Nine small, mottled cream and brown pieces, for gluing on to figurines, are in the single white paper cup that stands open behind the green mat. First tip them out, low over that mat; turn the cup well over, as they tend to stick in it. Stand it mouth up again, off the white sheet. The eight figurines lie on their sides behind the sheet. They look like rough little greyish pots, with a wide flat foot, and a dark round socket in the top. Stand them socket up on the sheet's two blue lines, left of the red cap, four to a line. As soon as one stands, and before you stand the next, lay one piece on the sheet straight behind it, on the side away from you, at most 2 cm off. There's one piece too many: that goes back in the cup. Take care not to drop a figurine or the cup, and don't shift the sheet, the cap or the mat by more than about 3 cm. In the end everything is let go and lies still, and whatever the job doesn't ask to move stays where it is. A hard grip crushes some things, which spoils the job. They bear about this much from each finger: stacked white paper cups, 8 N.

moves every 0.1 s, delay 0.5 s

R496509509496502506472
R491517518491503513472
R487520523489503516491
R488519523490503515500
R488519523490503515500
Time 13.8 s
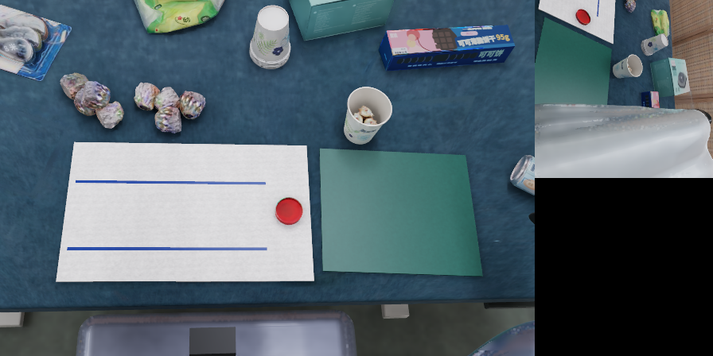C566 R594654319451565558496432573103e615601242 L396650317538574556487445582103e376588239

R487520523490503515500
R486520524490503515500
R486519524490503516500
R486519523490503516500
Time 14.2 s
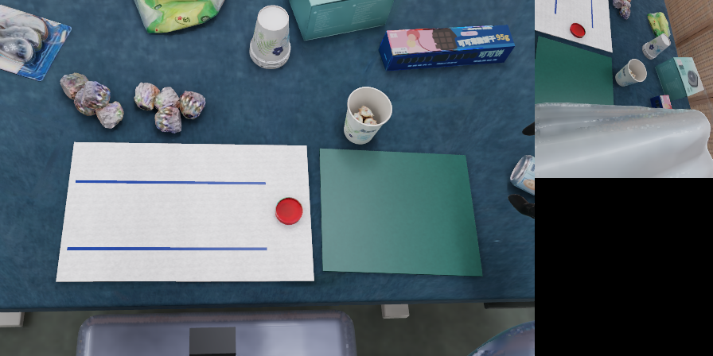C566 R591662327441563551512445582075e615602247 L396650317538574556487445582103e376588239

R487520523490503515500
R487520523490503515500
R488519524490502515500
R488519524490502515500
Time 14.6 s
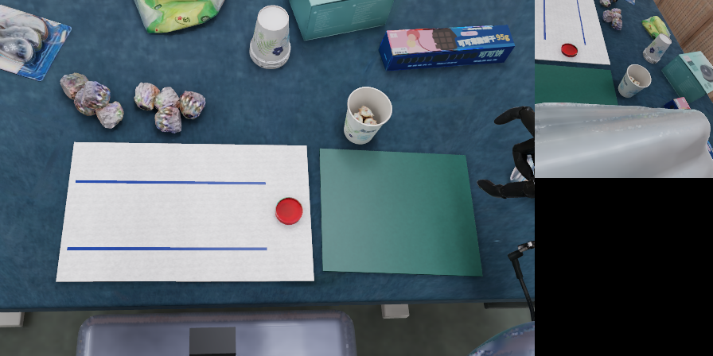C566 R586670335432558546526460588075e614602254 L396650317538574556487445582103e376588239

R488520524490503514500
R487520523490503514500
R487520524490503515500
R484523522492502511500
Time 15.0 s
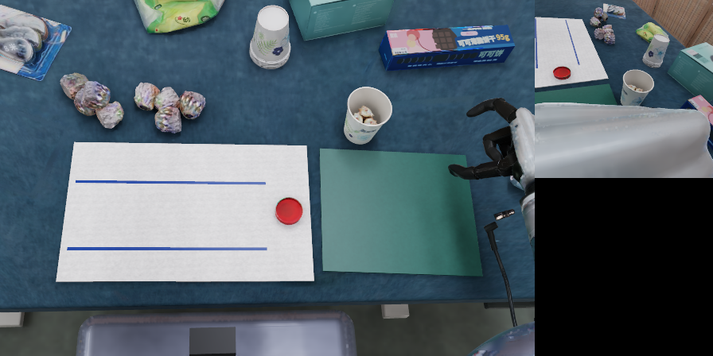C566 R581679344422548541537482591075e613603262 L396650317538574556487445582103e376588239

R483523518495501507500
R483520513496501506500
R491511508498501503500
R492508506
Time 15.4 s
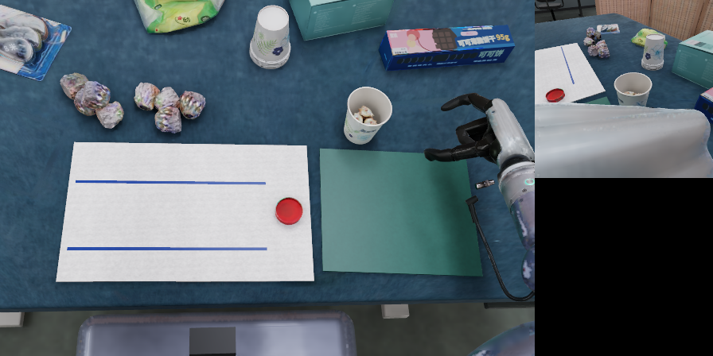C566 R577687353415537539543505590075e610604271 L396650317538574556487445582103e376588239

R492510506
R490510505
R493508504
R495507503
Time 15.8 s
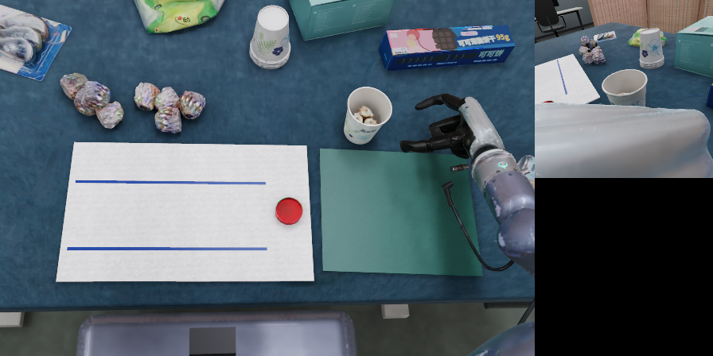C566 R570696359413531537544517588075e606610277 L396650317538574556487445582103e376588239

R495506502
R495506502
R496506502
R496505502
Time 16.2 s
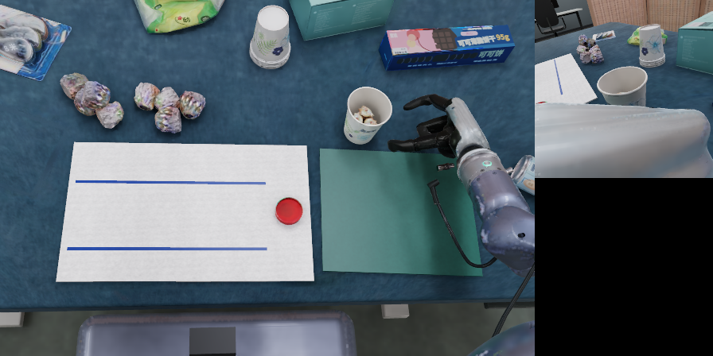C566 R567699361413530538544517588075e604613279 L396650317538574556487445582103e376588239

R497504501
R498502501
hold
hold
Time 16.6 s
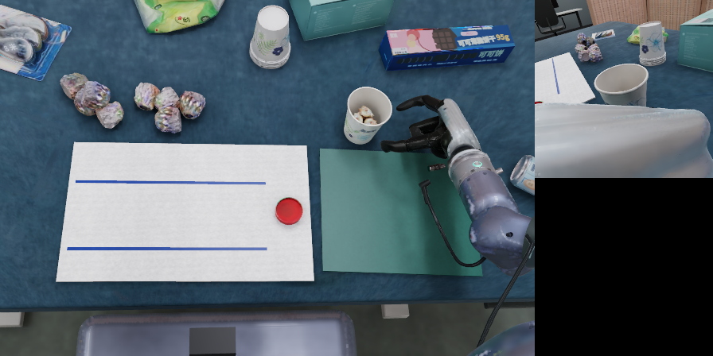C566 R565702362413530538544517588075e602616280 L396650317538574556487445582103e376588239

hold
hold
R493503504
R486506509
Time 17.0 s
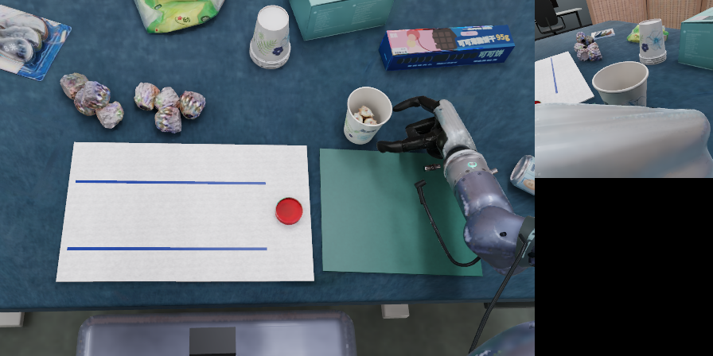C566 R564703362413530538544517588075e601617281 L396650317538574556487445582103e376588239

R482505510
R483502509
R490499506
R493498504
R495499504
R495499503500500501486
R498499501500500500486
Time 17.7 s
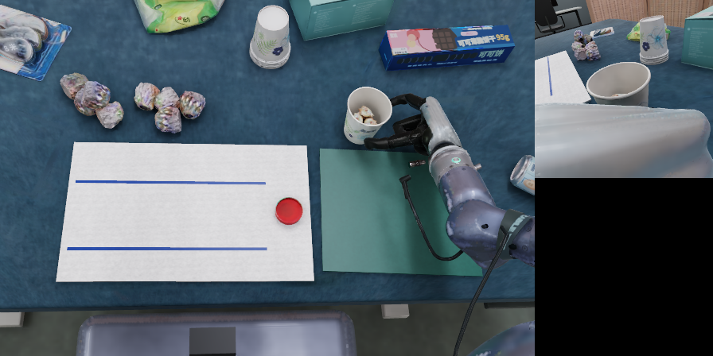C566 R558705365413531538544517588075e597619284 L396650317538574556487445582103e376588239

hold
hold
hold
hold
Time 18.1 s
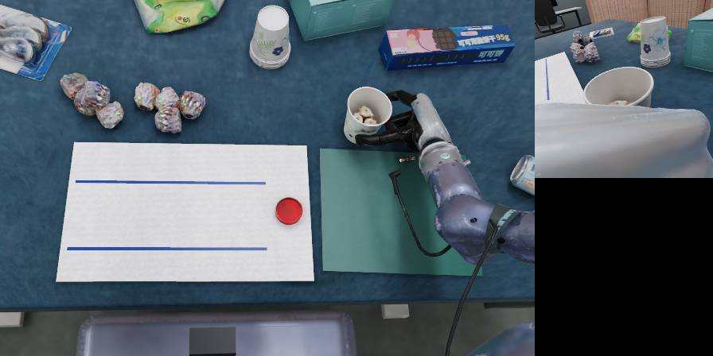C566 R556705366413531538544517588073e596620285 L396650317538574556487445582103e376588239

hold
hold
hold
hold
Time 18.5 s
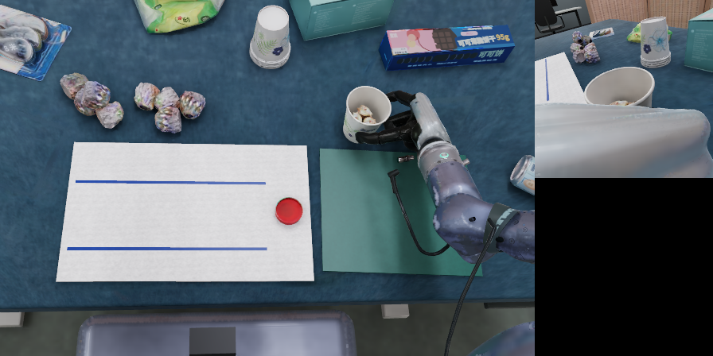C566 R556705366413531538544517588065e596620285 L396650317538574556487445582103e376588239

R500496501
R500493501
R500486501
R500480500
R500485501
R500495501
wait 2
R502499496500496497500 L511507507498501502460
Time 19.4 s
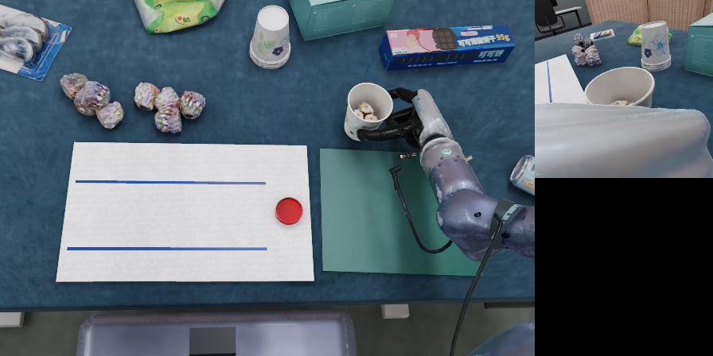C566 R556701366413531537544517588065e597617286 L396650317538574556487445582103e376588239

R504499492500493493500 L523513514496501504460
R508500490500492490500 L530515518495502503481
R505500493500495494500 L519510512496501501500
R505500493500495494500 L519510512496501501500
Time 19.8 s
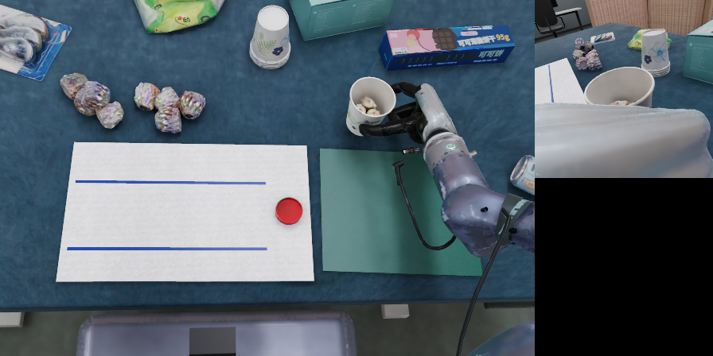C566 R556699366413531538544517588065e598614286 L396650317538574556487445582103e376588240

R505500491500493491500 L523514515496501503500
R507499490500493490500 L530515517495502502500
R504499494500495494500 L519510511496501501500
R504499493500495494500 L520510512497501501500
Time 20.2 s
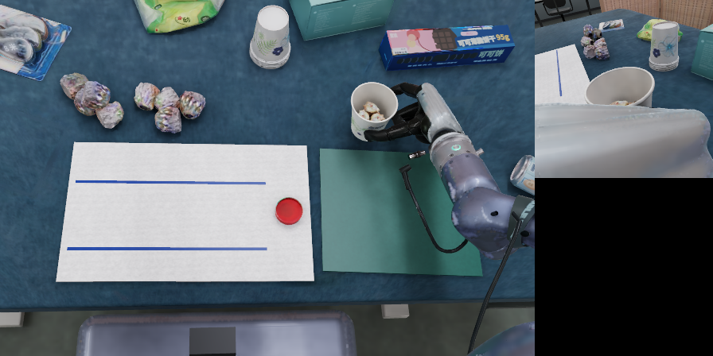C566 R557698364413539530538513592065e599612286 L404655322535579551491449585061e375590244

R505500491500493492500 L524514515496501503500
R506499490500492490500 L531515517494502502500
R504499494500495493500 L519510511496501501500
R504499494500495494500 L520510511497501501500
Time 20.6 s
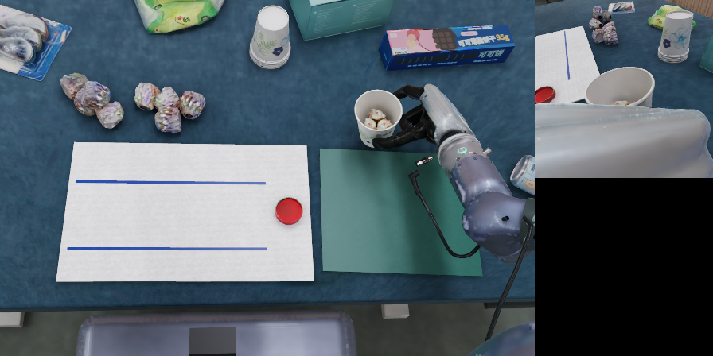C566 R560698360416549523530508595064e601608286 L413660328532583545495454589060e376595250

R505499491500493492500 L524514515496501504500
R507499490499492491500 L532515518495502503500
R504499494499495494500 L521510511496501501500
R504500493500494494500 L520510511496501501500
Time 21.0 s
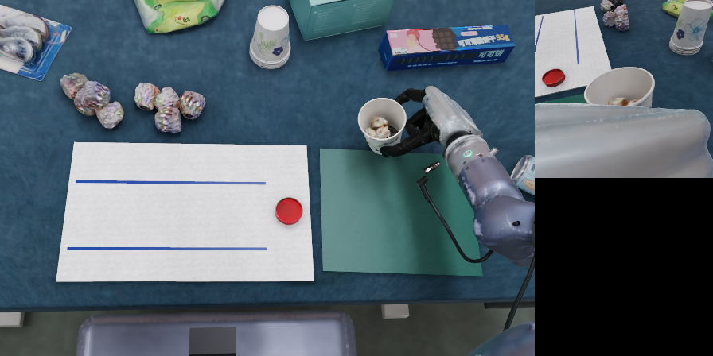C566 R562698358420557516523505597064e601605286 L421665334529587540498459591060e377599257

R504500491500493492500 L523514515495501503500
R507500489500492490500 L531515517495502503500
R504499493500495494500 L520510511497501501500
R505499494500495494500 L521510511496501501500
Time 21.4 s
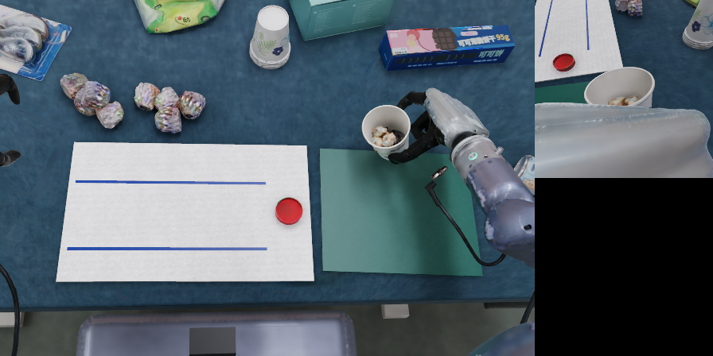C566 R564697355425566509515503599064e602602286 L430671340525591534501464593060e381604266

R505499492500493491500 L523515515495501504500
R506499490500492490500 L532515517495502503500
R503499493500495495500 L521510510496501501500
R504499494500495494500 L521510510496501502500
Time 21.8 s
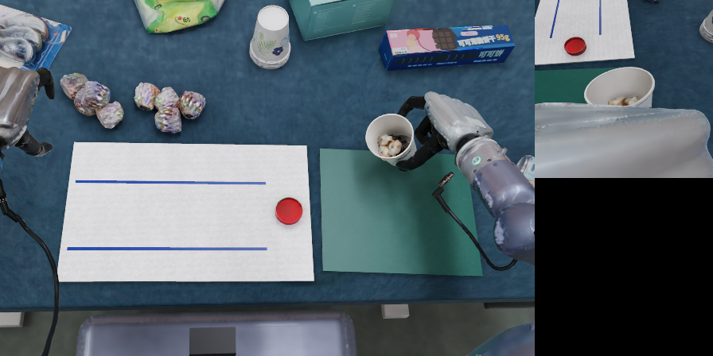C566 R566697352432573502505502600064e602599286 L438676346521594528504471595060e387608275

R506499491500493491500 L523514515496501504500
R506499490500492491500 L532515516495502503500
R504499493500495494500 L521510510496502502500
R504499494500495494500 L521510510496502502500
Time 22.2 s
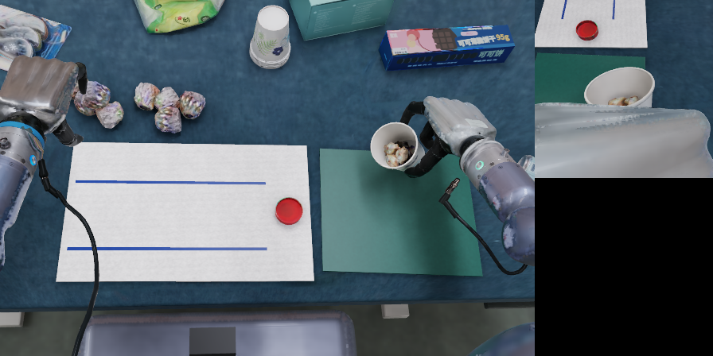C566 R568696348441581497496501600064e602595286 L448681352518596521507477597060e396611285

R505499492500494492500 L523515515495501503500
R506499490500493491500 L532516516495502503500
R504499493499495494500 L522510509496501502500
R503500494500495494500 L522510508496501502500
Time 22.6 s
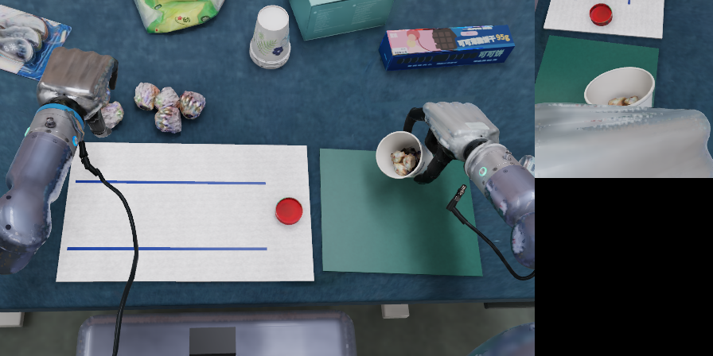C566 R570696345451587492487501599064e602593286 L457687358513598515510484598060e405613292

R503500493501493492500 L524514514495501503500
R502500491501492491500 L532516515494502503500
R502499495501495494500 L522511509496502502500
R498500496502495495500 L523511508496502501500
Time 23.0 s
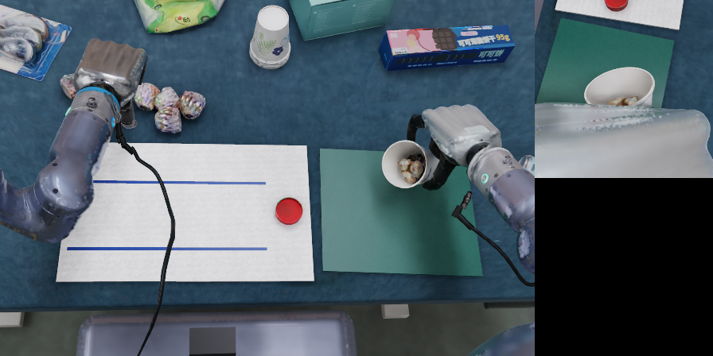C566 R572696343461591489479503598064e602591286 L464692364508599509512490599060e414614297

R496501497503493493500 L525514514496501503500
R492502496504492492500 L533516514495502503500
R494502497503495495500 L524511506496502502500
R490503497504494494500 L512504500
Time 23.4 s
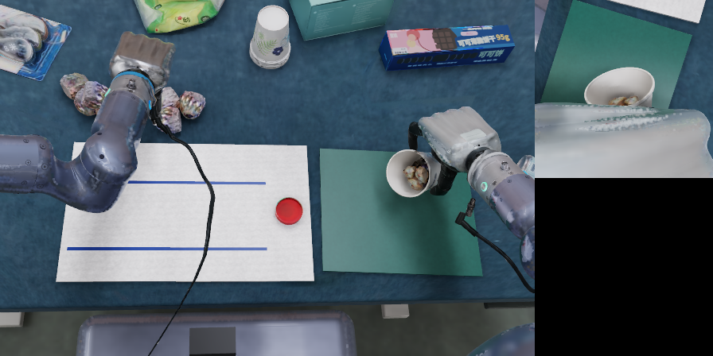C566 R573695340473595487470504595064e602590287 L474697370504600502514497599060e428614301

R488503497507489490500 L502501500
R483504496507488490500
R485504496508489489500
R484504496508489489500
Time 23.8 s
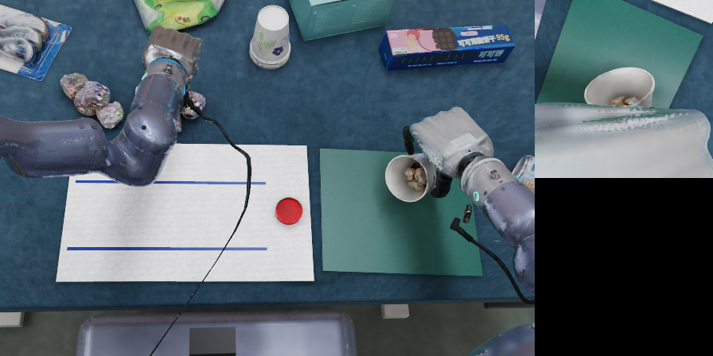C566 R572696339483598490463503593064e601592288 L481702376499600497515503599060e438616302

R484505495508488489500
R486504496508488489500
R487503496509489489500
R488500495510489490500
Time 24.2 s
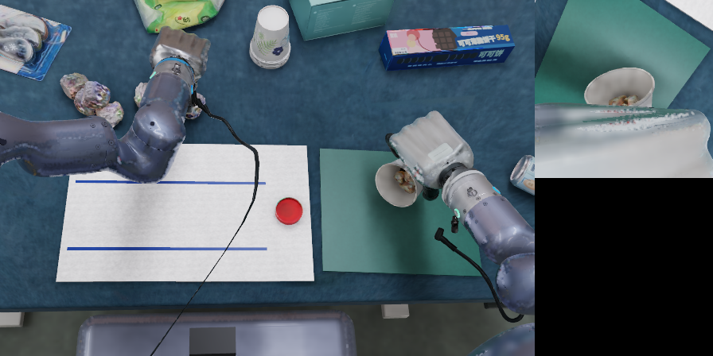C566 R567696339502600502447499585064e599598290 L482703376499600497516504599060e441616302

R488499493510489491500
R492498494511489491500
R494498494512490491500
R504498497511493488500
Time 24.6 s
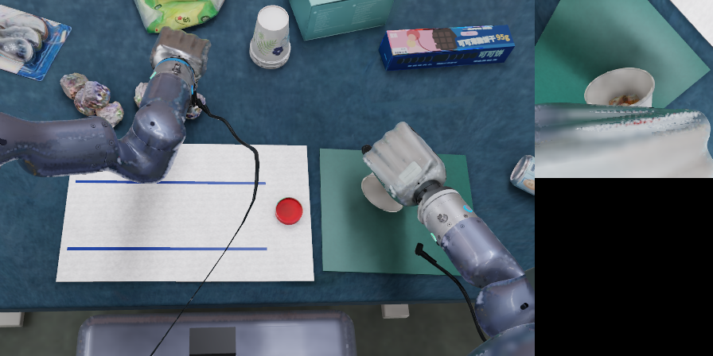C566 R561697338517597517433499574064e597607290 L483703376499600496516504599060e441616302

R510498500510496486500
R515498502511499485500
R516499502511500485500
R518500502510500485500
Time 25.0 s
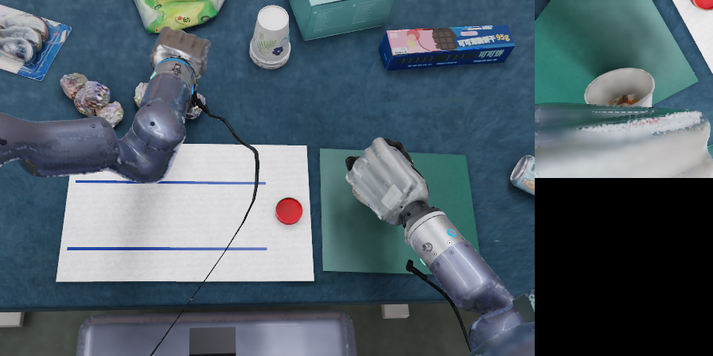C566 R558695336526589537422497562064e596614289 L483703376499600496516504599060e441616302

R518500503510500485500
R518501503510499485500
R518501502510499485500
R517501502510498485500
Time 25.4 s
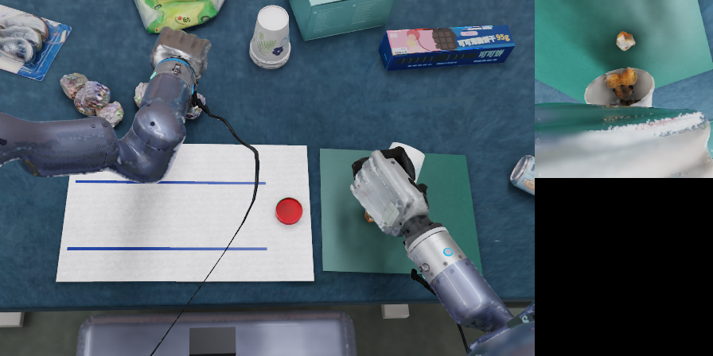C566 R563694337541576550420504559064e595620286 L483703376499600496516504599060e441616302

R513502501508498487500
R510502500506498490500 Le502495502
R508502499506498491500 Le502495502
R507502499507498491500 L499499501
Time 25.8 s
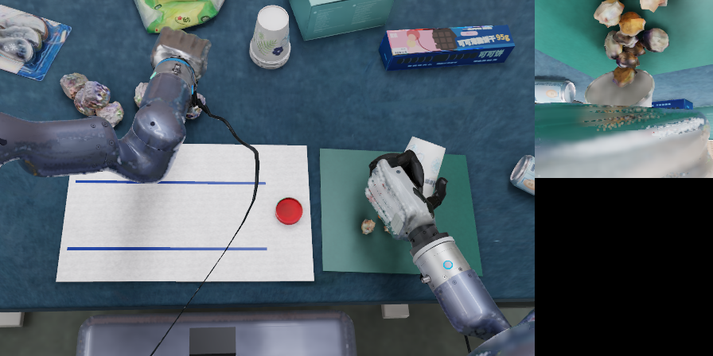C566 R570694339555556561421512560064e594626283 L483703376499600496516504599060e441616302

R506503498506498491500
R503502498504498494500
R503502498506498493500
R504502497508497489500
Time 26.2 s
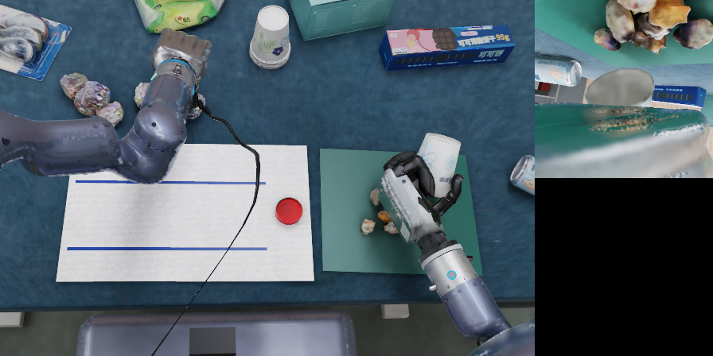C566 R576694340562536569422519560064e593632278 L483703376499600496516504599059e441616302

R504503497507498490500
R501502498503499495500
R499501498
R499501499
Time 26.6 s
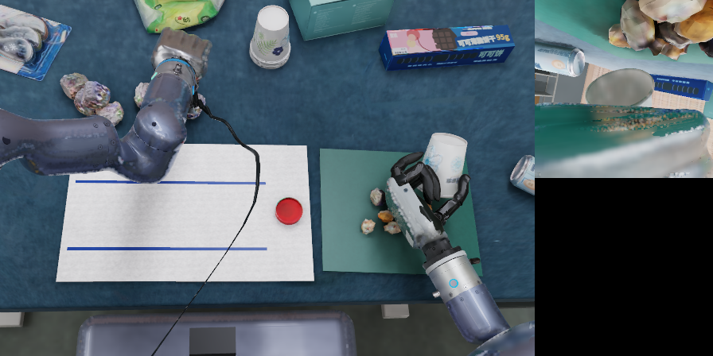C566 R579694340564525573423521560064e591636275 L483703376499600496516504599059e442615302

hold
hold
hold
hold
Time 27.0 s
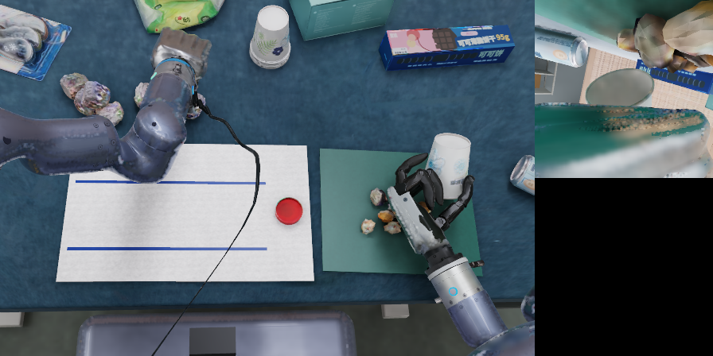C566 R580695339564513575424524561064e588641271 L483703376499600496516504599059e442615302

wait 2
R494496499496501507500 L500508499
R488492499491502513500 L499517498
R486488501489503516500 L501519496
R487488501489503517500 L501516496
R487488501489503517500 L501514498
R487489500489503516500 L501515498
R486491500489503515500 L502510497
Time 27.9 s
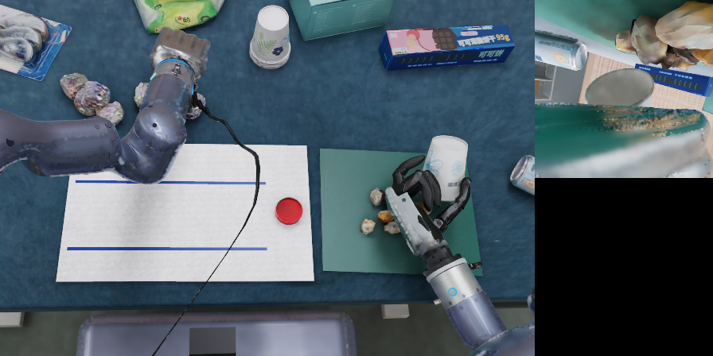C566 R577694338563523574423522559064e591636274 L482705376499600497515503599059e443617301

R484494499489502515500 L502504497
R482497498490501516500 L500501499500500500460
R482499497490501516500 L500501499500500500460
R481500497489501516500 L500501500500500500466
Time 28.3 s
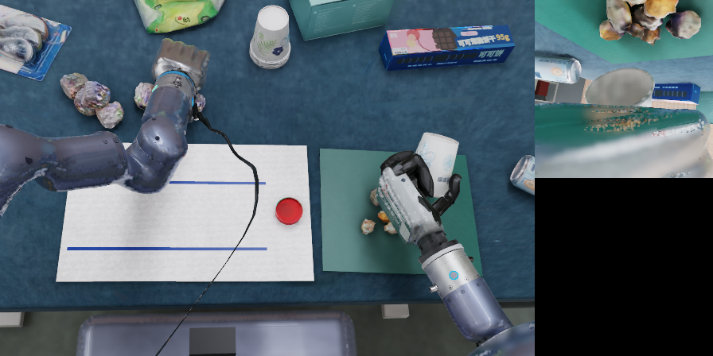C566 R572690338558547566421515559064e595626281 L482710376499600497515503599059e445621300

R481500497489500516500 L500501499499500500466
R484500497490501515500 L500501499499500500466
R487500498491502514500
R496500501490506514500 L501490501
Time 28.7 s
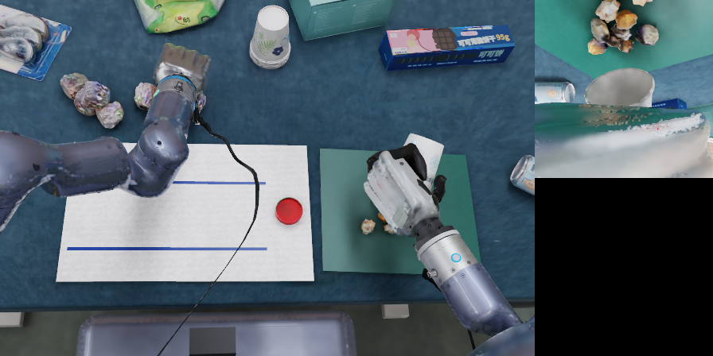C566 R566689337547569555420507559064e597618286 L483712375499600496515504599038e446622299

R505499503490509513500 L500482501e495481510
R510497504491511511500 L498477503e494477511
R512498504491511511500 L497477502
R512498504491511511500 L498487501
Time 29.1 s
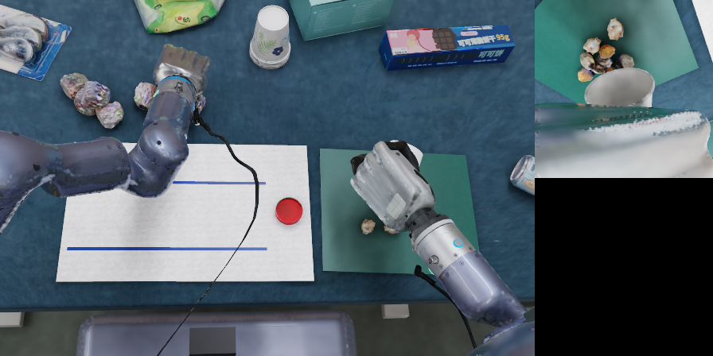C566 R559689335529586542420498560064e598611288 L483712375499600496515504599038e445621299

R513498505491512510500 L499496502
R511497505491512511500 L499500500
R511497505491511512500
R512498505491511511500
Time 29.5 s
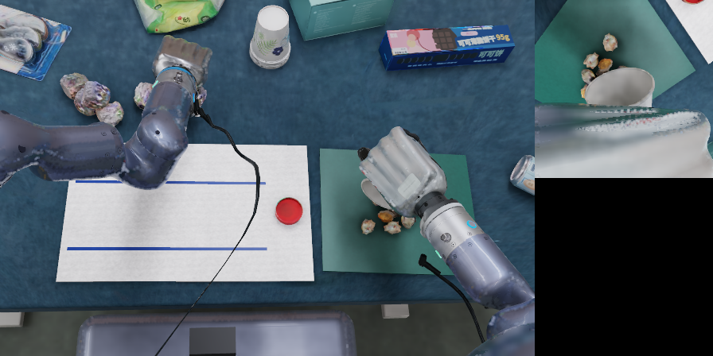C566 R561690335514597522431494572064e599603289 L483704375499600496516505599038e444616302

R513498505490511510500
R512498504490511511500
R512498505491511511500
R511499506492511511500
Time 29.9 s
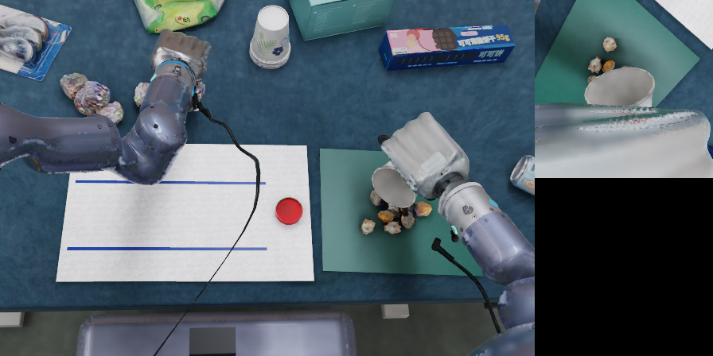C566 R566689337500600506446495584064e600595288 L483703375499600496515504599038e443614303

R509499508493511511500
R503500511496511512500
R497502514498511513500
R493504515499512514500
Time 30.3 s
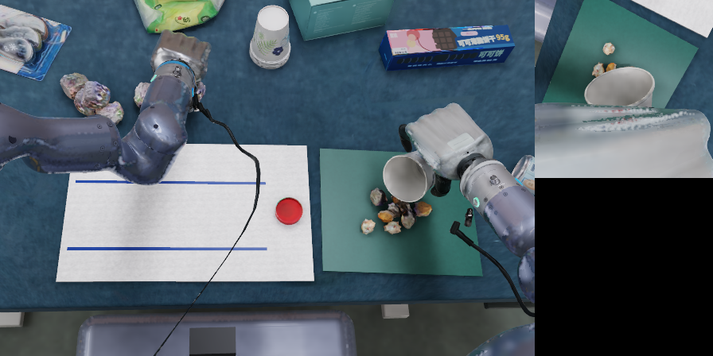C566 R571689338485599493460501591064e601587288 L483703375499600496515504599038e443614303

R491505515500512515500
R490505515500512515500
R491505515500512515500
R490505516500512515500
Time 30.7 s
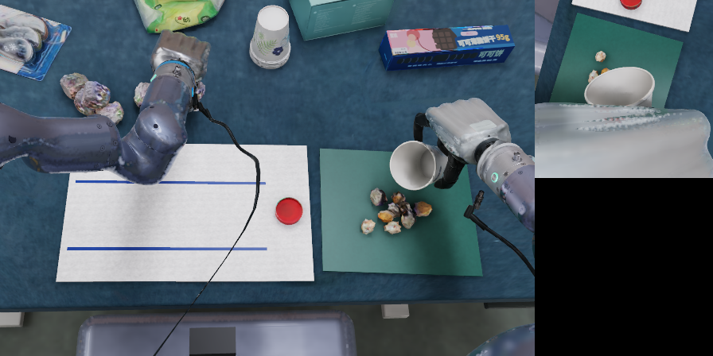C566 R572690342463592488477503597064e601584286 L483703375499600496515504599038e443614303

R490505515500513514500
R489505515500513515500
R489504516501512515500
R490505515500512515500
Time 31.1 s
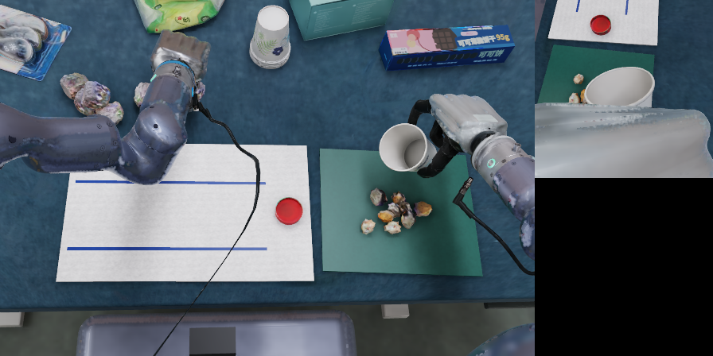C566 R569691347445583494492501600064e602589286 L483703375499600496515504599038e443614303

R490505515500512515500
R490505515500512515500
R490505515500513515500
R489505515500513515500
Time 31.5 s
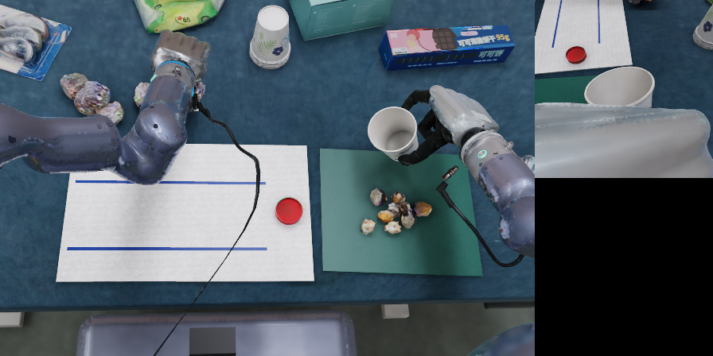C566 R565693353428569506510503599064e602596287 L483703375499600496515504599038e443614303

R489505515501512515500
R490507515501512514500
R492509513500511513500
R494506508500506508500
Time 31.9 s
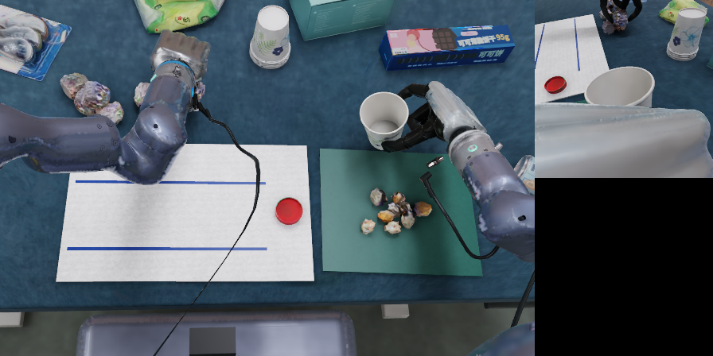C566 R561695360416550521529508595064e601604287 L483703375499600496515504599038e443614303

R498508503500502503500
R500509501
R499510500
R499508501
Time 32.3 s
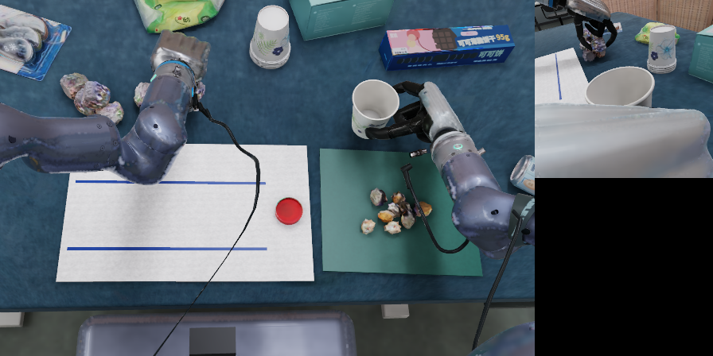C566 R557697365413535534541515590064e599611287 L483703375499600496515504599038e443614303

R499507500
R499505500
R499506500
R499507500
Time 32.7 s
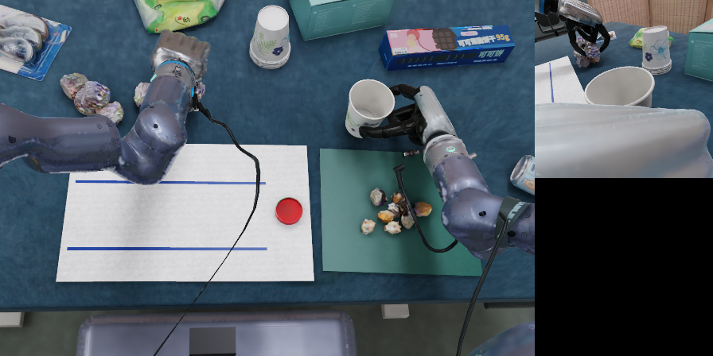C566 R556701366412531537543517589064e597616286 L483703375499600496515504599038e443614303

R499505500
R499502500
hold
hold
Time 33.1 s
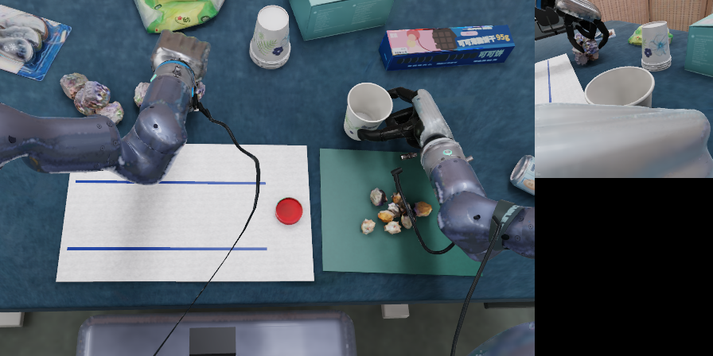C566 R556703366412531537543517589064e596618286 L483703375499600496515504599038e443614303

hold
hold
hold
hold
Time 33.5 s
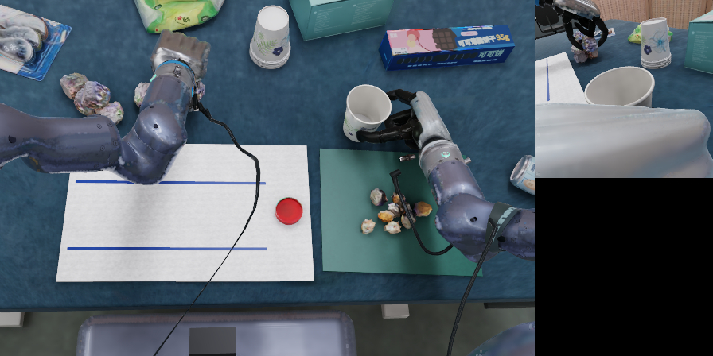C566 R556705366412531537543517589064e596619286 L483703375499600496515504599038e443614303

R512498494500501500526
R525495488500501500526
R528495485500498497493
R522497483501494495493
R509500483502490491493
R502502483503487488495
R496501485504486488493
R497502484504487487493
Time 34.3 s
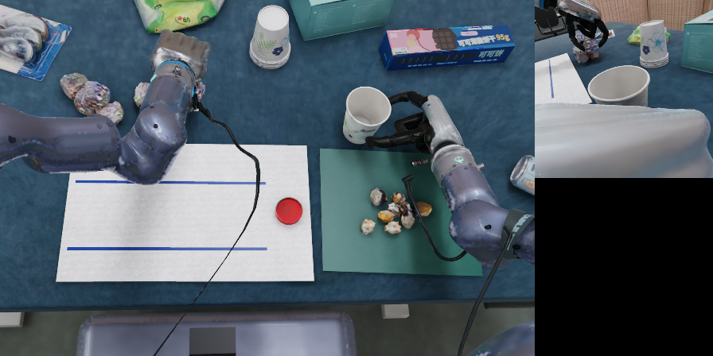C566 R561703364412530537543516589079e599618283 L483703375499600496515504599038e443614303

R496501484504486488493
R496501485504486488493
R498501485504486487493
R497501485504486488493
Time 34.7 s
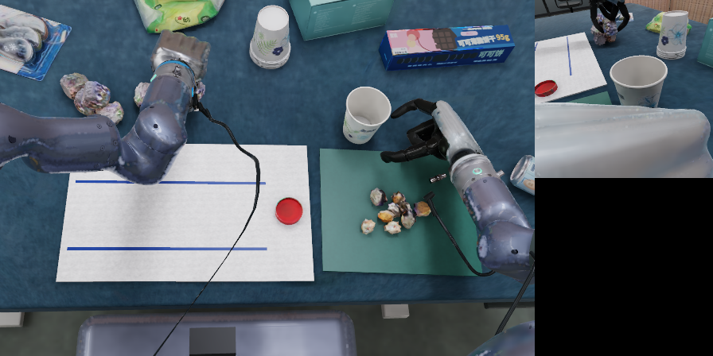C566 R564703357412540525530507595070e603615279 L483703375499600496515504599038e443614303

R497501485504486488493
R497501485504486488493
R496500485504486488493
R495500485504486487493
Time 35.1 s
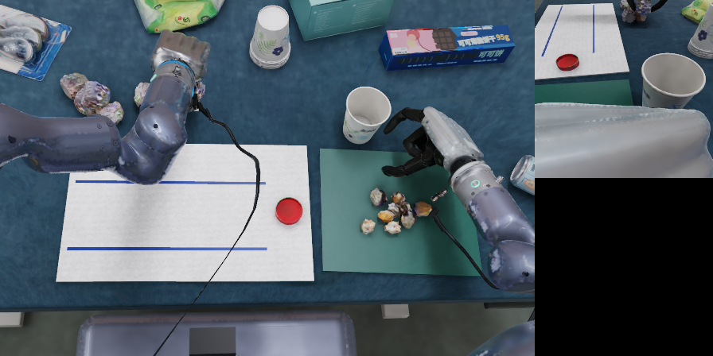C566 R562703351417555510510497599057e604614278 L483703375499600496515504599038e443614303

R495500485504486488493
R494500485504486489493
R495501485504486488495
R495500485504486488500
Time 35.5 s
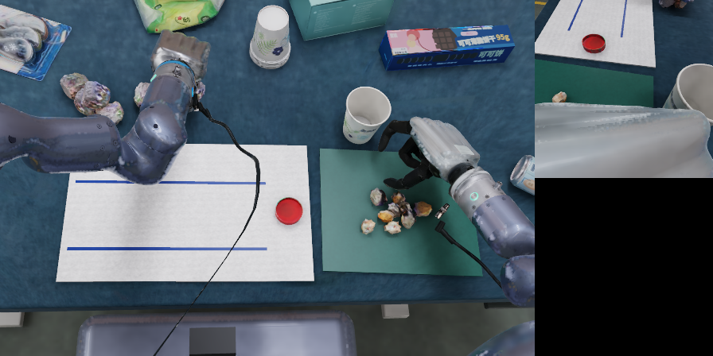C566 R561704345427568498488490599044e604612278 L483703375499600496515504599038e443614303

R495500485504486488500
R495500485504486488500
R495500485504486488500
R495500485504486488500
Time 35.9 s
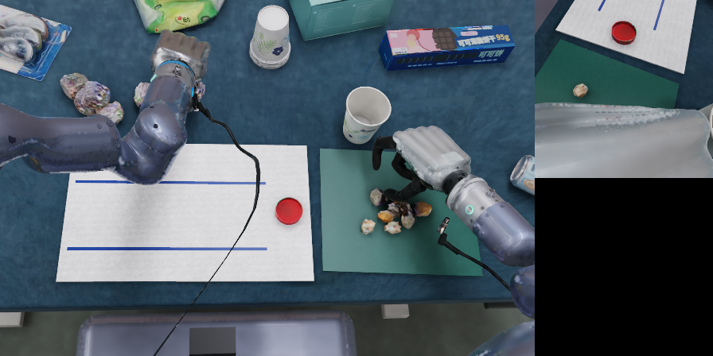C566 R558704339442581489466488593033e605609279 L483703375499600496515504599038e443614303

R495500486503487490500
R496500488502490492500
R497500490502492492500
R498500494501495496500
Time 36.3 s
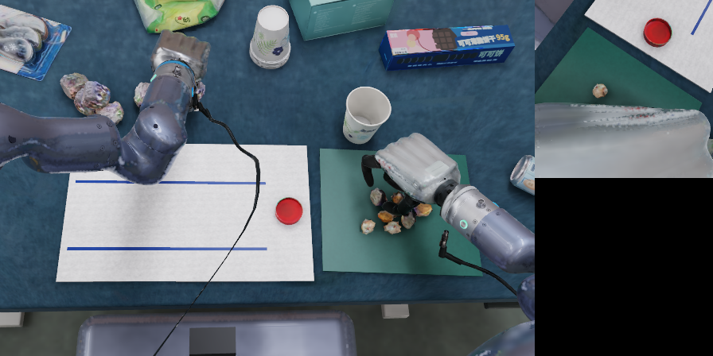C566 R557704333460591485445490583031e605606280 L483703375499600496515504599038e443614303

R499500495500496497500
R500500495501494495500
R498500493502494495500
R498501492502494494500
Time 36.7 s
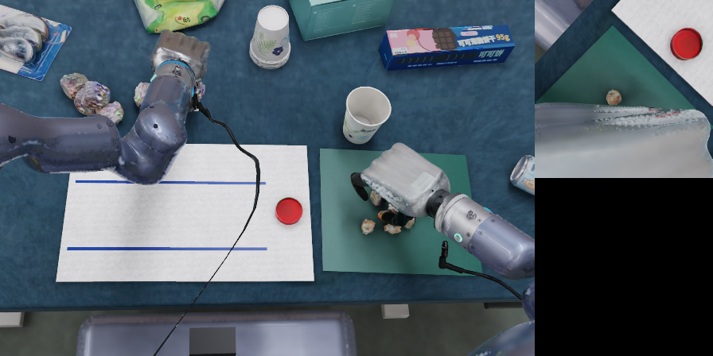C566 R555704328476596485431494572031e605603281 L483703375499600496515504599038e443614303

R498501493501495496500
R500500496
hold
hold
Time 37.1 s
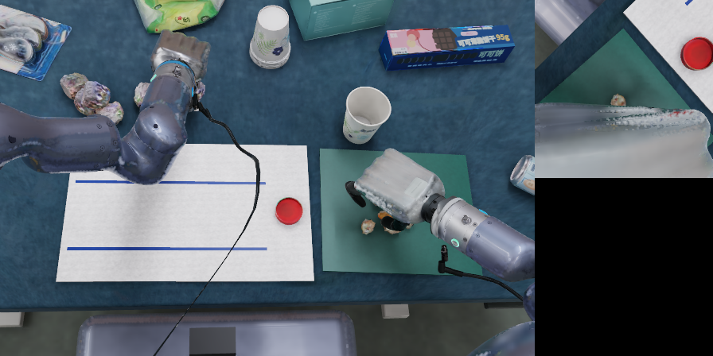C566 R554704326485598486424497565031e605602282 L483703375499600496515504599038e443614303

hold
hold
hold
hold
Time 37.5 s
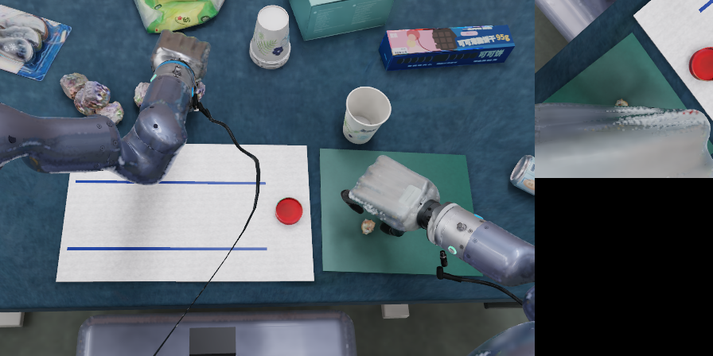C566 R553705324488598487422499562031e605602282 L483703375499600496515504599038e441614303

hold
L502501485499503496490
L504502470498505493490
L501502466498505493490
L498500482499503496490
L499501481499503496490
L502501471498504494490
L503504464497506493490
L500501480499503496490
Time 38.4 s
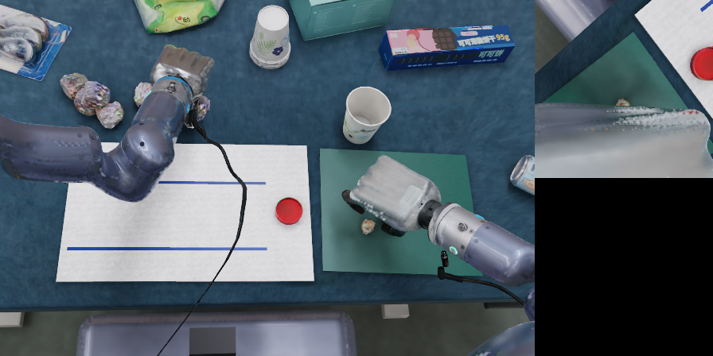C566 R554705324489598487421499562031e605601282 L485704365508599493521505598038e435613303

L500502479499503496490
L503501471498504493490
L502504464497505492490
L500502479499503496490
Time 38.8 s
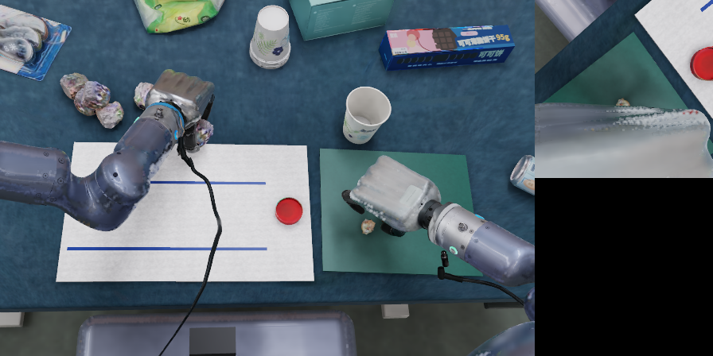C566 R554705324489598487421499562031e605601282 L487704355515598490526506596038e428614301

L500502479499504496490
L503501471498505493490
L503504463497505492490
L502503477498503495490
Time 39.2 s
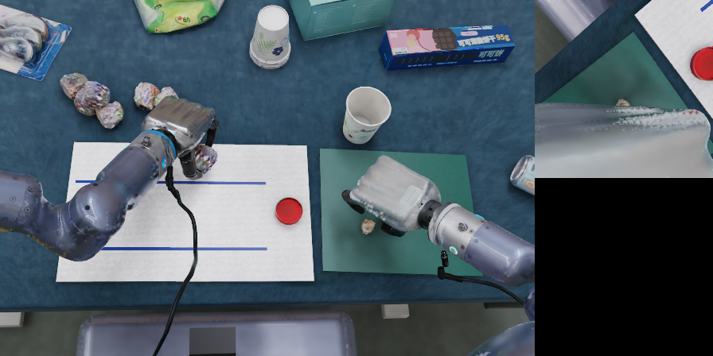C566 R554705324489598487421499562031e605601282 L488705344523596486532506595038e420617298

L502508484499503497490
L503511485499503497490
L501514488
L501513495
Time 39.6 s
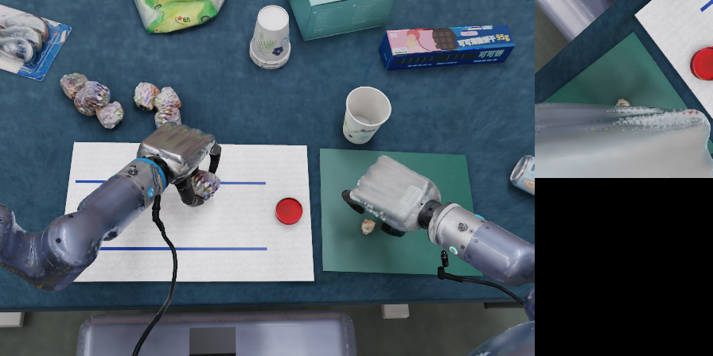C566 R554705324489598487421499562031e605601282 L490705333531593483538505593038e413620294

L501508498
L502503497
L501501498500500500532
L501501498500500500532
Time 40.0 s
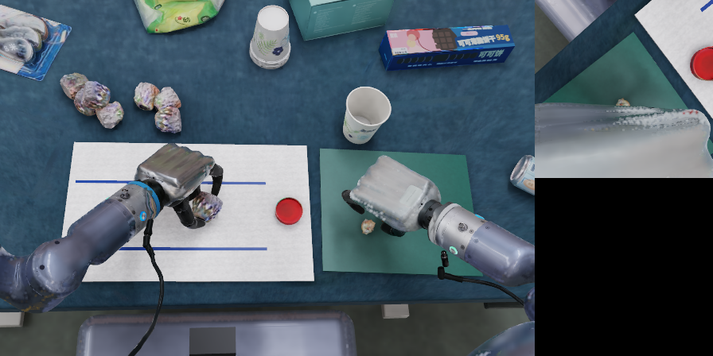C566 R554705324489598487421499562031e605601282 L490709327535591480541504591038e410624289

L501501498500500500522
L501501498500501500506
hold
hold
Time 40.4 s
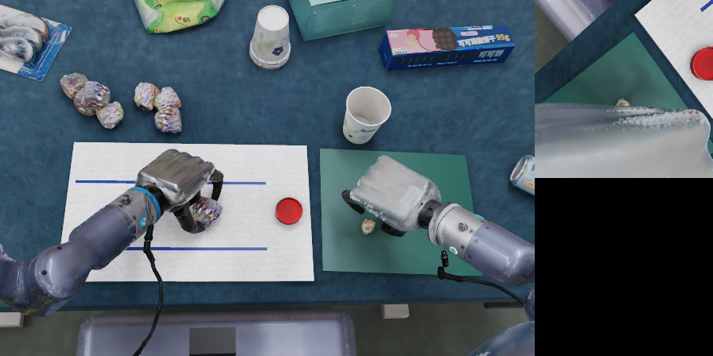C566 R554705324489598487421499562031e605601282 L490711326535591480541504591039e410626288

hold
hold
hold
L500486500
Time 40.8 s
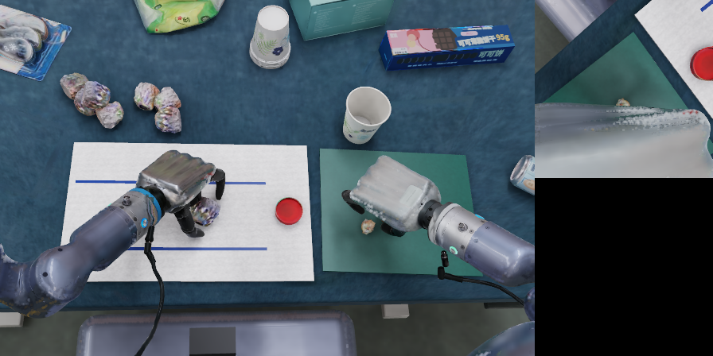C566 R554705324489598487421499562031e605601282 L491711326535591480542504591059e410626288

L500472501
L500476505507505501487
L499488505512511504487
L499496500513514505495e498496501
L500496500514514504500
L499497500515514504500
L499497500514514504500
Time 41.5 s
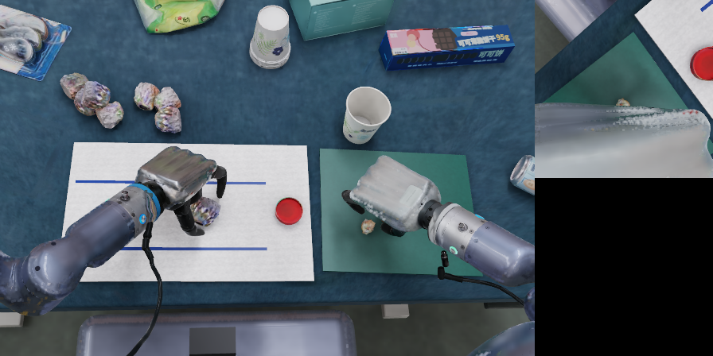C566 R554705324489598487421499562031e605601282 L491705325534592480544503590059e409623290

L499498500514514505500
L499498501514514505500
L499499500514514504500
L499498501514514504500
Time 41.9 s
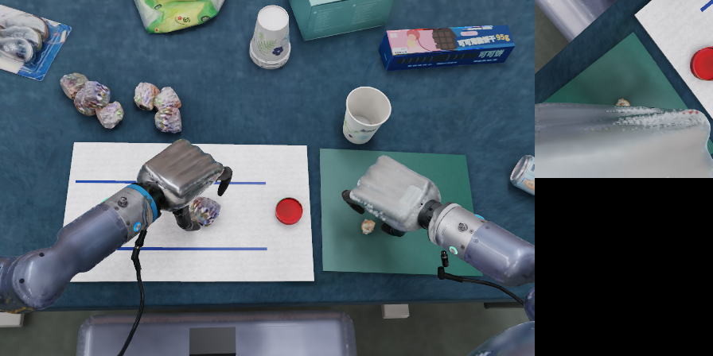C566 R554705324489598487421499562031e605601282 L491703325525596492560491579052e407621290

L499498500514514504500
L500497501515514504500
L500498501515515505500
L501498501515515504500
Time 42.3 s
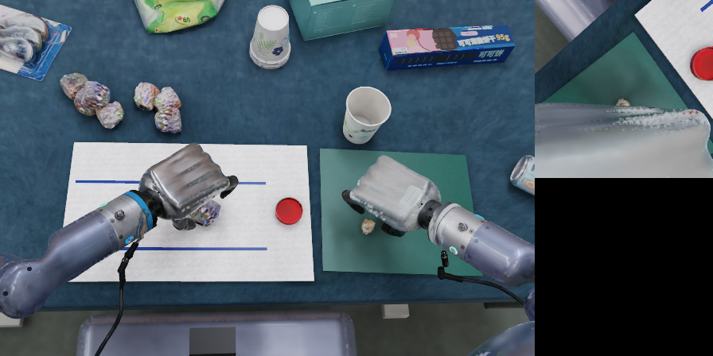C566 R554705324489598487421499562031e605601282 L491703325518598508577481560052e406621289

L500497501515514504500
L501497499514514504500
L502497499514515504500
L501497500514515504500
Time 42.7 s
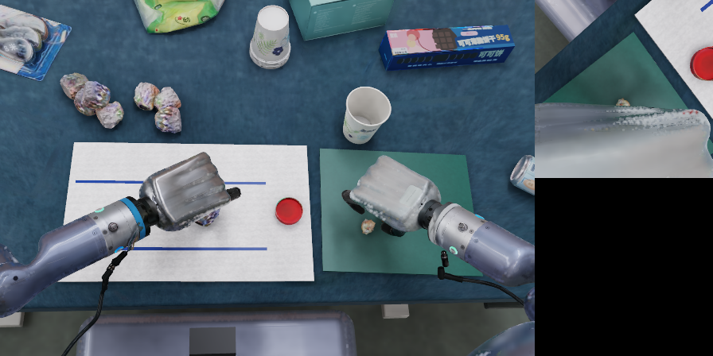C566 R554705324489598487421499562031e605601282 L490703324514596522588477542052e407620290

L501498499514514503500
L501498499514514503500
L502498498514515504500
L503498499514515504500
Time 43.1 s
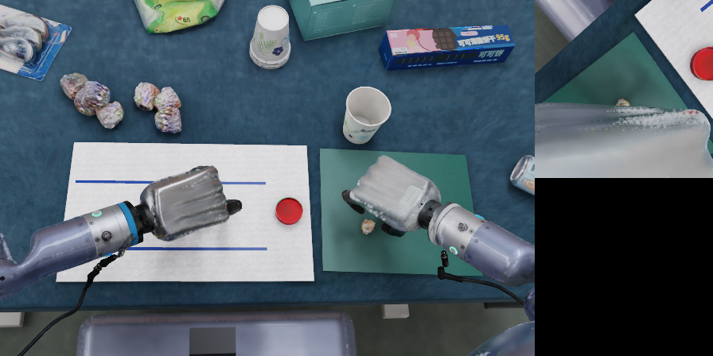C566 R554705324489598487421499562031e605601282 L490703324513591538596478518052e409619292

L502499498513514504500
L502500498513514504500
L502500498514515503500
L503500498514515503500
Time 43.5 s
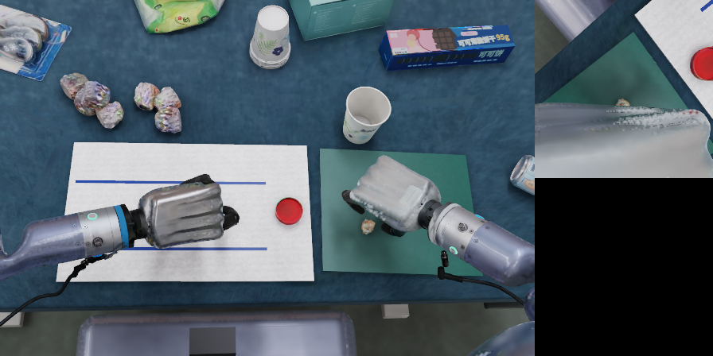C566 R554705324489598487421499562031e605601282 L489703324517582554599485491052e411618294

L503500497507509502500
L503498498502503500500
L502498500
L502498500
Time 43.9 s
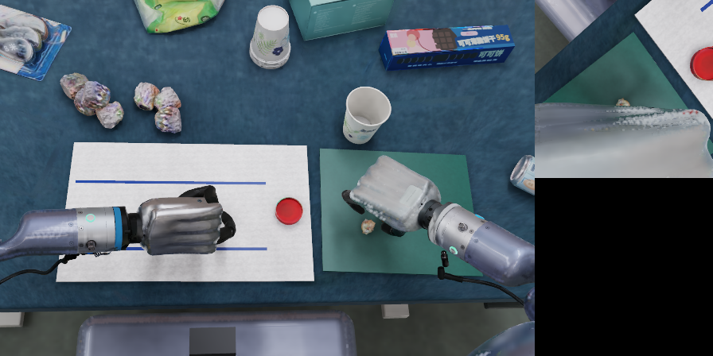C566 R554705324489598487421499562031e605601282 L489703324523573564596495472052e414617296

L502498499
L502498499
hold
hold
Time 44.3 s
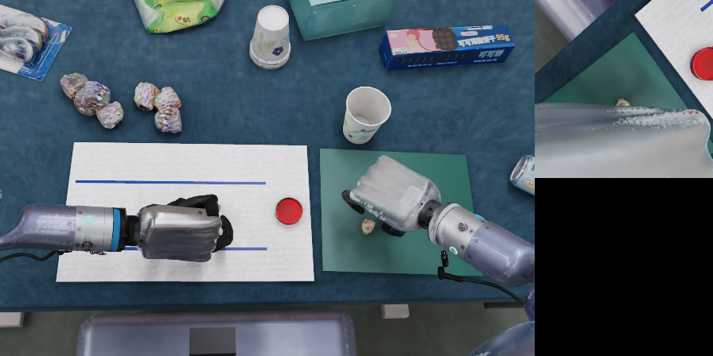C566 R554705324489598487421499562031e605601282 L489703323527568568593501462052e416617297

hold
hold
L502509503
L503519505
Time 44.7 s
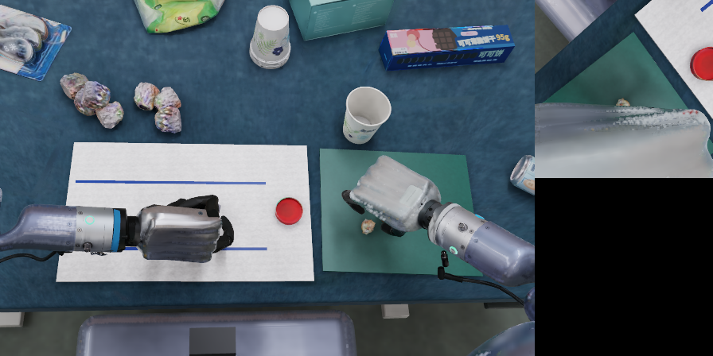C566 R554705324489598487421499562031e605601282 L490703323528568568593500462052e416618296

L503522502
L503519500
L502510499
L501504497
L500501498499500500460
L499501498499500500460
L499501499499500500472
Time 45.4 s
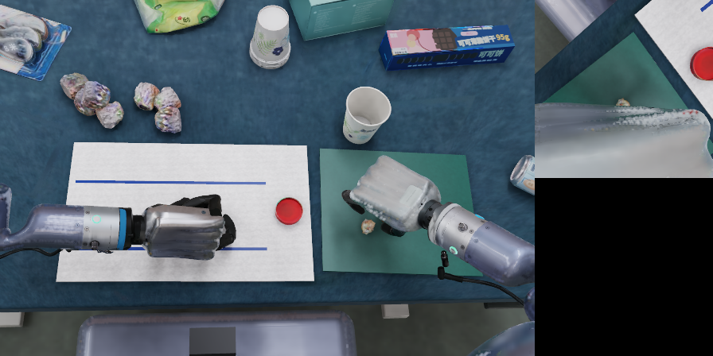C566 R554705324489598487421499562031e605601282 L490709326528568568593500462052e419624295

L499501499500500500472
L500501499500500500472
hold
hold
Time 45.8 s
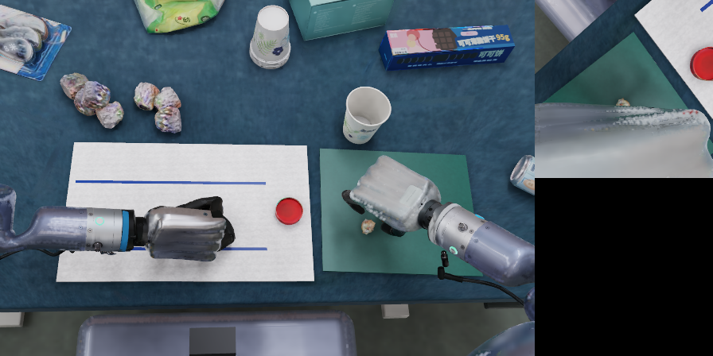C566 R554705324489598487421499562031e605601282 L491711326528568568593500462032e421626294

hold
hold
L500491500
L500482500
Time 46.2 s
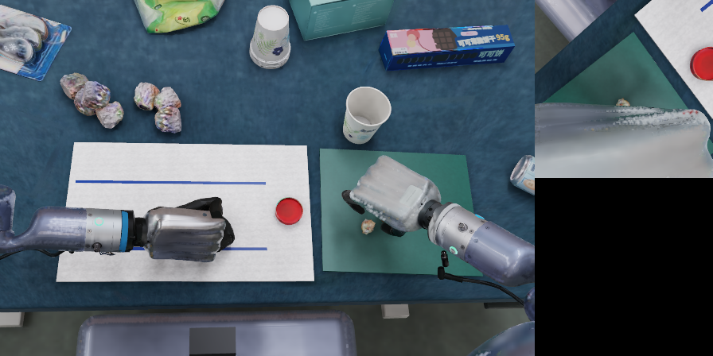C566 R554705324489598487421499562031e605601282 L491711326528568568593500462032e420626294

L499477504
L499478505
L499487504
L499495504
L499499503
L500499502
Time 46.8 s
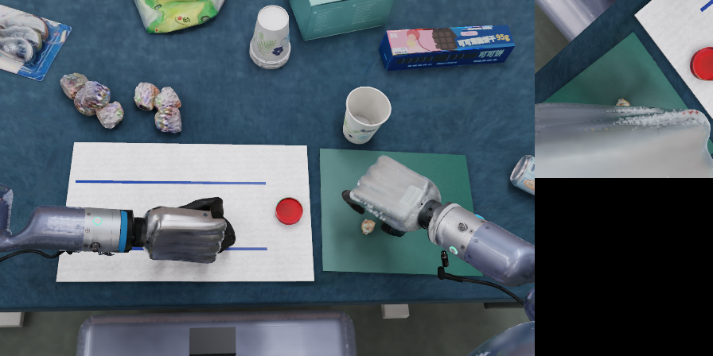C566 R554705324489598487421499562031e605601282 L491707324528568567592499462032e419622295

hold
hold
hold
hold
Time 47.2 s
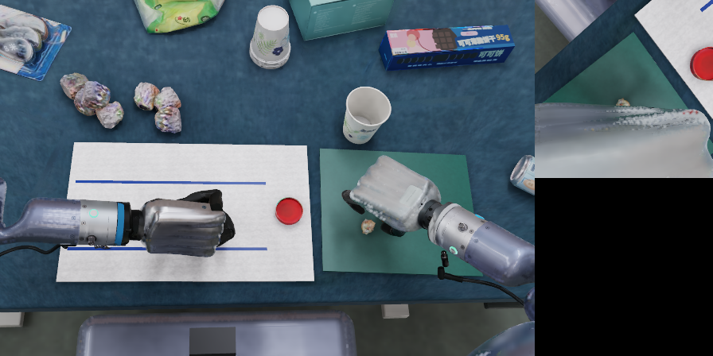C566 R554705324489598487421499562031e605602282 L491703325528568568592500462032e417617297

R500508500 L503500502493496499490
R500516500 L505500504486492497490
R499517499 L506500506485491496490
R499514499 L507500505485491496490
R499511499500500500495 L508500504485492496490
R500509498499500500495 L507501505485492496490
R500506498499500500493 L507501505485491496490
R500504499500500499493 L508500504485491496490
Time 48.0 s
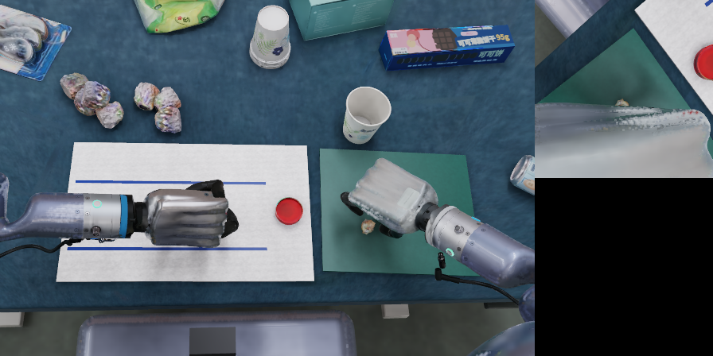C566 R554708324489598487421499562031e604605282 L492703327525576560595492470032e418617298

R499503499500500500493 L507501504484491497490
R499503499499500500494 L507501505484491497490
R500502500500500500495 L507501506485491496490
R500502500500500500495 L507501505485491496490
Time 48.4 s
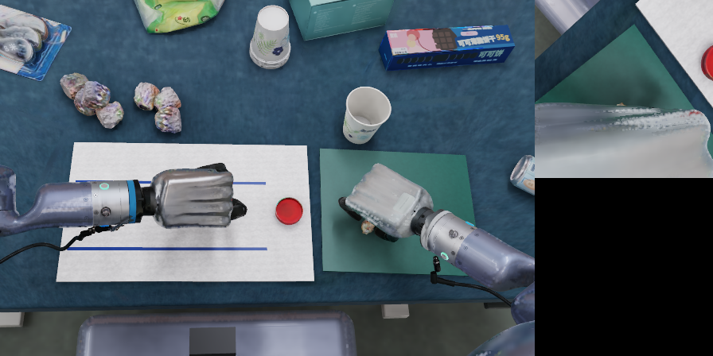C566 R554712324489598486422500562024e603608282 L494703329523587544597481486032e420618298

R500502499500500500495 L507501504484491497490
R500502499500500500495 L507501504484492497490
R500502498499500500507 L507501505485492497490
R500502498 L507502505485491497490
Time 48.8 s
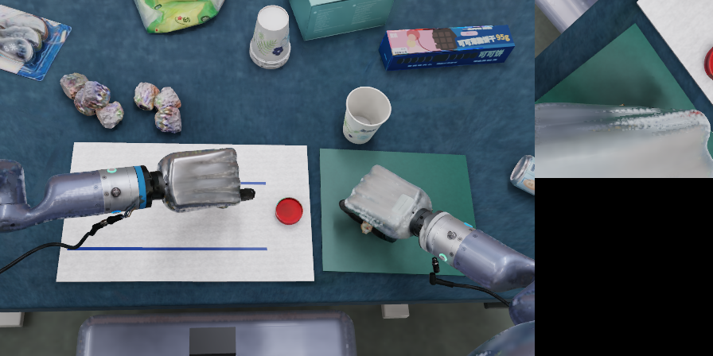C566 R553713324489598486422500562014e603609282 L496703331524594526596474505032e421618298

R500492498 L507502505485491496490
R500482498 L506502504485491496490
R500474502 L506502504485491497490
R500473503 L507501505484491497490
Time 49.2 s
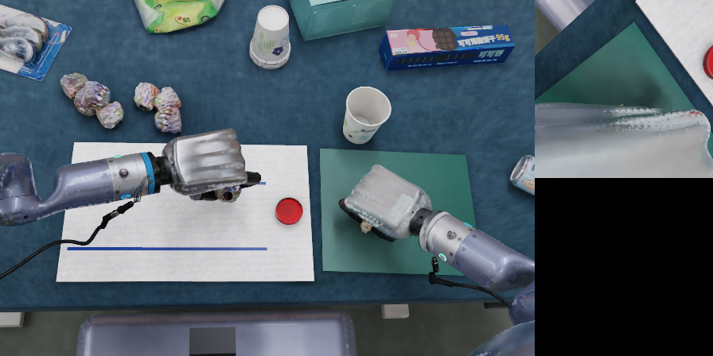C566 R553713324489599487422499562014e603609282 L499703333528596506593471524032e423618299

R500484502 L507501505484491497490
R499494502 L507502504485492497490
R499498501 L507502504485492497490
R500498502 L506502504485491497490
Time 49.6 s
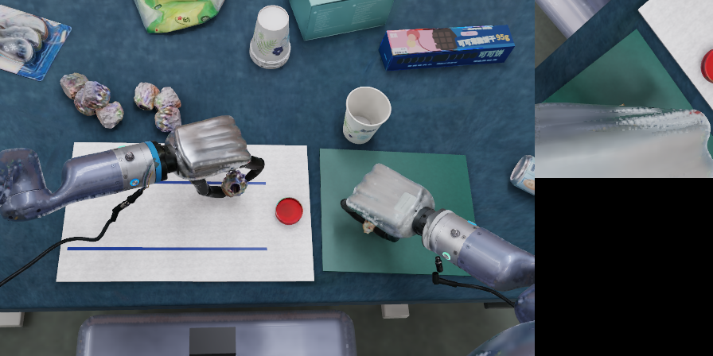C566 R554709323489598485421501562014e604605282 L501704335534593489586473543033e425619299

R500498502 L506502504484491496490
R500498502 L506502504484491496490
R500499502 L506503504485492498490
L506503504485492498490
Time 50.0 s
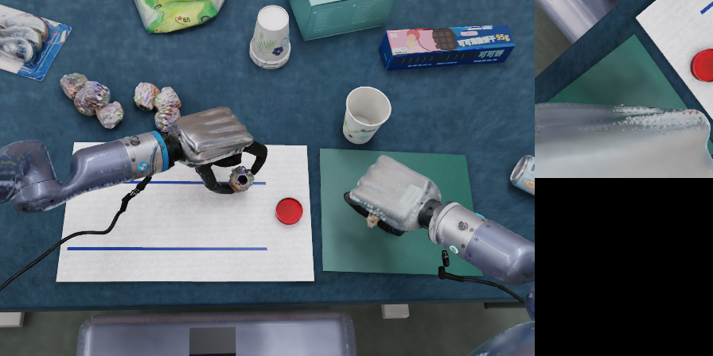C566 R553704323489598485421501562014e605600282 L504704338543585470577482561033e428619300

L504510503490494498490
L502518500494497499490
L501518496497500500490
L501514495
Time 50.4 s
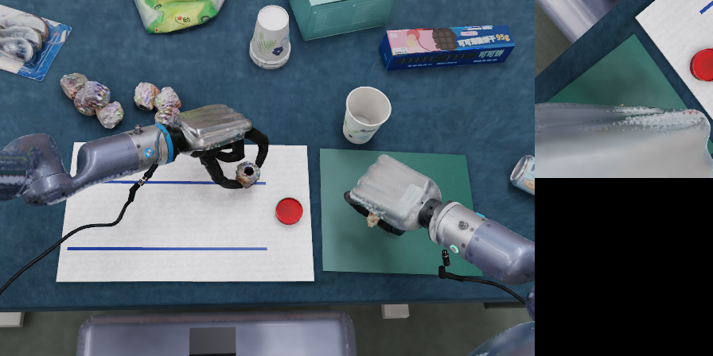C566 R554704323489598486421500562014e605600282 L506704340553575459568492573033e431620300

L501507496
L501504496
L500501498499500500530
L500501498499500500530
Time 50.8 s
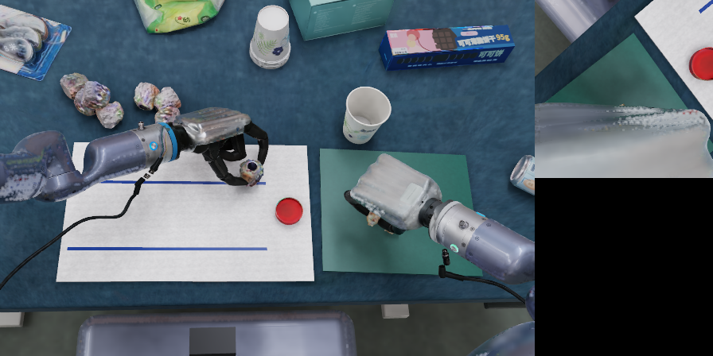C566 R554703324489598486422500562014e605600282 L508708342558567454562500579033e435624298

L500501498500500500520
L500501499500500500506
hold
hold
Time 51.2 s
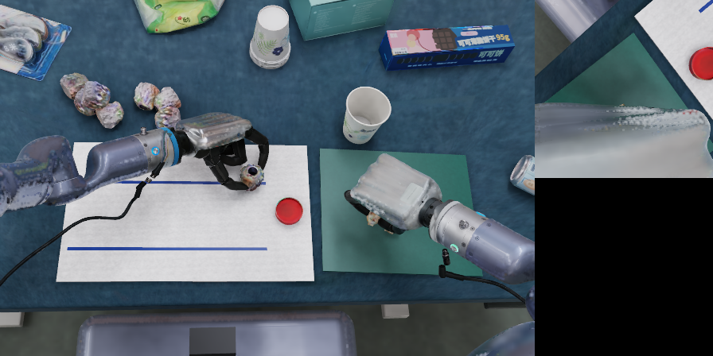C566 R554703324489598486422500562014e605600282 L508710341558567454562500578033e436627296

hold
hold
hold
L497489502
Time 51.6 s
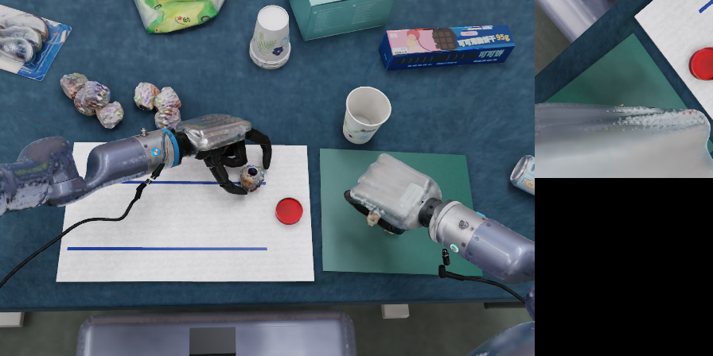C566 R554703324489598486422500562014e605600282 L508710341559567454562500579051e436626297

L494480505
L495480511
L495484508
L496485504
L496484507
L497487506
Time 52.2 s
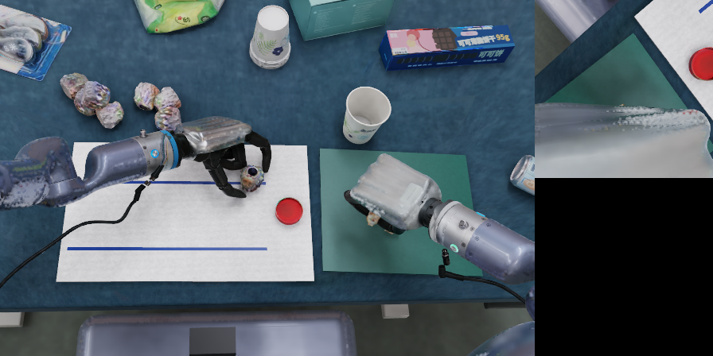C566 R554703324489598486422500562014e605600282 L507707340558567453563501578051e434624298

L498490505
L498491505
L498491504
L498491504
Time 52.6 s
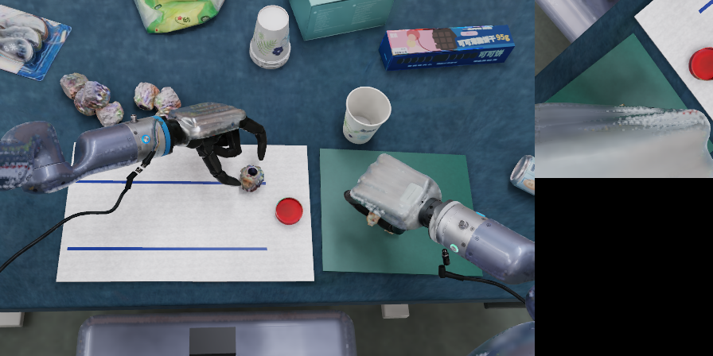C566 R554703324489598486422500562014e605600282 L505701342558567453562501578051e431617301

L498491504
L499494504
L500496503
L501497503
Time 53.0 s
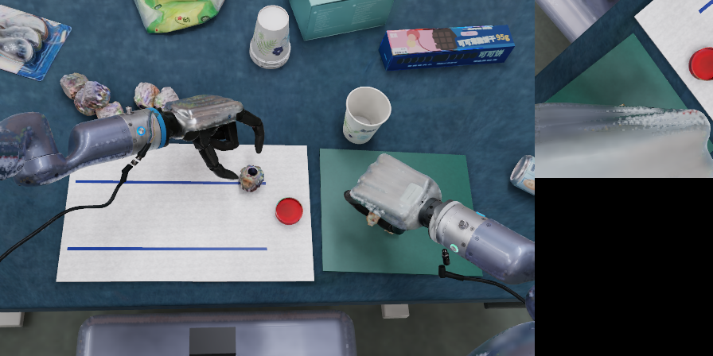C566 R554703324489598486422500562014e605600282 L504699343558567453562501578051e430614302

L501498503
L500498503
L500498502
L500499502
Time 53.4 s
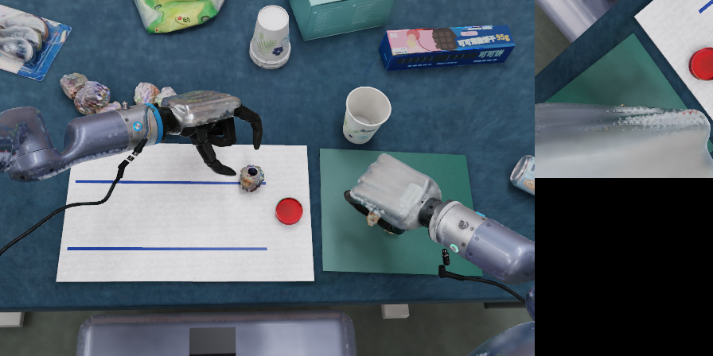C566 R554703324489598486422500562014e605600282 L503697343558567453562501578051e429612302

hold
hold
hold
hold
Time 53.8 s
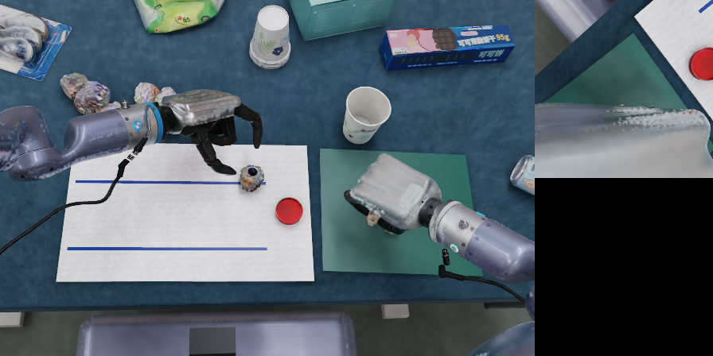C566 R554703324489598486422500562014e605600282 L503696343558567454562500578051e429612303

R488493507500496500500 L492501506503499504512
R477487514500493500500 L484503514507498507512
R472483519501491500500 L480502521507496507507
R483489512500494500500 L486501513504497505500
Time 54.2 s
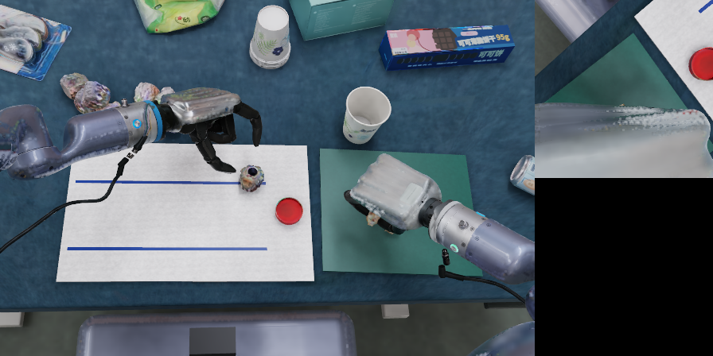C566 R554703324489598486422500562014e604599284 L503696344558567454562500579051e428611303

R482494513501493499500 L486501512504497505500
R477497516500492499500 L482502516506497506500
R469496520500490500500 L478503520507496507500
R480498514501493499500 L485502513505497505500
R481499514501493499500 L486501512504497505500
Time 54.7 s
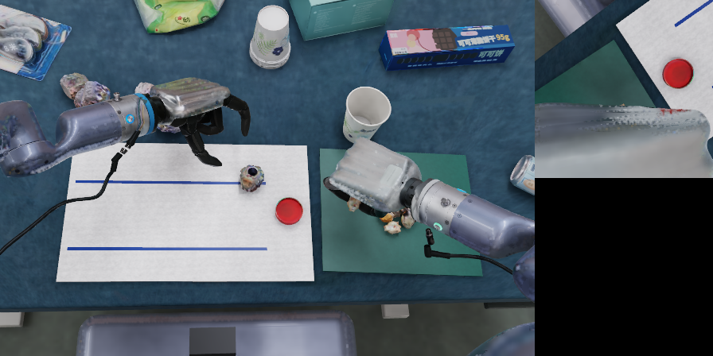C566 R544698329490598485416499554014e600596289 L497697349552576461560499580059e426609303

R476501516500491500500 L482502516506497507500
R470501520501489499500 L479502519507496507500
R482502513501493498500 L486502512504497504500
R482503513501493499500 L486502512504497504500
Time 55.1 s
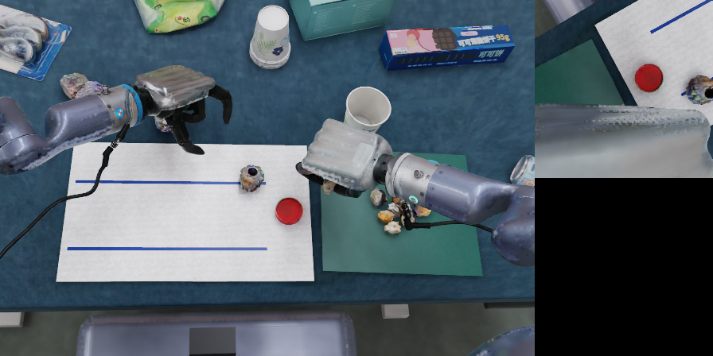C566 R535697334492598484411500545014e595595295 L491698354546583469558498582059e424607303

R477505516500491499500 L481503516507497507500
R471505521501489499500 L479503519507496507500
R482504514501493499500 L486501512504497504500
R485511513502494499500 L484502514505497506500
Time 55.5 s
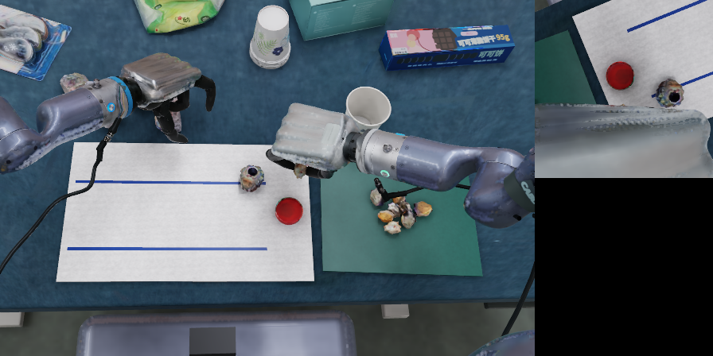C566 R524697340493598484406499534014e586595301 L484699360539589478555496583059e423606303

R481520513500493499500 L477504519508496509500
R482518512501493499500 L480503518507496507500
R492519507502496499500 L480504517507496506500
R499524503 L475505521509496509500
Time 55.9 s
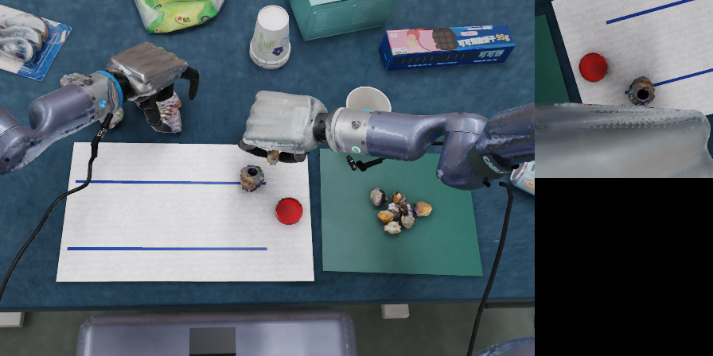C566 R513698347495598483402499522014e575599306 L477701366531594488553494585059e422606302

R502521499 L479504516506496507500
R502515500 L492502506502498502500
R502513501 L498502501
R502509499 L498501500
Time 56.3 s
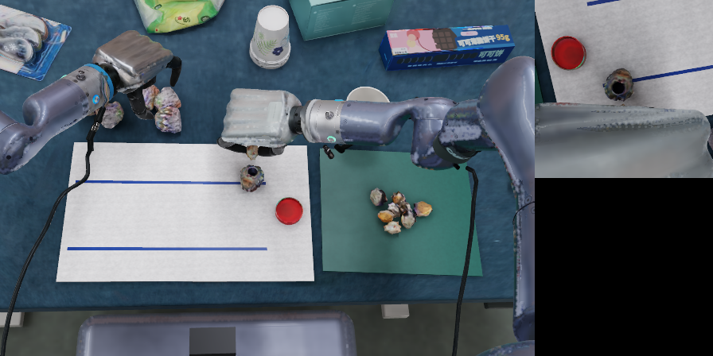C566 R507704351497598483401499515014e567606308 L470702372520598498551491586059e422607302

R502504499
R501500500500500500523
R501499500500500500523
R502498499499500500511
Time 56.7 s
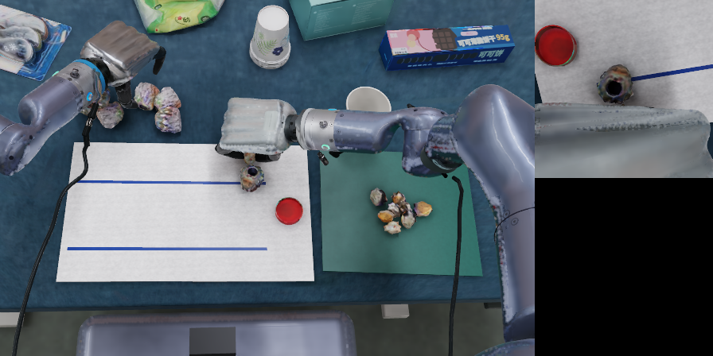C566 R507712351497599483401499515014e565614307 L464703377513599506548489587059e422609302

R502497500
R502488501
R502482500
R501480502
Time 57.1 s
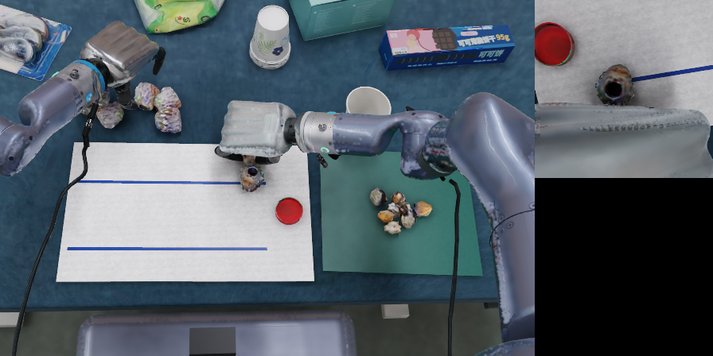C566 R507712351497599483401499514025e564615306 L463703377513599505548489587059e422609302

R501488501
R501490501
R501490501
R500490502
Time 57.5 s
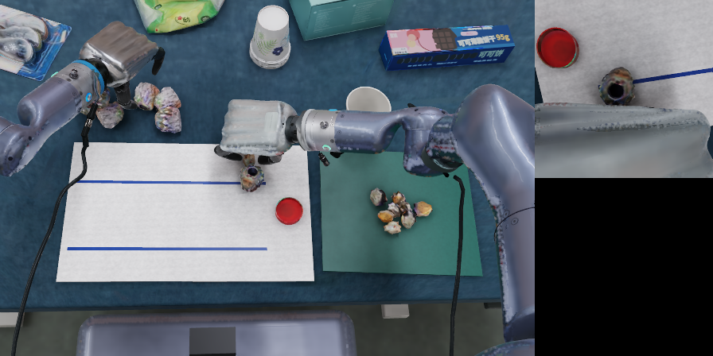C566 R507709350497598482401500514025e565612307 L463703377513599506548489587059e422609302

R501492502
R501492501
R501492501
R501492501
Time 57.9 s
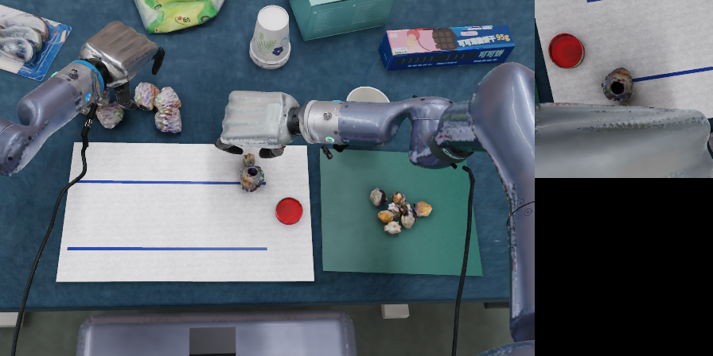C566 R507704350497598482401500514025e567606308 L463703377513599506548489587059e422609302

R501494502
R501496502
R501498501
hold
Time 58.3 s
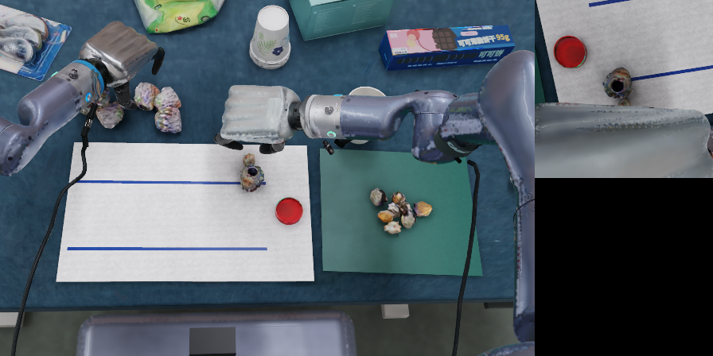C566 R507701350497598482401500514025e567603309 L463703377513599506548489587059e422609302

hold
R501500502
R501500502
hold
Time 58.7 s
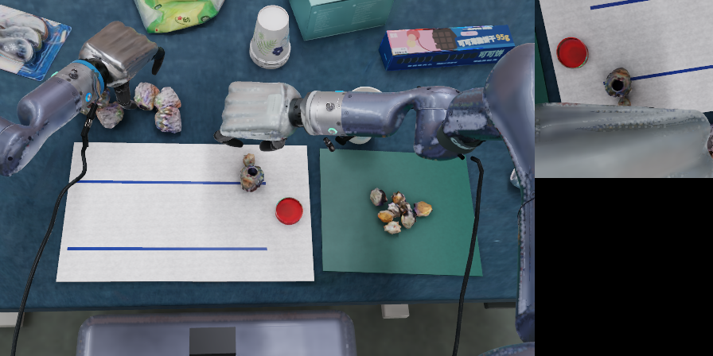C566 R507699350497598482401500514025e568601309 L463703377513599506548489587059e422609302

hold
hold
R514501495501505499509 L501508501
R529502491502511498509 L501516502
R532503487500512499506 L502520499
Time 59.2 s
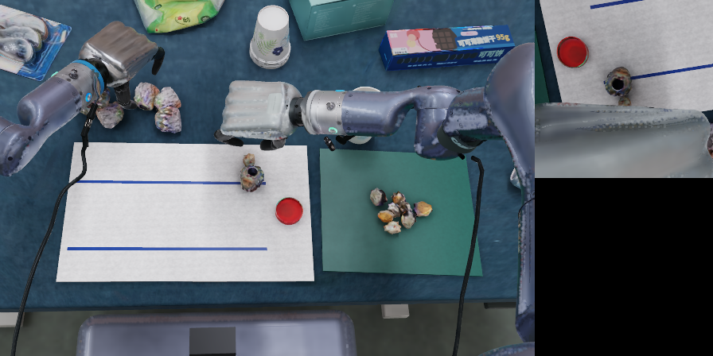C566 R507699351497598482401500514025e569601309 L463703377513599506548489587059e423610302

R530502487500512500500 L502518498
R532502487501513500500 L502515499
R531503487500512500500 L501514499
R530503487500512500500 L501509498
R532502488501512499500 L501504498
R530502487500512500500
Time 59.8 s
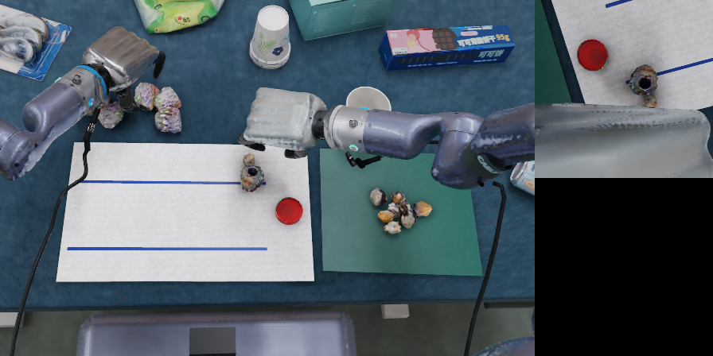C566 R519700348498599488404501528030e580599304 L463708378513599506548488587059e425616300

R529502488501512500500 L501501499500500500460
R531502489501513500500 L501501499500500500460
R530502489501512500500 L501501499500500500463
R530501489502511499500 L501500500500500500465
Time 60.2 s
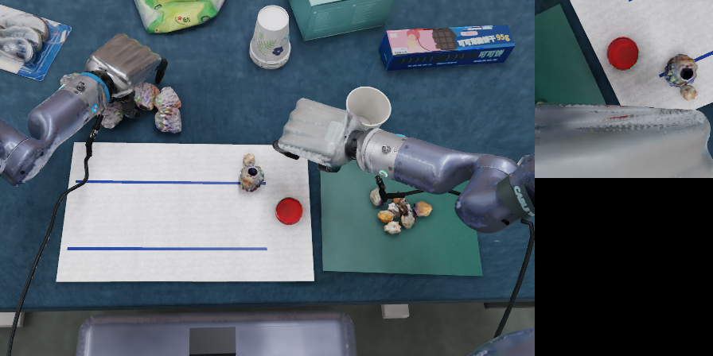C566 R531701345498600490409502542030e590599298 L463712378513599506548489587059e426620299

R532502488502512499500 L501500500500500500465
R531503488501512500500 L500500500500500500465
R532503488501512500500
R534503488502512499500
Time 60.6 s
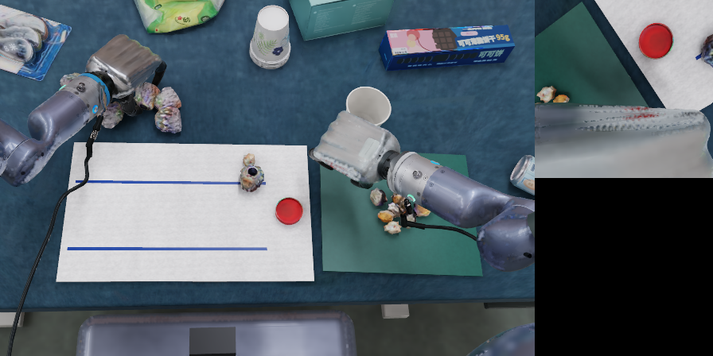C566 R544702341498600493418502557030e599601290 L463712378512599506548489587040e427620299

R532503488501511498500
R528503489501511499500 L500495500
R524502491502509499500 L500491500
R521503491501508499500 L499489502
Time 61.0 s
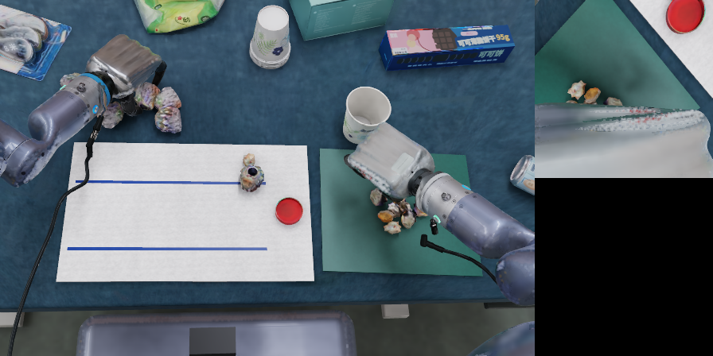C566 R557703337498600496428501570030e604602283 L464712378512599506548489587040e427620299

R516502493500506500500 L499489504
R513502494500505500500 L499491503
R510501496501503499500 L499493503
R505501498 L499492503
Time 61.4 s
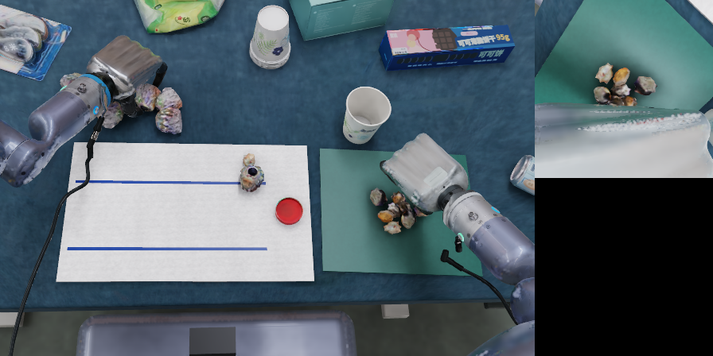C566 R569704334499600499440500580031e608604276 L464711377512599505549489587040e426619299

L499490502
L499489503
L499490503
L499490503
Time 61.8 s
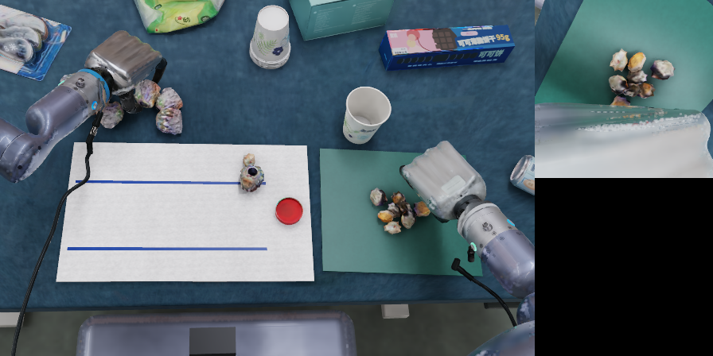C566 R576704332500600500447500585031e609605273 L464708377512599505549489587040e425615300

L499491503
L499493504
L499496503
L499497502
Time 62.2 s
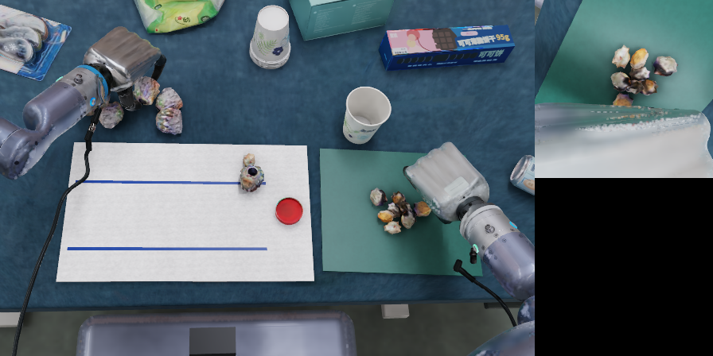C566 R576704331500600500448500585031e609605272 L464705377512599505549490587040e423612301

L499498502
L499498502
L499498502
hold
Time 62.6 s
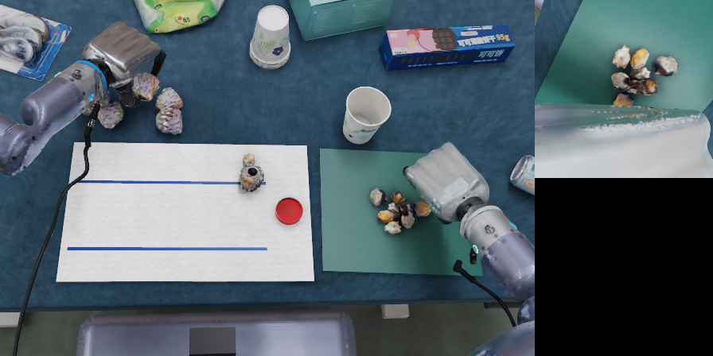C566 R576704331500600500448500585031e609605272 L464704377512599505549489587040e423611302

hold
hold
hold
L507487482499503498490
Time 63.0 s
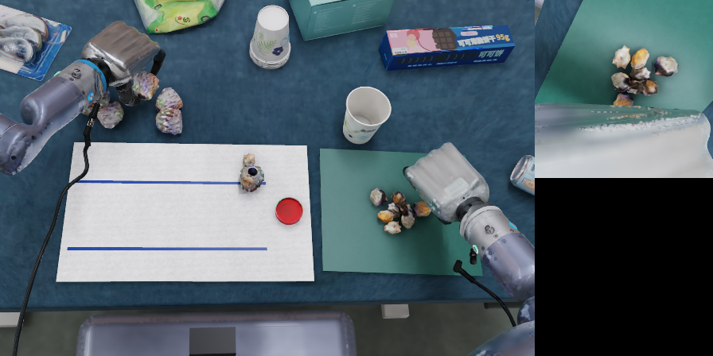C566 R576704331500600500447500585031e609605272 L464703378512599506548489587040e422610302

L515474464498506497490
L515476464499505496490
L512484470499504496490
L511492469498504497490
L506495481500503499490
L506498480499503498490
L508499472499504498490
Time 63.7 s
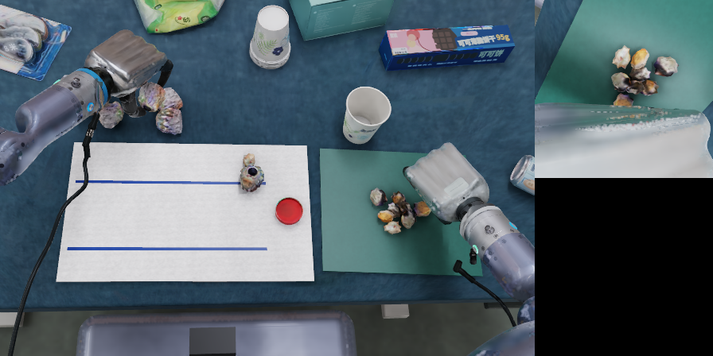C566 R576704331500600500447500585031e609605272 L468698368515599503553489584040e419603302

L511501465498505498490
L507500479499503498490
L506501480499503498490
L509501472499504498490
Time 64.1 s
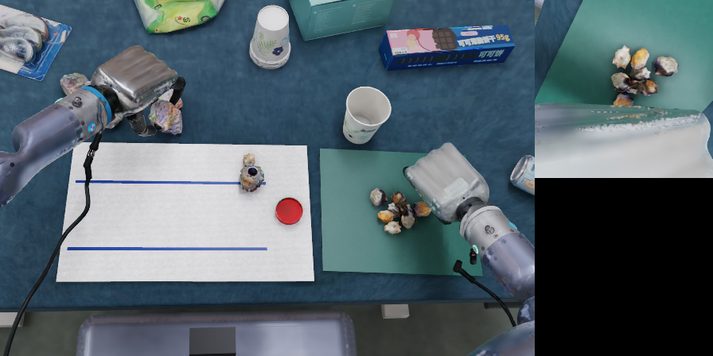C566 R576704331500600500447500585031e609605272 L473694358519598501557488581040e416599302

L512503464498506498490
L508502477498503498490
L508505477499503498490
L510508471499504498490
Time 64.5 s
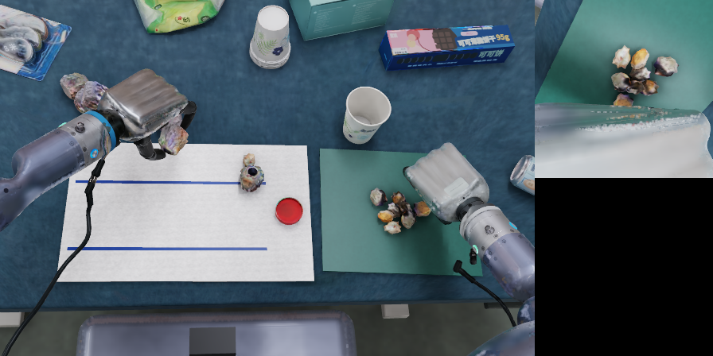C566 R576704331500600500447500585031e609605272 L477693347522597499561487578040e414599301

L514511463497506497490
L508506478498503498490
L507512479499503498490
L509519475499504498490
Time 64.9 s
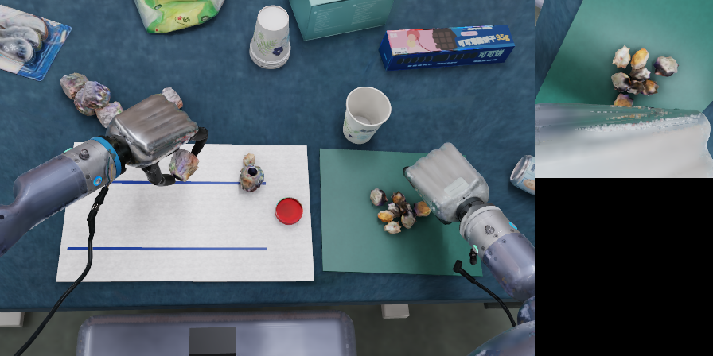C566 R576704331500600500447500585031e609605272 L482693337525597497565486574040e413601300

L511524468498505498490
L507514481499503499490
L504516486
L504522487500502499490
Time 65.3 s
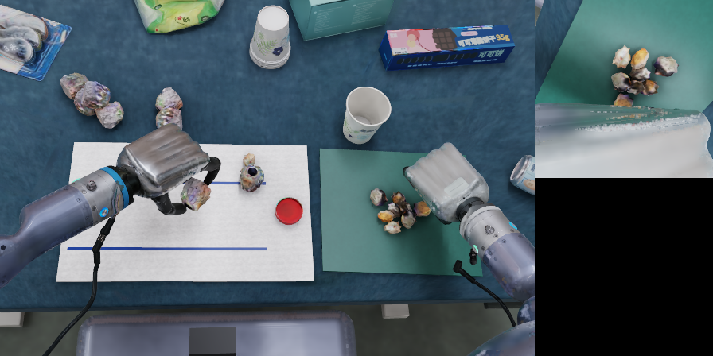C566 R576704331500600500447500585031e609605272 L486696327528596494569484571040e412606299

L503522487
L501516494
L501508498
L501503497
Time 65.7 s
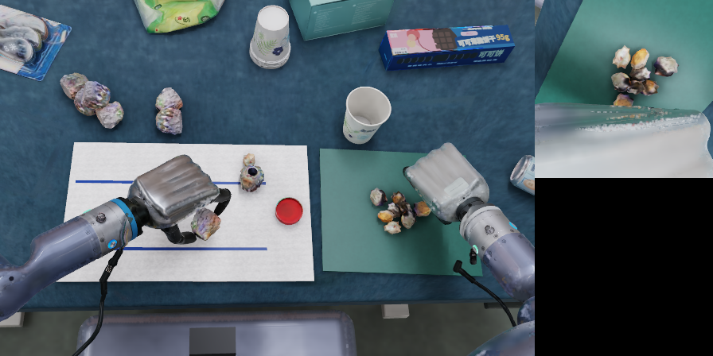C566 R576704331500600500447500585031e609605272 L490703319530595491572484568040e414615297

L500501498499500500531
L500501498499500500531
L500501498499500500520
L500501498500500500506
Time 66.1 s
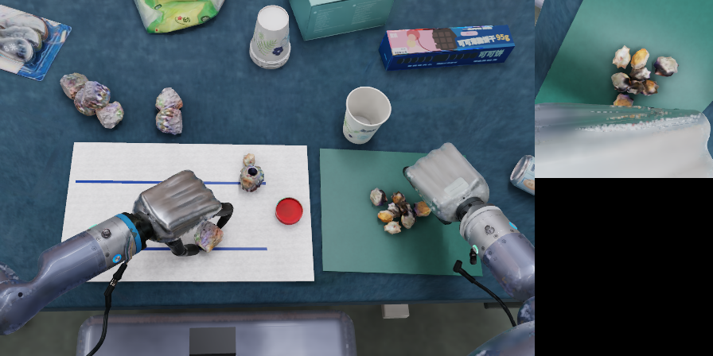C566 R576704331500600500447500585031e609605272 L491710316531595491573483567040e415621294

hold
hold
hold
hold
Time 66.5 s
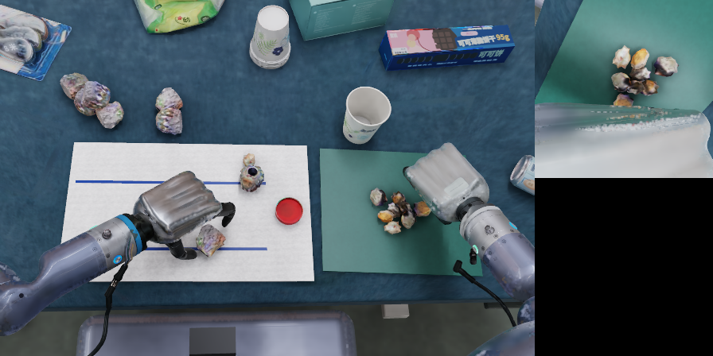C566 R576704331500600500447500585031e609605272 L491710316531595490573483567057e415621294

hold
L498487498
L496473497
L496478502507506501487
L497489503513511502487
L498497499514514503495
L498497500514514503500
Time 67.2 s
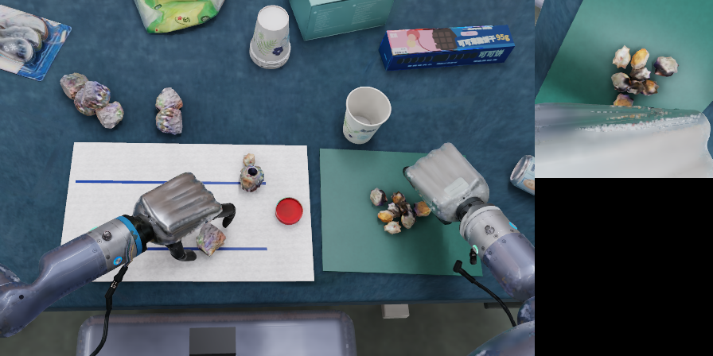C566 R576704331500600500447500585031e609605272 L491710315531595490573483567059e415621294

L498498500515514503500
L499499499515513502500
L500500498515513502500
L500500498514514502500
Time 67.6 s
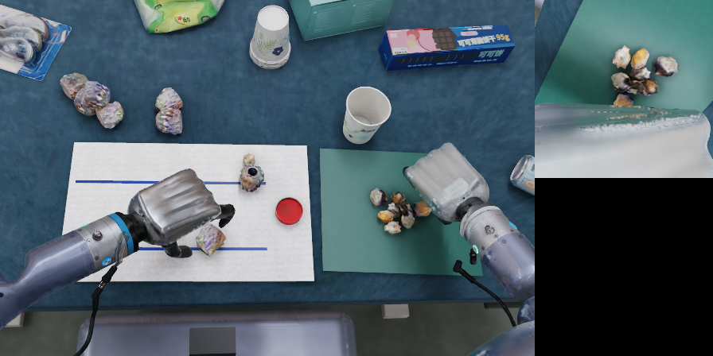C566 R576704331500600500447500585031e609605272 L490703314528596497580478556052e413616296

L499500499514514503500
L499500498515514503500
L500500497514514502500
L500500498514514502500
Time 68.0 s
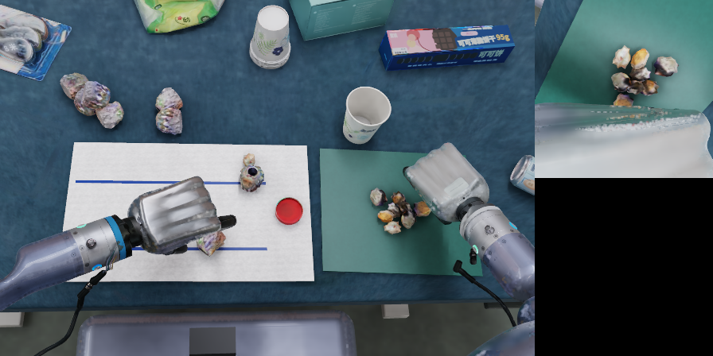C566 R576704331500600500447500585031e609605272 L489702313524596515591472531052e414616296

L500500499515514502500
L499500498514514502500
L499500497514514503500
L500501498514514503500
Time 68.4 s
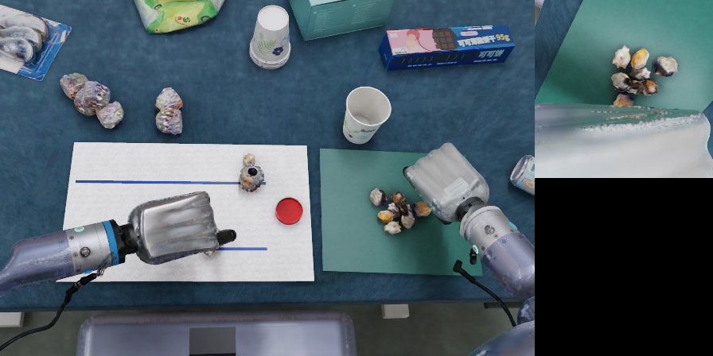C566 R576704331500600500447500585031e609605272 L489703313524593528596472510052e416617297

L500501498514514502500
L500501498514514502500
L500502498514514502500
L499502498514514502500
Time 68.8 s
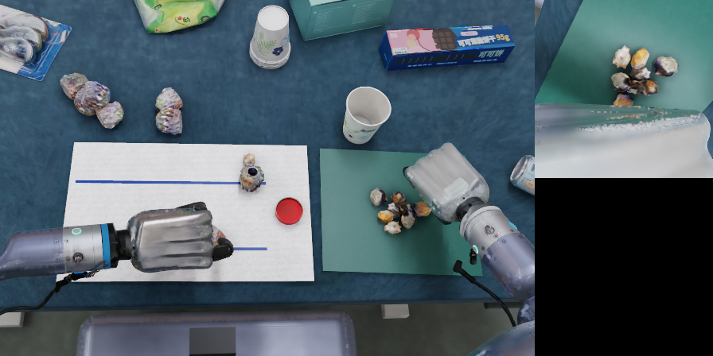C566 R576704331500600500447500585031e609605272 L488703312528586544596478482052e418618297

L499503498514513503500
L500503498514513503500
L500502499508508502500
L500501499502503501500
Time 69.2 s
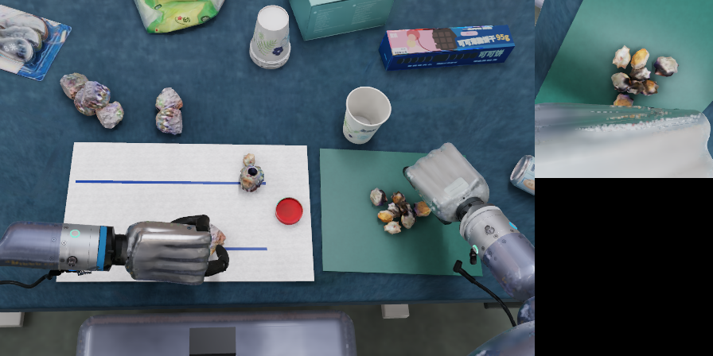C566 R576704331500600500447500585031e609605272 L488703312533578553591487462052e420618298

hold
hold
hold
L503504502508502501500
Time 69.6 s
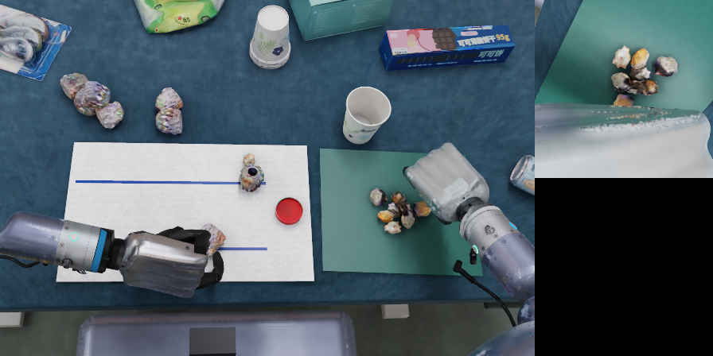C566 R576704331500600500447500585031e609605272 L488704311541568560583500444052e423618299

L506507503514504503500
L507511505511504503500
L508511508508502502500
L507512509505501501500
L506512509
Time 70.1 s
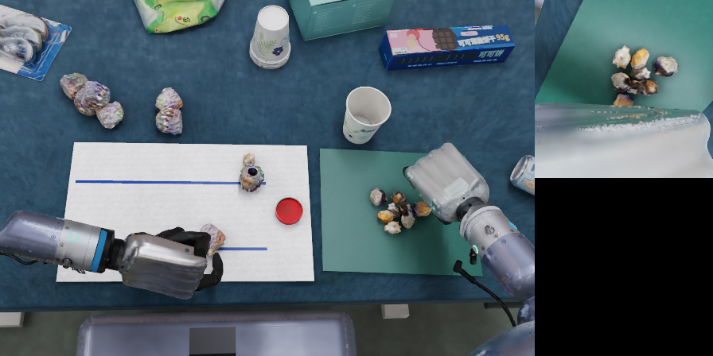C566 R576704331500600500447500585031e609605272 L488705311542565563582504442052e423618299

L504506506
L502502500
L500500499500500500460
L499500500500500500460
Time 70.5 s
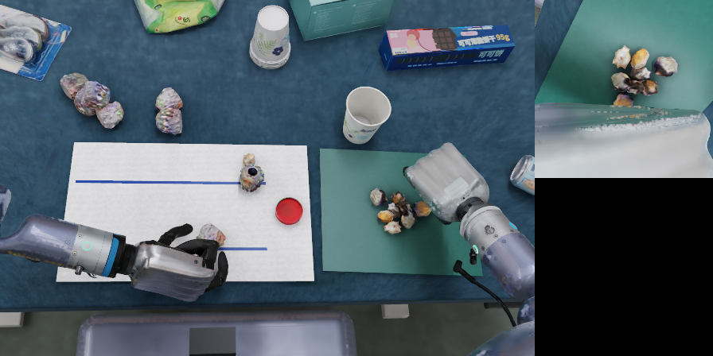C566 R576704331500600500447500585031e609605272 L490709313542559569579514440052e425620299

L499500501500500500473
L499500501500500500473
L500500499499500500473
hold
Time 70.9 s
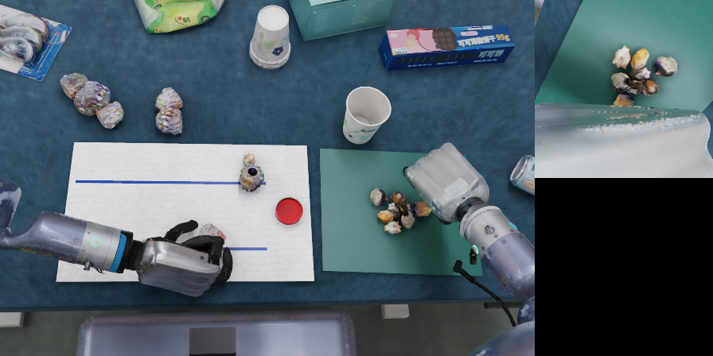C566 R576704331500600500447500585031e609605272 L492711315542558569579514440042e427623297

hold
hold
hold
L500491500
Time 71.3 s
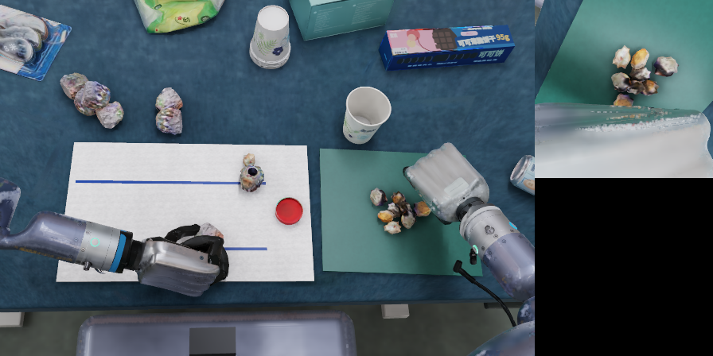C566 R576704331500600500447500585031e609605272 L492711315542558569579514440032e427623297

L500482500
L500478504
L500478505
L500487504
L500496504
L500500502
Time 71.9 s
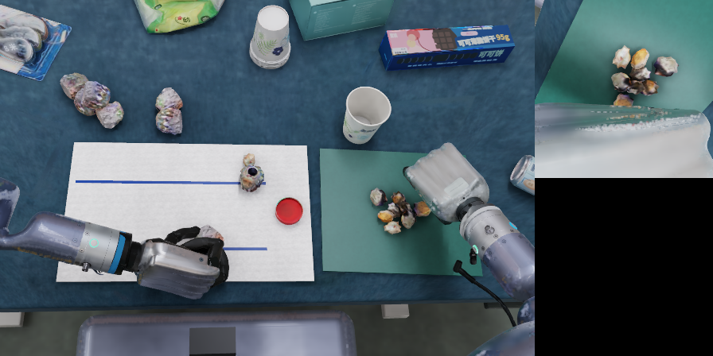C566 R576704331500600500447500585031e609605272 L492709314543559568578513439032e427621298

L500500502
L500500502
L500499502
hold
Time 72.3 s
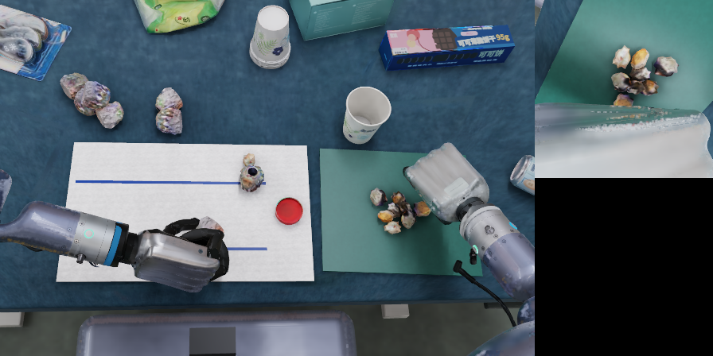C566 R576704331500600500447500585031e609605272 L492702315543559569579514440032e426613301

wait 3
R499504499498505504500 L503500500493496501490
R498508499496509508500 L505501499486492501490
R497509499496510510500 L507500500484491501490
R498509500496510510500 L506500500483492502490
R500511500497507506500 L506499501483492502490
R500512500498504503500 L506500501484491502490
R499511500499502502495 L507500500484491502490
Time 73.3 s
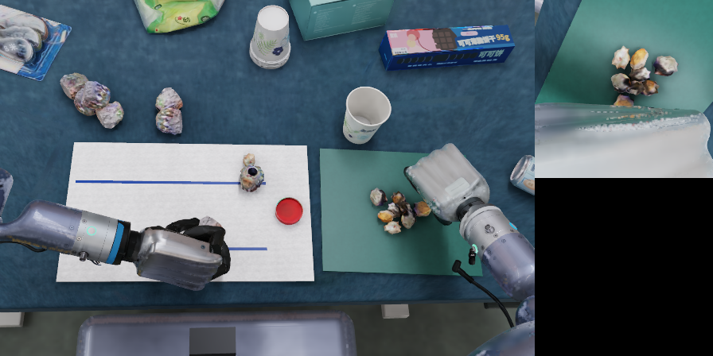C566 R576705331496600498452500587031e609606272 L492703315539564566581510442032e426613302

R500508500500501501495 L506500500484492502490
R500505500500500500493 L506500501484492501490
R500503501500500500493 L506501501484491502490
R500502501500500500493 L507501499484491502490
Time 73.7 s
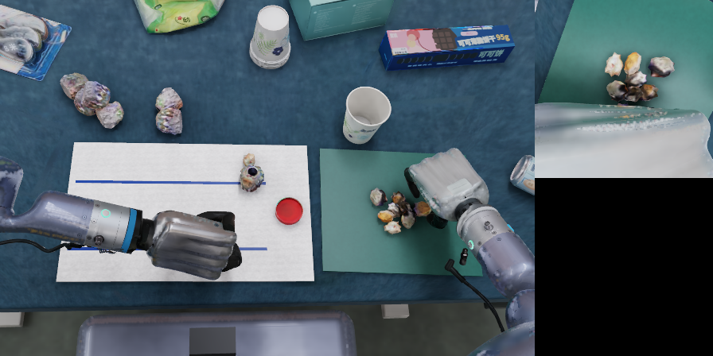C566 R576710331484599494463500593031e608609272 L495703315529582549589496454032e429610303

R499501500500500500493 L507500498483492502490
R499501500500500500493 L507501499483492502490
R499501500500500500493 L507501500484492501490
R500501500500500500495 L507501499484492501490
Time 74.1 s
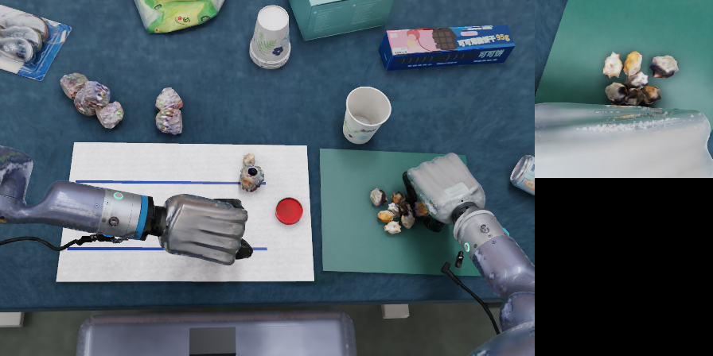C566 R576713331484598494463500593028e608612272 L497703315523592533594489467032e431609304

R500501500500500500495 L507501499484492502490
R500500500500500500495 L507501499483492502490
R500500500500500500495 L507502500483492502490
R500490500500500500507 L506502500484492502490
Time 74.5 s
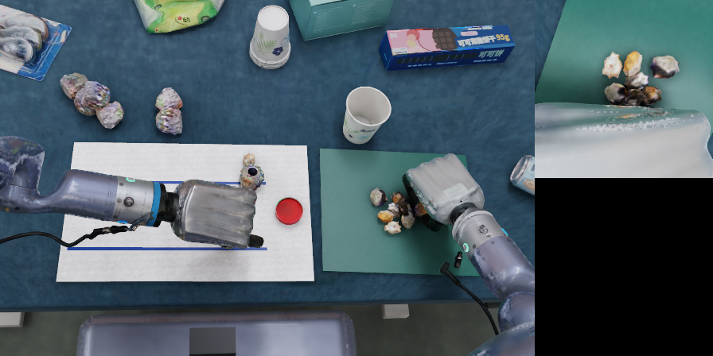C566 R575713331484598494463500593015e608612272 L499703314518598510597484483032e434608304

R500480500 L505503498484492502490
R500475502 L505503498484492502490
R500474502 L506503499484492503490
R500484501 L506503499484492503490
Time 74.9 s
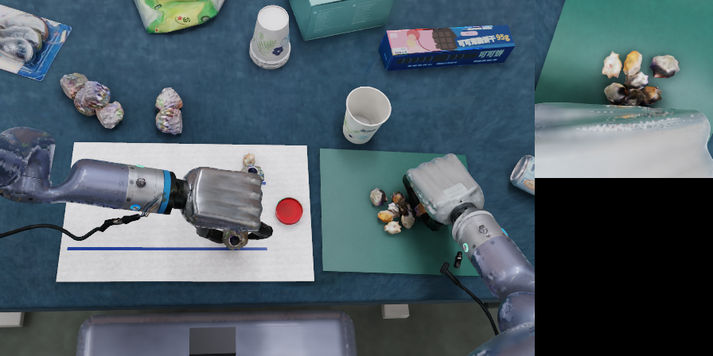C566 R576713331484598494463500593013e608612272 L502703314517598486599483501032e437609304

R501494501 L505503499484492502490
L505503498483492502490
L505503498483492502490
L503510498488494502490
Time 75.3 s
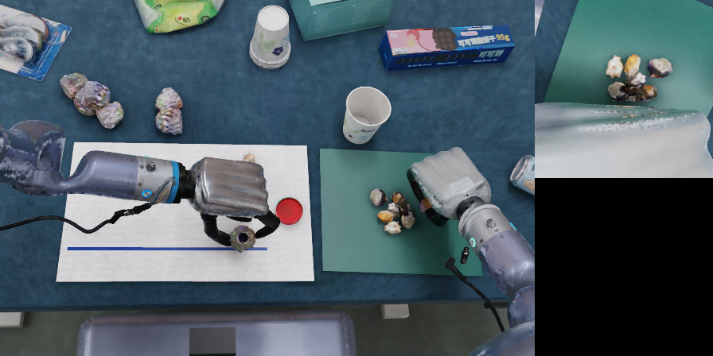C566 R575706330484598493463500593013e609606272 L505703314518592464598487517032e439611304

L501518498493497502490
L500518496496499501490
L499514496
L499507496
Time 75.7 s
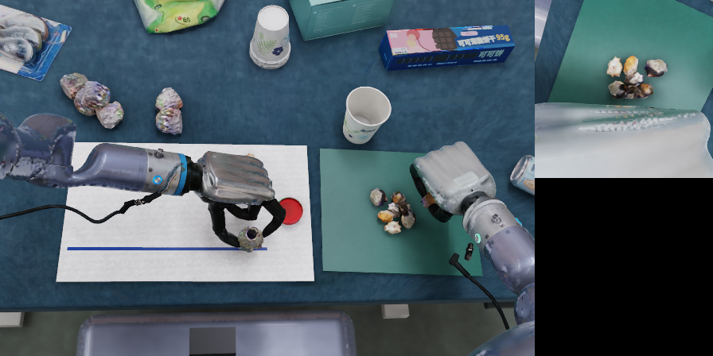C566 R575703331484598494463500593013e610603272 L508704314524578442594497534032e441615302

L499503496
L499501497500501500531
L500501498500501500531
L499501498500500500520
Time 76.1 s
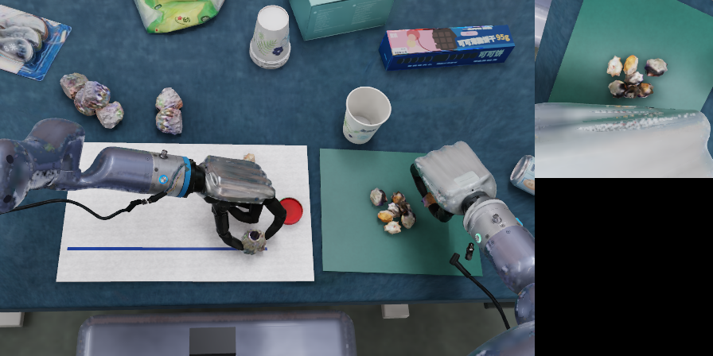C566 R576703331484598494463500593013e610603272 L508709315525574438593500538032e443621300

L499501497500500501506
hold
L501499503
hold
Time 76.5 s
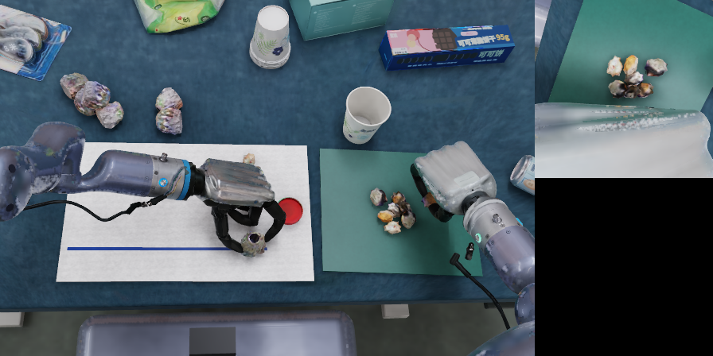C566 R576703331484598494463500593013e610603272 L508710314525574438593500537041e442623299

L500501498
L500501498
L499489504
L498479507
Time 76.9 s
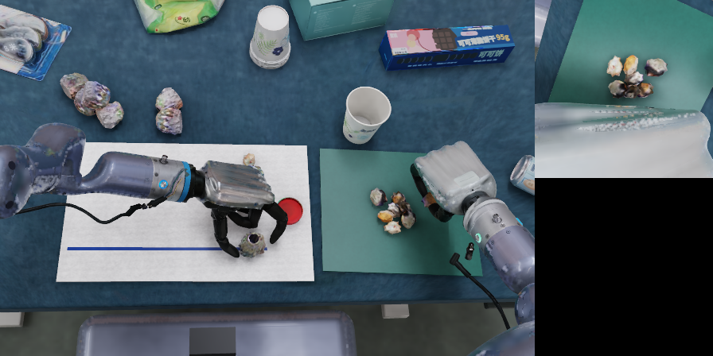C566 R576703331484598494463500593013e610603272 L508710314524575438593500537051e443622299

L498481510
L498485506e494487506
L497486503
L496486505
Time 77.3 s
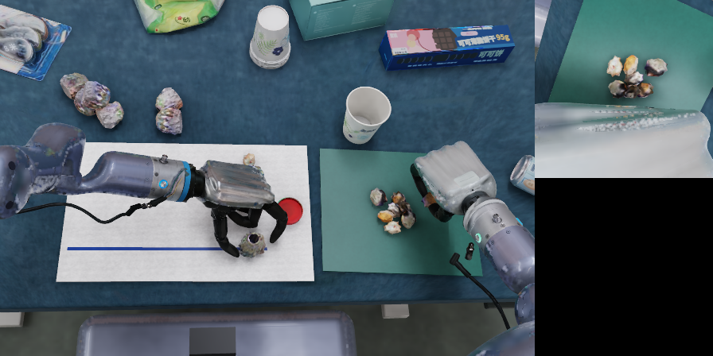C566 R576703331484598494463500593013e610603272 L508710313524574438593501537051e442621299

L497489504
L498491503
L498492502
L498492502
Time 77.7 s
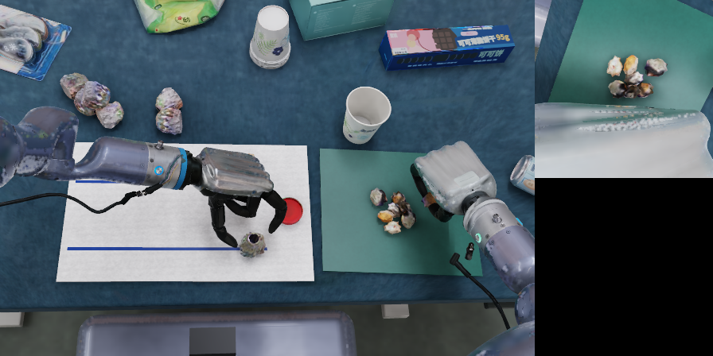C566 R576703331484598494463500593013e610603272 L507703315524574438593500537051e441614303

L499492502
L499492502
L500495502
L500497501
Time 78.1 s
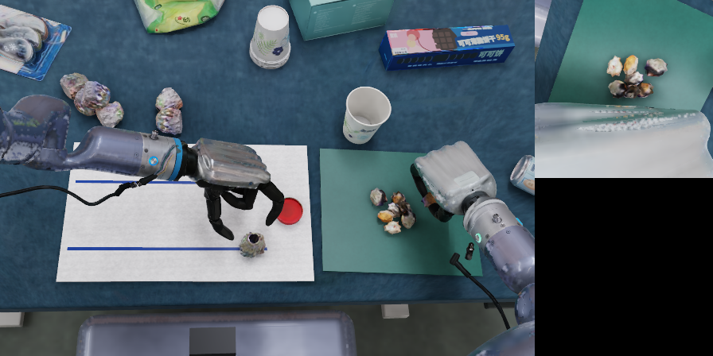C566 R576703331484598494463500593013e610603272 L506699317524575438593501537051e440610304

hold
hold
hold
hold
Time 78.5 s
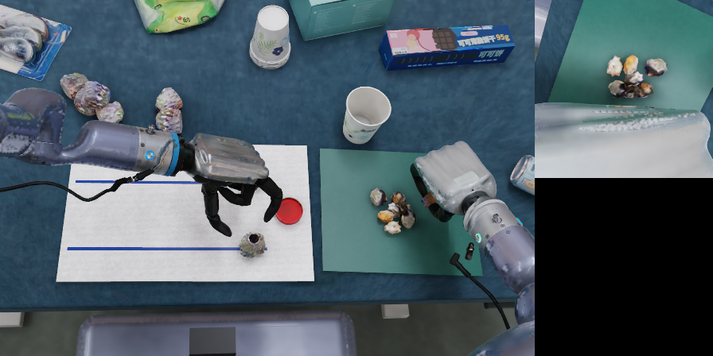C566 R576703331484598494463500593012e610603272 L505696317524575438593501537051e439607305

hold
hold
hold
R485500499501493499500 L494502512506501502511
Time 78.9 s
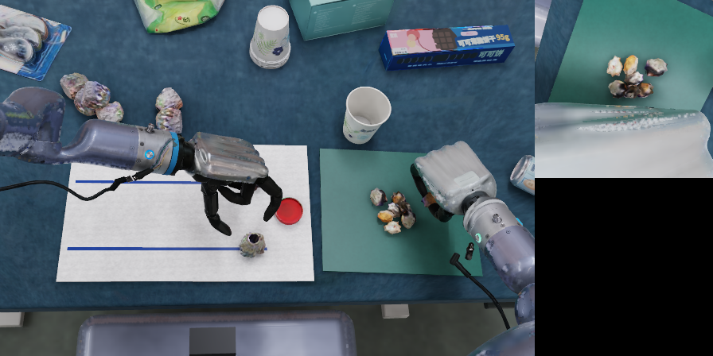C566 R576703331484598494463500593012e610603272 L505696317524575438593501537051e439606305

R470500498502487498500 L487503523513502504511
R470500497501488499500 L487503521511501504507
R471500497501488500500 L488504520510500504500
R467500497502485499500 L485505524514501505500
R472500497501488499500 L488503521511500504500
R473500497501488499500 L488502520510500504500
R467500497502486498500 L486504524513501505500
R471500497502488498500 L489503521511500504500
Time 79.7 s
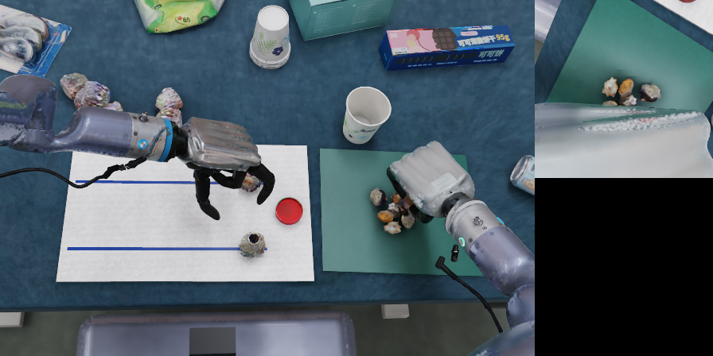C566 R565703330487599494448499586012e608604275 L500697325518585451594499534058e438604305

R470500497501488500500 L489503520511500504500
R467500497502486499500 L485504524513501505500
R472500497502488499500 L487503520510500504500
R472500497501488499500 L488503520510500503500
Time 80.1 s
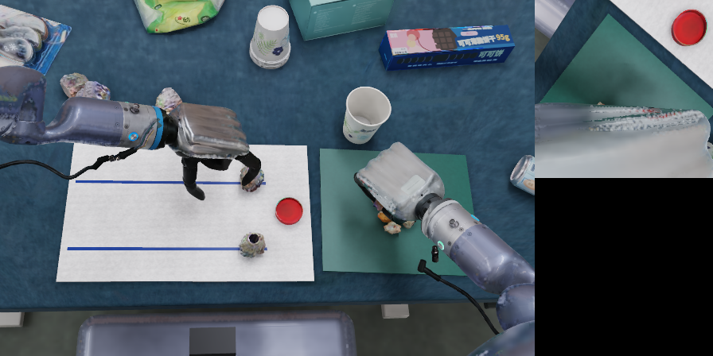C566 R554702329490599494435498576012e607605278 L495698333512593465595500533059e437601306

R468500497502486498500 L486504524513501504500
R472499497502488499500 L487503520510500504500
R472500497501488499500 L488503520510500504500
R468501498502485498500 L486504525514501504500
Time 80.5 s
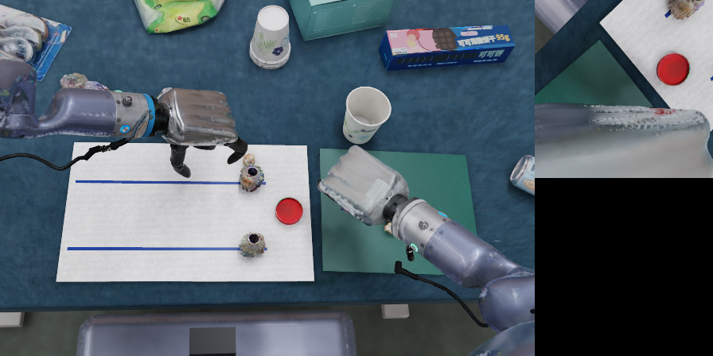C566 R542702327492600495422497563012e603606283 L490699342505598483595501531059e435600306

R471500498502487499500 L487504519510500503500
R472499498502488499500 L488505517509500503500
R467499498502486498500 L486505523514501505500
R471498498502488499500 L488505518510500504500
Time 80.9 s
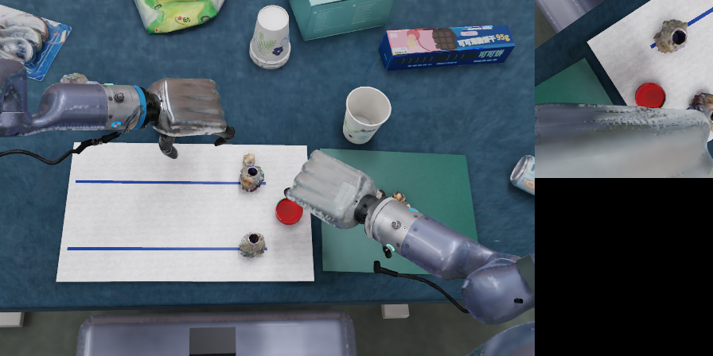C566 R531702326495600496413498549012e599607288 L485700350499600499596502529059e433601306

R474504499502489499500 L488505519510500503500
R473511499502488499500 L484506527516501505500
R481507499501492499500 L489506516509500503500
R494515500 L497504502
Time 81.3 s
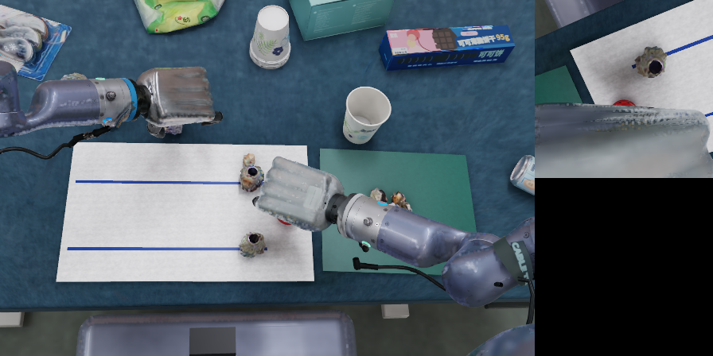C566 R519702324498600498405499531012e594607294 L479701360492598518596503527059e431603305

R498525500
R500523499 L499502499
R500516499
R500507500
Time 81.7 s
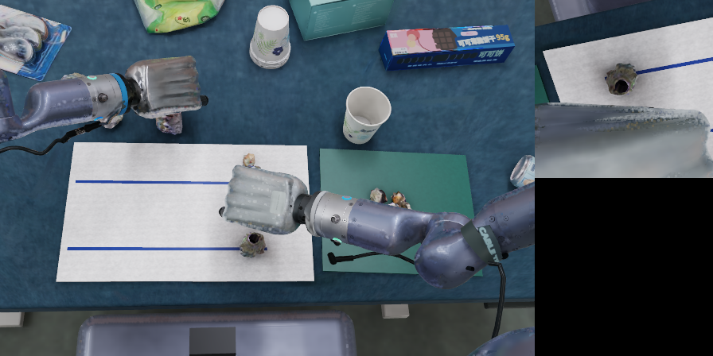C566 R509704323500600499401500516012e587609299 L473702369486592536596504526059e430607304

R500503499 L500502499
R499499500501500500524 L500501499
R499498499500500500524
R499498499499500501513
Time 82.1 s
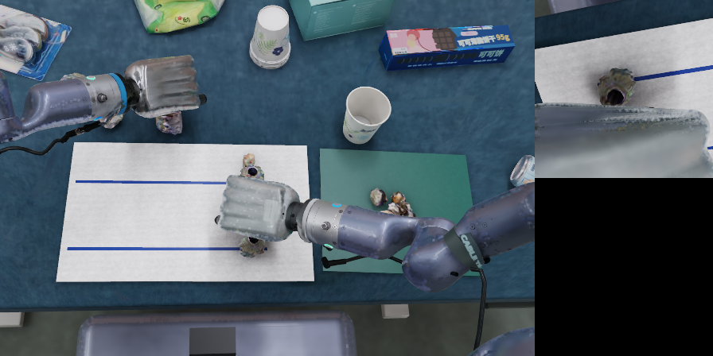C566 R508712323500600500401500515012e584614299 L473703369486592537596504526059e429608304

R500497501500500501505
R500488501
R500481500
R499479501
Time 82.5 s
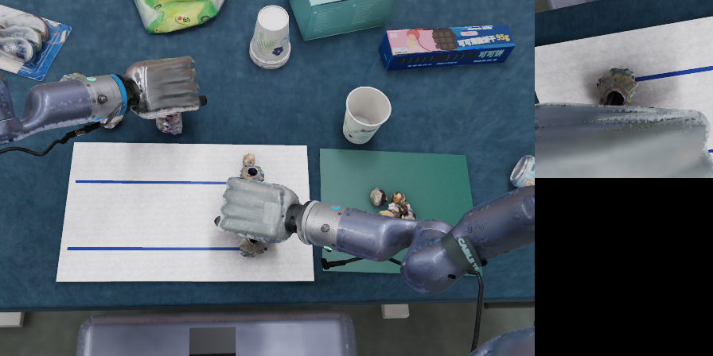C566 R508713323501600500401501514020e583615299 L473703369486592536596504526059e430609304

R499488501
R499491501
R499490500
R499489501
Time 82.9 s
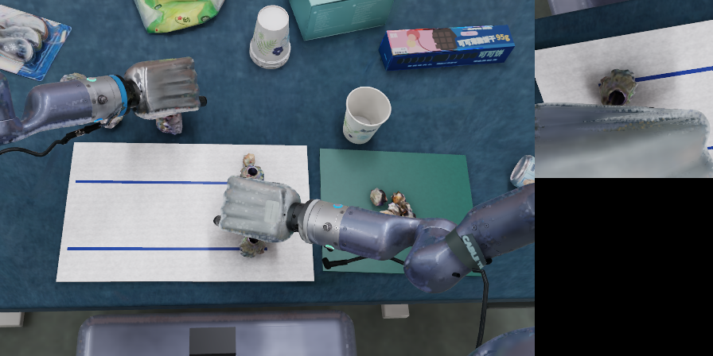C566 R508710323500600500401500515025e584613299 L473703369486592536596504526059e430609304

R499491501
R499492501
R499492501
R499492500
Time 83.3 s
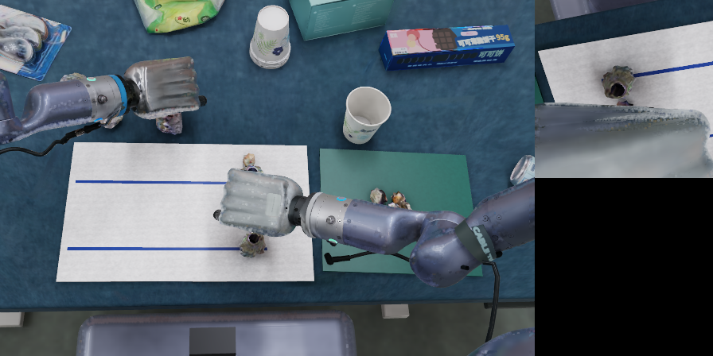C566 R508704323500600499401500515025e586609299 L473703369486592536596504526059e429609304

R500494501
R499496501
R499498501
hold
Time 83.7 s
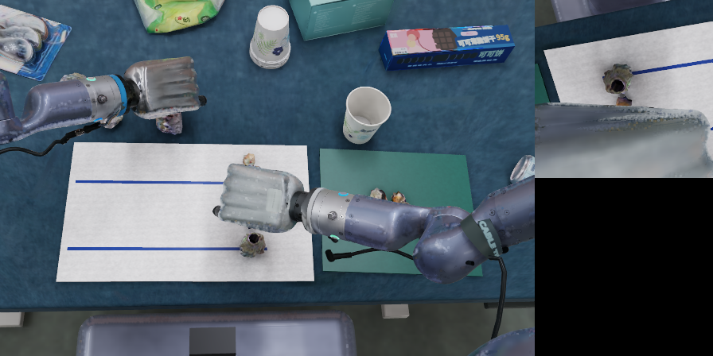C566 R508701323500600499401500515025e587606300 L473703369486592536596504526059e429609304

hold
hold
R515501501498504501508 L500507498
R530503501495508502508 L501513495
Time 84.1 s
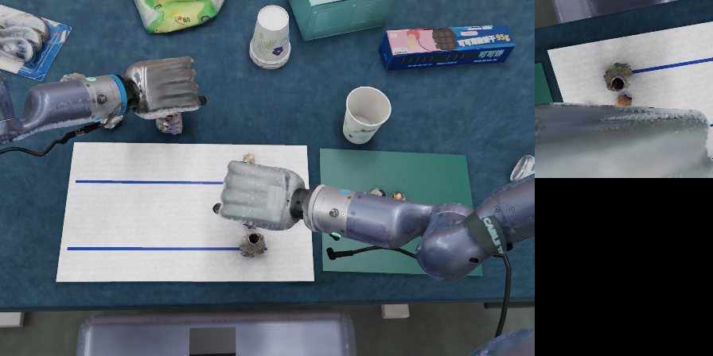C566 R508699323500600499401500515025e587604299 L473703369486592536596504526059e429609303

R537505502495509501506 L502517492
R537505503496509502500 L502515493
R538505502495510502500 L501514494
R538505502495510501500 L502513494
R537504502495509502500 L502508495
R538504502495509502500 L502503497
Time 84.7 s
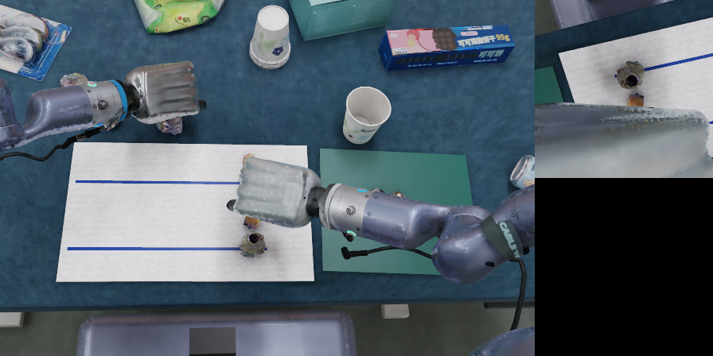C566 R514699323497600494402498522030e591603297 L473706368486592537596505526059e430612303

R538505502496509501500
R537505502495509502500 L501500498500500500460
R537505501494509502500 L501501498500500500460
R537504502495509501500 L501500500500500500464
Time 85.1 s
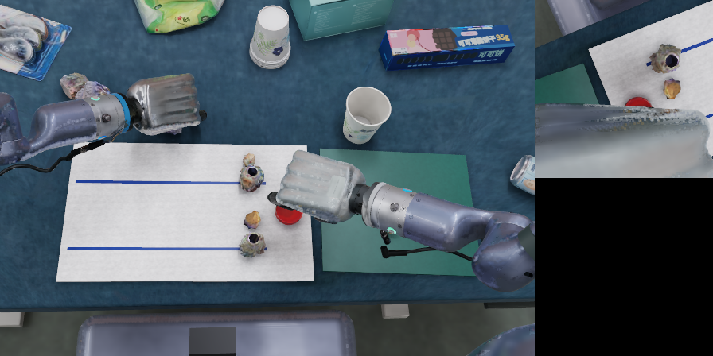C566 R530701325491599485407497537030e596601292 L473711366486592536596505527059e430616301

R537504501495509501500 L501499501500500500466
R536505501496508502500 L501500499500500500466
R532504501496507501500 L501501499500500500466
R522504500497505500500
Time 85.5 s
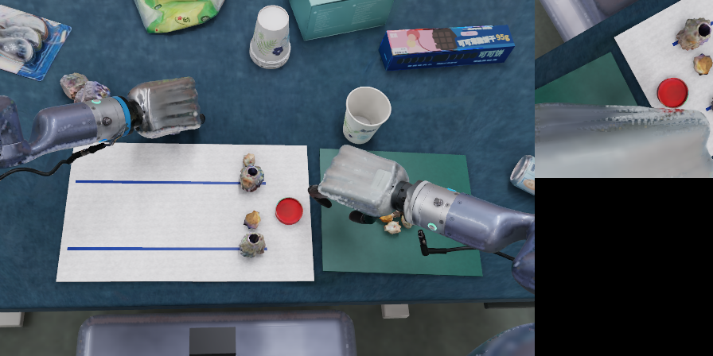C566 R543702326486597479413497549030e599599290 L473712366485592536596505527040e430617301

R511502499
R504501498
R500500498 L500493500
L500487499
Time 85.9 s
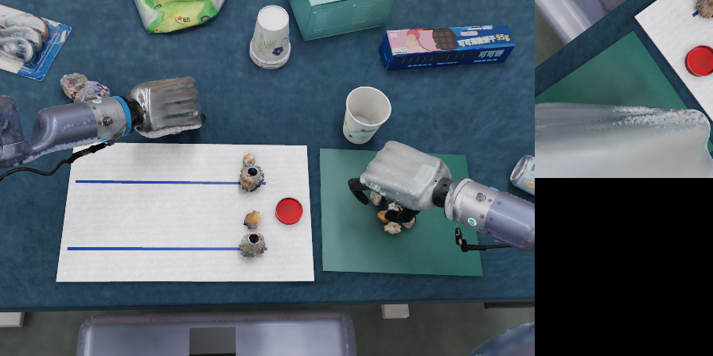C566 R557704327480594474420499560030e601599287 L474712366485592536596505527039e430616301

L499484503
L499491503
L500493502
L500492501
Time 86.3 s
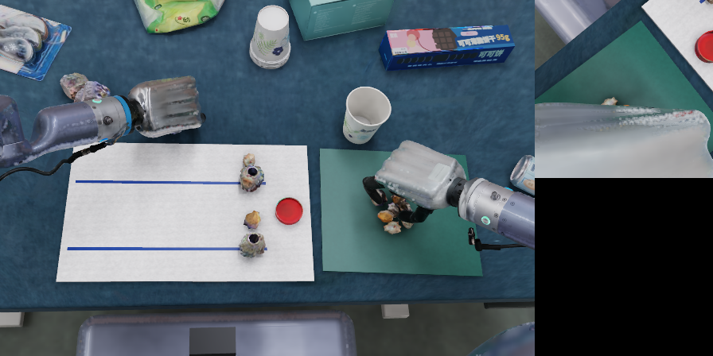C566 R561704328479594473422500562030e602599286 L474711365486592536596505527039e430615301

L500491502
L499492502
L500492501
L500491502
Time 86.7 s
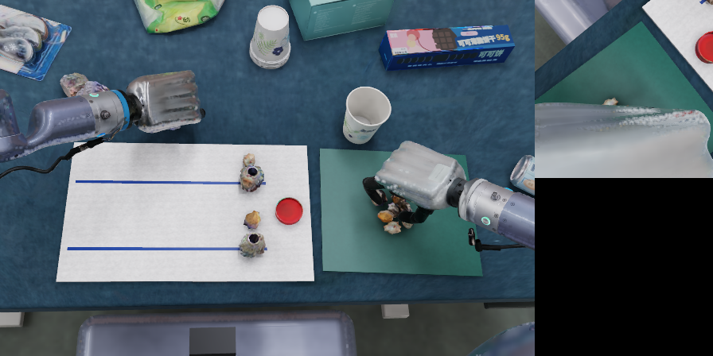C566 R561704327479594473422500562030e602599286 L474707366486592536596505527039e429611303

L500494502
L499497502
hold
hold
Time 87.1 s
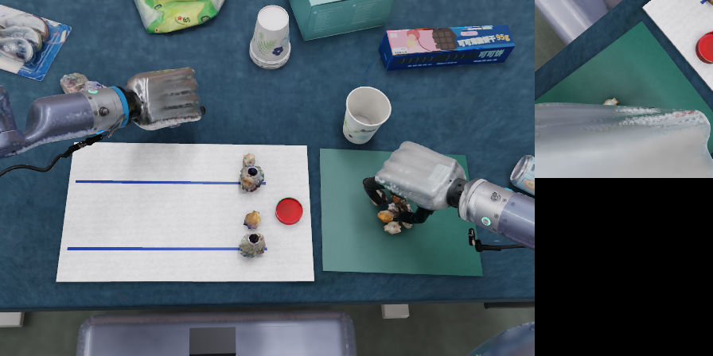C566 R561704327479594473422500562030e602599286 L474705366486592536596505527039e428608304

L504500486500505500490
L508502472500509499490
L509503465500511499490
L507503466500510499490
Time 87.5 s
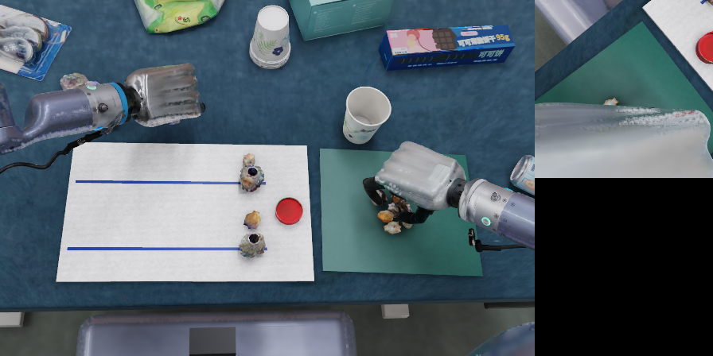C566 R561704327479594473422500562030e602599286 L473703366486592536596504527039e428606304

L507503466499510499490
L507503466499510499490
L507503466500510499490
L508503466500510499490
L508503466499510499490
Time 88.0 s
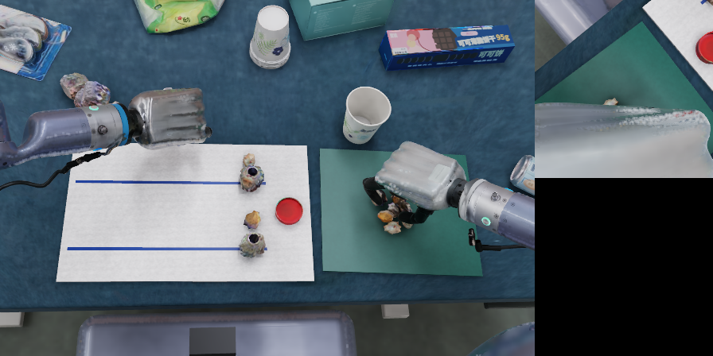C566 R561704327479594473422500562030e602599286 L477704355491592538599504515039e427605304

L506508474499508499490
L504513481500506500490
L501514490
L500512495
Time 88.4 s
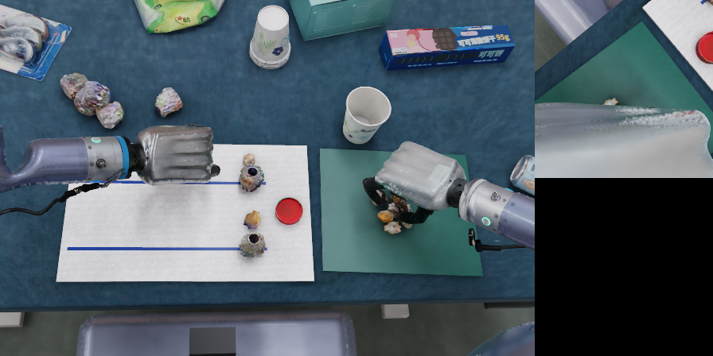C566 R561704327479594473422500562030e602599286 L481705341498592539600502500039e426605304

L500507498
L500503497
L500501499499500500532
L500501499499500500532
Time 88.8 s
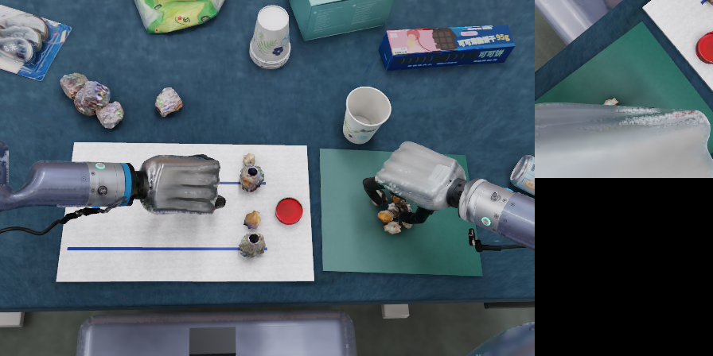C566 R561704327479594473422500562030e602599286 L484708332502592539600502490039e426607303

L500500499500500500521
L500500498500500500506
hold
hold
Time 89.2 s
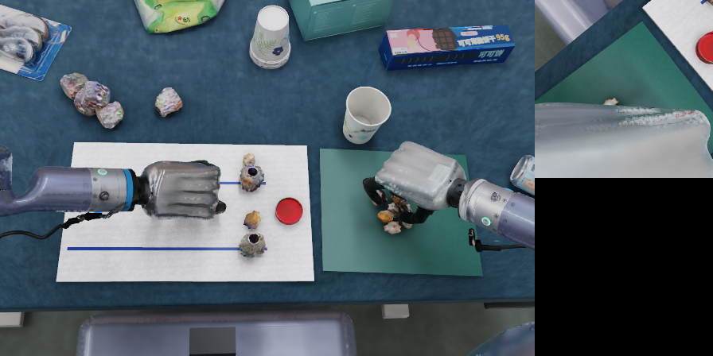C566 R561704327479594473422500562030e602599286 L484710332502592538600502490039e426610303

hold
hold
hold
L500487500
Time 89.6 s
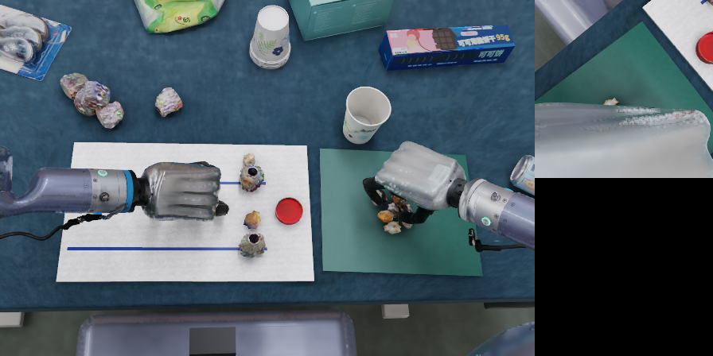C566 R561704327479594473422500562030e602599286 L484711331502592538599501490059e426609303

L500473500
L501477503496494496487
L500488503491488493487
L499496500489486493495
L499496501489486493500
L499497501489486492500
L499498502489486492500
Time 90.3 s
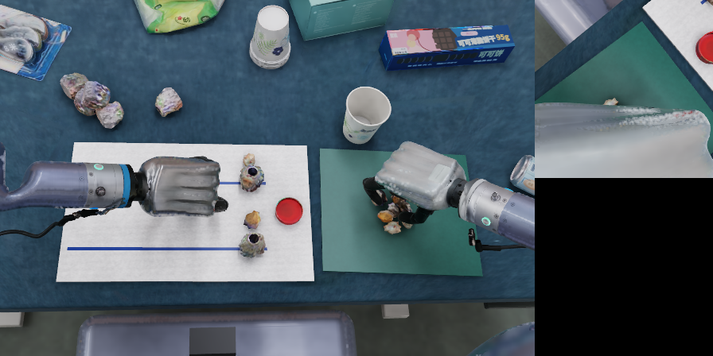C566 R561704327479594473422500562030e602599286 L484703332503593536600499494058e425604304

L500499501489486492500
L500499499489487493500
L500499499489486493500
L499500500489486493500
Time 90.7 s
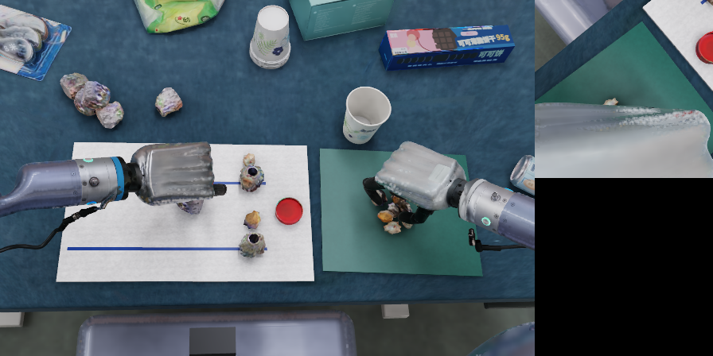C566 R561704327479594473422500562030e602599286 L483702332507597523599490513053e421604303

L499500501488486492500
L499500500489486492500
L500500499489486493500
L500500499488486493500
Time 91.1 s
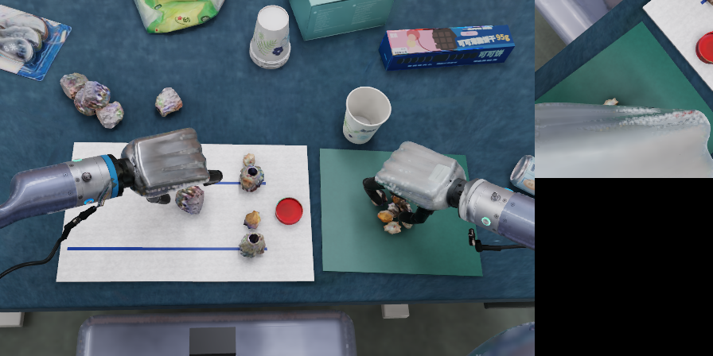C566 R561704327479594473422500562031e602599286 L483702332515599509592483534053e418606301

L500500500488486492500e489506493
L499500501489486492500e488507493
L498500500489486493500
L499500499488486493500
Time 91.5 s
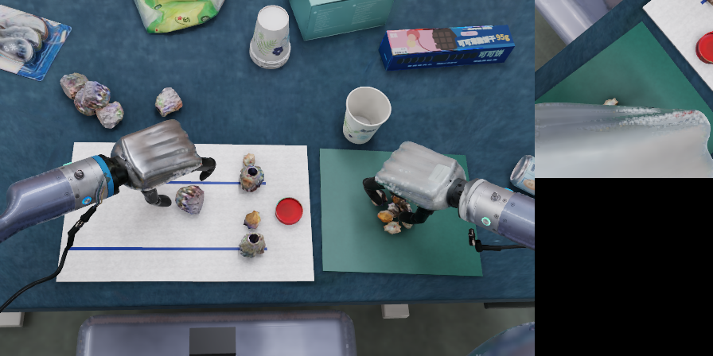C566 R561704327479594473422500562031e602599286 L482702332525597498581480555052e415609299

L499501500488486493500
L499501501489486493500
L500502500489486492500
L500502499488486492500
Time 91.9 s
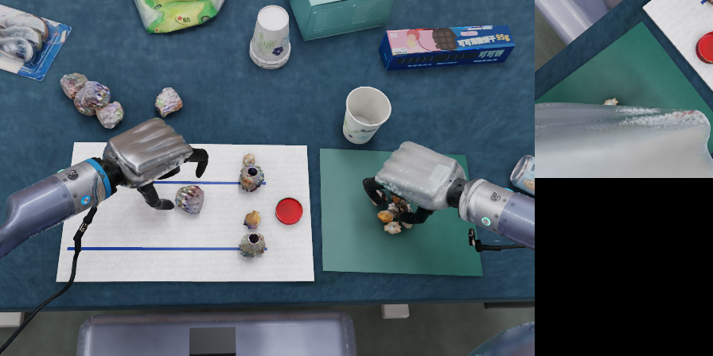C566 R561704327479594473422500562031e602599286 L482702332538592488566482573052e411611297

L500503499488486493500
L500502500488486493500
L501502499493492495500
L501501499498497498500
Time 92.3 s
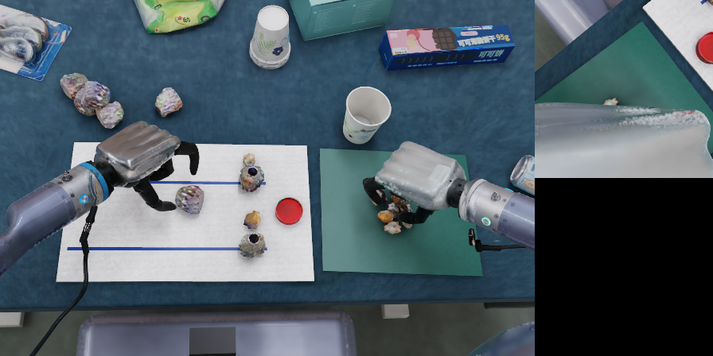C566 R561704327479594473422500562031e602599286 L481702333550585483547489587052e409612295

hold
hold
hold
hold
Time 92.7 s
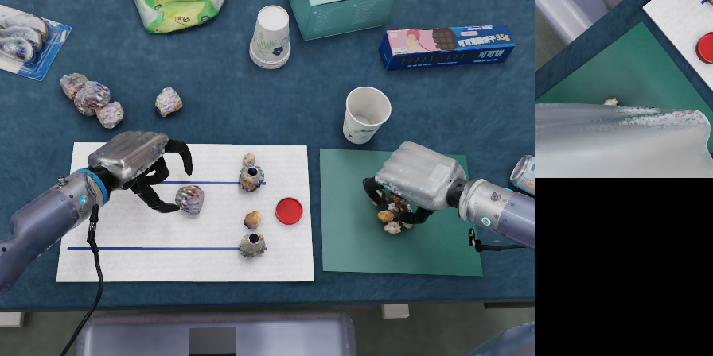C566 R561704327479594473422500562031e602599286 L480703333562576481529500596052e407614293

hold
hold
hold
L501503499503505506500
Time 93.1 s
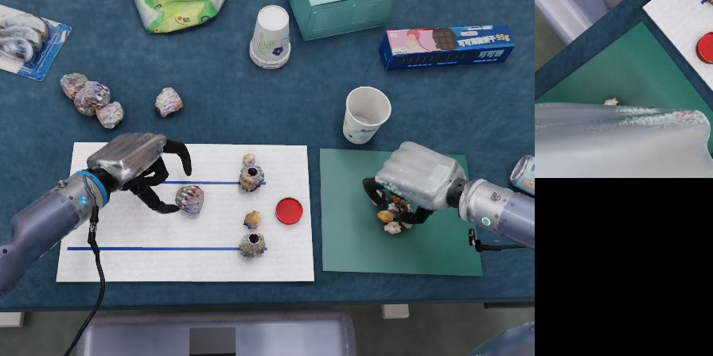C566 R561704327479594473422500562031e602599286 L481703333563575482528500596052e408615294

L502507499506509512500
L504510498506509510500
L505513497504506507500
L505516496502503504500
L506516497
L503510498
L501503498
L499501500500501501460
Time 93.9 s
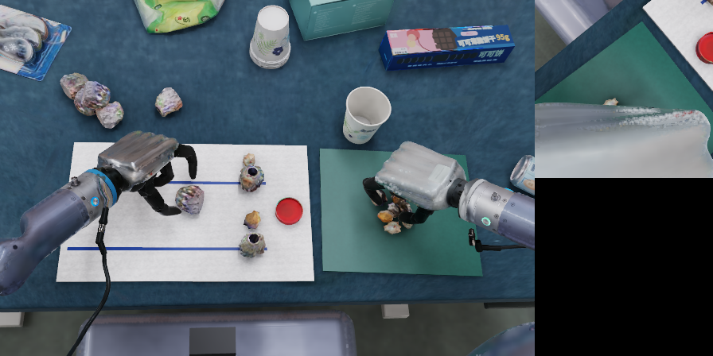C566 R561704327479594473422500562031e602599286 L482706332551584481538498593052e411615295

L499501500500501501460
L499501500500501501472
L498500501500500500472
L499500501500500500472
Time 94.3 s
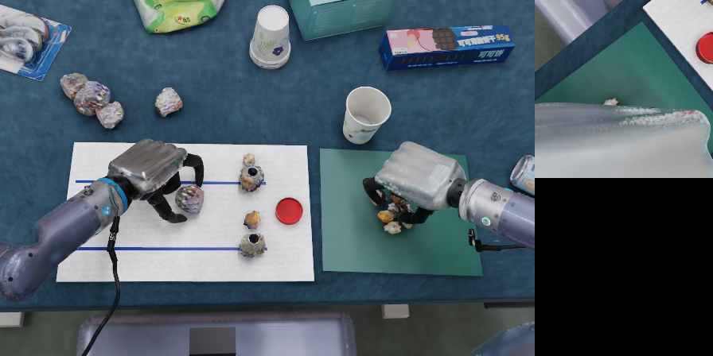C566 R561704327479594473422500562031e602599286 L484710331549585482539498592052e414618295

hold
hold
hold
hold
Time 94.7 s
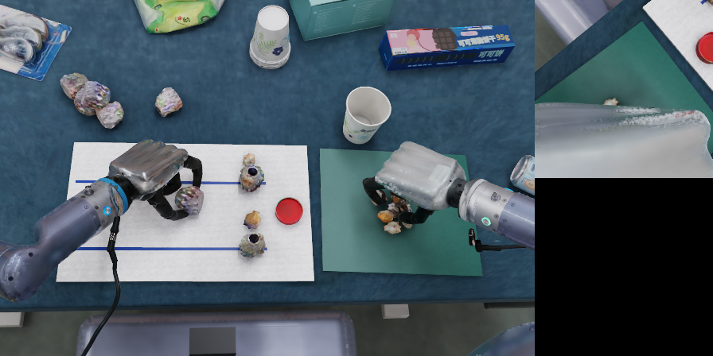C566 R561704327479594473422500562031e602599286 L484711331549585481539498592033e414618295

L500491500
L500483500
L501478502
L500477502
L500485502
L500495502
L501499501
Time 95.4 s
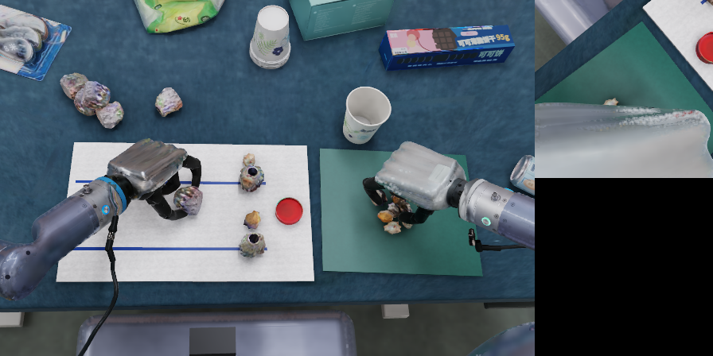C566 R561704327479594473422500562031e602599286 L483709331548586480540499592033e413616296

hold
hold
hold
R501503500503494499500 L503500501506504503490
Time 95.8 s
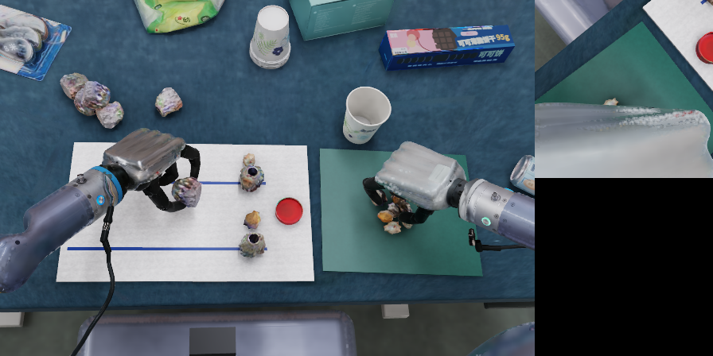C566 R561704327479594473422500562031e602599287 L483702331548586481540498592033e412611297

R501506500505488497500 L504500502513509506490
R501508500506486496500 L505501501514511507490
R500507501506485496500 L504501501514511507490
R500507500506485497500 L504501501514511507490
R500507501506486497500 L504501501515511507490
R500510500505490497500 L504501501515511507490
R499512500503493498500 L504501500514511507490
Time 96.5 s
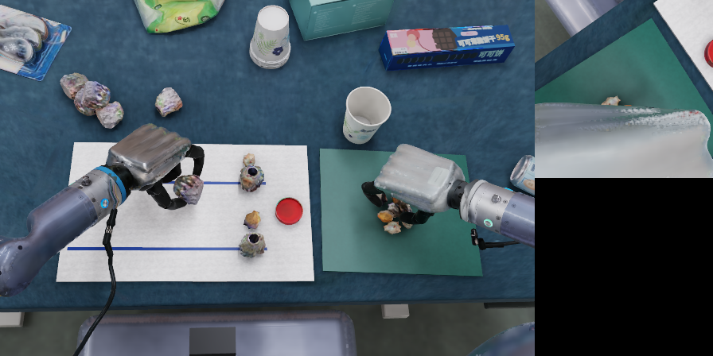C566 R561706327484596476415499553031e601601287 L484702332541590488547491588033e413612297

R499512499501497499495 L504501500514511507490
R501511498500499499495 L505501501514511507490
R501507498499500500493 L505501501514511507490
R500504499500500500493 L504501501514511507490
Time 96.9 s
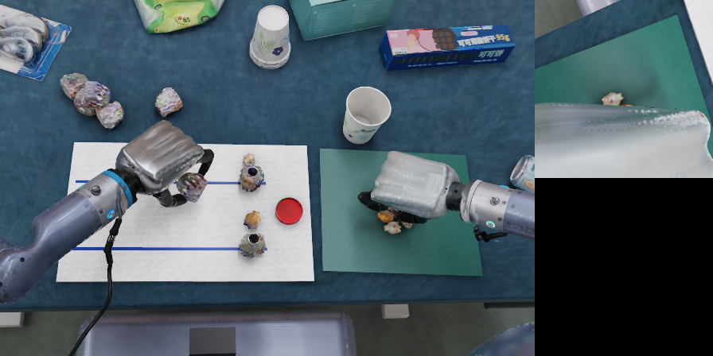C566 R562708328493598482407499536031e599606289 L485702334529596502562480576033e416614298

R500504499500500500493 L504502500514511507490
R499503499499500500493 L504502500514511507490
R499502499500500500493 L505501500514511507490
R499502499500500500494 L505501501514511507490
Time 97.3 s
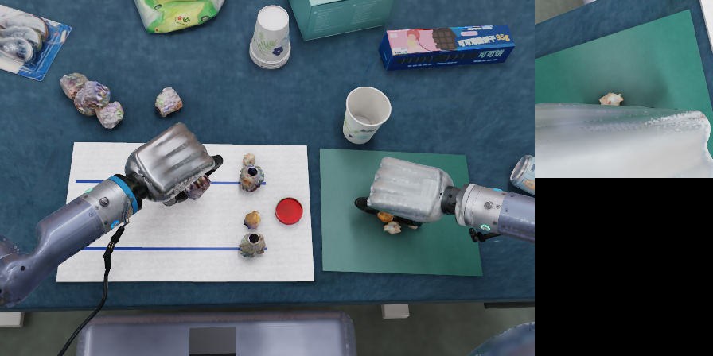C566 R561712328494599484405500532030e598610289 L486703335519596518575473560033e419617298

R499502499499500500495 L505501500514511507490
R499502499499500500495 L504502500514511507490
R499502499500499500495 L504502500514511507490
R500502499500499500507 L504501500514512507490
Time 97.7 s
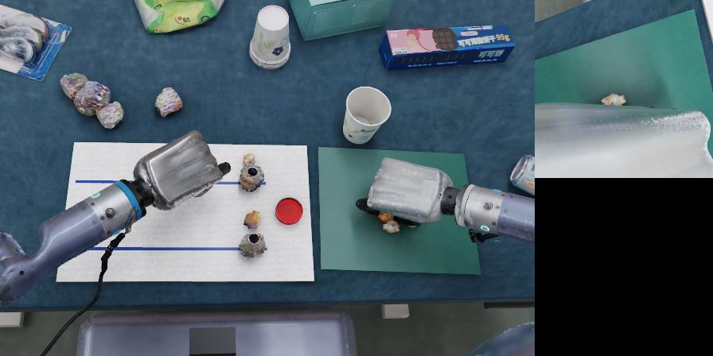C566 R562713328494599484405500532018e597611288 L487703336512593536586472542033e422619298

R501492498 L504501500514512507490
R501482498 L504501500515511508490
R501474502 L504502500514511507490
R500473503 L505502500513511507490
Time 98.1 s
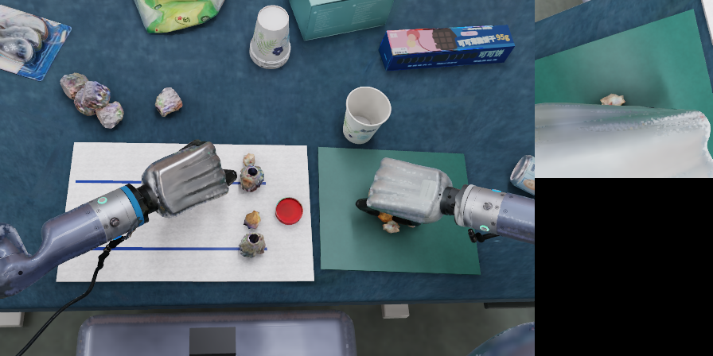C566 R561713328494599484405499532017e597611288 L488704337509584553595476522033e424621298

R500483503 L504502500514511508490
R500493502 L504502500514511507490
R500498502 L503503500514511507490
R501498503 L504502500514511508490
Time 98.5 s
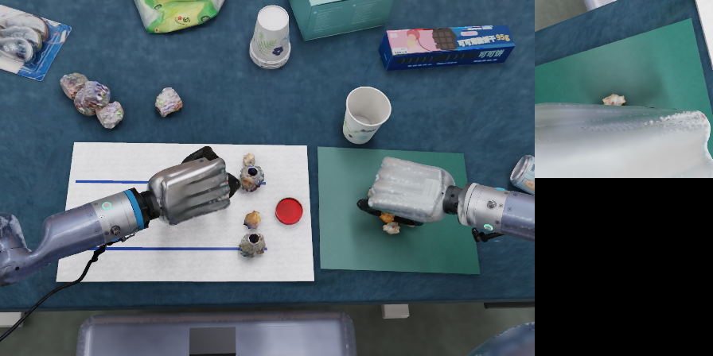C566 R561709327494598483405500531017e598607289 L490704338509572568599485503033e427622298

R501498503 L504502499514511508490
R500498503 L504503500514511508490
R500498502 L502511499510509506490
R500498502 L502517499506506503490e499520487
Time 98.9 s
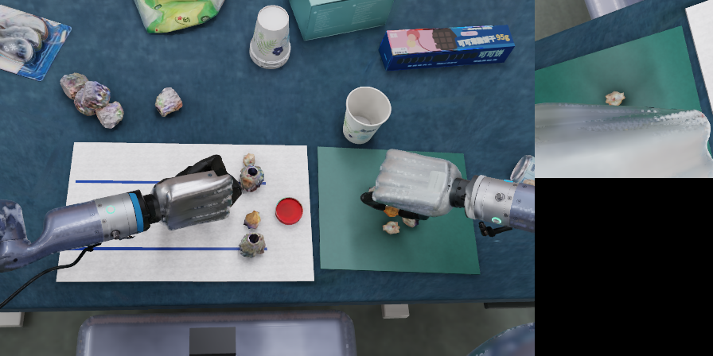C566 R561704327494598483405500531017e599601289 L491704340514556582599500484033e429624297

L501516497502503502490
L500513496
L500506498
L500503497
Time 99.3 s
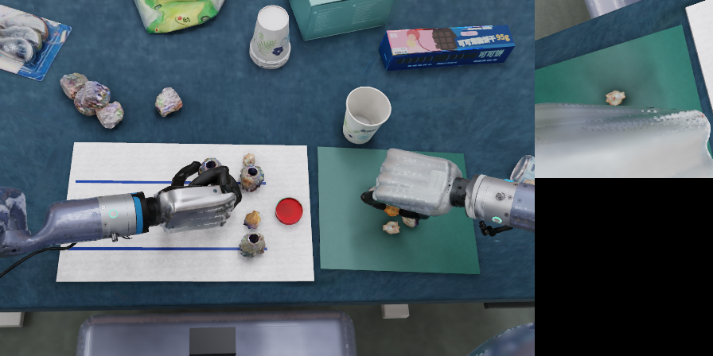C566 R561704327494598483405500531017e599601290 L492705341520541589595515471033e431627296

L500502499500500500530
L500501499500500500530
L500501498499500500520
L500501498500500500506
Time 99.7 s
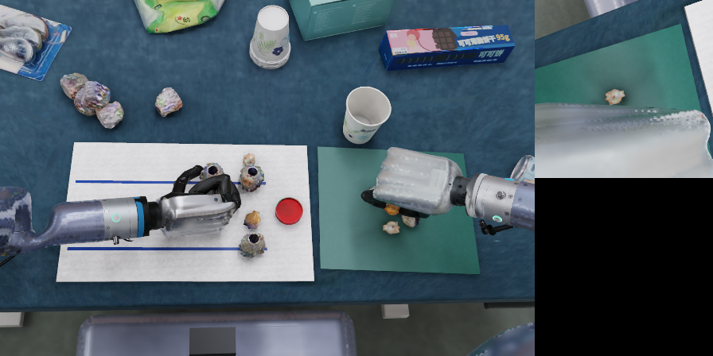C566 R561703327494598483405500531017e599601290 L492710341522540589594517469033e431631293

hold
hold
hold
hold
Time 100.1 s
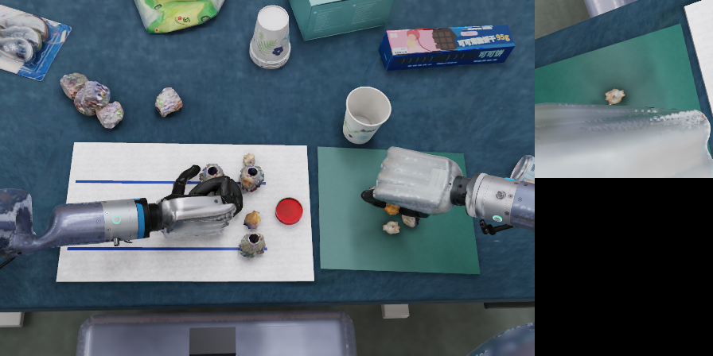C566 R561703328494598484405500531017e599601290 L493710340522541589594517469050e431632292

hold
L499492493
L498484487
L498485493
L496486500
L496486500
L496486502
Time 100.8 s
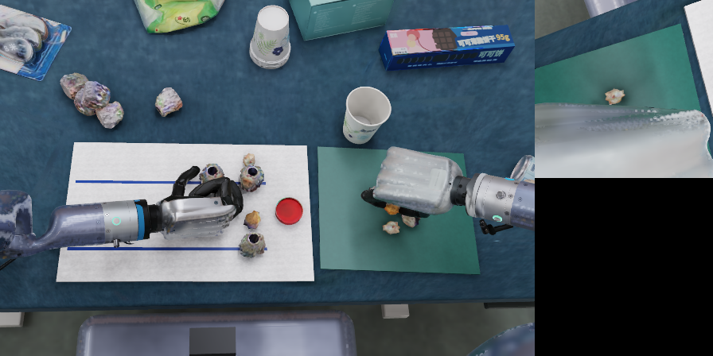C566 R561703328494598484405500531017e599601290 L493710338522540589594517469051e431630293

L497488502
L498490502
L498491501
L498491501e493492502
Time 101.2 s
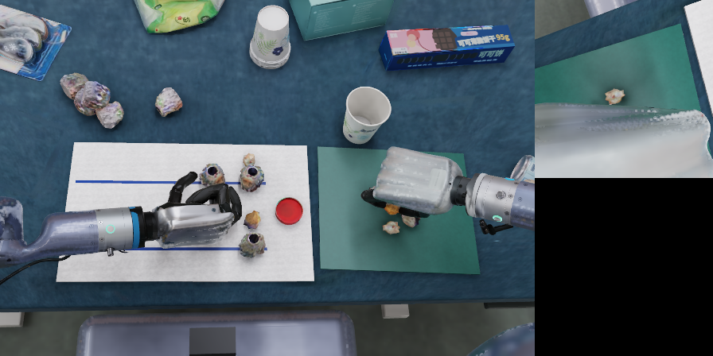C566 R561703328494598484405500531017e599601290 L491704335522540589594517469051e429624297

L498491502e493492502
L498493501
L499496501
L500498501
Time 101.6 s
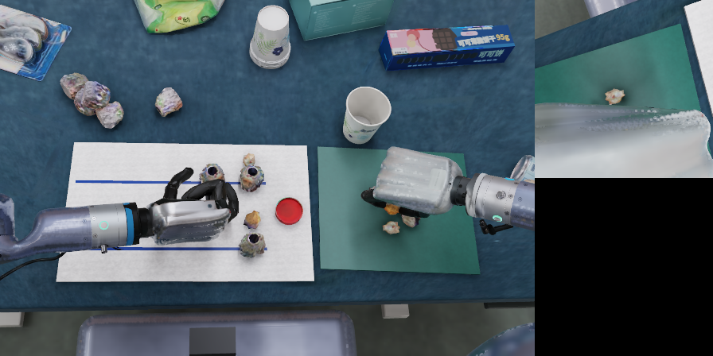C566 R561703328494598484405500531017e599601290 L490701335522540589594517469051e427620299

hold
hold
hold
hold
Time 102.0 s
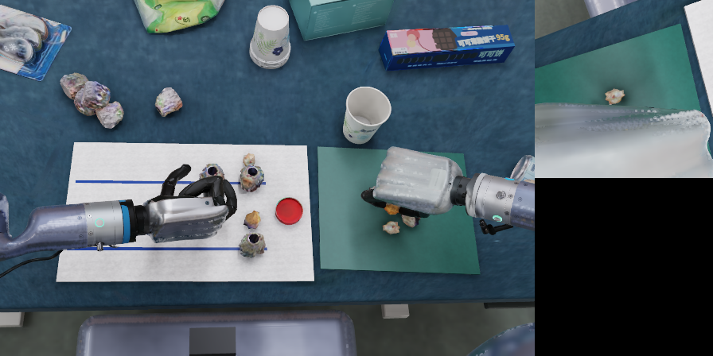C566 R561703328494598484405500531017e599601290 L490698335522540589594517470051e426618300

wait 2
L498500504496495495500
L496501508492489490500
L495502509491487488500
L495502509491487488500
L495502509492486489500
L495502509492486489500
L495502509491486488500
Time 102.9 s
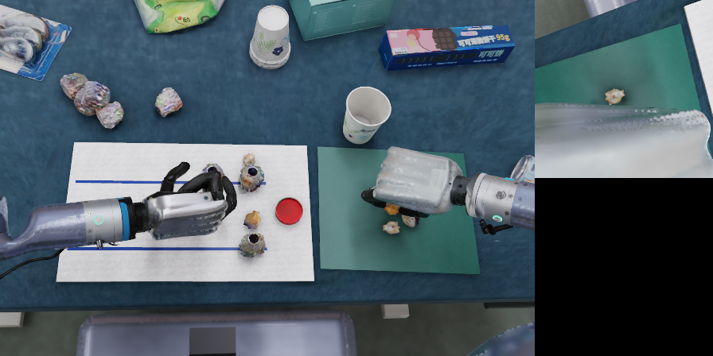C566 R561703328494598484405500531017e599601290 L489698337519542588596511474051e425619299

L494501510491486488500
L494502509491487488500
L494502510492487488500
L495502509492486489500
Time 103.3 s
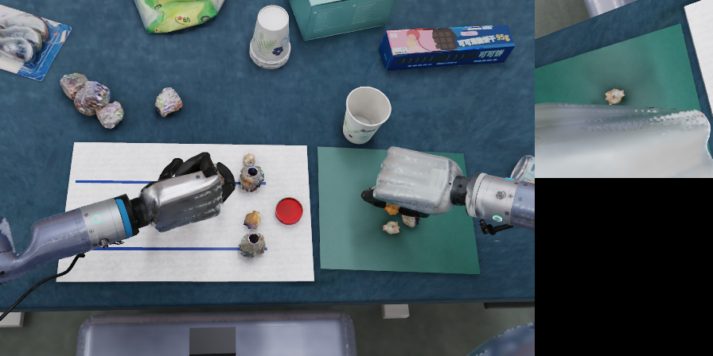C566 R561703328494598484405500531016e599601290 L487699340510550586599493492051e423625295

L495502509491486488500
L495502509491486488500
L494502509492486489500
L495502508491487488500
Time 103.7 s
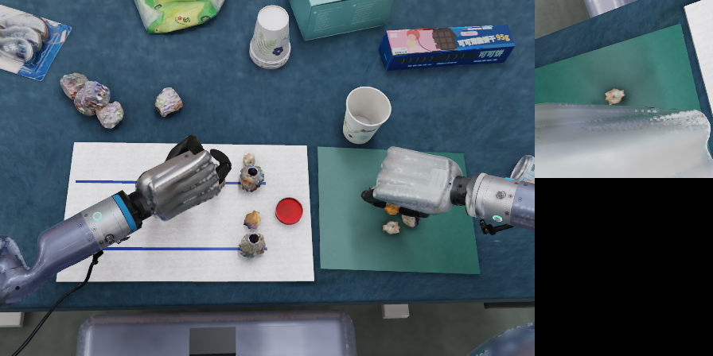C566 R561703328494598484405500531016e599601290 L485699344504560580596476513051e422631291

L494503509491487488500
L494503509491486488500
L495503508490486488500
L495503508490487488500
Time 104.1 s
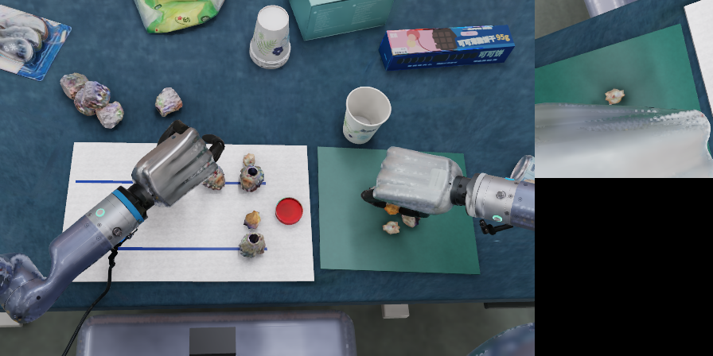C566 R561703328494598484405500531016e599601290 L482700349500568573586463534051e422635287

L494503509491487489500e499506494
L494503509491486489500e500506493
L495503508491486488500
L495503508491487488500
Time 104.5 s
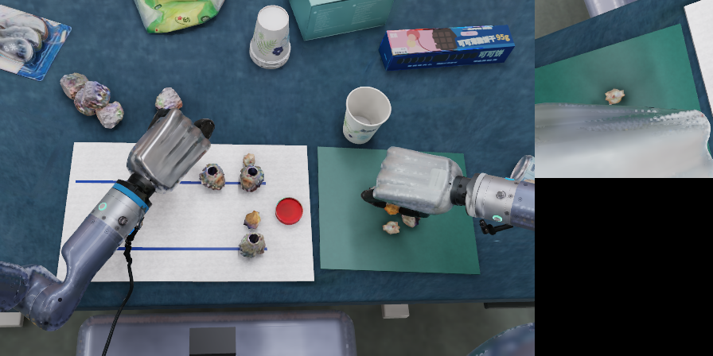C566 R561703328494598484405500531016e599601290 L480700353500578563568454557051e423637285

L495504508490487488500
L494504509490487488500
L495503509491487488500
L496503508491486489500
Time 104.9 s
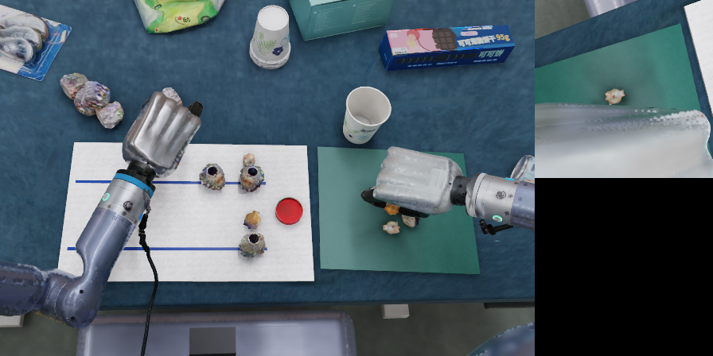C566 R561703328494598484405500531016e599601290 L477701357502584554547452574051e423639283

L497503508490487488500
L497503508490487488500e507496507
L494502509491487488500e508495508
L494501510492486488500
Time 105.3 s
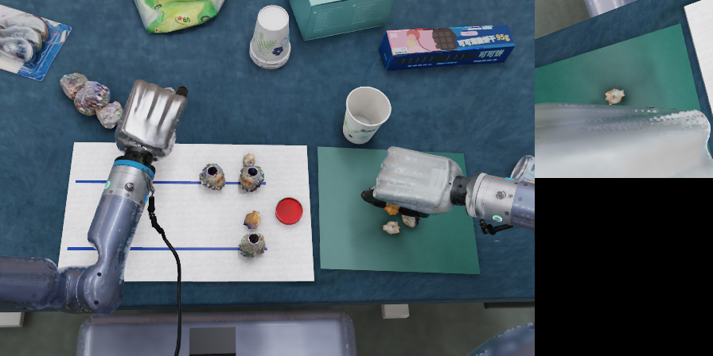C566 R561703328494598484405500531016e599601290 L475702360507589545527455585051e424640283

L493502510491486489500
L496503508491487489500
L496503508491487488500
L496503507491488489500e507490511
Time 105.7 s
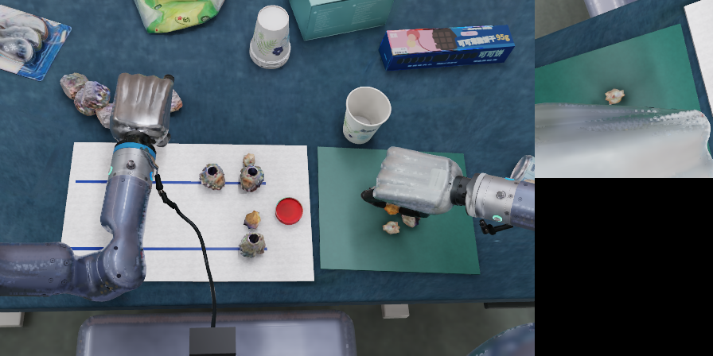C566 R561703328494598484405500531016e599601290 L473703364517592534500465594051e427639284

L497503506493490491500e507488513
L495501507495492494500
L495502506494491493500
L496502506494491493500
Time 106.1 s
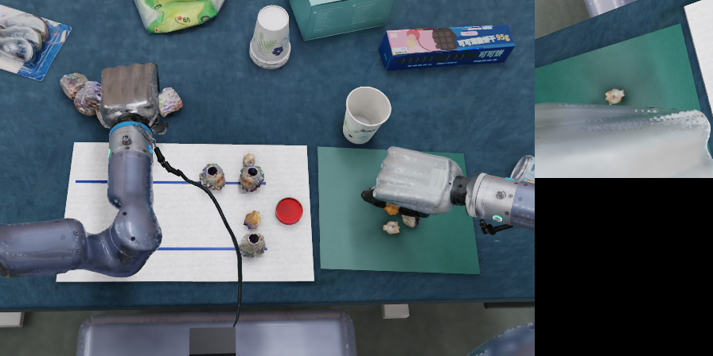C566 R561703328494598484405500531016e599601290 L470703368525593529479476595051e429638286

L496501506494491493500
L497501503496495495500e503490508
L499501501499498498500e501492506
hold
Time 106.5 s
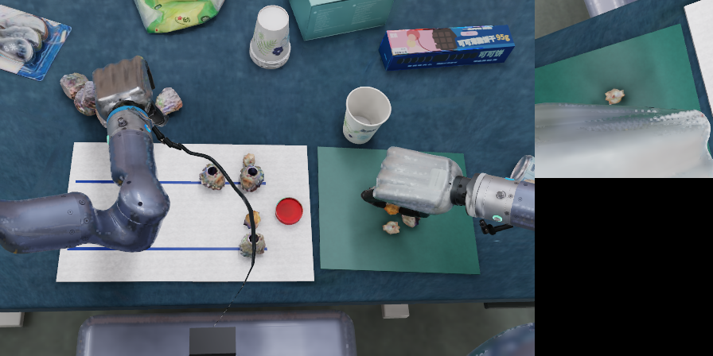C566 R561703328494598484405500531016e599601290 L469704371533591524464489593051e431634290

hold
L499502499
L499502499
hold
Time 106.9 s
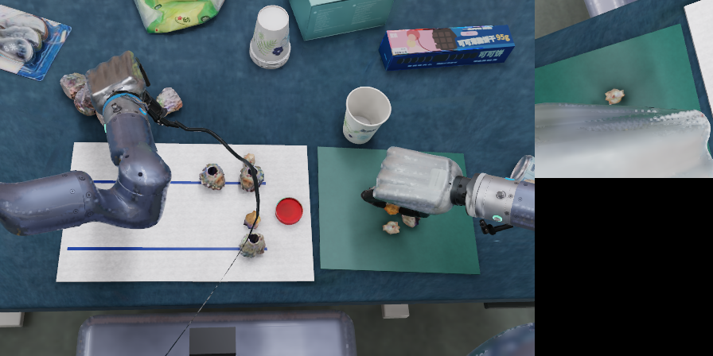C566 R561703328494598484405500531016e599601290 L468704373539589522455497589051e432632292

hold
hold
hold
R487495505 L504505502
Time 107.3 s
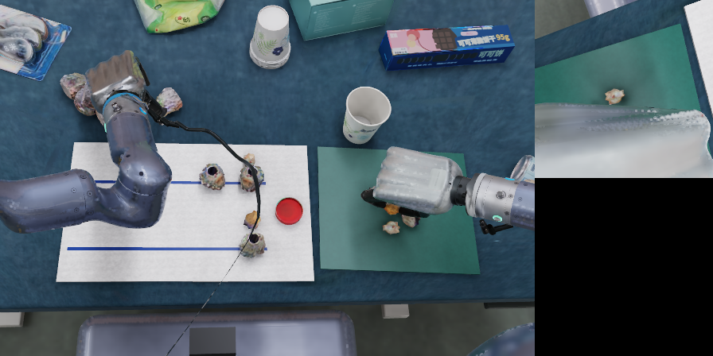C566 R561703328494598484405500531016e599601290 L468704373538590522455497589051e432632293

R474489509500499500500 L508510504
R466485512500498500500 L513513504
R480491507 L509507502
R479495507500498500500 L508505502e511496503
R473496510 L507507504e514495503
R464493513500497501500 L509509503
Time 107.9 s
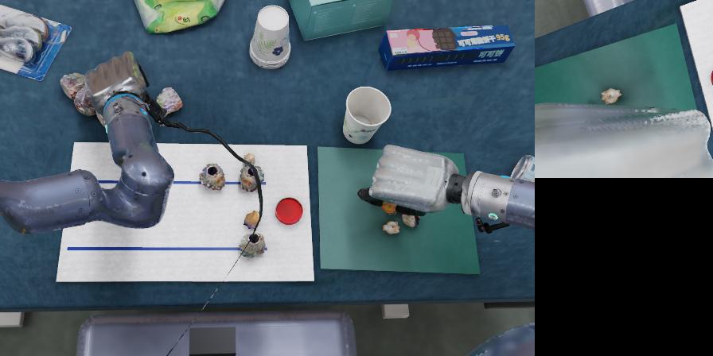C566 R558702329495599484405500531016e598600291 L468706374538590523454497589051e434632293

R478496506 L507506500
R478499507 L504502499
R472501510499498500500
R462499512500497501500
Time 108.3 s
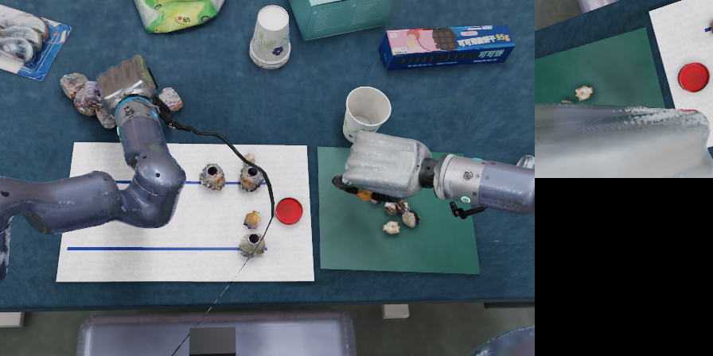C566 R548699332496599484404501529016e595595294 L471709375538589523454497589051e440632293

R478500507 Le502494505
R478500506500498500500 L500500500500500500460e502493505
R472501510499498499500 L498498502500501501460
R463499512500497500500 L499499501500500500470
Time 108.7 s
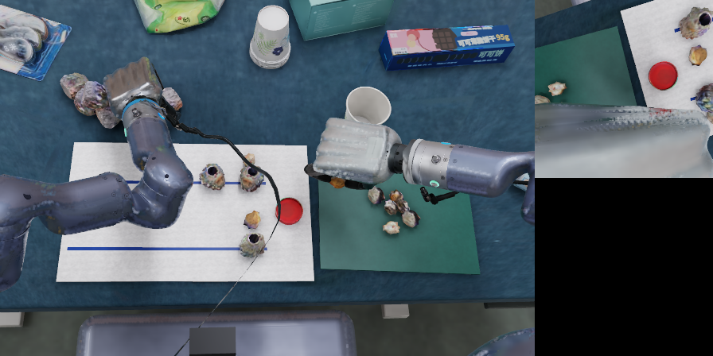C566 R538697336496598483404500526016e591594298 L473711375538590522455497589051e444632293

R478500507 L499500501500500499471
R478502507500498500500 L500500500500500500471
R472503511500498500500
R463501512500497501500
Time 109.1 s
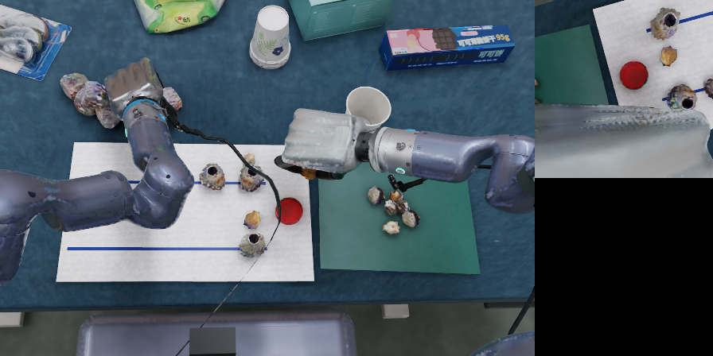C566 R527697339496599483403500524016e585595302 L473711375538590522455497589034e444631293

R478501507 Le503494504
R479503507 Le504493504
R473507510500498499500
R464507512500497500500
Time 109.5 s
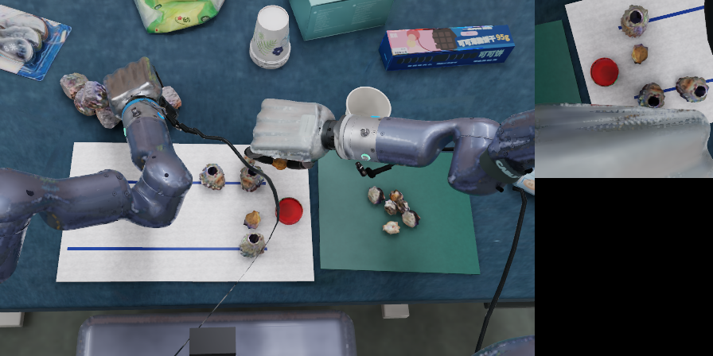C566 R516697343497599483402500521016e579596305 L473711375539590522455498589034e444631294

R479504507
R482511506501498500500 L500492500
R478520508500498500500 L500484500
R482517504 L498486502
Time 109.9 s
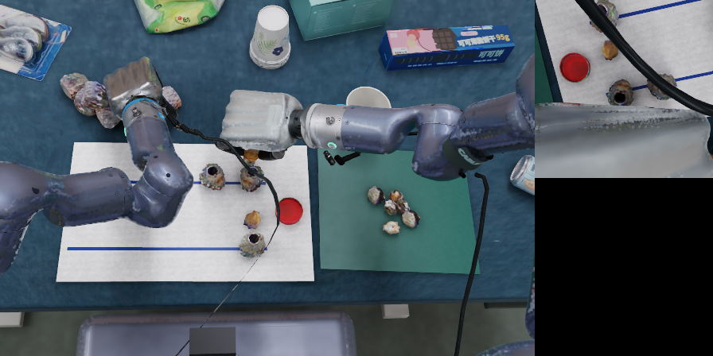C566 R505698347497598483402500519016e571598308 L473711375538590522455497589034e445629295

R493520501 L497486501
R499526500 L499483500e494482510
R501524498 L489482495500503502490e483480512
R501516499 L479486489501507506490
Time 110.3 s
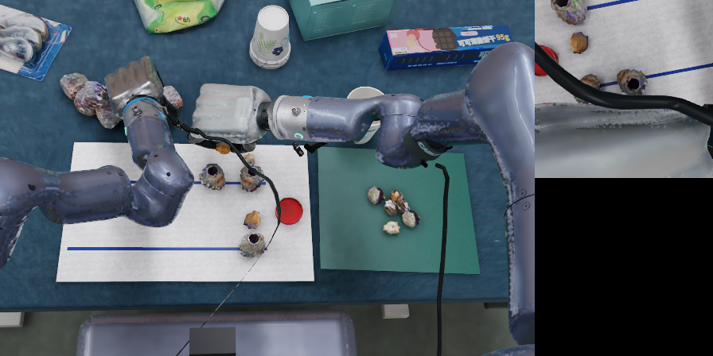C566 R495702350497598483401499517016e563603309 L473709375539590521455498590034e444628296

R500508499 L472489487501508507490
R500504498 L473488487501508507490
R501501499500499499520 L482493493500504505490
R501500499500499499520 L491498499
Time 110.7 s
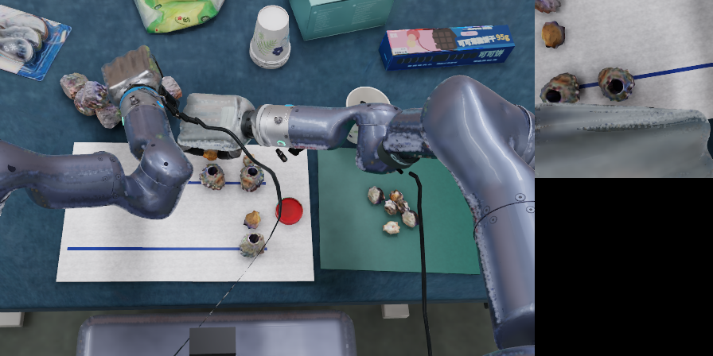C566 R492710351497598483401499515016e557612308 L473702375539590521456498590034e440623299

R500499499500500500510 L498501499
R500498499 L499502499
R500488499 L499502499
R501481500
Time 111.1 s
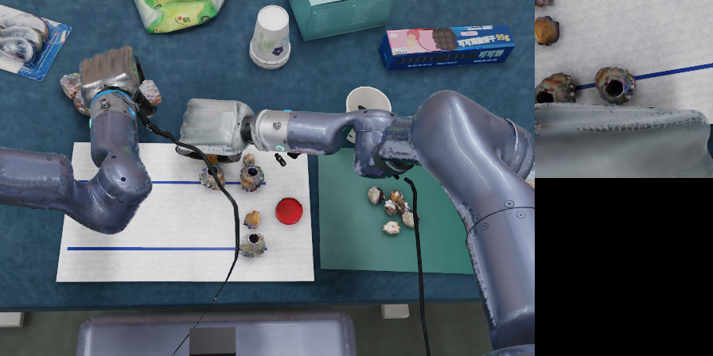C566 R492712351497598483401500515017e556616307 L465697369533593518467494594034e429617301

R499480501
R500489500
R500492500
R500491499
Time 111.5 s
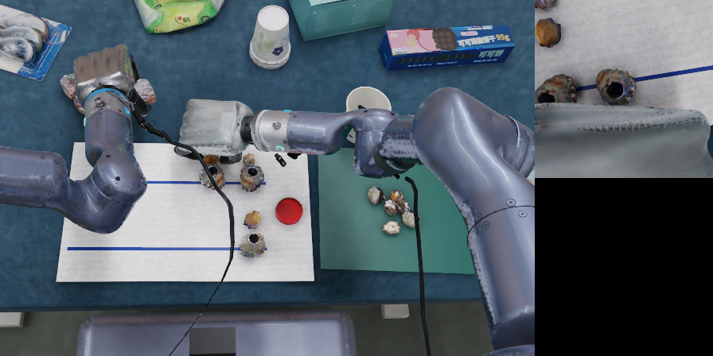C566 R492711351497599483401500514025e556614308 L464697369532593518467494594034e428616301

R499490500
R499492500
R500493500
R500493500
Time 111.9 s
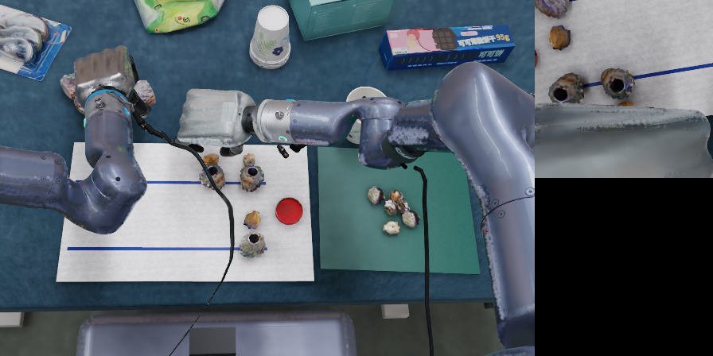C566 R492705351497598483401500515025e559608309 L464697369532593517467494594034e428616301

R500493500
R500494500
R500497500
hold
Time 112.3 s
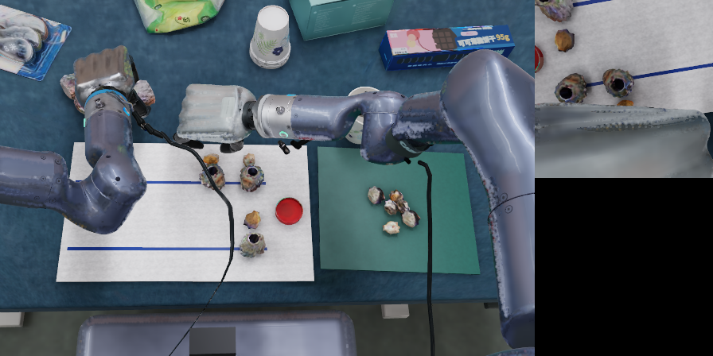C566 R492702351497598483401500515025e559604310 L464697369532593517467494594034e428616301

hold
hold
R513499494500501500508 L502500496502504503490
R527499488500502500508 L504500492505508506490
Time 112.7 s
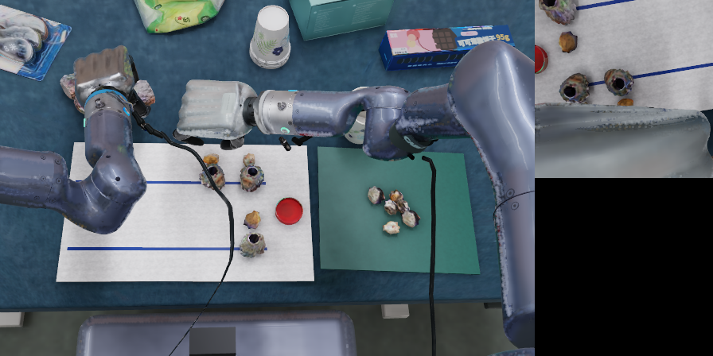C566 R492699351497598483401500515025e560602310 L464697369532593517467494594034e428616301

R534501485499503500506 L506500489505510507490
R533500485 L506501488505510507490
R533500485499503501500 L505501489505510507490
R534501485499503500500 L505501489505509507490
R534502483499503500500 L505501489505509507490
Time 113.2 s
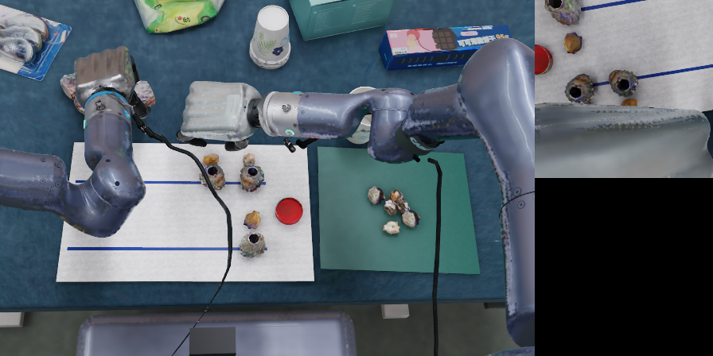C566 R495699349497599484401500515029e563601310 L464697368530594518471491595034e428616301

R535501484500502500500 L506501488505510508490
R535502483499503500500 L506501488505510507490
R534501485 L507500489505510507490
R534501484499502500500 L506500489505510507490
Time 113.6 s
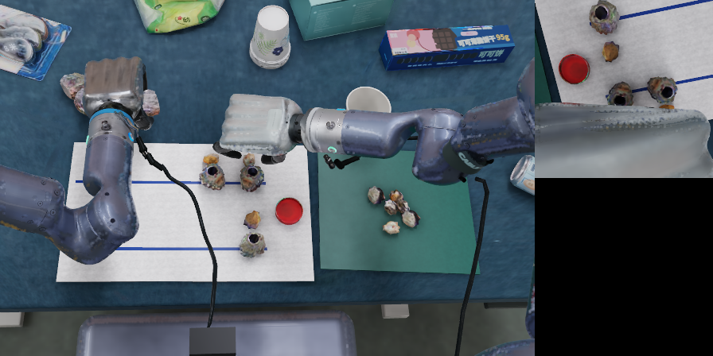C566 R509699344496599484402500518030e574599307 L466697364523595521486482597034e428617300

R534501484499503499500 L506500489505510507490
R535502483 L506501488506510507490
R534502483500502500500 L507501488506510507490
R535503485500503500500 L507501489505509507490
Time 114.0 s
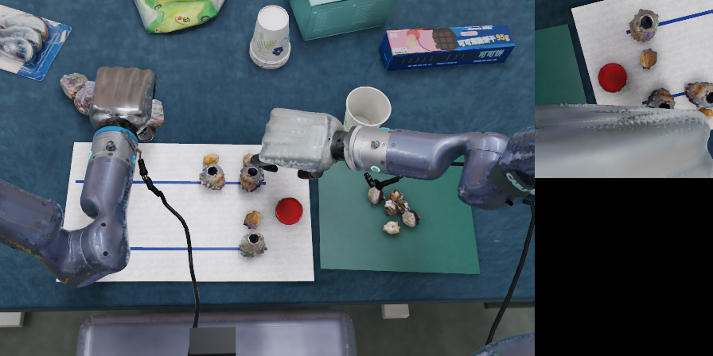C566 R522699339496599484402499522030e584597303 L468697360515596525502474597034e429619300

R535504485499503500500 L506500490505509507490
R535505485500502500500 L507500489505510507490
R534506484500502499500 L507500488505510507490
R534510484499503499500 L507500488505510507490
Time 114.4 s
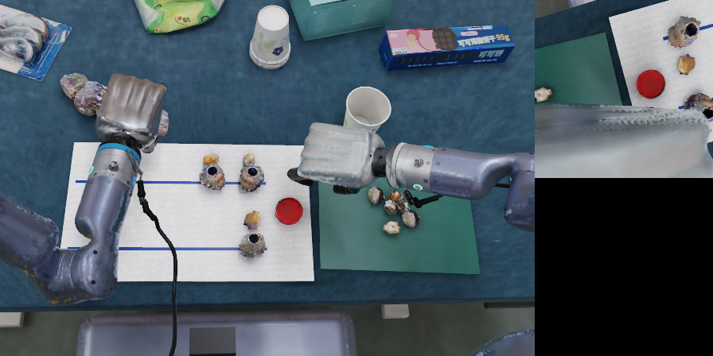C566 R536699333496599483403500525030e591595298 L470697356509595531518468593034e430620299

R533512485 L507500488505510507490
R532513484500502500500 L507500488505510507490
R518508490 L508500486506512508490
R506504495 L509500484507514509490e500505497
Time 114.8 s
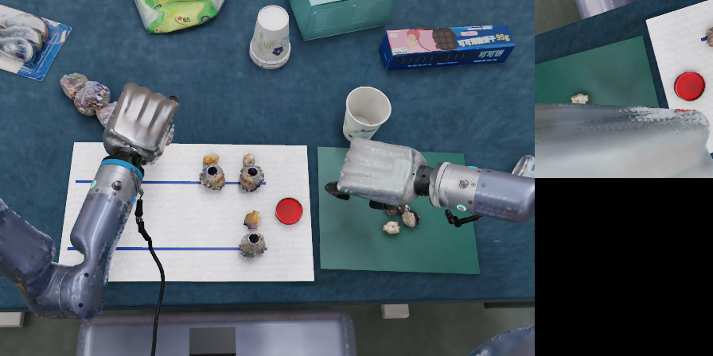C566 R550700328495599484404499528030e597597293 L472697352503593536534465587034e432622299

R499501498 L509500484508514510490e499505497
R500501497 L508501484508514510490
R500501497 L509501483507514510490
R500501498 L509500483507514510490
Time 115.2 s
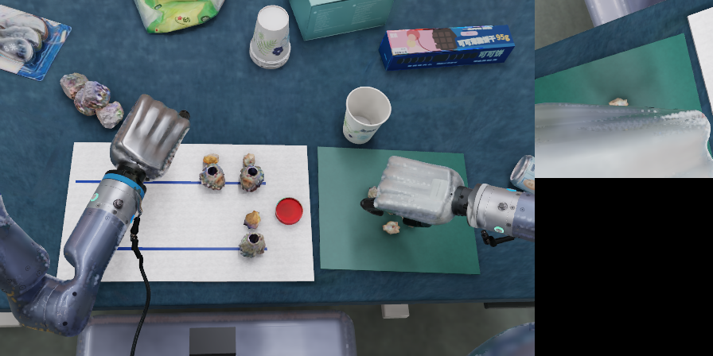C566 R562704324495599484405500532030e601600288 L475697348498590543550464578034e434623299

L510499483507515510490
L509500483507515510490
L509500483507515510490e500500500
L509500483507515510490e499499500
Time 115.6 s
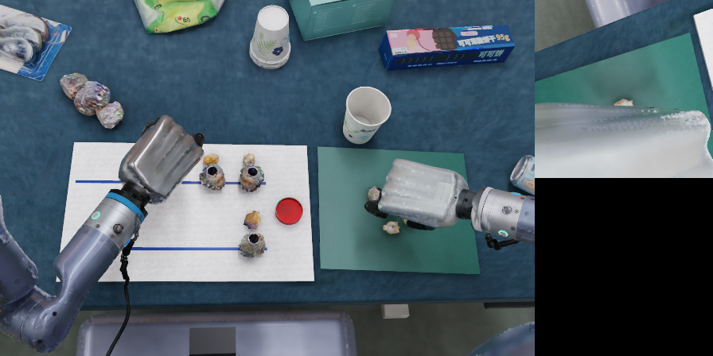C566 R563704323495599484405500532030e601601287 L478698342494584553570466562034e435624298

L508501484507514510490
L508501484507514510490
L509501482507514510490
L509500483507515510490
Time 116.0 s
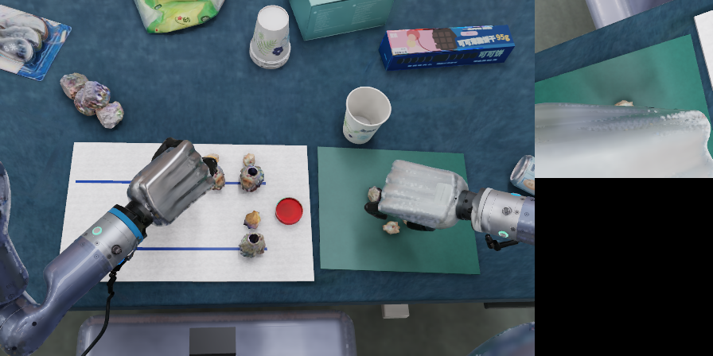C566 R563704323495599484405500532030e601601287 L481697336493577563586473543034e437624298

L509502483507515510490e502495503
L509504483507514510490e501495502
L508506483506514510490
L508507484507514511490
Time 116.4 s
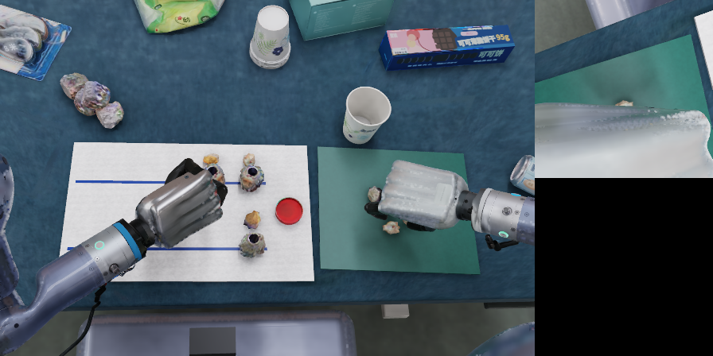C566 R563704323495599484405500532030e601601287 L484698330495569572596485522034e439623299

L508508483507514511490
L509509482506515510490e506496501
L509509482506515510490e504495502
L508509484507514510490
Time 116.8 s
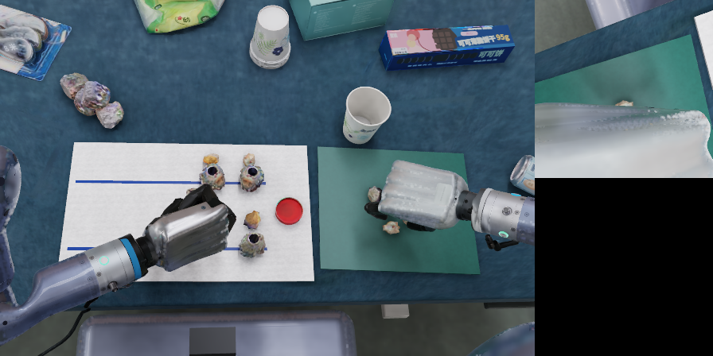C566 R563704323495599484405500532030e601601287 L488698324500560580600499500034e441621300

L506513488505510507490
L504519491502506505490
L502516495501503502490
L500512496e486508498
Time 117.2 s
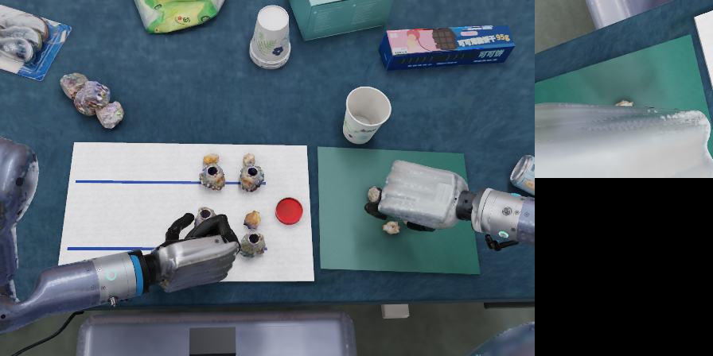C566 R563704323495599484405500532031e601601287 L491702318508552585597517480034e445620300

L500507497e486504500
L500502499
L501499500500499500529
L501499499500500500529
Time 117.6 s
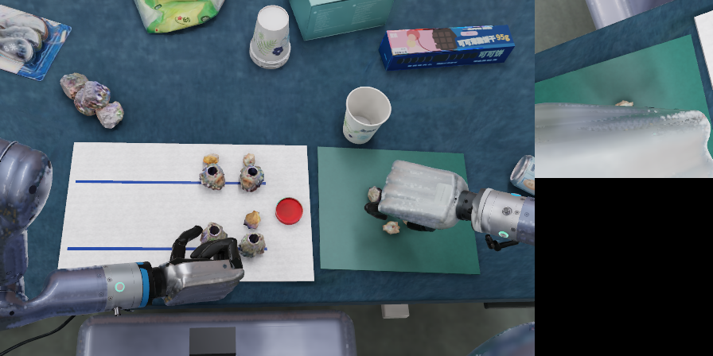C566 R563704323495599484405500532031e601601287 L493708315514547587591528470034e447621299

L501500499500500500519
L501500499500500500506
hold
hold
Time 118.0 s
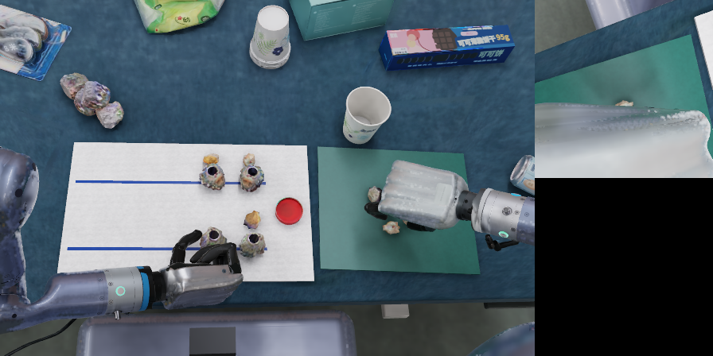C566 R563704323495599484405500532031e601601287 L493710314514548587591528470034e444622299

hold
hold
hold
L501489495
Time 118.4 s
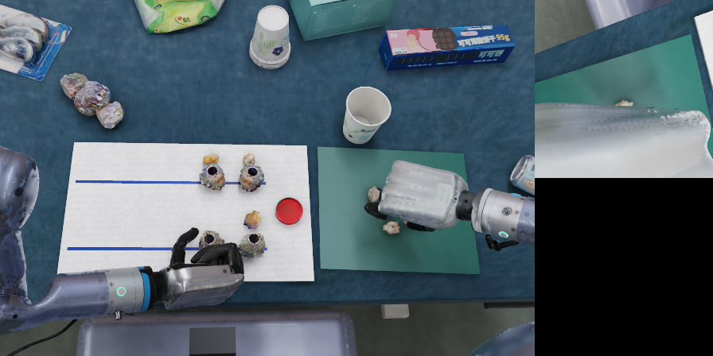C566 R563704323495599484405500532031e601601287 L493709314514548587591528470051e445622299

L502481491
L503483496
L500486501
L497485502e490488506
L497485502e489488506
L497489501
L499492501
L499492502
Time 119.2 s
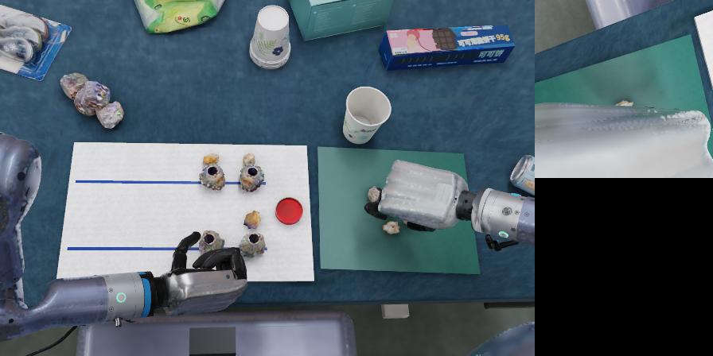C566 R563704323495599484405500532031e601601287 L494704311514548586591528469051e445618301

L499491502
L499491501
L499492501
L499495501
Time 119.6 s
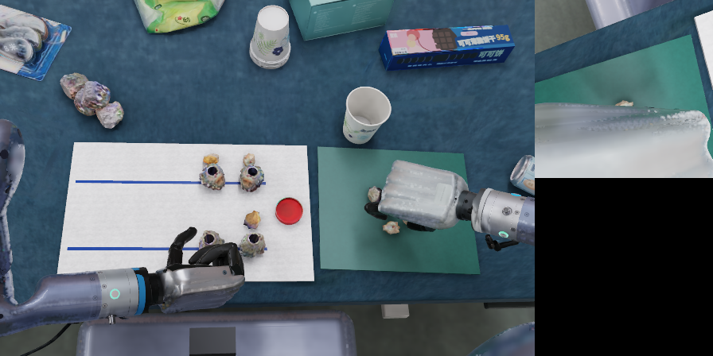C566 R563705323495599484405500532031e601601287 L493699311514548587591528470051e443614303

L499498501
hold
hold
hold
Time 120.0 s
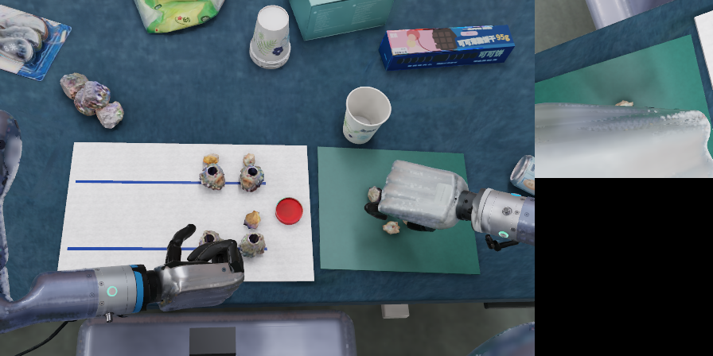C566 R563705323495599484405500532031e601601287 L492696311514548587591528470051e443612303

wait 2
R499507500 L491499513498494498512
R499514500 L482499525495488497512
R500513500 L483499524497490498507
R500510501 L484499524497490497500
R500509501 L481500527495487496500
R499507500 L483499524497489498500
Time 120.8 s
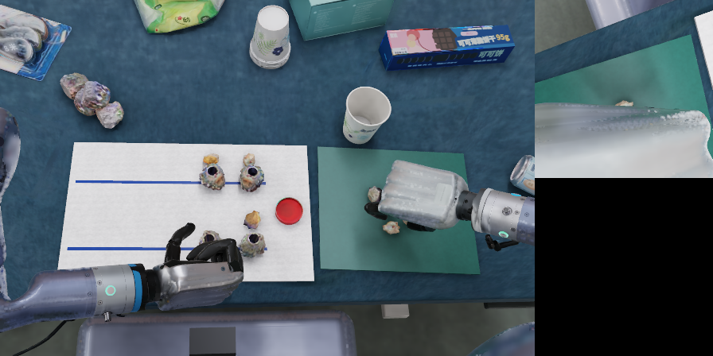C566 R563705323495599484405500531031e601603287 L491696312512549586592526472055e442611304

R500505500500500500495 L483499524497489498500
R500505501500500500495 L481500527495487497500
R500504501500500500493 L483499524497489498500
R500503500500500500493 L484499524497490498500
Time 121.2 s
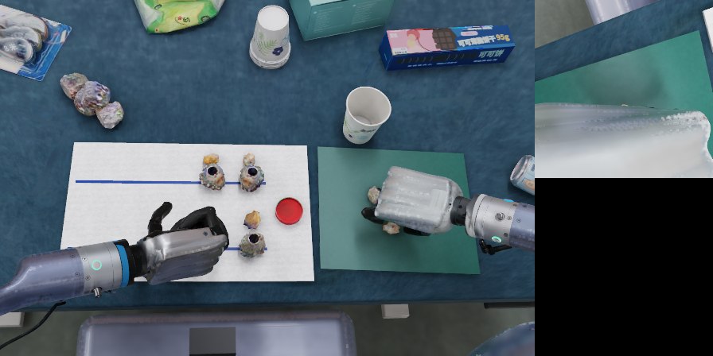C566 R563710323495599484405500532031e600607287 L484696321502554584596521484059e437610304

R500502500500500500493 L481501527495488497500
R500501500500500500493 L483499524497489498500
R500501500500500500493 L483500523497489498500
R500501499500500500494 L481500526495488497500
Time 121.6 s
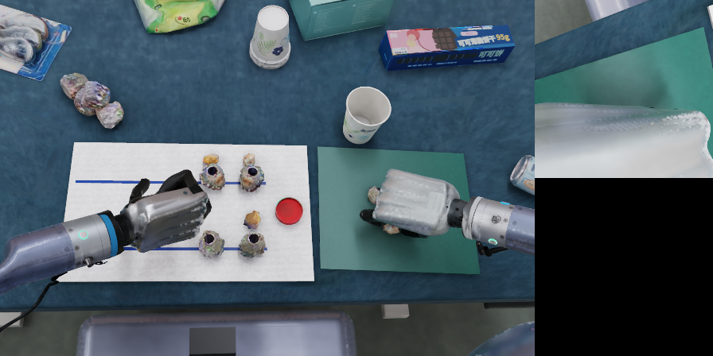C566 R563712323495598484405500532030e600609286 L476696331490559580599517500059e433608304

R500501499500500500495 L482499524497490498500
R500501500500500500495 L483499524497489498500
R500502500500500500507 L481501526495487497500
L483499524496489498500
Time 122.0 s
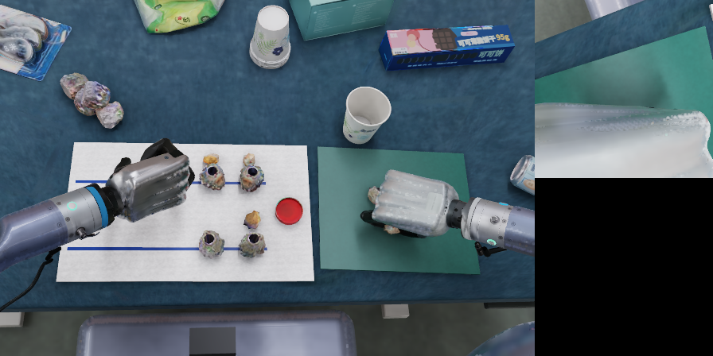C566 R563713323495598484405500532020e599610286 L469696340481564574598513514059e430605304

L483500523496489498500
L481500527495488497500e492493499
L483498524497490498500e493494499
L482501523497489498500
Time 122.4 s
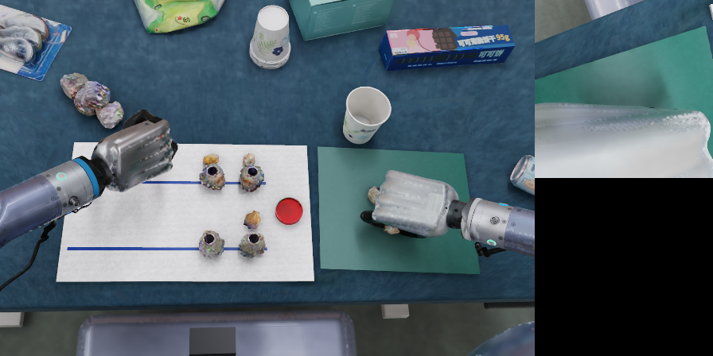C566 R563713323494599484405500532020e599610286 L461696350472570566595510529059e427603304

L481504526495487497500
L483502523496489498500
R500494499 L484505522496490498500
R500487499 L484508523495489497500
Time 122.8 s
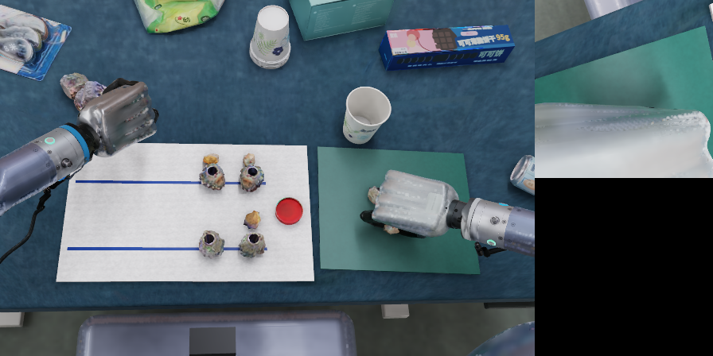C566 R563713323494599484405500532020e599611286 L454696360465575557590509544059e425600304

R500484501 L484508522496490498500
R500490502 L493506510498495499500
R500492503 L495506507498496499500
R501491503 L494508509497494498500
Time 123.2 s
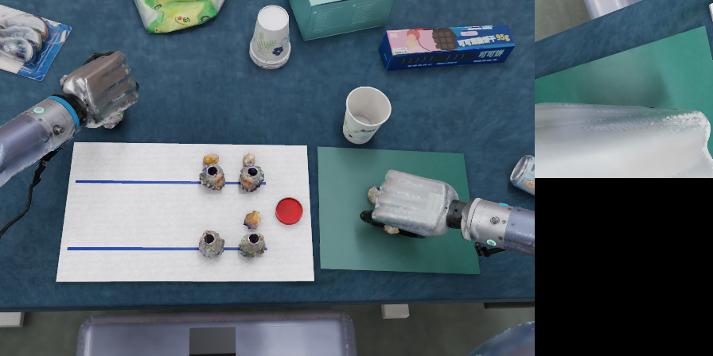C566 R563713323494598484405500532020e600610286 L446697369460579546582508557059e424599304

R501491503 L492506511498494499500
R500492502 L495506507498496499500
R500494502 L496505505498497499500
R500495502 L497505504498497499500
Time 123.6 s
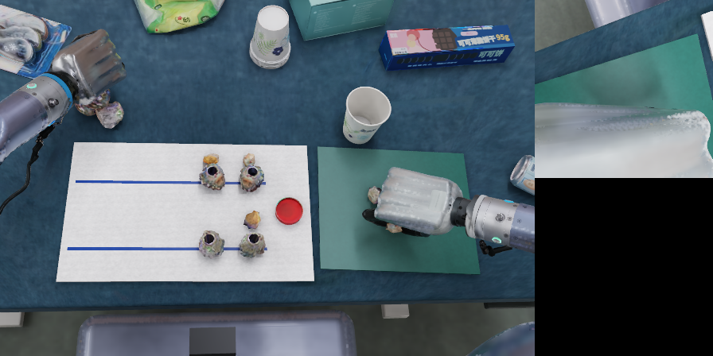C566 R563709322494598483405500532020e600605287 L440699376457582538575509565059e424601304

R501495502 L498505504498497499500
R501495503 L498504504499498499500
R500495503 L497504504499498499500
R500495502 L498504502
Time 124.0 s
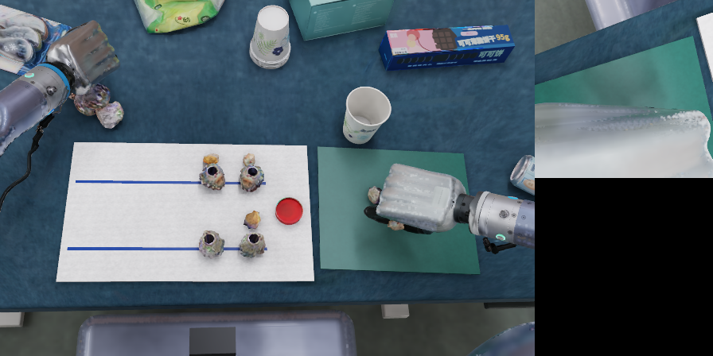C566 R563706322495598483405500531020e601603287 L437701380456584533571509570059e425603304

R500497502 L500503500
R501498502 L502502499
R500499502 L502502499
R500499502 L502501499
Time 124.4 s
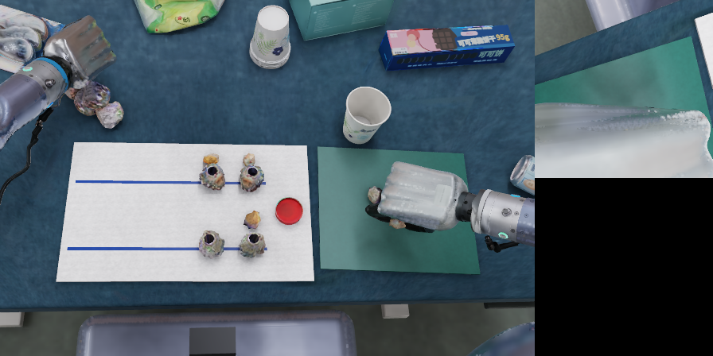C566 R563704322495598483405500532020e601601287 L435702383456585530568509573059e425605304

R500499502 L502501499
R500499502
R500499502
R500499502
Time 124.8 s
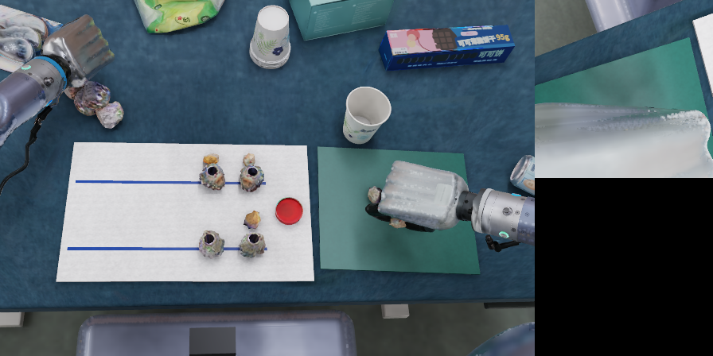C566 R563704322495598483405500532020e601600287 L435702383456585530568510573059e425606303

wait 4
R487494500500497500500 L499507499
R473488501500494500500 L499515499499502500500
R465485501500493501500 L498519497499503501500
R465489501500493500500 L497516497500502502500
R464493501500493500500 L498515497
R464494500500492500500 L498513499
R464496500499492500500 L498508498
R462499500499492501500 L498503499
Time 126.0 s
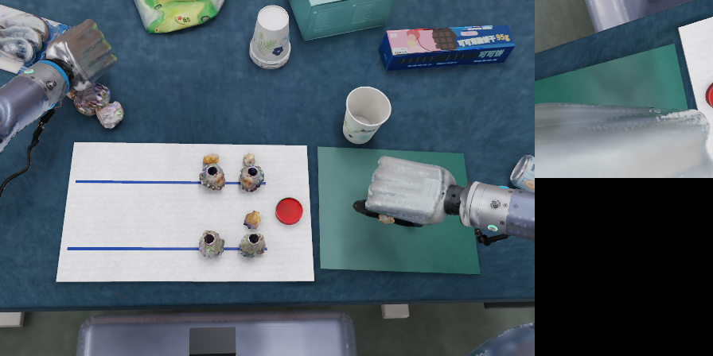C566 R556701323496599484404500527020e599597290 L436706383457585530569509572059e425609303

R462500500500492501500 L498500500
R463500500500492500500 L498500500500501501460
R462500500500492500500 L498501499500501501460
R462500500499493500500 L498500500500500500463
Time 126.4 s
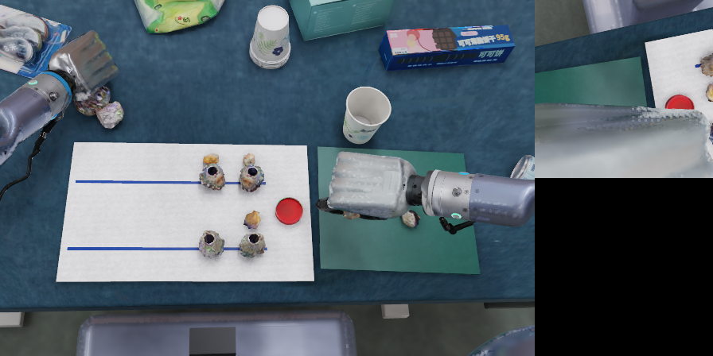C566 R542697323498599483401500516020e594593295 L435711382457585530569510572059e426615301

R463501499499493500500 L499500501500500500466
R463502500500492500500 L500499501500500500466
R463502500500492501500 L500500499500500500466
R463504500500492501500
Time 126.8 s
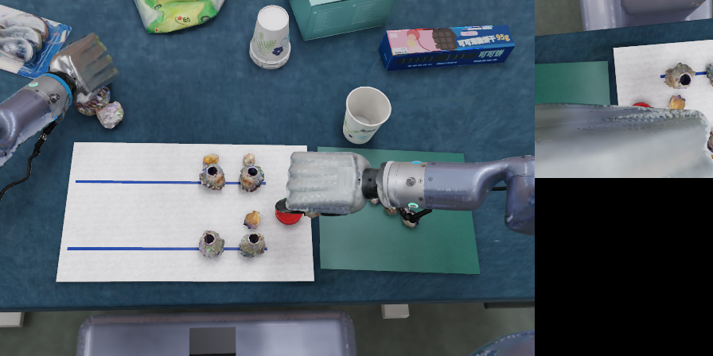C566 R527697323499599483400500505020e587593300 L435712382457585530569510571039e426616301

R464507500500492500500
R464508500500492499500
R468515500501492500500 L500491501
R471522500501493500500 L500483501
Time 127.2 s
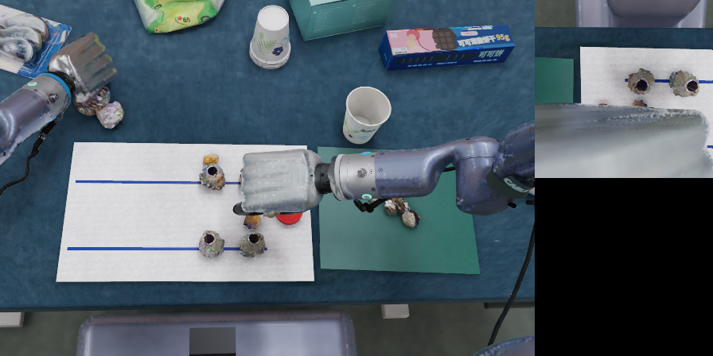C566 R512697323501598483400500495020e578595305 L435712382457585530569510571038e426616300

R483517499500496500500 L500485503
R494518499 L500484502
R500526499 L501482499
R502524497 L501485502
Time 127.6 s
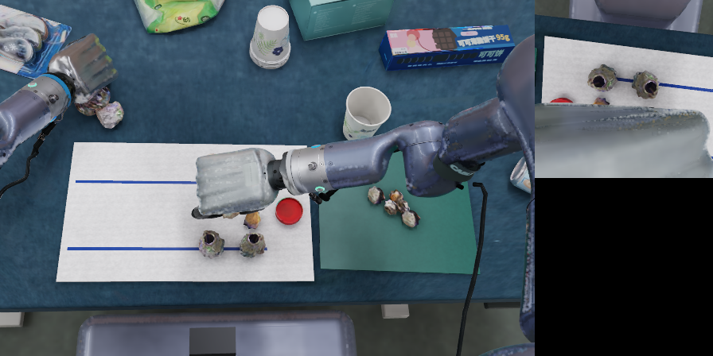C566 R498700323502598482401500485020e568598309 L435711382457585530569511571038e425615301

R501515497 L501494502
R501507498
R501504497
R501501497500499499517
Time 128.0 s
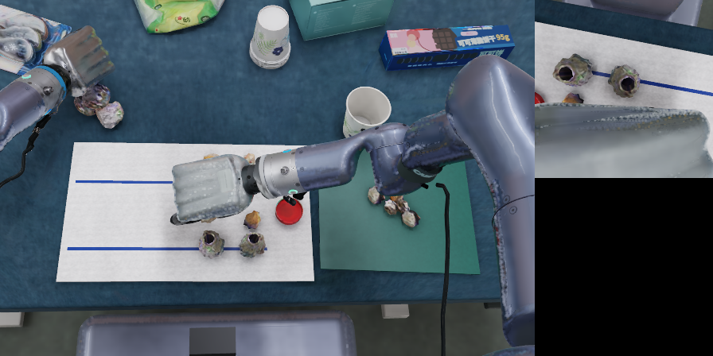C566 R491707324503599483402499481020e561606309 L434705382457585529569511571038e424609303

R501500497500499499517
R501499499500500500507
R501498500
R501489499
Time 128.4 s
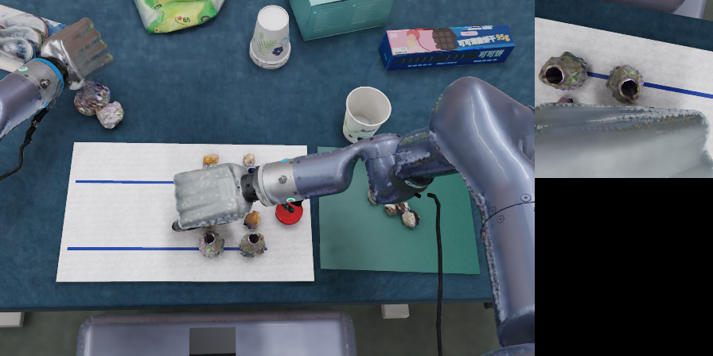C566 R491712324503599483402499481020e560612308 L434703382457585530569510571038e424605303

R500481499
R499480500
R500489500
R500492500
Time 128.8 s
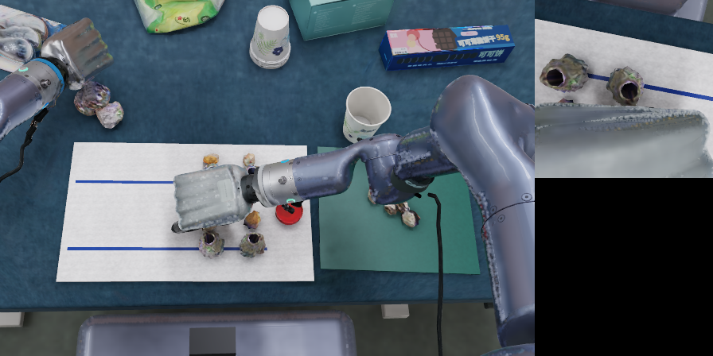C566 R491712323503599483402500480025e560610309 L435703382457585530569510571038e424605303

R500491499
R500490499
R500492499
R500493500
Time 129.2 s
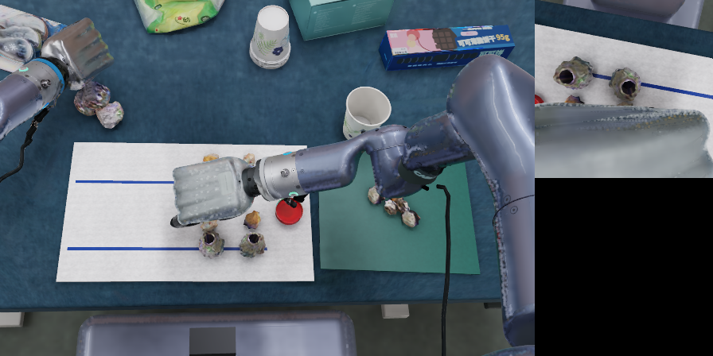C566 R491706323503599483402500480025e561605310 L435703382457585530569510571038e424605303

R500493500
R500493500
R500495500
R500497500
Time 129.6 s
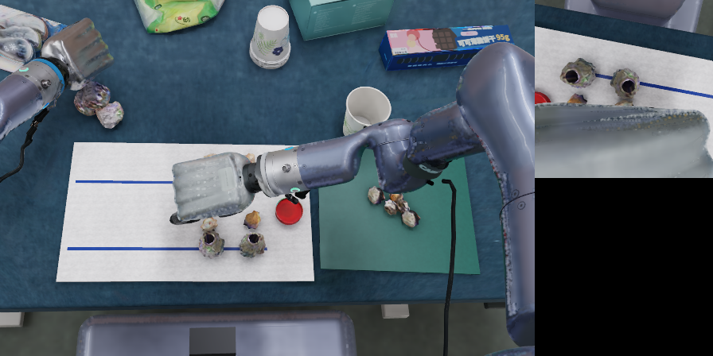C566 R492702323503599483402500480025e562602310 L435703382457585530569510571038e424605303

hold
hold
hold
hold
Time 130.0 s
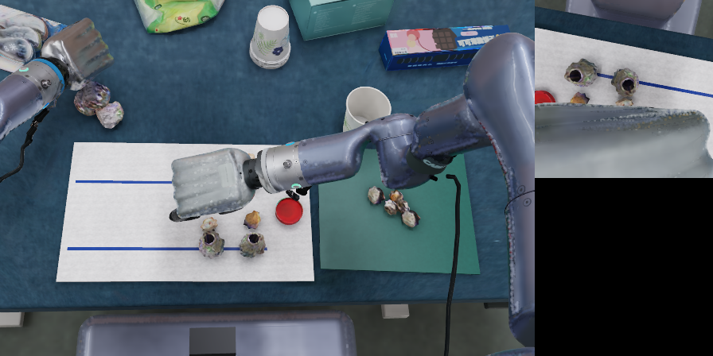C566 R492700323503599483402500480025e563599310 L435703382457585530569510571038e424605303

R514501499501501500509 L502486495500504500490
R529502500501503500509 L504473489500508500490
R538504500501505499506 L503463490501509501490
R525503499501503499500 L500475494501505501490
R524503498501503500500 L501476493501506500490
R530503499502503500500 L503473487500509500490
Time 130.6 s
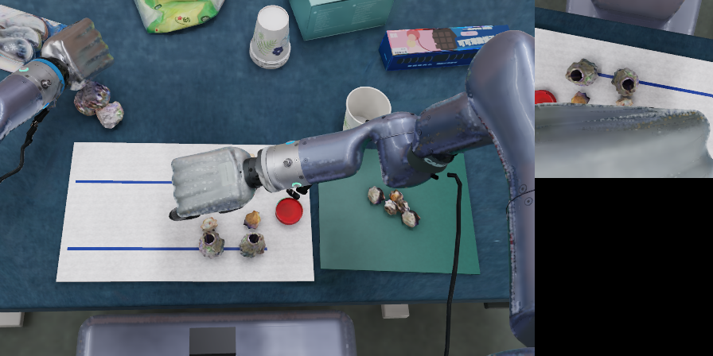C566 R492699323503599484402500480026e564598310 L435702381457585530570510571038e424604303

R538504499501505499500 L504466487501511501490
R525502498501503500500 L501477492501507501490
R525503498501503500500 L501483490501507500490
R531503498502503500500 L504485483500511500490
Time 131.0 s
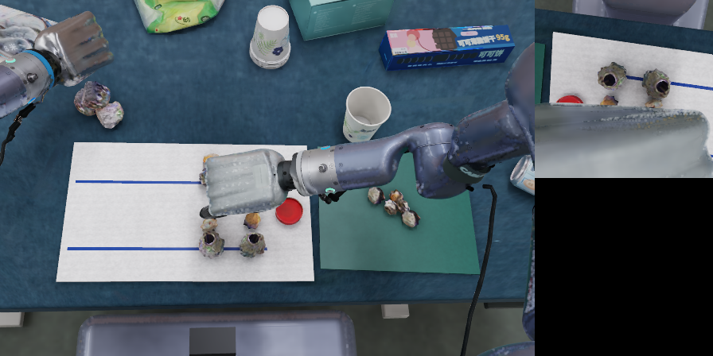C566 R503700324502599486401500485030e572598308 L438692377461585534577510563038e421592304

R539504499502504499500 L505482481500513501490
R524503499501503500500 L502488489500508501490
R524503500501503500500 L502494489501507500490
R531502499502504500500 L504497484501511500490
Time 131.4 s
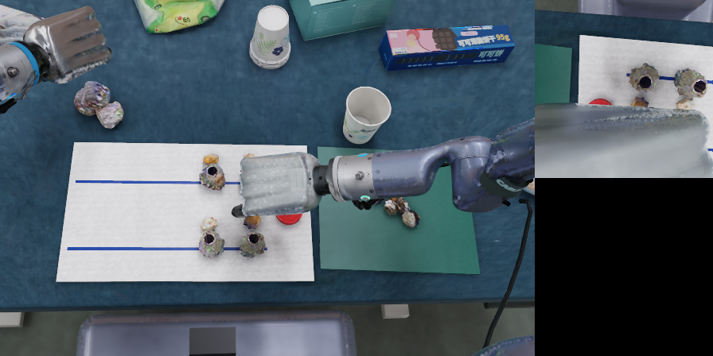C566 R515700324501599488400500490030e579598305 L440682372465585539584510553038e419582302

R540504499502505499500 L505498480500513500490
R524503498 L501499489500507501490
R524503499501502499500 L501500488500507501490
R531502499502503500500 L503500483500511500490
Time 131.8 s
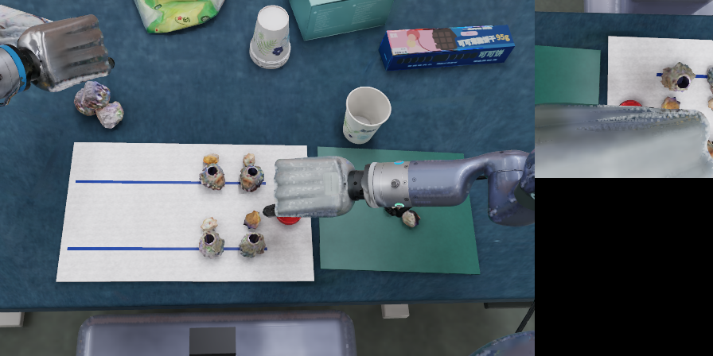C566 R526701325501600490400500495030e586598301 L442676366471585543591510541038e417578300

R540504499502505499500 L505500480500513500490
R524503498 L502501488500507501490
R523503499501502500500 L503501487500507500490
R530503499502503500500 L504500483500511500490
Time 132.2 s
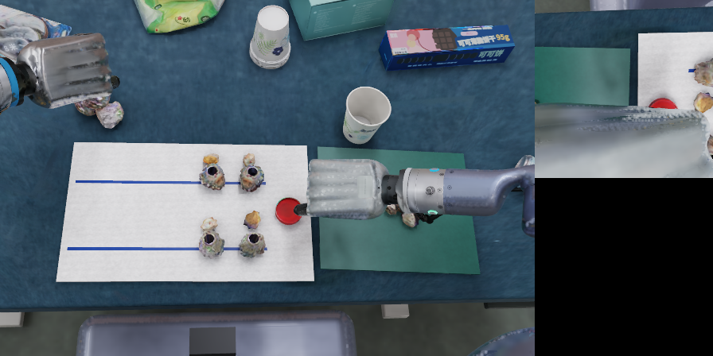C566 R537702325500600493400500500030e591599297 L445676359478585547596509528038e416578300

R539505498502504499500 L505501479500513500490
R523503497 L502501487499507501490
R522503498501502500500 L502502487499507501490
R529503497502503500500 L505502483500511500490e496503499
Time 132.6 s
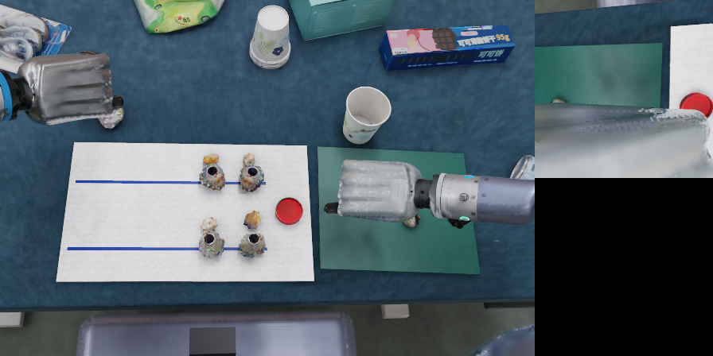C566 R549703326500600495400500506030e595601293 L448676353485585550599509514038e415578300

R538505497502504499500 L506503479500513500490
R522504497 L503503487500508500490
R507502498 L504511485500509500490
R499501497 L506520478500514501490
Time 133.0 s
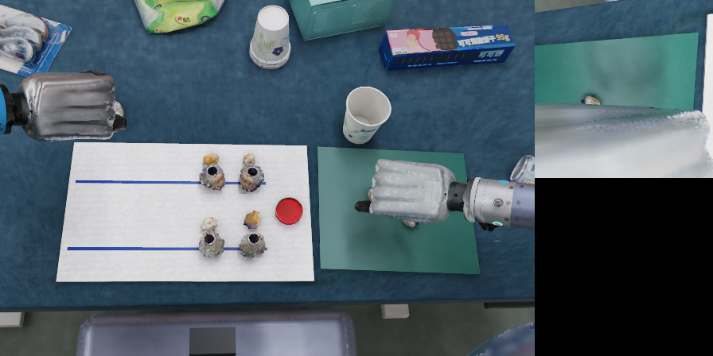C566 R560703327500600498401500510030e599604289 L450676347492585551600509500038e415579300

R500501497 L505518478499512501490
R500501497 L504521484499509500490
R500501497 L503529486499509500490
R500501498 L504535482499510500490
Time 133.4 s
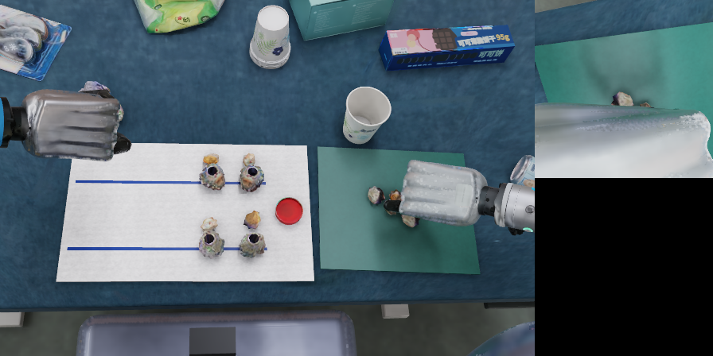C566 R571704328500600500401500515030e601609285 L453677341501585553598509484038e414582300

L503522487499506500490
L503522488499505500490
L503529489500507500490
L503536484499509500490
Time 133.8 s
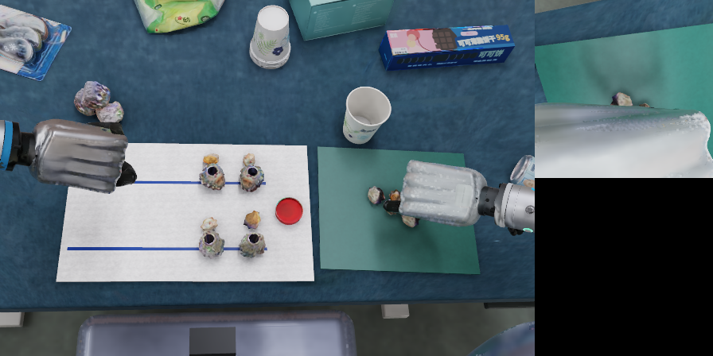C566 R570704327500600500401500514030e601609285 L456685334508585552595509470038e415589301

L502523488499506500490
L501519491500503500490
L500521495500502500490
L499521494
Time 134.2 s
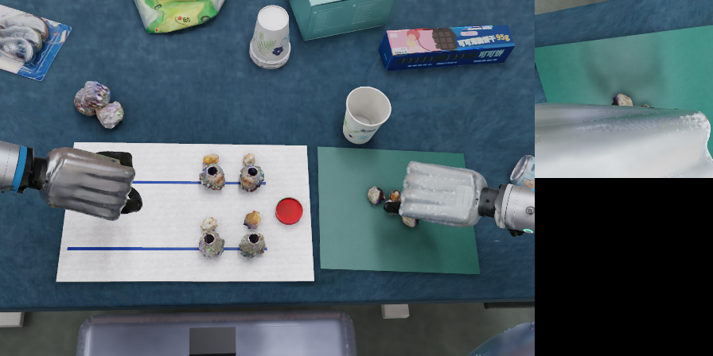C566 R571704327500600500401500514030e601609285 L458695330514585551592509461038e416600301

L499515496
L499508498
L499503498
L498501499500501501533
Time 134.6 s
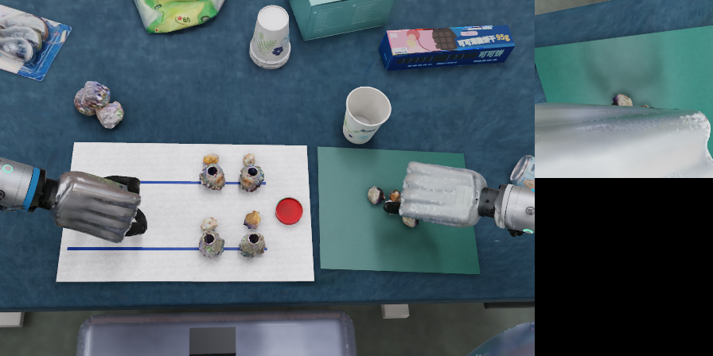C566 R571704327500600500401500514030e601609285 L459707326518585550588509454038e416613298

L498501499500501501533
L498501499500500501522
L498501499500500501506
L498501501
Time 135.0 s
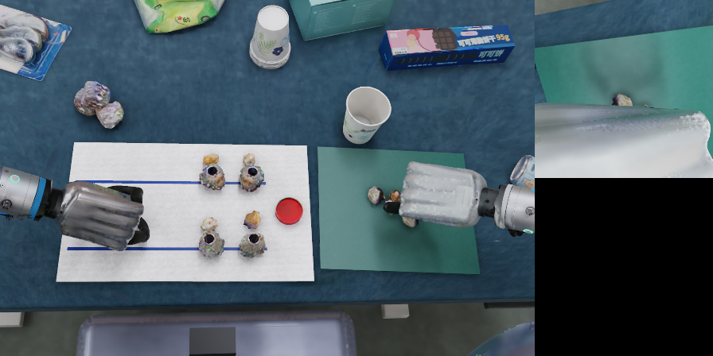C566 R570704327500600500401500514030e601609285 L460710325518585549588508453038e417619296

hold
hold
hold
hold
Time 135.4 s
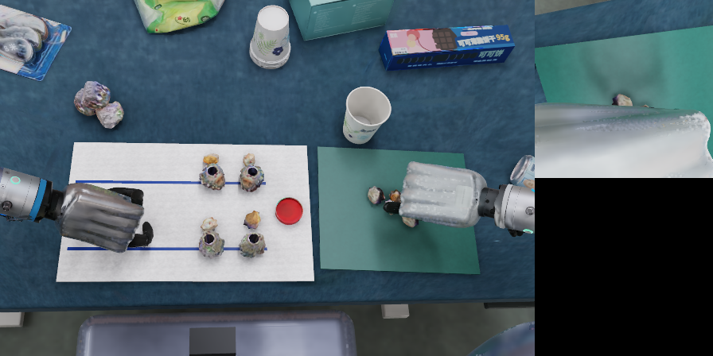C566 R570704327500600500401500514031e601609285 L459710325518585549588508453059e417619296

L500491500
L501485499
L501483502
L501487502
L501491503
L501492502501492499486
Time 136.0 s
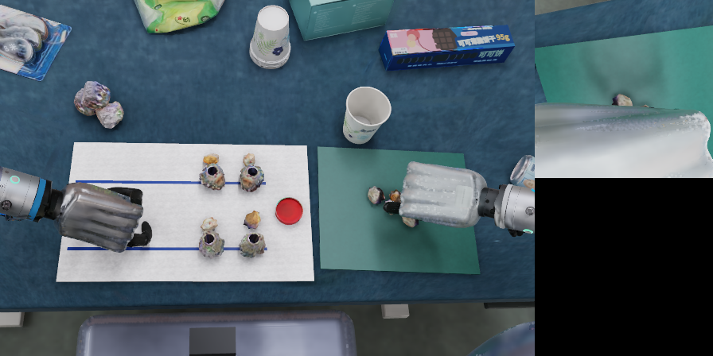C566 R570704327500600500401500514031e601609285 L459710325518585549588509453059e417617297

L501492502502486499486
L500494503501489499495
L500496504502487499500
L500497502503483499500
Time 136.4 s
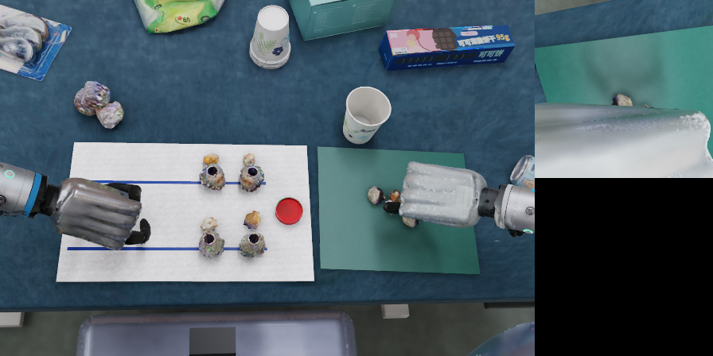C566 R570704327500600500401500514031e601609285 L459705324517586549588509453059e417610300

L499498501502481499500
L499498503502480499500
L499499502501480499500
L498500501501480499500e479506488
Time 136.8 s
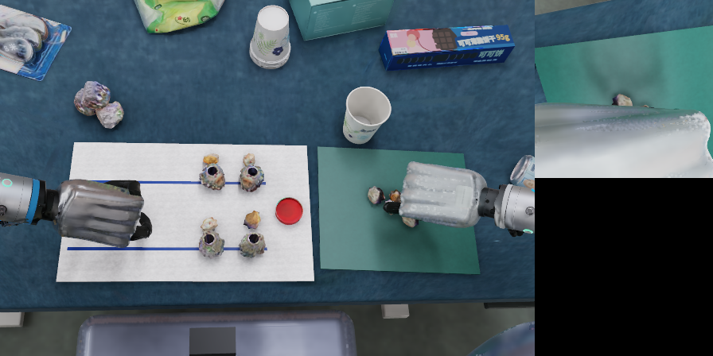C566 R570704327500600500401500514031e601609285 L460702324511584553594509466052e414604300

L498500501502480499500e479511486
L498500501501480498500
L500501500501480498500
L501501500501480498500
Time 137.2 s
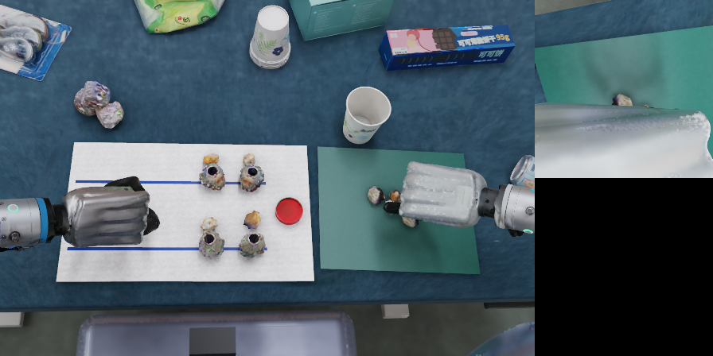C566 R570704327500600500401500514031e601609285 L460701325498581558599509491052e409602297

L501501499501479497500
L500500500501480497500
L500501498501480497500
L500501500502480498500
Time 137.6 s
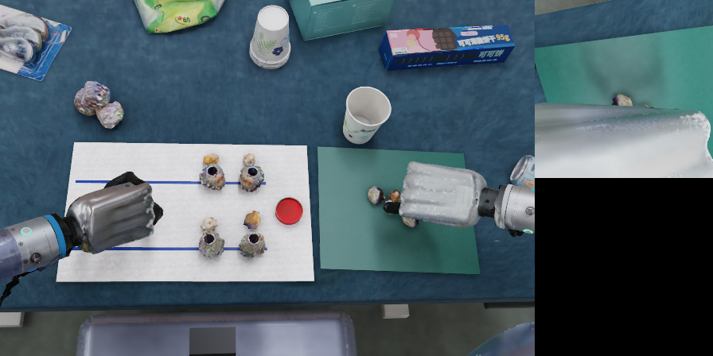C566 R570704327500600500401500514031e601609285 L459701325482578560598508518052e402607292

L501503499501480497500
L501502499502480497500
L500503499502480498500
L500504499502480498500
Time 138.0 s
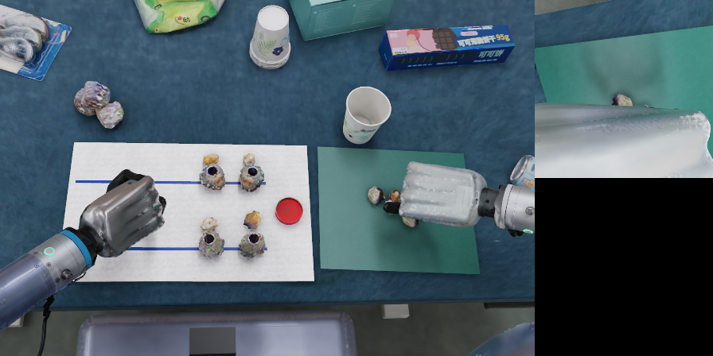C566 R570704327500600500401500514031e601609285 L460701325468577556590506544051e401618287

L500502499501488498500
L501501499499496499500
hold
hold
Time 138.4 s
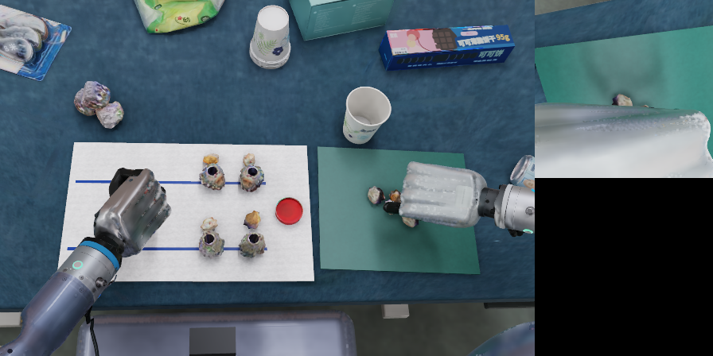C566 R570704327500600500401500514031e601609285 L460701325455575548575502567051e406631281

hold
hold
L499504500503506503500
L499508500505513506500
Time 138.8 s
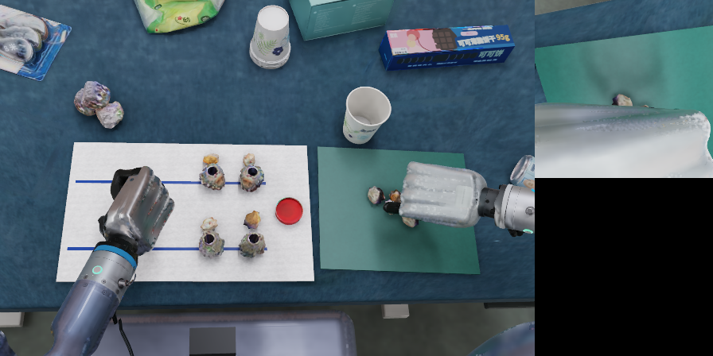C566 R570704327500600500401500514031e601609285 L460702325450575542565500576051e411638278

L499512500505513506500
L500514500504510505500
L501516499502506503500
L502517498
L501510499
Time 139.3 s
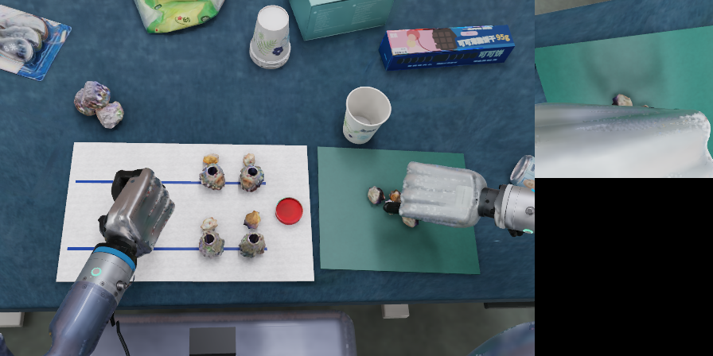C566 R570704327500600500401500514031e601609285 L460704325451572549571501570051e411637278

L501503498
L501500499500500500460
L501500499500500500460
L500501499500500500470
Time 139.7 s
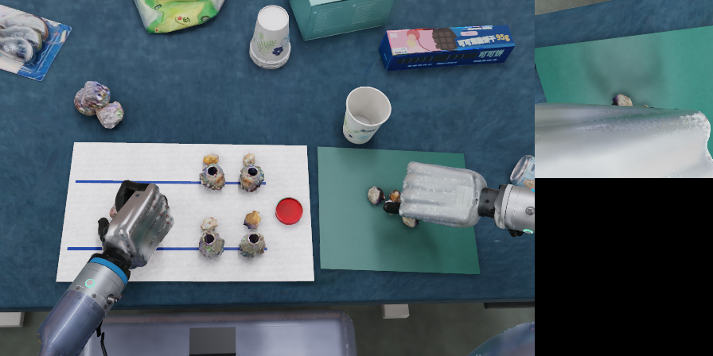C566 R570704327500600500401500514031e601609285 L459709326452568556577501564051e411637278

L500501499500500500470
L500500500500500500470
hold
hold
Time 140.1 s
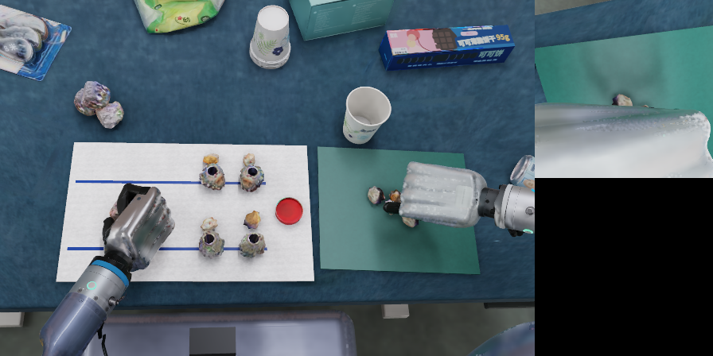C566 R570704327500600500401500514031e601609285 L460710325452568556577502564034e412638277

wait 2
L500492500
L500483500
L499477502
L498477502
L498487502
L498496503
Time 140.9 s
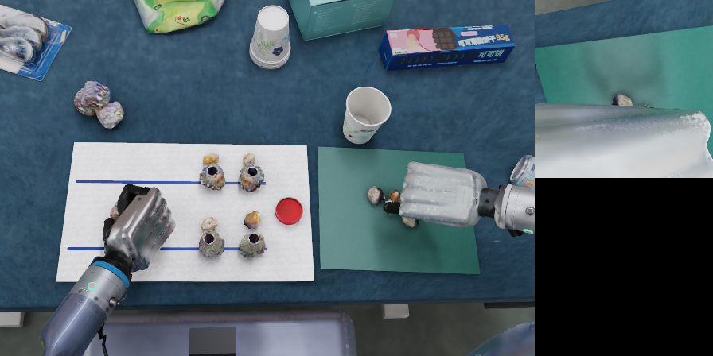C566 R570704327500600500401500514031e601609285 L460710325452568556577502564034e411638278

L499499502
hold
hold
hold
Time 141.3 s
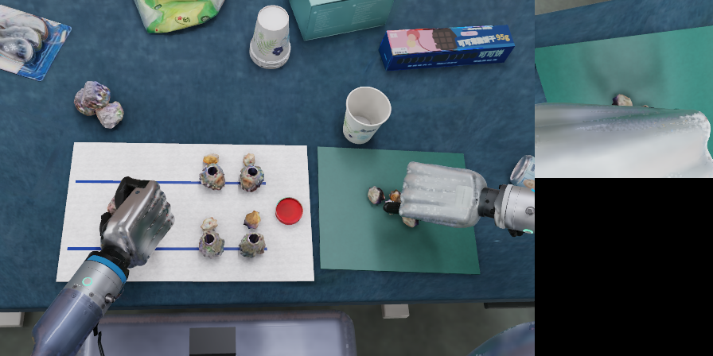C566 R570704327500600500401500514031e601609285 L460703325453568556577502563034e409635280

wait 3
R500509500 L503500503496498493490
R500517500 L506500505493496486490
R500517500 L506500506493495484490
R500513500 L507501505492496484490
R501510500500500500495 L506500506492496485490
R501508500500500500495 L506499506493496485490
R501505500501500500493 L506500506492496484490
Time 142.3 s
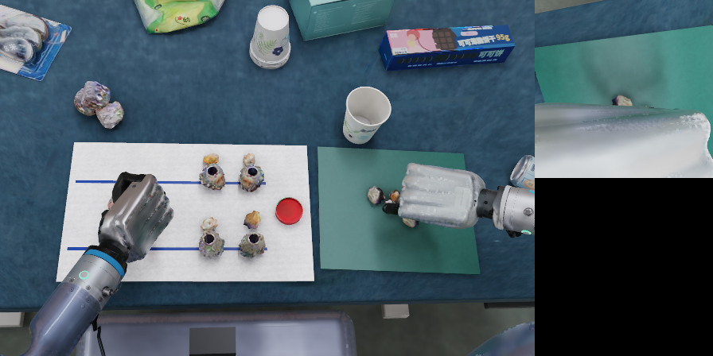C566 R570707327500600500401500514031e600611285 L460702326457574552576498566034e408633280

R500503499500500500493 L506501506492496485490
R500502500500500500493 L505501507493496485490
R500502500500500500493 L506501505493496484490
R500502500500500500493 L505501506493496485490
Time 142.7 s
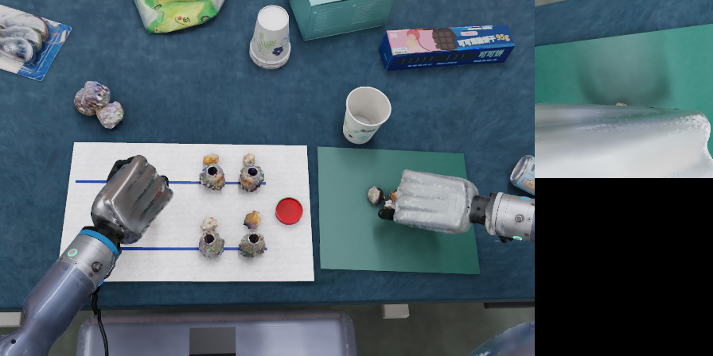C566 R570712327500600500401500514031e598618283 L464702329476589539568486572034e404630281

R500501500500500500494 L506501506492496485490
R500501500500500500494 L505501506492496485490
R500501500500500500495 L505501506492496485490
R500501500500500500495 L505501505493496485490
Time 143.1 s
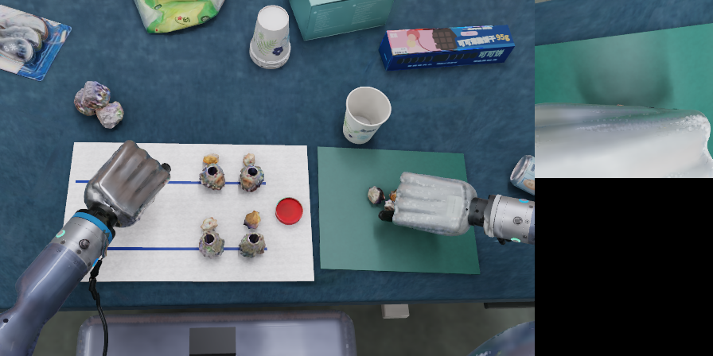C566 R570713327500600500401500514021e598620283 L466703331495596529559480578034e401627280

R500501499500501500507 L506501505493496485490
R500491499 L506502505492496485490
R501481499 L508502505492496485490
R501474502 L507502505493496485490
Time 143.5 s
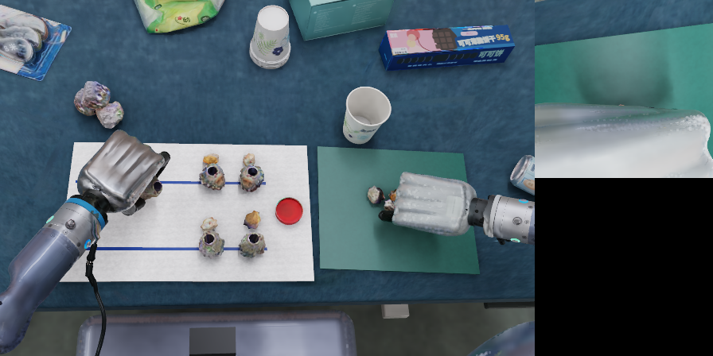C566 R570713327500600500401500514019e598620283 L469703333517597518548476584034e400626279

R501473503 L508502504493496484490
R500483503 L508502504492496485490
R500493502 L508502504492496485490
R500498502 L508502504492496485490
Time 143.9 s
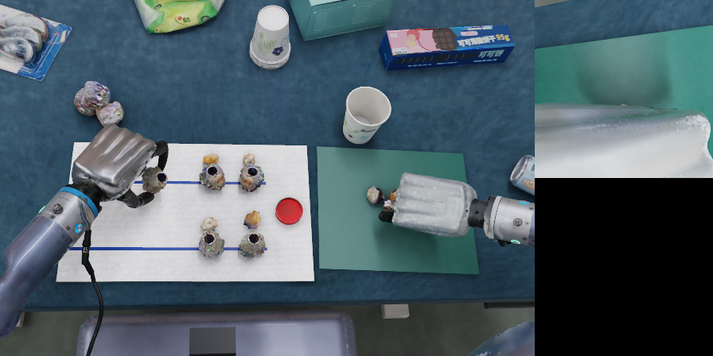C566 R570710326500600500401500515017e599616283 L471703337542590509534475591034e399627278

R501498503 L508503503492497485490
R500498503 L506509502495498489490
R499498502 L504516501498499494490
R500498502 L505515498
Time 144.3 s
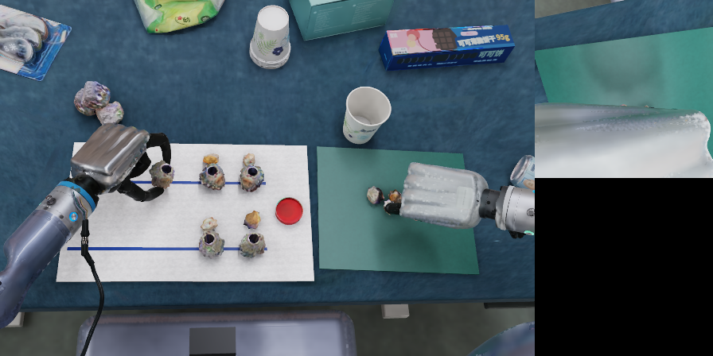C566 R570704326500600500401500515017e601608285 L474704339560580504523478595034e400629277

R501498502 L504512497
L503505497
L502502497
L502500498500500500529
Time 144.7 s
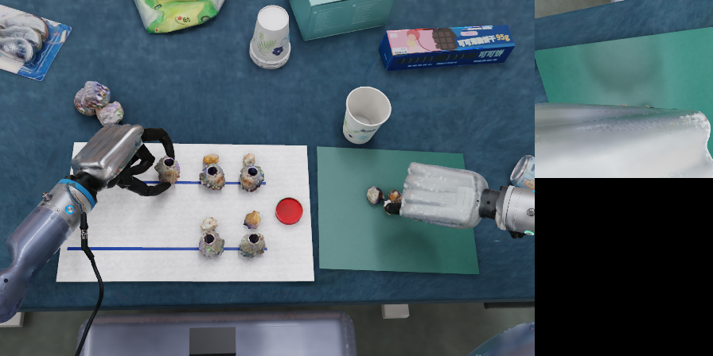C566 R570704326500600500401500515017e601608285 L475706341575567501514482597034e403633277

L502501498500500500529
L501500498499500500518
L501500499499500500506
hold
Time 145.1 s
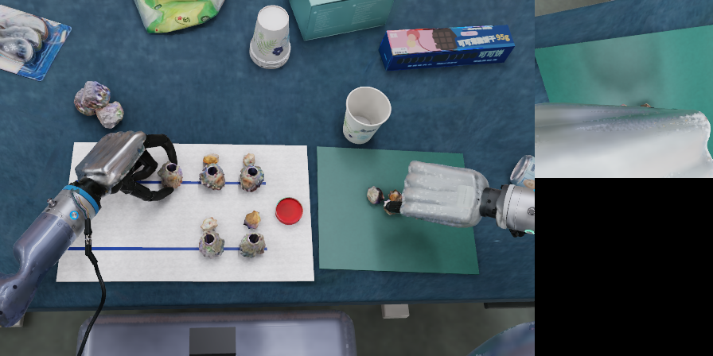C566 R571704327500600500401500515017e601608285 L476710341575566501514483597034e406636276

hold
hold
hold
hold
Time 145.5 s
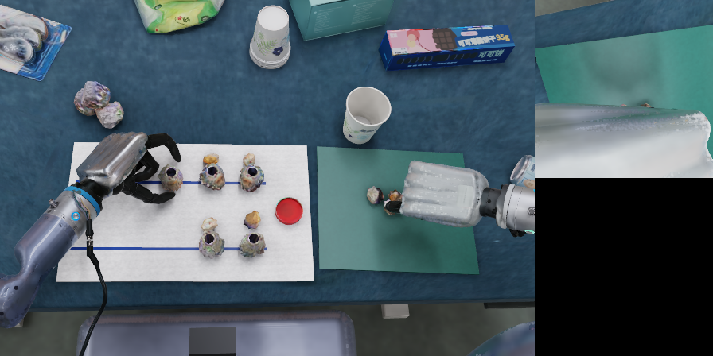C566 R571703327500600500401500515017e601608285 L477710340575566501514483598051e406635276

L496489499
L492480498
L490484500
L492488501
L494487501
L494488502
L495491501
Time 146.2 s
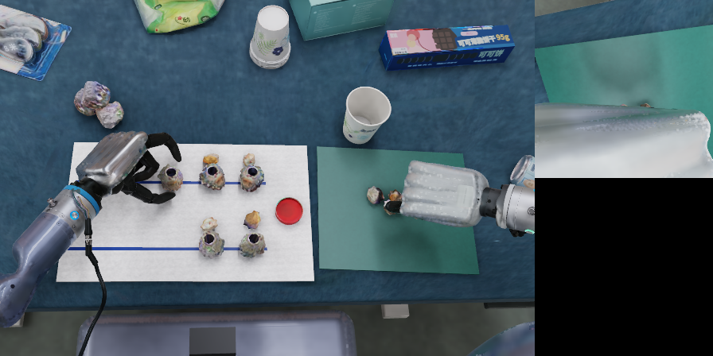C566 R571703327500600500401500515017e601608285 L476707340575566500515483597051e404634276

L496492501
L496493501
L496494501
L497494500
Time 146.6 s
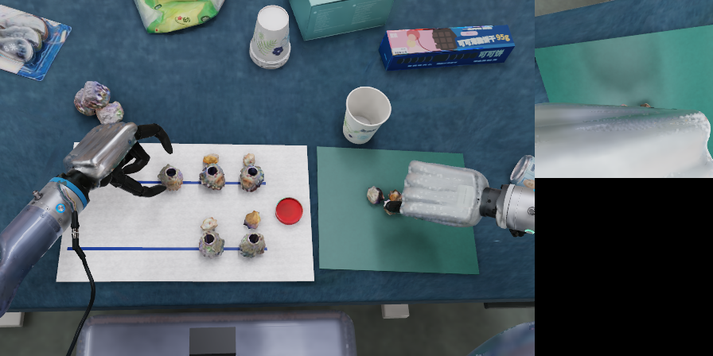C566 R571703327500600500401500515017e601608285 L474701340575566500514483598051e399629277

L496494501
L497496501
L498499500
hold
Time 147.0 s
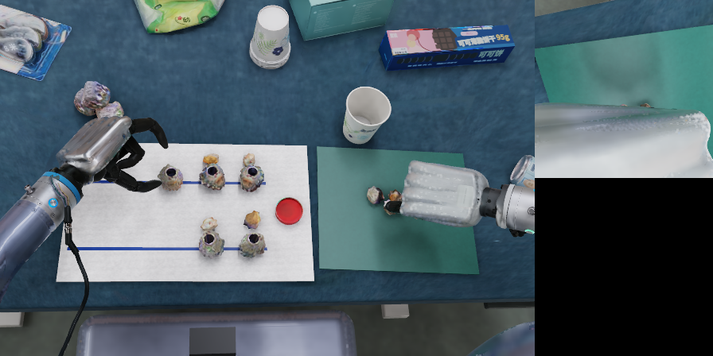C566 R571703327500600500401500515017e601608285 L472698340575566500514483598051e397626277

hold
hold
R486496504499499500500 L491497501501500505500
R472491507 L483493502502500509500
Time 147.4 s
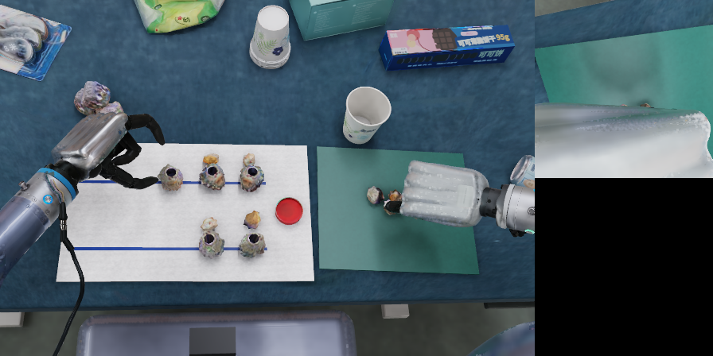C566 R571703327500600500401500515017e601607286 L471696340575566500514483598051e395624277

R466488510498500500500 L478490504501499510500
R480494505 L487494502500499506500
R479495506 L488494503501499506500
R472496507498500500500 L484493502501500509500
R464493509 L479490504501499510500
R479496505 L487494503501499506500
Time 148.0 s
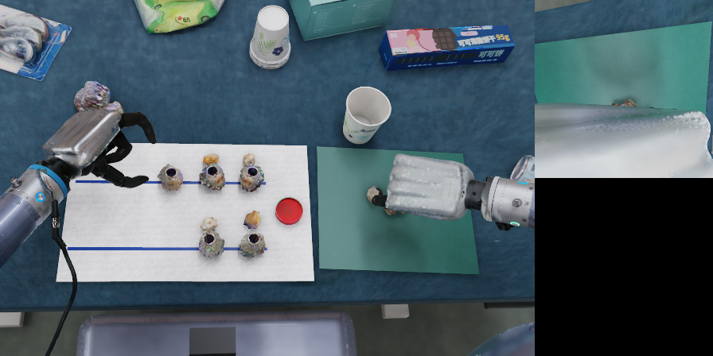C566 R563701329500600499401500514017e600603288 L467694340569573501516483597051e393621277

R479498505499500500500 L488494502501499506500
R473499508498500500500 L483493502501500510500
R464497510 L479490504501499511500
R477500505 L487494502501499506500
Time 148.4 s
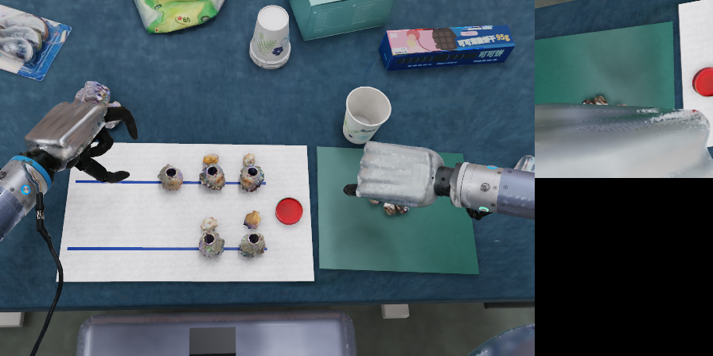C566 R552699331499600497401500515017e597598292 L461691341559580502518484597051e390614278

R477501504498500500500 L487495502501499506500
R472502507 L482494501501500509500
R463500508498499501500 L479490504501499510500
R477501504 L487494502501499507500
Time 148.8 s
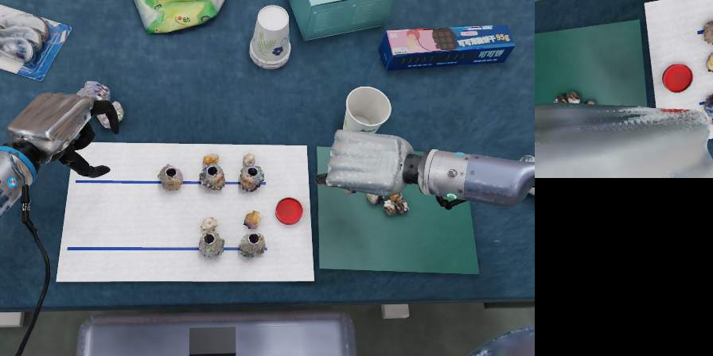C566 R542697334499600495401500515017e593596296 L454689342549587504519485597051e389607278

R477501505 L496498501
R471502507498500499500
R463500508
R477501505499499500500
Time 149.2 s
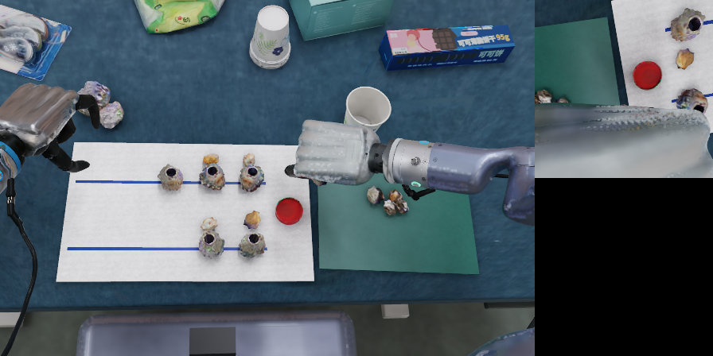C566 R531697337499600493401500515017e589595299 L448686342538592505520487597051e388601279

R478502504498500501500
R472502508
R464500509498499500500
R478501505
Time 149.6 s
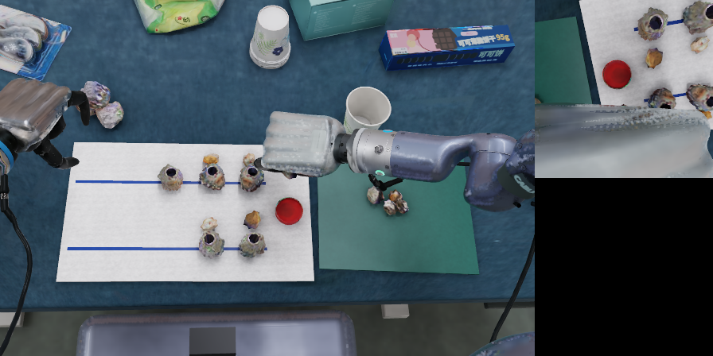C566 R520697340499600491401500515017e584596303 L446685342534594506520487597051e388599280

R478502506
R472504508499500500500
R463503509498500501500
R479503506
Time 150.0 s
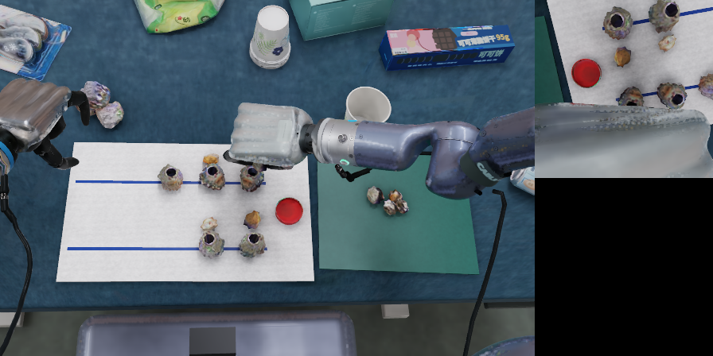C566 R509697342498599488401500515017e577598306 L446685342534594506520487597051e388599280

R479504506
R472507508499500499500
R464507508498499500500
R479505506
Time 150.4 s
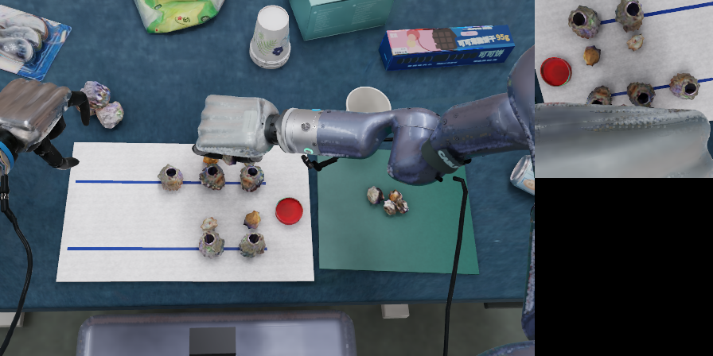C566 R496698345497599486401500515017e569600309 L446685342534594506520487597052e388599280

R483512506
R478520506499500499500
R481516503
R493520502
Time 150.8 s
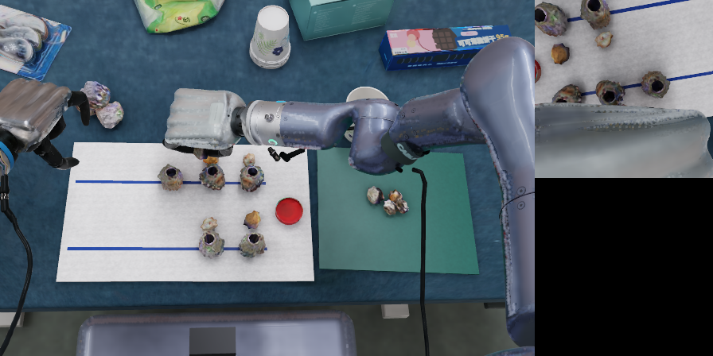C566 R486699347497599484401500515017e561602310 L446685342534594506520487597052e388599280

R499527501
R501525498
R502517499
R502509500
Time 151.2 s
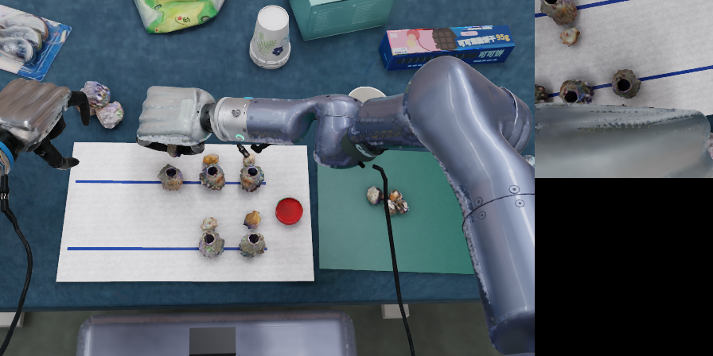C566 R476704350497598482401500515017e550609309 L446685342534594506520487597052e388599280

R502505499
R501501499500499500519
R501500499500499500519
R502500499500500499509
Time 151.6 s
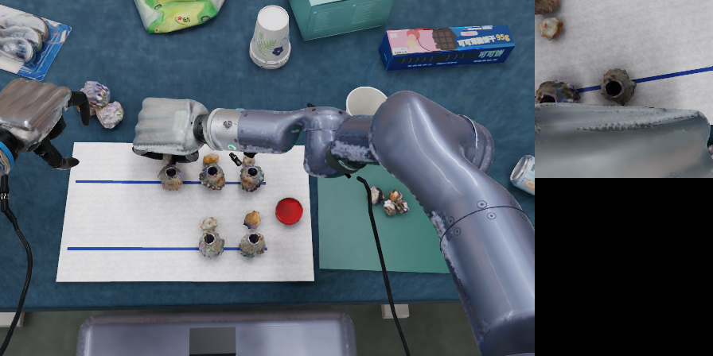C566 R475712350497598483401500515017e546616307 L446685342534594506520487597052e388599280

R501499499500500500505
R500488500
R500480500
R500479501
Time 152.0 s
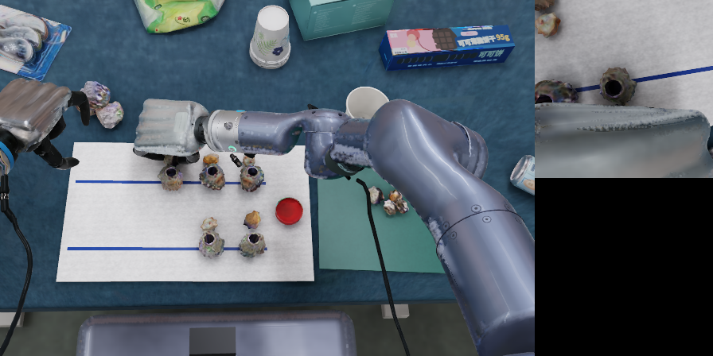C566 R476712350497598483401500515021e546617307 L446685342534594506520487597052e388599280

R500488500
R500491500
R500491501
R499490501
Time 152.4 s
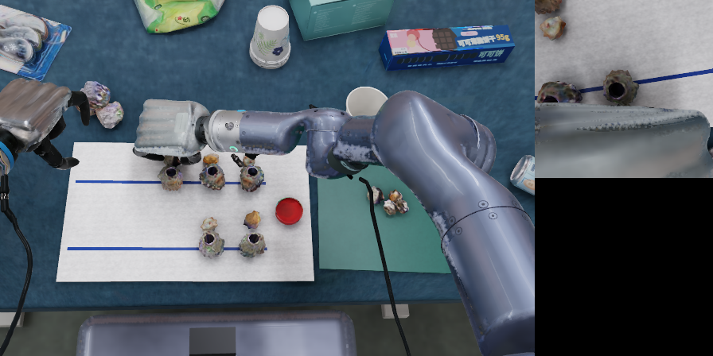C566 R476708350497599483401500514025e547614308 L446685342534594506520487597052e388599280

R500491501
R499492500
R500492501
R500492500
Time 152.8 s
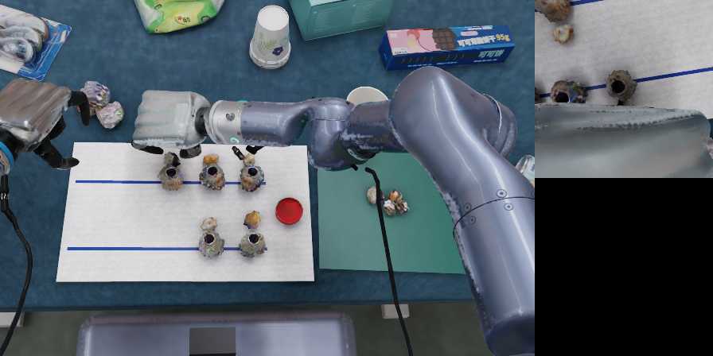C566 R476705350497598483401500514025e549609309 L446685342534594506520487597052e388599280

R500493501
R499497501
hold
hold
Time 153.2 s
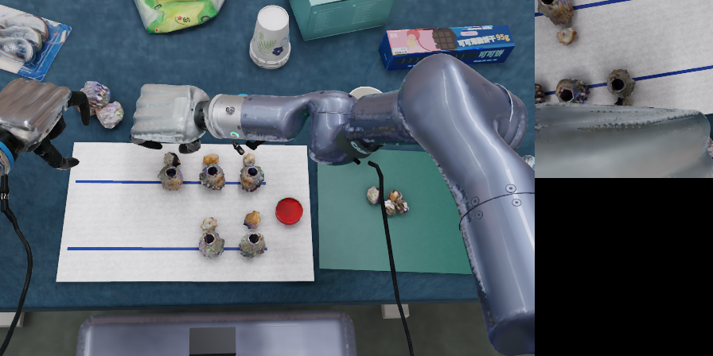C566 R476701350497598483401500514026e550606310 L446685342534594506520487597052e388599280

hold
hold
R515500497500506500508 L501502506499501506500
R530500494500513500508 L501504512499501513500
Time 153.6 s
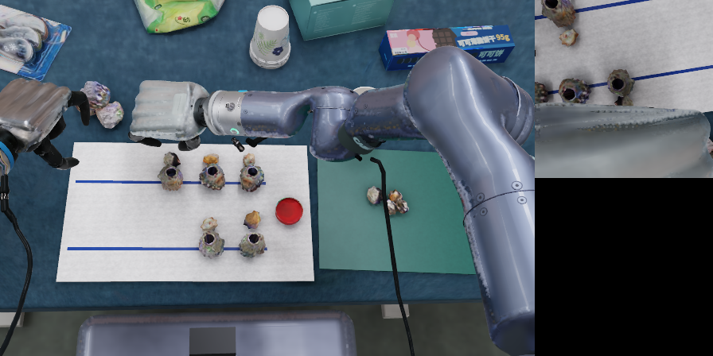C566 R476699350497599483401500515026e552604311 L446685342534594506520487597052e388599280

R528500492497513501506 L503502511500501511500
R525498489496513502500 L504503510499500511500
R531497492498515501500 L503505512499500514500
R527499490496514502500 L505502511499500510500
R527499492498513502500 L503504511499500511500
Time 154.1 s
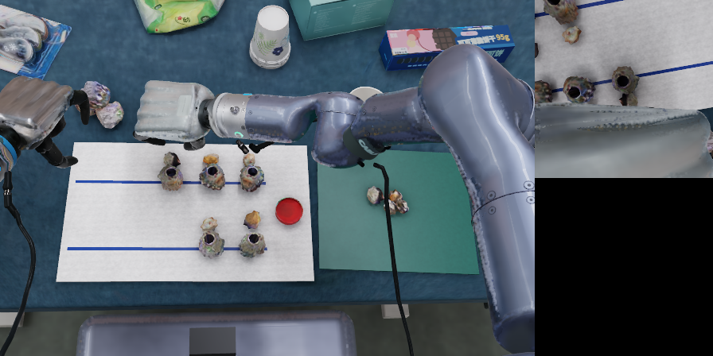C566 R480699350497599486402500519029e556604310 L445686344527596505522489597052e390598282

R533501492499514501500 L502505513500501514500
R529501494499512500500 L504503510500501511500
R528500493500512500500 L503503510499500511500
R533500493500514500500 L502505513499500514500
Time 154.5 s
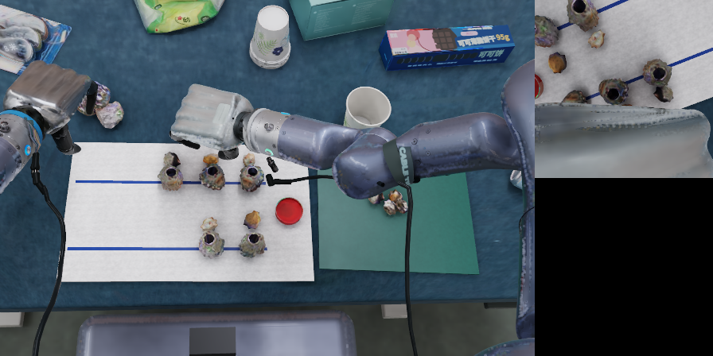C566 R493699347494599485408500540030e571605307 L446687349508600503524495597052e400595292

R530502493499512500500 L504504511499501511500
R529500494500512500500 L504504510499501511500
R533500493500514500500 L502505512499500514500
R530501494499512500500 L505504509500500511500
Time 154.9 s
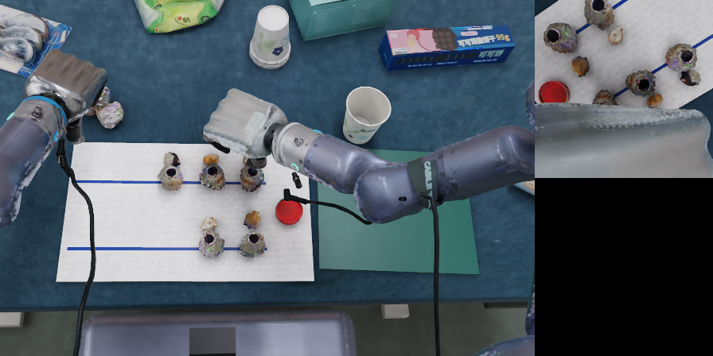C566 R503699346491599486415500553030e576604306 L446689354491600502525500597052e408594298

R530501494500512500500 L504504509500501511500
R534500494500514499500 L502505512499501514500
R530501493499513499500 L505505510499500511500
R529501494500512500500 L506506509499500511500
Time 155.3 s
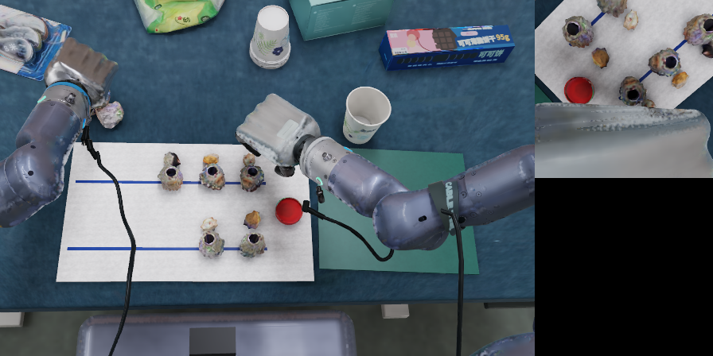C566 R515699344488598488426500568030e581604303 L446690359472596501525507596052e420593303

R533502493500514500500 L503506511499501514500
R530503493500512500500 L504505509499501511500
R529504494500512500500 L504506508499501511500
R530506493500513500500 L503506510499500512500
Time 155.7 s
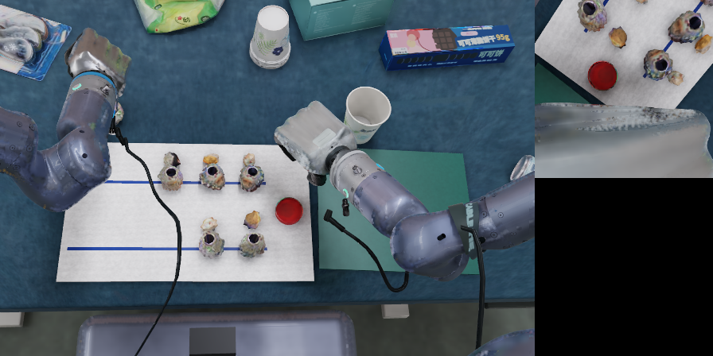C566 R529699341486599490442500581030e586606300 L447692365453588500524513596052e433595306

R528507493500512500500 L505506509499500510500
R515504495499506500500 L504505503499500505500
R513504496499505500500 L503504502499500504500
R515505497500506500500 L501503505499501506500
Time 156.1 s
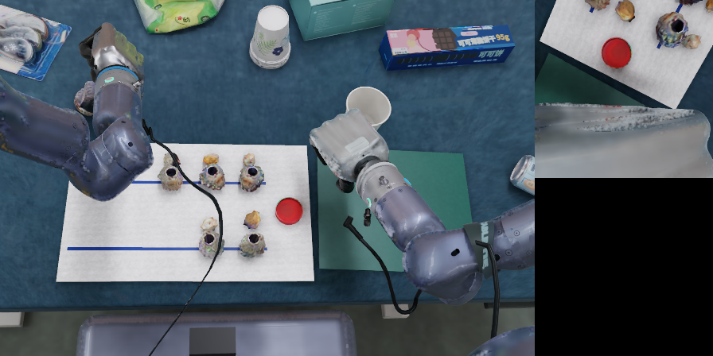C566 R540700340484598492455500589030e590608297 L447693369439579500522518596052e443599306

R516505497500506499500 L503503505500501505500
R512505497500505499500 L503504503500500504500
R510504497500504500500 L502503502499500503500
R509503497500504500500 L502503501499500503500
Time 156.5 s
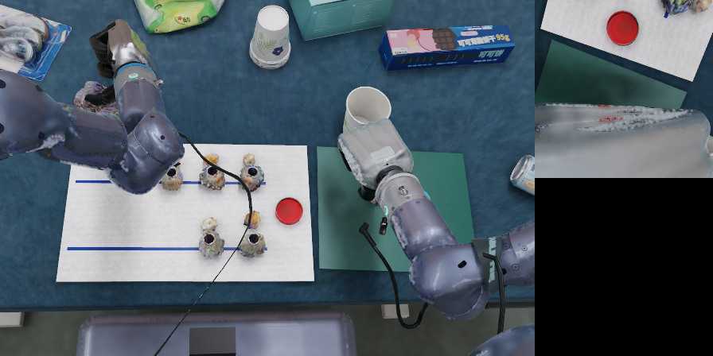C566 R548701338483598494467500594030e593611293 L448695372429570499520522596052e451604304

R508502498500503500500 L502502502
R507503498500503500500 L503503501499500502500
R508503499500503500500 L502502502500500503500
R506502499 L503503501
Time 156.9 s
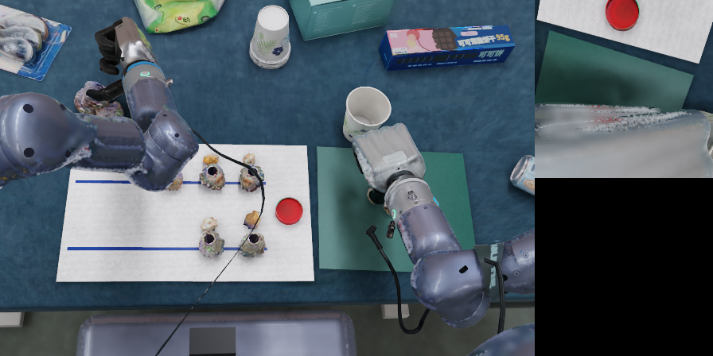C566 R553703338483598496474500597031e594612292 L448695374424565499519524595052e454609302

R504501499 L502503499
R502501499
R502500500
hold
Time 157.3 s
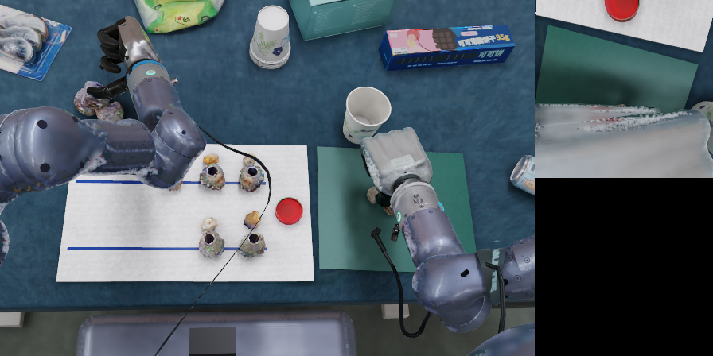C566 R556704337483598497478500598031e594613290 L448695376421561498517525595052e457611301

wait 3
L496510498
L492519497
L491522495
L493519496
L496510498
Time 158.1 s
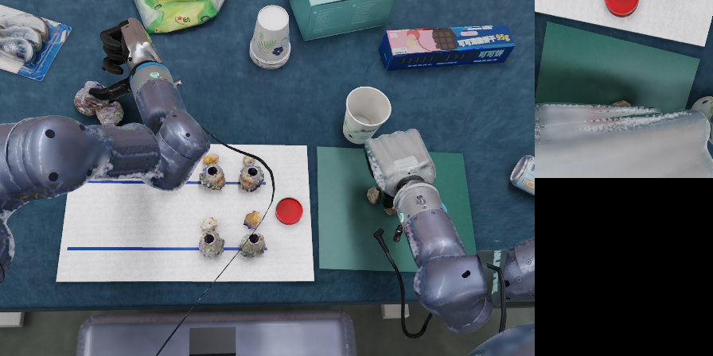C566 R557704337483598497479500598031e595614290 L448696376420561499517525595052e458614300

L499504498
L499500500500501501460
L499500500500501501460
L499499501500500500470
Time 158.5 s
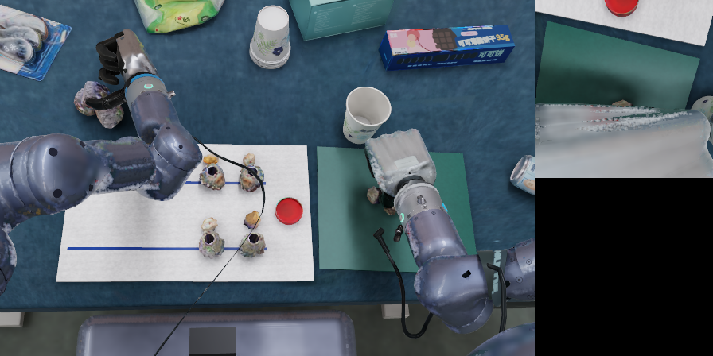C566 R557704337483598497479500598031e595614290 L445703374421561498517525595052e457618298

L499499501500500500471
L499500500500500500471
hold
hold
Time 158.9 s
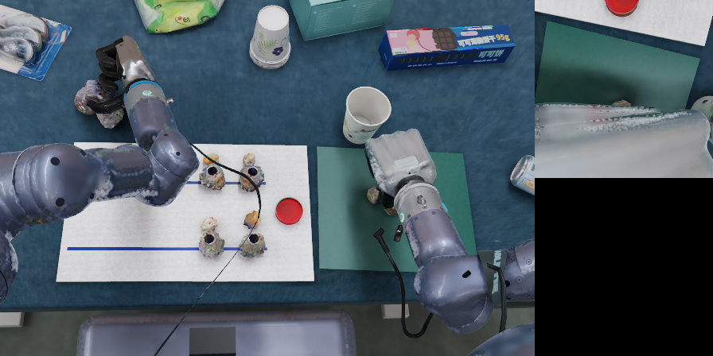C566 R557704337483598497479500598031e595614290 L445705374421561499518525595034e457620297

hold
hold
L500491501
L500482501
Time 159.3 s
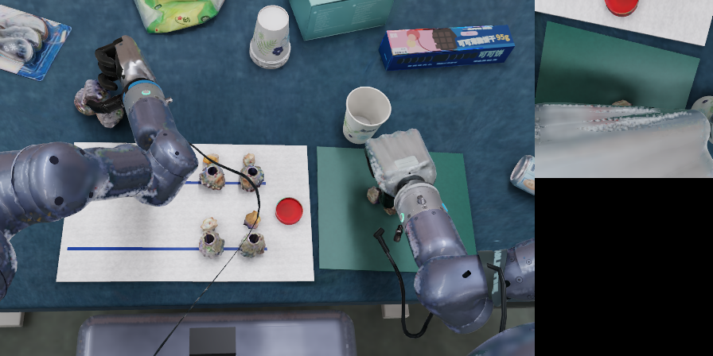C566 R557704337483598497479500598031e595614290 L445705374421561499518525595033e456620298

L500475502
L500476502
L501486502
L501495501
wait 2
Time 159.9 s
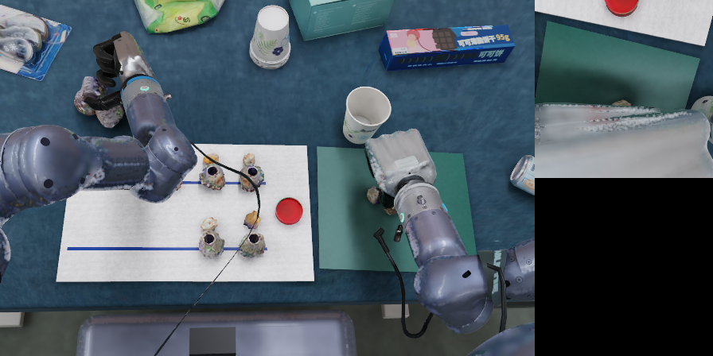C566 R557704337483598497479500598031e595614290 L445699373420561499518526595033e455615300

hold
hold
hold
hold
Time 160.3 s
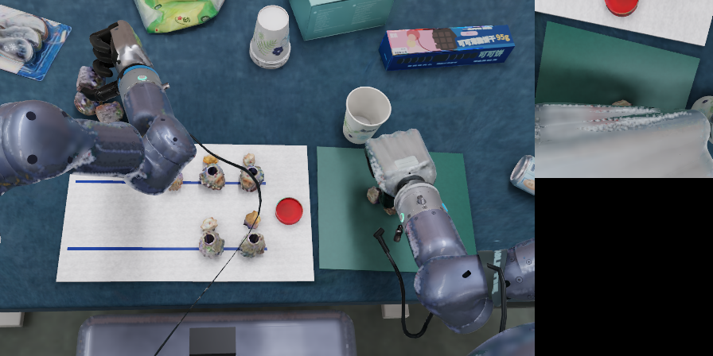C566 R557704337483598497479500598031e594615290 L445696374420560499518525595033e453609303

hold
R500507499500508500500 L505500490500500492490
R500513499500515500500 L510500480500500483490
R497516500500513500500 L508496479500501482490
R498516502500509500500 L507495480501500483490
R499513501500505500495 L508497479501500482490
R499508501500502500495 L509499478501501482490
R500504501500500500493 L508498479501501482490
R500503500500500501493 L510499478501500481490
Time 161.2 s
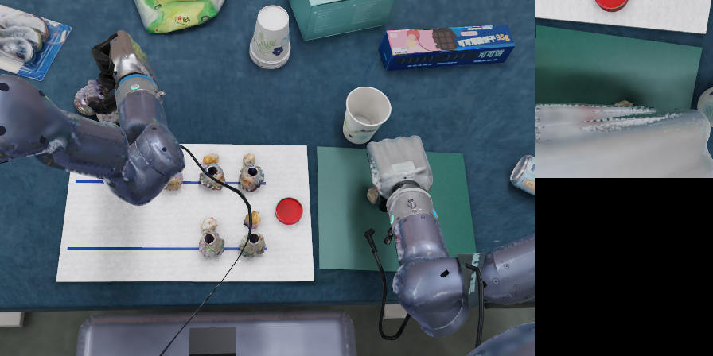C566 R558708336483599498491500600031e592620290 L449697368432573499521522595033e449604304

R500503500500500500493 L509499478501500481490
R501502500500500500493 L509499477500501482490
R499502500500500500493 L509499477501500482490
R500502500500500500493 L510500477501500481490
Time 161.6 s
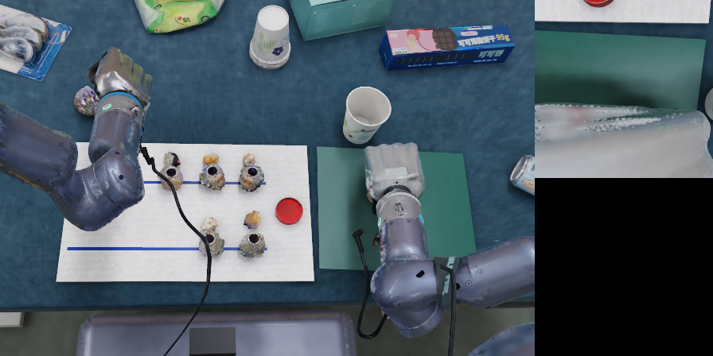C566 R557712337483599499497500600030e588625289 L454696358455589500526513596033e437599306

R500501499500500500495 L509501476501501481490
R500501499500500500495 L508501476501500482490
R500501499500500500507 L509501476500500482490
L511502474500501481490
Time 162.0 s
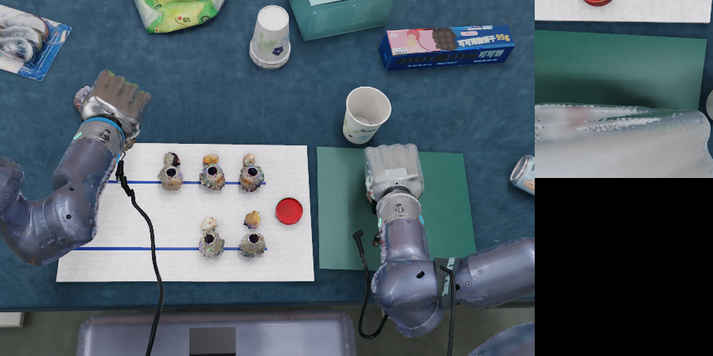C566 R557713337482598499497500600021e588625289 L459696349483598501528504596033e424601304

R500491499 L510502473500501481490
R500481499 L511503473500501481490
R500474503 L511505474501500481490
R499473504 L511507473501500482490
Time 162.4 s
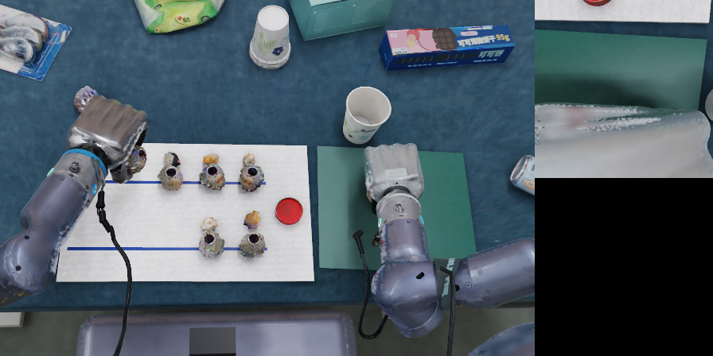C566 R557713337483598500497500600021e589625289 L464695340512599504527493596033e412608298

R499483503 L512510473500501482490
R500492503 L512512473500501481490
R500497502 L512515472501501481490
R500498502 L513517472501501481490
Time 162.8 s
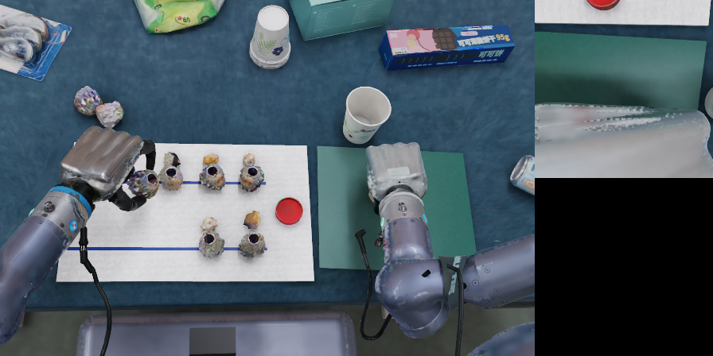C566 R557708336483599499497501600021e590623290 L470696329543590506523483596033e404618288

R500498502 L510519479501501488490
R500498502 L507521486500501494490
R500498502 L504516494500501497490
R500498502 L503513496
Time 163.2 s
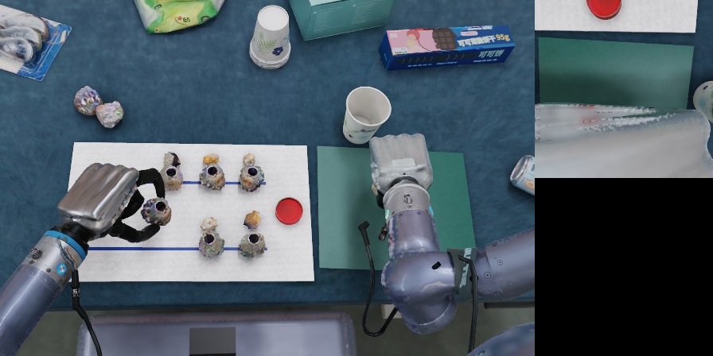C566 R557704336482598499497500600021e591620290 L474699320565576507517477596033e402629279

L502507497
L502503496
L502501497500500500529
L502501498500500500529
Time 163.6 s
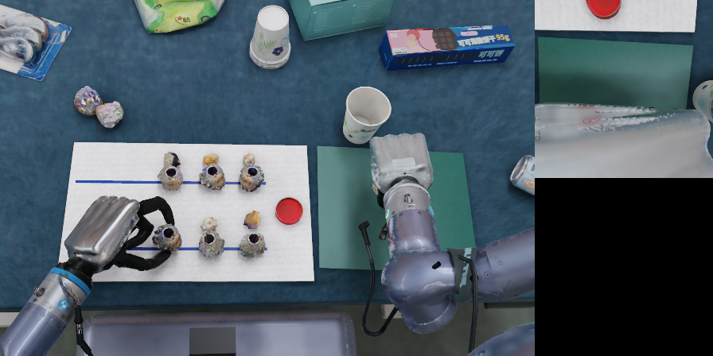C566 R557704336483598499497500600020e591620290 L477707314576564508514473595033e406640270

L502501498500500500519
L501501499500500500506
hold
hold
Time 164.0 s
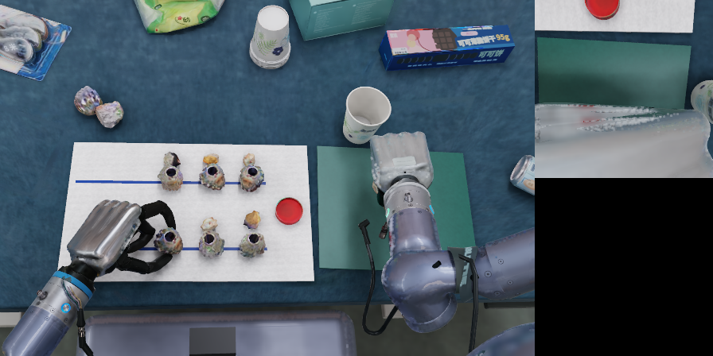C566 R557703337482598500497500600020e591619291 L477709314576564508514472595034e408641269

hold
hold
hold
L495489497
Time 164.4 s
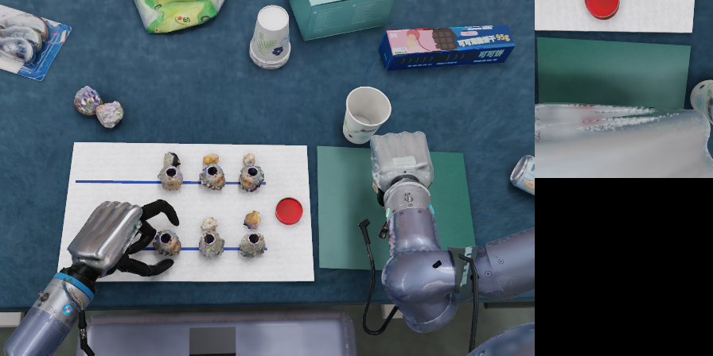C566 R557703337482598500497500600020e591619291 L477709313576564508514472595050e407641269

L492480495
L491484499
L493487501
L494487501
L494487502
L495490502
L496491501
L497492501
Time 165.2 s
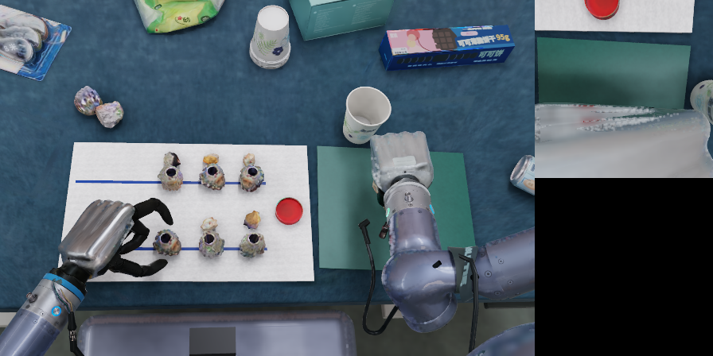C566 R557703337482598500497500600020e591619291 L475703312576564508514473595050e403638270

L497493501
L497493502
L497493502
L498495501
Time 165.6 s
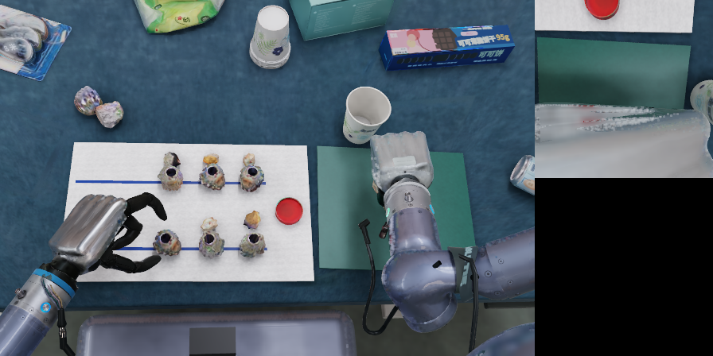C566 R557703337482598500497500600020e591619291 L474699312576564508514473595050e401635271

L498498501
hold
hold
hold
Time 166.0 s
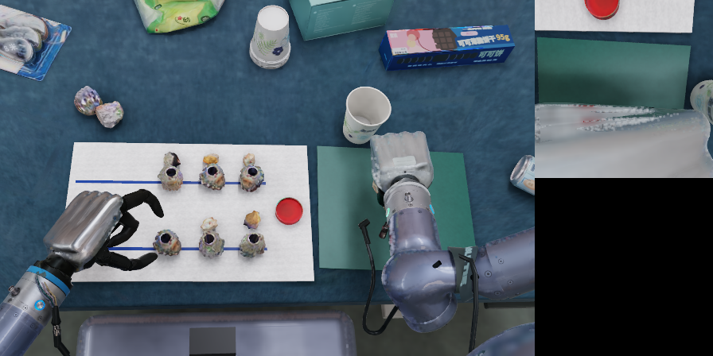C566 R557703337482598500497500600020e591619291 L473696312576564508514473595050e399633272

R485500498500492499500 L494501512502501508500
R470500496501484498500 L489502522505503515500
R477502495500488499500 L493500517504501509500
R478503493500488499500 L493501516504501509500
R470501494501484498500 L491503522505502514500
R477501495500488499500 L493500518503501510500
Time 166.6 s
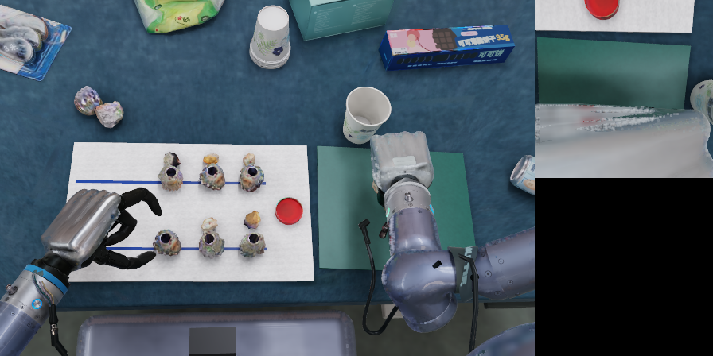C566 R556703337483599500495499600020e591619291 L472696313575566508515472595051e398631273

R478502495500488499500 L493501516503501510500
R471501494501484498500 L490503522505502514500
R478501495501488499500 L493500517504501509500
R478502495500488499500 L493501516503502510500
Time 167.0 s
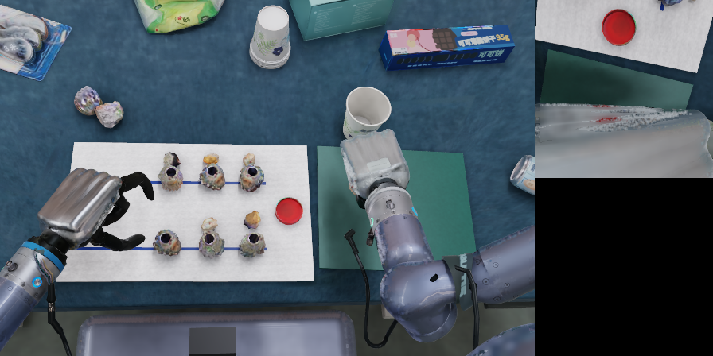C566 R546703335485599499476498597020e589619293 L468697320562578510523470593051e398627277

R472502495501484498500 L490503522505502515500
R478500496501488499500 L493500518504501509500
R479502495500488499500 L494501516503501509500
R471502495501483498500 L489503522505502515500
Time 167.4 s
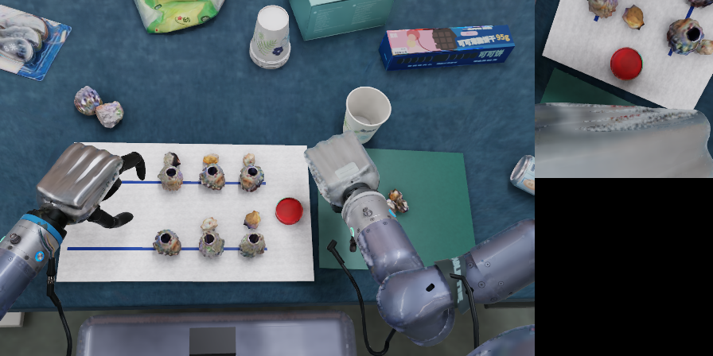C566 R535702334487599497457497590020e585619296 L464697328548587514530469590051e399622282

R479501496501488499500 L494500517504501509500
R480501496501488498500 L494501516504501510500
R472501495501484498500 L490503522505502515500
R479500496500488499500 L494501516503501509500
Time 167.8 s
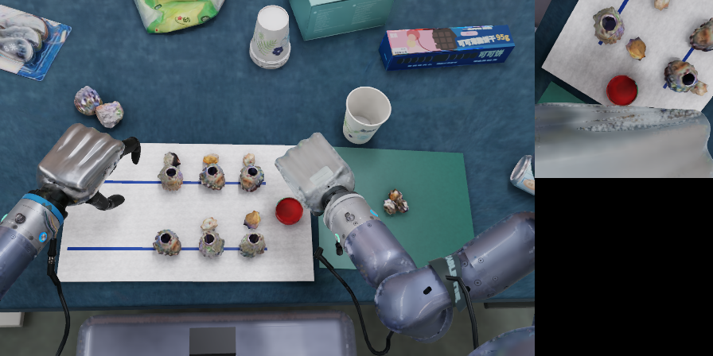C566 R525702331489599496440496580020e582617298 L460698335531593518539471587051e401618286

R480502497500488498500 L493501517503501509500
R472501496502484498500 L490503522505502515500
R479500496501488499500 L494501516504501510500
R480502496500488498500 L495502515503501509500
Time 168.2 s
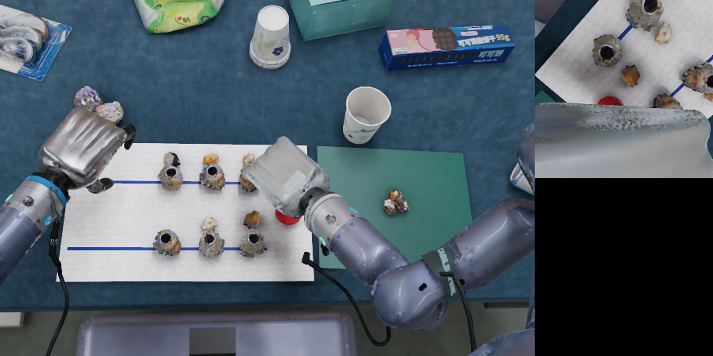C566 R515702330491600497426496568020e579615301 L456699342516596523545473585051e403616290

R472502496501484498500 L491504521505502514500
R479500497502488499500 L494502515503502509500
R479500498502488498500 L495503513503502509500
R471501496501484498500 L490504521505502515500
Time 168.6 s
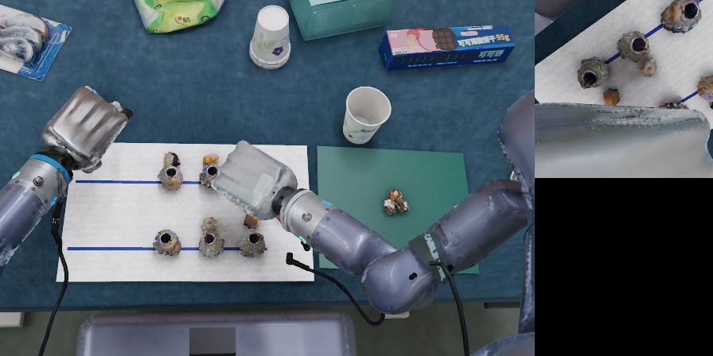C566 R504702328493600496414496551020e573612305 L452699350499596529552476582051e407613293

R478500497501488499500 L495503515503501510500
R479501498501488498500 L496504513502501509500
R470501496501484498500 L491504520505502515500
R478500498502488499500 L494502514503502510500
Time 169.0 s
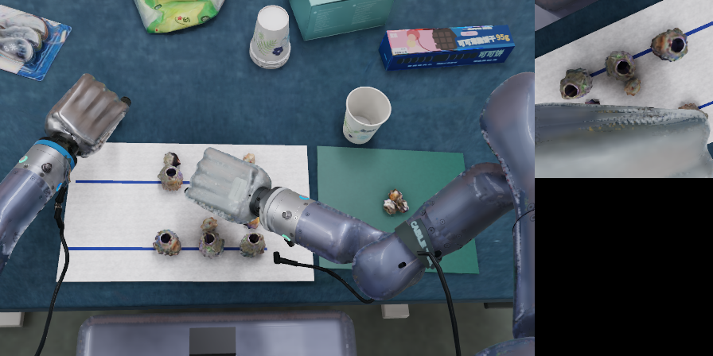C566 R496702327496600497407497536020e569609307 L449700356486593533557480580051e409613295

R482505498502490499500 L495504513503502509500
R476510497501487498500 L490505521505502515500
R482520498501490499500 L490505525506502517500
R495528502502496499500 L491506524505503516500
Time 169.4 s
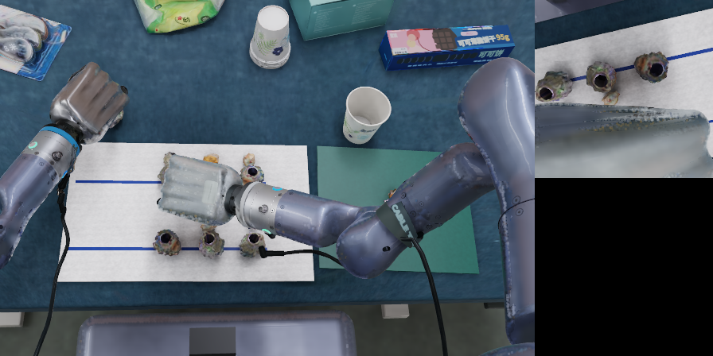C566 R486702325498600498401499516020e563607309 L445701364469587539562487577051e413613297

R502527500 L495504512502502509500
R501518499 L500503502
R501509500 L501502499
R502504499
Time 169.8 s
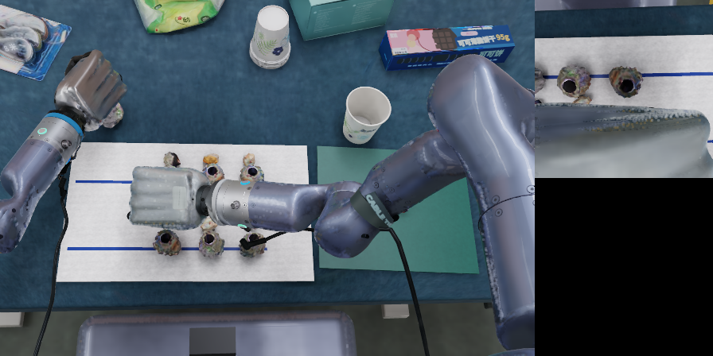C566 R476704323499600499400499499020e557608310 L440702372454576546566494575051e418615298

R501501499500500500517
R501500499499500500517
R501499499499500500507
R501499500
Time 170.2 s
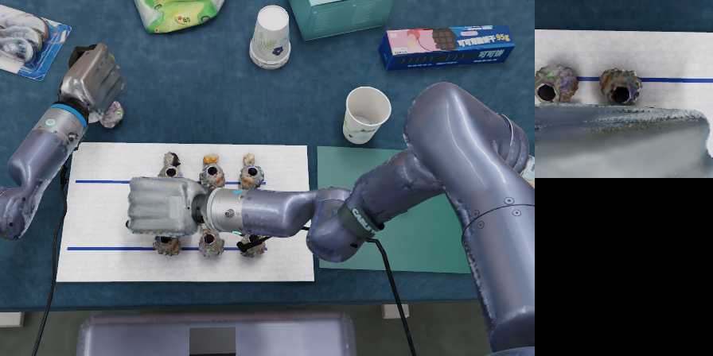C566 R475712323500600500400500497020e554614308 L438703377447569550568500573051e421617299

R501489499
R501482500
R499480501
R500490500
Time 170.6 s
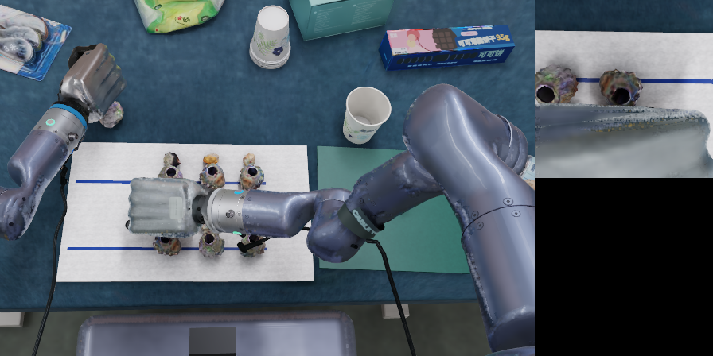C566 R475712323500600500400500497025e554614308 L438703377447569549568500573051e421617299

R500492499
R501491499
R500490500
R500492500
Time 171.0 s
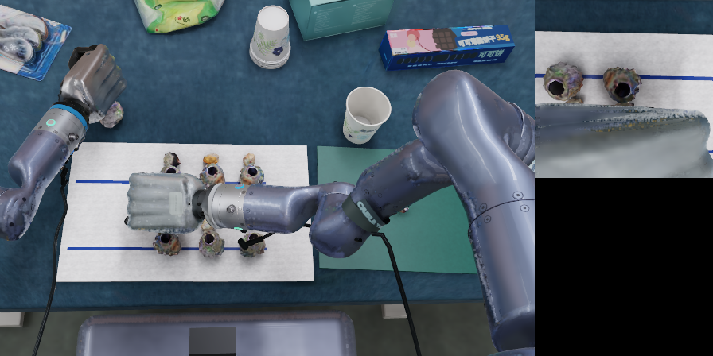C566 R475707323500600500400500497025e555611309 L438703377447569549568500573051e421617299

R501493500
R501494500
R500494500
R500494500
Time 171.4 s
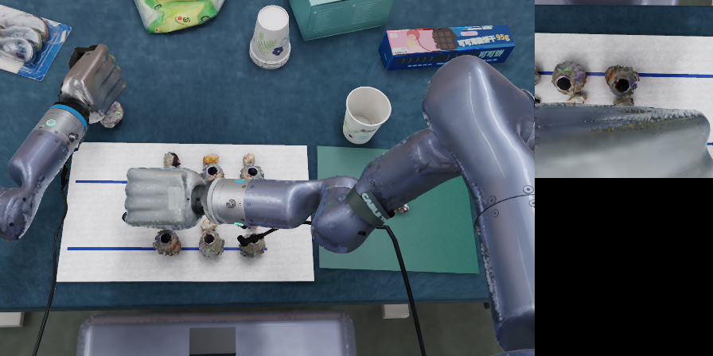C566 R475703323500600500400500497025e556606310 L438703377447569549568500573051e421617299

R500497500
hold
hold
hold
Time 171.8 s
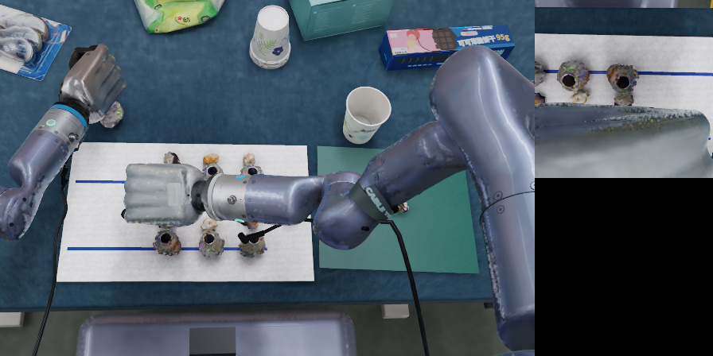C566 R476700323500600500400500497025e557604310 L438703377447569549568500573051e421617299

R515502501499506500508 L502507498
R530502502499511501508 L504514496
R538504501497513501506 L504517495
R538504501497512501500 L503515496
R538503502498512501500 L502512496
R537503502498513501500 L503512496
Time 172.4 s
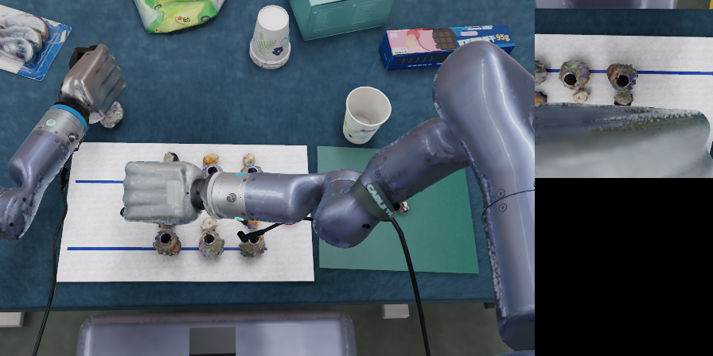C566 R476699323500600500400500498027e558603310 L439703377447569549568500573051e422618298

R537503501497513501500 L502507498
R538503501497512501500 L500502499
R538504502498512501500
R537504502498512501500 L498499501501499500460
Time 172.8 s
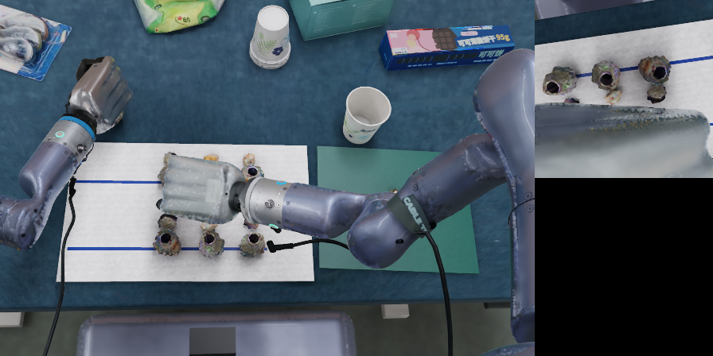C566 R490700325498600498401498514030e567604308 L440709375447569549568500573051e424623296

R538503502498513501500 L498499501501499500460
R537503502498513500500 L499499501500500500472
R537503501498512500500 L500499501500500500472
R538503501498512501500 L500499501501500500472
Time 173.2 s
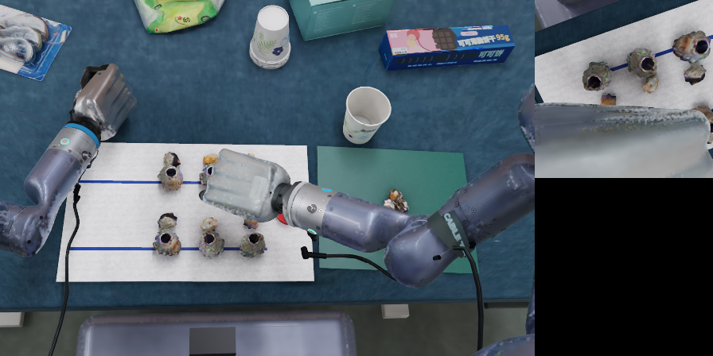C566 R505701326496600495405498532030e577605305 L441712374447569549568500573051e425626295

R538503501498512501500
R538503501498512500500
R537503502499512501500
R537503502498512501500
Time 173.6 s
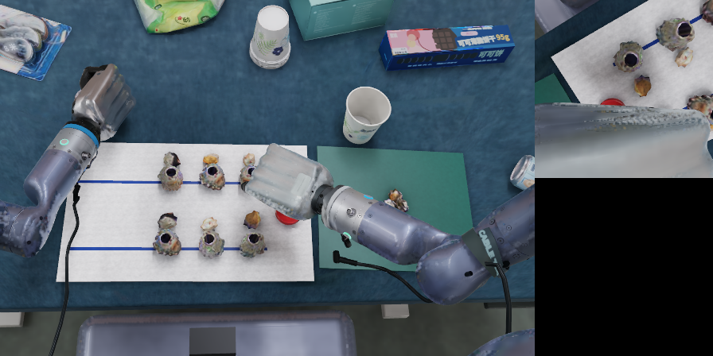C566 R519702328494600493412498548030e586606300 L441712374447569549568500573032e425626295

R538503502498512500500 L500494500
R539503502499513500500 L500488500
R536503501499512500500 L499485503
R524502500499507500500 L498489503
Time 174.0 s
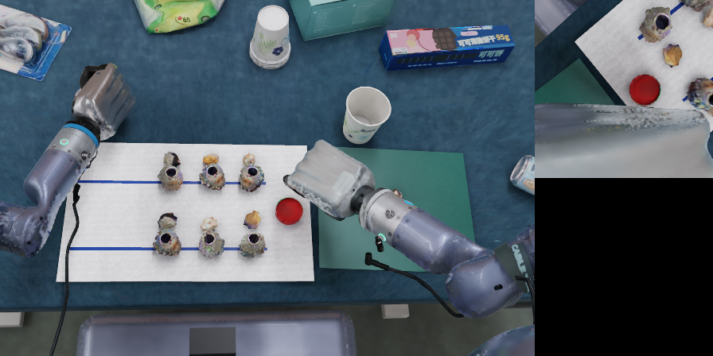C566 R535703329490599492423498564030e593605294 L441712375447569549568500573032e425626295

R519502501499506500500 L498492501
R519502501499506500500 L499492501
R519501501499506500500 L499491502
R515501501499505500500 L499493502
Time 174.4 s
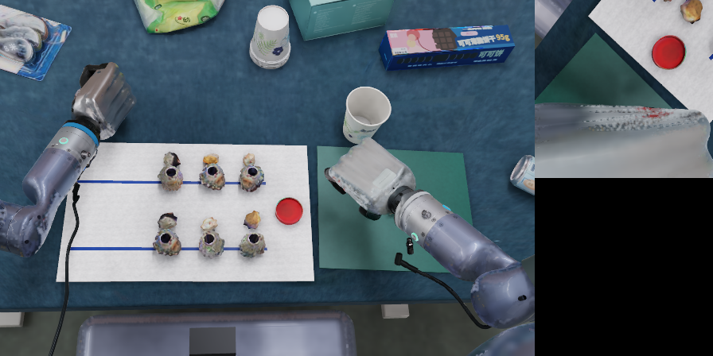C566 R548703330488599491434498575030e598604290 L441709374447569549568500573032e424624296

R512501501499504500500 L499494502
R510501500 L499495501
R510501500500503500500 L499495501
R509501500 L499496501
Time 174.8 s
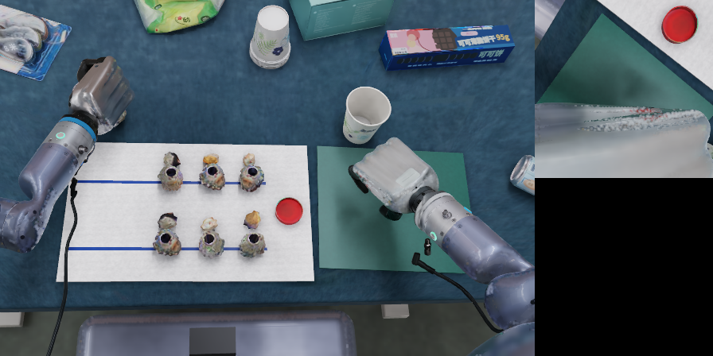C566 R556704331487599491441499580030e600603288 L441706374447569549568500573032e423621297

R509501501500503500500 L499496502
R509500501 L499496502
R506500500 L499497501
R503500500 L499498501
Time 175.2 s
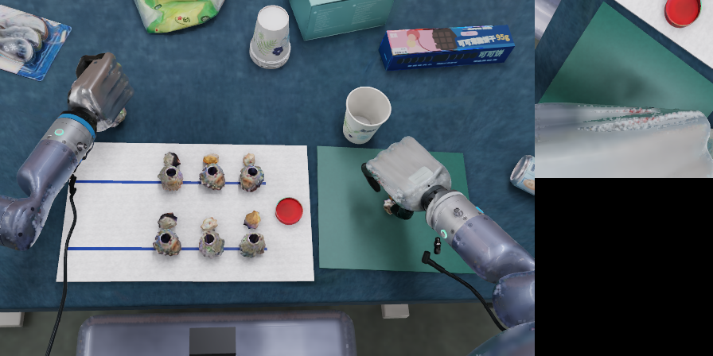C566 R560704332486599491445500583030e601603287 L441704374447569549568500573032e422619298

L499499501
L499499501
L499499501
L499499501
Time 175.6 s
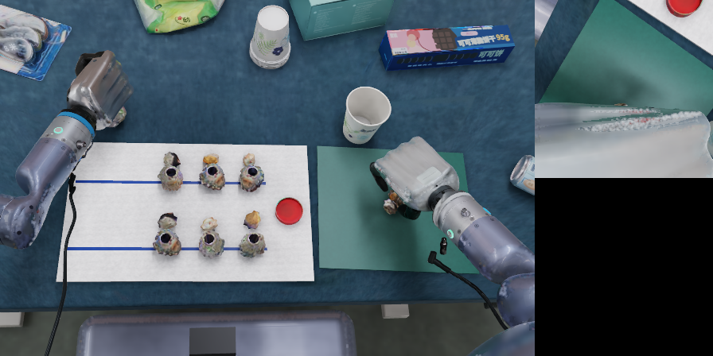C566 R563704332485599491447500585030e602603286 L441703374447569549568500573032e422617299

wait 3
R501509500 L502491495495499494490
R501517500 L506484489490498488490
R500518498 L506479489490498487490
R499515498 L506482487489498486490
R499511499499501500495 L506486487489498486490
R499509499499501500495 L506489488489499487490
R499505500500500500493 L506495486489499486490
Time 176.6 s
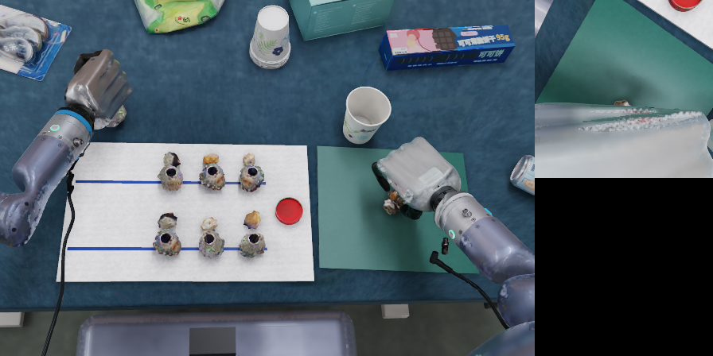C566 R564706332486599491447500585030e602604286 L442701373451575545567499574032e420613299

R499503501500500501493 L505498486489498487490
R498502500500500501493 L506500485488498487490
R499502500500500500493 L507500485489499486490
R498502500500500500493 L505501485489499487490
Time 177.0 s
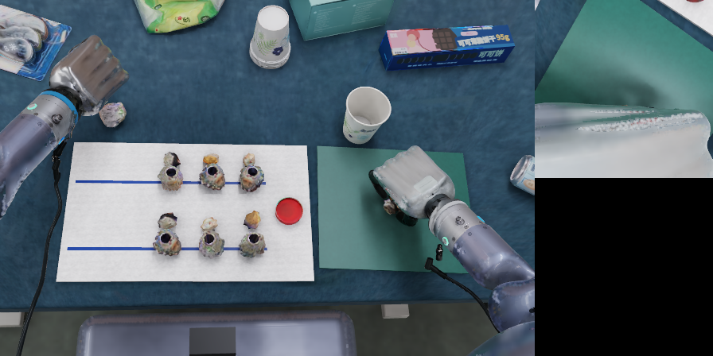C566 R564712332486599491448500585030e601609285 L445694368468590531564496577032e413601300

R499502500500500500494 L505502485489499487490
R499501500500500500494 L505501486489499487490
R499501499500500500495 L504501485489499487490
R499501499500500500495 L504501486490499488490
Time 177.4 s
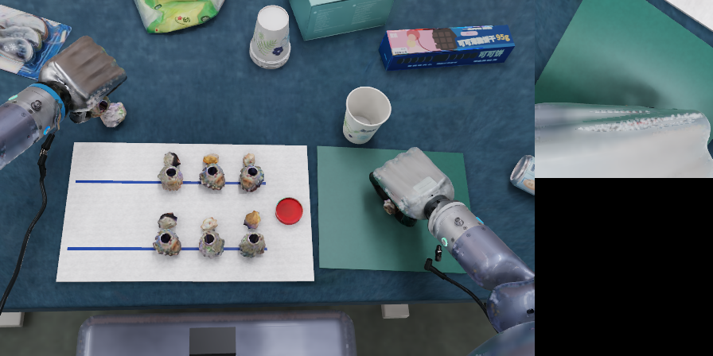C566 R564713332485598491448500585021e601610285 L449693362489598515560494580032e407596297

R499501499500500500507 L505502486490499488490
R499491499 L505503485489499487490
R499481500 L505504485490500487490
R499474502 L506509484490500488490
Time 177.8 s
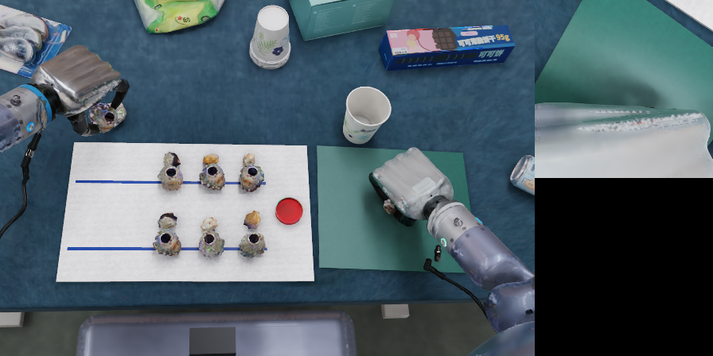C566 R564713332486599491448500585019e600610285 L452693356512599499556494583032e402595294

R499473503 L506512483489500487490
R499483502 L507516483489499487490
R500493503 L507520482490500488490
R501498502 L508524481489500486490
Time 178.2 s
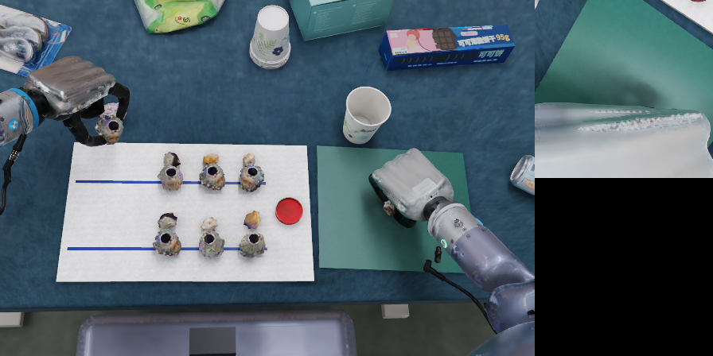C566 R564710331486599490448501585019e601608285 L455693351536592483551495586032e399598292

R501498502 L507526482489499486490
R501498502 L506526485493500492490
R500498502 L505524490497501497490
L503518495
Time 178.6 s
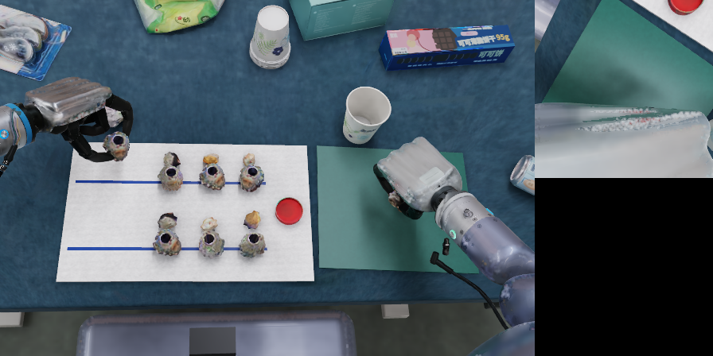C566 R563704331486599491448500585019e602602286 L458697346553581473549498587032e400605291

L502513495
L501507496
L501504496
L501502497500501500530
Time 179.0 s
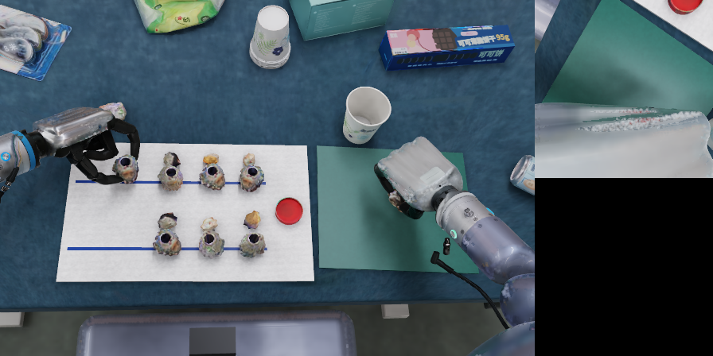C566 R564704332486599491448500585019e602602286 L460706342565568466547500588032e405619289

L501502497500501500530
L500502497499500500520
L500502497499500500506
L500502499
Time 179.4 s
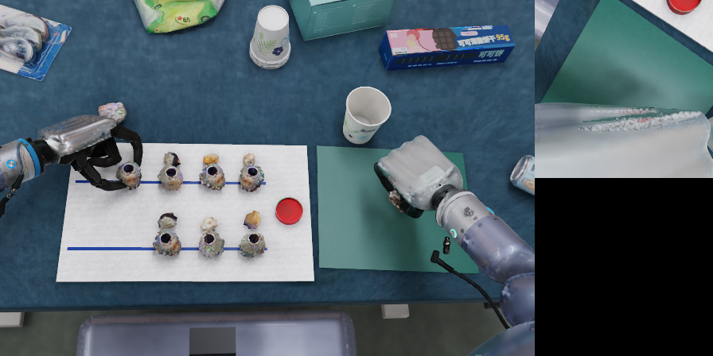C566 R563703332486599491448500585019e602602286 L460709341566567465547500588032e408624288

L499501500
hold
hold
hold
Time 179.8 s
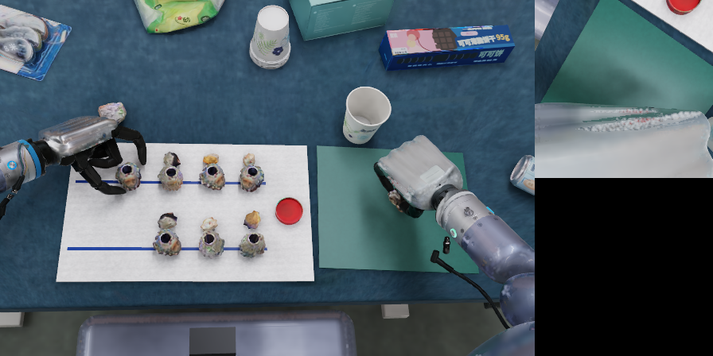C566 R563703332486599491448500585019e602602286 L461710341566567465547500588050e408625288

L501488499
L501478499
L498479506
L496484507
L496486504
L496485505
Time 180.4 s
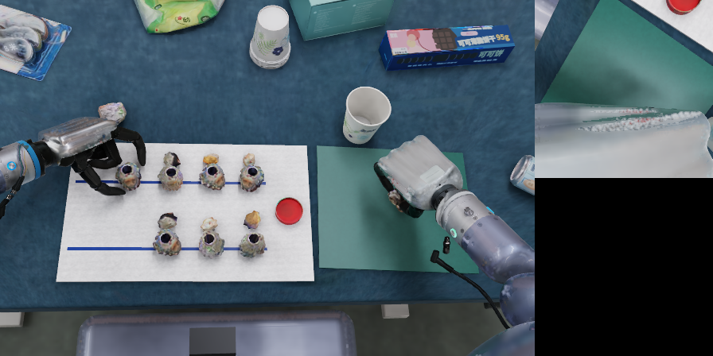C566 R563703332486599491448500585019e602602286 L461709340565567464548500588050e407624288

L496488505
L498490504
L498492504
L498492504
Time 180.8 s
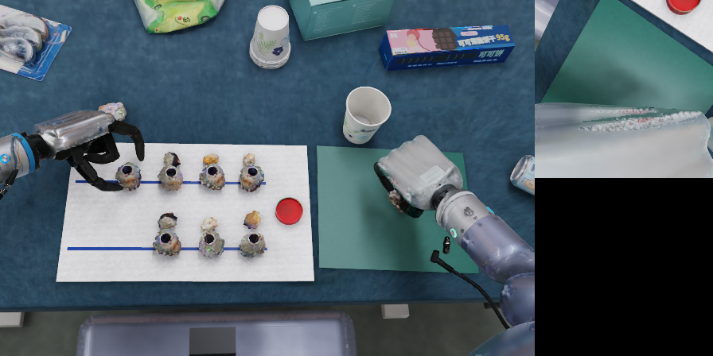C566 R563703332486599491448500585019e602602286 L460702340565567464548501588050e403615290

L498492504
L498492503
L499494503
L499497503
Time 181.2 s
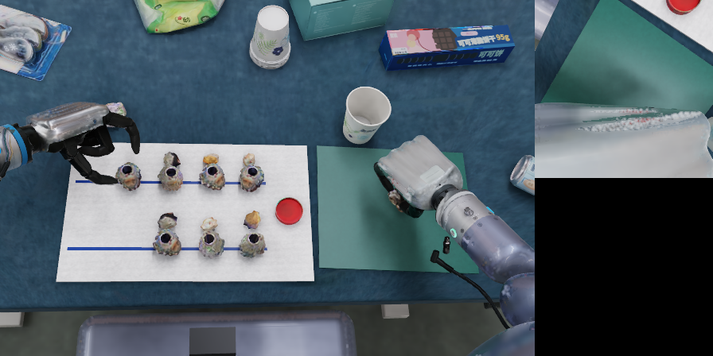C566 R563703332486599491448500585019e602602286 L459698340565567464548500588050e402612291

L500498503
L500499503
L500499503
L500499502
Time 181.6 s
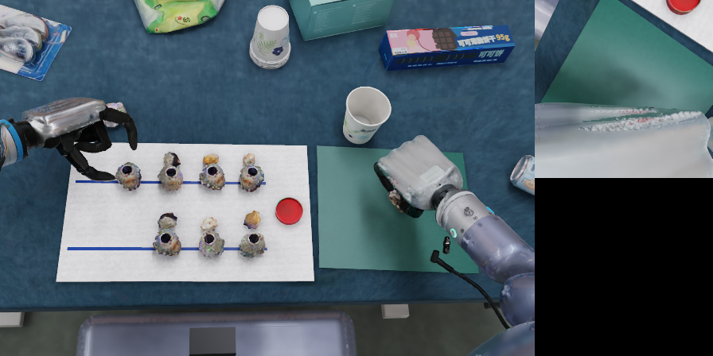C566 R563703332486599491448500585019e602602286 L459696340565567464548501588051e401609291

hold
hold
hold
hold
L497501507500495505500
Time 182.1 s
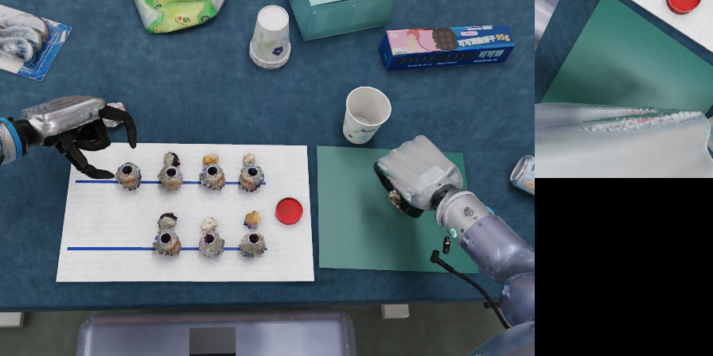C566 R563703332486599491448500585019e602602286 L458695341565567464548500588051e401608291

L495503513501489511500
L495502516500486512500
L495502515499485511500
L494503515499485510500
L495503514498485509500
L496503515498485510500
L496502515499485510500
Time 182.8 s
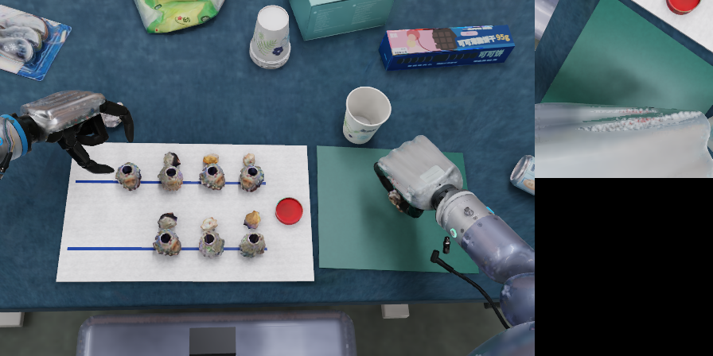C566 R563703332486599491448500585019e602602286 L457696344560575472540503592051e399604291

L495503515500485510500
L496505514500486511500
L496505514501487512500
L497505514501487512500
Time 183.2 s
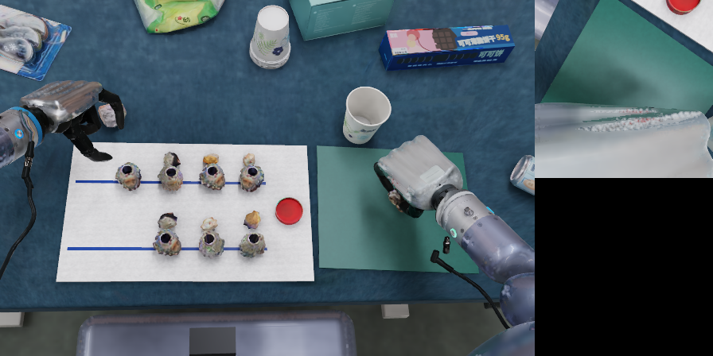C566 R563703332486599491448500585018e602602286 L454698351549585482521508597051e401599293

L496505514501486512500
L496505514501486512500
L498504507500492507500
L499503505500493506500
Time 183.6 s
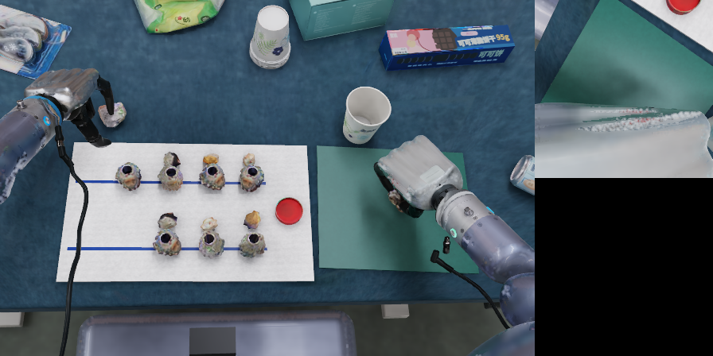C566 R563703332486599491448500585018e602602286 L452699357537593491499510599051e414595301

L495503508500492508500
L499503508500492507500
L500503504500496503500
L500503503500496503500
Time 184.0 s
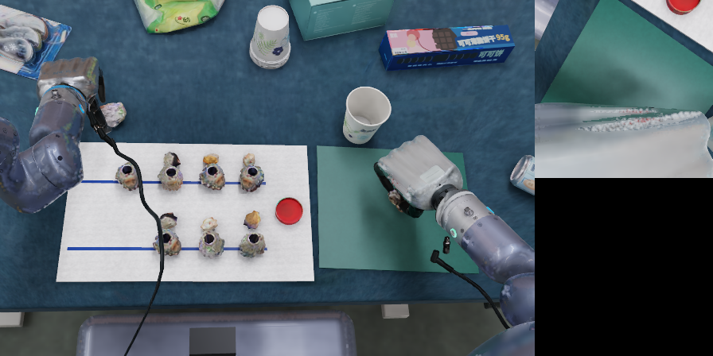C566 R563703332486599491448500585018e602602286 L450701363521598497479507597051e431597306

L497503505500495505500
L500503505501494505500
L499503504501494505500
L500503503500495504500
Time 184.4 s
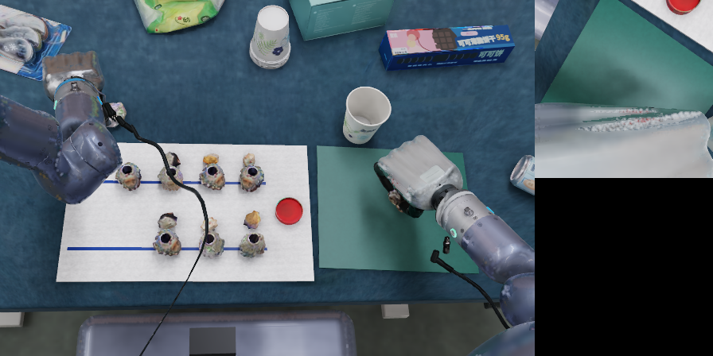C566 R563703332486599491448500585018e602602286 L448702366513599498470505595051e439599306

L500502501500498502500
hold
hold
hold
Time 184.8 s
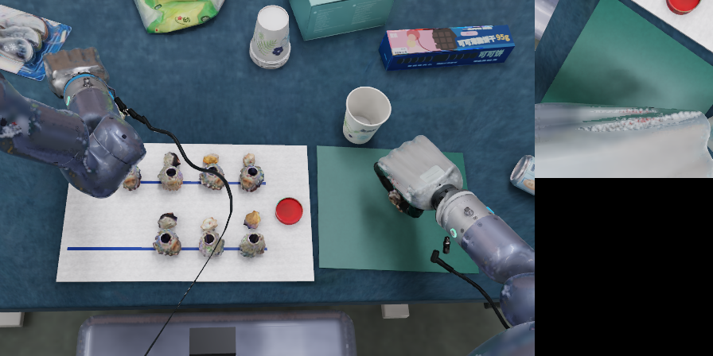C566 R563703332486599491448500585018e602602286 L447702369506600500463502593051e444602306

hold
L501506502494500497500
L502511504488501495500
L504512505491500494500
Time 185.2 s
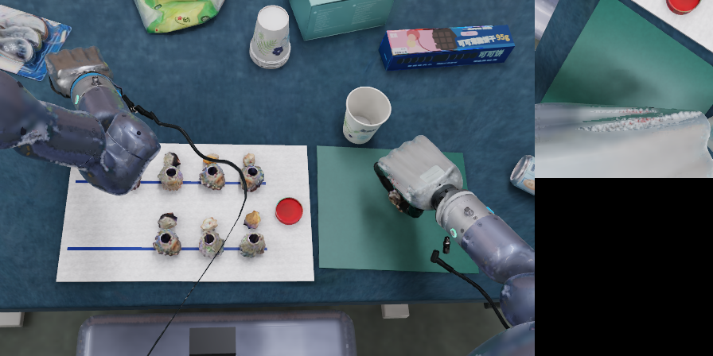C566 R563703332486599491448500585018e602602286 L447703369503600500460501592051e446604305

L506514503496499495500
L507516499498499498500
L508515498
R486496503500497500500 L505509498
R472492506501493500500 L502504498
R463489507501491500500
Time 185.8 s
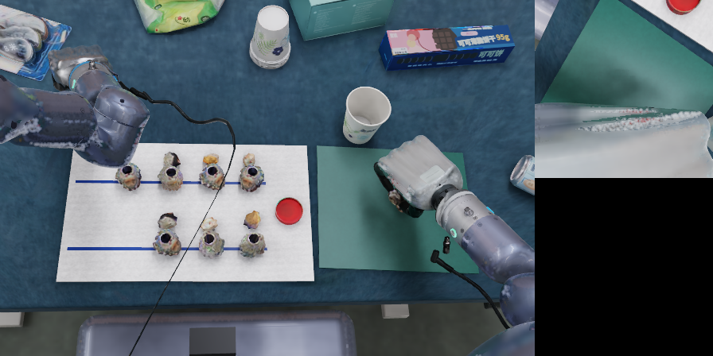C566 R563703332486599491448500585018e602602286 L448707371508599489462513592051e444605305

R475493504500495500500
R473495504500494501500 L500501500500500499460
R469495505501493499500 L501501500500500499460
R462493507502491500500 L500500500500500500472
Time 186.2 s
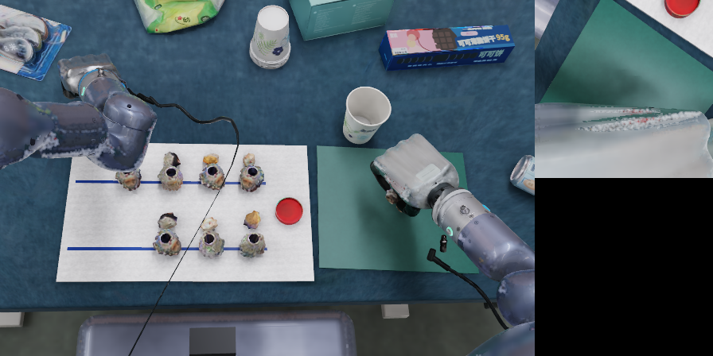C566 R560702333487599491445500584018e601601287 L450711371509599488462515591051e446609304

R472496504501494501500 L500499500500500500472
R474498504500494500500 L500500500500500500472
R468499505500493499500
R461498507501491499500
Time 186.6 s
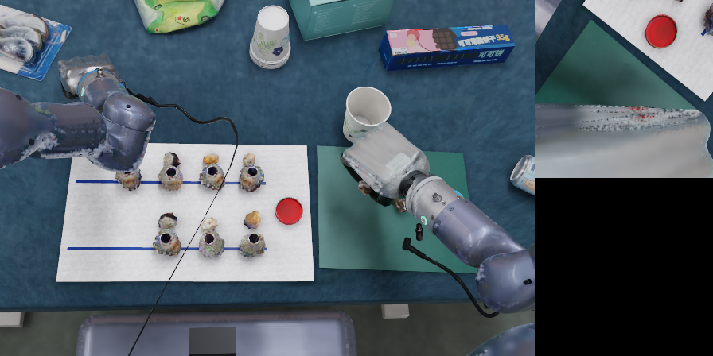C566 R549699335489599491437500578018e597600291 L450711371509599488462515591032e446610304

R472499504501494500500
R474500505501494500500
R469501506501493499500
R462500507501491500500
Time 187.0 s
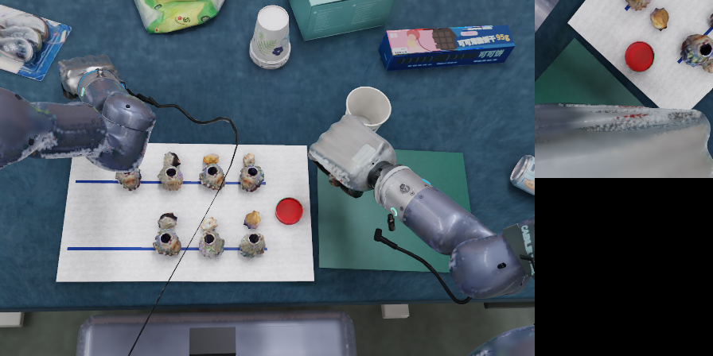C566 R537698337490599492430499572018e592600296 L450711371509599488462515591032e446609304

R473500504500493500500
R475500505501494499500 L500494500
R469501507501493499500 L500489500
R462500507501491500500 L500485503
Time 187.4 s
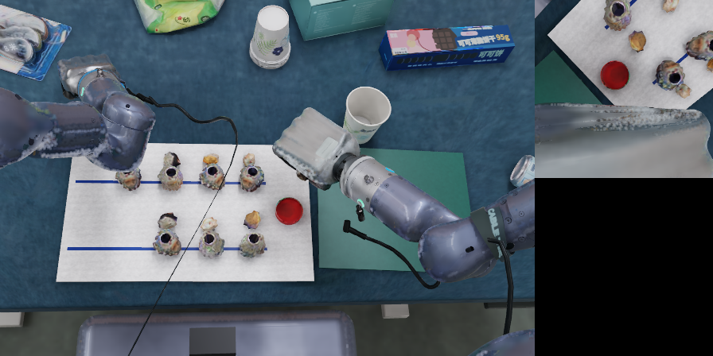C566 R525697339492599493423499564018e586601301 L450711371509599488462515591032e446609304

R474500505501494500500 L499488503
R474501504501494499500 L499489501
R469502506501492499500 L499487501
R462500507502491499500 L500485502
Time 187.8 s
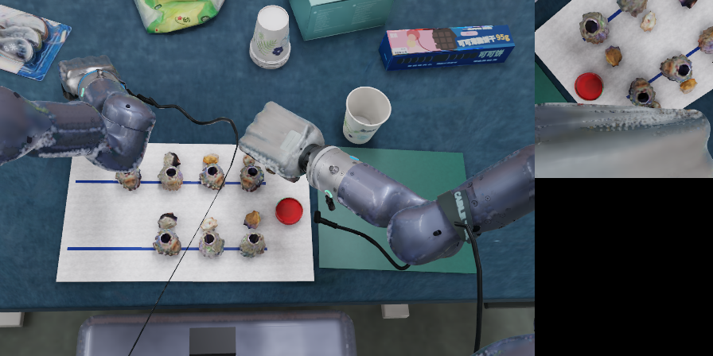C566 R513697341494600494417499556018e578601305 L450710370509599487462516591032e445608304

R474500505501494499500 L499488502
R474501504501494500500 L494488495502504500490
R469503506501492499500 L488486488504509501490
R463502506501491499500 L481483487504511503490
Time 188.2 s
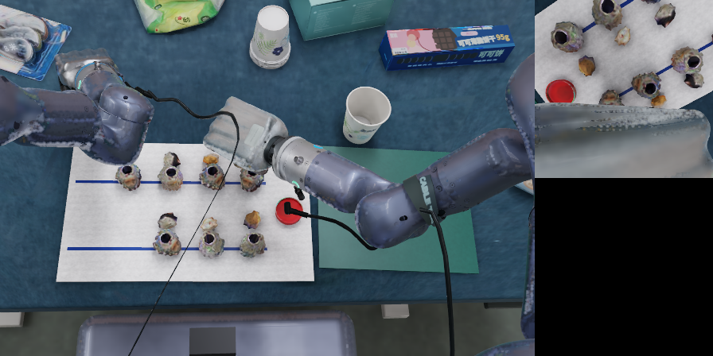C566 R499697343495600495411498546018e569602308 L450705370509599487462516591032e444603305

R474501505501494499500 L486486494503508503490
R475503505501494499500 L487487494504508502490
R469506506501492499500 L486486488504509501490
R464506507502491499500 L481484486504510502490
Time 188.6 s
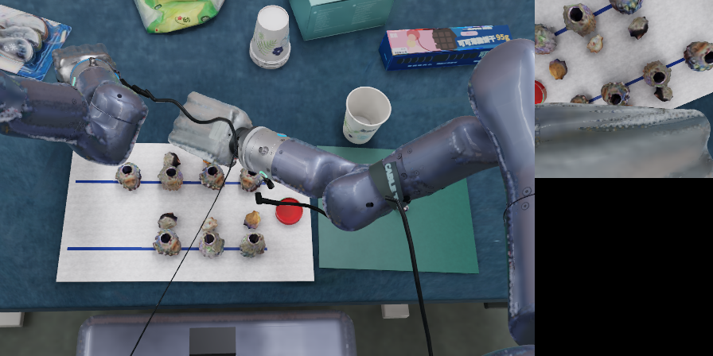C566 R489697345497600496408498539018e563603310 L450702368510599489466514593032e441598306

R476505505502494499500 L487487493504507502490
R477509505502494499500 L486486491504508502490
R472514506501493499500 L484483485505512501490
R473514506502493498500 L481483486505511502490
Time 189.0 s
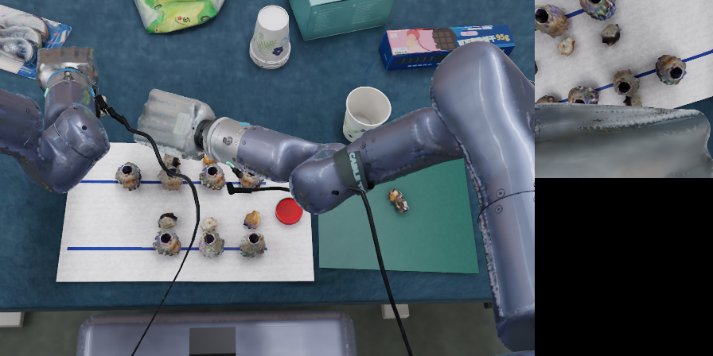C566 R477698347498600497404499529018e555605310 L445696363507599492478509597032e433592306

R486520506502496498500 L489490494503505501490
R496529503502498498500 L496496500
R501527501 L498499500
R500518499
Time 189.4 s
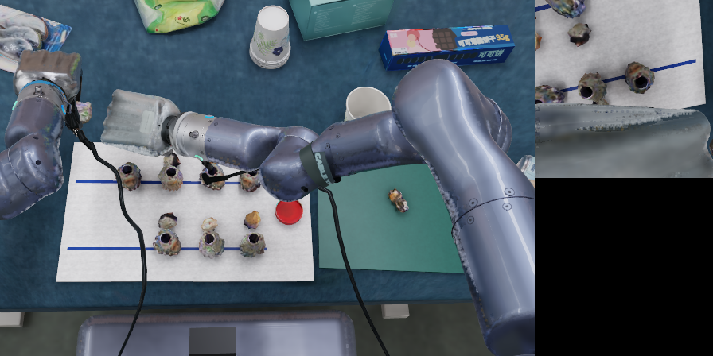C566 R463702349498600498402499518018e546611308 L440690356505600497493503600032e425587304

R500508500 L498499501
R501504499 L498499501
R500500499500500500518
R500499499500500500518
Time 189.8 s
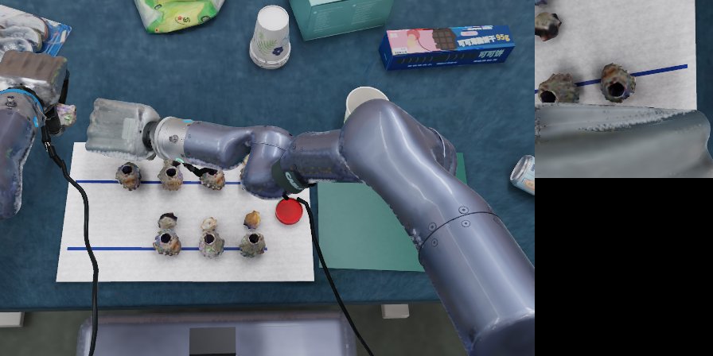C566 R459710350500600499401500515018e539618305 L437688354504600499498501600032e419585303

R501498500499500500508
R502498501500500500505
R501489500
R500482499
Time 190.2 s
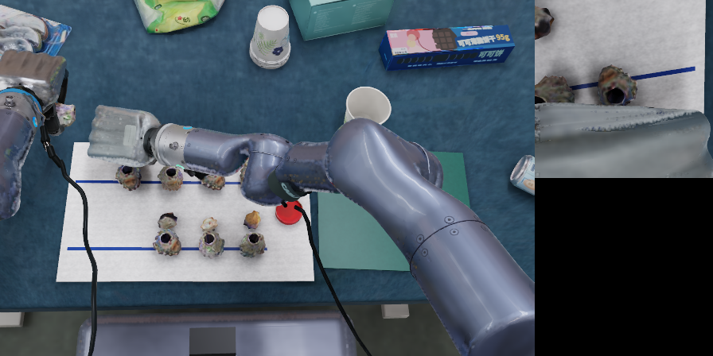C566 R459713350500600500401500514020e537621303 L437688354504600500498501600032e419585303

R500480500
R501490499
R500493499
R501492499
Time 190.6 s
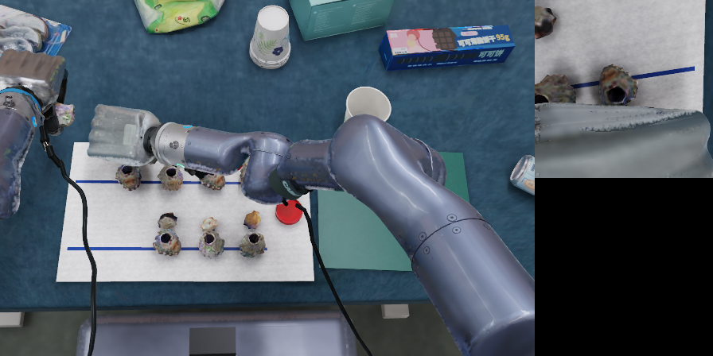C566 R460711350501600501401500514025e537620304 L437688354504600500498500600032e419585303

R500490500
R500492500
R501493500
R500493500
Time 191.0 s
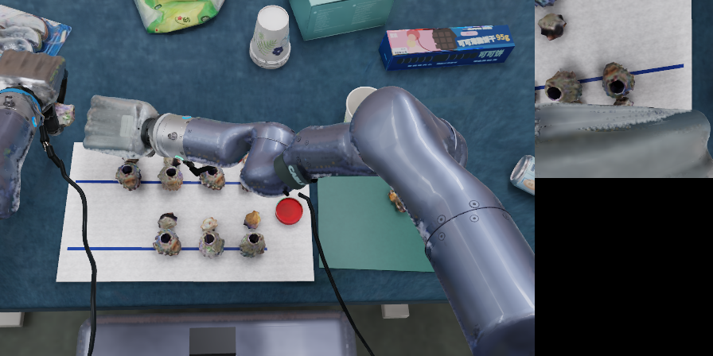C566 R459705350500600501401500514025e541615307 L437688354504600500498501600032e419585303

R500494499
R500495499
R500497499
hold
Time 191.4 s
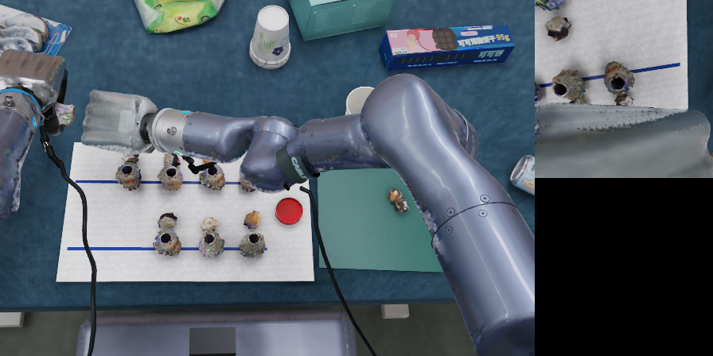C566 R459701350500600501401500514026e542612308 L437688354504600500498501600032e419585303

hold
hold
R515500497499501500508 L501504491500505500490
R530500494499501500508 L502508483500511500490
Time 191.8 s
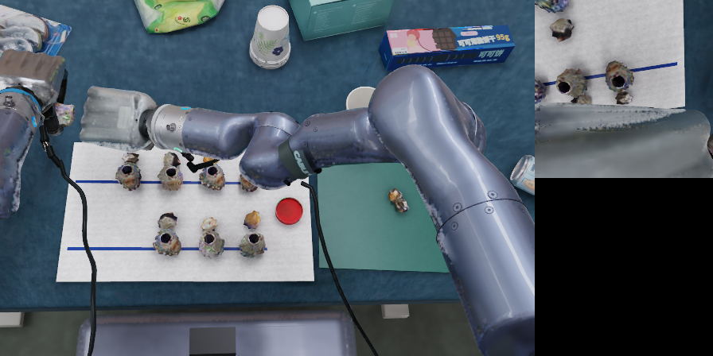C566 R459699350500600501401500514026e544610309 L437688354504600500498501600032e419585303

R537501494499501500506 L502510479499512501490
R537502493 L502508480500512500490
R537501492 L503509480500513500490
R536501492 L501509479500512500490
R536501492 L503509480500512500490
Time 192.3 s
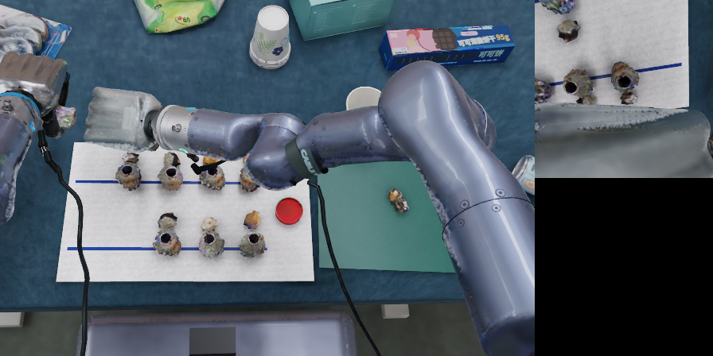C566 R463699350500600500401500514029e547609309 L438689352504600500503500600032e418586302

R537501492 L503510479500512500490
R537502493 L504510479500512499490
R537502493 L503510479500513499490
R538501493 L503509479500513500490
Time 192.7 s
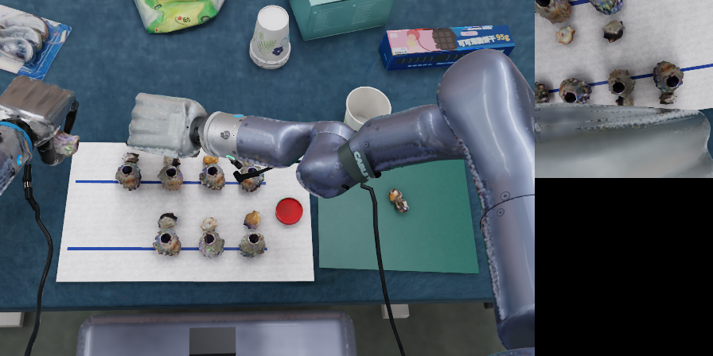C566 R478699347500600500401500515030e559606310 L439692344503600498521501598032e412589300

R537501492 L503510479500512500490
R537502493 L504510479500512500490
R537502492 L504510479500513500490
R537501493 L504509479499513499490
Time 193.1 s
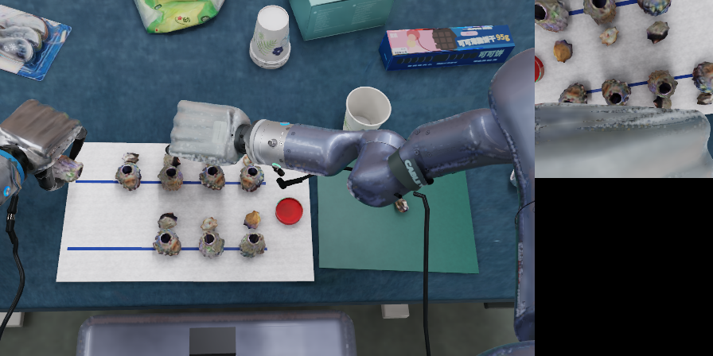C566 R492699345500600500401500515030e569604308 L440696336504600498538500593032e407593298

R537501492 L504509479499512499490
R538501492 L504510478500512500490
R538502493 L504510478500513500490
R537502493 L503510485500509500490
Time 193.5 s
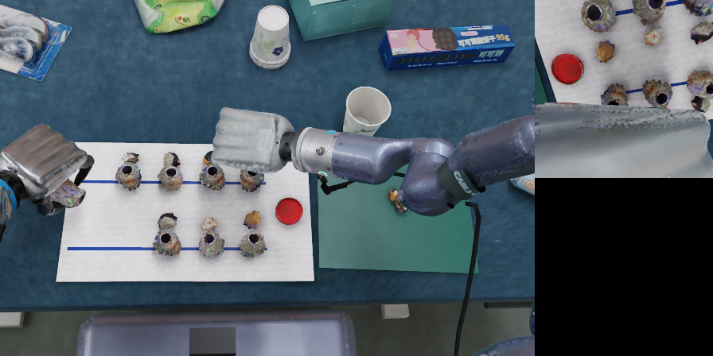C566 R508699342500600500401500515030e578601305 L441700326503600498556501583032e404596295

R538502493 L503511491500506500490
R538501493 L503512492500504499490
R538502493 L502510495
R537503492 L502508497
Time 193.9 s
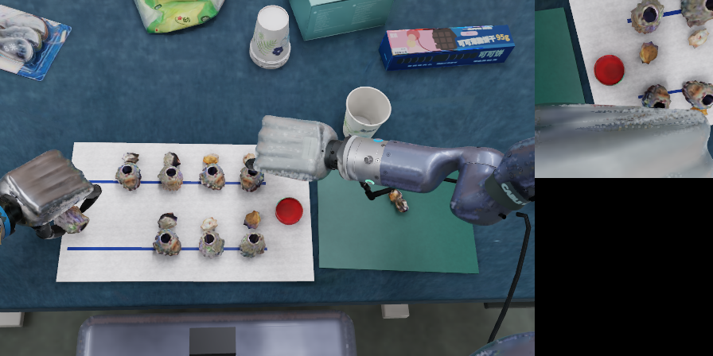C566 R521699340500600499401500515030e584599302 L442704319503600496568501573032e402599294

R537504492 L502507499
R537505492 L503504499
R538507492 L503501500
R536508492 L502500500
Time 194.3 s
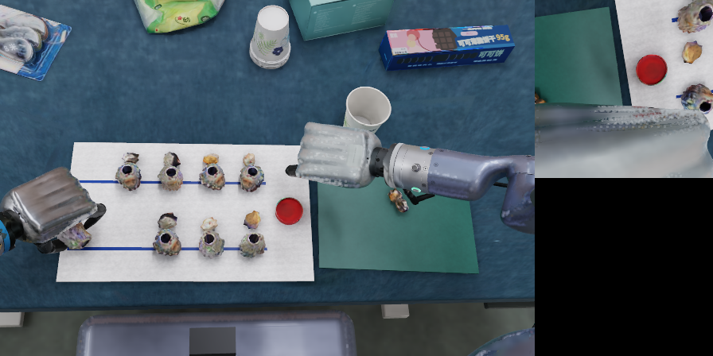C566 R536699338500600500401500515030e590598299 L443708315502600496574501568032e402603293

R535509491 L502500500500500500531
R533510492 L502500500500500500531
R529510492 L502500500500500499520
R521507494 L502500500500500499506
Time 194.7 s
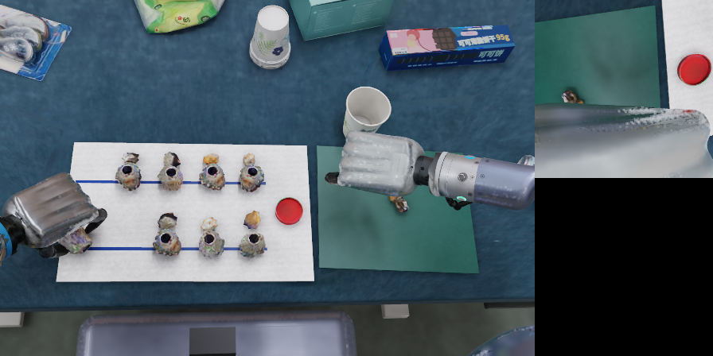C566 R552700336500600500401500515030e595601294 L443710315502600496574501567032e402606293

R510504495
R503502497
R500502497 L501493500503500503500
R500502497 L501488500506499506500
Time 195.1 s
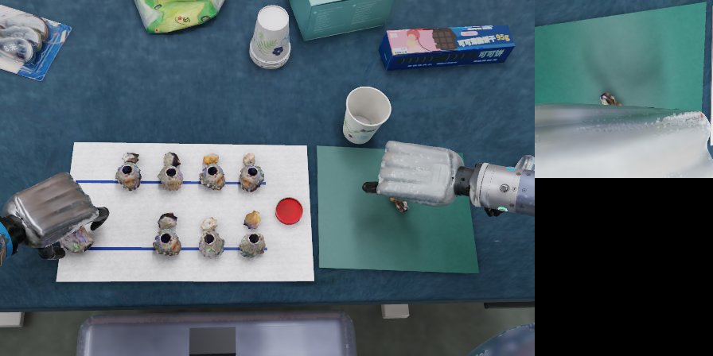C566 R566704334500600500401500516031e597607290 L443711315503600496574501567050e402606293

R499502497 L501489501505498504500
R500502497 L500494501507497506500
R500501498 L500496500511497510500
L503497497511496510500
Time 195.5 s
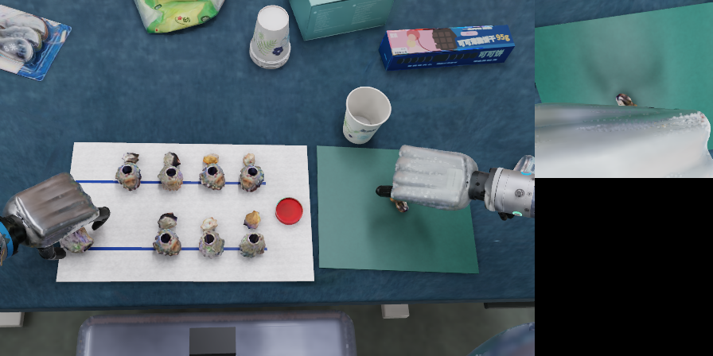C566 R568704333500600500401500515031e598610288 L443710315501600497574501567051e402606293

L503497497511496510500
L503497497511496510500
L502498497511496510500
L502498497512496510500
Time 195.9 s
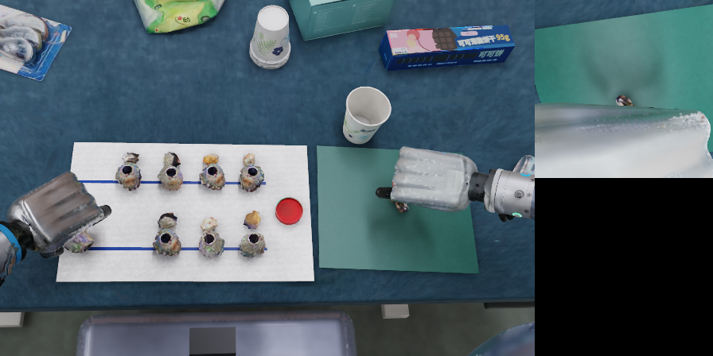C566 R568704333500600500401500515031e598610288 L443707315490599509573501568051e402606292

L503498496512496511500
L503498496512496511500
L503498497512496510500
L503498497512496510500
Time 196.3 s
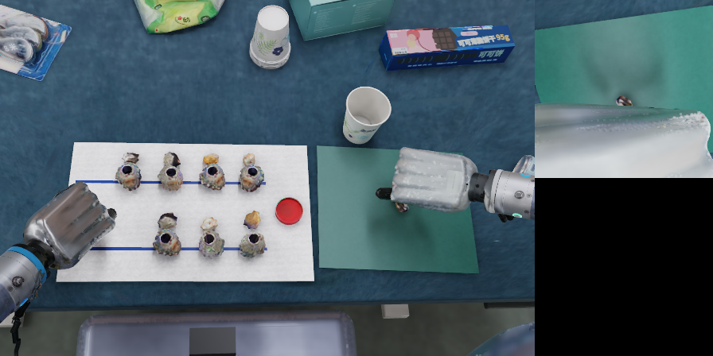C566 R568705332500600500401500515031e598610288 L444705315472592525571502571051e404616290

L503498497512497510500
L502499497507498505500
L500501498e498505492
Le494501496
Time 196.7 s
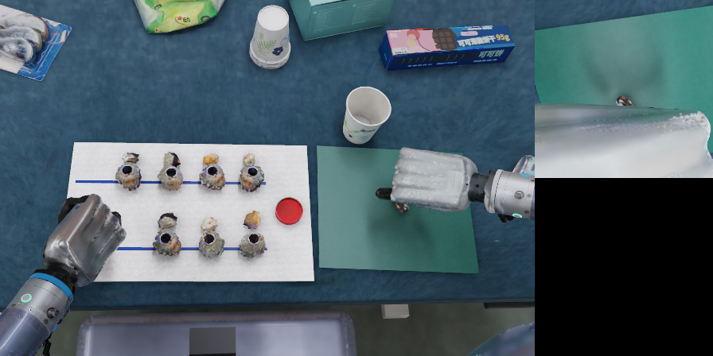C566 R568705332500600500401500515031e598610288 L445703314454579540568502574051e410630285

hold
hold
hold
L497509503
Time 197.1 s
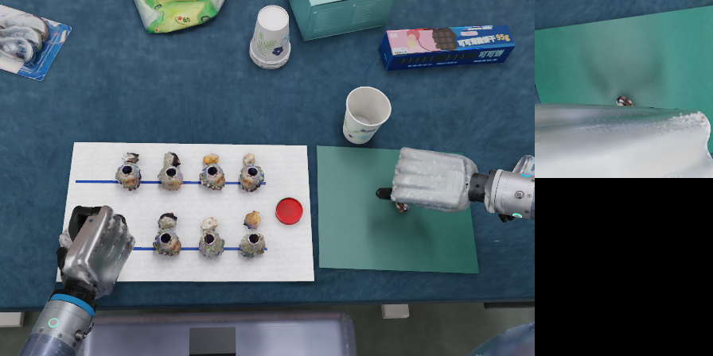C566 R568705332500600500401500515031e598610288 L446703313444568548565500576051e416639279

L495518505
L495520503
L496519502
L498511500e495503492
L500504498e495501494
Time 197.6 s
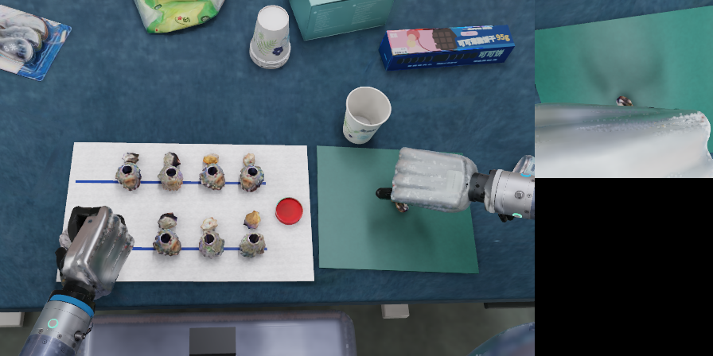C566 R568704332500600500401500515031e598610288 L446703313444568548565499576051e414639278

L500500499500500500460
L500500500500500500460
L500500500500500500471
L500500500500500500472
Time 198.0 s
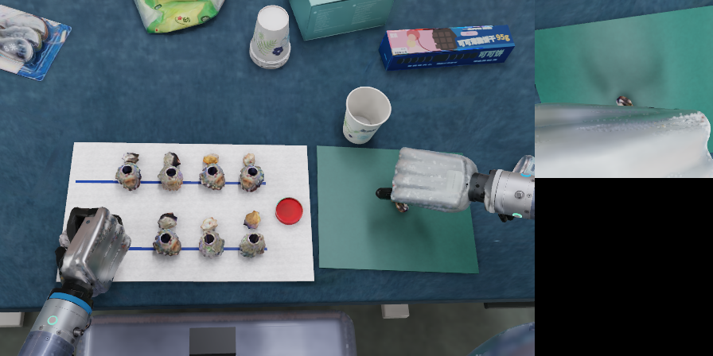C566 R568704332500600500401500515031e598610288 L444711315444568548565500576051e414641276

L500500500500500500472
hold
hold
hold
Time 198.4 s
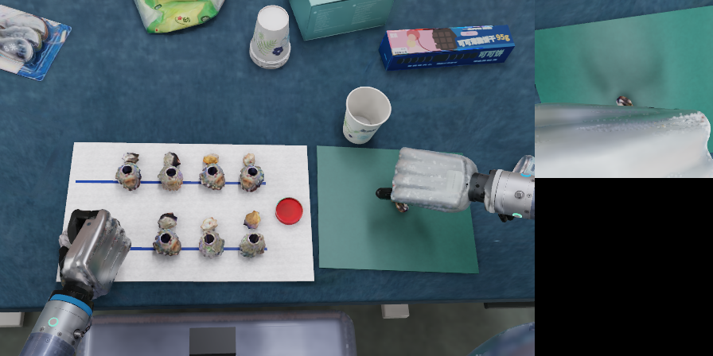C566 R568704332500600500401500515031e598610288 L444711315444568548565500576033e413641275

hold
L500491500
L500483500
L500478502
L500478501
L500487501
L500496501e495498498
Le496500497
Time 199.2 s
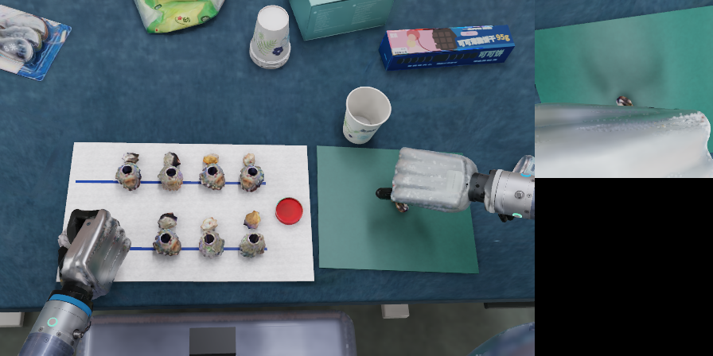C566 R568704332500600500401500515031e598610288 L444708315444568548565500576033e413640276

hold
hold
hold
R500509500 L503500500495498493490
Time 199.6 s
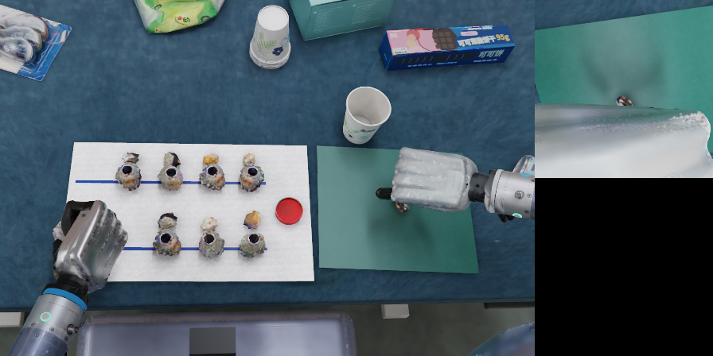C566 R568704332500600500401500515031e598610288 L444702315444568548565500576033e411637278

R500517501 L505501499491497487490
R499518499 L504500501491497486490
R499514499 L505500500491497486490
R500511499500500500495 L505500500491497486490
R500509499500500500495 L505501500491497485490
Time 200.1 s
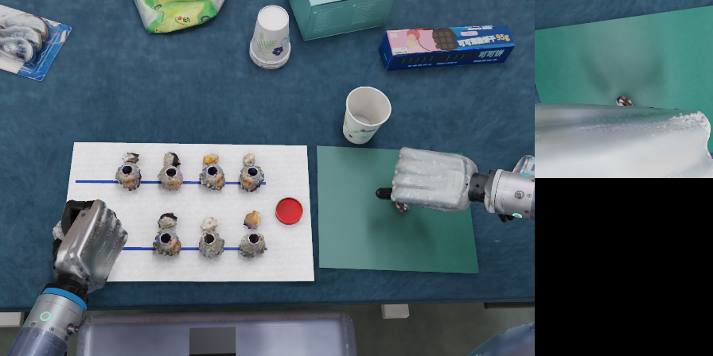C566 R568705333500600500401500515031e598611288 L444702315446570546564499576033e410637278

R500506499500500500493 L505501500491497486490
R500504499500499500493 L506500500491498486490
R500502499500500500493 L506500500491498485490
R500502499500500500493 L504500501491498486490
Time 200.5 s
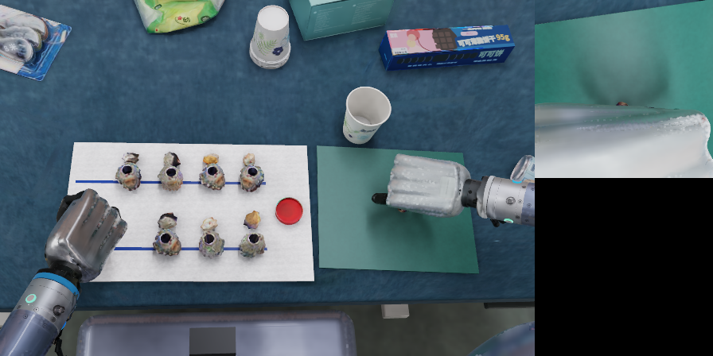C566 R568711333500600500401500515031e596618287 L447702314464588532559495580033e404630281

R500502500500500500493 L505500500491497486490
R500502500501500500494 L506500500492497486490
R499502499500500500495 L506501500491498486490
R499501499500500501495 L504501500491498486490
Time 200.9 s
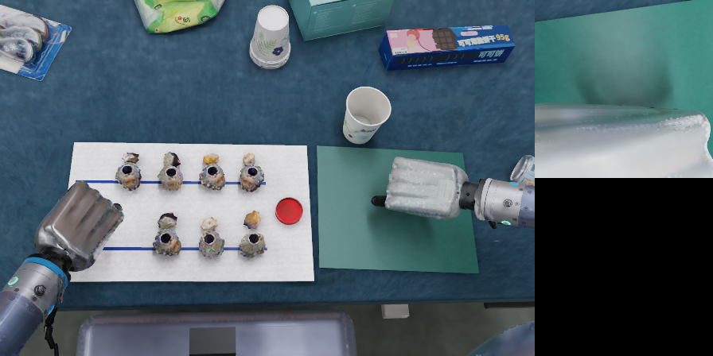C566 R568713333500600500401500515025e595621286 L450703314482596520554493584033e400624282

R499501500500500501495 L504500501492498486490
R500501500500500500495 L505501500492498486490
R500490500500500500507 L504502500491498486490
R500480500 L504502499491498486490
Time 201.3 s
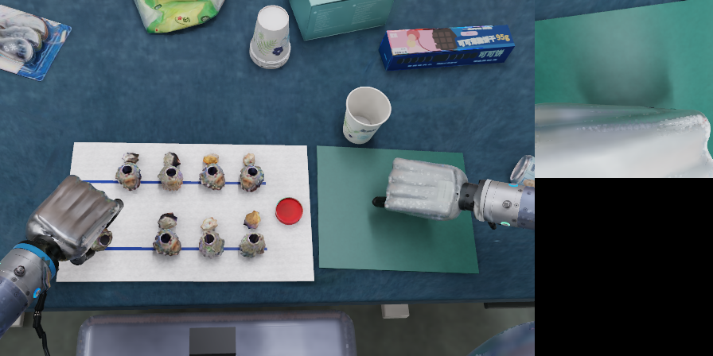C566 R568713333501600500401500514015e595622285 L453703313505600507548492587033e396617282

R500474501 L504502499492498487490
R500474502 L505502499491498486490
R500485502 L505502499491497486490
R500495503 L505502499492498487490
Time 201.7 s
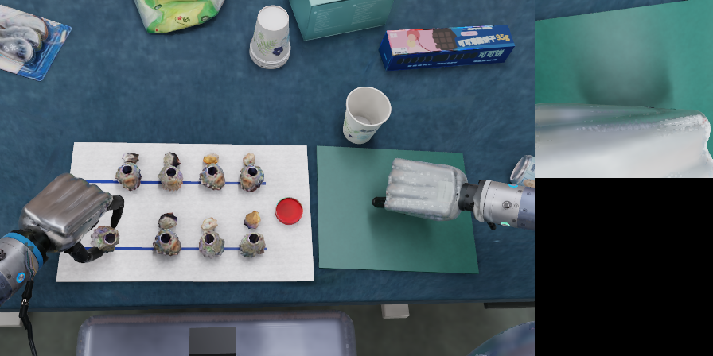C566 R568713332500600500401500514014e595621285 L455703313529596494542493590033e393613282

L507502498492498486490
R500499502 L506503498491498486490
L504511497494499490490
R500499502 L502518497497500495490
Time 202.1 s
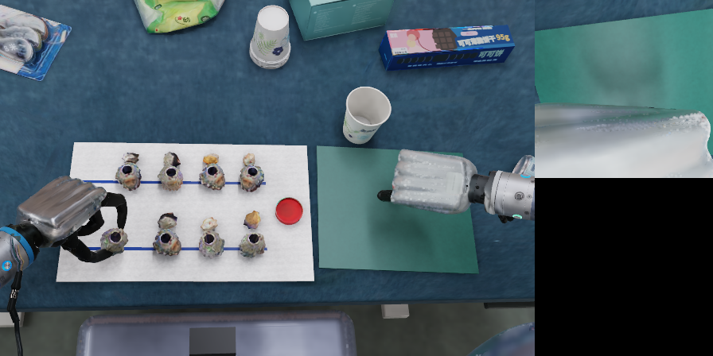C566 R568704332500600500401500514014e598610288 L458704313553583483535496593033e392613281

R500499502 L503515496
L502511498
L501506498
L500502498
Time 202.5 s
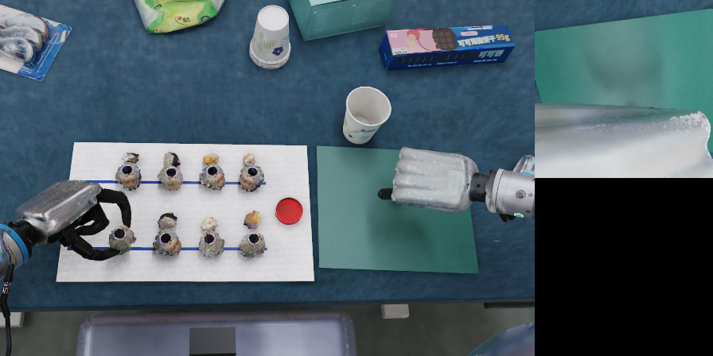C566 R568704332500600500401500514014e598609289 L460704314568570478531500595033e393615280

L500501499500500500530
L500501499500500500530
L500501499500500500520
L500500499500500500506
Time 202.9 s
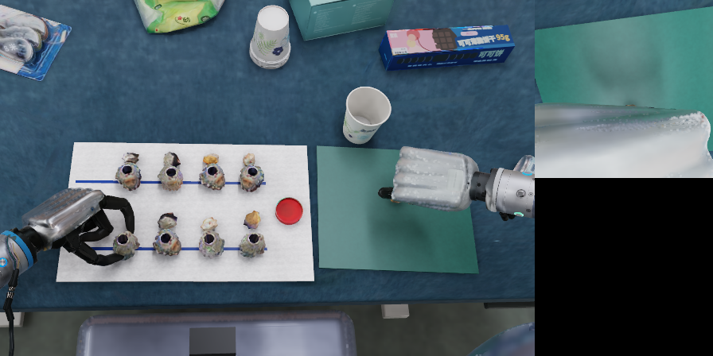C566 R568704332500600500401500514014e598609289 L461710313570567476531500595033e395620279

hold
hold
hold
hold
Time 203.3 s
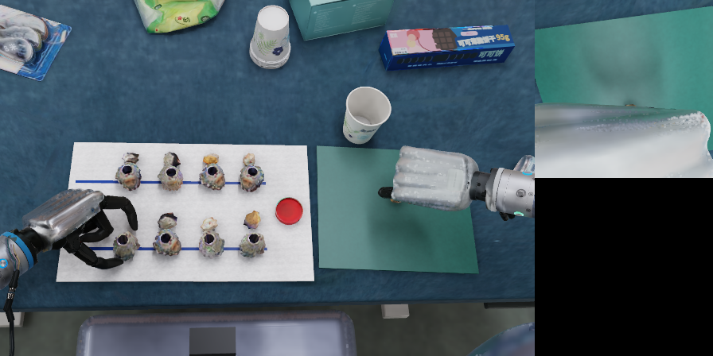C566 R568703333500600500401500514014e598609289 L461710313570567477531500595050e395621279

hold
L500488500
L500479500
L499483503
L497486504
L497485504
L496486504
L497489504
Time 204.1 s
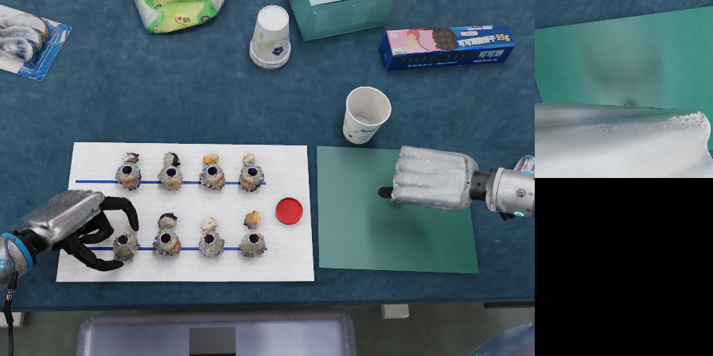C566 R568703333500600500401500514014e598609289 L461707312570567476532501595051e394619279

L497491503
L498493503e495493497
L498493502
L498493502
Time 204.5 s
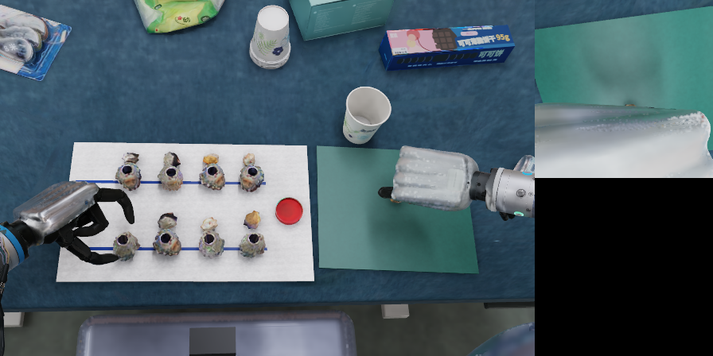C566 R568703333500600500401500514014e598609289 L460700313571567476532501595051e392612280

L498493502
L499495502
L500498501
hold
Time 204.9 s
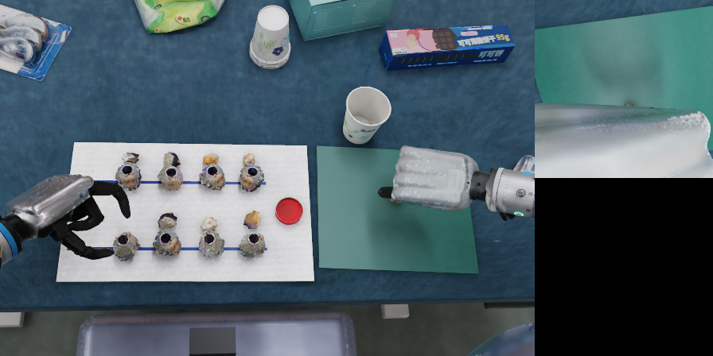C566 R568703333500600500401500514014e598609289 L459697313571567476531500595051e390609280

hold
hold
R485500499499499500500 L495496508502500505500
R470500498498498500500 L488492514504499509500
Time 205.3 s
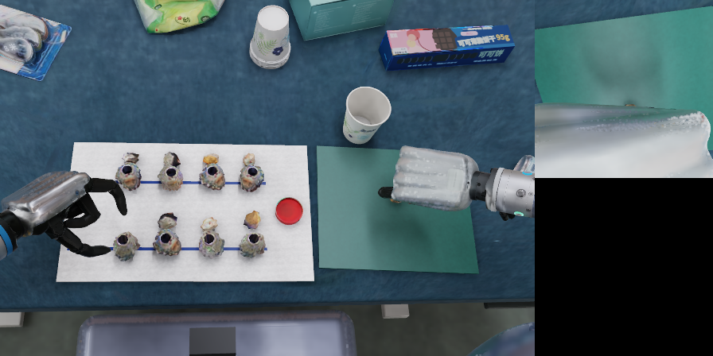C566 R568703333500600500401500514014e598609289 L458695313570567477531500595051e389607280

R464499498498497500500 L484489519505497510500
R480499499 L490494511503498506500
R480499498499498500500 L492494511502498506500
R473500499499497499500 L488493513504498510500
R463498498498497500500 L485489518505498511500
R479499499 L491493511502498506500
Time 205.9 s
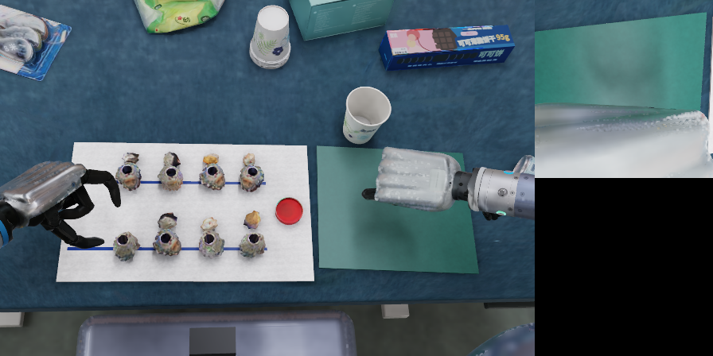C566 R560704332500600499401500512014e596606291 L455693317564574480531500595051e389603280

R479499498499498500500 L491494511503498506500
R473500499499497499500 L487493513504498509500
R463498498498496500500 L485489518505498510500
R478500498 L491493512503499506500
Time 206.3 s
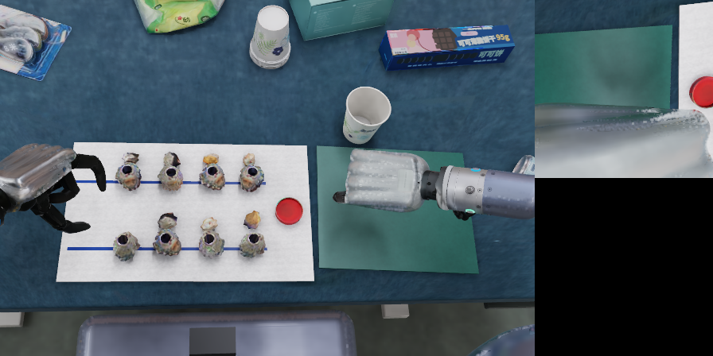C566 R549703331500600497400500508014e593603295 L451691321554583485529499596051e389597281

R478500498499498500500 L492493511503498506500
R472501498499498499500 L488492514504498509500
R462499497498496501500 L485489518505497510500
R478500498 L491493511503498506500
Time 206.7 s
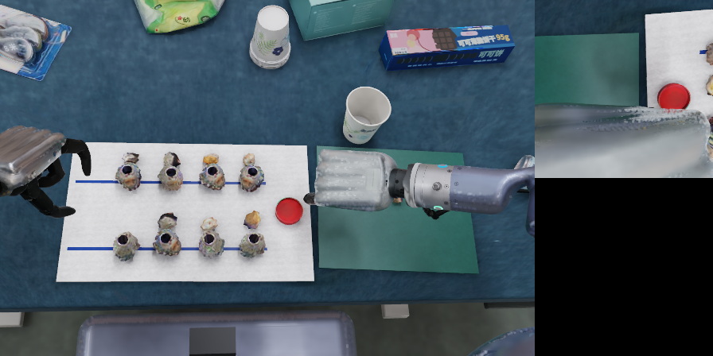C566 R538703330500600495400501505014e590601298 L446688326544589490528498596051e390592283

R479500499499498500500 L492494511503498505500
R472501498499498499500 L487492514504498509500
R462499496499496500500 L485490517505498511500
R478500497 L491494511503499506500
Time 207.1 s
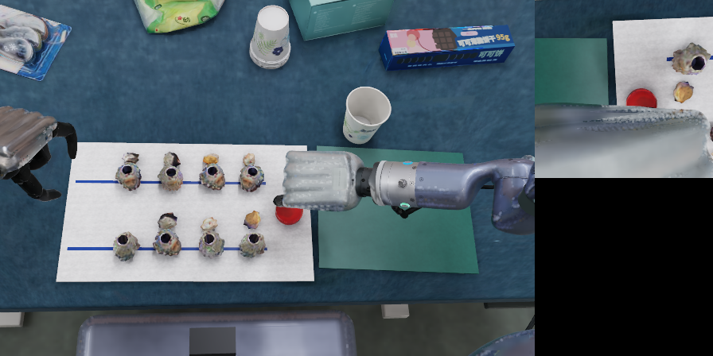C566 R527703329501600493400501502014e585600301 L441685331532594495526496596051e391587284

R478500498499498500500 L497498503
R471501499498498499500
R462499497498496500500
R478500498
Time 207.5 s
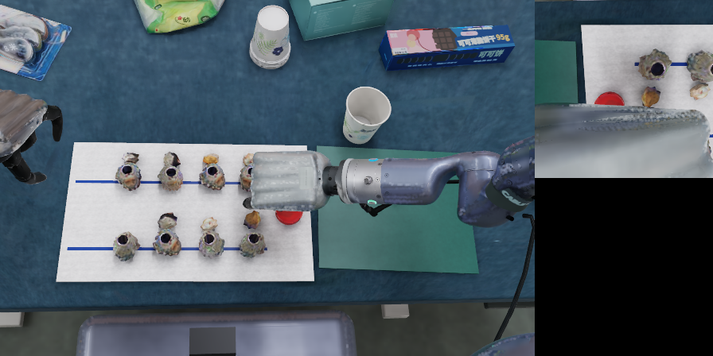C566 R515703328501600492400501498014e580600304 L436682336521598500525494597051e393584286

R479500499500498500500
R472501500499498499500
R463499498498496500500
R478500499
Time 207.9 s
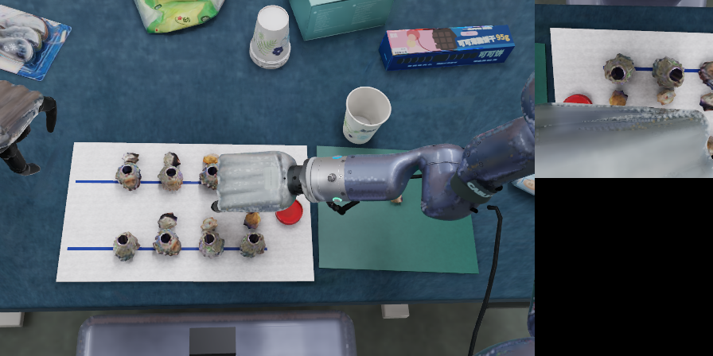C566 R502702326501599489400501494014e573601307 L435681338518598502525494597051e394583287

R479500500500497500500
R472501499499497499500
R463499498499497500500
R478500500
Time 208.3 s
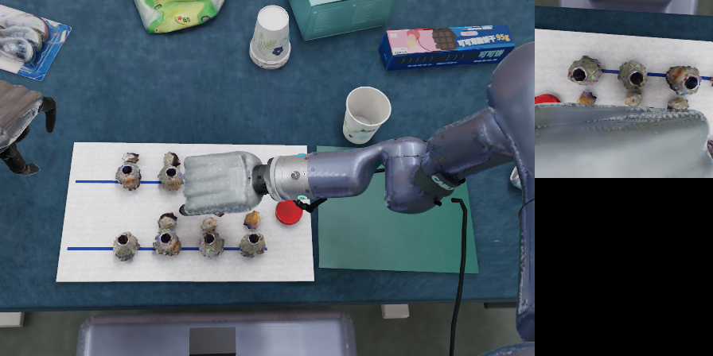C566 R493702325502599487400500491014e567601309 L435681338518598502524494597051e394583287

R479500500500498500500
R472501500499497499500
R463499498499496500500
R479500500501497500500
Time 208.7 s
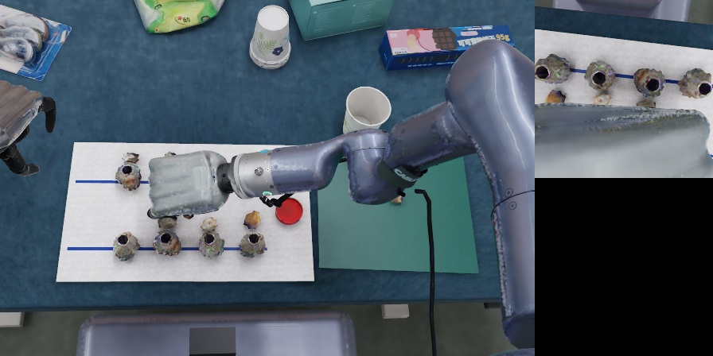C566 R480702323502599485401500486014e557602310 L435681338518598502524494597051e394583287

R482507500501497500500
R476513500500497499500
R483522499
R495528500
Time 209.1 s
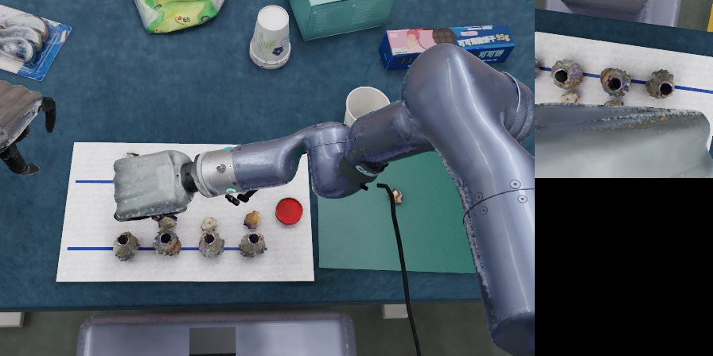C566 R470702323503598483401500484014e549603311 L435681338518598502524494597051e394583287

R503524500
R502516501
R502508502
R502504501
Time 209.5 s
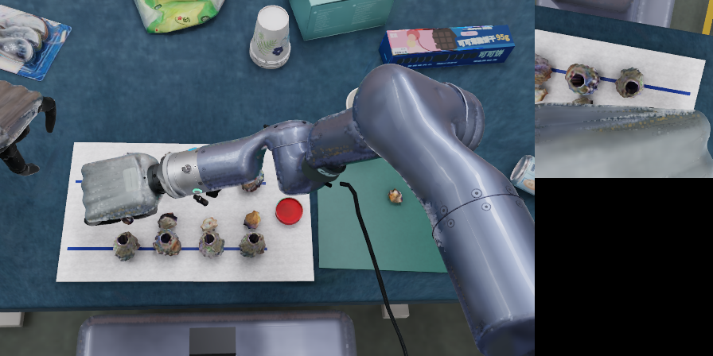C566 R461705322503598482402499481014e540607309 L435681338518598502524494597051e394583287

R502500501500500500522
R502499500500500500522
R503499500500500499512
R502498502500500499505
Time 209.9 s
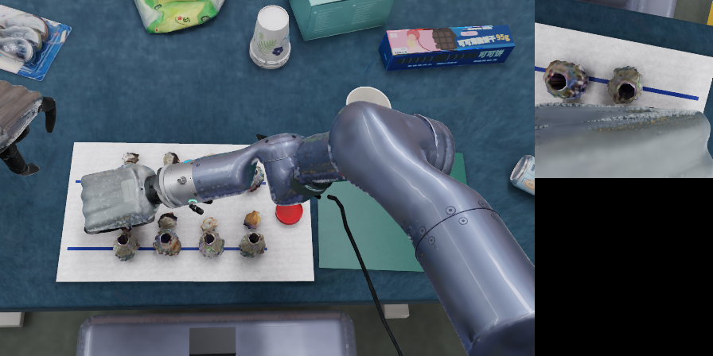C566 R460713322503598483402500480014e537615306 L435681338518598502524494597051e394583287

R501488503
R501481502
R500480502
R501489501
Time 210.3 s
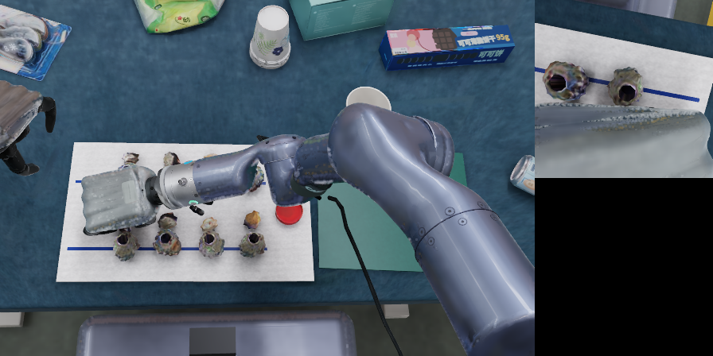C566 R460712321503598483402500480024e537615306 L435681338518598502524494597051e394583287

R501491502
R501490502
R500490502
R501492501
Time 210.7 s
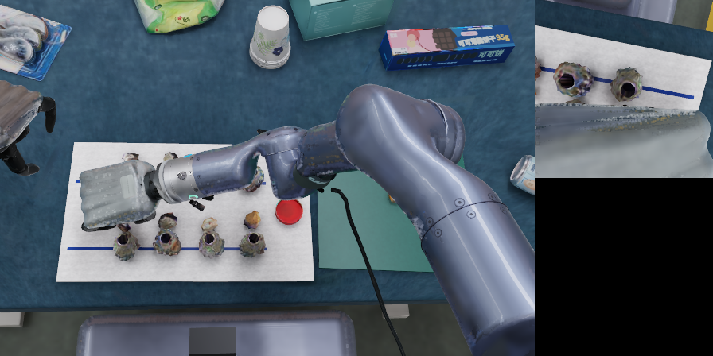C566 R460708322504598482402500480025e538610308 L435681338518598502524494597051e394583287

R501493501
R501492502
R501492502
R501494502
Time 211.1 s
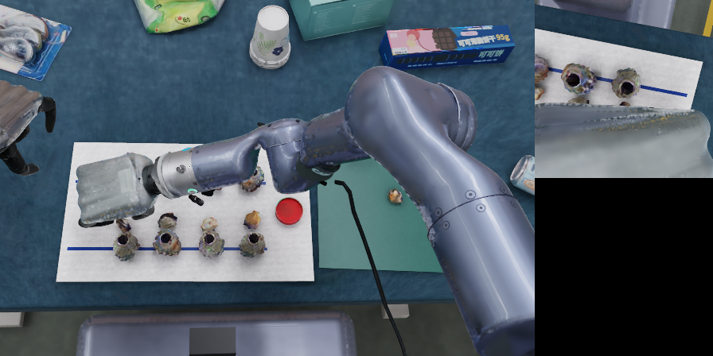C566 R460703322504598482402500480025e539606309 L435681338518598502524494597051e394583287

R501497502
R501499502
hold
hold
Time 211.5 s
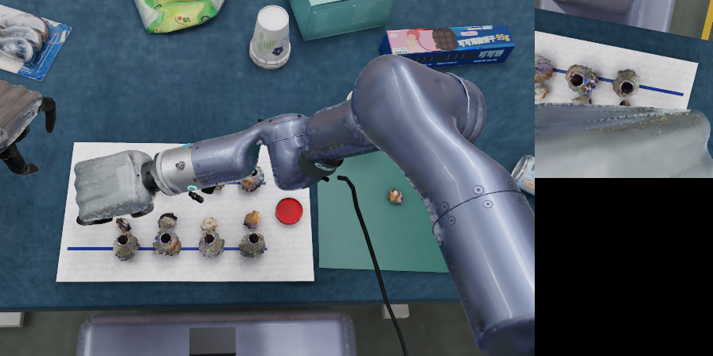C566 R460700321504598482402500480025e540603310 L435681338518598502524494597051e394583287

hold
hold
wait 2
R515501502501503500508
R530502503502506500508
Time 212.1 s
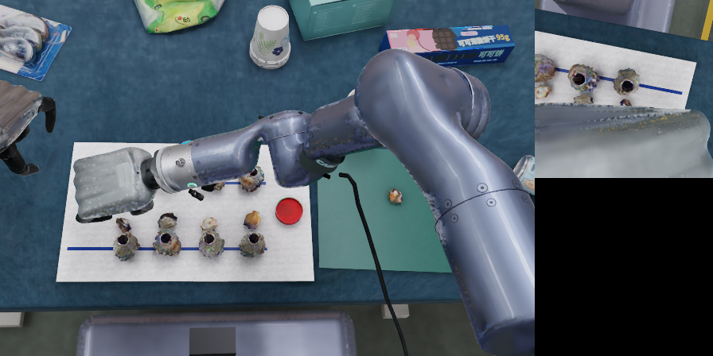C566 R460699322504598482402500480025e541602310 L435681338518598502524494597052e394583287

R537503503500508500506
R524501500499505500500
R524501501500505500500
R530501502501506500500
R538503503500508500500
R524501502500506500500
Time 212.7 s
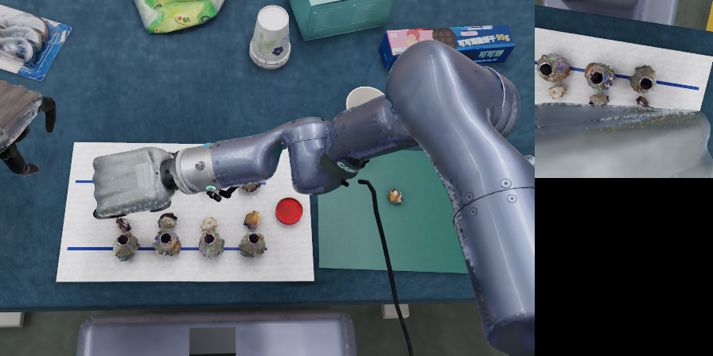C566 R468700323503599486401501484030e548602311 L435681338518598502524494597052e394583287

R524501501500506500500
R530501502500506500500
R538503503500507500500
R525502502501505500500
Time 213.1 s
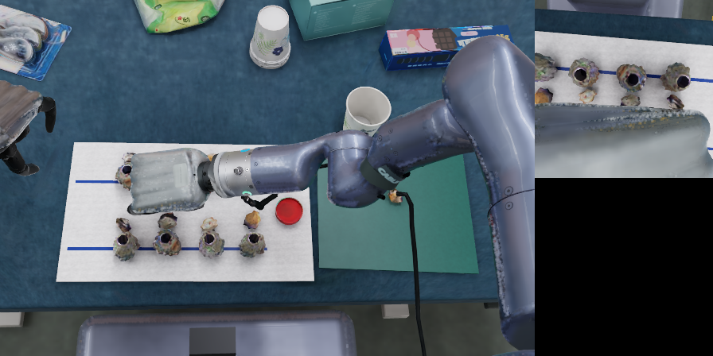C566 R480700325502599487400501492030e559602310 L435681338518598502524494597052e394583287

R525502501500505500500
R531501502501506500500
R539503503502507499500
R525503500500505500500
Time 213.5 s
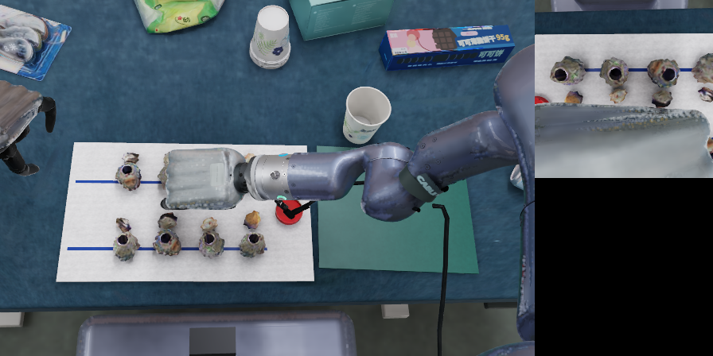C566 R493701327501599488400501501030e571602308 L435681338518598502524494597052e394583287

R525502501500505500500
R531502503501506500500
R539504503501507499500
R526502501501504499500
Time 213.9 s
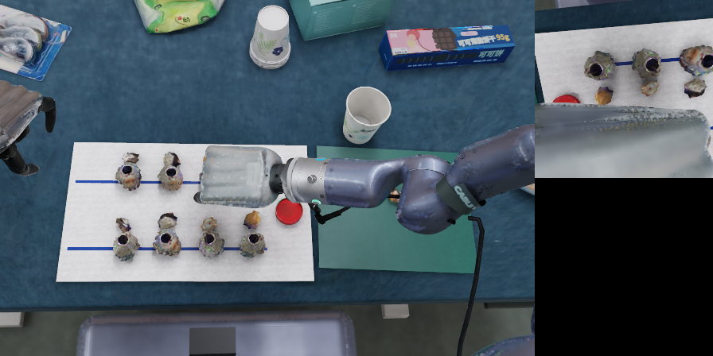C566 R503701328501600490400501508030e578601305 L435681338518598502524494597052e394583287

R526502502502504499500
R531502502502506500500
R539504502501507500500
R526502501501505500500
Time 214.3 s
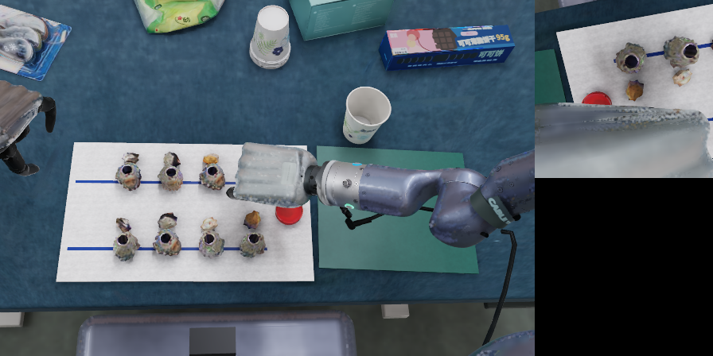C566 R514702330500600491401501516030e586601301 L435681338518598502524494597052e394583287

R526502502501505499500
R531502502501506500500
R539503503502507499500
R526503501501504499500
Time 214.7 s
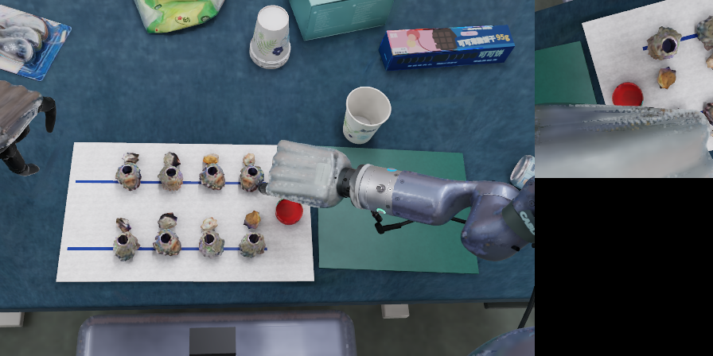C566 R526702331499600493403501523030e591601297 L435681338518598502524494597052e394583287

R526502501501504499500
R532502502502506500500
R537503502501507499500
R525502501501504499500
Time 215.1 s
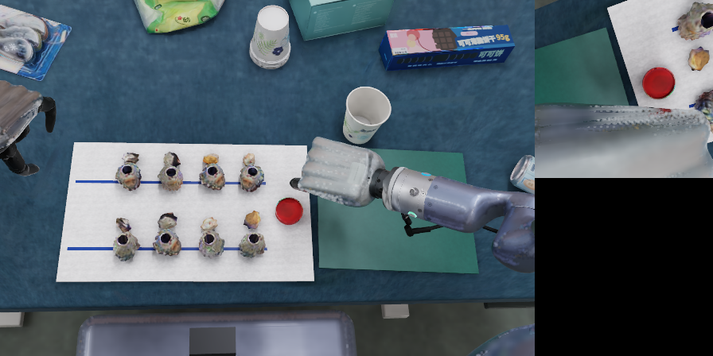C566 R538703333499600495405501531030e596601293 L435681338518598502524494597052e394583287

R521502502501503499500
R520502500501503500500
R519502500501503500500
R515502499500503500500
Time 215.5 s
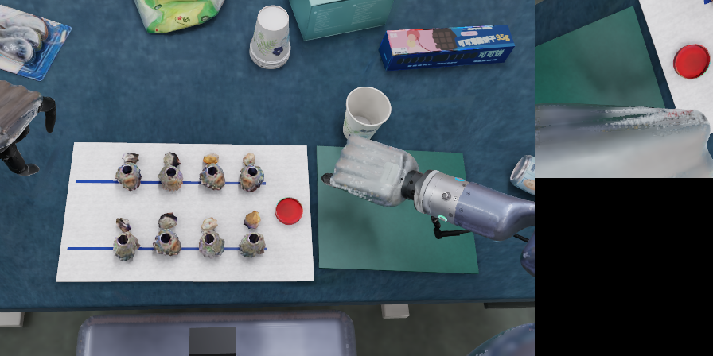C566 R551704334499600497408501540030e600601289 L435681338518598502524494597052e394583287

R512502500
R510502499500501499500
R509501499501501499500
R508501499
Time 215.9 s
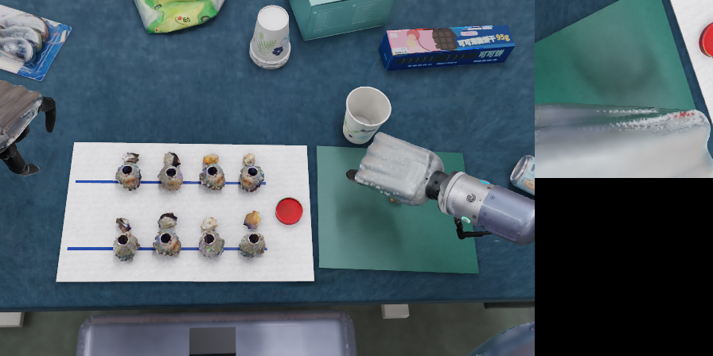C566 R558704336500600499410500543030e601601287 L435681338518598502524494597052e394583287

R509501500500502500500
R508502499
R506501499
R503501499
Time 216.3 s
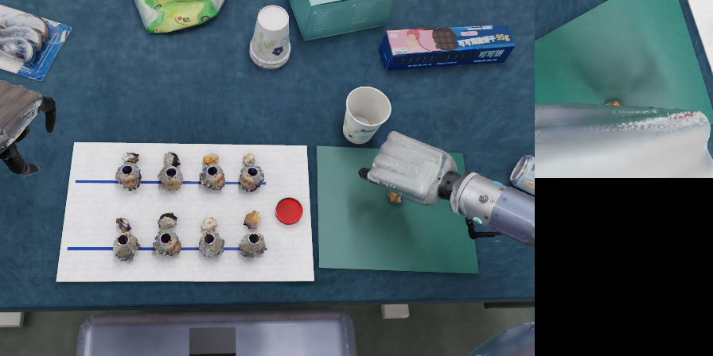C566 R562704336500600499411500546030e602602285 L435681338518598502524494597052e394583287

R501501498
R500502498
R500502497
R500501497
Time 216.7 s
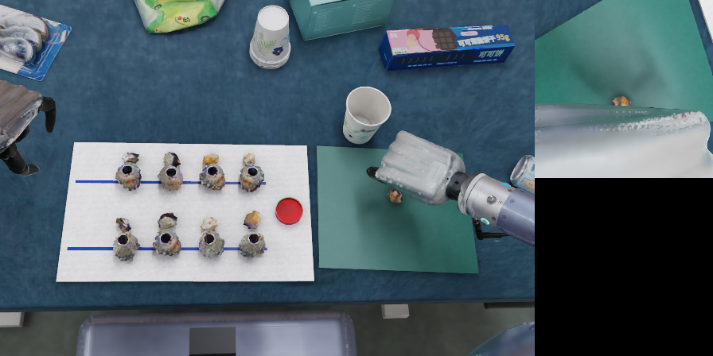C566 R566704337500600500412500547030e603602285 L435681338518598502524494597052e394583287

R500501498
hold
hold
hold
hold
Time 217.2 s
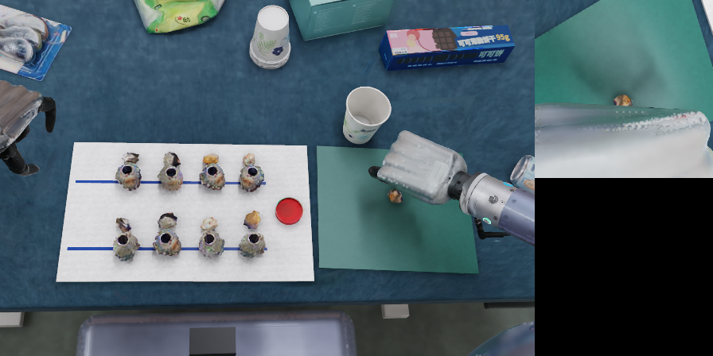C566 R566704337500600500412500548030e603602285 L435681338518598502524494597052e394583287

R500509499
R500517499
R500518499
R500513501
R500509501501500500495
R500508500501500500495
R500505500500500500493
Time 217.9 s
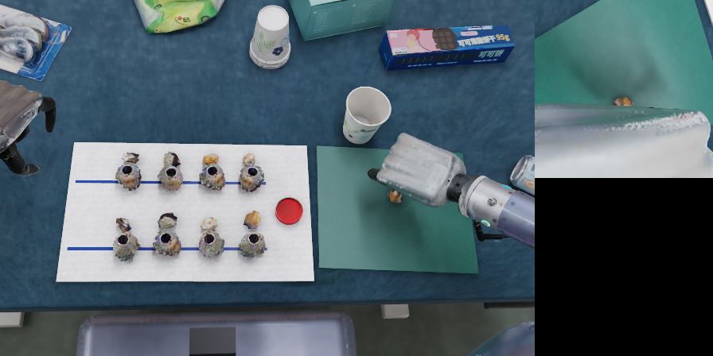C566 R566708336500600499412500547030e602605284 L435681338518598502524494597052e394583287

R500503500500500500493
R500502500500500500493
R500501500500500500493
R500501501500500500493
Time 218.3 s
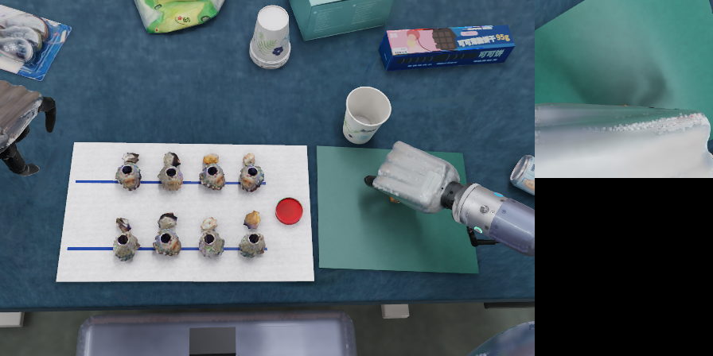C566 R566712336500600500412500547030e601610284 L435681338518598502524494597052e394583287

R500501500500500500493
R500501500500500500495
R500501500500500500495
R500500500500500500507
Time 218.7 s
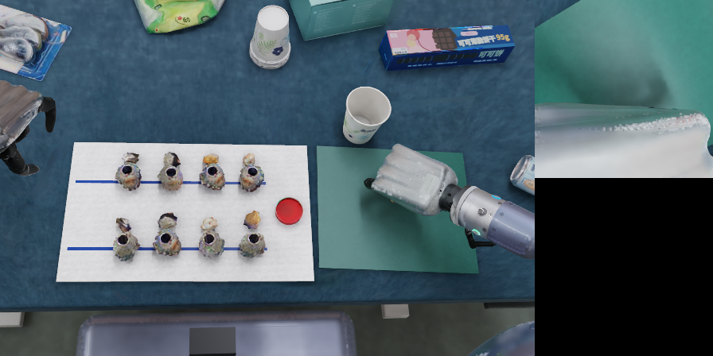C566 R566713336500600500412500547021e601612284 L435681338518598502524494597052e394583287

hold
R500491500
R500481500
R500474502
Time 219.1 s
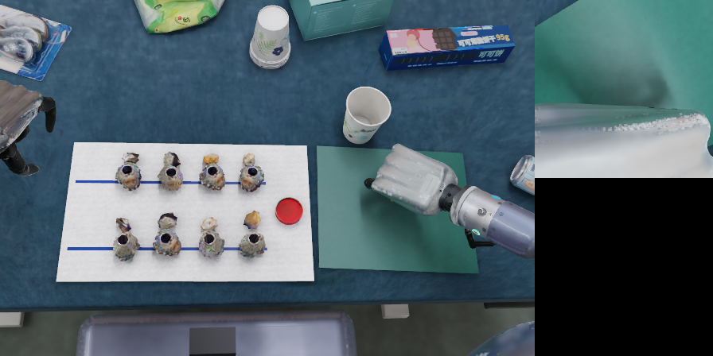C566 R566713336500600500412500547020e601612284 L435681338518598502524494597052e394583287

R500473503
R500483503
R500494503
R500499502
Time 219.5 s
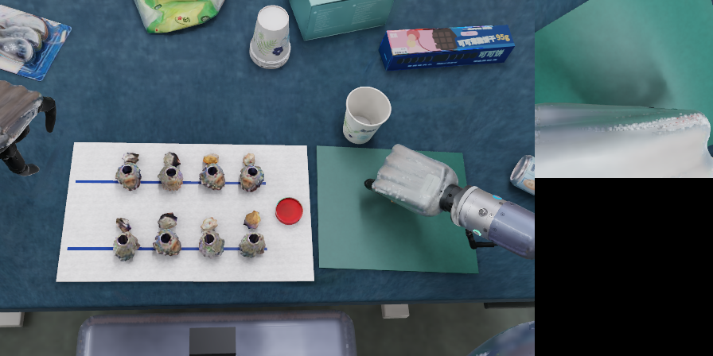C566 R566711335500600500412500547020e601610284 L435681338518598502524494597052e394583287

R500499502
R500499502
R500499502
R500499502
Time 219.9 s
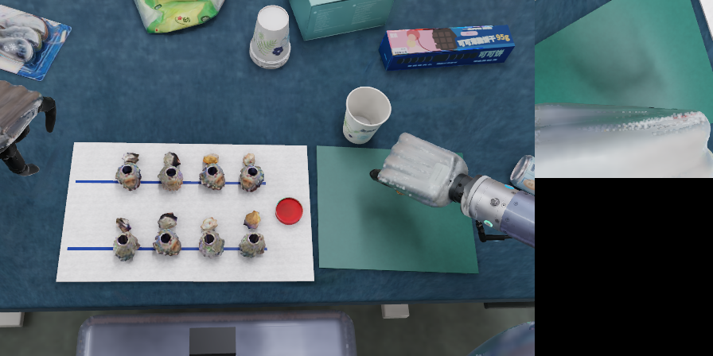C566 R566704336500600499412500547020e603601284 L435681338518598502524494597052e394583287

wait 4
R498477508
R495454515
R490449529
R486458536
R486476538
R487491536
R489500533
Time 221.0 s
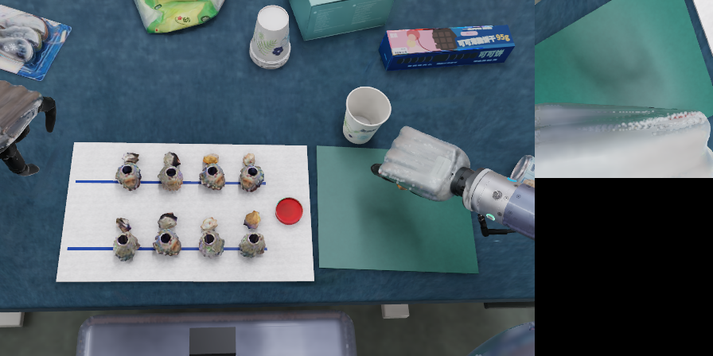C566 R565698338500600499412500548020e603597285 L435681338518598502524494597052e394583287

R491500524
R491503524
R490508528
R491507523
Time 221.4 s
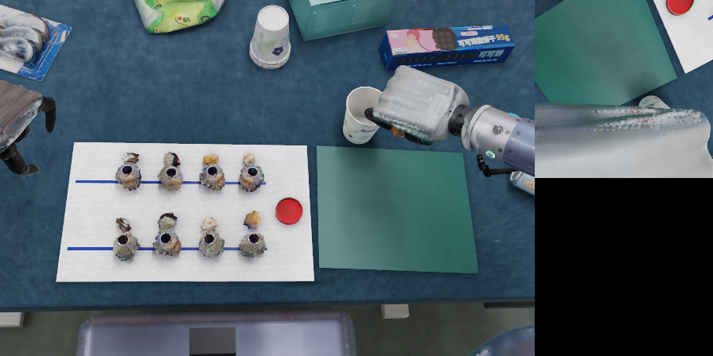C566 R560684352499600500412499548020e598585290 L435681338518598502524494597052e394583287

R497513509
R500519501
R500523497
R500522497
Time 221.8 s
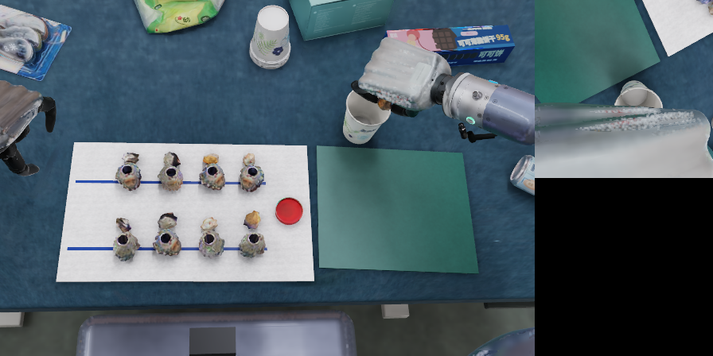C566 R555684363499600500412499548020e593588295 L435681338518598502524494597052e394583287

R501514497
R501506498
R500501499500500500517
R500502498500500500517
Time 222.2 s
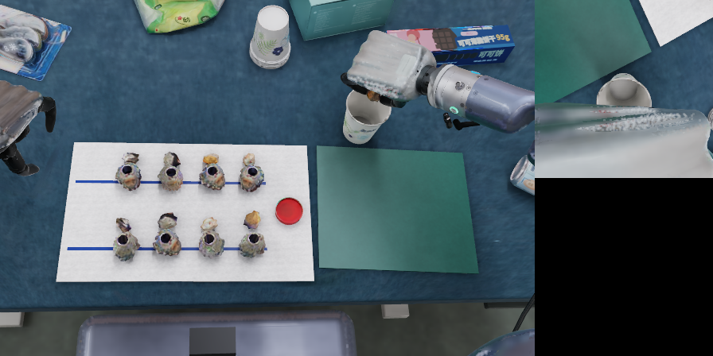C566 R553690368500600500412499548020e590594299 L435681338518598502524494597052e394583287

R500502498499500500507
hold
hold
hold
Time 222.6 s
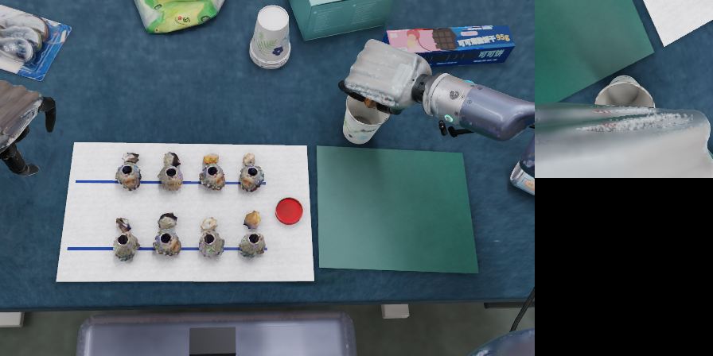C566 R554693368500600500412500548021e589598299 L435681338518598502524494597052e394583287

hold
hold
R500488499
R501475499
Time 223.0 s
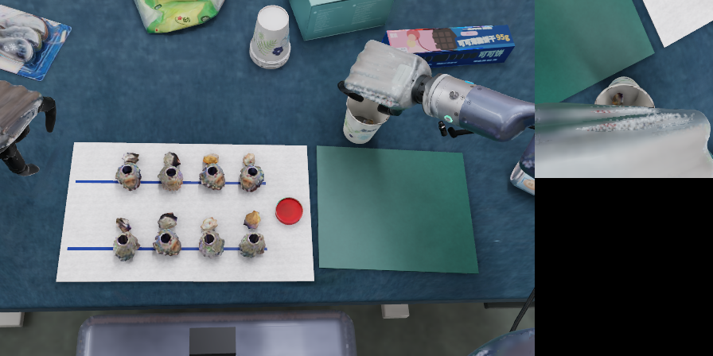C566 R554693368499600500412500548025e590597299 L435681338518598502524494597052e394583287

R509466497
R515465492
R523465486
R528465483
R520479489
R508493497
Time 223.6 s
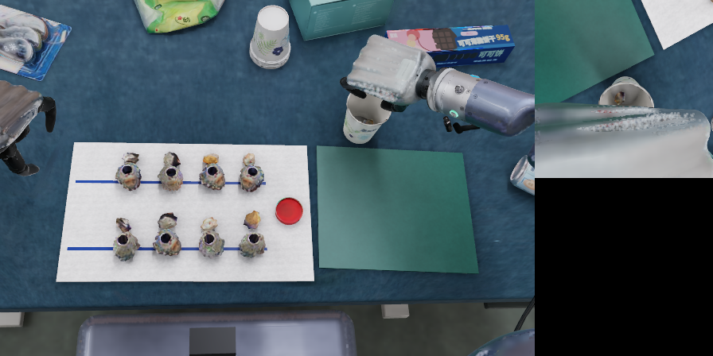C566 R555686366500600499412500548025e591590297 L435681338518598502524494597052e394583287

hold
hold
hold
hold
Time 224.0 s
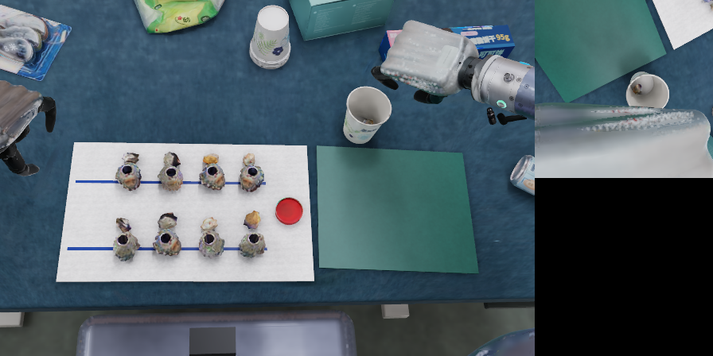C566 R563675362500600500412500548025e594580293 L435681338518598502524494597052e394583287

hold
hold
hold
hold
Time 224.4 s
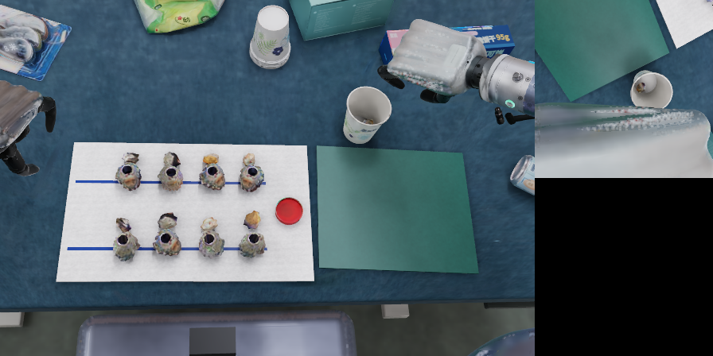C566 R564674361500600500412500547025e595579292 L435681338518598502524494597052e394583287

hold
hold
hold
hold
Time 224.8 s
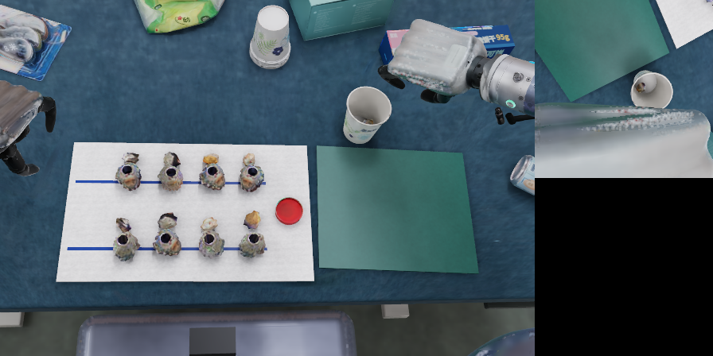C566 R564674361500600500412500548025e595579292 L435681338518598502524494597052e394583287

hold
hold
hold
hold
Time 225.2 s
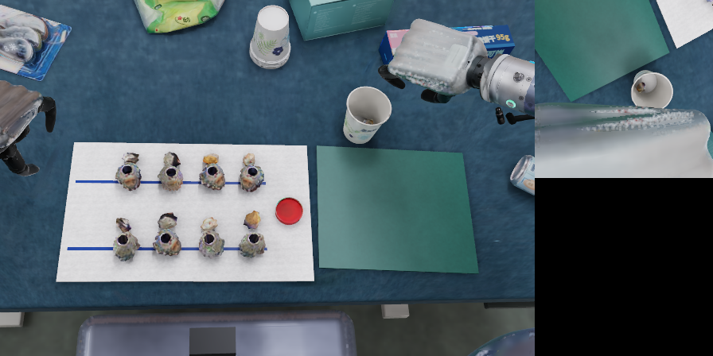C566 R564674361500600500412500548025e595579292 L435681338518598502524494597052e394583287

done
